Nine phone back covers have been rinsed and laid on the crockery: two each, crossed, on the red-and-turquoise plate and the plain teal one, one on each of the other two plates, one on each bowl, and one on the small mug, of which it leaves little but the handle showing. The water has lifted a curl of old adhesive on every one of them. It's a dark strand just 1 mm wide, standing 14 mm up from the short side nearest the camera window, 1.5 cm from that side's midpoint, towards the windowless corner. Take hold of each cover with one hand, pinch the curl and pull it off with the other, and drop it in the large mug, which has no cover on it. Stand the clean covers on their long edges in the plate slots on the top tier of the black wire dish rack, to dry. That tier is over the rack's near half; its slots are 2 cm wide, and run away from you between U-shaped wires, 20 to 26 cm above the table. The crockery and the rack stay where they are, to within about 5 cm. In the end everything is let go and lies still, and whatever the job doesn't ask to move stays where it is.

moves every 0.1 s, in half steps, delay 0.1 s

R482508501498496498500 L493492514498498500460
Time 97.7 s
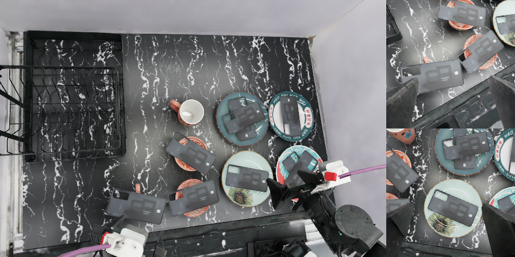C574 R596642246484559579598499520090 L507646221542552575591478464090

R464518502498492496500 L485484525498496500460
R420530493496478496500 L454468559498490502460
R386540489494470496500 L435446582502488504476
R349534485496460500500 L416424605506488504481
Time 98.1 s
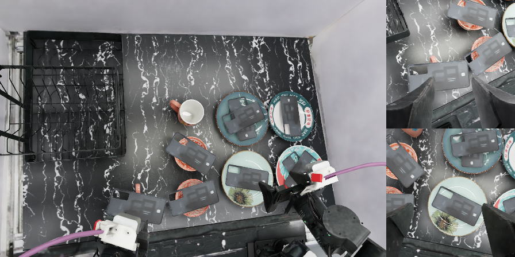C574 R589646244479562576596497529090 L502647227534556575594478474042

R325526484500454504500 L413418615510494507492
R315524483500452506500 L413418619510496507500
R311516483501452510500 L409418621510494507500
R309508485503450512500 L403416619509490511500
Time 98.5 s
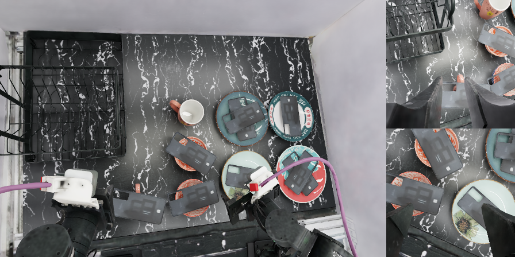C574 R565657239465569563585495553090 L485639247522559578597480488029

R307506485503448514500 L393414618509484513500
R303506483503446512500 L393414614509480513500
R301508480503444512500 L395420612507480510500
R301510476503444512500 L419436585506484508500
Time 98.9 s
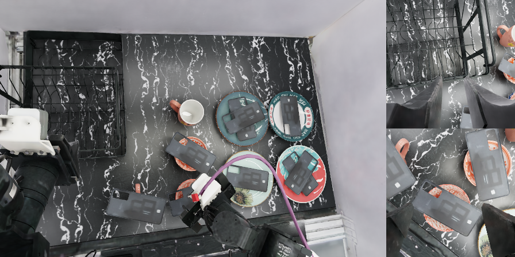C574 R538665235451571550569497572090 L468628268512558581599483498029

R303514475503442512500 L438444563506488508500
R309518471502442508500 L469462522504492506500
R315522469500440506500 L484470499504496506500
R341528475500448504500 L491478487504498504500
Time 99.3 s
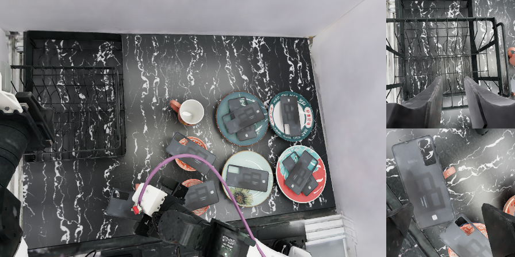C574 R509672231439572533548499588090 L459623280506557582599485503029

R375536479498456500500 L493478488504498504500
R427534486498470496500 L492476492506498504500
R462524492500480496500 L490474491508498504500
R486506493500488498500 L490476495508498504500
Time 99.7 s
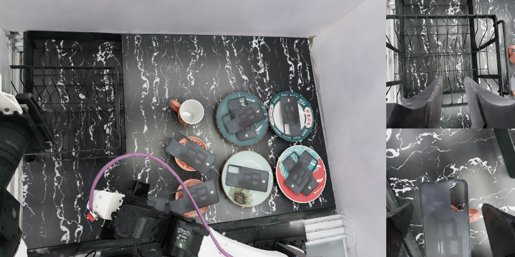C574 R491681229435573521531500595090 L459623279505558581599485504029

R490488495502492502500 L492484496506498504500
R488482497502494504500 L498484496506500504500
R488480499502496504500 L502486496
R488482497502496504500 L502488496
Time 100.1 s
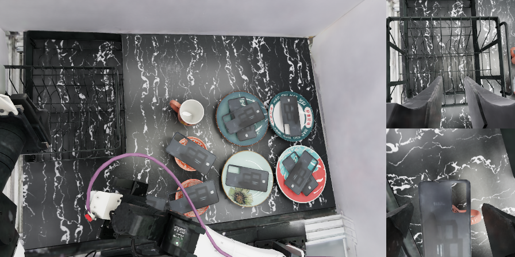C574 R491682229436574519528500596090 L458622279504557582599487505029

R488484497502496504500 L502488498
R490490497 L502490498
R494496498 L502494500
R496500498 L502498504
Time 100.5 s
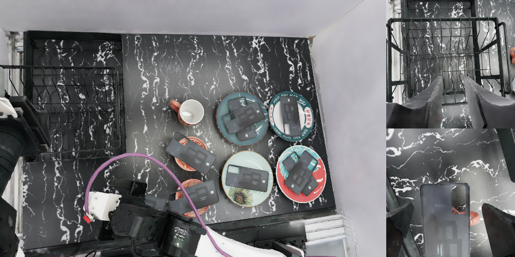C574 R490680229434573519527500596090 L458620278504556583599488504029

L502502504
L502504504
L502506504
L502506504
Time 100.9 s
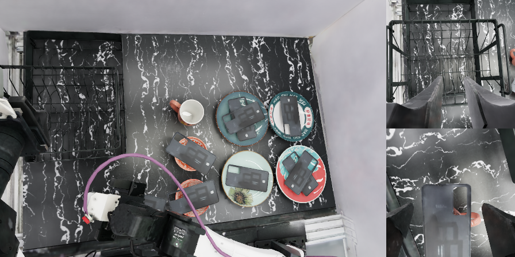C574 R489680228434573518526500596090 L458619278503555583599488504029

L500506502
L500506502
L500508502
L502506502
R500516498498500498500 L500506502
R498532494498500494500 L500506502
R498546494496500492500 L498506502
R498558492495500490500 L500506502
R500556494495500490500 L500506502
R502548498496502492500 L500506502
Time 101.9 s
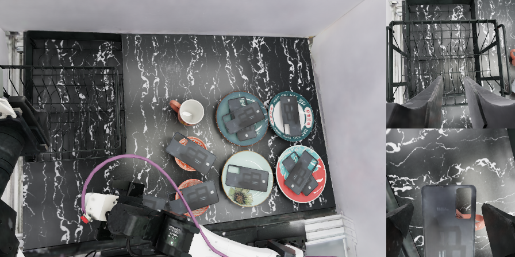C574 R489687227438576516526500597090 L458619279503555583599488504029

R502528500498502494500 L500506502
R504516502 L498506502
R504510502 L500506502
R504506502 L500506502
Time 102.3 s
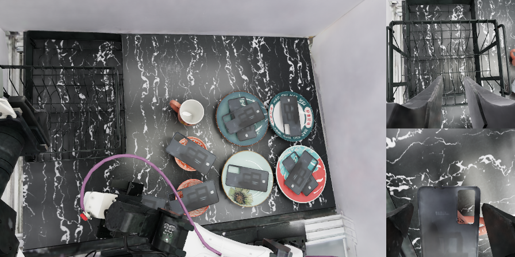C574 R489690227439578516526501597090 L458619279503555583599488504029

R502506502 L500506502
R504506502 L500504500
R504506502
R502506502
R502504502
R502504502
R502504502
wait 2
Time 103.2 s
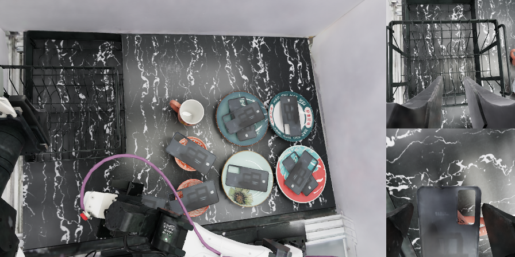C574 R489691227439578516526501597090 L458620279503555583599488504029

hold
R502500500498500500472 L500502500498500498525
R500500500500500500472 L500502500498500498525
R500498500500500500480 L500502500498500498518
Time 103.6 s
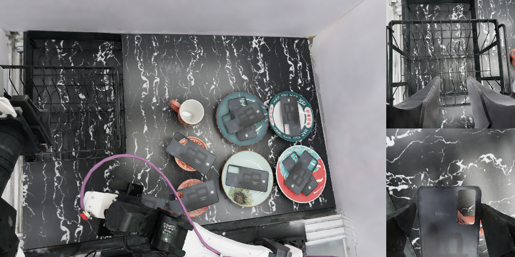C574 R489691227440578516526501597079 L458620279503556583599488504044

R500498498500500502487
R500498500500500502487 L502494496
R500498500500500502487 L502490498
L502490498
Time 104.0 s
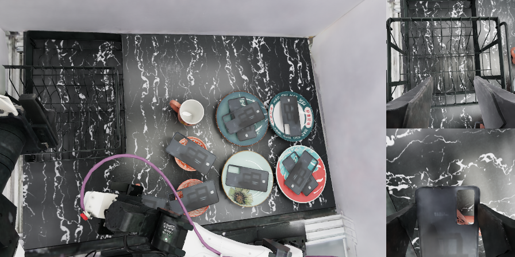C574 R489691227440578516526501597076 L458621279504557582599487504053

R500486500 L502490498
R500474500502500506490 L502490500
R506452506503504510490 L502492500
R511430513505506514490 L502492500
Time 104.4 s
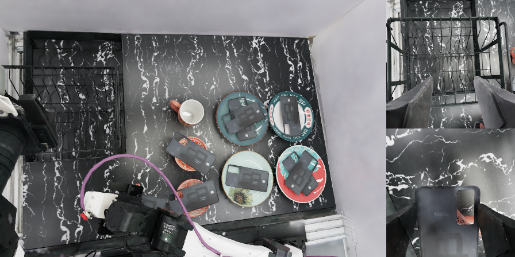C574 R489691227440578516526501597076 L458621279504557582599487504053

R534404530503522522490 L508494496504502500500
R555380547500536530490 L516496495
R589366583491564544490 L547498493506504496500
R612360615487584553490 L573498488507506490500
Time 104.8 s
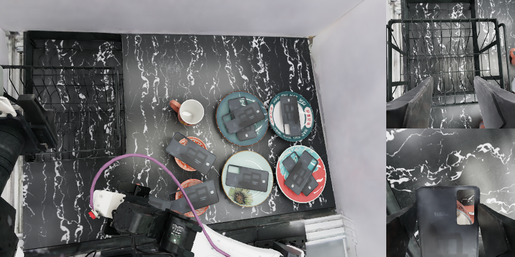C574 R497685229438576520535504593076 L459620279504556583599487504053

R628372634482598561490 L621494485511510483500
R630384638480604563490 L645482484515512477500
R629396630480602567490 L661484485518512473500
R627402622480600571490 L663486489516510469500
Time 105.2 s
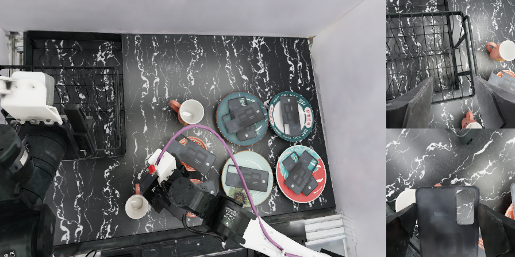C574 R517673246437567540568522570076 L479622276517555582597478494053

R631404618482598575490 L657502489514508465500
R635400618486596577490 L653516487512508463500
R632398616489592580490 L644538476508508460500
R630400612493588580490 L640546470510508459500
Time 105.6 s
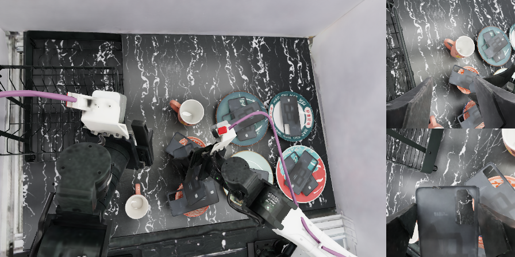C574 R538665263445556563582549528076 L507625272535549579591463483053

R601416590496572570490 L634548470510508459500
R576432573497556560490 L630546471510508459500
R540446544502534542490 L611528484512504465500
R519458523504520528490 L593518493512500471500
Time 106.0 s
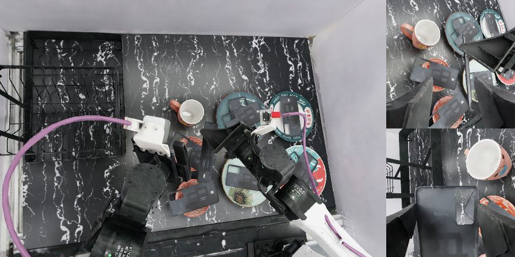C574 R554657277456545578570572497076 L530638263551545573581447476053

R509466511507512518490 L558502505513496479500
R510470507507508512490 L533498514511494487500
R512472505508506508490 L511500517508492492500
R512472505508506506490 L501506516506492496500
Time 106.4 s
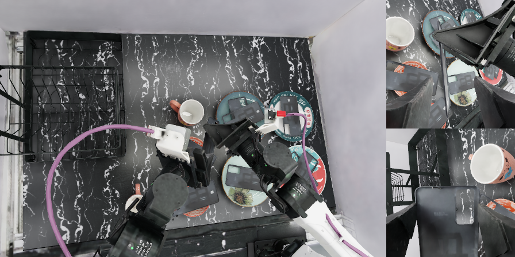C574 R554656278457543579564577493076 L541639262558537573575440471053

R512474505508506504490 L497512514502492500500
R510478505506504504490 L495518512502492500500
R506488504 L495520512500494502500
R504500502 L495520512502494502500
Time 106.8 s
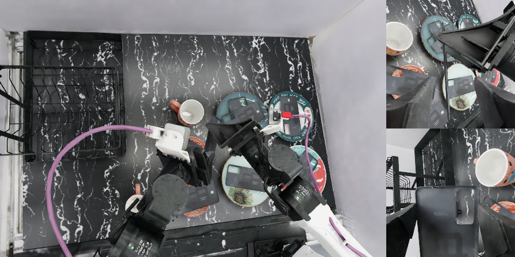C574 R555652279457539582561579495076 L541638263557535574574439472053

R500508500 L496516508
R500508498 L498510506
R498506498 L498502504
R498506500
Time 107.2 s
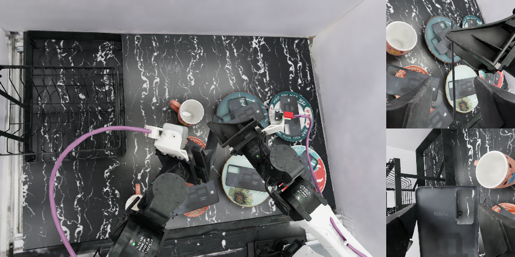C574 R556652279457539582561579495076 L540640263555536575575440474053

R498506500
R498506500
R498506500
R498506500
R498506500
R498504500
R498504500
R498504500
R498504500
R500504500 L504514496500500504500
R498504500 L506524494500500506500
R498504500 L516538493501502510500
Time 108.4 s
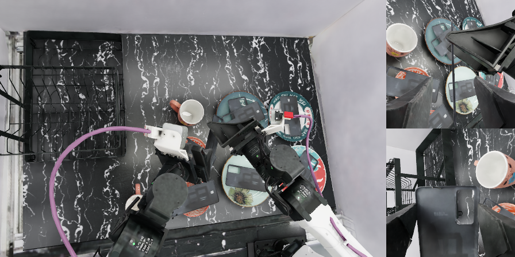C574 R556652279457539582561579495076 L540641264555536576576440474053

R500504500 L526544494505502510500
R498504500 L530532498510502507500
R498504500 L532522502510502503500
L520502507510500499500
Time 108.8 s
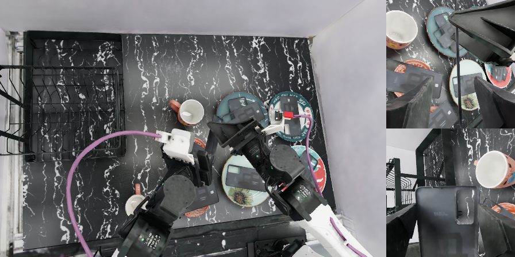C574 R556652279457539582561579495076 L544649261555539574578443473053

L510490509510498499500
L502486508510498499500
L502488506508498498500
L502490504
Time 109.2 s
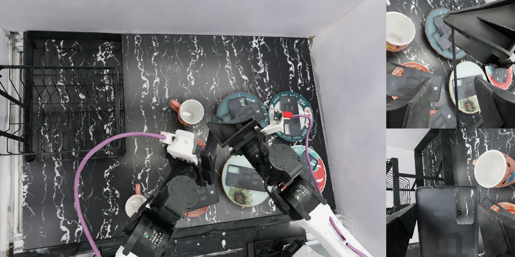C574 R556653279458540581562578494076 L546650262555537575577443471053

L502490502
L500490502
L500494500
L498496500
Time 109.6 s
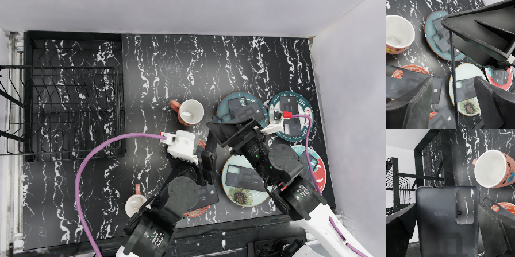C574 R556653279457540581562578494076 L546649262555536576577444471053

hold
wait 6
L500496498
L500496498
L500496498500500500460
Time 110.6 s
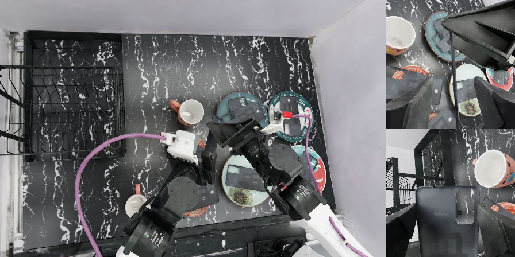C574 R556653279457540581562578494076 L546649262555535576577444470053

L500496498500500500460
L500498498500500500460
L500498500500500500484
L500500500498500500492
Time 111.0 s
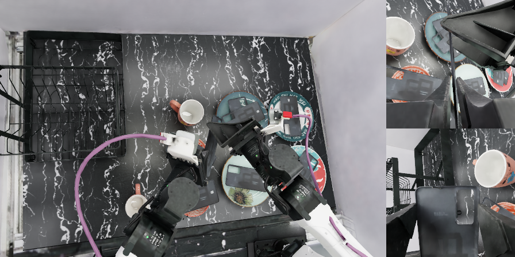C574 R556653279457540581562578494076 L546649262555535576577444470003

hold
hold
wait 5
R502496498500500500514
R504494498500500500513
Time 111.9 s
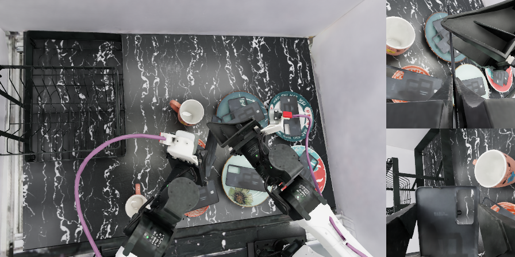C574 R556653279457540581562578494076 L546649262555535576577444471003

R514482493502500502511
R525472487 L502494502
R539454486496490502500 L502490504
R553432487492482502500 L502490504
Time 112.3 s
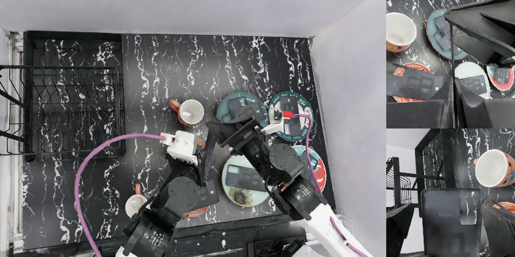C574 R556652279457540581562579494088 L546650262554537575578444472003

R548438503476462503500 L502490504
R533462510460444500500 L502494504
R506498504452434501460 L502494502
R482548491444428499460 L502496502
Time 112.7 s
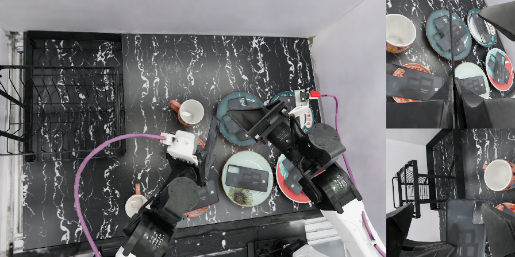C574 R564637286446541574558581497082 L546649262554537576578444471003

R476574467448442497460 L504496502
R481558455462458498480 L502496502
R493528455480476499485 L502496504
R500504468492486500494 L500496504
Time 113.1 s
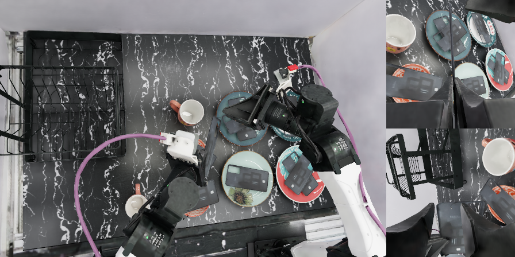C574 R560645287432555548560580493033 L546649262554536576578444471003

R503498480498490500500 L502498502
R505496484500492500500
R505498486500494498500
R505500488
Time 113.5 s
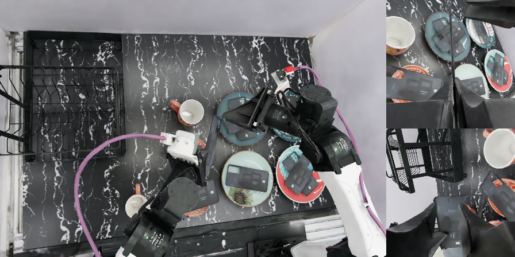C574 R560645285430555545560580494030 L546648262555535576577444471003

R507500490
R504498492
R504494496
R504494498
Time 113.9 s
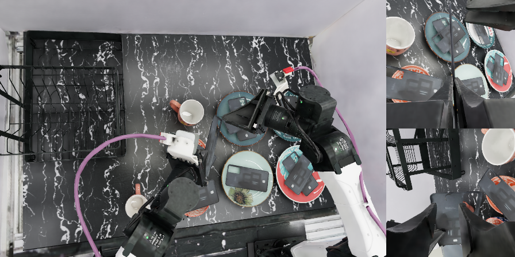C574 R560646284430557543561579494030 L546648262555535576577444471003

R502494498
R502492498
R500492498
R500494498
R500494498
R500494498
R500494498
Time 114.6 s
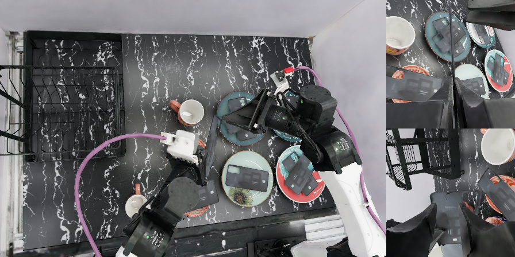C574 R561646284430557543561579494030 L546649262554536576577444471003

hold
hold
hold
R500504502
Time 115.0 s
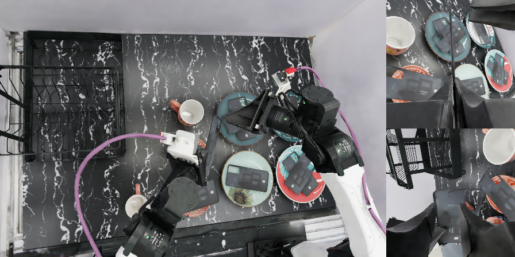C574 R561644283430556544560580495030 L546649262554536576577444471003

R500504502
R500504502
R500504502
R500504502
R500504502
R494510500498500502500
R488518497
R480524499498498504500
R474528500
R472516506502498506500
R471508510504498506500
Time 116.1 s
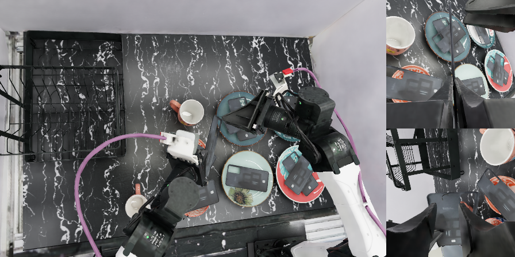C574 R560647284430556544560580494030 L546649262554536576577444471003

R475510509
R482514505
R484518503
R486520501
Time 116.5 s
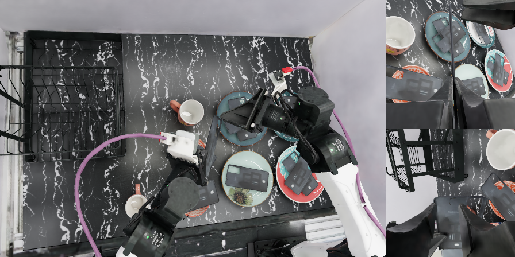C574 R559645285428553545558581497030 L546649262554536576577444471003

R486522499
R486522499
R488522499
R492516502
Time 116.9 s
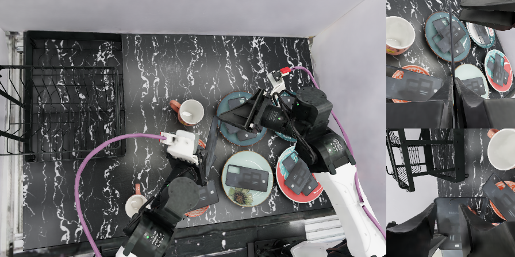C574 R558646285428553545558581497030 L546649262554536576577444471003

R496514506
R500514506
R500512504
R500506502
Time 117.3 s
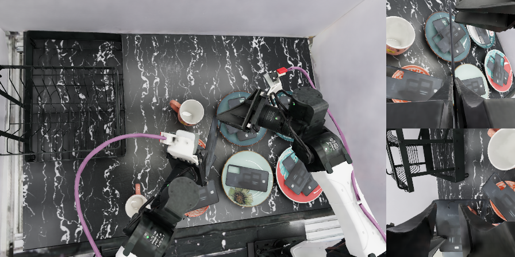C574 R557648285428553544558581496030 L546649262554536576577444471003

hold
hold
hold
R502498500500500500470
R502498500500502500470
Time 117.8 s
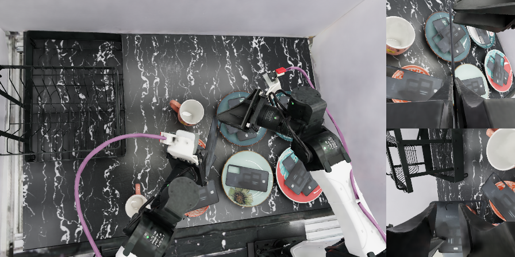C574 R557648285428554544558581496024 L546649262554536576577444471003

R502498500500502500481
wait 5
R506488498502500500498
R510478495
R520466493504498502498
R529454490
R545444487 L496498502
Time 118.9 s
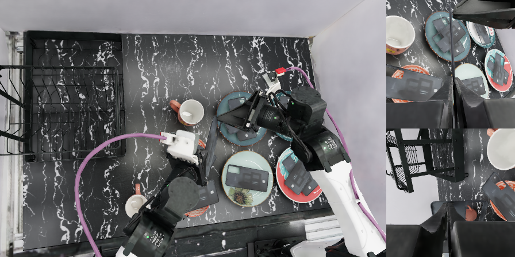C574 R557648285428554543557582495002 L546649262555536576577444471003

R559432485 L494496502
R562432494506498500499 L484482503502500500498
R562434502506500498498 L474470502504498498498
R558422505508502496498 L453470507504494502498
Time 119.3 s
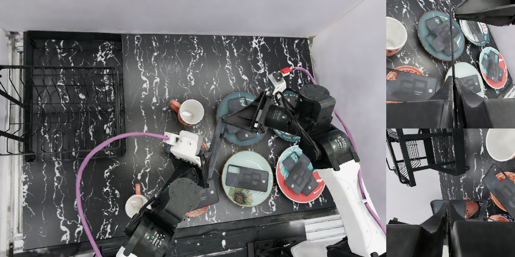C574 R561645283426554539556582493002 L548646261559533573574442466003

R556416509510502495498 L431476512502490506498
R535452520517498481498 L399468516497478518498
R507502520520492465499 L393444510501476524498
R467580524529480442498 L387418508498472536498
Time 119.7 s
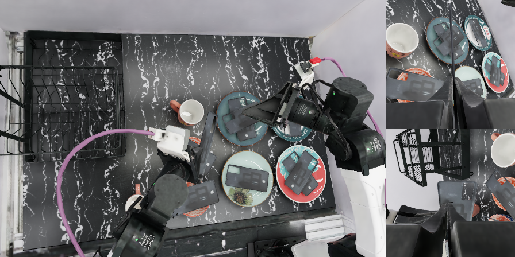C574 R567632287428552546558582499002 L540643264554535577577443471003

R442628531540470424499 L373412507493466550498
R430654536551460411499 L360408502487460559498
R431658546560454405498 L350422497480458569498
R447666553562450403498 L340454495470460572498
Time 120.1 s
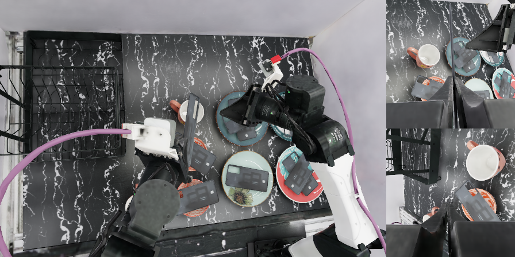C574 R556651288440567544579558520002 L525619268537536586587455481003

R457670556560450405498 L330472492464462572498
R477630551552458425499 L320502496465474558498
R491594546543468444499 L318522495465486546498
R504542538532480468499 L312558499466496534498
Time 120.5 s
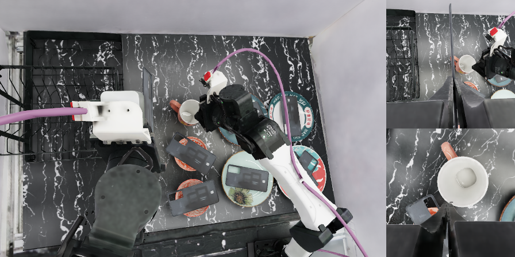C574 R546677291458578546585516550002 L502605272510545589597476501003

R510504539525490483499 L323562510471506522498
R508490531518496493499 L335570516477514515498
R507492520510498495499 L344568527483520509498
R507496514506498496499 L354566534490522507498
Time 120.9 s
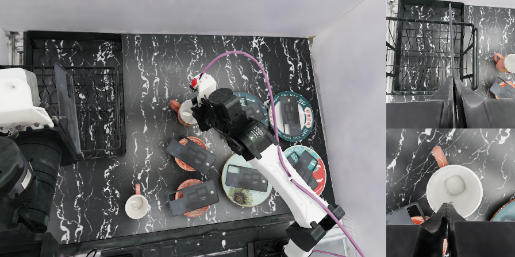C574 R546681294461577552583504556002 L468610274496555584598487513003

R507496510504498496499 L361556542496524506498
R506496508 L391552550500522506498
R504496508 L415548555504522504498
R504496508 L457526546508518506498
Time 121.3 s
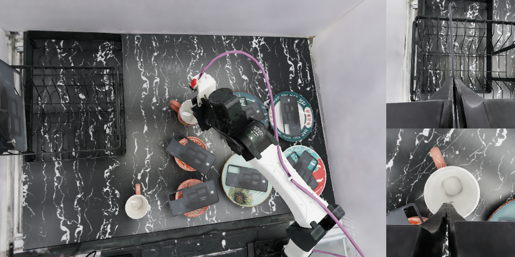C574 R546681295462576552582501557002 L444620279497559581598488512003

R502496506 L484506533510516509498
R502496506 L501498520508512508498
R500496504 L501502512502510504498
R498494502 L504508508500508502498
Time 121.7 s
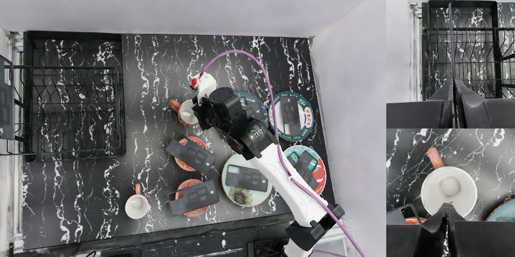C574 R547681295463576553582501557002 L440621284499556583599491507003

R498496500 L504510504498506502498
L506510502498506500498
L506510500498506500498
L504510500
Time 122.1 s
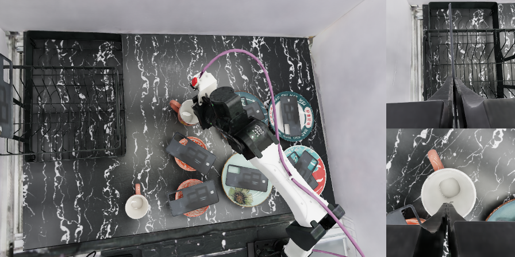C574 R547680296462576553582501557002 L440621284499556583599491507003

L504508500
L504504500
hold
hold
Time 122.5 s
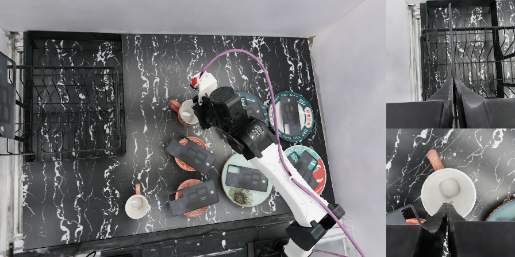C574 R547680296462576553582501557002 L440623285501556583599491504003

hold
L500496498
L500494498
R500500498500500500525 L500496498
R500500498500500500525 L500494498
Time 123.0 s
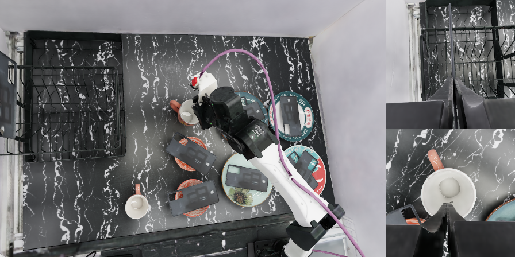C574 R547680296462576553582501557003 L440623285502557582599491504003

R500500498500500500521 L500494498
L500494498
L500494498
L502494498
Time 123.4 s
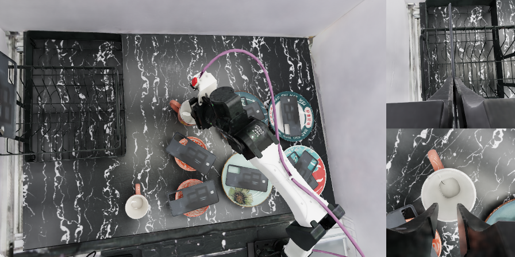C574 R547680296462576553582501557026 L440623285502557582599491504003

L502494498
L502494498
L500494498
L500496498
hold
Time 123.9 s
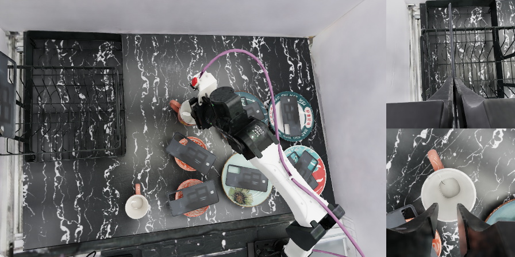C574 R547680296462576553582501557026 L440622285501556583600491504003

hold
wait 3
R500482498504500502500 L502502496
R502466496506500504500 L506504494500500500498
R495454476504494502500 L508516494
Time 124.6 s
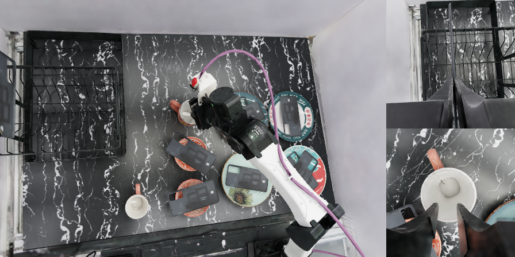C574 R547681296463576553582501557026 L440622285501556583600491504003

R488440457504486502500 L508526496
R479438415502468494500 L504530502
R473446376499450484500 L501530510506500504498
R464472334496430472540 L499542516508500504498
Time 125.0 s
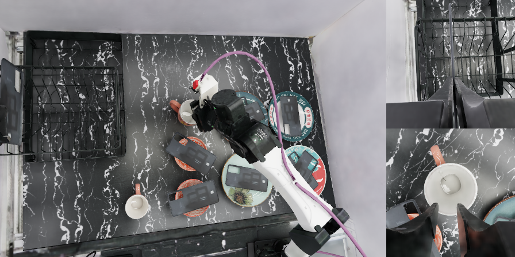C574 R547677292461576552580499560026 L442628282502559581599490505003

R457494309490416463540 L499550518508500504498
R462516297488410457540 L497560518508500504498
R470524298487408455526 L497562518510500505498
R478526298489406453521 L495556520512498505498
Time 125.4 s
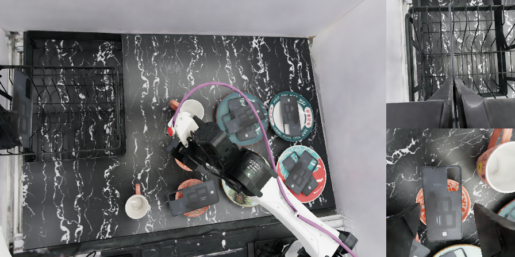C574 R538676266457583535551490585074 L443638282503560580599489504003

R483522301489406455510 L497550520512498505498
R487530313489410455500 L497528520512500505498
R488544323487414455500 L497516518512500505498
R500550368486432459500 L495504514510498505498
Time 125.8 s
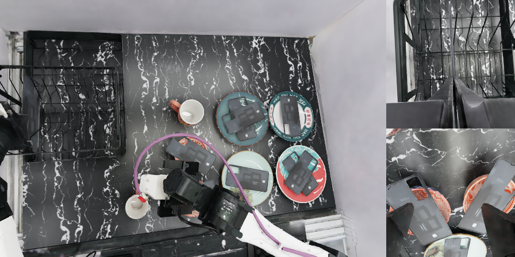C574 R531681237465592514507487599089 L443647283503559581599490504003

R507558410486450463500 L497506510506498502498
R513548453488472473500 L500502508504498502514
R515528483489486481500 L500504506504498500509
R511506491492492492500 L494502506500498500507
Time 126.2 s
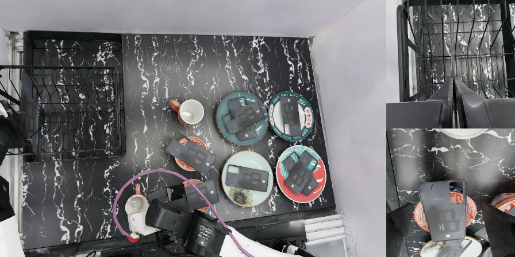C574 R530689223476597503481492598089 L442647284502557582600491504013

R507498490492494494500 L488500507
R507500490492494494500 L486482503498498498500
R507498490492496494500 L484464503
R507500490492496494500 L488444501
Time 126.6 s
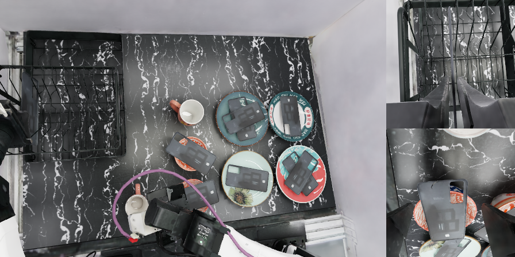C574 R530688224477597503479492598089 L442644284502555583600491504012

R507504490492496494500 L486442495494498496500
R508508492494498494500 L491466489490498495500
R506508494 L495488488488500493500
R504502498 L497516488486500493500
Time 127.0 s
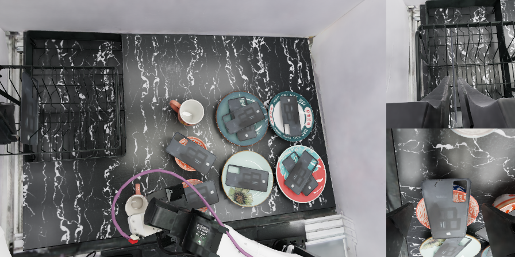C574 R530688222480598500478495597089 L441631284500552585600493504012

L494526494486500493500
R498496502 L492526500490500495500
R496496502 L490522503492500496500
R498498502 L490518503494500498500
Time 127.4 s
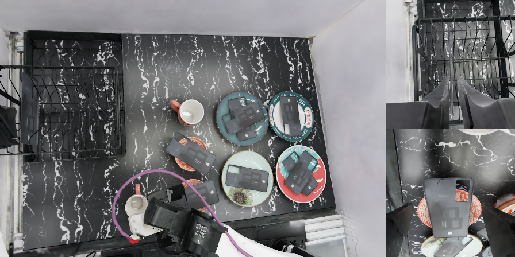C574 R531689222480598499478496597089 L442632283501555584600492504012

L490516503494500498500
L490516503
L494510504
hold
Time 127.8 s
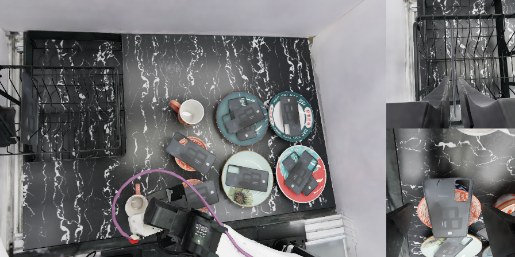C574 R531688222480598500478496597089 L441635283501557582599490505012

L502494500
L502492500
L502494500
hold
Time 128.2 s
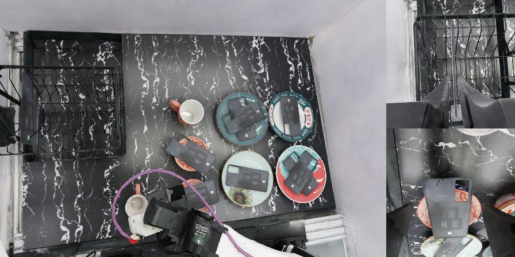C574 R531688222480598500478496597089 L440634283502557582599490505012

hold
hold
hold
hold
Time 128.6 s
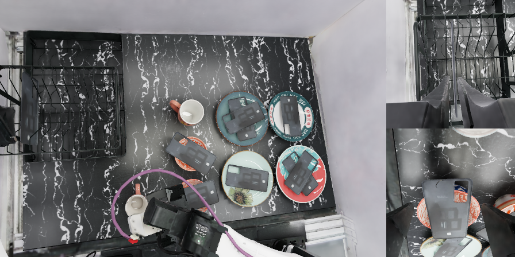C574 R530688222479598500478495597089 L440634283502557582599491504012

hold
R502512500498500498500
R502526502498500494500
R502542504496500492500
R502556504495500488500
R504570504493500484500
R506578502491500481500
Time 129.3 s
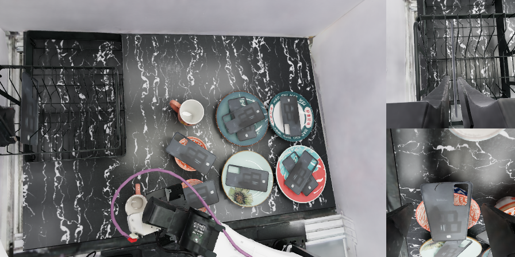C574 R530691223481598499478496597089 L440634283502557582599491504012

R508560500493500486500
R506540500497500490500
R506522500498500494500
R504516500
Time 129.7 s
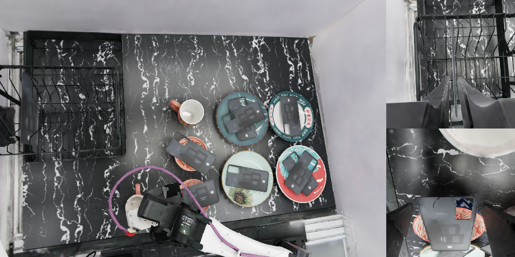C574 R530698223486599497478500598089 L440634283502557582599491504012

R506516500498500494500
R506518498498500494500
R506516498498500494500
R506516500498500494500
R506514500
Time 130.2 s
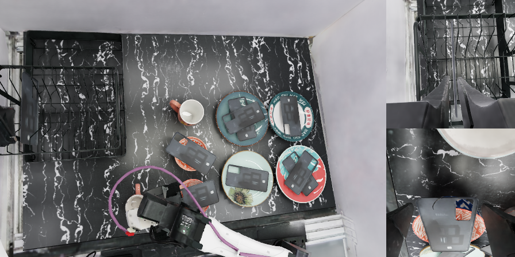C574 R530699223486599497478500598089 L440634283502557582599491504012

R504508500
hold
R502496500
R502496500
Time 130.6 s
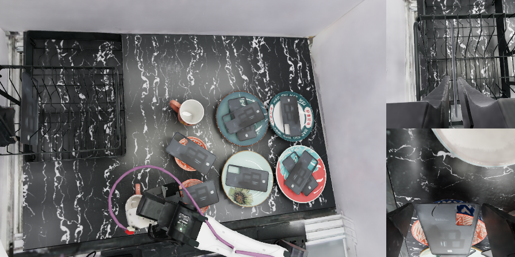C574 R531701223489599496478501598089 L440634283502557582599491504012

R502494500
R500496500
R500496500
R500496500
R500496500
R500496500
R500496500
R498496500500500502472 L498500500500500500540
R498496500500500502473 L500500500500500500540
R498496500500500502480 L500500500500500500531
R498496500500500502487 L500500500500500500505
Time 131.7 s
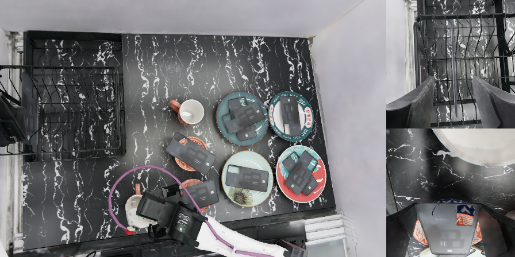C574 R531701223489599496478501598076 L440634283502557582599491504050

R498496500500500502487
R498496500500500502487
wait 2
R500486500500500504490
R500476500502500506490
R500454502503502512490
R500430504505504518490
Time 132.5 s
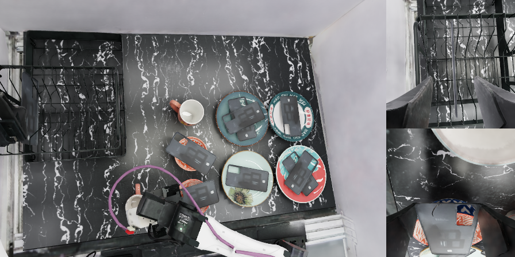C574 R531701223488599496478501598076 L440634283502557582599491504053

R505406522502522528490 L516496499502500498500
R510394539498540536490 L530492496504502498500
R524400568486570541490 L569486492504504492500
R533412590475594545490 L603480494507508488500
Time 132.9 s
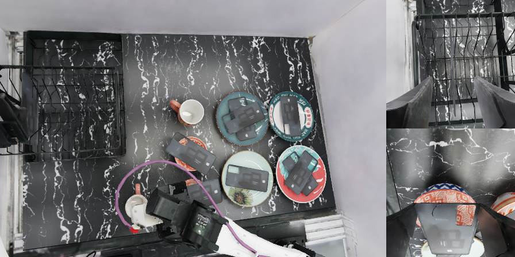C574 R532688227476597500487497599076 L442634282503557582599490504053

R534424600465610548490 L641474494509510480500
R530430602461614552490 L659476495509512475500
R524428598457612556490 L667482496508510470500
R519422595456610560490 L666486500508510466500
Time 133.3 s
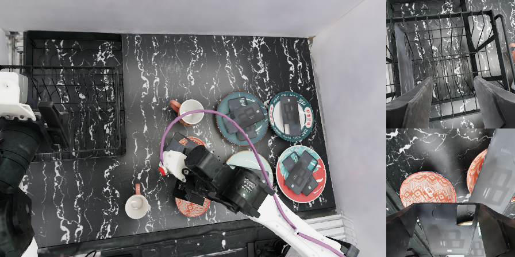C574 R542677245460591506539511591076 L465630280515553584598483493053

R517416595458606564490 L664494501506508464500
R516412597458604568490 L662500501504508462500
R514412599458600570490 L659506493502508462500
R514414603458596572490 L655510483502508460500
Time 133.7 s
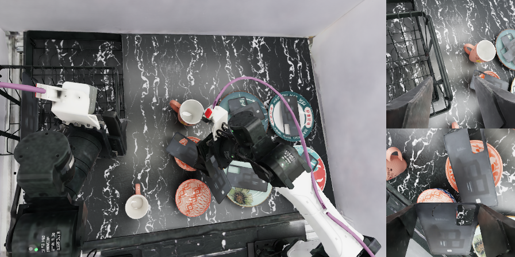C574 R550669262445582517575539554076 L494629278533547582593469481053

R510418603462586572490 L650518465500508460500
R510422599464580570490 L647520452500508458500
R500426576475560559490 L639522452500506460500
R489430557485544549490 L631524457502506462500
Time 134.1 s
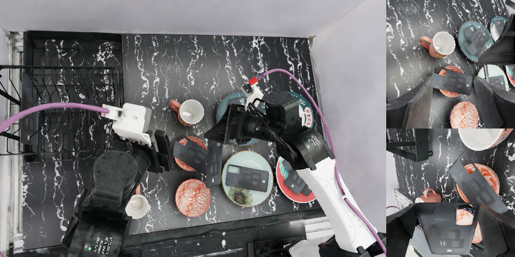C574 R557662277435570531575566507076 L520635269549542576584453472053

R478440531494524536490 L609538480500500472500
R477454515501512524490 L590554501497496480500
R482462507503504518490 L569554514499490488500
R486468505505502514490 L559558521500488492500
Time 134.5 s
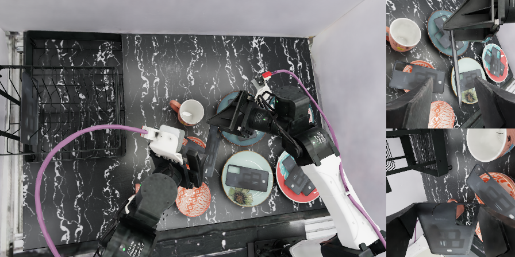C574 R556658282432564536566575492076 L538641261559537572576443468053

R488470503507500512490 L547548523500490494500
R488470503507500510490 L537534522502492494500
R490474503508500508490 L521518523502492494500
R492478504508500506490 L511510521502492496500
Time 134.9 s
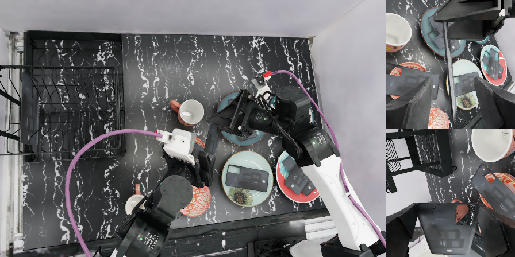C574 R555656283430561537563577491076 L545646261559535573574441468053

R494488502506498504490 L507514518500492498500
R496498500 L505520516496494500500
R498504500 L505522514496494502500
R500508498 L505524512496496502500
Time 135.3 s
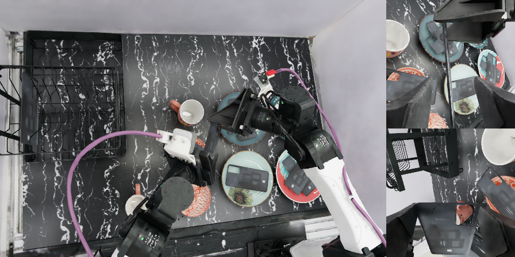C574 R555653283428558539561579494076 L546645262558533574574440468053

R500508498 L503522510496496502500
R500508498 L502514506
R500506498 L500506504
R500506500
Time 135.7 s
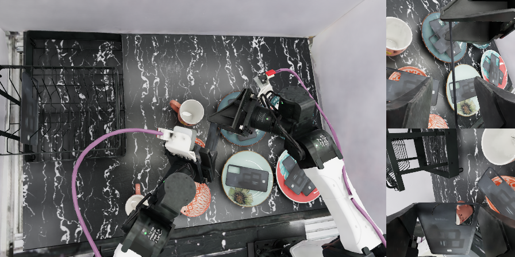C574 R555653283428558539561579494076 L546648263557535575575441471053

R500506500
R500506500
R500506500
R500506500
R500506500 L500502498500500500460
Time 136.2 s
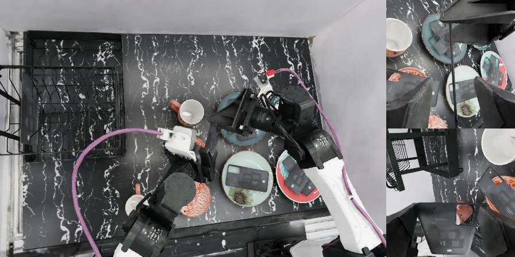C574 R555653283428558539561579494076 L546648264557534575575440471053

R500506500 L500502498500500500460
R500506500 L500502498500500500460
R500506500 L500498500500500500484
R500506500 L500496500500500500491
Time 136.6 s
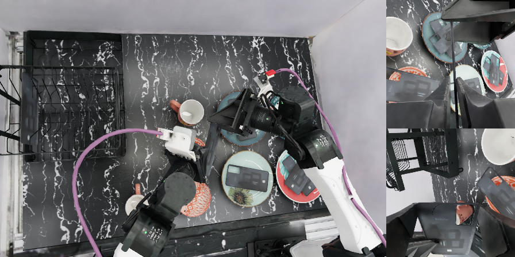C574 R555653283428558539561579494076 L546649264557535575575440471006

R500504500
R500504500
R500504500
R500504500
R500504500
R502504500
R502504500
R502502500498500498514
R504502498498500498513
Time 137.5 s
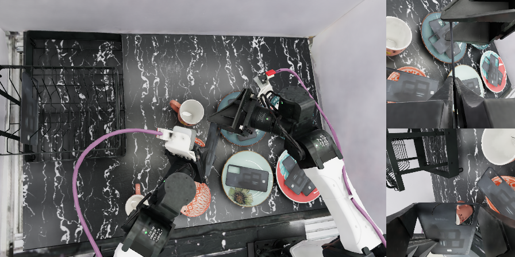C574 R555653283428558539561579494076 L546649263557535575574440471003

R514480493500500500511
R522454493506500504500 L500496500
R536430496510502505500 L500494500
R548408499514504505500 L502492502
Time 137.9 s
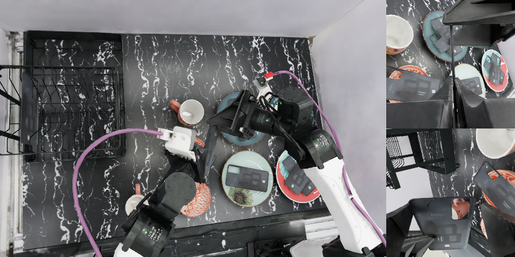C574 R556655281429561536563577491088 L546649263556536574575441471003

R545410511516510503500 L500492502
R535422516516512501500 L500492502
R511442513514508501460 L500492502
R497460510512504501460 L502494502
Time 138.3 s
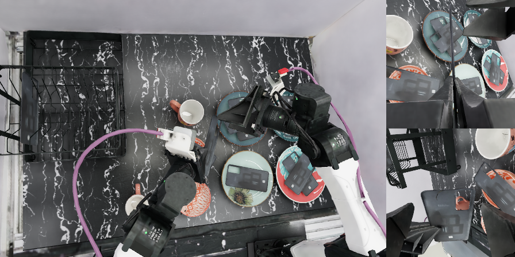C574 R561648283431561539563577491082 L546649263556536575575441471003

R497468510510504501460 L502494500
R497474510510504503480
R501478512508504502485
R501478512508504502494
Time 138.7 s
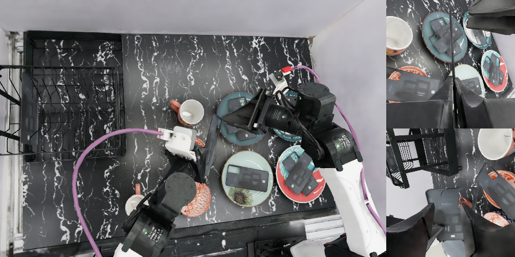C574 R561646283431560540563577491030 L546649263557535575575441471003

R499480510508504502500
R499478510508504502500
R499480510508504502500
R499480510508504502500
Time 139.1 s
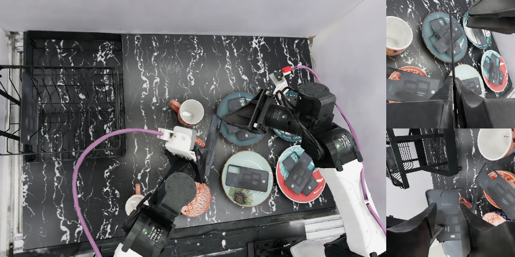C574 R561646283431560540563577491030 L546649263557535575575441471003

R500482508508502502500
R498484506506502502500
R500486502
R498490500
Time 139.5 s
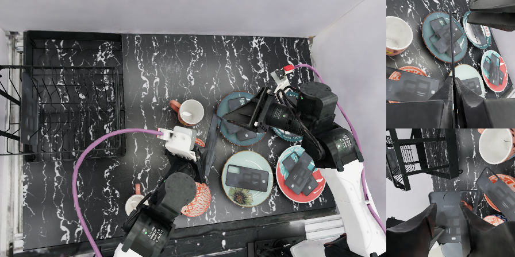C574 R561645285431559542563578493030 L546649263556535575575441471003

R500492498
R500494496
R500496496
R500496496
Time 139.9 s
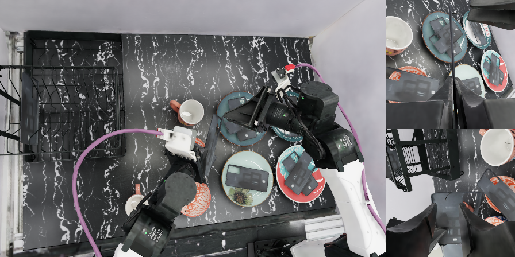C574 R561645285431558543562578493030 L546649263556535575575441471003

R502496496
R502496496
R502496496
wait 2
R500504498
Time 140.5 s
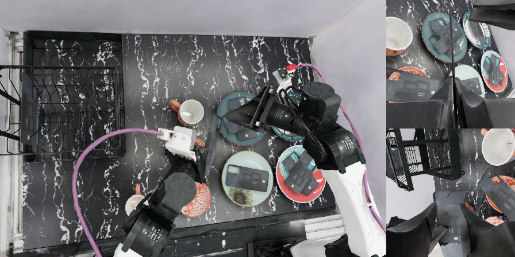C574 R561643285431558544562578494030 L546648263557535575575440471003

R500506500
R500506500
R494512498
R486520497498498500500
R480526499498498502500
R474532502498498504500
R474532506
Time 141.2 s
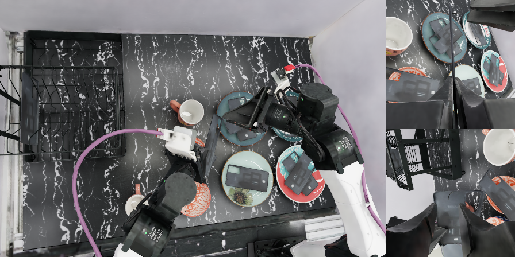C574 R559644284430558543562579494030 L546648263557535575575440471003

R475528511
R485516513
R491514514500502502500
R497518512
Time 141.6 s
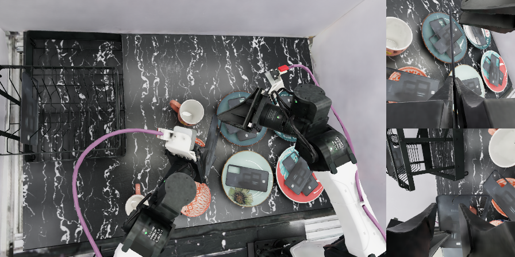C574 R556645284429556543560580496030 L546648263557535575575440471003

R497518512
R497522510
R500522508
R500522508
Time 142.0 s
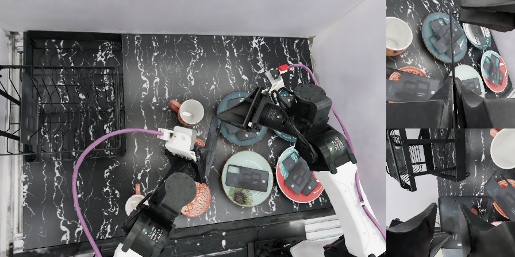C574 R556644285429555544559580496030 L546648263557535575575440471003

R500524508494502498500
R498524506494502498500
R500524506494502498500
R500522506
R500520506
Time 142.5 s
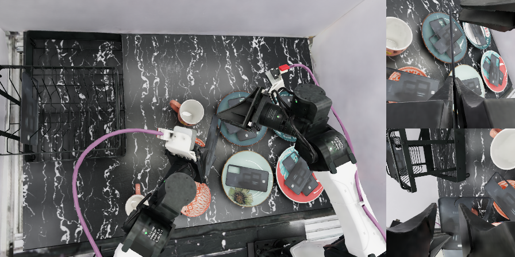C574 R556645285429555544559580495030 L546648263557535575575440471003

R498516504
R498510502
hold
hold
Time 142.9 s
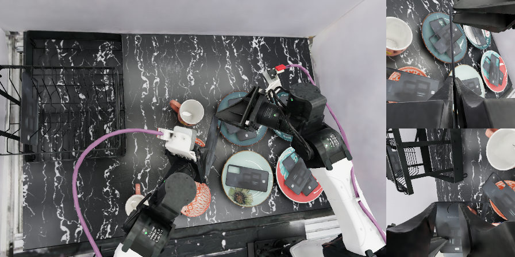C574 R556647286430556544560580494030 L546648263557535575575440471003

hold
R500498498500500500470
R500498498500500500470
R500498498500500500481
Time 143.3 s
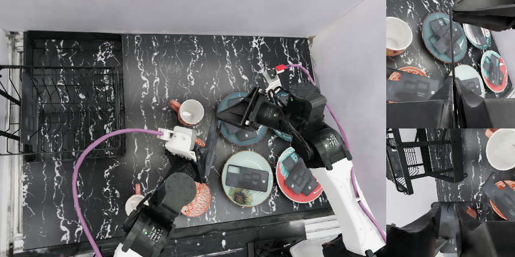C574 R556647286430556544560580494002 L546648264556535575575441471003

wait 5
R506488498502498502499
R510478497
R520468493
R527456490504496504499
R543446486 L498498500
R553434487506496502499 L492498504
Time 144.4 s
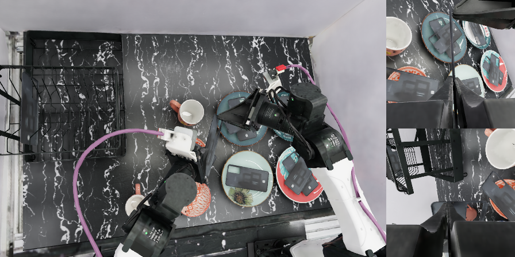C574 R557647285429557542559580492002 L547648263557535574575440470003

R558430493506498500499 L484484503502500498498
R558430501504500500499 L472470504502500498498
R554422507506500498499 L450472507
R549420511506500498499 L429480514498490506498
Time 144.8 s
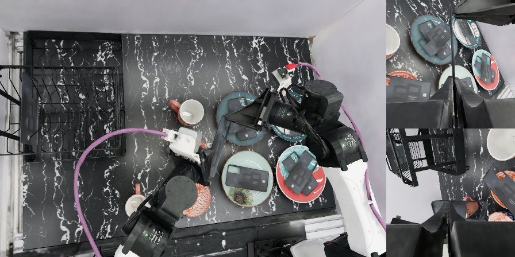C574 R561640284428556540558581492001 L549643262563529573570438464003

R533464520513498481499 L401480520493478520498
R507512514516492467499 L401460516497476526498
R471594516525478443499 L391434518494472542498
R450650525534468428499 L374428523489464555498
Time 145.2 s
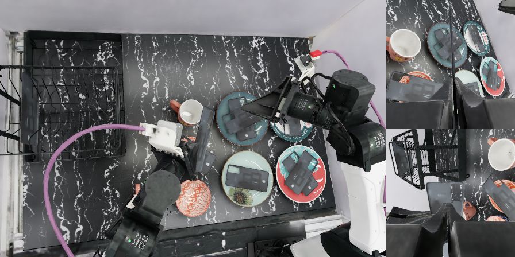C574 R565632288431556546563577500001 L536638267553533578576441473003

R440676531545458414499 L359424522482460569498
R441686543555452407499 L353440520474458577498
R451676555561450409499 L339476515465460578498
R456664562565448412499 L327494508460464576498
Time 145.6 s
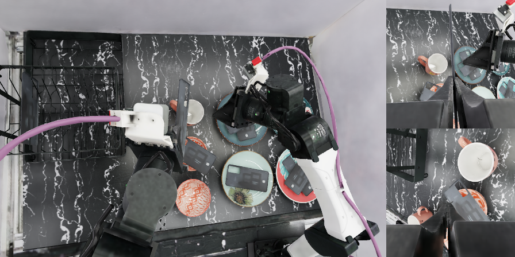C574 R553658288446573542584548526001 L520613273530537588590459487003

R473624559558458429499 L317524505460476562498
R485588553551466447499 L317540507461490546498
R499544546538478468499 L315580511462500530498
R507512545529488484499 L324590522465510518498
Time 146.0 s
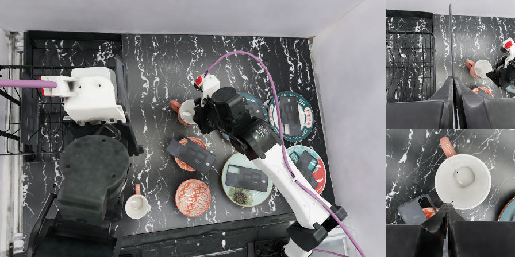C574 R546680291460579546584511553001 L491607278503548588598481507003

R508496539520496493499 L340594529473516508498
R508498527512498495499 L352586533482522503498
R509502519508500496499 L372586539488524501498
R509504515506500496499 L383580543496524500498
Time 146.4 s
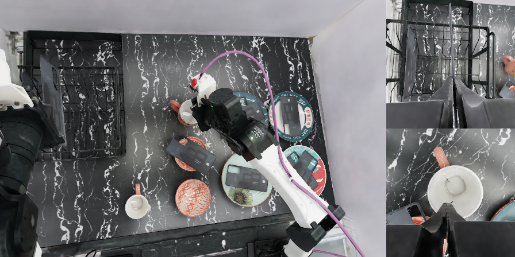C574 R546680294461576551582504557001 L457618281497558582598486513003

R509504515 L424566536502522502498
R509500513 L452552525506520502498
R507498510 L485530519506516504498
R506500508 L500502508508514504498
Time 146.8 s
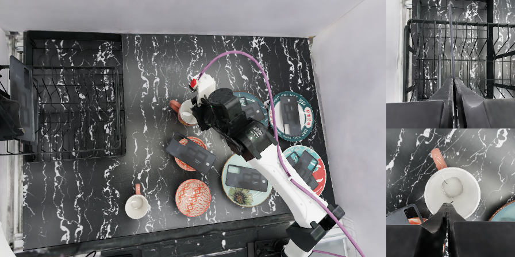C574 R546681295462576553582502558001 L446629285501560580598486510003

R504500504 L506480500510510505498
L506482494508510502498
L506486492506508502498
L507486490506508502498
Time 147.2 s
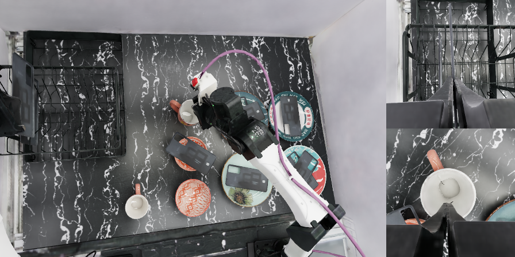C574 R547680296462575554582501557001 L446629287502558581599487507003

L505490490504506500498
L502498492
L500506498
L500514502
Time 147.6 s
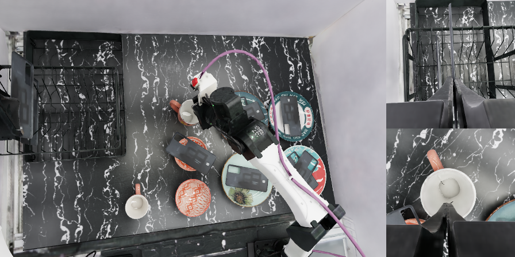C574 R547680296462576554582501557001 L447626285504555583599488504003

L500514502
L498514504
L498510504
L498506504
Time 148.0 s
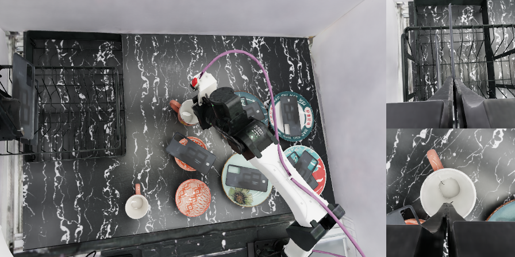C574 R547681296462576553582501557001 L447627285505556583599487503003

L498506502
L498506502
L498506502
R500500500498500500525 L498506502
R500498500498500500525 L498506502
R498498500500500500521 L498506502
R500496498
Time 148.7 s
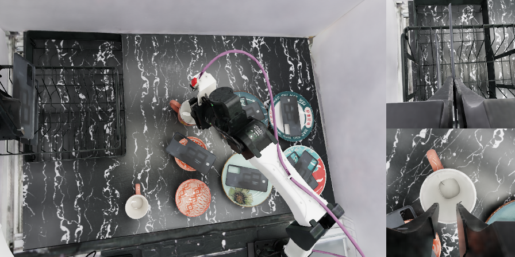C574 R547681296462576553582501557025 L447627286505556583599487503003

R500492498
R500492498
R500492498
R500492498
R500492498
R500492498
R500492498
R500492498
R500492500
R500492500
R500492500
R498496496504492494500
R494500494509486486500
R491498489522464471500
R489494487532444458500
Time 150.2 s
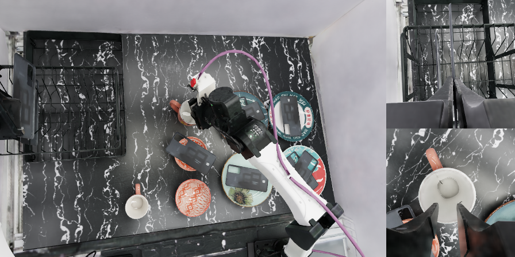C574 R547682296463576553581498559025 L447628286505557582599487503003

R485502483541424444500
R481510481546414439500
R486508491541422446500
R492504502537436456500
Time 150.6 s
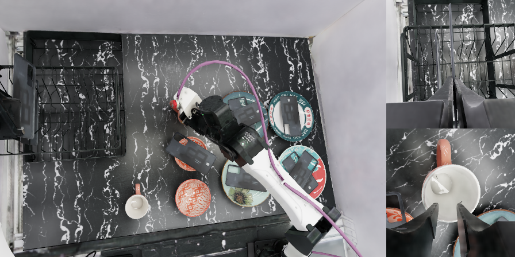C574 R545684292464578551554473580025 L447628286505557582599487503003

R497494510528458472500
R501490510521476483500
R500488508514486493500
R498488504510492497500
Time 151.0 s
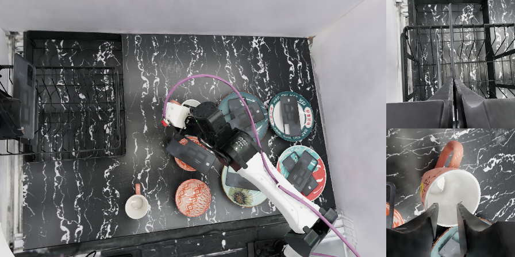C574 R544686293463578551530458586025 L447628286505557582599487503003

R498490502508496498500
R500490500506498500500
R498492500
R498492500
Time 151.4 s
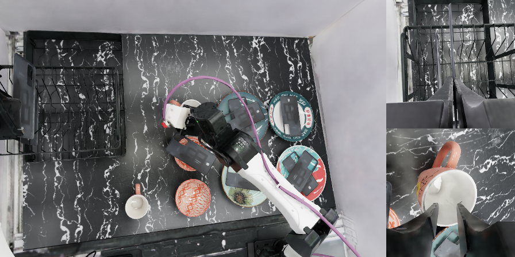C574 R544685293463577552528456585025 L447628286505557582599487503003

R496496502
hold
R502506498
R502506498
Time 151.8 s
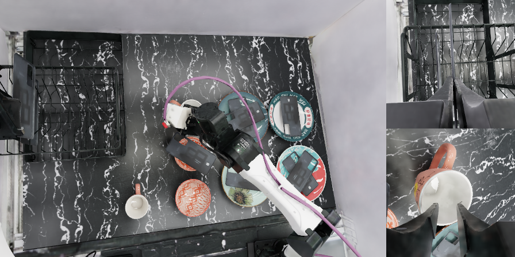C574 R544683294462576554528454584025 L447628286505557582599487503003

R502506498
hold
hold
R500506506498500500492
R499512514498500500492
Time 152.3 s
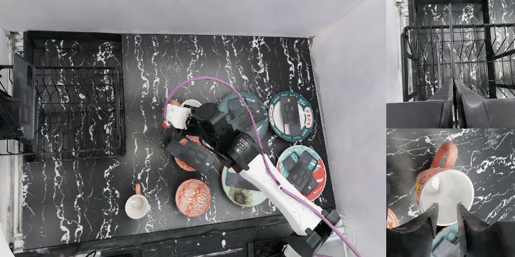C574 R544684293463576553528454584024 L447628286505557582599487503003

R495516522498500500494
R490522529
R488530537
R492548538
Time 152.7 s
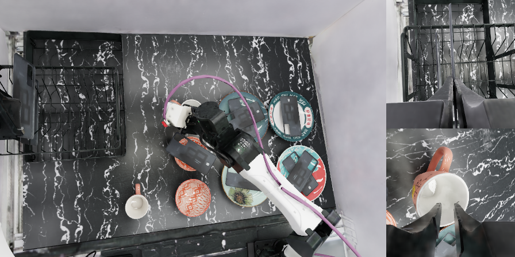C574 R542681296461573556529453583018 L447628286505557582599487503003

R500562534492500496500
R506564530492500496500
R508546529494500498500
R504528528
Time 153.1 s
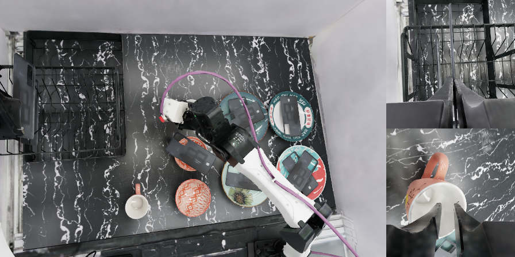C574 R543686298463575555529453584018 L447628286505557582599487503003

R499524522
R497528514496498498500
R498536508492498498500
R500538508492498498500
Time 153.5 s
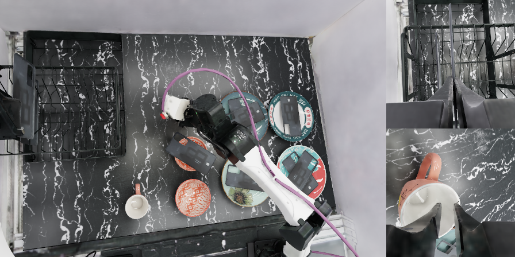C574 R543685300462574556529452583018 L447628286505557582599487503003

R498538508492498498500
R500538508492498498500
R500538508492498498500
R500538506492498498500
R500536504492500498500
R504526502494500498500
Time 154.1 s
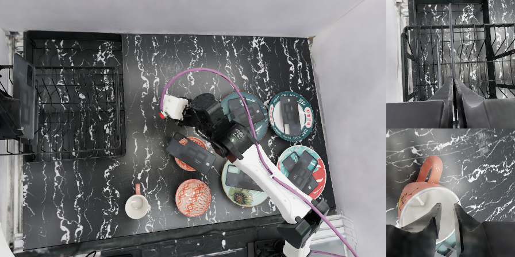C574 R542687301462575555528453584018 L447628286505557582599487503003

R504510502
R502494502
R500490502
R498490500
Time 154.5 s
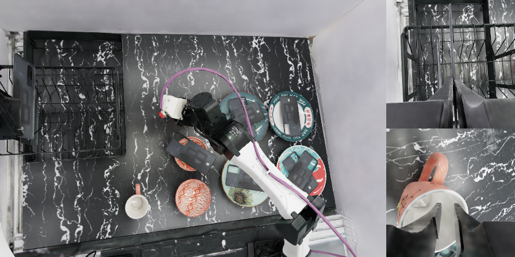C574 R543690301463576553528455585018 L447628286505557582599487503003

R498492498
R498492498
R498492500
R498494498
R498494500
R498494500
R498494500
R496482494 L500500498
R495470488502498500500 L500500496502500502498
R493450486504498502500 L498516496
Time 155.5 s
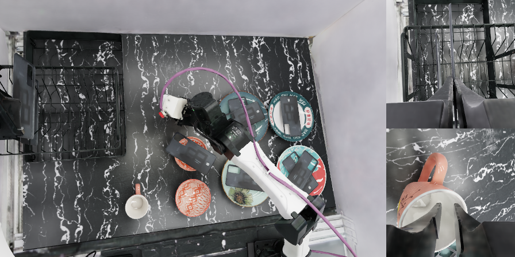C574 R543690301463576553528455585018 L447628286505557582599487503003

R493432484506498502500 L498532498500498502498
R495410484508500504500 L496552502
R497392480508500504500 L496562508
R490384463503500510500 L495568512506500502498
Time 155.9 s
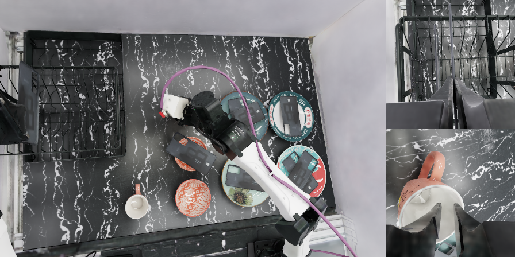C574 R543686300463576553528455585018 L447634284505559581599486504003

R483388447495502516500 L497566514508500504498
R473430410480510531500 L495548518512500505498
R463472380465516546500 L495536518512500505498
R454524357453522557540 L495516518512500505498
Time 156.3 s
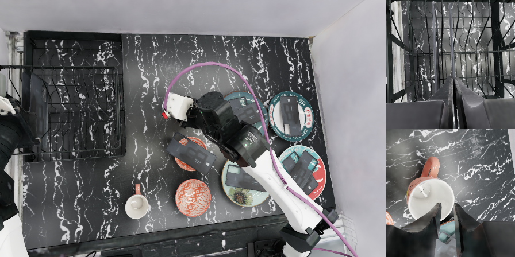C574 R541672295458574553532458585018 L447647283505561579599485505003

R442554356448524563540 L497506516512500505498
R444562399457526556540 L499502512508500504514
R450560435465524546534 L500502508506500502509
R461546474478520531529 L498496508502500502507
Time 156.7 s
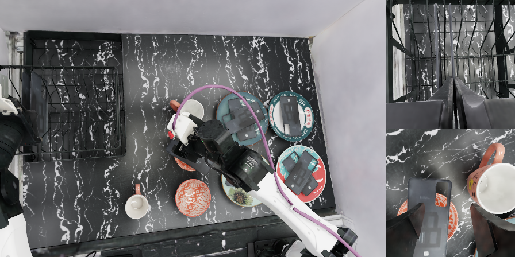C574 R537682274448575540547487587067 L447648285504558582599487505008

R473540490485514519516 L496492508
R480522497493508514500 L492478506498500500500
R484522497494504508500 L490462503
R490526493494504504500 L492446502
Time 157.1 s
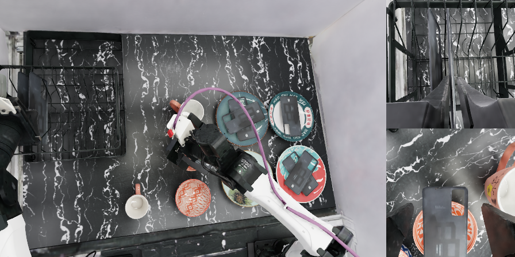C574 R534684272443573539553496585089 L446645285503556582599488505011

R494528492494502502500 L496448498
R494528492494502502500 L502470494492502496500
R494528492494502502500 L504490492490502495500
R496528492494502500500 L504516492488502495500
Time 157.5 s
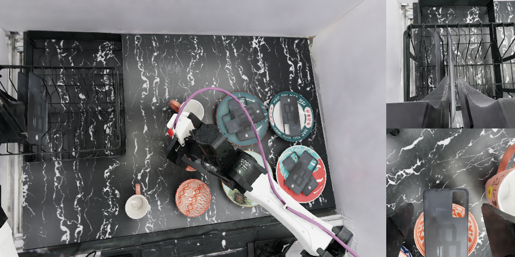C574 R533685272443572539554497584089 L445632285502553585599489505011

R496522496 L502524496488502495500
R498516498 L500522504492502496500
R500512498 L500518506494502498500
R500506498 L498516508
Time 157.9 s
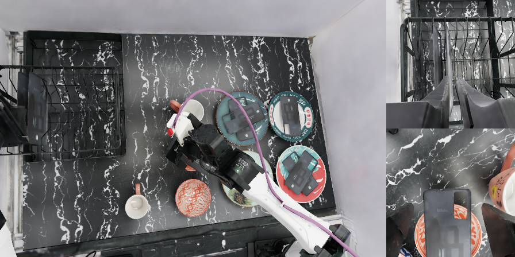C574 R533687272443573539555499584089 L446633283502555583599488505011

L498516508
L498514508
L500510506
L500504504
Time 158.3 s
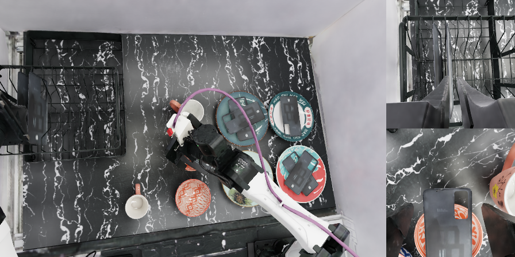C574 R533688272443573538555499584089 L446635284503557582599487505011

hold
L502494500
L502496500
hold
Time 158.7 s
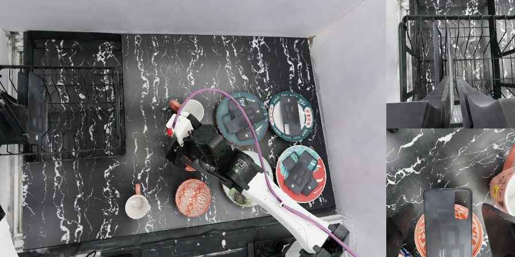C574 R533688272443573538555499584089 L446635284503557582599487505011

hold
R498512502
R494524504498500498500
R492538504494500498500
R492546504494500496500
R494540504494500496500
R494528506496500498500
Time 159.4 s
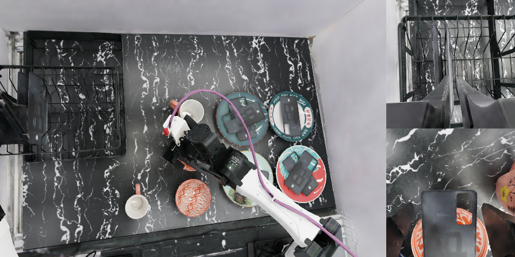C574 R533695271446576535555500584089 L446635284504557582599487505011

R496512506
R498500506500502502500
R496490506
R496488506
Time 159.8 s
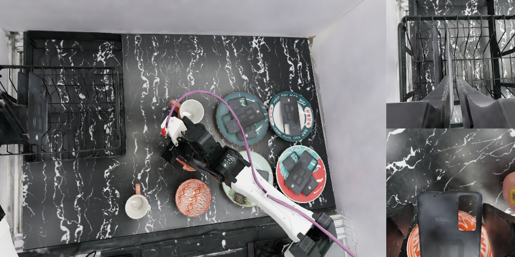C574 R533700271447578533555501584089 L446635284504557582599487505011

R496488506
R496488506
R496488506
R496488506
R498490506
R498490506
R498490504
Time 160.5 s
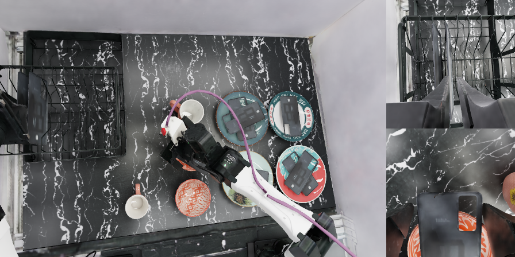C574 R533699271447578534555502583089 L446635284504557582599487505011

R498490504
R498492504
R500492504
R498492502
R498494502
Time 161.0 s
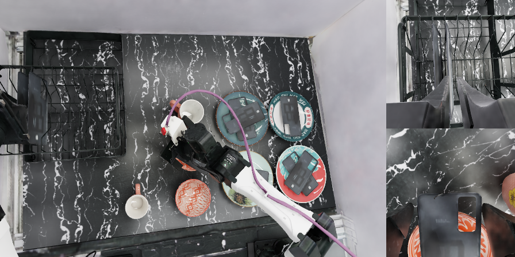C574 R533699271447577534555501583089 L446635284504557582599487505011

R500494500
hold
hold
hold
R500498498500498500472 L500500500500500500540
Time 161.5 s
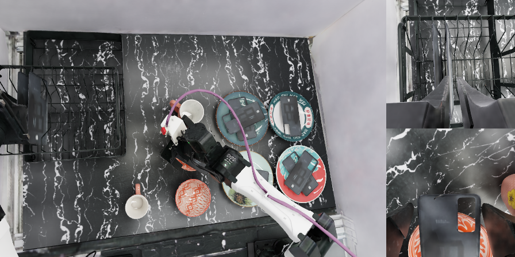C574 R532698272446577534555501583089 L446635284504557582599487505011

R502500498500498498472 L500500500500500500540
R502498498500500500480 L500500500500500500532
R500498498500498500486 L500500500500500500505
R502500500500500498486
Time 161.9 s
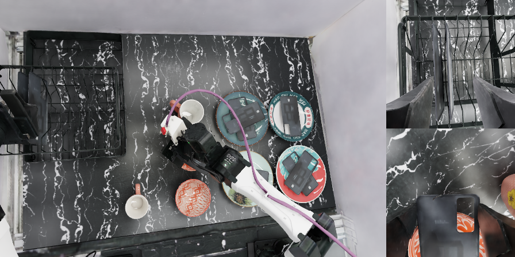C574 R532698272446577534555501583076 L446635284504557582599487505052

R500500498500498500486
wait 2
R500486498502500500490 L508496498
R500474498504500502490 L516492495502502500500
R506452502508502506490 L544488495504504496500
R512432509512506509490 L573484492506506492500
R523402513511522519490 L621478491507510484500
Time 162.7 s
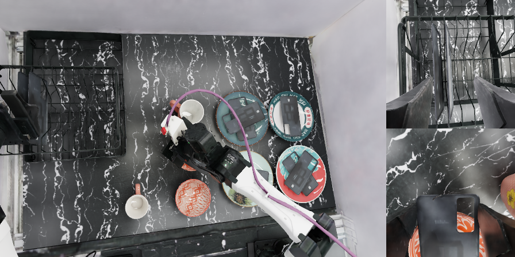C574 R532696272445576535555501583076 L449634284505556583599487503053

R531388514508536527490 L657476491509512478500
R553392521498562540490 L673478492508512472500
R570400532489584551490 L673484492508510468500
R582412541480598563490 L669490494506510466500
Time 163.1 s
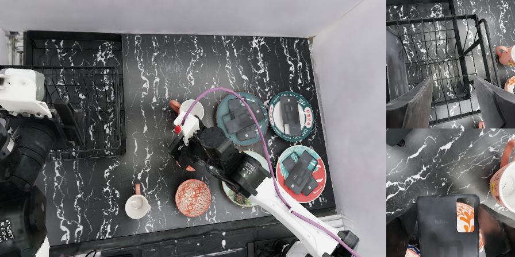C574 R536678272441566547568509573076 L476629281521550584597477489053

R584414545478606571490 L665498496504508464500
R580412545479604581490 L663510485500508464500
R576408542481604589490 L660516473500508462500
R574410540485598593490 L653524455500510462500
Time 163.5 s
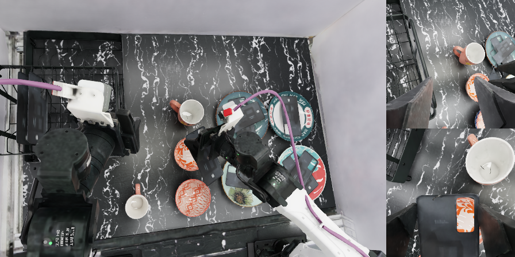C574 R547665276448554566585541534076 L504630277539545580590462478053

R572412542489592593490 L648526442500510460500
R552432537491572578490 L637526444500508462500
R532452532492554564490 L631528451500506462500
R518476527496536542490 L612542474498500472500
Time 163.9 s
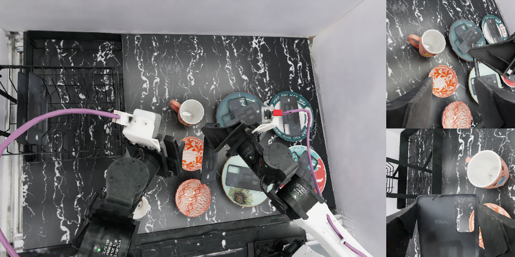C574 R554654278456541580572569505076 L525635267553540575581450470053

R515496521497524524490 L595560493495496480500
R517506517497518512490 L572562508497490488500
R517508515500514506490 L561562514498488492500
R517508513500512504490 L547550519500488494500
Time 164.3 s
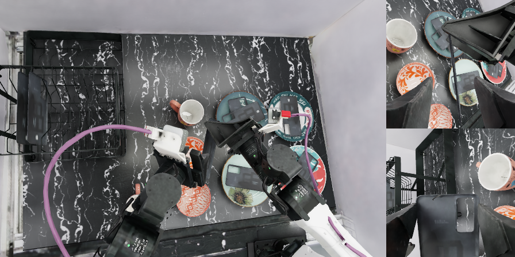C574 R554651280457538582563577497076 L540643261559536572575442468053

R517510513500512502490 L537538516500490496500
R515510511500510502490 L521522517500492496500
R513506511502508500490 L511516517500492498500
R508502506 L507520514498492500500
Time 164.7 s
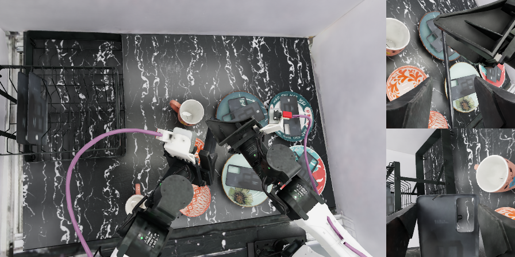C574 R555652281460537584562578495076 L545645262559533573574441468053

R502500504 L505526512496494502500
L505530510494494502500
L506530508494494502500
L504530506494496504500
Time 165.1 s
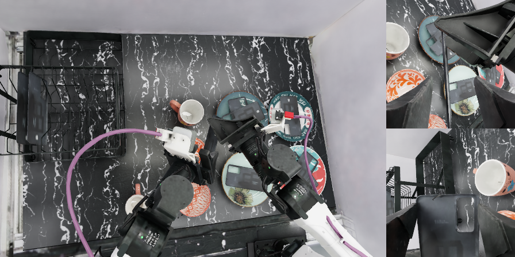C574 R556652282462536585562578494076 L546645263559532574574440468053

R498504498 L502522502
R498502498 L500506502
R498502498
R498502498
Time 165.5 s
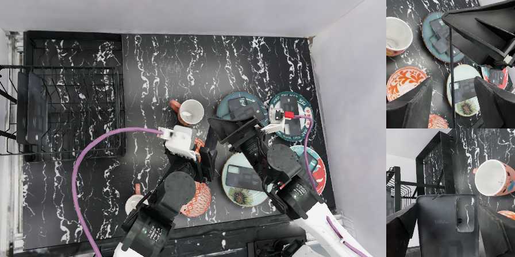C574 R556652282462536585562579494076 L546648264557535575575441471053

hold
hold
L500498498500500500460
L500498498500500500460
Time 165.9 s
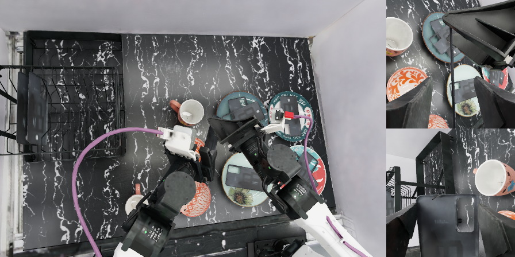C574 R556652282462536585562579494076 L546648264557535575575441471043

L500498498500500500460
L500498498500500500484
L500498500500500500491
L502496498
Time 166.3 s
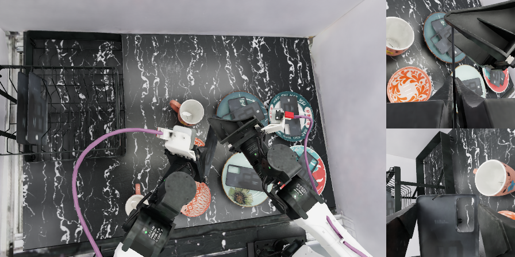C574 R556652282462536585562579494076 L546649264556535575576441472003

R498504498 L502496498
R498504498 L502496498
L502496498
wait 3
R500500498498498500514
R502498496498498500512
R513488491498498500511
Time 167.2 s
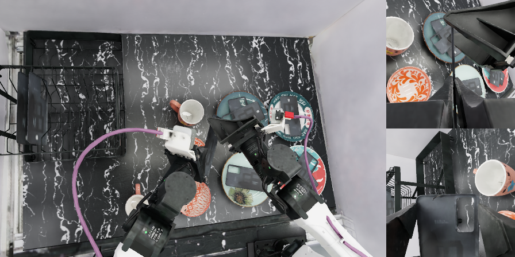C574 R556652282462536585562578494082 L546649264556535575575441472003

R525476485500498502500
R537450484496490502500
R549426487494482504500
R542440502476464501500
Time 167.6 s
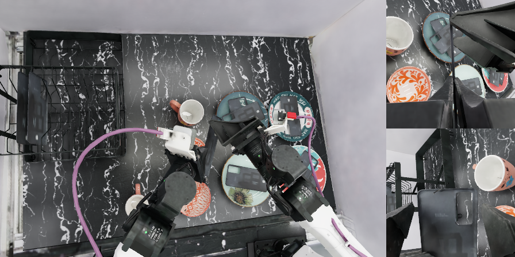C574 R558651280459539583562579494088 L546649264556535575575441471003

R523458513460446498500
R497480510454434499460
R476524499446430499460
R471554476452444497460
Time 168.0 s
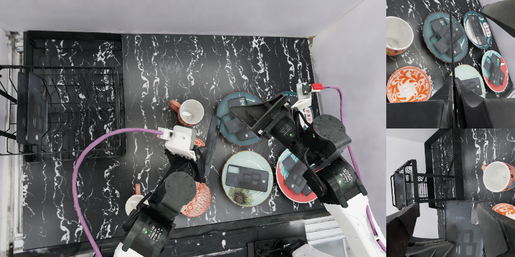C574 R564638287445545570560580497063 L546649264556535575575441471003

R476544469464460498480
R488520469480476499485
R495496482494486502495
R498490496500492502500
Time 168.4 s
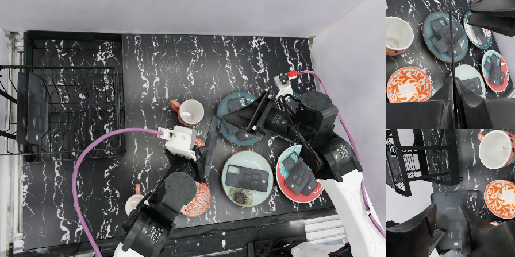C574 R561645284434557550562578493030 L546649264556535575575441471003

R500496500500494500500
R502496502
R502496504
R502500506
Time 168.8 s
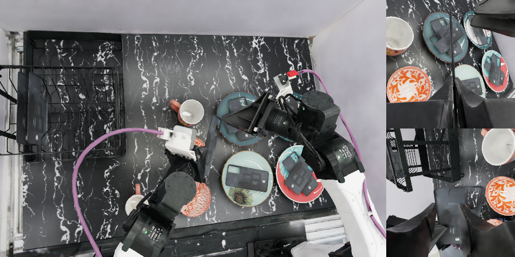C574 R560643282433556548562578495030 L546649264556535575575441471003

R502504506
R502506504
hold
hold
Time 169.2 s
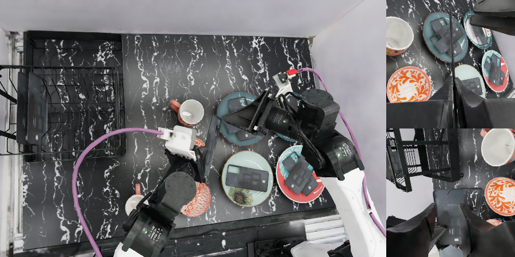C574 R560644283432557547562578495030 L546649264556535575575441471003

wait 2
R494502504500498504500
R488506507500494506500
R477514509498492506500
R469518512498490506500
R467510510500490506500
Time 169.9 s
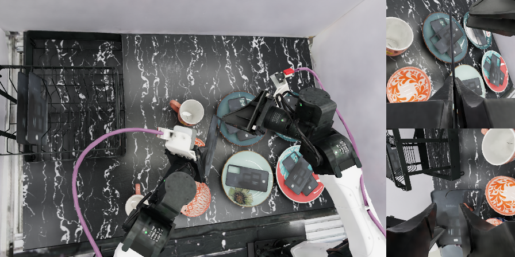C574 R559646283431557544562579495030 L546648264556535575575441471003

R466498506506492508500
R474492502506496506500
R484494505506500502500
R488498501
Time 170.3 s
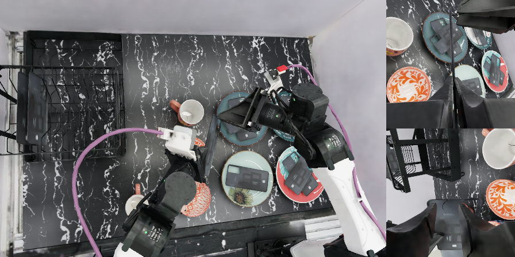C574 R558648285429557543561579495030 L546648264556535575575441471003

R488500499
R488500499
R488500499
R488500499
R488500499
R490500499
R494502502
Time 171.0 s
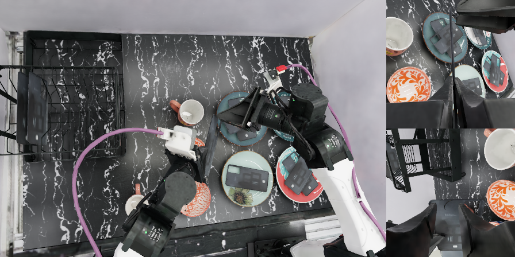C574 R557647285429556543560580497030 L546648264556535575575441471003

R498502502
R502504502
R502506500
R502506498
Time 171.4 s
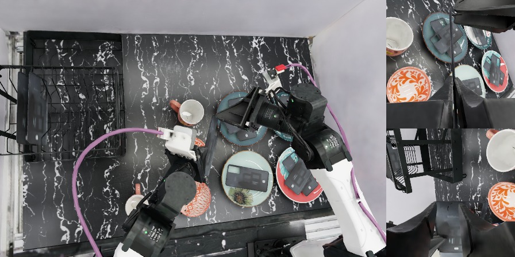C574 R556647286429555544560580497030 L546648264556535575575441471003

R502506498
R502504498
hold
hold
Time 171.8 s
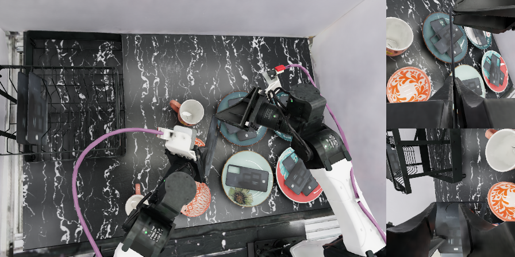C574 R556648286429556544560580497030 L546648264556535575575441471003

R500500498500500500470
R500500498500500500470
R500500498500500500481
hold
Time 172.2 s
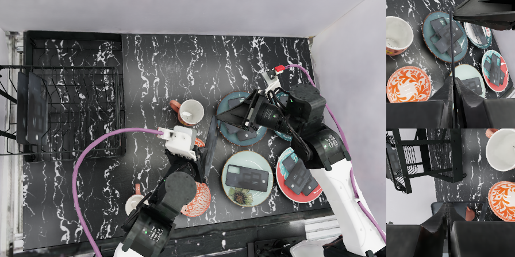C574 R556648285429556543560580496001 L546649264556536575575441471003

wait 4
R504488498502498502499
R508476496
R520466493
R529456490504498504499
R543444488 L498496502
R555432487506498502499 L494496504
R558430495504498500499 L484482505504498496498
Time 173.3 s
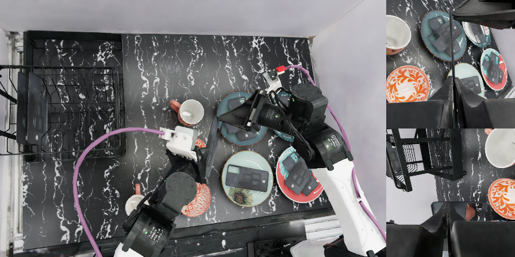C574 R558647285428556542559580494001 L547648263558535573574440470003

R560432503504500498499 L474470504
R554426507 L453472507
R551430511 L433486514496490506498
R525474515509496480499 L415484513493484516498
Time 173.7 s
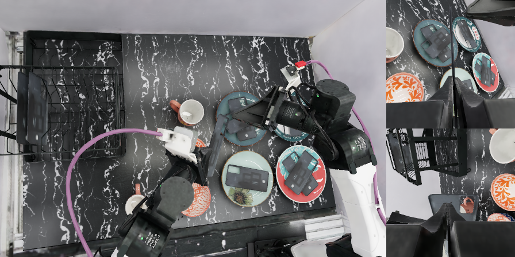C574 R564636285428554544558581497001 L545641263560528575572439466003

R493522514512488467499 L407474511493480526498
R465602520521476443499 L393460510486472541498
R446658527530468428499 L379454511479464555498
R434684532541458414499 L363450508474458567498
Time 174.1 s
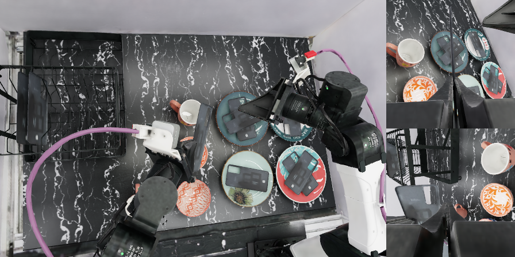C574 R562639288435561546572569509001 L530625266547530583580446474003

R437690542551454407499 L353464508466454576498
R445682555557450407499 L341498507457456578498
R452672559559450409499 L329514504451458577498
R471632556552458429499 L321546508452472561498
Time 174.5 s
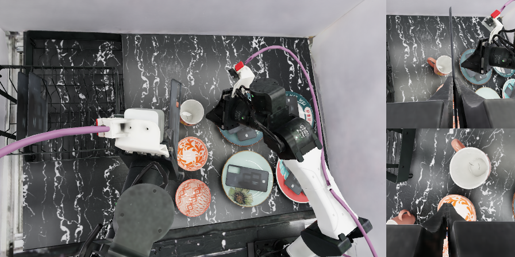C574 R551664289450575544586536537001 L514605270524537590593465490003

R485596551545468447499 L321566512453484547498
R500552542532480470499 L320604528454496531498
R506518542525490485499 L333614546459506518498
R504506534516496493499 L348616561467514508498
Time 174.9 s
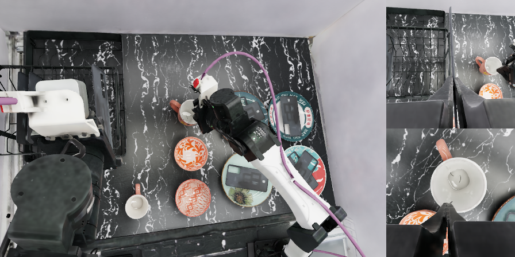C574 R546680292461578549583506555001 L483605274500548588598484509003

R503504524510498497499 L360616572474518502498
R503508516506498496499 L383614575480520499498
R505510512 L400606572488518497498
R505510510 L439586551494518498498
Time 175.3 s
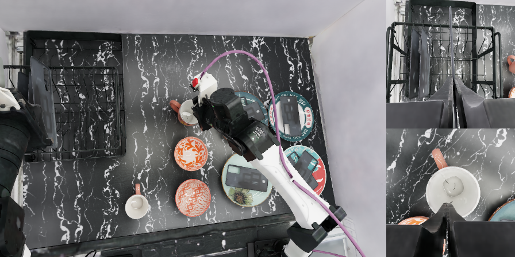C574 R546679295461576553582503557001 L458617281498556583599487511003

R504510508 L464564532498514500498
R504510506 L487542521500512500498
R504510506 L499522512502508500498
R504510504 L500510502502506498498
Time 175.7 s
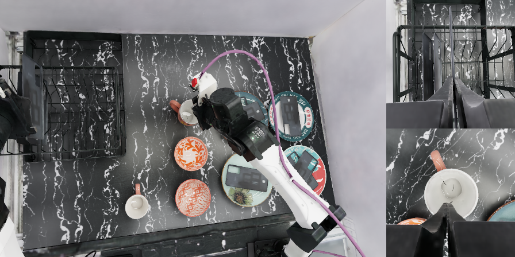C574 R546679295461575554582501558001 L451626286502557582599488507003

R504508502 L500512498
L500516496496504498498
R502496500 L500524496492502496498
R500496498 L498526496492502496498
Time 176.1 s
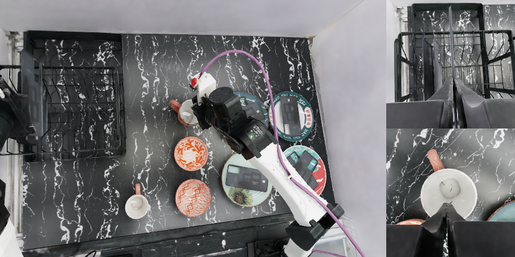C574 R547681296462576553582501557001 L452624287503554584599488504003

R500496498 L498522496492500496498
R500496498 L500518498494500498498
R500496498 L502506498
R500496498 L502504498
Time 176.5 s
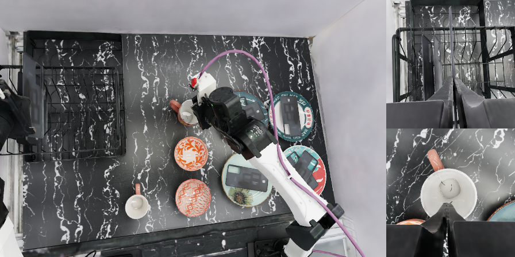C574 R547681296462576553582501557001 L451626286503556583599487505003

R500496498 L502504498
R500494500 L502504498
R498494500 L502504498
R498492500 L502504498
R498492500
R500492500
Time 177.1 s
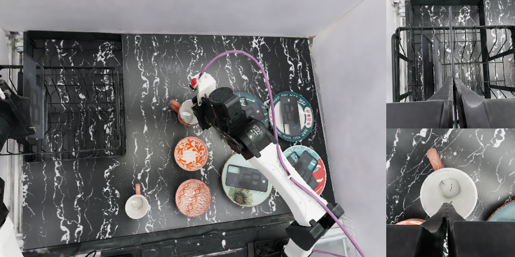C574 R547682296462576553582501557001 L451627286504557582599487505003

R498492500
R498492500
R500494500
R500494500500500500525
R500492500500500500525
R500492500500500500521
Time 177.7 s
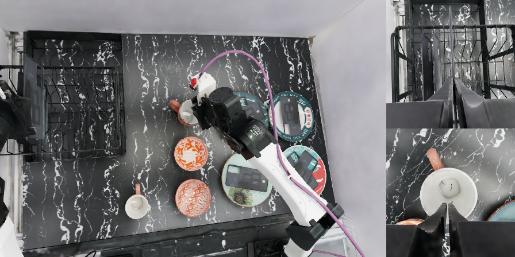C574 R547682296462576553582501557014 L451627286504557582599487505003

R500492500
R498494500
hold
hold
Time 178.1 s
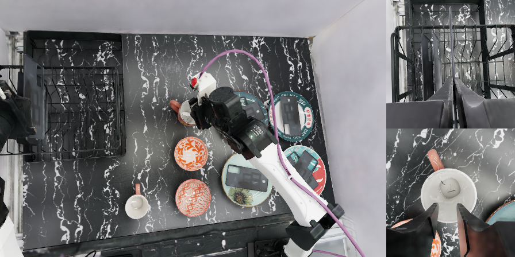C574 R547681296462576553582501557025 L451627286504557582599487505003

hold
hold
hold
hold
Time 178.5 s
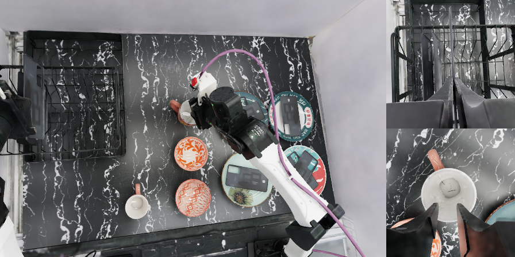C574 R547680296462576553582501557025 L451627286504557582599487505003

hold
R500486498502500502500 L502498498
R502470496506500504500 L502500496502500500498
R509460486506496502500 L504516496
R517450475508492502500 L502528500
R545458443506482492500 L502542508506502502498
R571472414505472482500 L499550516508502502498
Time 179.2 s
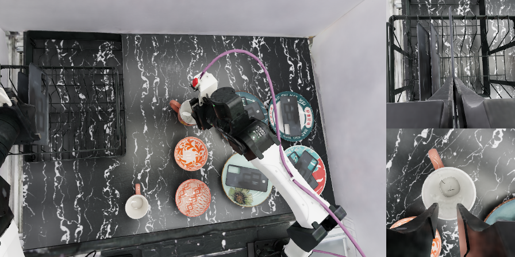C574 R549678293462576553581500559025 L452633283504560580599486505003

R595500387500460470540 L497558520510502503498
R607524374498450464540 L497556524512502503498
R612544366494442460540 L497542526514500505498
R614558360490438459526 L497526526516502505498
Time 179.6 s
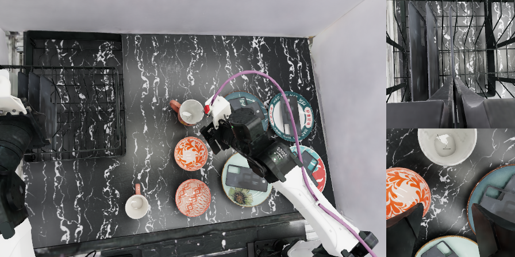C574 R562678278466582546571490570066 L453645282505562578599485505003

R614560360488436461522 L497506526516502505498
R614560356486434463510 L497500524514502505498
R608564366482438467500 L497498522510500503514
R597566377480442471500 L499498518506502502509
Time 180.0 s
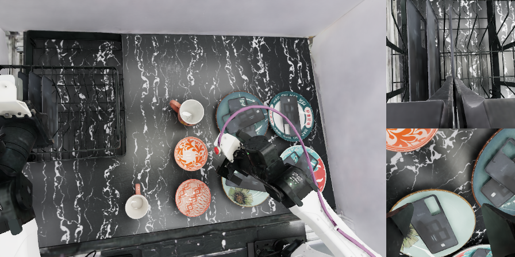C574 R580686257472590533546482587089 L452648283504558581599487505003

R567572414477454477500 L495494518504500500507
R544578438473466478500 L493490520
R520560461479478487500 L491472518500500498500
R512548471482486493500 L487456515
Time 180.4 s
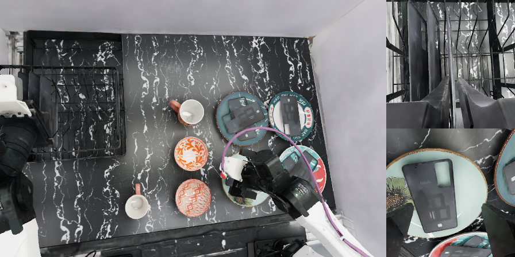C574 R589693247478595522526484595089 L452647284504558581599487505011

R510538471484492495500 L489436511
R508530472486494497500 L494434504
R508530472486496497500 L496456498
R508530472486496497500 L498478498492500498500
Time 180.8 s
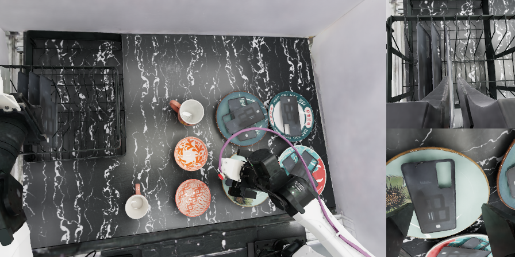C574 R590695247479596520523485596089 L452633285503554584599489504011

R507528474486496497500 L498506498490500495500
R505520480490498499500 L496518504490500495500
R503508488494498500500 L493516510494500498500
R502502496 L493512514
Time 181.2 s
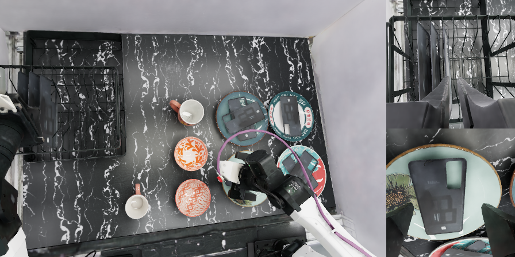C574 R591698244480597514521490597089 L453633283503556583599488504011

L491510514
L491510514
L491508514
L493504510
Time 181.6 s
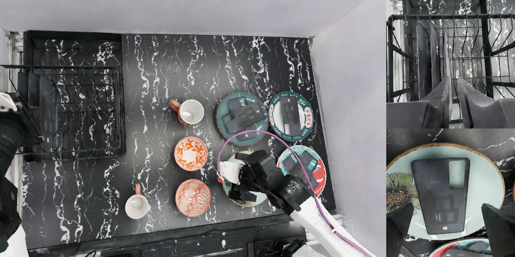C574 R591698243479597514521491597089 L452634284504557582599487504011

L496496504
L498492500
L500492498
hold
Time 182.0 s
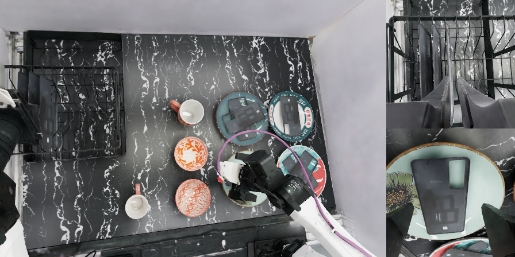C574 R591698243479597514521491597089 L451634285503557582599487505011

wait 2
R500508500498500498500
R502518500494500496500
R502534498488500493500
R504544498486500491500
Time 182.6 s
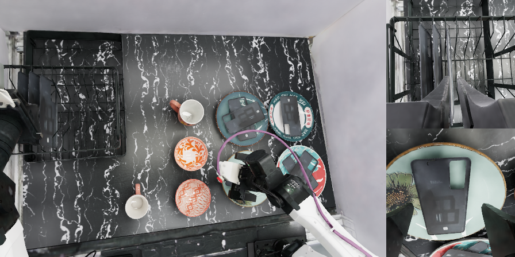C574 R591700243480597512521492597089 L451634285503557582599487505011

R504546496484500491500
R504542496486500491500
R502528498490500493500
R500516500494498498500
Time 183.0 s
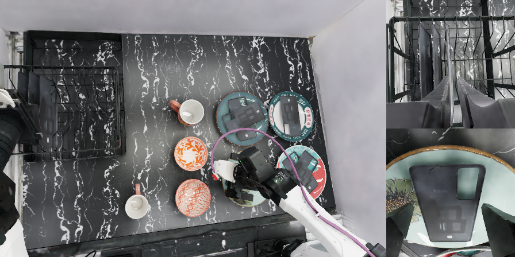C574 R593708241487599502521501598089 L451634285504557582599487505011

R498504504
R496498506
R496498506
R494498506
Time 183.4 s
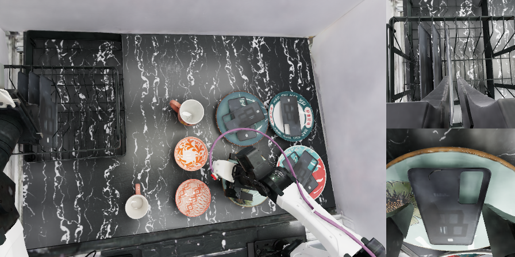C574 R593709241487599501520502598089 L451634285504557582599487504011

R494498506
R494498506
R494496506
R496496506
R496496502
R498498500
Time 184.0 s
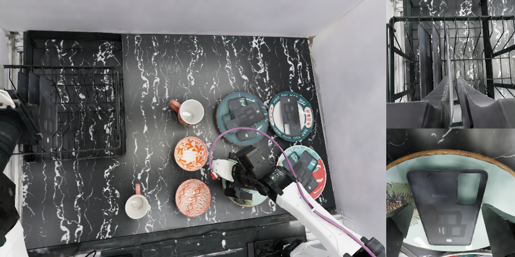C574 R592709242487599501520502598089 L452634284504557582599487504011

hold
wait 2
R500500500502500500472 L500500502500500500540
R500500500502500500472 L500500502500500500540
R500500500502500498480 L500500502500500500532
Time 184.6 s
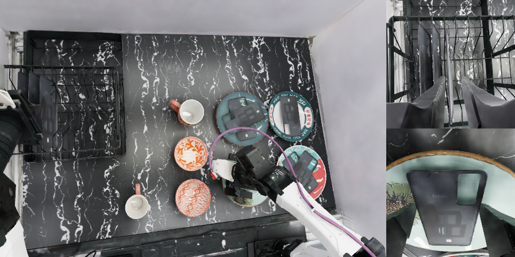C574 R592709242487599501520502598079 L452634284504557582599487504036

R500500500500500498487 L500500502500500500505
R500500500500500498487
R500500500500500500487
hold
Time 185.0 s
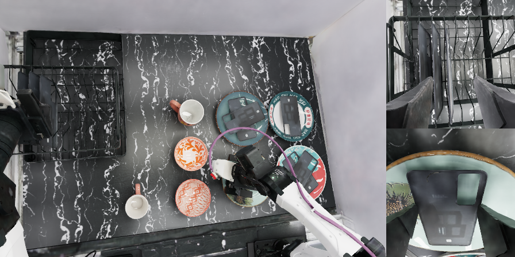C574 R592709242487599501520502598076 L452634284504557582599487504053

hold
R498490502504500500490
R498480504508500502490
R493454510516502509490
R491430516523504515490
R474396531528520528490 L520494497502502498500
R460374542528534538490 L540488494504504496500
R439382557511562549490 L589480491507508488500
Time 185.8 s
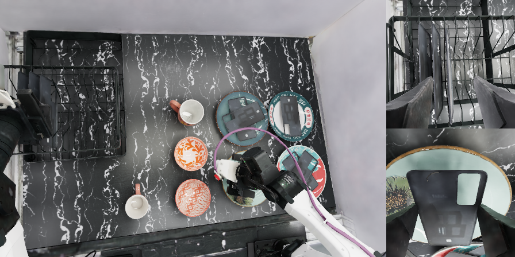C574 R589698245478597514524492597076 L452634284504557582599487504053

R424396566497584558490 L627474487509512482500
R420404565480600567490 L663466487513514475500
R414410561468606572490 L671464488514512471500
R410410559459604578490 L671472488512510467500
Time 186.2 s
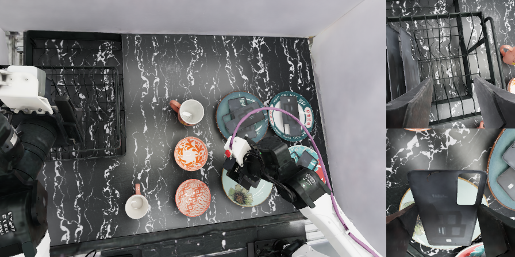C574 R580683255463589525556500583076 L472631282516554583598480494053

R408402563457602584490 L669482490510510465500
R402396564455596588490 L663496481506510460500
R398392566453590589490 L658504471504510460500
R398392564451582589490 L653512455504510458500
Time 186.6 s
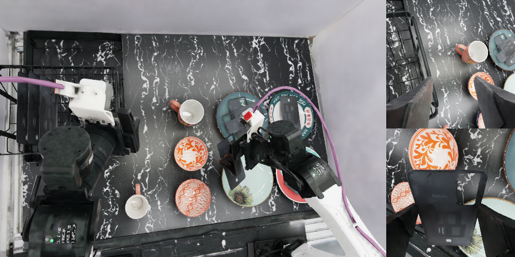C574 R568671263447579531581536546076 L500631278535548581592466481053

R400394564451574587490 L650512443505510456500
R425410554460560572490 L642516440504508458500
R445426545469548558490 L633516448504508460500
R468446532482532539490 L612530470504502468500
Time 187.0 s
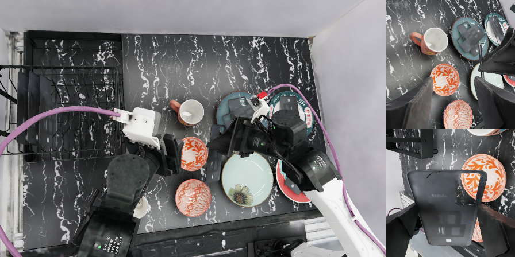C574 R556660269435567536573568506076 L525637267551542575582450472053

R480458527490518527490 L595546489501496476500
R487468523499510518490 L574550504501492484500
R491474522503506514490 L561546512503488488500
R493476522505504510490 L549530517505490490500
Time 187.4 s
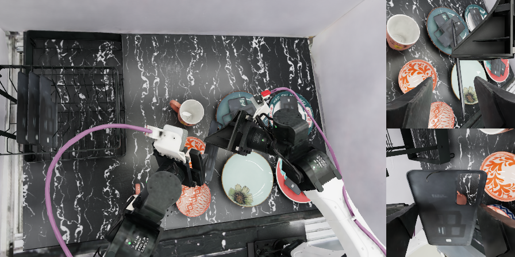C574 R554657270432563537566575492076 L540645261559538571576443469053

R495478522507502510490 L539524518504490492500
R495480520508502508490 L523512517502490494500
R497486514506500506490 L513508515502490494500
R498492508 L505508512500492496500
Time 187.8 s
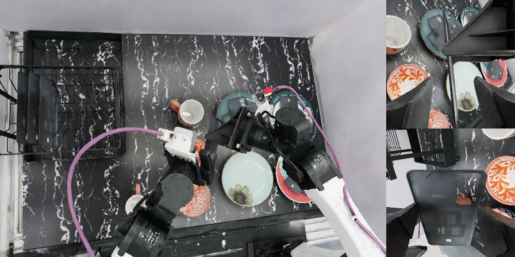C574 R553655272430560539563578493076 L545647262559535573574441468053

R498496502 L503512510500494498500
L504516508498494500500
L504518508498494500500
R502502498 L504518506
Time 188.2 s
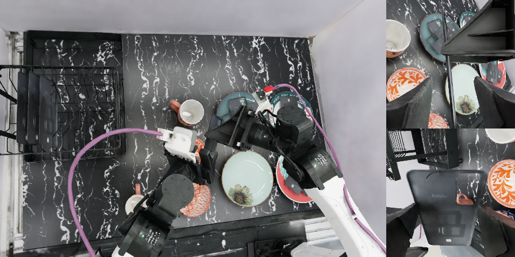C574 R553654273429558539561579494076 L546646263558533574574441468053

L504514504
L502504502
hold
L500496500
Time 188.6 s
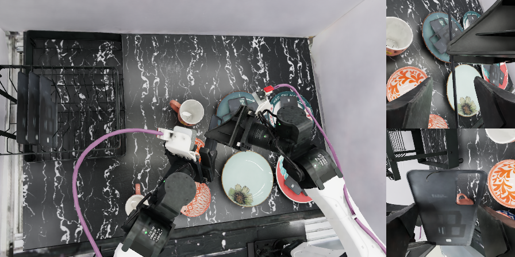C574 R553654273429558539561579494076 L546649264557535575575441471053

hold
R502504498
R500504498 L500498498500502500460
R502504498 L500498498500502500460
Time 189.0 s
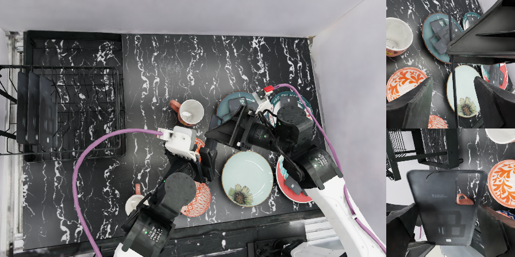C574 R553654273429558540561579494076 L546648264556534575575441471048

R502504498 L500498498500502500460
R500504498 L500498498500502500484
R500504498 L500498498500500500491
R500504498
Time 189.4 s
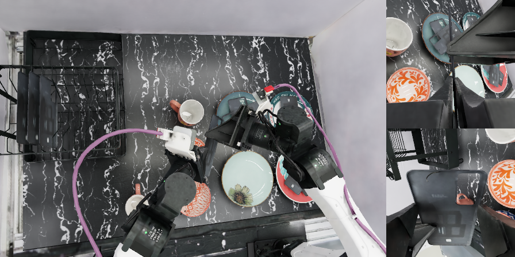C574 R553654273429558540561579494076 L546648264556534575575440471003

R500504498
R500504498
R500504498
R500504498
hold
R500504498
R502502498500502498514
R504502496500502498513
R512482493502500500511
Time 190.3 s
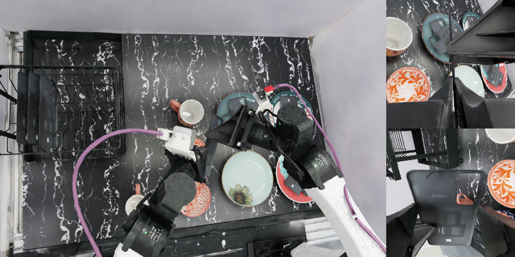C574 R553654273429559539562578493087 L546648263557534575575440471003

R521462491504500502500
R536454506502500502500
R549444523502500502500
R543434549506502502500
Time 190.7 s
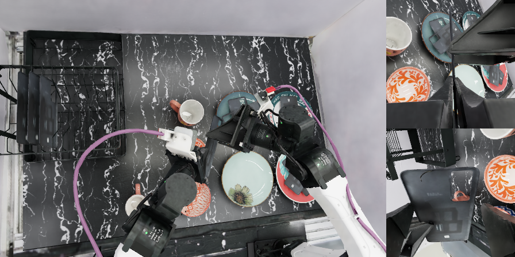C574 R557651274430560539562578491088 L546649263557535575575441471003

R532444564 L498498502
R509476553502498498460 L498496502
R496496534500498496460 L498496502
R494506508498498496460 L498496502
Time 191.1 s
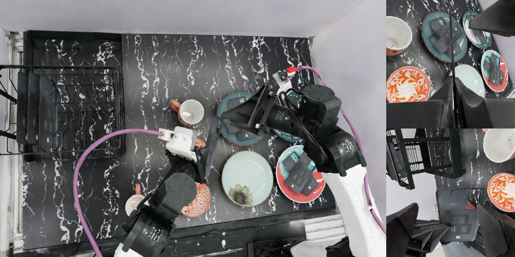C574 R561644284431558543561579492063 L546649263557535575575441471003

R494496500502498498480 L498496502
R496490500504498500485 L500496500
R496490502506498500494
R496490502506498500500
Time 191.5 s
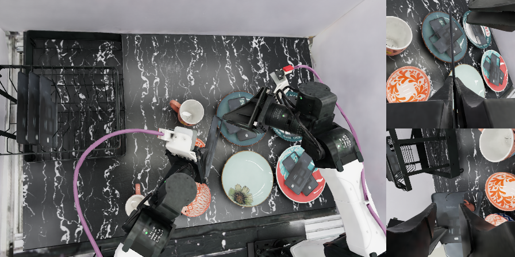C574 R561645284432560542562578490030 L546649263557535575575441471003

R494490502506498500500 L498496502
R496488502506498500500
R498490502
R500492504 L502496498
R500496502 L502496498
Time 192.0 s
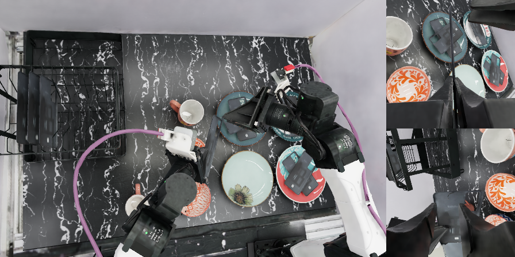C574 R560644284432559542562578492030 L546649263556535575575441471003

hold
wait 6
R494498496502500502500
R488498491504498504500
R483504489504498506500
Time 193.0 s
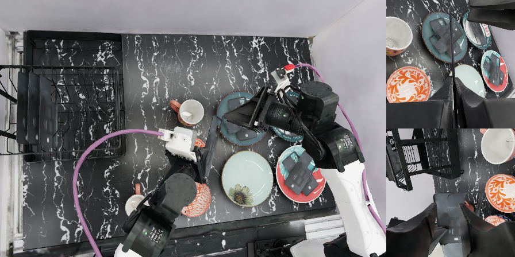C574 R560644285431559543562578493030 L546649263556535575575441471003

R479514487502500508500
R480518491500502506500
R482510499500504506500
R488496501502504506500
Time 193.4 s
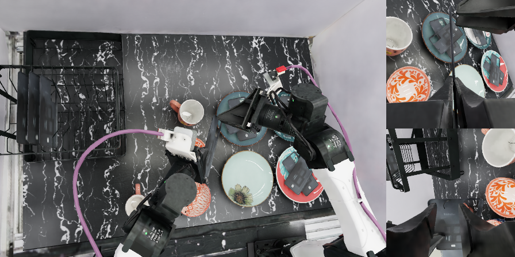C574 R557648285430557542561579495030 L546649263556535575575441471003

R494496500500504506500
R500502496496504504500
R500506492494504502500
R503508490492502502500
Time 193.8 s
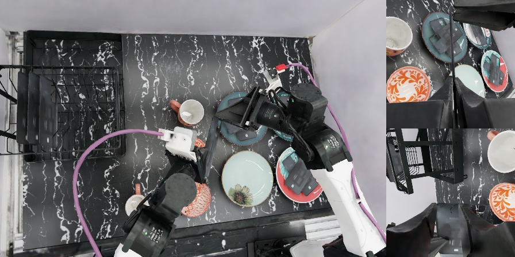C574 R556646286429555545560580497030 L546649263556535575575441471003

R503508490492502502500
R503506490494502502500
R501504490
R500498492
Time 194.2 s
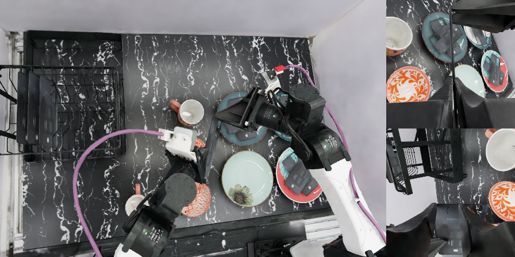C574 R556649285430557543560580493030 L546649263556535575575441471003

R500488496
R500484498
R500488498
R500494500
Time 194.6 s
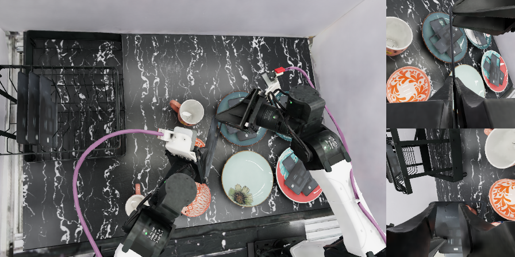C574 R556648285430556544560580493030 L546648263556535575575441471003

hold
hold
hold
R498500500500500500470
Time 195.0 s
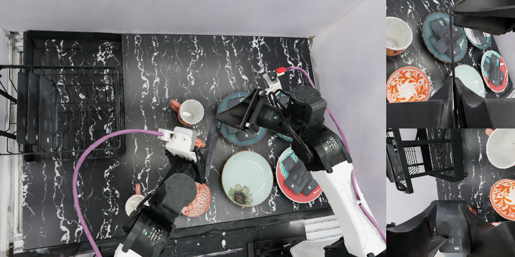C574 R556647285430556544559580494030 L546648263556535575575441471003

R498500500500500500470
R500500500500500500481
hold
hold
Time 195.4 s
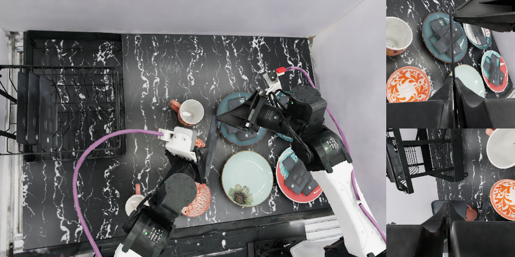C574 R556647285429556544559580494001 L546648263556535575575441471003

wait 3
R504490498
R508478498502498502499
R518468495
R527458492
R541448488 L498500502
R555444487 L494504502
R557448491500498500499 L486494501498502500498
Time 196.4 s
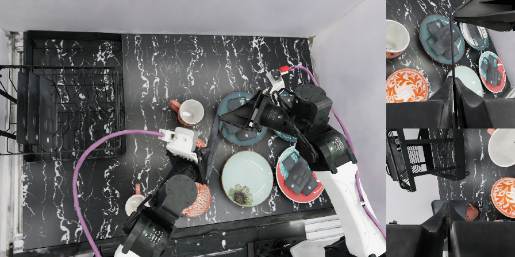C574 R558644284429555543559581493001 L547646263558532575574440469003

R558454499498500498499 L474486500498500500498
R554444505 L452488505496496504498
R552438509502502494499 L433494512494492508498
R531480520507498480499 L411486515493482518498
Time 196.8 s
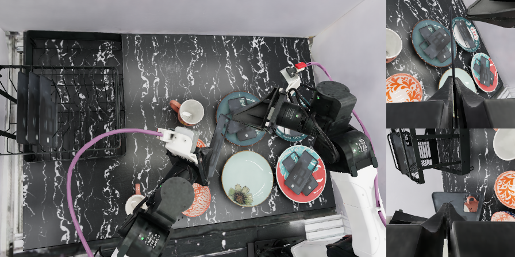C574 R563634284427553544557582496001 L545641263560529575571438467003

R499540520508490464499 L409466511495480526498
R468634532513480441499 L397448510492474542498
R452696541523472421499 L381442515485468555498
R441720547535462408499 L363438512480462567498
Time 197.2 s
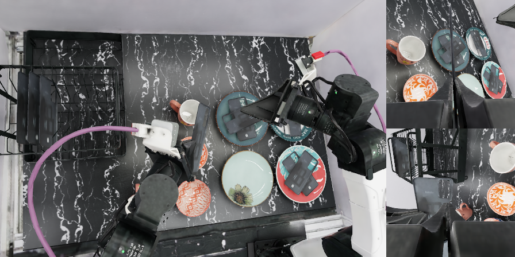C574 R563631287432555548566574508001 L532630267549532581579444475003

R445724555546458400499 L355454512472458576498
R452712563554456401499 L343488509461460580498
R460704568556454403499 L333504506455464578498
R476666561549462421499 L325538512456478562498
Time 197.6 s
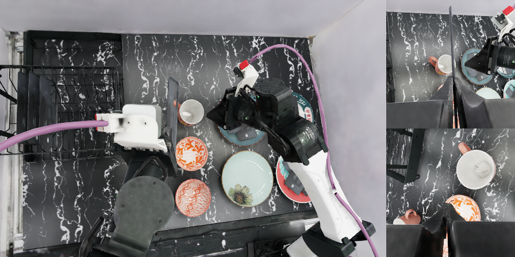C574 R550660289447572545584538537001 L514607271523539589593464492003

R493630556542470438499 L323558516457490546498
R509586545528482460499 L326600530458500532498
R518554541521492475499 L341608549465510518498
R516536535513498485499 L364614564471518510498
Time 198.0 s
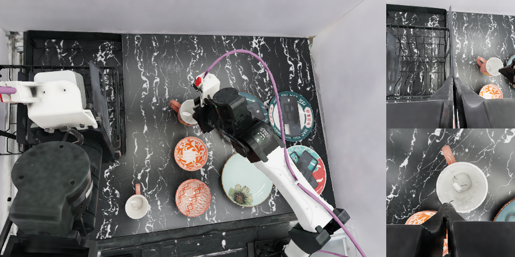C574 R545676293458575551582507557001 L479609276498552585598484512003

R515538523507500488499 L377610577480522505498
R513538515501502488499 L408596573490522501498
R513538513499502490499 L429582558498520502498
R513538511499502490499 L466562540502520502498
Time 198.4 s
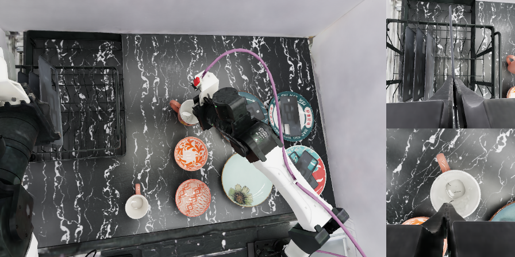C574 R545676295459574554582504558001 L460621283498559581598486512003

R512536509496502492499 L488536527506518504498
R512532507496502492499 L503508514510514505498
R510524503496502494499 L508496506508512502498
R508510502 L506496500506510502498
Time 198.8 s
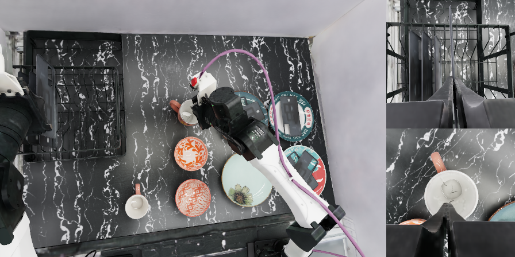C574 R546680296461575554582501558001 L457627287501559581599487508003

R506500500 L506502500502508500498
R504496498 L504508500500508500498
R502496498 L504508498500506500498
R500496496 L504510498
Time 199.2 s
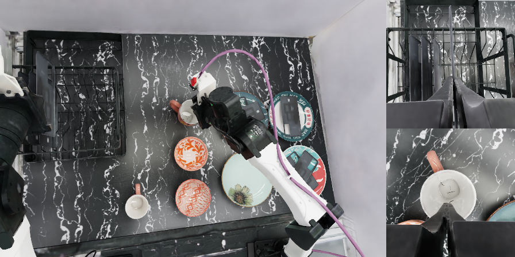C574 R547681296462576554582500557001 L457626287503557582599487506003

R500496496 L502510498
R500496496 L498506498
R500496498
R500496498
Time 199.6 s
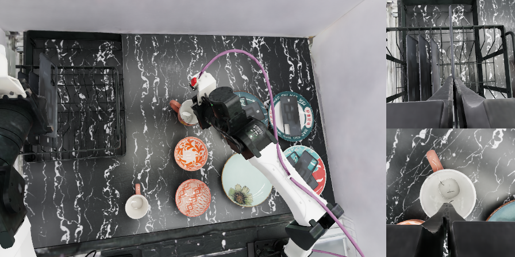C574 R547681296463576553582500557001 L458627287504557582599487504003

R498496498
R498494500
R498494500
R498494500500500502525
R498494500502500502525
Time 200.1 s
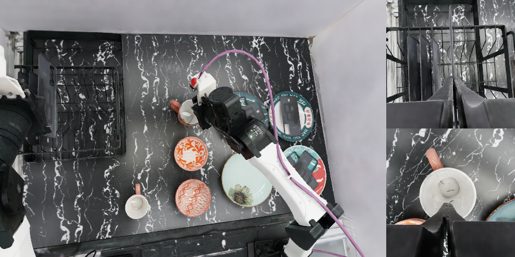C574 R547681296463576553582500557002 L457627287504557582599487504003

R498494500502500502522
R498494502
R498494502
R498494502
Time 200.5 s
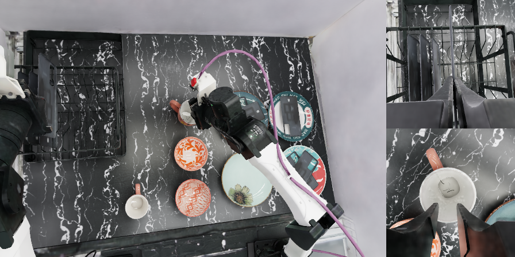C574 R547681296463576553582500557025 L457627287504557582599487504003

R498494502
R498494500
R498494502
R498496500
R498496500
R498496500
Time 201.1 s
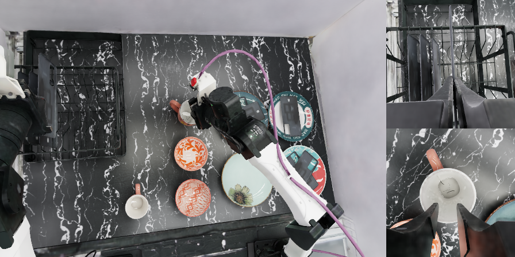C574 R547681296463576553582500557025 L457627287504557582599487504003

R500494500
R498492500
R500492500
R500476498504500502500 L500502498
R500458496506500504500 L502502496
R516438501508508506500 L500516496
R532424506508516508500 L498528498
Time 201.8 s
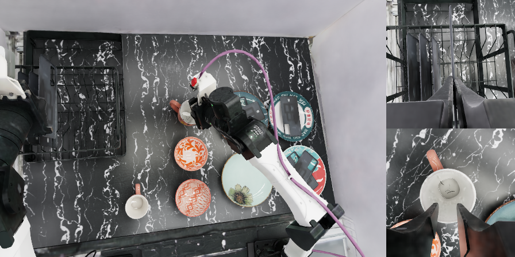C574 R547680296462575554582500557025 L457628286504557582599487504003

R565442512493540512500 L498546502
R597466518479562515500 L498556508
R631522522461588514540 L497560512508500502498
R649564523449604513540 L497558516510500503498
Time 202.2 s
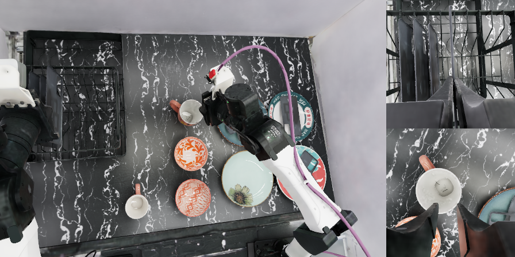C574 R554672298466574559590507543031 L458638284505560580599486504003

R657576515447614513540 L497542518512500503498
R656580513447620515526 L497528520514500505498
R654586507451624513522 L497510520514500505498
R652590503453624511510 L497500516512500503498
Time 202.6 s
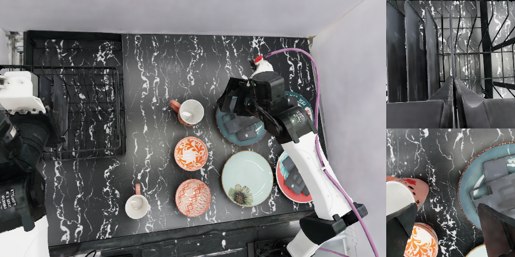C574 R580677304491584554596521483089 L458648285504559581599487504003

R654588499455626507500 L497498514506500502514
R654582499460626506500 L497498510504500500509
R639584494464616502500 L495492510502500500507
R627590483464606500500 L493488512
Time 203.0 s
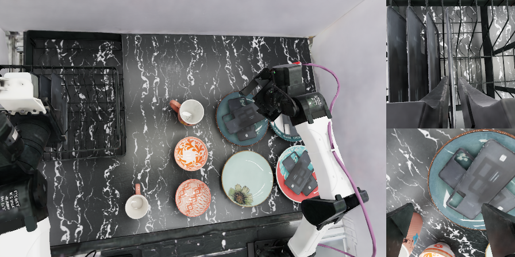C574 R600684307509590542573522436089 L458648286504557582599487504013

R586590475466578496500 L491474510498498500500
R550586471468554494500 L490458507
R522568471474530493500 L490438505
R509550475478518493500 L490438499494498498500
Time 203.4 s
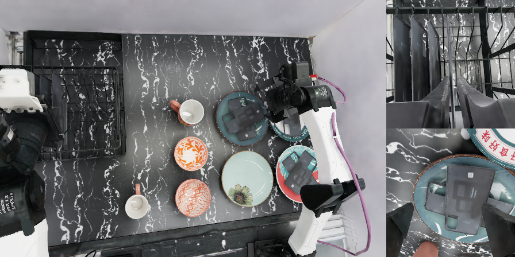C574 R612693307519594526544516412089 L458642286504555584599488504011

R509534478484510491500 L492462494490500497500
R509530480484506491500 L494484492488500497500
R509534478484504491500 L496512492486500495500
R509534478484504491500 L496522498486500497500
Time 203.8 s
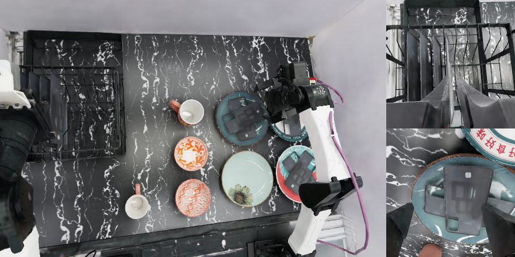C574 R613694306520595524540514410089 L457631285503553585599488504011

R507532480486504491500 L496520504490500497500
R505524484488502493500 L494516506492500498500
R503512490494500496500 L494512508494500498500
L494512508494500498500
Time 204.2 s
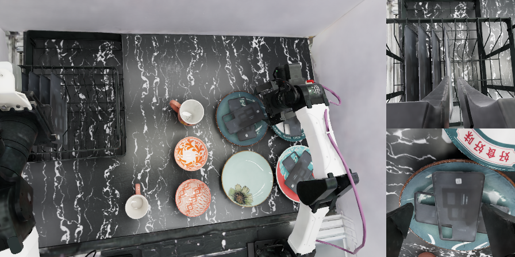C574 R614699304524595517538507408089 L457633284503555583599488504011

R498492500 L496512508
R498492500 L498508504
R498494500
R498494500 L502494500
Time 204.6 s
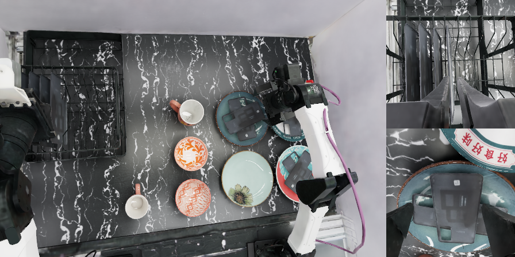C574 R614699304525595517538507408089 L457635285503558582599487505011

R498494500 L502492500
R498494498 L502496500
R498494498 L500500500
R500494498
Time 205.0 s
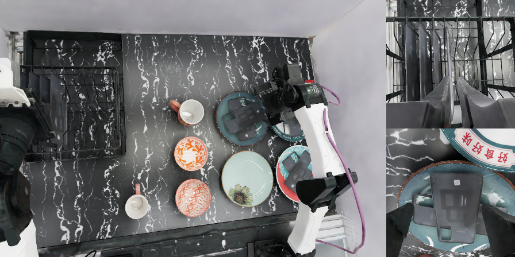C574 R614699304525595517539507408089 L457634285504557582599487505011

R500494498
R500494500
R500492500
R500488504
R500488504
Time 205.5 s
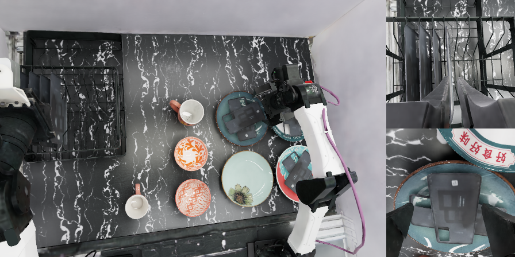C574 R614699303525595516539506408089 L457634285504557582599487505011

R498490504
R498492504
R498494502
R500496502
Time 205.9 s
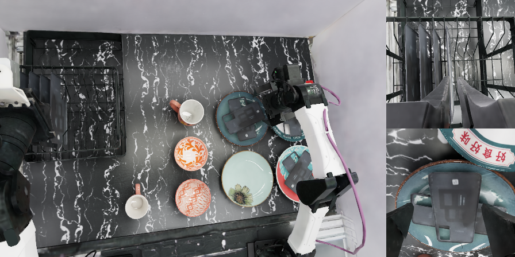C574 R614698304525595517539506408089 L457634285504557582599487505011

R500496502
R500498502
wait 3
R498516500496500502500
R498530498492500500500
R500546496488498499500
R498560494486498499500
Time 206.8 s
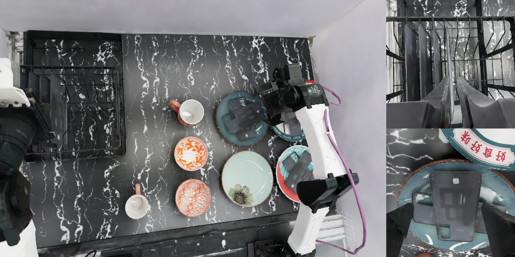C574 R614698304525595518539507408089 L457634285504557582599487505011

R501578488480498499500
R501594484476498499500
R501588486478498499500
R501570488482498499500
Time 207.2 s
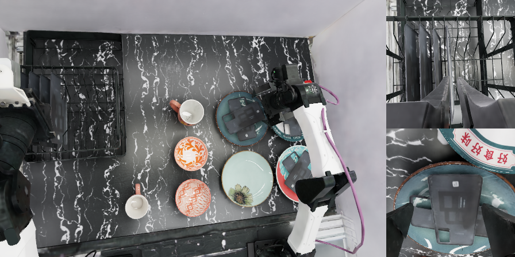C574 R614701304525596515539504408089 L457634285504557582599487505011

R499550490486498499500
R500542492490500499500
R500540492490500499500
R500542492490500499500
R500540492490500499500
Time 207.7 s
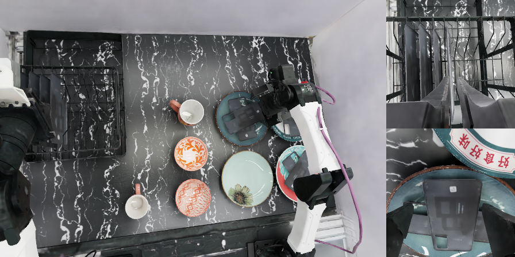C574 R615704303525596513539502408089 L457634285504557582599487505011

R498534492490500501500
R500518496
hold
R498488502
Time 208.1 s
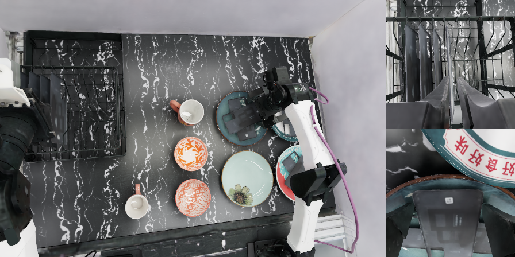C574 R614710302525596509539498408089 L457634285504557582599487505011

R498492500
R500494498
R500494498
R500494498
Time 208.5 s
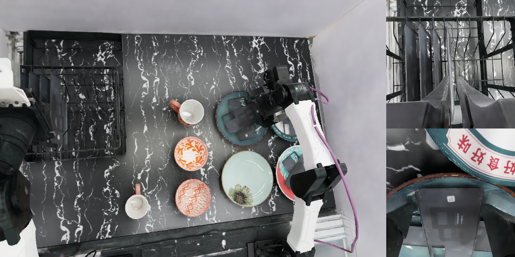C574 R614710303525596509540498408089 L457634285504557582599487505011

R500494500
R500494500
R500494500
R500496500
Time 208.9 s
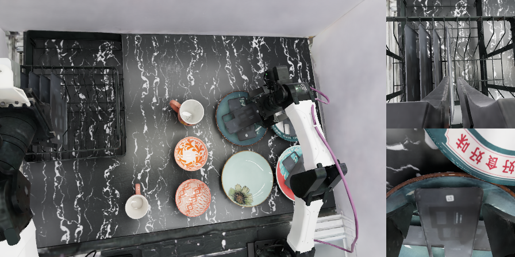C574 R614709302525596509540498408089 L457634285504557582599487505011

R500496500
R500496500502500498472 L502498500500500500540
R500496500502500500472 L502498500500500500540
R500496500502500498480 L502498500500500500532
R504496500502500498487 L500498500500500500505
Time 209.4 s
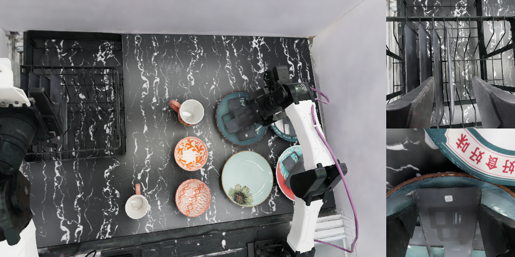C574 R614710302525596509540498408076 L457634285504557582599487505050

R502496500502500500487
R502498500502500500487
hold
hold
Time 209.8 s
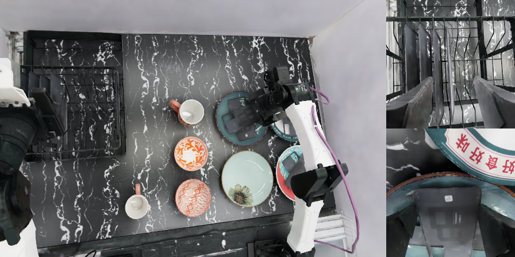C574 R614709302525596509540499408076 L457634285504557582599487505053

R500486502
R502476502504500500490
R492454504510498503490
R482430505516496507490
R460402498525488513490 L522492495502502498500
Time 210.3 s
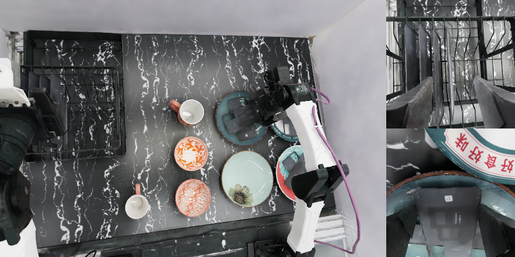C574 R614707302525596510540500408076 L457634285504557582599487505053

R442384493533482522490 L545486493504504496500
R405380474540466532490 L589478489509510488500
R377380473548454543490 L627472485511512483500
R356386468551444549490 L657470483511514475500
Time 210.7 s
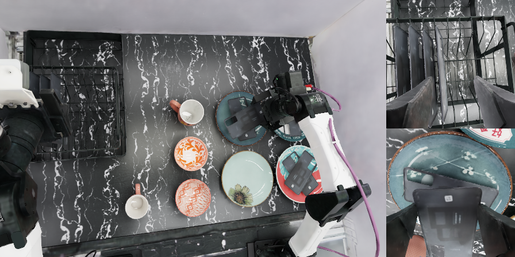C574 R607692296515596523547513413076 L463633285508556582599485501053

R343388473555438553490 L669470486512514469500
R339390477557432553490 L669482486510512463500
R337390475557430553490 L667494484508512460500
R337386475559426552490 L662508469504512458500
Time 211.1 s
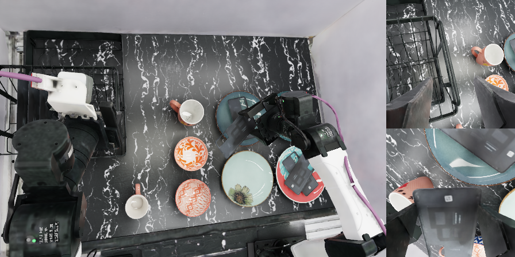C574 R587676286485589543563542435076 L491629281527550583595472486053

R335380470559424550490 L657512457505512456500
R345382477559426546490 L651518445505512456500
R353386481558430543490 L648520436505514454500
R396416496544450533490 L633522446504510458500
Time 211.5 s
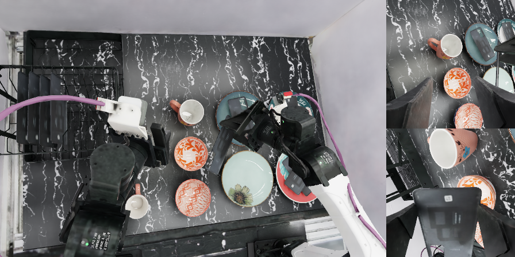C574 R563660278448568552567570475076 L520635270547544577585454474053

R438446506531468522490 L621526457504508462500
R467468512519482515490 L599540484502500474500
R483478513513490511490 L584554501501496482500
R487482513512492509490 L565554512503492488500
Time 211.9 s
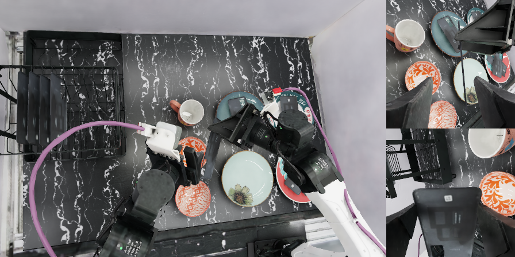C574 R556655277439560551564576488076 L536641262558539572577444469053

R487482513510494509490 L555556517502490492500
R489484513508496506490 L541542518502490494500
R493490512506498504490 L529522516502492494500
R497496510 L515508515502492494500
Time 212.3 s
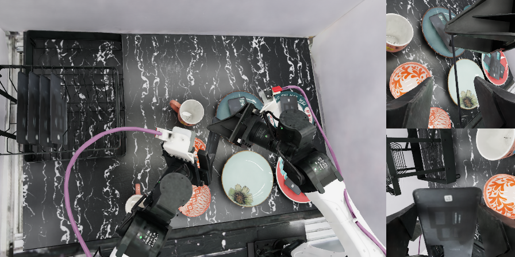C574 R555653278435557551562578493076 L545647262559537572575442469053

R500500508 L507506512502492494500
R502502506 L505512510500494496500
R502504506 L506516508
R502506504 L506520506
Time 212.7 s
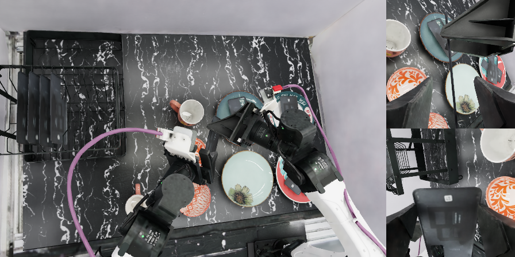C574 R554652278434555552562579494076 L545646263558534574574441468053

R502504504 L506522504
R500504504 L504522504
R500504502 L504516504
R500504502 L502506504
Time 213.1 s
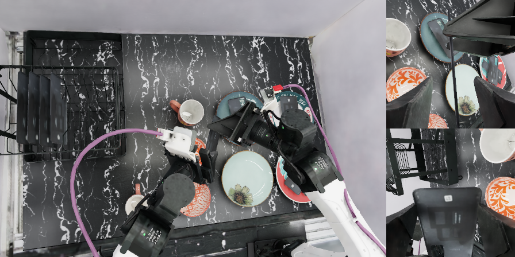C574 R555653278435555552562579494076 L546648263558534574574440470053

hold
hold
hold
hold
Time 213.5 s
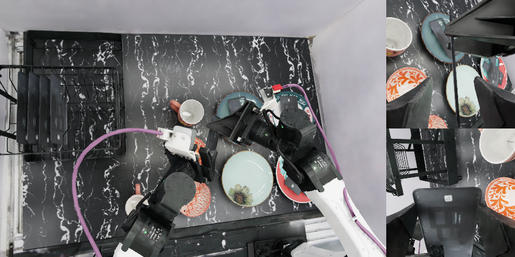C574 R555653279435555552562579494076 L546648264557534575575440471053

hold
hold
L500498498500500500460
L500498498500500500460
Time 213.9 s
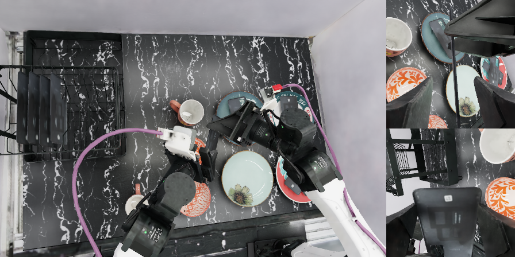C574 R555653279435555552562578494076 L546648264557534575575440471048

L500498498500500500460
L498498500500500500484
L498500500500500500491
hold
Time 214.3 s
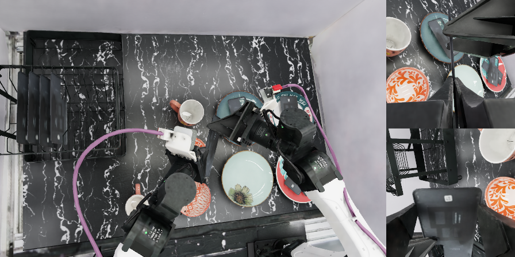C574 R555653279435556552562578494076 L546648263557534575574440470003

hold
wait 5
R502498500500500500514
R504498498500500502513
R514484493500498502511
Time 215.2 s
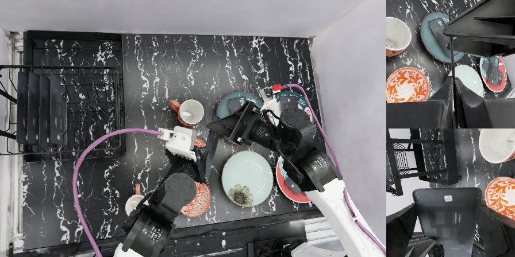C574 R555653279435556552562578494082 L546648263557534575574440471003

R523470485
R538468462498496502500
R544462438496490502500
R534462396492482502500
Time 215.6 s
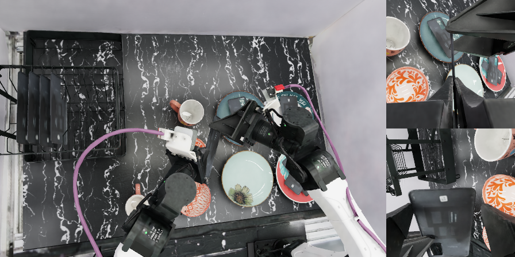C574 R557653278435557550562578491088 L547648263558534574574440470003

R522472359486472503500
R500502334480466501460
R486524327474462500460
R469538348476464501460
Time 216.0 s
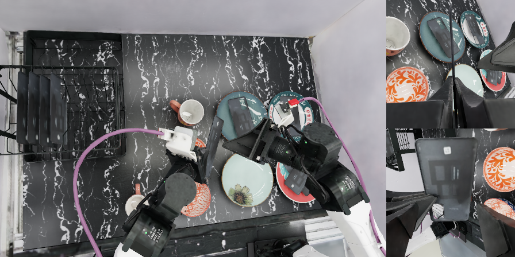C574 R562647263431558543562578493063 L547648263558534574574440470003

R461538374480468503480
R468534422488480501485
R480530459492490500494
R489516481496496502500
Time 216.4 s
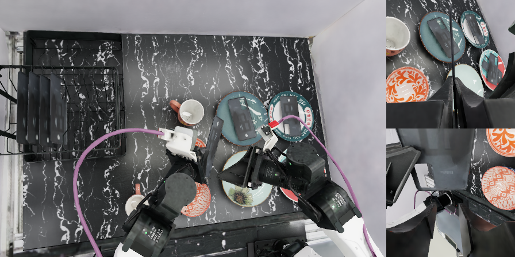C574 R556653246427563527564577495030 L547648263558534574574440470003

R495508488
R495508490
R497510490
R497510490
R497510490
R497506490
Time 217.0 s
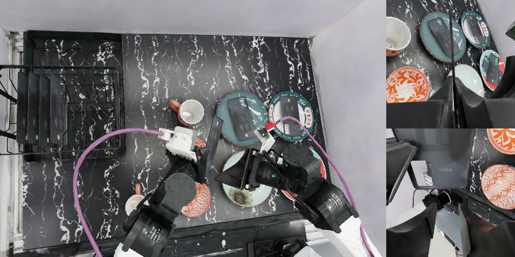C574 R556654246427563527564577495030 L547648263557534574574440470003

R498496494
R496490494
R498490494
R498492494
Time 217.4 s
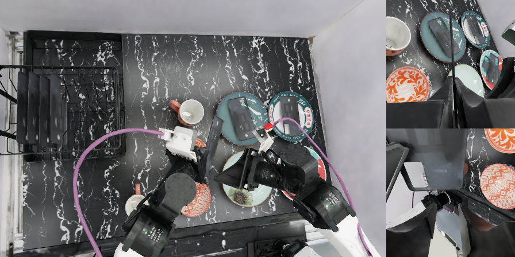C574 R556655246427563527564577494030 L547648263557534574574440470003

R498496496
R500500498
hold
hold
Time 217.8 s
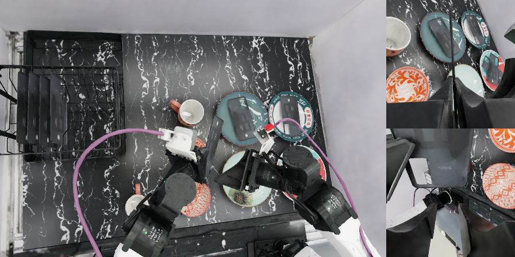C574 R556654245426562527563578495030 L547648263557534574574440470003

hold
R498512500
R494520500500502498500
R486526501
R480526505502504500500
R477522515504506502500
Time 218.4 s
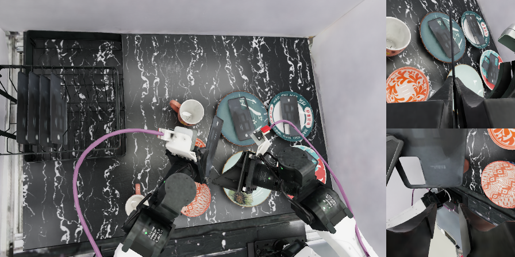C574 R554657244426562525563577494030 L547648263558534574574440470003

R477524521504506500500
R483510523504506502500
R487500523504506502500
R493504522
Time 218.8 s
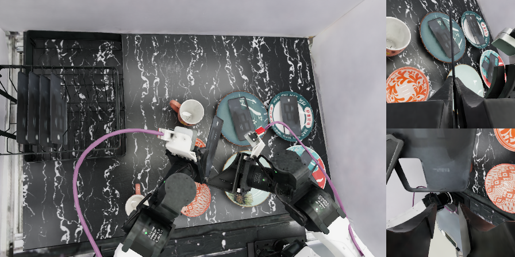C574 R551657244424559526561579496030 L547648263558534574574440470003

R495508520
R497510518
R497512518
R497512516
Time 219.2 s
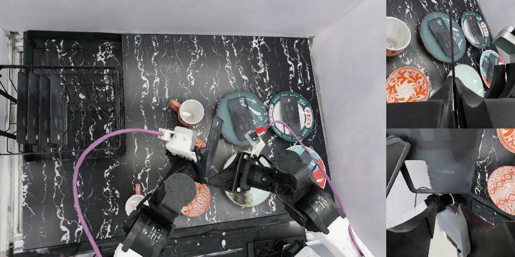C574 R551657244424559527560580496030 L547648263558534574574440470003

R499512516
R499510516
R499504512
R500498508
R500492506
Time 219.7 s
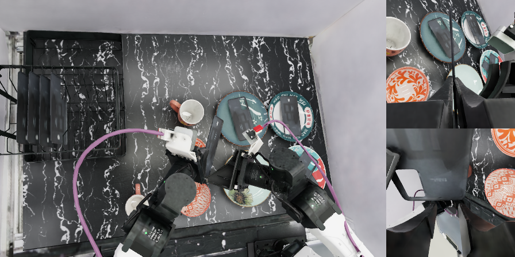C574 R551660246425561527562579494030 L547648263557534574574440470003

R500490504
R498490502
R498490500
R498492500
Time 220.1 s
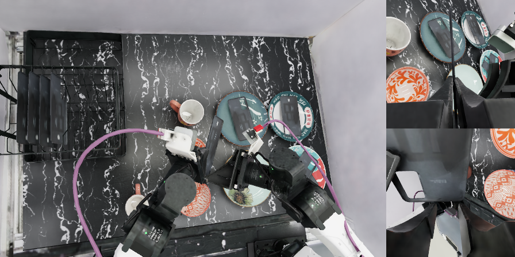C574 R551659246425561528562579494030 L547648263557534574574440470003

R500494500
hold
hold
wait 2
R500498500500500500470
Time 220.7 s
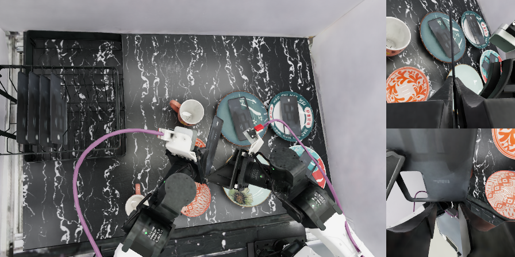C574 R551659246425560528561579494030 L547648263557534574574440470003

R500498500500500500470
R500498500500500500481
hold
hold
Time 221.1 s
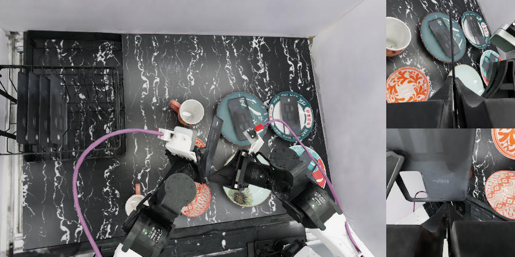C574 R551659246425560528561579494001 L546648263557534574574440470003

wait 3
R506492494
R511486491500498502499
R521482483
R530476474
R542466464 L498498502
R553460457 L494498504
R553446455502496504499 L480488505502498502498
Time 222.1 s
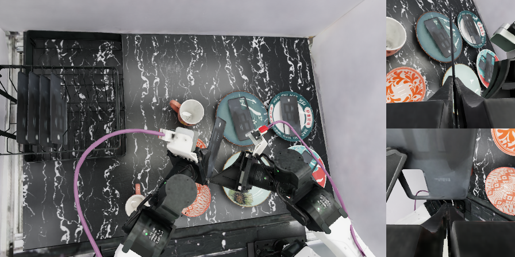C574 R554655244425559529560579494001 L547648262559534573573439469003

R547442457504494502499 L474470504504498500498
R538448460 L461458508
R532452466500496494499 L453450509506500498498
R518490493503494482499 L431430512508492506498
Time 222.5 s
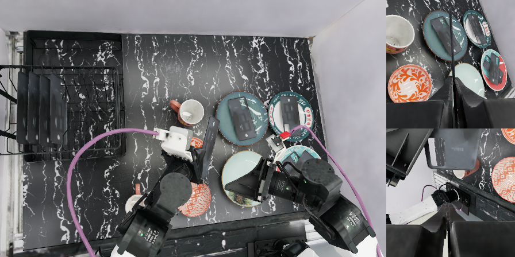C574 R559644241423556531558581497001 L543648263556536574575440472003

R505524520508492472499 L415410515509482517498
R490564574524488459499 L399392516504474532498
R479596619537484448499 L387390517497468548498
R474616643548480437499 L367390514491462560498
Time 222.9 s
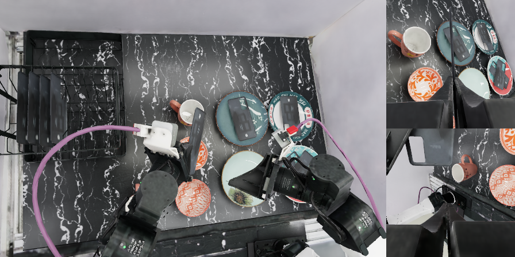C574 R558642246427559534564577505001 L532636266548537580581446477003

R473612655558476433499 L357408512482456569498
R475602659564470432499 L343442509472458572498
R477596661564468430499 L331460504468462570498
R481598659560466427499 L321494510469474554498
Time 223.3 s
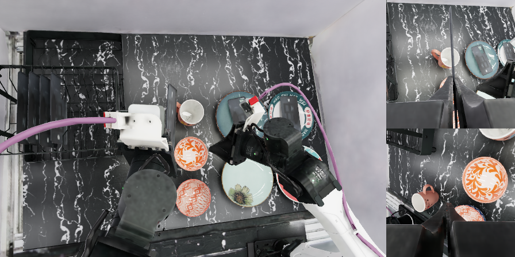C574 R551658268441570540581552528001 L514612271522544587594467493003

R483604655554466425499 L321518514470488540498
R490596630548470435499 L330560532470498526498
R500584604539476444499 L348576557477508515498
R517576555523484457499 L378588573484514505498
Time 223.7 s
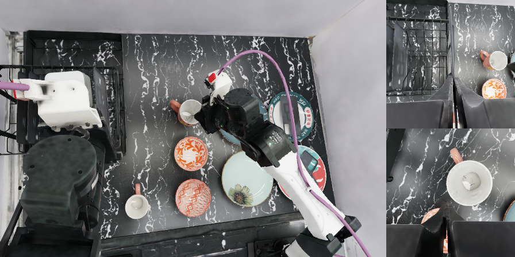C574 R545671291454573551585519550001 L483611275500555584598485510003

R518558529514488471499 L395586586492518502498
R515540513507492480499 L427564578504518500498
R512532507505496486499 L450542563512516501498
R512534501501498488499 L480514541516514503498
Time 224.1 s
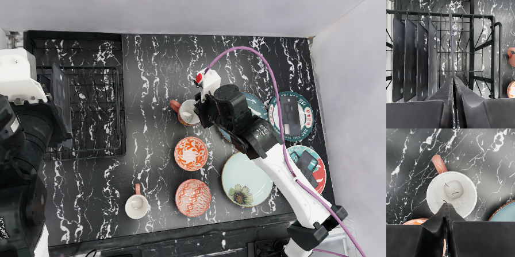C574 R546676296459574554583505556001 L464627283500564577599487511003

R510534499499498490499 L495484526520512503498
R510536497499498490500 L501464516522508503498
R510536497499498490500 L502460508520506501498
R510532497497500490500 L500464504516504501498
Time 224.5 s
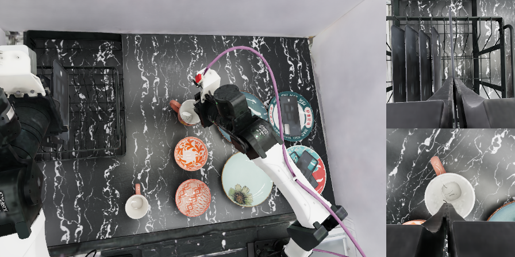C574 R546677297460574554583503556001 L463631287503562578599487507003

R506520496498500494500 L500472504512504501498
R502510498 L498480504508502500498
R500508498 L500488502
R500506498 L500492500
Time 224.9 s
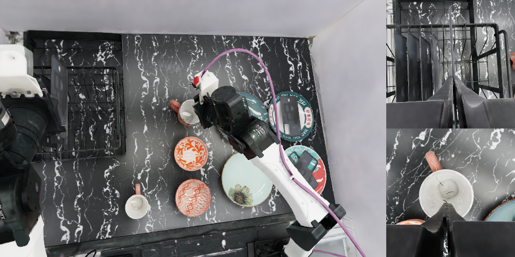C574 R547680296462575554582501557001 L463628287504558581599487505003

L500492500
L500494498
L500496498
L500496498
L500496498
hold
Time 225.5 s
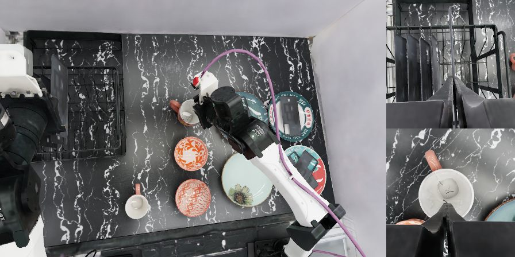C574 R547680296462575554582501557001 L463627287504558582599487504003

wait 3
R500498500500500500526
R500498500500500500526
R500498500500500500522
hold
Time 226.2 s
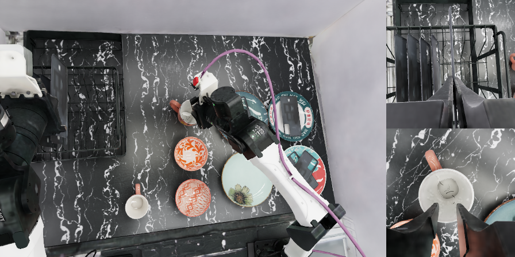C574 R547680296462575554582501557025 L463627287504558582599487504003

hold
hold
hold
hold
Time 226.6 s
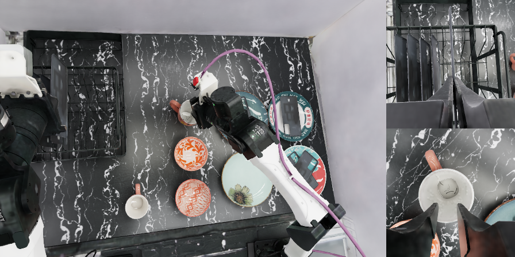C574 R547680296462575554582501557026 L463627287504557582599487504003

R500480498502500502500 L498500498
R500462498506500504500 L498502494502500500498
R516440501508502504500 L498518494
R532420506510506505500 L498532496
R571442514498514498500 L498562500
R607462522488520493500 L497582510
R652482535481528489540 L499594514
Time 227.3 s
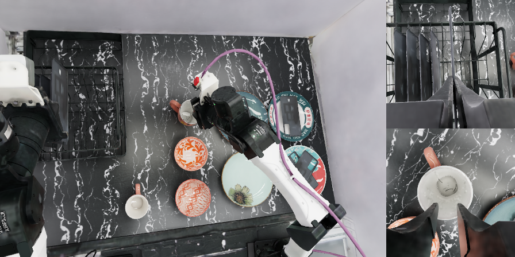C574 R550680296464577553583501555026 L463630285504556583599487504003

R680512536473532484540 L499594518
R687552529465532482540 L499576518
R677584520459528482526 L499562516508500500498
R652606509457522483521 L499540514508500500498
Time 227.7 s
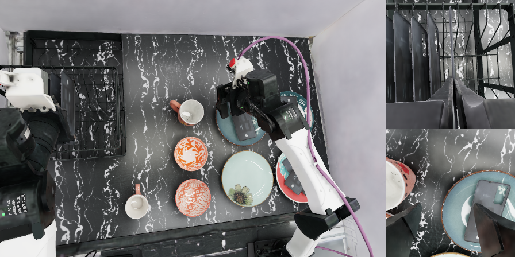C574 R579682306480584550593500537079 L463644285504558581599487505003

R630608502459518486510 L499528512506500500498
R587584493469512490500 L499516510504502500514
R551558489476504495500 L502518508502502500509
R521524489488500497500 L500514504498500500507
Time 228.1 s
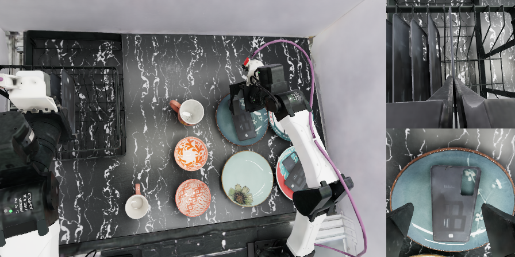C574 R595698307490593536596499528089 L463644287503555583599488504008

R506500492494498500500 L498510504
R504490494 L494498502492500498500
R504488494 L492482502492500498500
R504488494 L492466500492500498500
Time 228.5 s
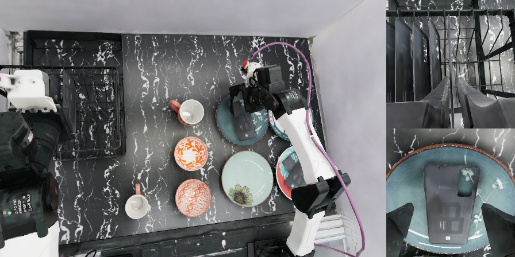C574 R596701306491594533596499528089 L463641287503553585599488504011

R504488494 L494470496488500497500
R504490496 L498498492482502497500
R504494496 L501518490480502495500
R504498496 L500540492478502495500
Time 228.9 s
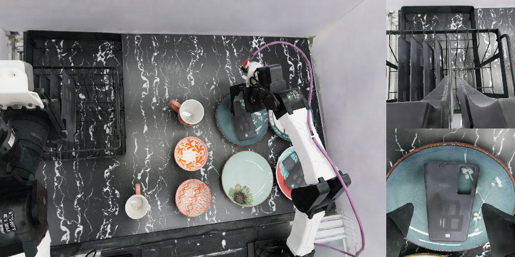C574 R596699306491594533596499529089 L462628286502549587599489504011

R504502498 L500550498480502495500
R504502500 L500548504482502497500
R504502502 L500544508486502497500
L500542508486502497500
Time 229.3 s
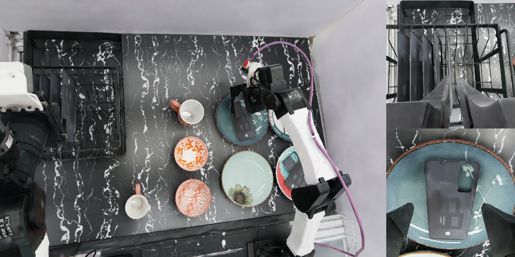C574 R596699305491594532596500529089 L462629285502552585599488505011

L499542510486502497500
L500538508488502497500
L500526504492502498500
L502508500
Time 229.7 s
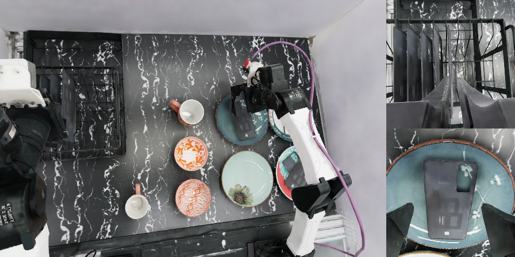C574 R597699305491594532596500529089 L462634286503556583599488505011

hold
hold
hold
hold
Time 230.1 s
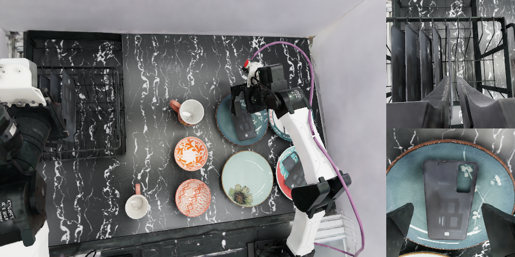C574 R597700305491594532596500529089 L462634286504557582599487505011

hold
R500514500498502500500
R504528500496504500500
R504544498492508498500
R506552498490512497500
R506554496490512497500
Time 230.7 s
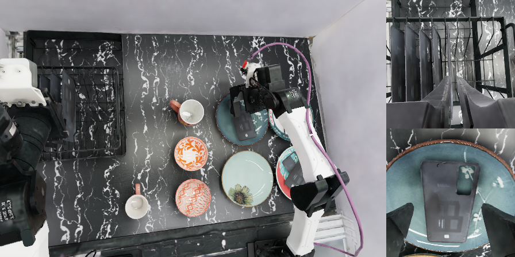C574 R597703305491595529596500529089 L462634286504557582599487504011

R506548496492512500500
R504526498496510500500
R502512500498508502500
R502506498498508500500
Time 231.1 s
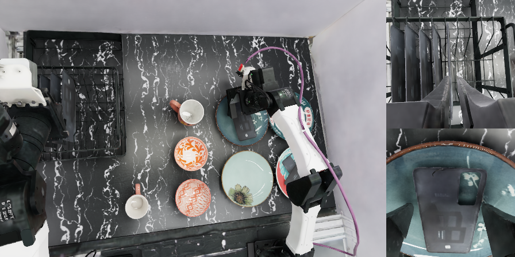C574 R597709304492596525596501527089 L462634286504557582599487504011

R502506498498508500500
R502506500500508500500
R502502500500506500500
hold
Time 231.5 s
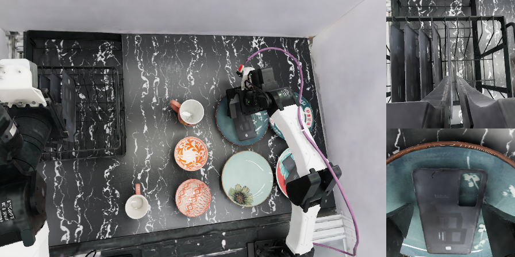C574 R597710304492597525597501525089 L462634286504557582599487504011

hold
hold
hold
R502502500500502500472 L498500502500500500540
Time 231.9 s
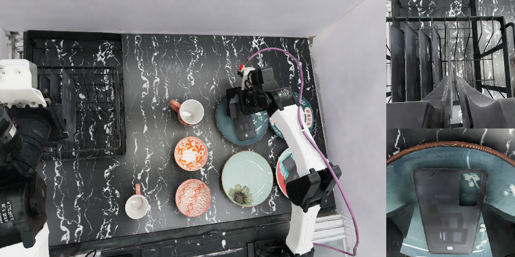C574 R597710304492597525597501524089 L462634285504557582599487504011

R504502500500500500472 L498502502500500500540
R504502500500500498480 L498500502500500500532
R502502498500500498487 L500500502500500500505
R502502498500500498487
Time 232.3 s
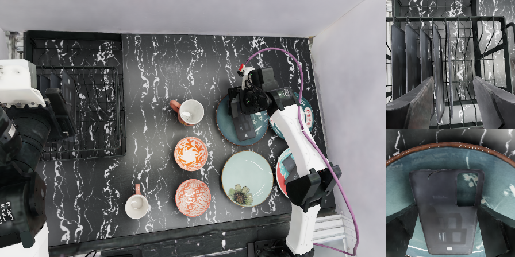C574 R597710304492597525597502523076 L462634285503557582599487505052

R502502498500500500487
R504502498
hold
R502490500502500500490
R502478500504500500490
R494456500510498503490 L502500500
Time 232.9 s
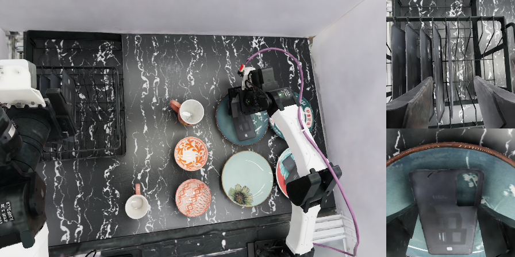C574 R597710304492596525597502523076 L462634285503557582599487505053

R488432501514498507490 L504500500
R469398488521504517490 L528494496502504496500
R449362481528510528490 L550486493506506494500
R416334457533520546490 L597478488509512484500
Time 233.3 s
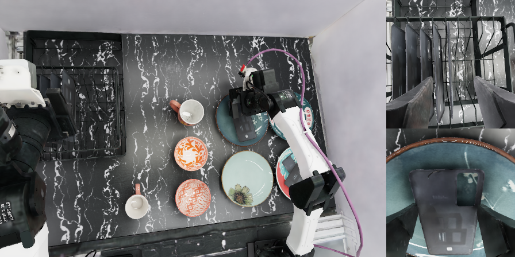C574 R597708302492596527598502522076 L462634285504557582599487504053

R385314449539526560490 L635470482511516477500
R361318438534528574490 L661464479514516469500
R346328431529528582490 L667466480512516465500
R346342429519524587490 L666480472508514458500
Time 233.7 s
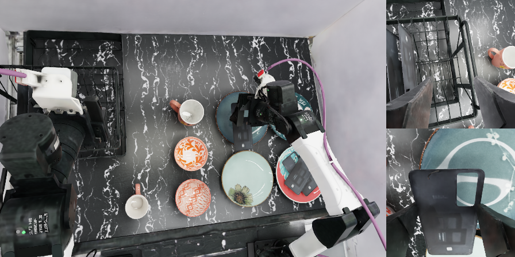C574 R585684291474586544597525508076 L487630283521551584597477490053

R350348423511522589490 L662492465507514456500
R354348425505518590490 L657510449503514454500
R358346424501514590490 L654514439503516454500
R377362439499510578490 L646518434503516454500
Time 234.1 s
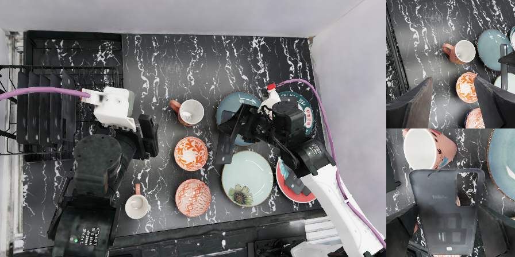C574 R569671281455574550585553498076 L510632276538546580590461479053

R398380456498506566490 L640520436503516456500
R431410478499502546490 L621526453502510462500
R455436485500500532490 L604530470502504470500
R471452488503496520490 L583540493501496480500
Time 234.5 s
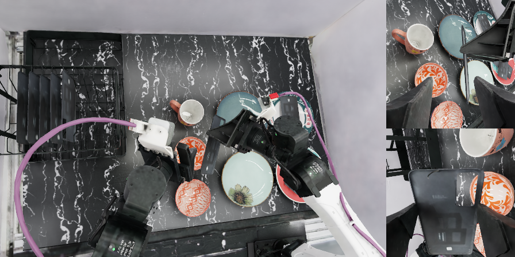C574 R556659275440561552567574491076 L534640263557539573577445469053

R477458487505494514490 L568550508501492488500
R479458487507492512490 L553542515503490490500
R479460487507492510490 L545538519500490492500
R483462487508492508490 L527526516500490494500
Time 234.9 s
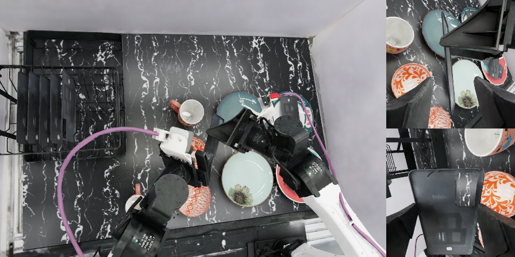C574 R556658275439559552564576489076 L543646262559536572575442468053

R488468491506494506490 L515512515500492496500
R490478493504496504490 L505508512500492498500
R494488500 L501512510498492500500
R498494502 L502514508498494500500
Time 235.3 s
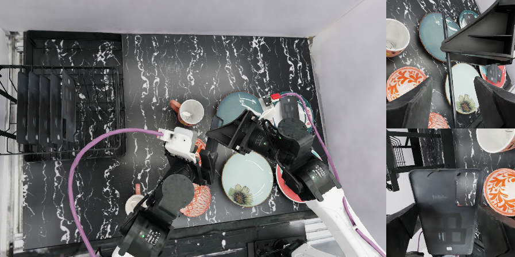C574 R554655274435556552562578493076 L546646262559534574574441468053

R500494504 L502516508496494500500
R500494504 L504516506
R500494504 L502516502
R500496504 L502512500
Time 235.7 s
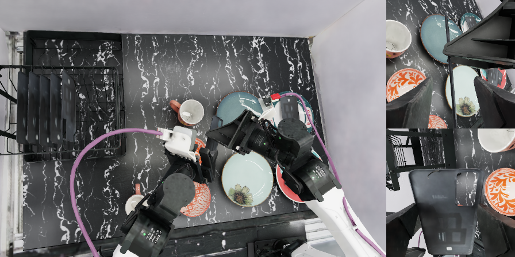C574 R554654274435556552562578493076 L546647264557534575575441470053

L500504498
R502504502
R502506502
R502506502
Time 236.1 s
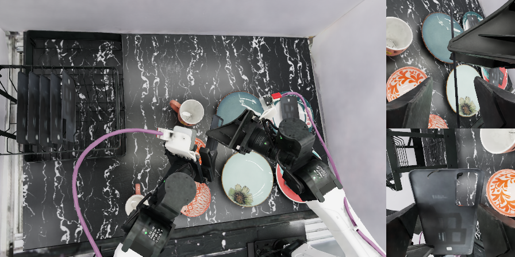C574 R554653274435555552561579494076 L546648264556535575575440471053

R502506502
R502506500 L500498500502502500460
R502504502 L500498500500500500460
R502506500 L500498500500500500460
R502504500 L500498500500500500484
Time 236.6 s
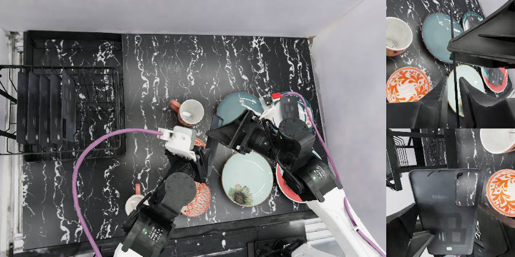C574 R554653274435555552561579494076 L546648264556535575575440471009

R500506500 L500498500500500500491
R500506500
R500504500
R500506500
R500504500
R500504500
R502504500
R502504500
R502504500500500498514
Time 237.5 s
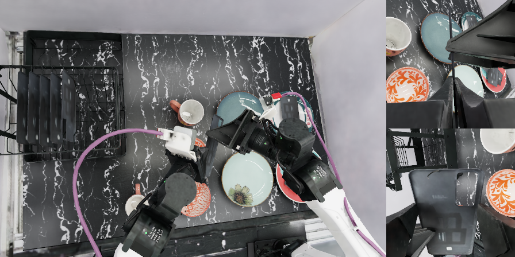C574 R554653274435555552561579494076 L546648263557534575574440471003

R504502498500500498513
R512484495500500500511
R523464491502498502500
R534458504498494502500
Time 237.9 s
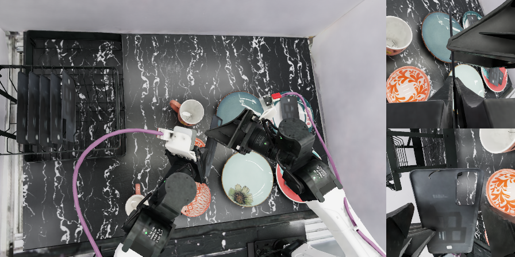C574 R554653274435556552562578493088 L546649263557535575575440471003

R547452519494490500500 L500496500
R544448541492484500500 L500496500
R529464554486478499500 L500496500
R508502539484478497460 L502496500
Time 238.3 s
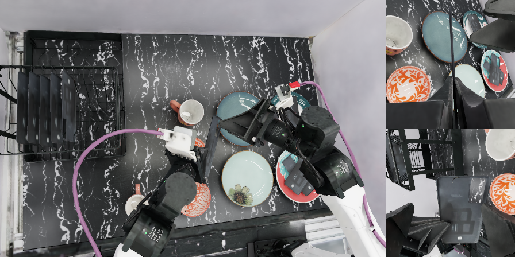C574 R560640282433553552560580496088 L546649263556535575575441471003

R499526516482482495460 L502496500
R499532490484486495460 L500496500
R501514486492490498480 L500496500
R501504490498492500485 L500496500
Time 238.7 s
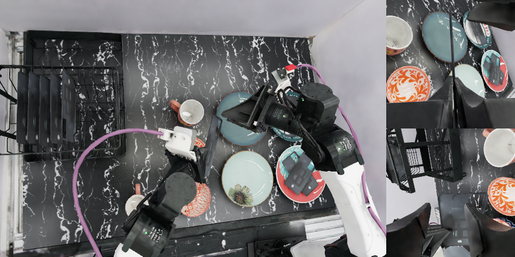C574 R560643285432558544562578493035 L546649263556535575575441471003

R502504492498494500494
R502504494500494500500
R502504494500494500500 L500496500
R502502496
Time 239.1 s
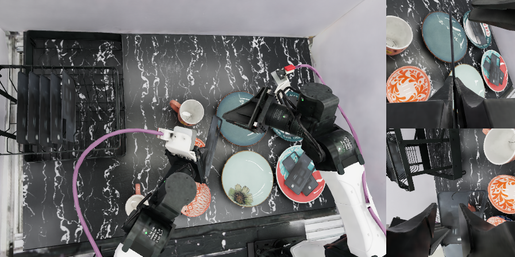C574 R559643284431558543562578493030 L546649263556535575575441471003

R502502498
R504502500
R504502502
R504502502
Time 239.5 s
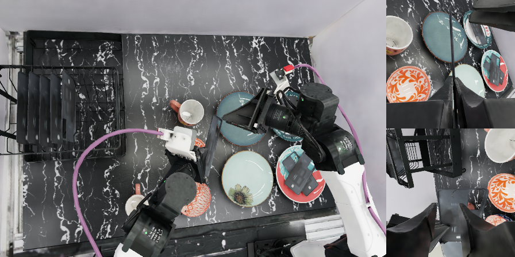C574 R560643283430558542562579495030 L546649263556535575575441471003

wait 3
R494506498
R490508495500500502500
R484516497502500504500
R480524499502500506500
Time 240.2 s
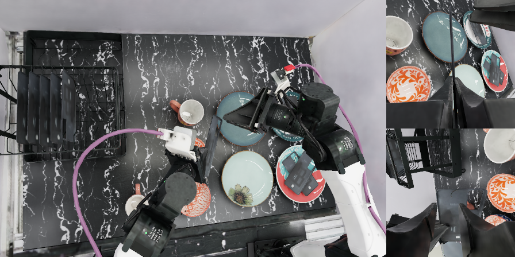C574 R560644284430558542562578494030 L546649263556535575575441471003

R474526502502502506500
R469518508504502506500
R473496508506502506500
R481488509506502506500
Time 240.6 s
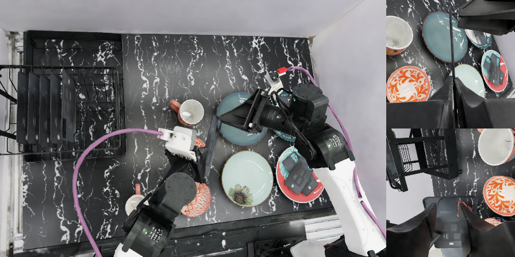C574 R559649284430558542561579494030 L546649263556535575575441471003

R488492507504504504500
R490494505502504504500
R488494503
R490496503
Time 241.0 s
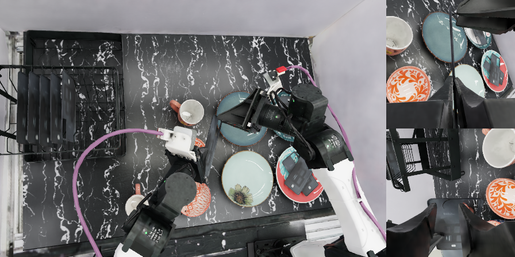C574 R558648285429557542560579495030 L546649263556535575575441471003

R490496501
R490496501
R492498502
R494500502
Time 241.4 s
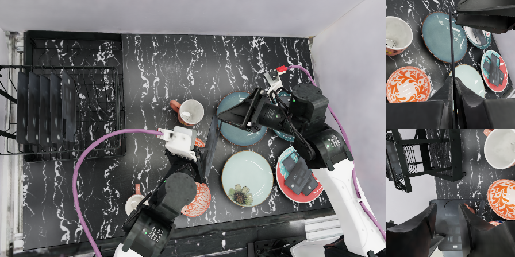C574 R557648285429556543559580495030 L546649263556535575575441471003

R496504500
R500504498
R502504498
hold
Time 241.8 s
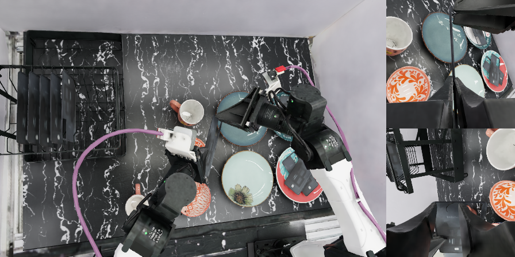C574 R556648285429555543559581494030 L546648263556535575575441471003

hold
hold
hold
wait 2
R502496498502500500470
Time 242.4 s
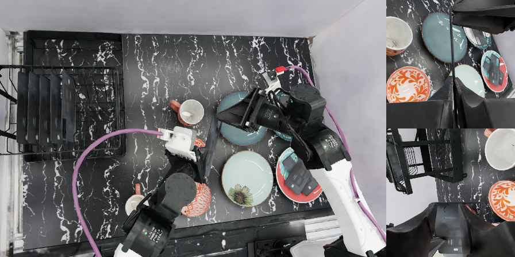C574 R557648286429556544559580494030 L546648263556535575575441471003

R502496498500500500470
R502496498500500500481
hold
hold
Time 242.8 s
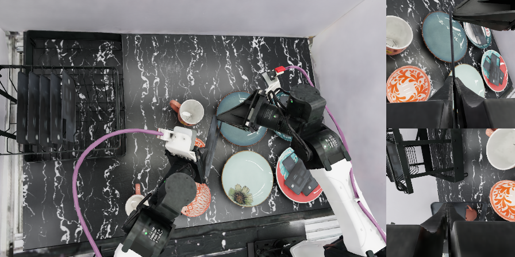C574 R556648285429555543559581494002 L546649263556535575575441471003

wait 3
R504488496502498500499
R508476494502498502499
R520466493
R529456490504498502499
R543444488506498502499 L498496502
R553436489506496504499 L494498502
R552440497504496502499 L480488505500498500498
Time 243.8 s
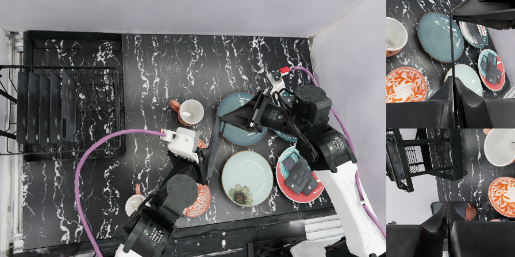C574 R559646284429556543559580493001 L548647262559533574573440468003

R552448505500498502499 L468480506500496502498
R549444511 L445486511498492506498
R549444517500500498499 L427496518493488510498
R527484524507496482499 L407488519493480520498
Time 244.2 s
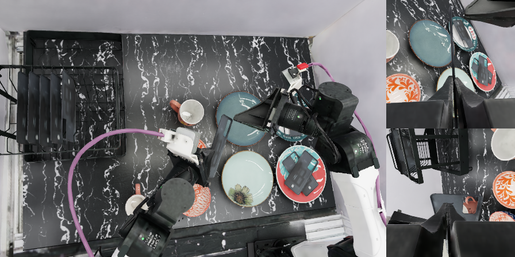C574 R565635283428553544557582495001 L546640263561527574570438465003

R491530525512488469499 L407470509492480528498
R456616532519476445499 L395454506487474543498
R438674540528468426499 L379450509481466557498
R427702548541458412499 L365446506476462569498
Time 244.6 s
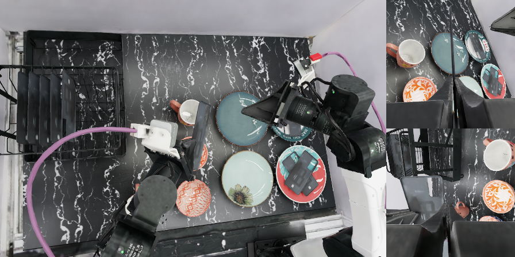C574 R563637287435560546571570509001 L530625268546530584580446476003

R429706554549454407499 L358462504467460578498
R438700565555452407499 L348494503457462580498
R444690569559450409499 L338512501451464577498
R462654566552460429499 L331544506450478563498
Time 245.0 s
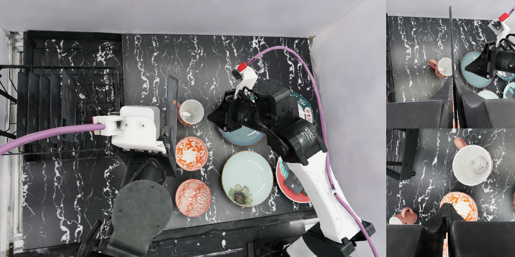C574 R551661288450574544586536537001 L513606271522536591593464492003

R477620559545468447499 L333566512453490547498
R493572552532480468499 L340612533454502533498
R501540550525490483499 L360630558459512520498
R498526542516496493499 L398630568469520510498
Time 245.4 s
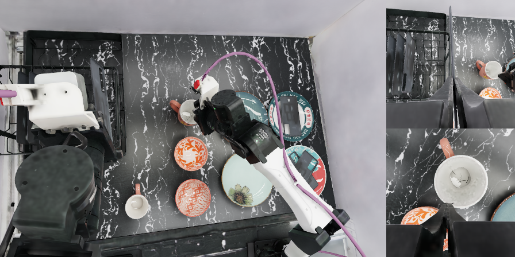C574 R546677291461578549582506556001 L483606276498548588598483511003

R496528530508498496499 L426620574480522505498
R499532522 L460600562490522503498
R499532520 L479576547498520502498
R499534518 L496546530500516502498
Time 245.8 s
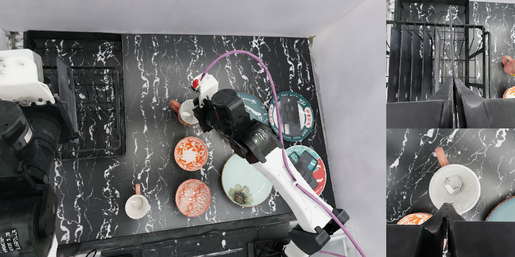C574 R546676293461575553582502558001 L468622284499557582599487511003

R499534518 L503520512502514502498
R499532516 L506500502504510502498
R501526510 L506504498500510500498
R504514506 L506512494496508500498
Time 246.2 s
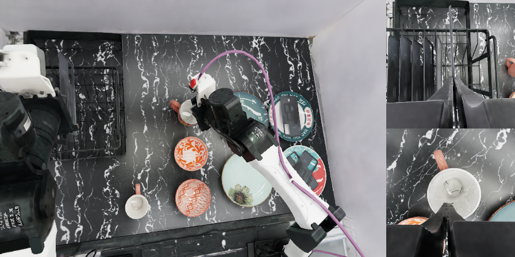C574 R545680295461576553581501558001 L467625288501555583599488507003

R504500504 L506516492494508500498
R504492504 L506518492494506500498
R502494502 L504518494494504500498
R500494500 L502514494
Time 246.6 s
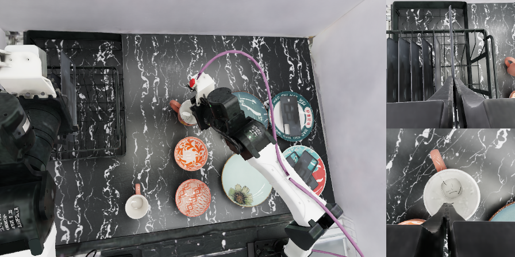C574 R546681295462576553582501558001 L468626287503556583599488504003

R498494498 L500508496
R498494498 L500506498
R498496498 L500506498
R498494498
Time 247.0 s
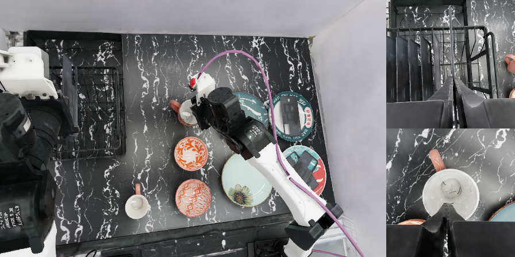C574 R546681296462576553582501558001 L468626287504556583599488504003

R498496498
R498496498
R500494498500500500525
R498494498500500500525
R500496498500500500522
R500494498
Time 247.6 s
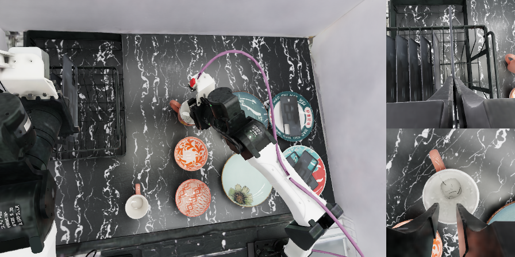C574 R546681296462576553582501558024 L468626287504557582599488504003

R498494498
R500496498
R498494498
R498496498
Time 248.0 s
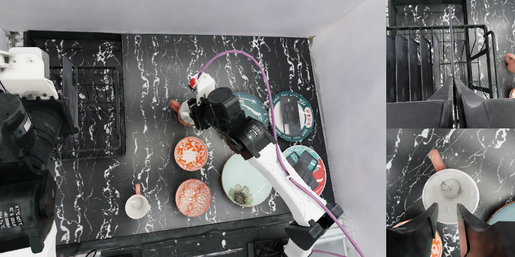C574 R546681296462576553582501558026 L468627287504557582599488504003

R498494498
R498494500
R498494500
R498496500
hold
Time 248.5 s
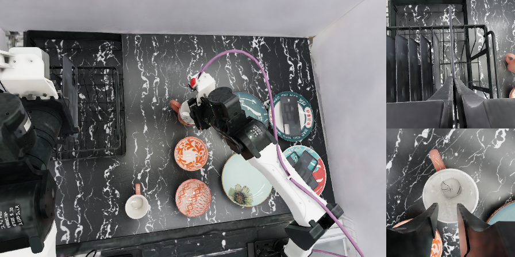C574 R546681296462576553582501558026 L468627287504557582599488504003

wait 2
R500486498504500502500 L500500498
R502470496506500504500 L500502494
R520456495510506505500 L500516496
R538444494512512505500 L498528498
R577446480512524507500 L498546506
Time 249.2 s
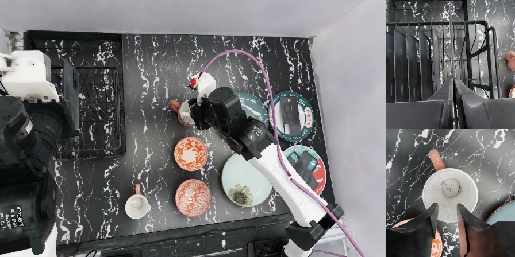C574 R547680295463576553582500557026 L469629285504558581599488504003

R610452476514536509500 L495552514506498500498
R650476469510550509540 L495556520510498501498
R672492472509560511540 L497552524512498501498
R678504472509564511540 L497538524516498501498
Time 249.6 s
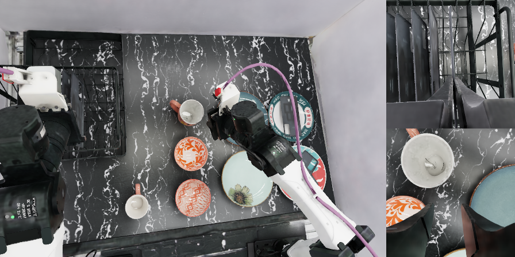C574 R567676287473575560591499542064 L469643283504562578599487505003

R676512468507566510526 L497526526516500501498
R674514466510566509521 L497504526516500501498
R672516464508566508510 L497500522512500501498
R677520460508566508500 L497498520508500500514
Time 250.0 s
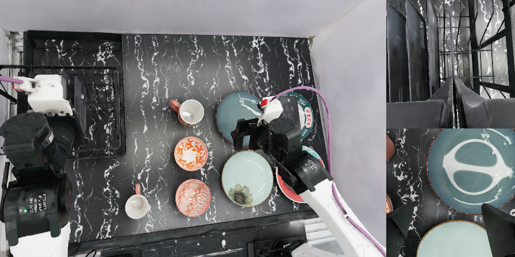C574 R591679280489575566599500516089 L469647284504560580599487504003

R679522460508564508500 L497498516508500500509
R679528456508564506500 L495490516506498500507
R677530452506562506500 L493486518
R671530452506560506500 L489468515502498500500
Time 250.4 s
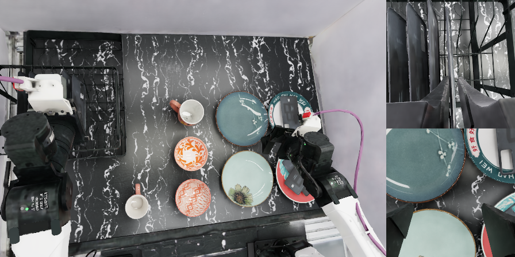C574 R619682272509574567599502484089 L469648285504558581599488504012

R667532452506558508500 L487452513
R665532451506558506500 L487430511
R663532453506556506500 L488428505
R641548458500548508500 L492454502
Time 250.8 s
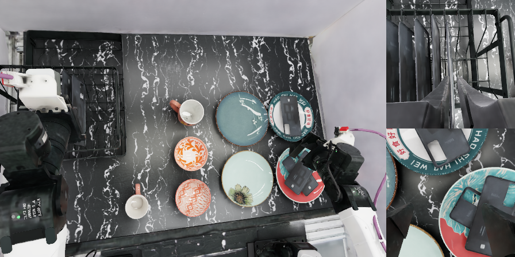C574 R647686264529574561589503454089 L468638286503555583599488504011

R620562465493540510500 L494478498492500500500
R571568478489524511500 L494504500490500497500
R533572486485512511500 L494516506490498497500
R504552492491504510500 L493514512492498498500
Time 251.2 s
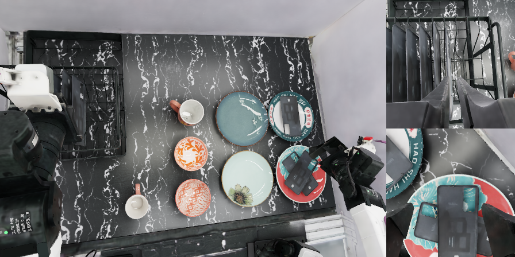C574 R666691259540576551576503436089 L468632284503555583599488504011

R498532498498500506500 L493508514
R498524498 L493504516
R498524496 L493502516
R496526494498502506500 L491502514
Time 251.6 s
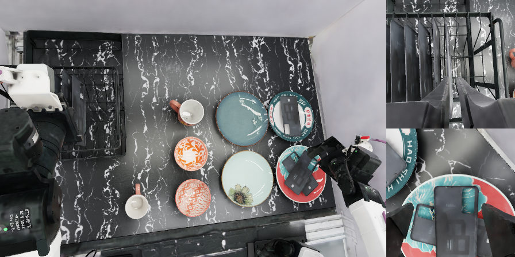C574 R666693259539577550576503435089 L468633284503557582599488505011

R496526494498502506500 L494504508
R498524494498502506500
R500518496 L500496500
R500508498 L502494500
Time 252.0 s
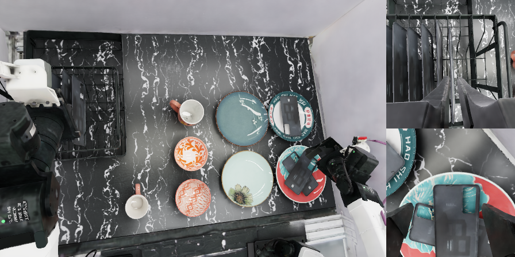C574 R666696258538579549576504435089 L467634285503558581599487506011

hold
hold
hold
hold
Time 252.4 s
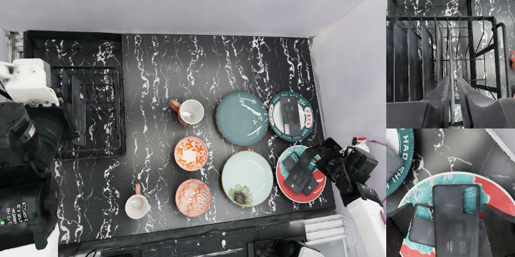C574 R666696258538579549576505435089 L467633285503558582599487506011

hold
R504510498496500500500
R510520499494500502500
R512534497490500501500
R516544495486500503500
R512546495484498503500
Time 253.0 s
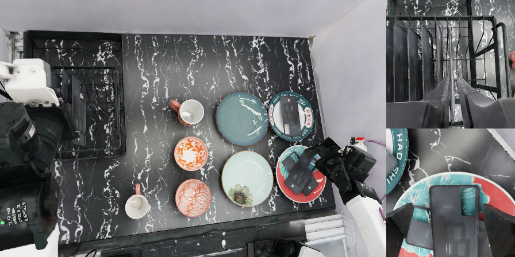C574 R667700258537581546575504434089 L467633285503558582599487506011

R508544494484498503500
R504532496488496501500
R500518498492494500500
R502504502496494498500
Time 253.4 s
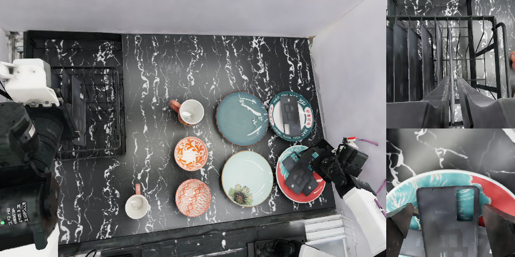C574 R667708256535585539574501433089 L467633285503558582599487506011

R502500502496494498500
R502500502496494498500
R502500502496494498500
R502498502498494498500
R502496502498494498500
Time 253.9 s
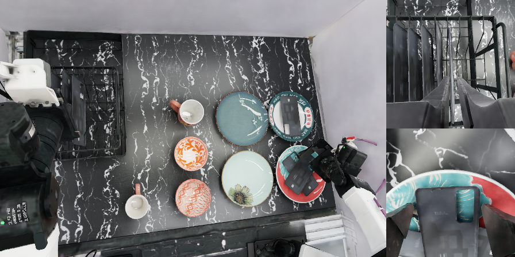C574 R667708256534586539574501433089 L467633285503558582599487506011

R502496502
R502496502
R502496504
R502496504
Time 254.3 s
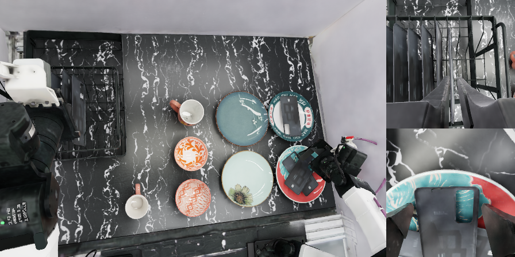C574 R667708256534586539576499435089 L467633285503558582599487506011

R502496504
R500496502
hold
hold
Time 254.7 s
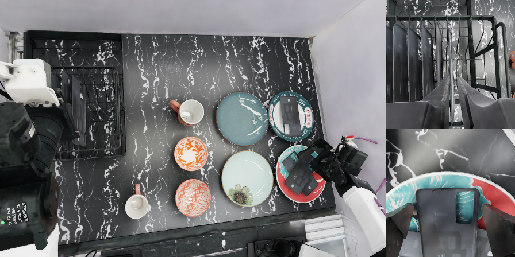C574 R667708256534586539576499435089 L467633285503558582599487506011

hold
R500498500500502500472 L500502500500500500540
R500498500500502500472 L500502500500500500540
R500498500500502500480 L500502500500500500532
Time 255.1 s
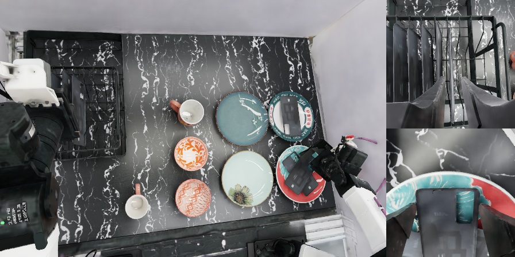C574 R667708256534586539576499435079 L467633285503558582599487506035

R500498500500500500487 L500502500500500500505
R500500500500500500487
R500498500500500500487
hold
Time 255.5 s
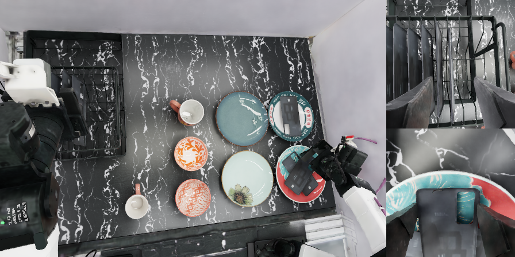C574 R667708256534586539576499435076 L467633285503558582599487506053

hold
R500490502504500498490
R500480502506500496490
R496462504512500495490
R492442504518498493490
R465420512526494496490
R439412515532492500490
R391422518531486510490
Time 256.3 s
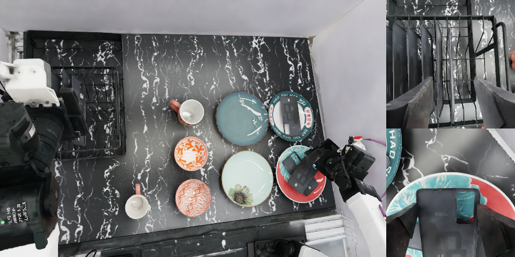C574 R667699258536580547577503436076 L467634285503558581599487506053

R357436516531482518490
R337436519531480526490
R330432522530480532490
R332432522528482536490
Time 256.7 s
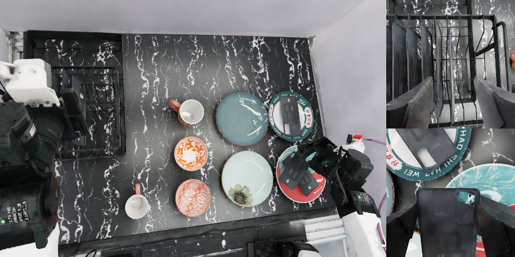C574 R646684263526571565584518448076 L467634285503558581599487506053

R332432524526482538490
R332436534524482539490 L526494496504506496500
R331440540522482541490 L551492491506510492500
R331438540520480543490 L595490483511516483500
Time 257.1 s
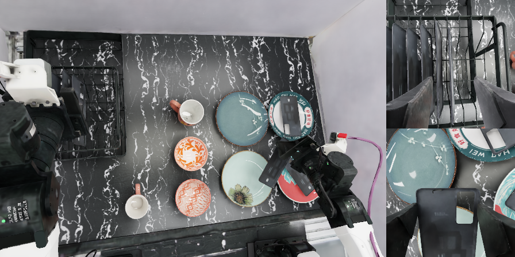C574 R620676267505566575586536462076 L468635286504558581599487505053

R329436542517480545490 L632480478515520475500
R327430544515478545490 L660472473518522467500
R325422544517476547490 L670468474520522461500
R323420546515474549490 L668476464517522457500
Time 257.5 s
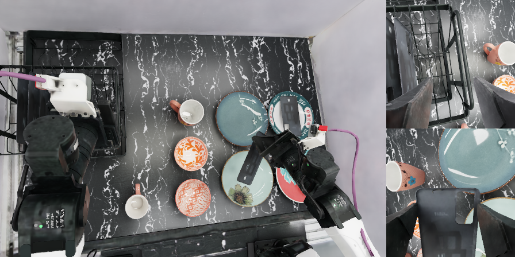C574 R594668271484561577582552475076 L488636282519554582597476493053

R323422542513472551490 L665484455513522455500
R331426540509472549490 L660488441509522452500
R340428535505472546490 L656486433509524450500
R382440525506480536490 L640490438507518454500
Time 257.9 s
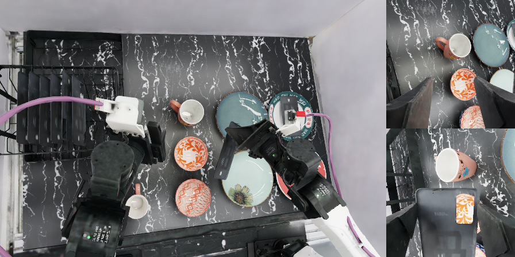C574 R569659277462554575572568488076 L515638273541546579588458479053

R421452517504488528490 L623494449506512460500
R459468508505494520490 L602512474504504470500
R476476507505496514490 L585532493501500480500
R482482507505498510490 L564540506503494488500
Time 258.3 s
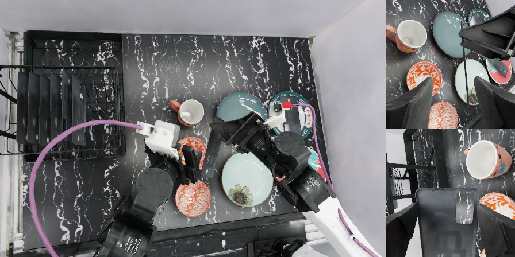C574 R558655279452550572565575492076 L536642263557539572577443470053

R484484507506498508490 L553540513504490494500
R486484507506498508490 L541528516506490496500
R485484509506498508490 L529514518506492496500
R488486507506498506490 L513500521506490496500
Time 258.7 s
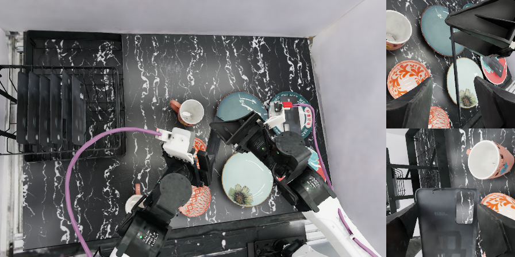C574 R558654279451549573564576491076 L545648261559537571574441469053

R490488505506498504490 L503496520506492498500
R494492504 L501500516502492500500
R500496502 L499506512500494502500
L499508512500494502500
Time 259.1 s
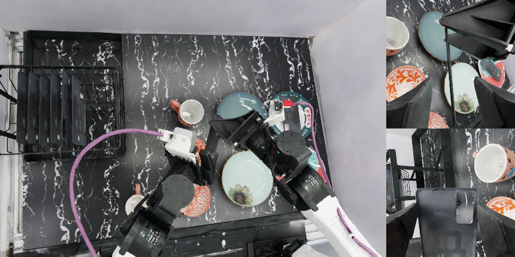C574 R556652280450545574562578494076 L546647262559534573573440469053

L499508510
L500508508
L500504506
hold
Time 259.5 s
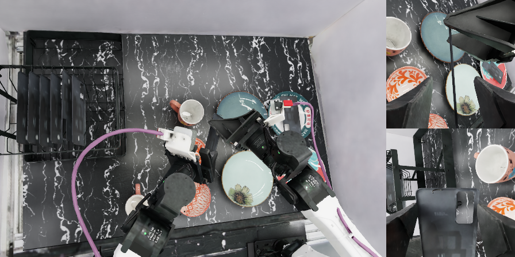C574 R556652281450545574562579494076 L546648263557535574575440470053

hold
hold
hold
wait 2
L500498498500500500460
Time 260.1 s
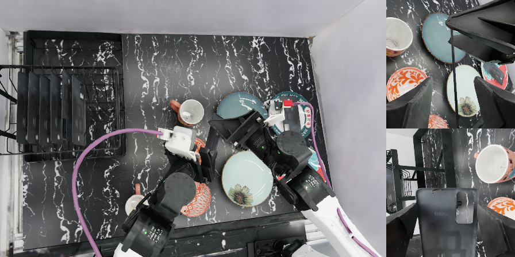C574 R556652281450545574562579494076 L546648264557535575575441471053

L500498498500500500460
L500498498500500500460
L500498500500500500484
L500498500500500500491
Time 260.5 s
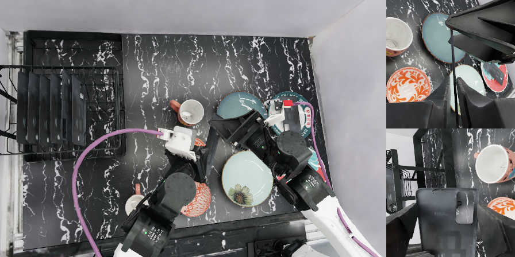C574 R556652281450545574562579494076 L546648264557534575575441471006

hold
hold
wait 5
R502502498498500500514
R504500498498500500513
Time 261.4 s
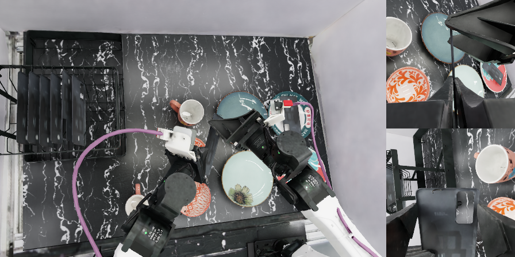C574 R556652281450545574562579494076 L546648263557534575575440471003

R512482493500500502511
R521464489502498504500
R530458496492488502500
R542452504484480501500
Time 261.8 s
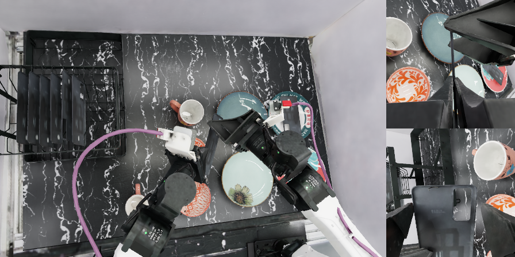C574 R557653279448548571562578492088 L546648263557535575575440471003

R537442518476464503500
R523452525466450504500
R497494512464450502460
R482526493464454498460
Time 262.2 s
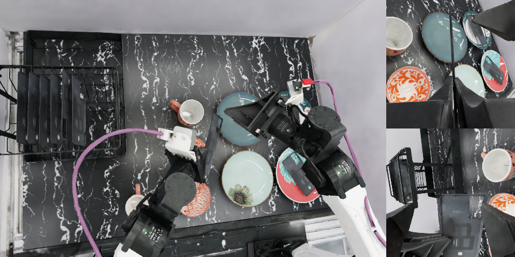C574 R563640286439549562560580495082 L546649263557535575575441471003

R482536469472468498460
R488516471484478499480
R493500480494486500485
R495492490500490500495
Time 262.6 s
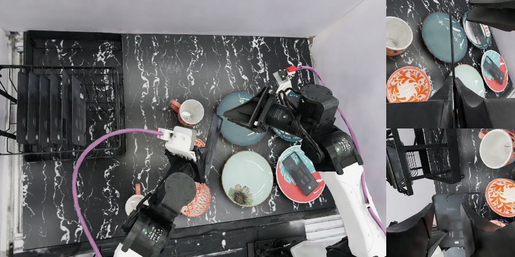C574 R561645285433558546561578491033 L546649263557535575575441471003

R494490496502492502500
R496494500502494502500
R496498500
hold
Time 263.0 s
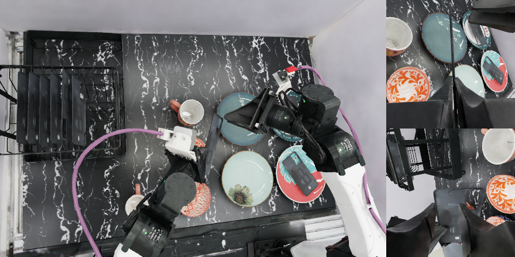C574 R560644284431557544561579493030 L546648263557535575575441471003

hold
hold
hold
hold
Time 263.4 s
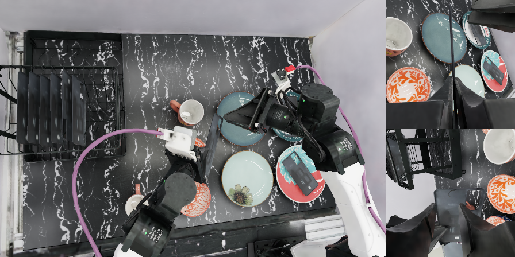C574 R560644284430557543561579494030 L546648263557535575575441471003

R496510504
R490522503498500500500
R483530509
R477536513
R479526515
R479514511502502502500
R486506507
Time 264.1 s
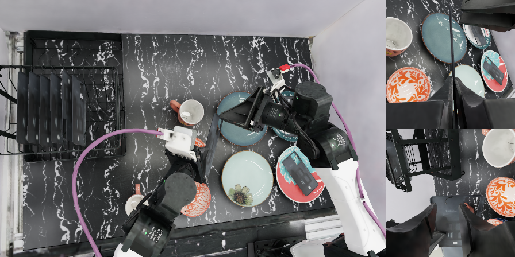C574 R558647285430558542561579494030 L546648263557535575575441471003

R492498508504504502500
R496498508502506502500
R496500506
R496502504
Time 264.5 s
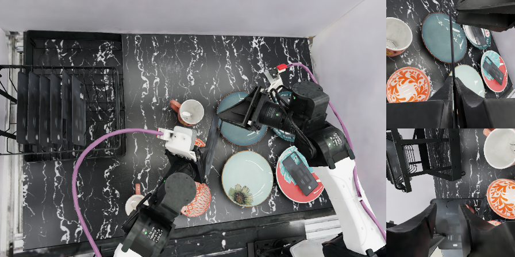C574 R557647286430557542561579495030 L546648263557535575575441471003

R496502506
R498502504
R500504502
R502504500
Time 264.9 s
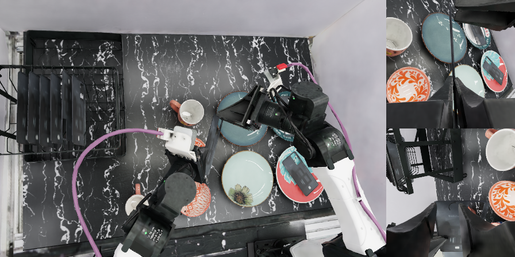C574 R557647286430556543560580494030 L546648263557535575575441471003

hold
R502498498
R500496496
R500496496
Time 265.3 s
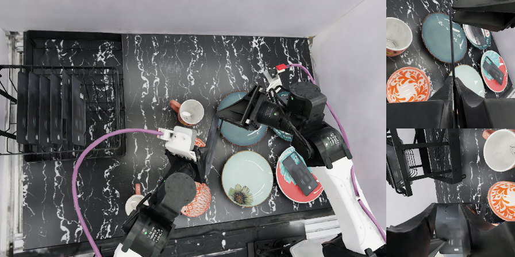C574 R557648287431557544560579493030 L546648263557535575575441471003

R500494496
R500492496
R500492498
R500492498502498500470
R500492498502498500470
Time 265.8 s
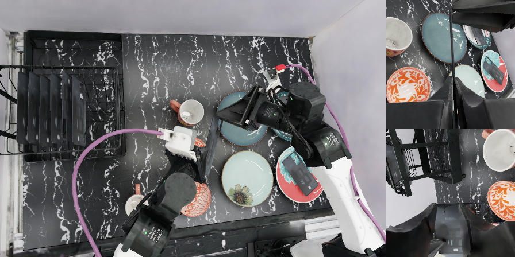C574 R557648287431557544561579492025 L546648263557535575575441471003

R500492496502498500481
R502494498
R502494498
R502494498
R502494498
R502494498
R506482496502498502499
R508472494504498504499
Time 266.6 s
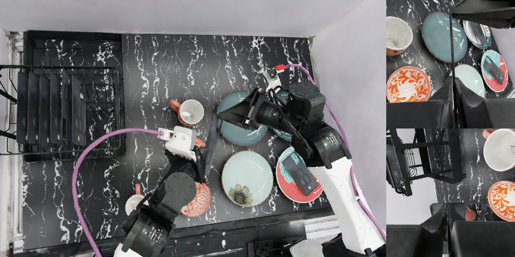C574 R557648286430557544560579493002 L546648263557535575575441471003

R519462491
R529452488
R541444486 L498500500
R551440487504498504499 L492504500
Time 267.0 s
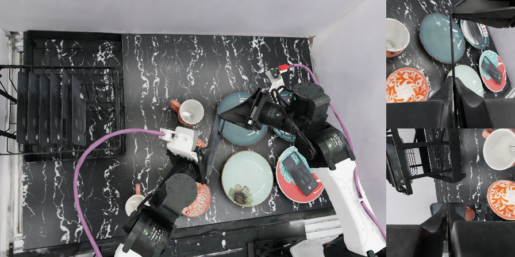C574 R558646286431557544561579493002 L547647263558533574574440469003

R550448493500498504499 L480498501498498502498
R550456499496498502499 L466490500498496502498
R546446505 L446490505496492506498
R536446504 L442474503
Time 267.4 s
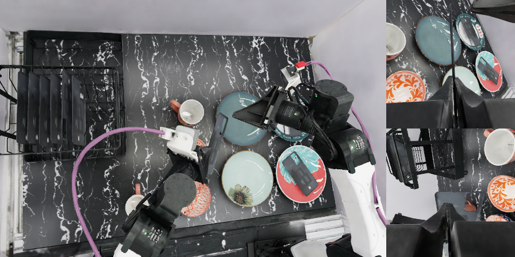C574 R565637286430555545560580495002 L546646264559532574573439468003

R506496508501492484499 L426446500501490510498
R485552519502488468499 L410428497503484518498
R460640536509478444499 L396418496496476534498
R441698547520472425499 L382420495489470549498
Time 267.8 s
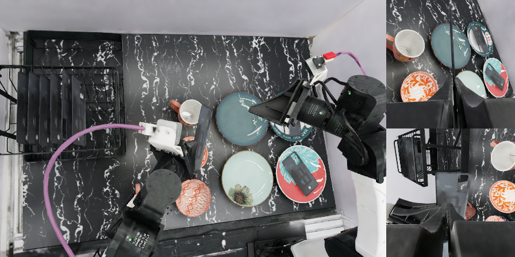C574 R567626286431553549563577505001 L536638267551534579578443474003

R429724550533462412499 L366420490480464563498
R431728556544458404499 L356434488474460571498
R440716567551456407499 L344464489464460574498
R448708571555456409499 L335484486460464572498
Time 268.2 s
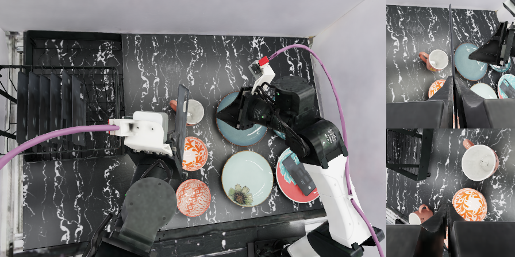C574 R554652287444570544583547531001 L519613269529538588591460487003

R468674564548464427499 L330518498461476558498
R481638559541472442499 L331542508461490544498
R497592550528484466499 L348586535462500528498
R505560546521494479499 L376602565469510516498
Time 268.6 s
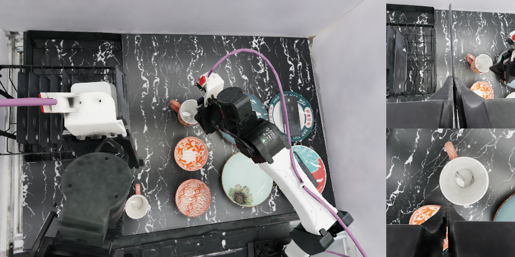C574 R546674291458577548582510556001 L492607274502549587598482508003

R508548539511500489499 L420608571480516507498
R506548526504504492499 L452596573492520502498
R507548520500504494499 L479570559502518500498
R507550516498506494499 L490536541510516501498
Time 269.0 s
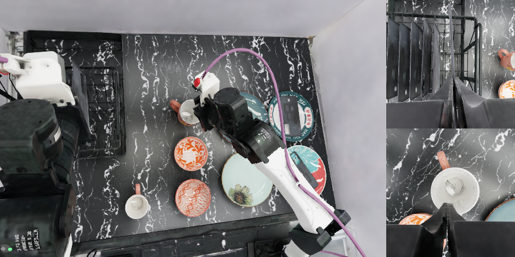C574 R545674294459574553581503559001 L474624283499562579599488511003

R507550514496504494499 L499500522514512501498
R507546512496504494499 L506482506514510501498
R505538510496504496499 L506476496512508499498
R506526504496504496499 L507482490508506498498
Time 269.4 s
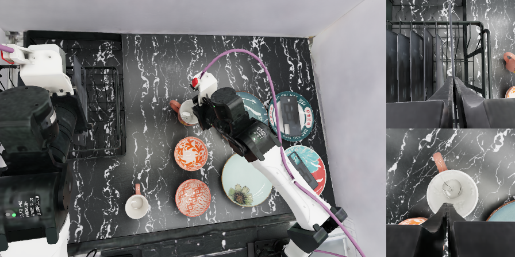C574 R546678295461575554581501558001 L473628288501560580599489508003

R504506504 L507490490506506498498
R502494502 L505496490504506498498
R502490502 L505498490
R500490502 L502496494
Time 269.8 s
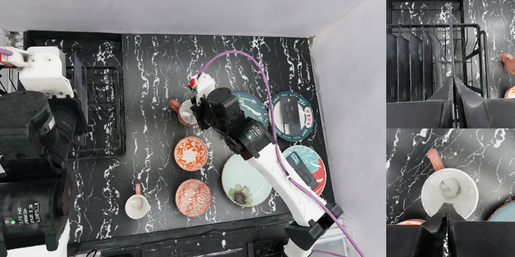C574 R546682296463576553582500557001 L473627287502558581599488506003

R500490500
R498490500
R498490500 L500506502
R498490500 L500506500
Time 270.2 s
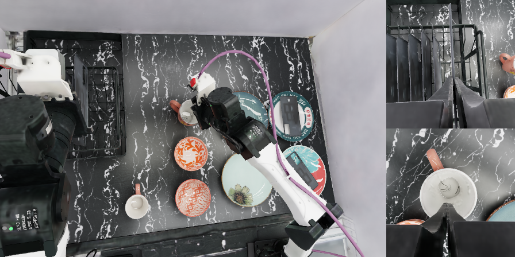C574 R547682296463576553582500557001 L474626286504557582599487504003

R498492500
R498494498
R500498496
hold
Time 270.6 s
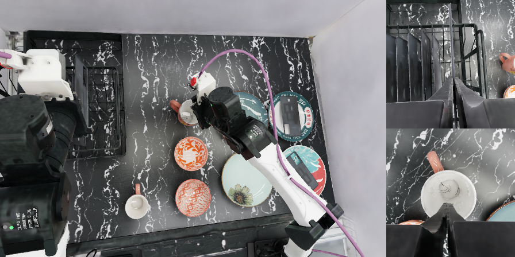C574 R546681296463576554582500557001 L474626286504557582599487504003

hold
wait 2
R498498498500500502525
R498498498500500502525
R498498498500500502521
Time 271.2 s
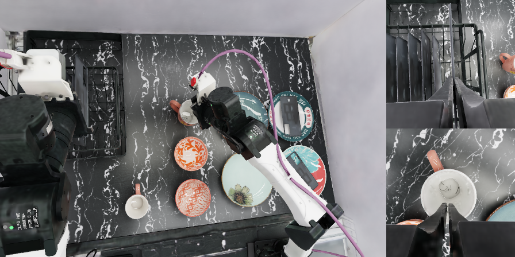C574 R546681296463576553582500557014 L474626286504557582599487504003

hold
hold
hold
hold
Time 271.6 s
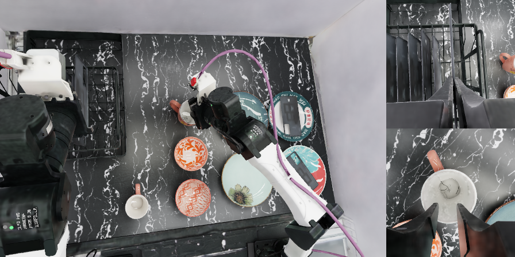C574 R546681296463576553582500557025 L474626286504557582599487504003

R500482496502498502500 L500510504496500500498
R502466496506498504500 L500518506
R520454493508502502500 L500526504
R539442490512504499500 L502534500498498500498
R575448476510506493500 L502548500
R604456468509508484500 L502546500
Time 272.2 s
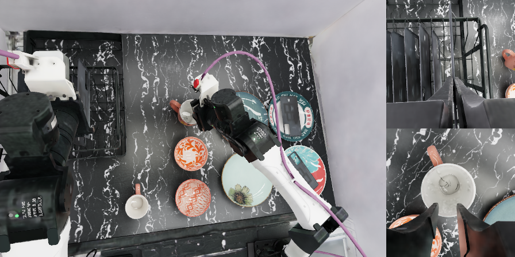C574 R549678294463576554583500556025 L474633286504561579599487505003

R643486454503508474540 L504542502512498501498
R663506447498508466540 L504538508514498501498
R676526440492506461540 L503528514514498501498
R676530440488504461526 L503516516514498501498
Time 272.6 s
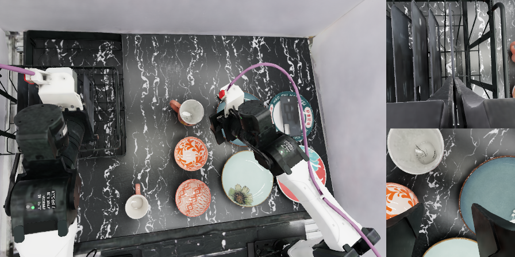C574 R569676286473580554585494552066 L474645284504563578599487505003

R672534434484500465522 L501498516514498501498
R668536430480496467510 L501496512510498501498
R667536426478494471500 L502494508506498500514
R665538423476494473500 L502494506504500500509
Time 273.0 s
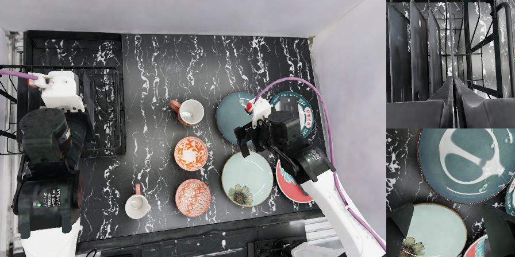C574 R595681277487586549586485548089 L474647286504560580599488505003

R663540421473492476500 L500490508502498500507
R661542419469490478500 L497488510
R659542421469488482500 L495470510500498500500
R657542419467486484500 L492452508
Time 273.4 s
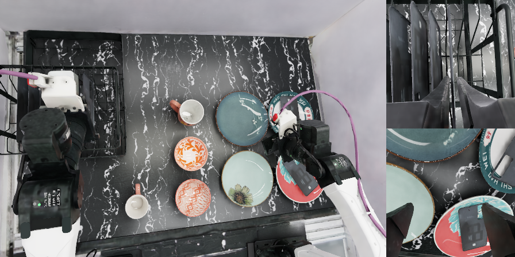C574 R622686267499592540587481546089 L474647286503559580599488505011

R647552424463486488500 L492432504
R636560432458484492500 L492428496
R593564445460482496500 L493448490494498500500
R557576455460480500500 L495470488492498500500
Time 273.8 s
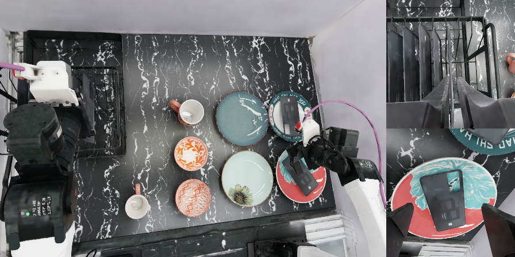C574 R647691259506596528587481546089 L473635287503555583599488505011

R518560467468480504500 L497500488488498499500
R500540474478484505500 L496512494488498499500
R493524478484488505500 L496512500490498499500
R493520480486492503500 L496508502
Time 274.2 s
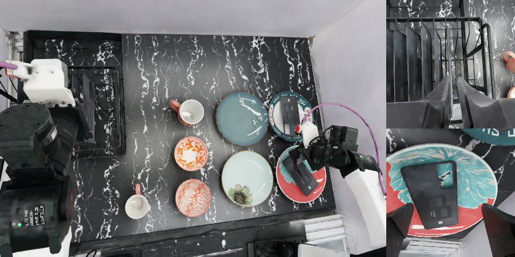C574 R652697256505598519584486552089 L473632285503557582599488505011

R493520478486492505500 L496502504
R493520478486494505500 L496500504
R493520480486494503500 L496498504
R495516482488496503500 L496502502
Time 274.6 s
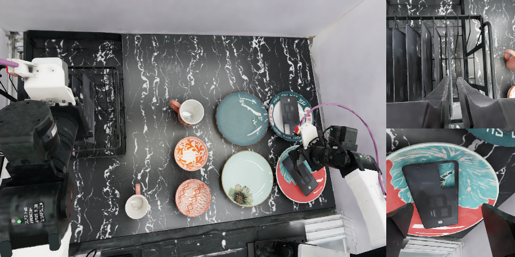C574 R652698255504598517583487554089 L473632286503559581599488505011

R497510488494498502500
R498502494
hold
R500496504
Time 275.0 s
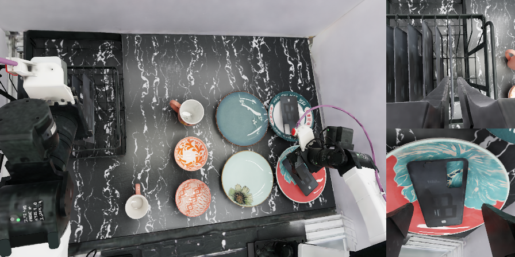C574 R651700253503599512582491556089 L473633285502559580599488506011

R502496504
R502496504
R502496504
R502496504
R502496504
R502496504
R502496504
R500508500498500500500
R500518498494500502500
R498534494488500503500
R499548488482500503500
R499560484478500505500
R497560484478500505500
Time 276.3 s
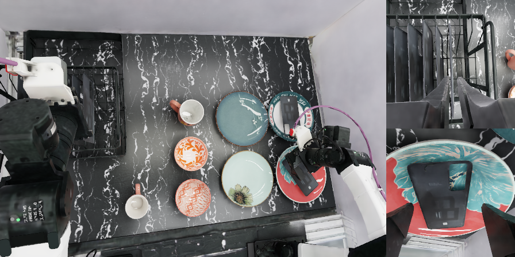C574 R651703252502600508582494556089 L473633285502559580599488506011

R499546488482500503500
R499534490488500501500
R500520494492500502500
R500514496
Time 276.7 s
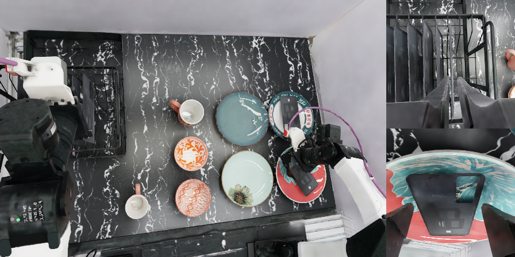C574 R651709251500600500582500557089 L473633285502559580599488506011

R500512496
R500512496
R500512496
R500512496
R500510496
R500506498
hold
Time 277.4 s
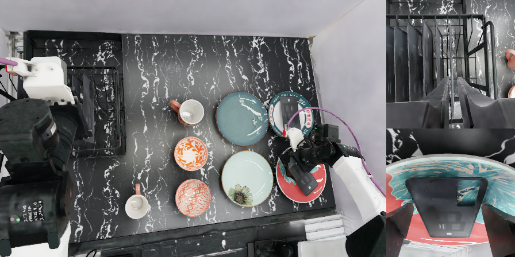C574 R651710250500600498582501557089 L473633285502559580599488506011

hold
hold
R500500502500500500472 L500500502502500500540
R500500502500500500472 L500500502502500500540
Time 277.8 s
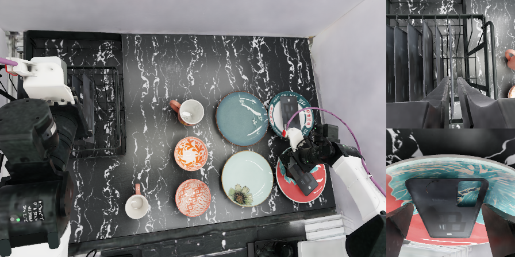C574 R651711250499600498582502557086 L473633286502559580599488506017

R500500502500500500480 L500500500502500500532
R500498502502500500487 L502502498500500500505
R500498504502500500487 L502504496
R502498502500500500487 L502506496
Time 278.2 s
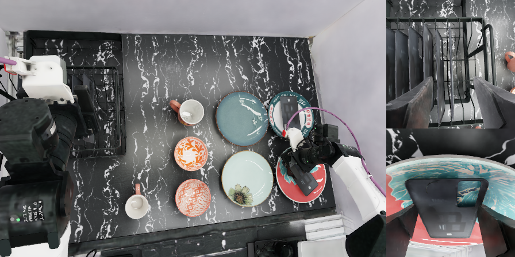C574 R651711250499600498582502557076 L472632286502558581599488506053

L500506496
L500506496
R502488506506500498490 L500504496
R501478510510500497490 L502498496
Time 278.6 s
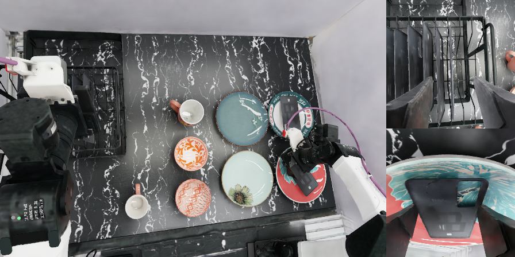C574 R651711250499600498582502557076 L473633286502559581599488506053

R497454516518500497490 L500496496
R493430520526498496490 L500494496
R470398532538506500490 L500496496
R446376541548512507490 L500494496
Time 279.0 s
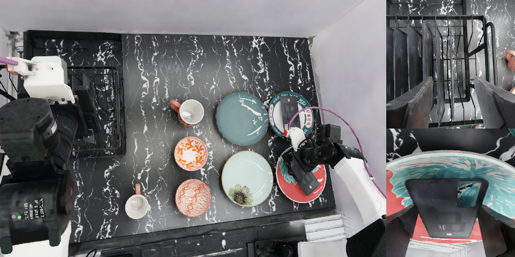C574 R651707251500600503582498557076 L473633286502559581599488506053

R400378540545524521490 L500494498
R362386538540532532490 L500496498
R334398534531538546490 L500496498
R324402534527542556490 L500496498
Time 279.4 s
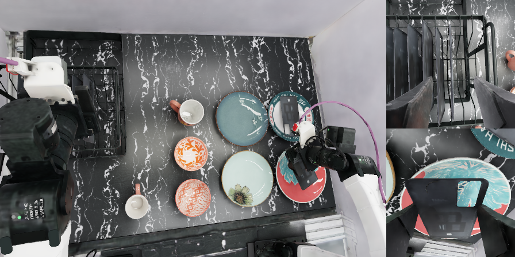C574 R639691258495597524587492549076 L473633286502559581599488506053

R324402530518546563490 L510494495502502498500
R324398528514546567490 L518494493502504498500
R322406530504544570490 L551496489505510490500
R318416532496540572490 L579498489507514482500
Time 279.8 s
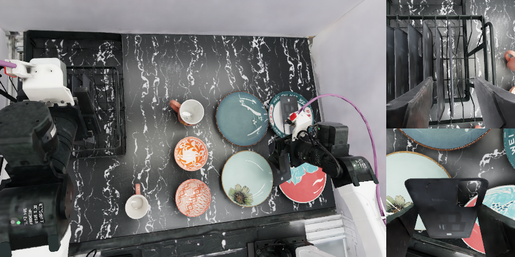C574 R614681262476591533593512534076 L473632285502558581599488506053

R316414535492536574490 L627500485512522473500
R315416539486532573490 L659496483514526463500
R313418539480528573490 L676496474517530455500
R314410537476524573490 L680492466515530451500
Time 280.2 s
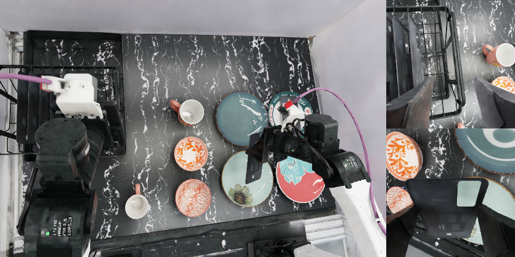C574 R589671267455582535589541519076 L490634281516555582597477496053

R318406536472520572490 L673498452513530449500
R322406534468516570490 L672500444511532447500
R358418526471514556490 L664508439507532448500
R391430518475512545490 L656508441505530450500
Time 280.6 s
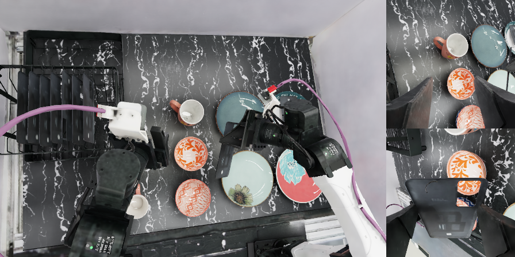C574 R562661273433569528572570501076 L519637269543544579587455478053

R434448506484508529490 L632518464502520460500
R460456502493506522490 L609532484502510472500
R474466502499502514490 L586544501501502482500
R480470503503500512490 L572554510501498490500
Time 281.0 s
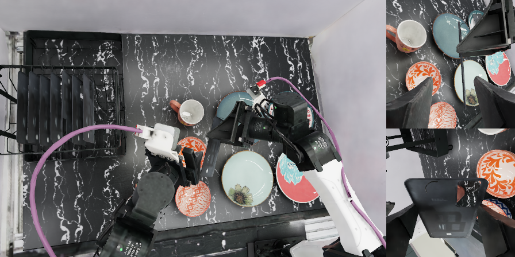C574 R555658273428565525566575492076 L536641262556538574577443470053

R480472503505500510490 L559546517502496494500
R482474503506498508490 L551538519502496496500
R484476503506498508490 L533524520
R490480501506498506490 L521514517
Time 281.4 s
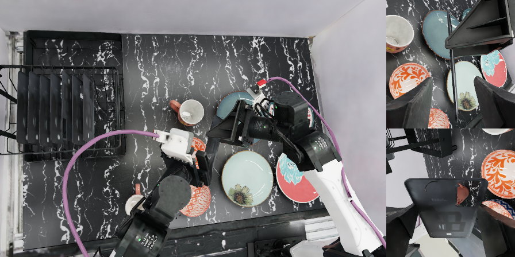C574 R554656274427563526563577492076 L545646262558535574575441470053

R492490500 L511514515
R496496498 L509520513
R498500496 L509524511
R500500496 L510526509
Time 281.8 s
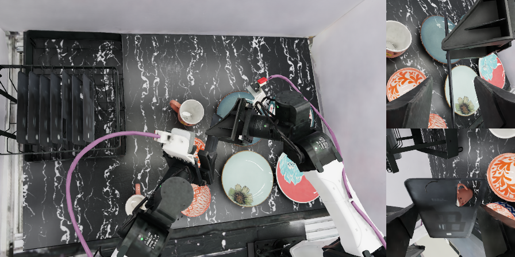C574 R553654274425561526562579493076 L545645263557532575574440469053

L510524507
L508518502
L504506500
hold
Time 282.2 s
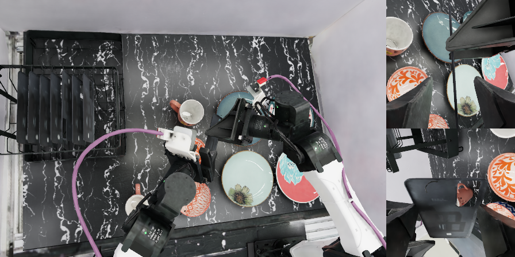C574 R553654274425561526562579494076 L546649263557535575575441471053

L500496500
hold
hold
hold
L500498500500500500460
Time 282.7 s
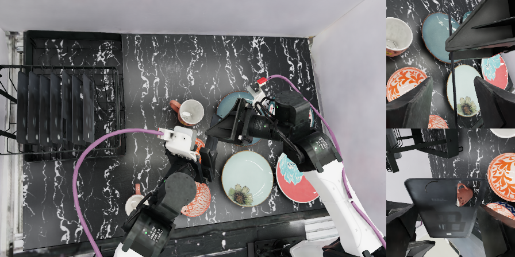C574 R553654274425561526562579494076 L546648264557535575575441471053

L500498500500500500460
L498498500500500500460
L500498500500500500484
L500498500500500500491
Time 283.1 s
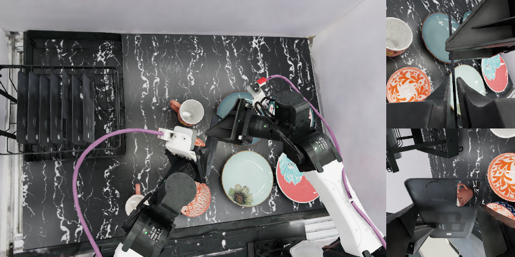C574 R553654274425561526562579494076 L546648264556535575575441471003

hold
hold
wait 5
R504500498500502498514
R506498496500502498513
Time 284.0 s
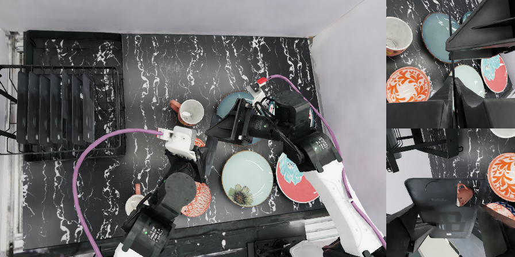C574 R553654274425561526562579494076 L546648264556535575575440471003

R516480493502502500511
R525460491506502502500
R542446506510508501500
R555438521514512497500
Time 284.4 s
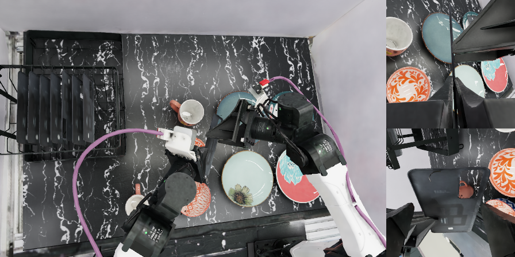C574 R554652272425561526562578493088 L546648264556535575575441471003

R555444561518520497500
R545452593524526495500
R519476581520520497460
R498504564512514497460
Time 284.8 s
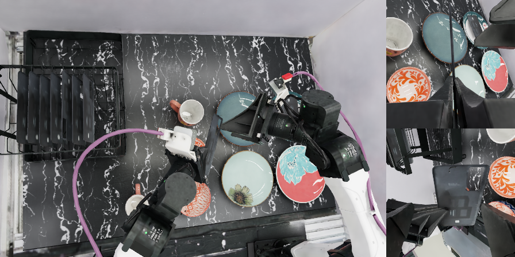C574 R561641278428558539561579495077 L546649264556535575575441471003

R491524550502510496460
R491526544500508498480
R494518540502506500485
R494508534504504500494
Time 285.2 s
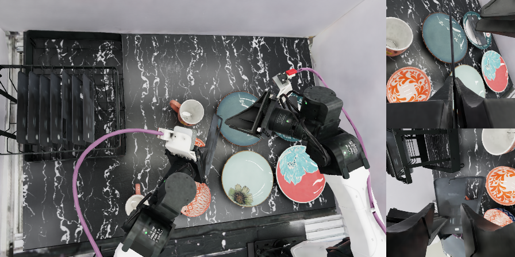C574 R561643281431560541563578492030 L546649264556535575575441471003

R494506532506504500500
R494506532506504500500
R494506528
R497504520
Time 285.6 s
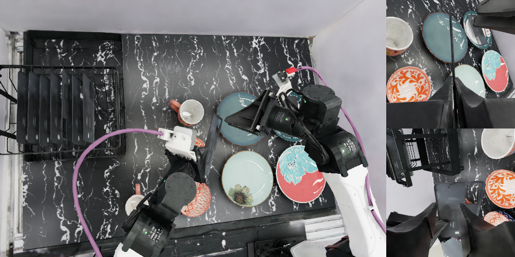C574 R561644283431559542563578493030 L546649264556535575575441471003

R497500512
R500496504
R500494500
hold
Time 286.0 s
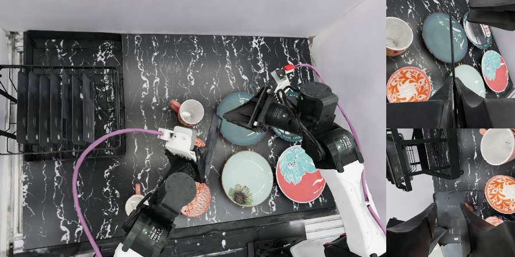C574 R560644285432559543563578493030 L546648264556535575575441471003

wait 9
R494502494500498502500
R488506491500496504500
R482510493502498506500
R476518495502498508500
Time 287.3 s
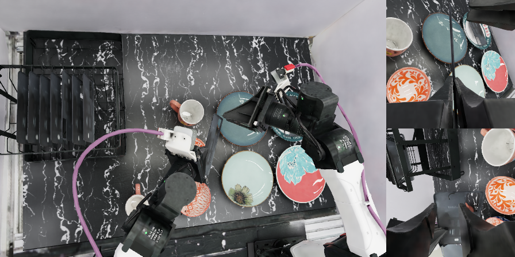C574 R560644285431558544562578494030 L546648264556535575575441471003

R478518499502498508500
R482508505504500506500
R490496505506500506500
R494498502
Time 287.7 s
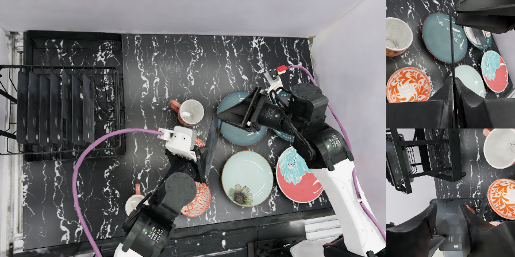C574 R557647286430557544560579494030 L546648264556535575575441471003

R496502498
R496506496
R498508494
R498508494
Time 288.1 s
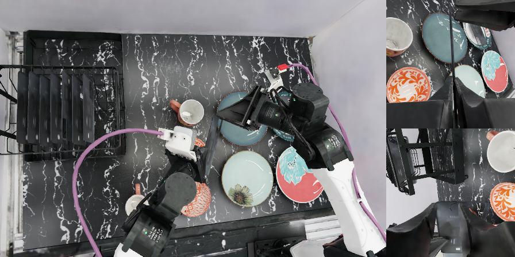C574 R557646286430555545559580495030 L546648264556535575575441471003

R498504494
R498496494
R498490496
R500490496
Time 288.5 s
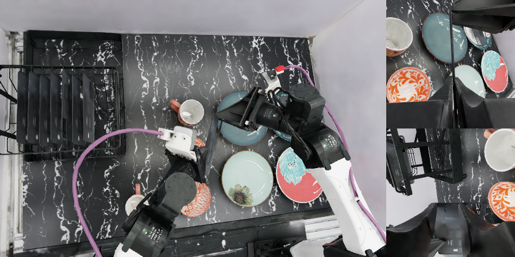C574 R556648286430556544560580494030 L546648264556535575575441471003

R500490496
R500492496
R500494496
hold
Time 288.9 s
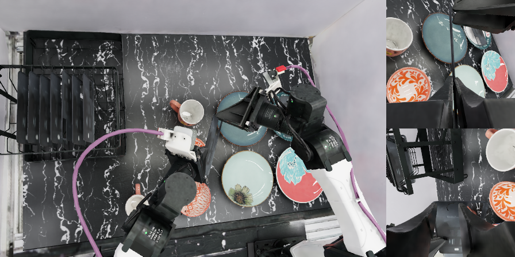C574 R556647286429555544559580495030 L546648264556535575575441471003

hold
hold
R500504502
R500504502
R500504502
R500504502
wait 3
R500504502498500500470
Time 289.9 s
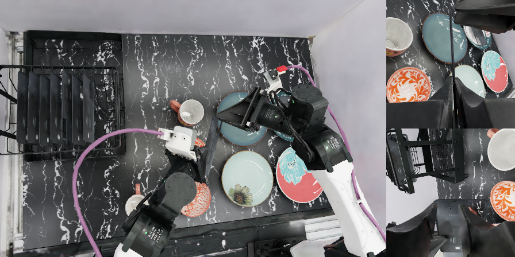C574 R556647285429555544559581495030 L546648264556535575575441471003

R500504500498500500470
R500504500498500500482
hold
hold
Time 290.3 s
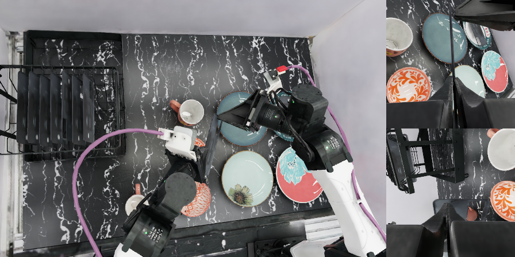C574 R556647285429555544559581495000 L546648264556535575575441471003

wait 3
R504492500
R508480498500498502500
R518470495
R527460492502498502500
R539450490 L496500502
R549442489506498502500 L492504502
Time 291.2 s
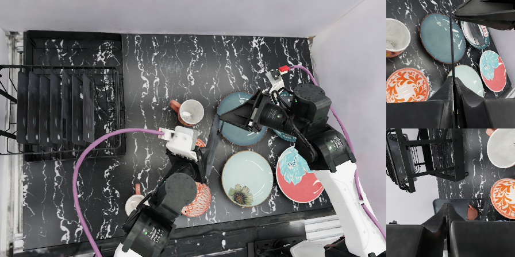C574 R558646285429556543559581493000 L547647263558534574574440469003

R552442495504498502500 L482490501500498500498
R554444503504498500500 L470478502500498498498
R552432507506500498500 L452478505
R547428513508500494500 L429484510498490506498
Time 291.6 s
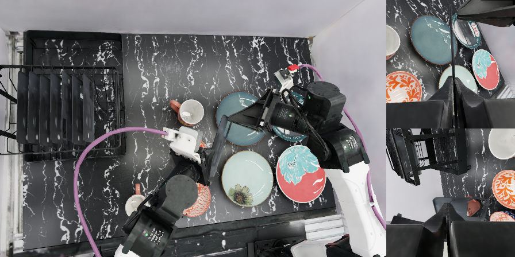C574 R562639283427555541557582492000 L548643263562529573570439465003

R527470522515498479500 L407476507495480516498
R499522518516490465500 L404448494497478522498
R471610524523480441500 L393418486494472536498
R452666535533472422500 L377410481489464549498
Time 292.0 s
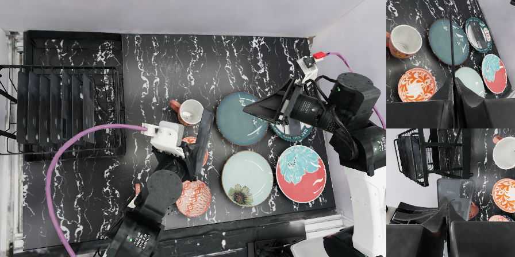C574 R565630287429554546561579501000 L537639265553535577577442474003

R443694543545462408500 L362408470482460561498
R445702551556456401500 L352426461476456571498
R456694560562454401500 L342458467466458574498
R464680566564454404500 L332480468462460576498
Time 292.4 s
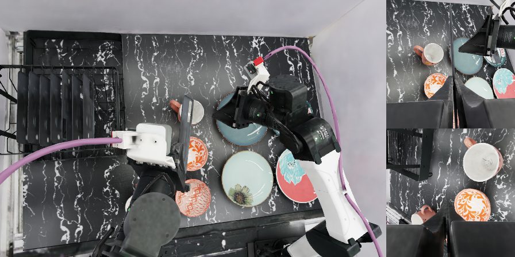C574 R552656288443571542582550528000 L521612264532539586590458486003

R480638563559462423500 L326514488460472562498
R493602560552470441500 L329534504463484548498
R509560551538482462500 L351574543464494534498
R515526549529492478500 L385590579471506520498
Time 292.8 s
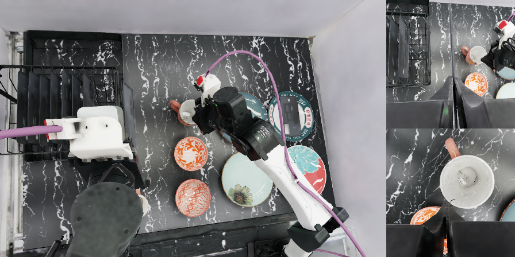C574 R545678290458578546583514554000 L495605266504551586598480507003

R516512541521498487500 L434602610477514511498
R514512529515500489500 L462600630486516505498
R515516521509502490500 L482578611498514504498
R515516517507502490500 L487556583506510502498
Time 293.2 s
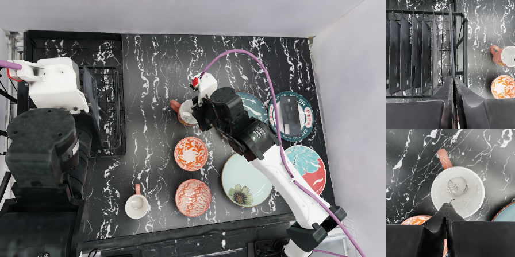C574 R545678294459576551581506558000 L480621283501562578599487509003

R515516517507502490500 L489530543510508503498
R513516515504502492500 L493502524514506501498
R511514511502502494500 L496482508516504501498
R508512506 L498472498514504501498
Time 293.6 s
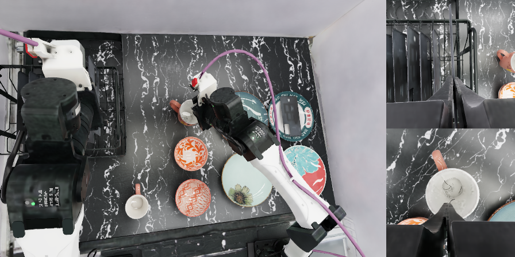C574 R546679295461575553582502558000 L480629289502563577599488507003

R506506504 L496476494510502501498
R504502502 L496484494506502500498
L496488494
L496488494
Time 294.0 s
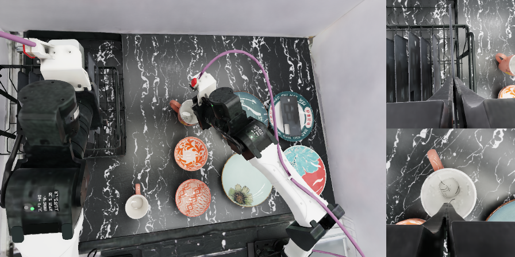C574 R547681296462576553582500557000 L480627289502561579599488506003

L496488494
L498490494
L500494494
hold
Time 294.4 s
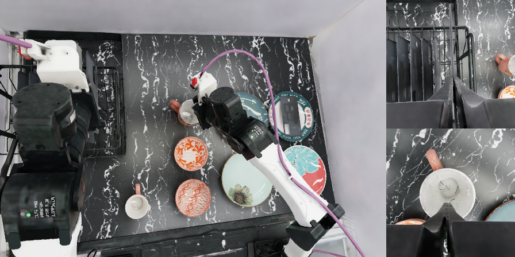C574 R547681296463576553582500557000 L479625289503559581599488506003

L500510500
L500512504
L500510502
L500504502
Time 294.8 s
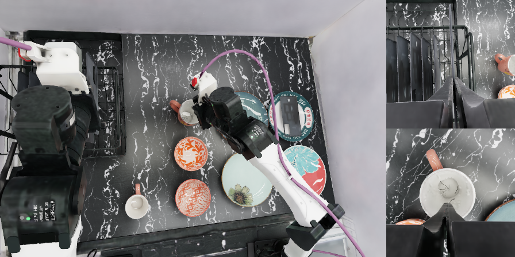C574 R547681296463576553582500557000 L479625288503559581599488505003

L500506502
L500506502
L500504502
L500504502
L500504502
R498498500500500500526 L500504502
R498498500500500500526 L500504502
R498498500500500500522 L500504502
L500504502
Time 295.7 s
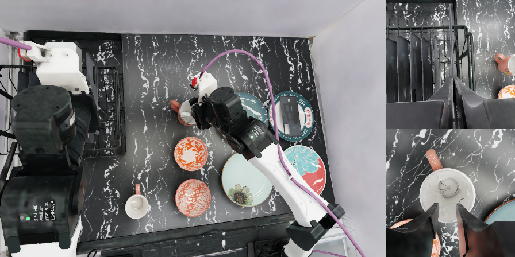C574 R547681296463576553582500557025 L479625288503559581599488505003

L500504502
L500504502
L500504502
R498496500
R498494500
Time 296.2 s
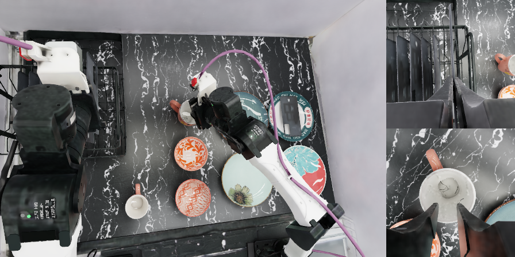C574 R547681296463576553582500557025 L479626288503559581599488505003

R500494498
hold
hold
hold
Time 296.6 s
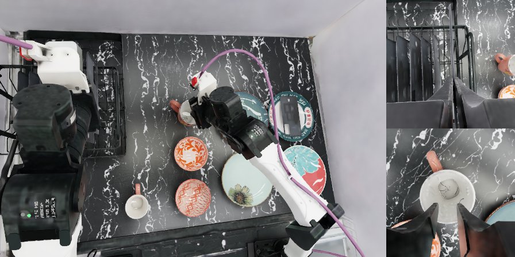C574 R547681296462576554582500557025 L479626289503559581599488505003

hold
R496514498500494494492
R492526500505490488492
R488538499511474477494
R486550503518460465500
R484554507522454463500
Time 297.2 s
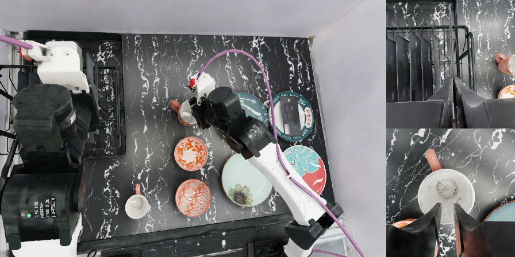C574 R547682296463576553579496561018 L479626289503559581599488505003

R485554513522454463500
R494538528521468475500
R502518540519480485500
R504512540512490493500
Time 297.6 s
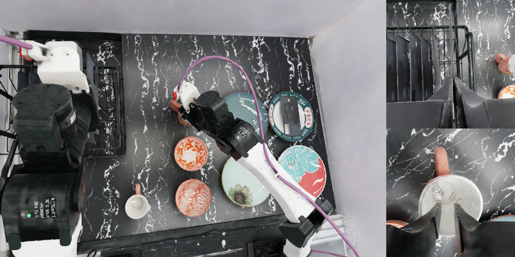C574 R544688296463578551564481575018 L479626289503559581599488505003

R508508539510494495500
R508498535508496498500
R508492527506498500500
R505490522506498500500
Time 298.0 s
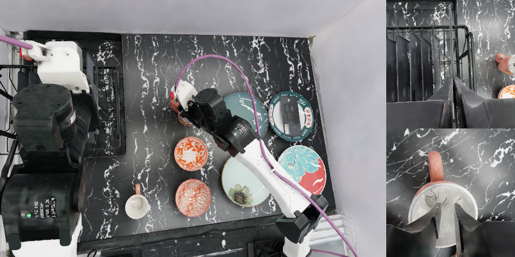C574 R545690300463577552561478576018 L479626288503559580599488505003

R503492516
R503500512
R503504510
R503504510
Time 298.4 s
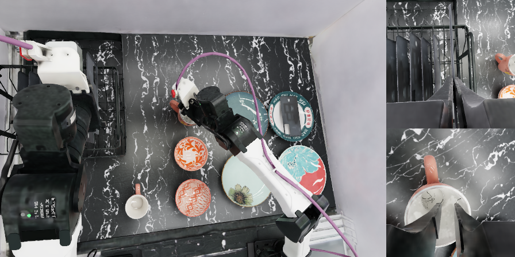C574 R544688301463576553561477576018 L479626288503559580599488505003

R504504508
R506502506
R504500504
hold
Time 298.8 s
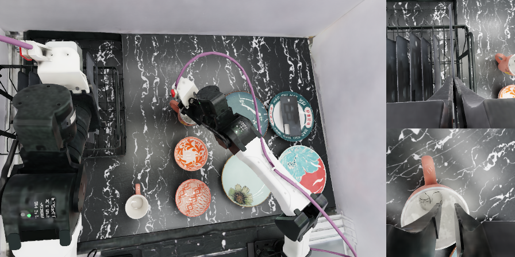C574 R545689302463576553560476576018 L479626288503559580599488505003

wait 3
R494482496502500502500 L500500498
R490466491504498504500 L502504498
R491450489504498504500 L504516498
R491436485506500504500 L504528498
R491414481506500504500 L506546498
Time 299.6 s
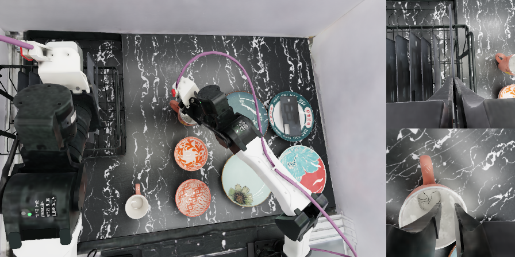C574 R545687302463576554560476576018 L479629288503561579599488506003

R494400474 L506548500504502498498
R521396477502504502500 L506548502510500499498
R549400483498512502500 L506546506512500499498
R597446484490522497500 L506542508514500499498
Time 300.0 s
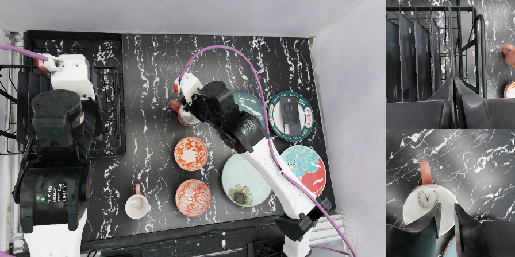C574 R545679302462575555561475576018 L479640287503565576599488506003

R637476486482532497500 L505532510516500499498
R675494494480542501540 L505516510516500499498
R688504497478548505540 L504504508514500499498
R687508495478548507540 L504502508510500499514
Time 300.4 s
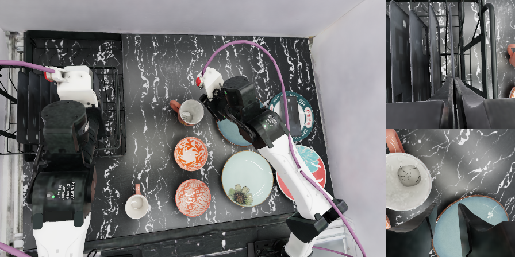C574 R564679303472580553570479568042 L480647287503563578599488506003

R677508492480548507534 L504502506506500498509
R669524490476546507529 L504500508502500500507
R667542488474546506516 L503498510
R667530496477546511500 L504478508
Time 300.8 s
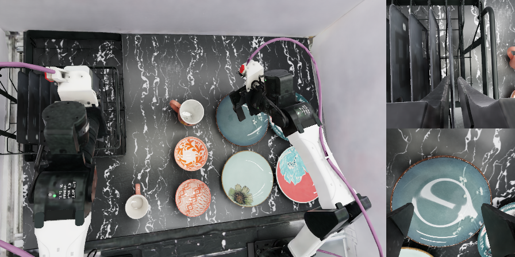C574 R594684307485585551585485550089 L480647288503561579599488506012

R666522504479548511500 L504458506500502498500
R666526504479548513500 L504438502
R664536503477548513500 L504430494
R657546495475546513500 L503452488
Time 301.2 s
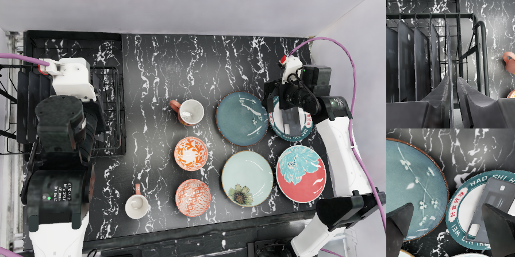C574 R627687311496588548596491525089 L479636290503558581599488505011

R651550489473544512500 L503476484492500500500
R609558484473534512500 L505506484490500499500
R569564480473526512500 L505520490490500499500
R520550473477514511500 L504518496492502500500
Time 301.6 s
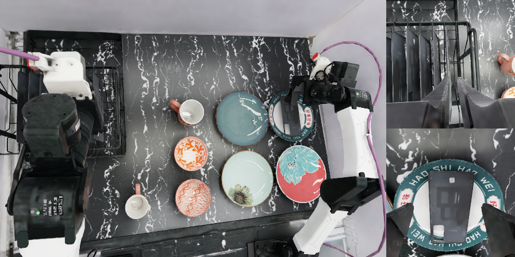C574 R650694313503591542600494507089 L479631288503558581599488505011

R491528475483508509500 L504514498494502500500
R477506479490502507500 L506512500
R479496485494502506500 L504512502
R479496487494502506500 L504510502
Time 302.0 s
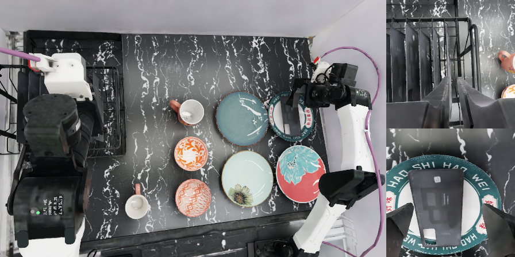C574 R654700312503593536600496503089 L479632287503560580599488505011

R479494487494502506500 L502506502
R481494489496502506500
R484498493
R492500496
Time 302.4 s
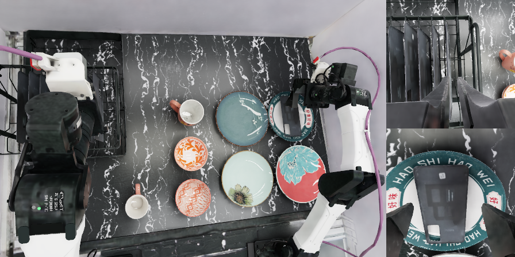C574 R652699311501594534600498502089 L479634287503561579599488506011

R498500496
hold
hold
hold
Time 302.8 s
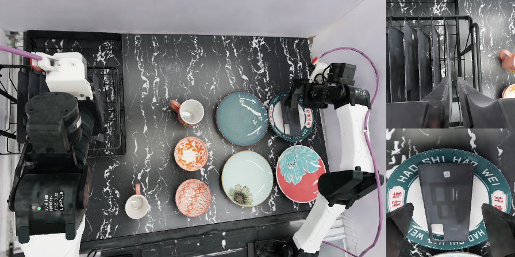C574 R651699310500594533600499502089 L479634287503561579599488505011

R500514496496498500500
R496530494492498500500
R495546490488498501500
R495560486484498501500
R495568484482498501500
R495570484482498501500
R499550488488498501500
R502532494492498500500
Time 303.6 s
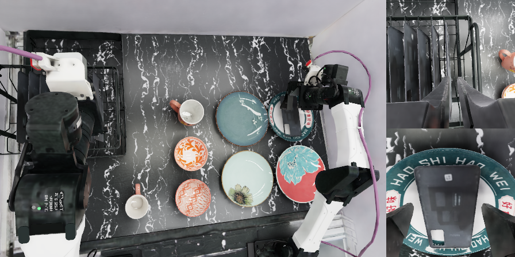C574 R650705309499596528600500502089 L479634287503561579599488505011

R504522494
R502520496
R502520496
R502520496
R502520496
R502518498
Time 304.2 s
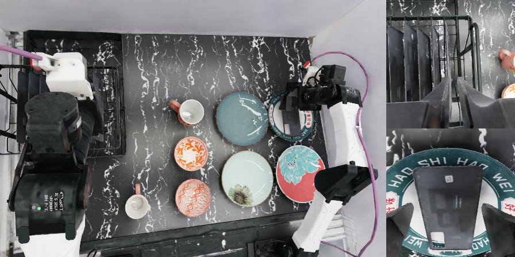C574 R650707308499596526600501502089 L479634287503561579599488505011

R502510498
hold
R502492504
R502492504
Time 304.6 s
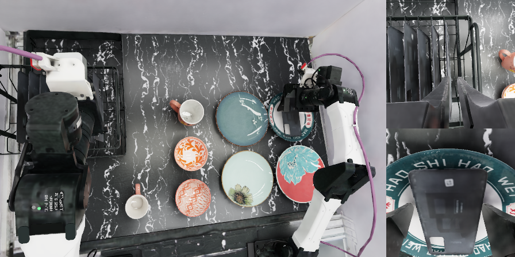C574 R650710307498597524600501502089 L479634287503561579599488505011

R502492504
R502494502
R502494502
R502494502
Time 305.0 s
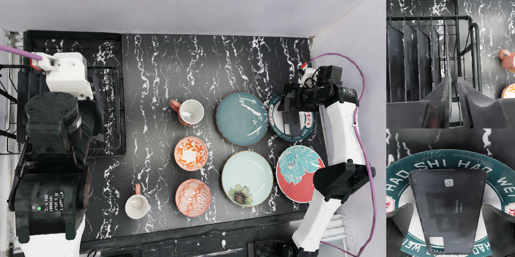C574 R650710308499597524600501503089 L479634287503561579599488505011

R500494502
R500496502
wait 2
R500496500502500500472 L500498500500500500540
R500496500502500500472 L500498500500500500540
R500496500502500500480 L500498500500500500532
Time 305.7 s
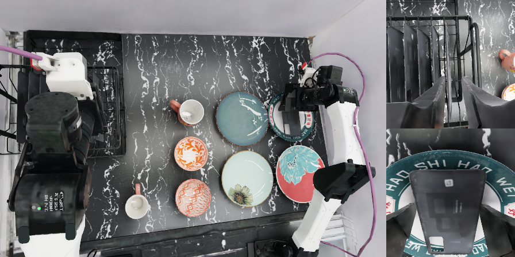C574 R650709308499597524600501503079 L479634287503561579599488505036

R500498500502500500487 L500498500500500500505
R500498500502500500487
R500496500502500500487
hold
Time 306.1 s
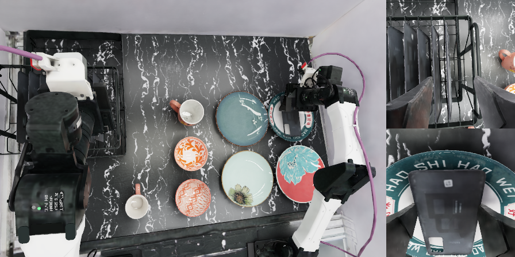C574 R650710308499597525600501503076 L480633287503561579599488505053

hold
R500486500
R500476502504500500490
R492452504510500499490 L500504500
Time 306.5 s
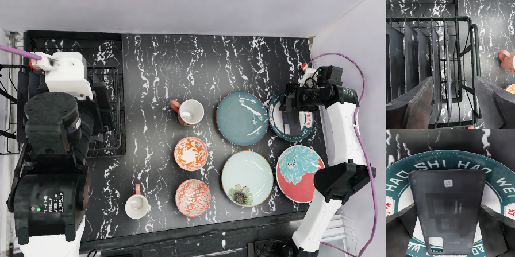C574 R650710308499597525600501503076 L479633288503560580599488505053

R486428507516498499490
R460402500524500505490
R438384498531504510490
R397388480533508520490
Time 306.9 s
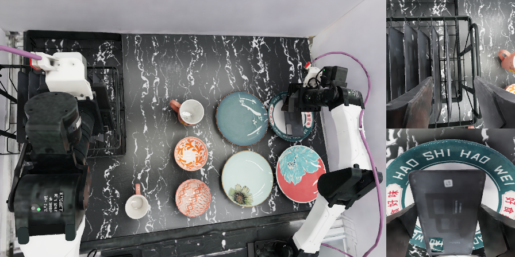C574 R648702306499596529600500504076 L479633287503561580599488505053

R367396474534514530490
R346410467534516540490
R336418466531518546490
R336422468527518552490
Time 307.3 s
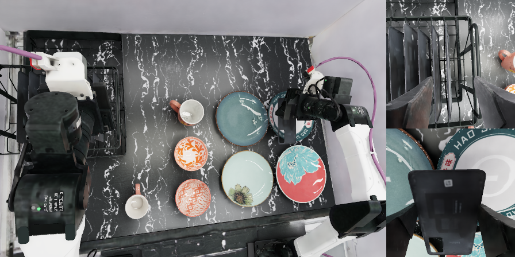C574 R629687297490591541599510502076 L479633288503561579599488505053

R338422469525518554490
R338420469521516557490 L522498493502504494500
R336420464515514559490 L545494487507508488500
R336418464511512561490 L587494477511516479500
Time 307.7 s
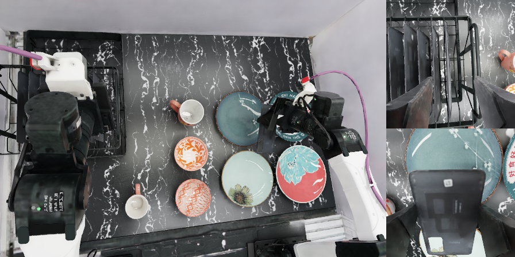C574 R605677288474582551595530500076 L480633288504561579599487505053

R334420462506510562490 L626492467516520469500
R334426460498508564490 L655482451523524457500
R334430460492506564490 L666470443527526449500
R338436465488504561490 L662472431525526443500
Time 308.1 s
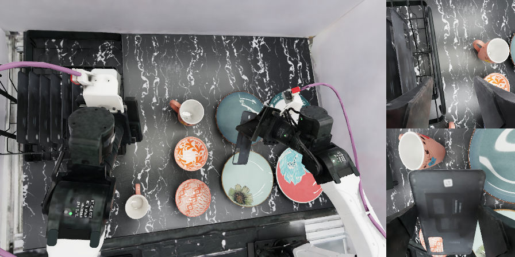C574 R581667280455571554585553500076 L499638282520559578597475494053

R344440465485504559490 L658474427524528439500
R375440477487504549490 L650484427517526441500
R404436490492506542490 L644488430513526443500
R446448505496508530490 L621498453513516455500
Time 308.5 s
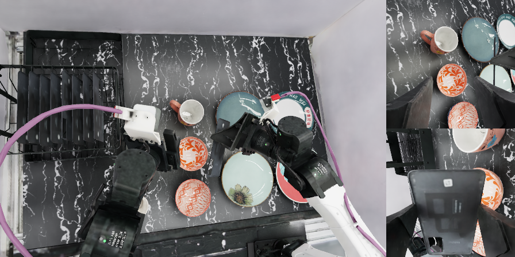C574 R557660271438562548569572496076 L526640267548545575584451476053

R471456516499508522490 L598506472512508465500
R485464519503506516490 L575524492509498478500
R487468517503504512490 L562538504507494486500
R487470515505502510490 L547530511509492490500
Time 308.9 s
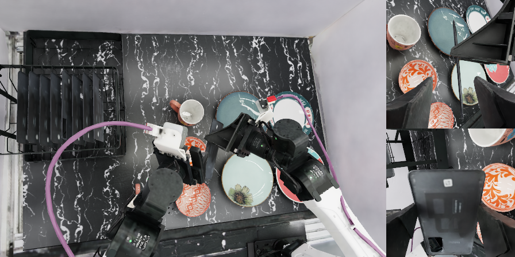C574 R555658272437560549566575493076 L540644262558539571576442470053

R489470515505500510490 L537526514506492492500
R489472513506500508490 L519514515506492494500
R491476512504500506490 L507502512506492494500
R495486510 L499500510506492494500
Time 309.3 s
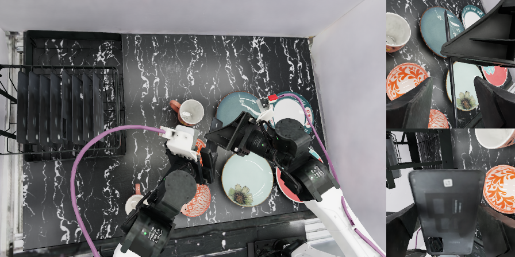C574 R554655273435557550563577493076 L546648262559537572575441470053

R500500506 L498504508504494496500
R502510502 L496508504502494498500
R502514502 L496508504
R502514502 L496508502
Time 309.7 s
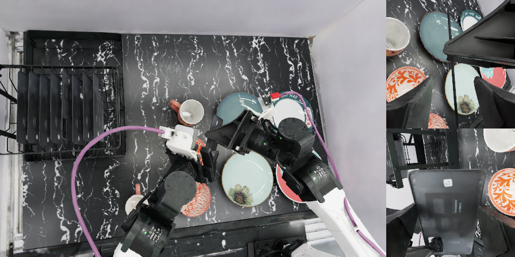C574 R553652273434555551561579495076 L546648263558535574575440470053

R502514502
R502514502
R502514502 L500494500
R502512500 L500494500
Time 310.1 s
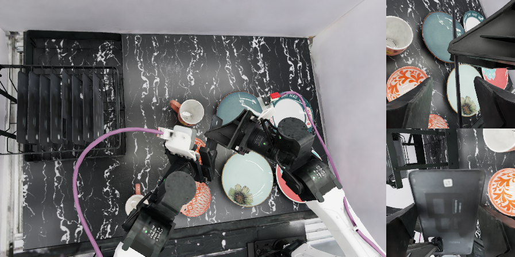C574 R553653273434555551562579494076 L546649264557535575575440471053

R502506500 L500496498
R504504500 L500496498
R504504500 L500496498
R504504498 L498496498
R502504498
R502504498 L498496498
L498496498
L498496498
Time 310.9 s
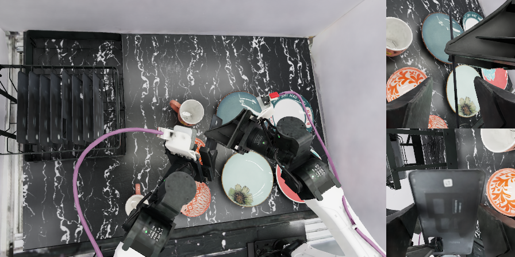C574 R553654274434556551562578494076 L546649264557535575575440471053

hold
hold
hold
hold
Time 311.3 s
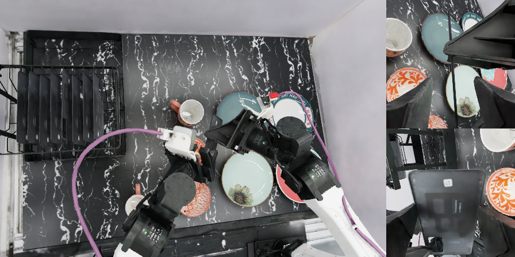C574 R553654274434556551562578493076 L546648264557534575575440471053

hold
L500502500500500500460
L500502500500500500460
L502502498500500500460
L500502500500500500484
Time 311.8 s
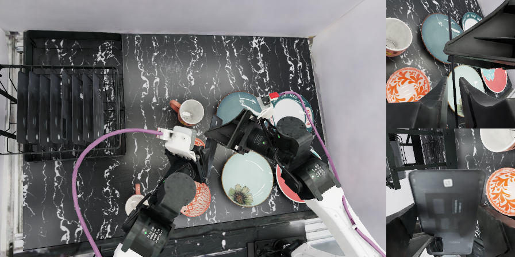C574 R553654274434556551562578493076 L546648264557534575575440471012

L500502500500500500491
hold
hold
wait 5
R502500498500500500514
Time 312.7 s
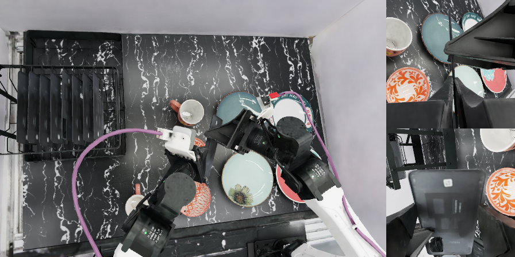C574 R553654274434556551562578493076 L546648264557534575575440471003

R504498498500500500513
R515484491502500502511
R523470485
R536468460498494502500
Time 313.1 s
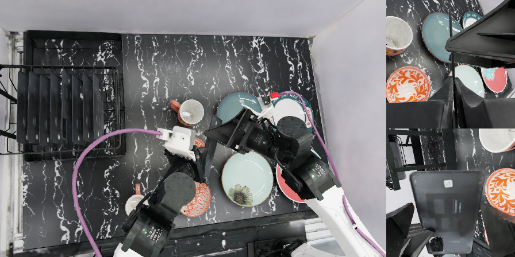C574 R555655274435557551562578492088 L546649264556535575575440471003

R544460436494490502500
R534464396490478503500
R518474365484468503500 L500496502
R492506353478462503460 L500496502
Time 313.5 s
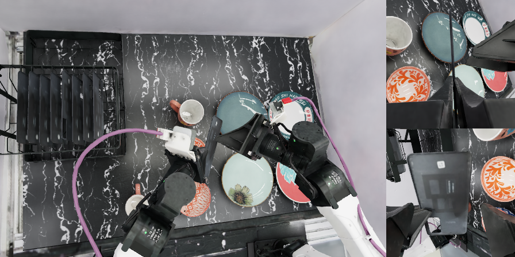C574 R560651267434558548562578490088 L546649263557535575575440471003

R476532354472462500460 L500496502
R464536388478468501460
R457526415486472503480
R469502452496482506485
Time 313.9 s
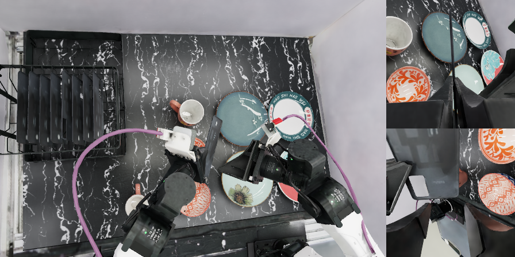C574 R559656250429563531564576489040 L546649263557535575575440471003

R480488473502488506494
R487482483504492506500
R487482485504494506500
R487482485504494506500
R487482485504492506500
R489482487504494506500
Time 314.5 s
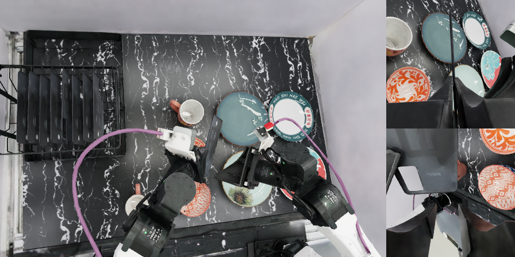C574 R556657246428564527564576491030 L546649264557534575575440471003

R492486492504496506500
R496490496
R498496498
hold
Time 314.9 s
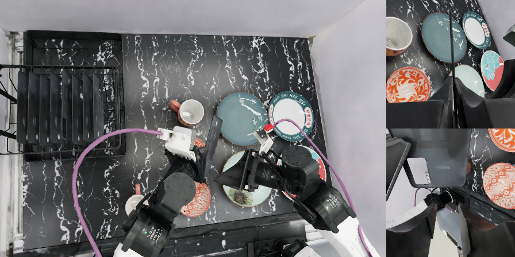C574 R556655245425561527562578493030 L546649264557534575575440471003

hold
R500504502
R500504500
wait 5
R498514502498500498500
R494526504498502496500
R486534507
R479540511
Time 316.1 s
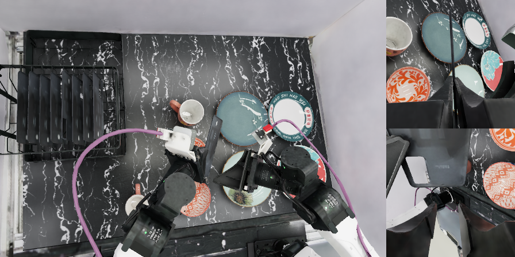C574 R555656244425561526562578493030 L546649264557534575575440471003

R477532517
R479528521502504500500
R483512521504504502500
R489498519504504502500
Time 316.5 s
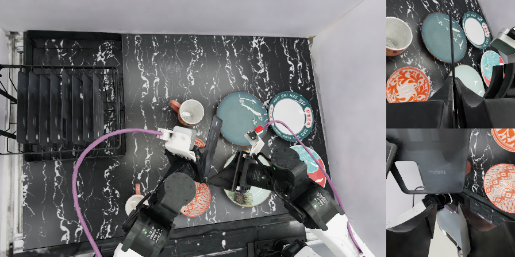C574 R552659244425561525562579494030 L546649264557534575575440471003

R493496518
R495500516
R495500516
R495500516
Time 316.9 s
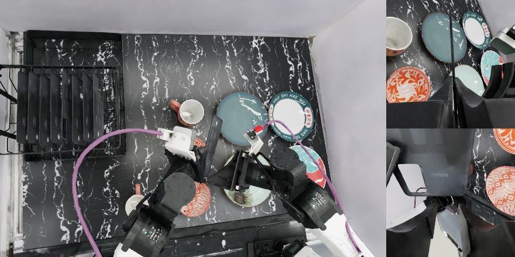C574 R551659245424560525561579493030 L546649264557534575575440471003

R497500516
R497500514
R497498514
R497492512
R497490510
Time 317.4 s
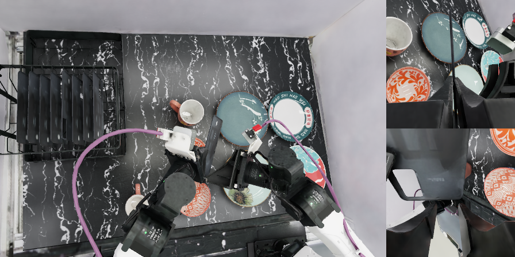C574 R551660246425561526561579493030 L546649264557534575575440471003

R498492504
hold
hold
hold
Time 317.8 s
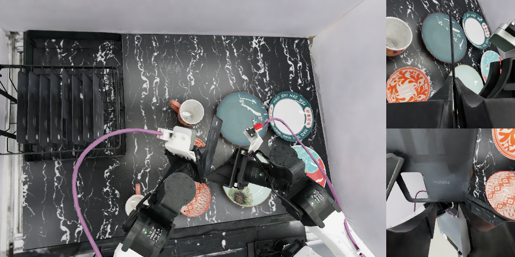C574 R551659247425560527561579494030 L546648264557534575575440471003

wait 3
R500500500500500500470
R502500500500500500470
R502500500500500500482
hold
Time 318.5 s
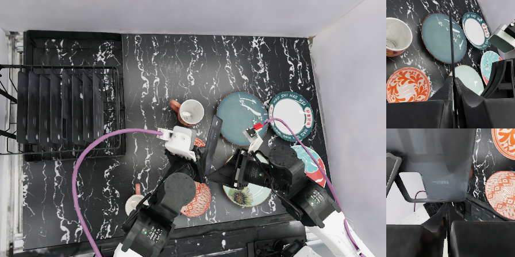C574 R551659247425560527561579494001 L546648264557534575575440471003

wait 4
R506494494
R511486491500500502499
R521482481
R530476474
R542468464 L498500500
R555464457498498502499 L494502500
R553450451500496504499 L482496499500500502498
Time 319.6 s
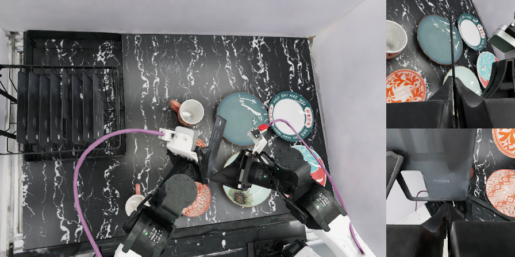C574 R553656246425559529560579494001 L548646263559532574573439469003

R551442449500494504499 L470488500
R541446454498494498499 L458478502
R532446460498496496499 L452468499
R518476495505494484499 L432454492499494510498
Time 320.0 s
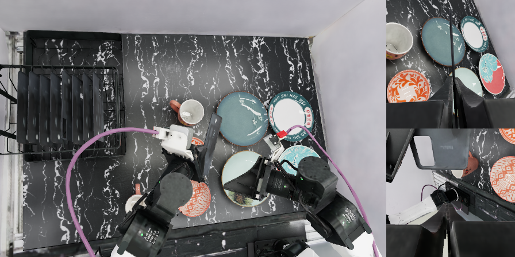C574 R558647241423557530558581495001 L543644265556532576574440471003

R507508522511492475499 L417446481495486518498
R492546576528488460499 L406428459488478533498
R479578619543484448499 L397420442481472545498
R476600645554480439499 L384424435475466559498
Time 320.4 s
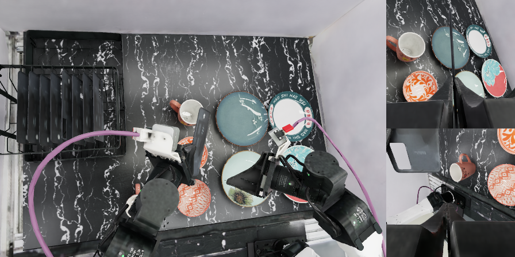C574 R558644247427560533564576504001 L533631264549533581579444475003

R475600653562474435499 L372446432466462570498
R475588659566470434499 L359474442460460576498
R475580663568468432499 L351500451453460579498
R477582659564466430499 L343532479452472569498
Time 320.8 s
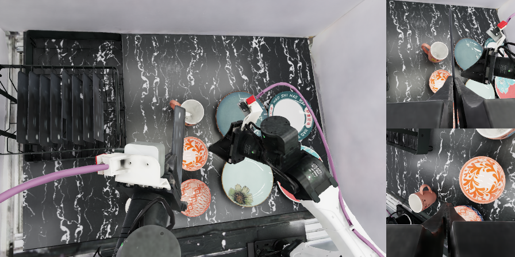C574 R551660269441571539581552528001 L517606257526540588592461491003

R481588653560466425499 L340544499455482555498
R490576630550470437499 L347576547460492540498
R500564606543476446499 L379594583465504524498
R515552559526484461499 L429608618469514514498
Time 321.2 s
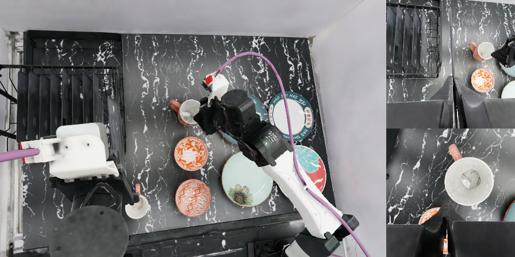C574 R545675293456575550584514552001 L487606262499555584598484512003

R518542529516490473499 L463608646478518507498
R515522515509494484499 L495600650488520501498
R512516509507496488499 L508592639494516500498
R512518505503498490499 L520564597500510498498
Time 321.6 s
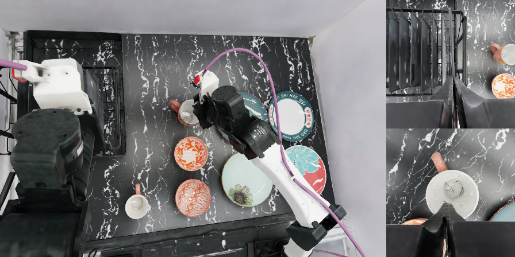C574 R546678296460575553582505556001 L482621282501563577599488509003

R510520503503500490499 L526536568508506500498
R510520501500500492499 L524522539506504500498
R510520501500500492500 L517518523
R510520499498500494500 L512508509
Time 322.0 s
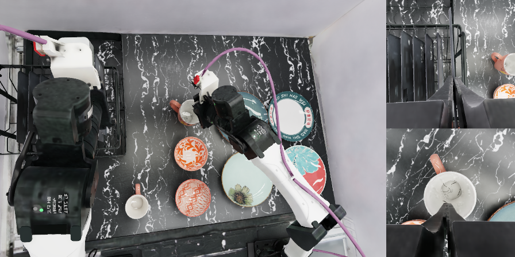C574 R546678296460574554582503557001 L484625289502561579599488507003

R508514498 L506508506
R504508498 L504512502
R500504500 L504512498
L502510498
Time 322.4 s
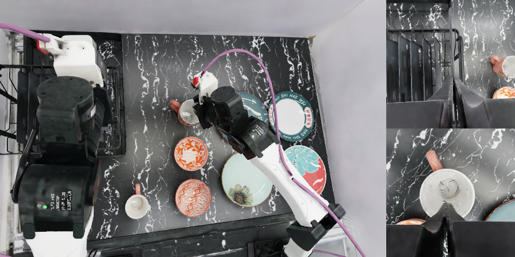C574 R547680296462575554582501557001 L485626291503560580599488506003

L502504496
hold
hold
hold
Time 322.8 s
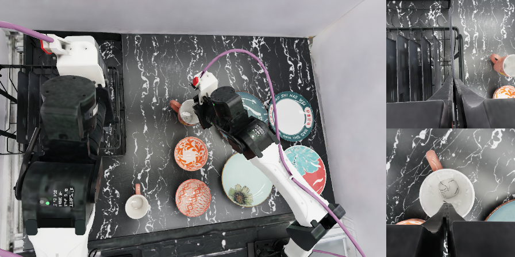C574 R547680296462576554582501557001 L485626291503561579599488506003

hold
hold
hold
hold
hold
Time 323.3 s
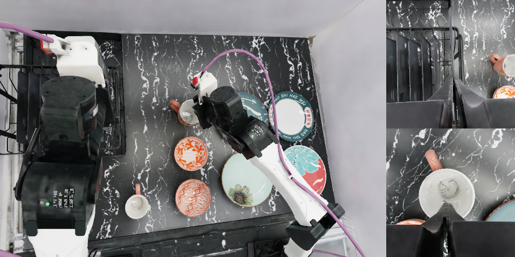C574 R547681296462576553582501557001 L485626290503561579599488506003

hold
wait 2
R500498500500500500526
R500498500500500500526
R500498500500500500522
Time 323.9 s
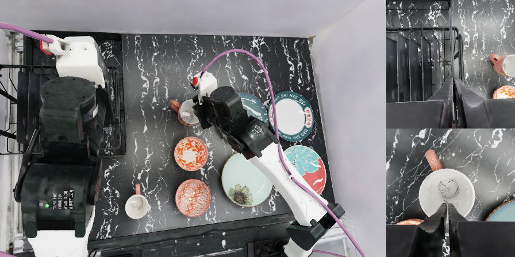C574 R547681296462576553582501557024 L485626290503561579599488506003

hold
hold
hold
hold
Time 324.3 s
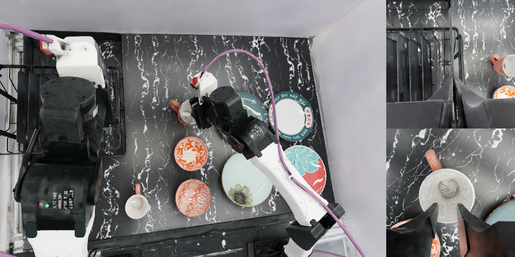C574 R547681296462576553582501557026 L485626290503561579599488506003

hold
hold
hold
hold
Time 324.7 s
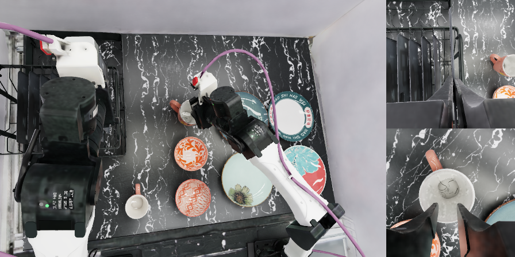C574 R547681296462576553582501557026 L485626290503561579599488506003

hold
R500480498504500502500 L500502496502500498498
R502462498506500504500 L502502492506502498498
R504432494510500507500 L505512488510502499498
R507400490514500509500 L506510492518502499498
R511374481516500509500 L508518502520500499498
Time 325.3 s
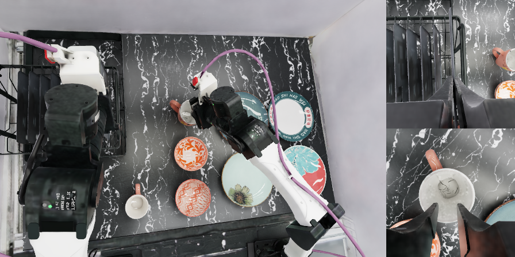C574 R547681296463576553582501557026 L485631287502564577599489506003

R516350473515500511500 L507526512522500499498
R520362471514500509540 L507538524520500499498
R520388471510500507540 L504550528518500499498
R515426475506500502540 L504544530516500499498
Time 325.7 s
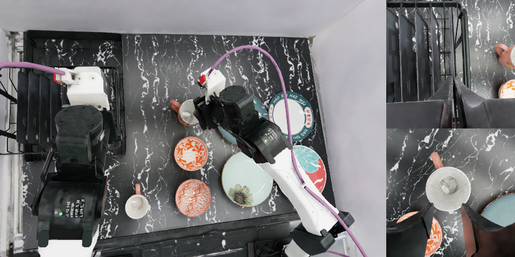C574 R548668294461573556582501557050 L485639284503561579599489506003

R513456479502500500526 L504538526514500499498
R511464485502500502521 L504514526516500499498
R509462490504500502510 L505504522514500499498
R506460492506500504500 L505502520510500499514
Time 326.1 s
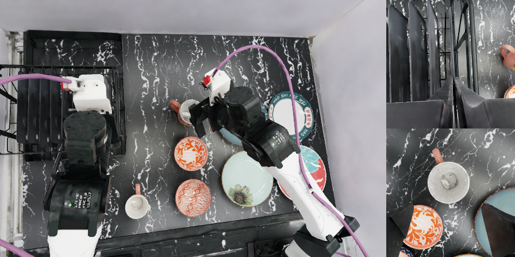C574 R550666292461574555582501557089 L486647285503558581599488505003

R502458492508500504500 L503502516508500500509
R502462494508500504500 L503488514506500500507
R502464494506500504500 L501474512506500500500
R504474498 L501454510506500500500
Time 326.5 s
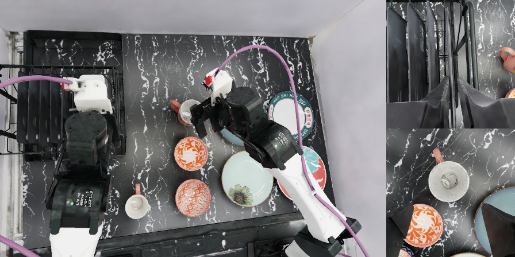C574 R550663292461573556582501557089 L486647286503558582599488505012

R502490500 L500436508
R500504502 L500418498
R500510500 L499418488
R500508502 L498432464
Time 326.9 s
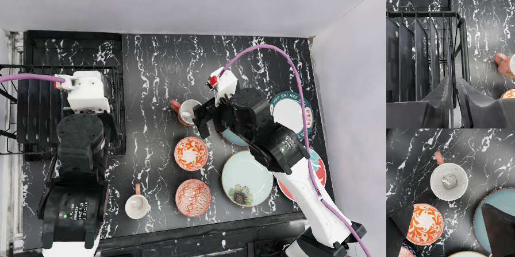C574 R550660292460571557582501557089 L486636286503553585599488505012

R500508502 L499442444494500500500
R498508502 L499476448488500499540
R498508502 L501492454488500499540
R498508502 L500494472492500500540
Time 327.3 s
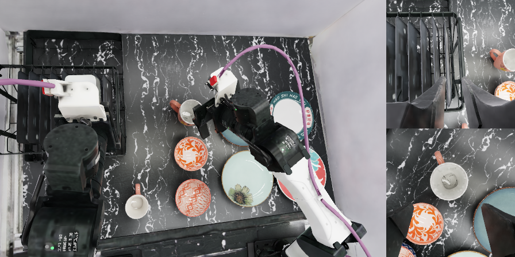C574 R550660291460571557582501557089 L485628279503555584599488505036

R498508502 L501494486496500500540
R498508502 L502490496500500498536
R498508502 L502484502504500498520
R498506502 L502482504
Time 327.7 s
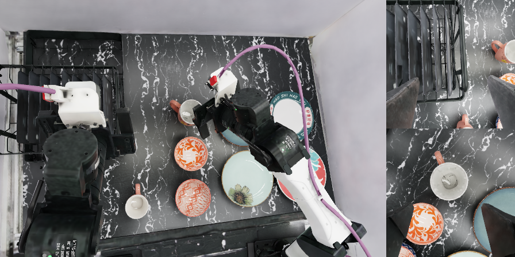C574 R550660291460571557582501557089 L485629276503558581599489505089

R498506502 L502482504
R500506502 L502484504
R500508502 L502486504
R500508502 L502494502
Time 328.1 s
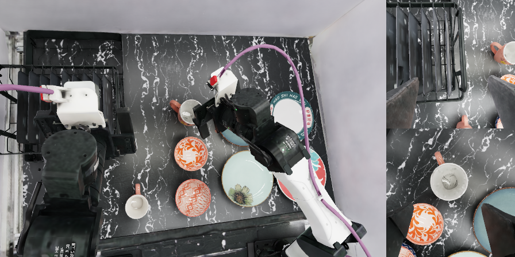C574 R550660292460571557582501557089 L485628276503557582599488505089

R498508500 L502498502
R498508500
R498508500
R500506502
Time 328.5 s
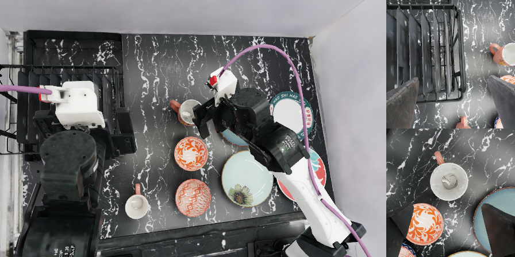C574 R550660292460572557582501557089 L485627276503556583599488505089

hold
hold
hold
hold
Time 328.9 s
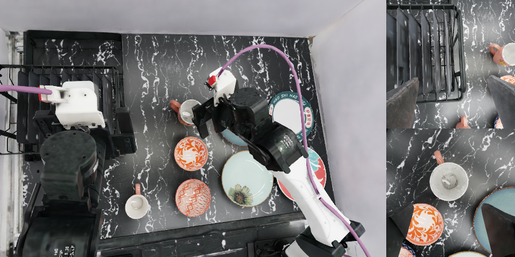C574 R550661292460572557582501557089 L485627277503556583599488505089

hold
hold
hold
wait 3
L500504500
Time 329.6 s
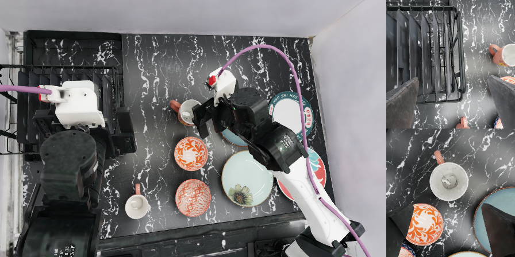C574 R550661292460572557582501557089 L485627277503556583599488505089

hold
hold
L500504500
hold
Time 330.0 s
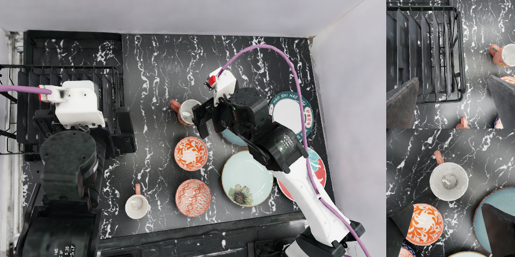C574 R550661292460572557582501557089 L485627277503556583599488505089

hold
hold
hold
hold
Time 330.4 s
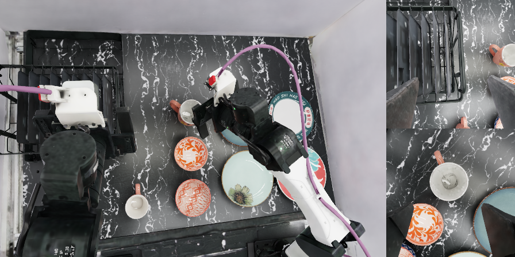C574 R550661292460572557582501557089 L485627277503556583599488505089

done
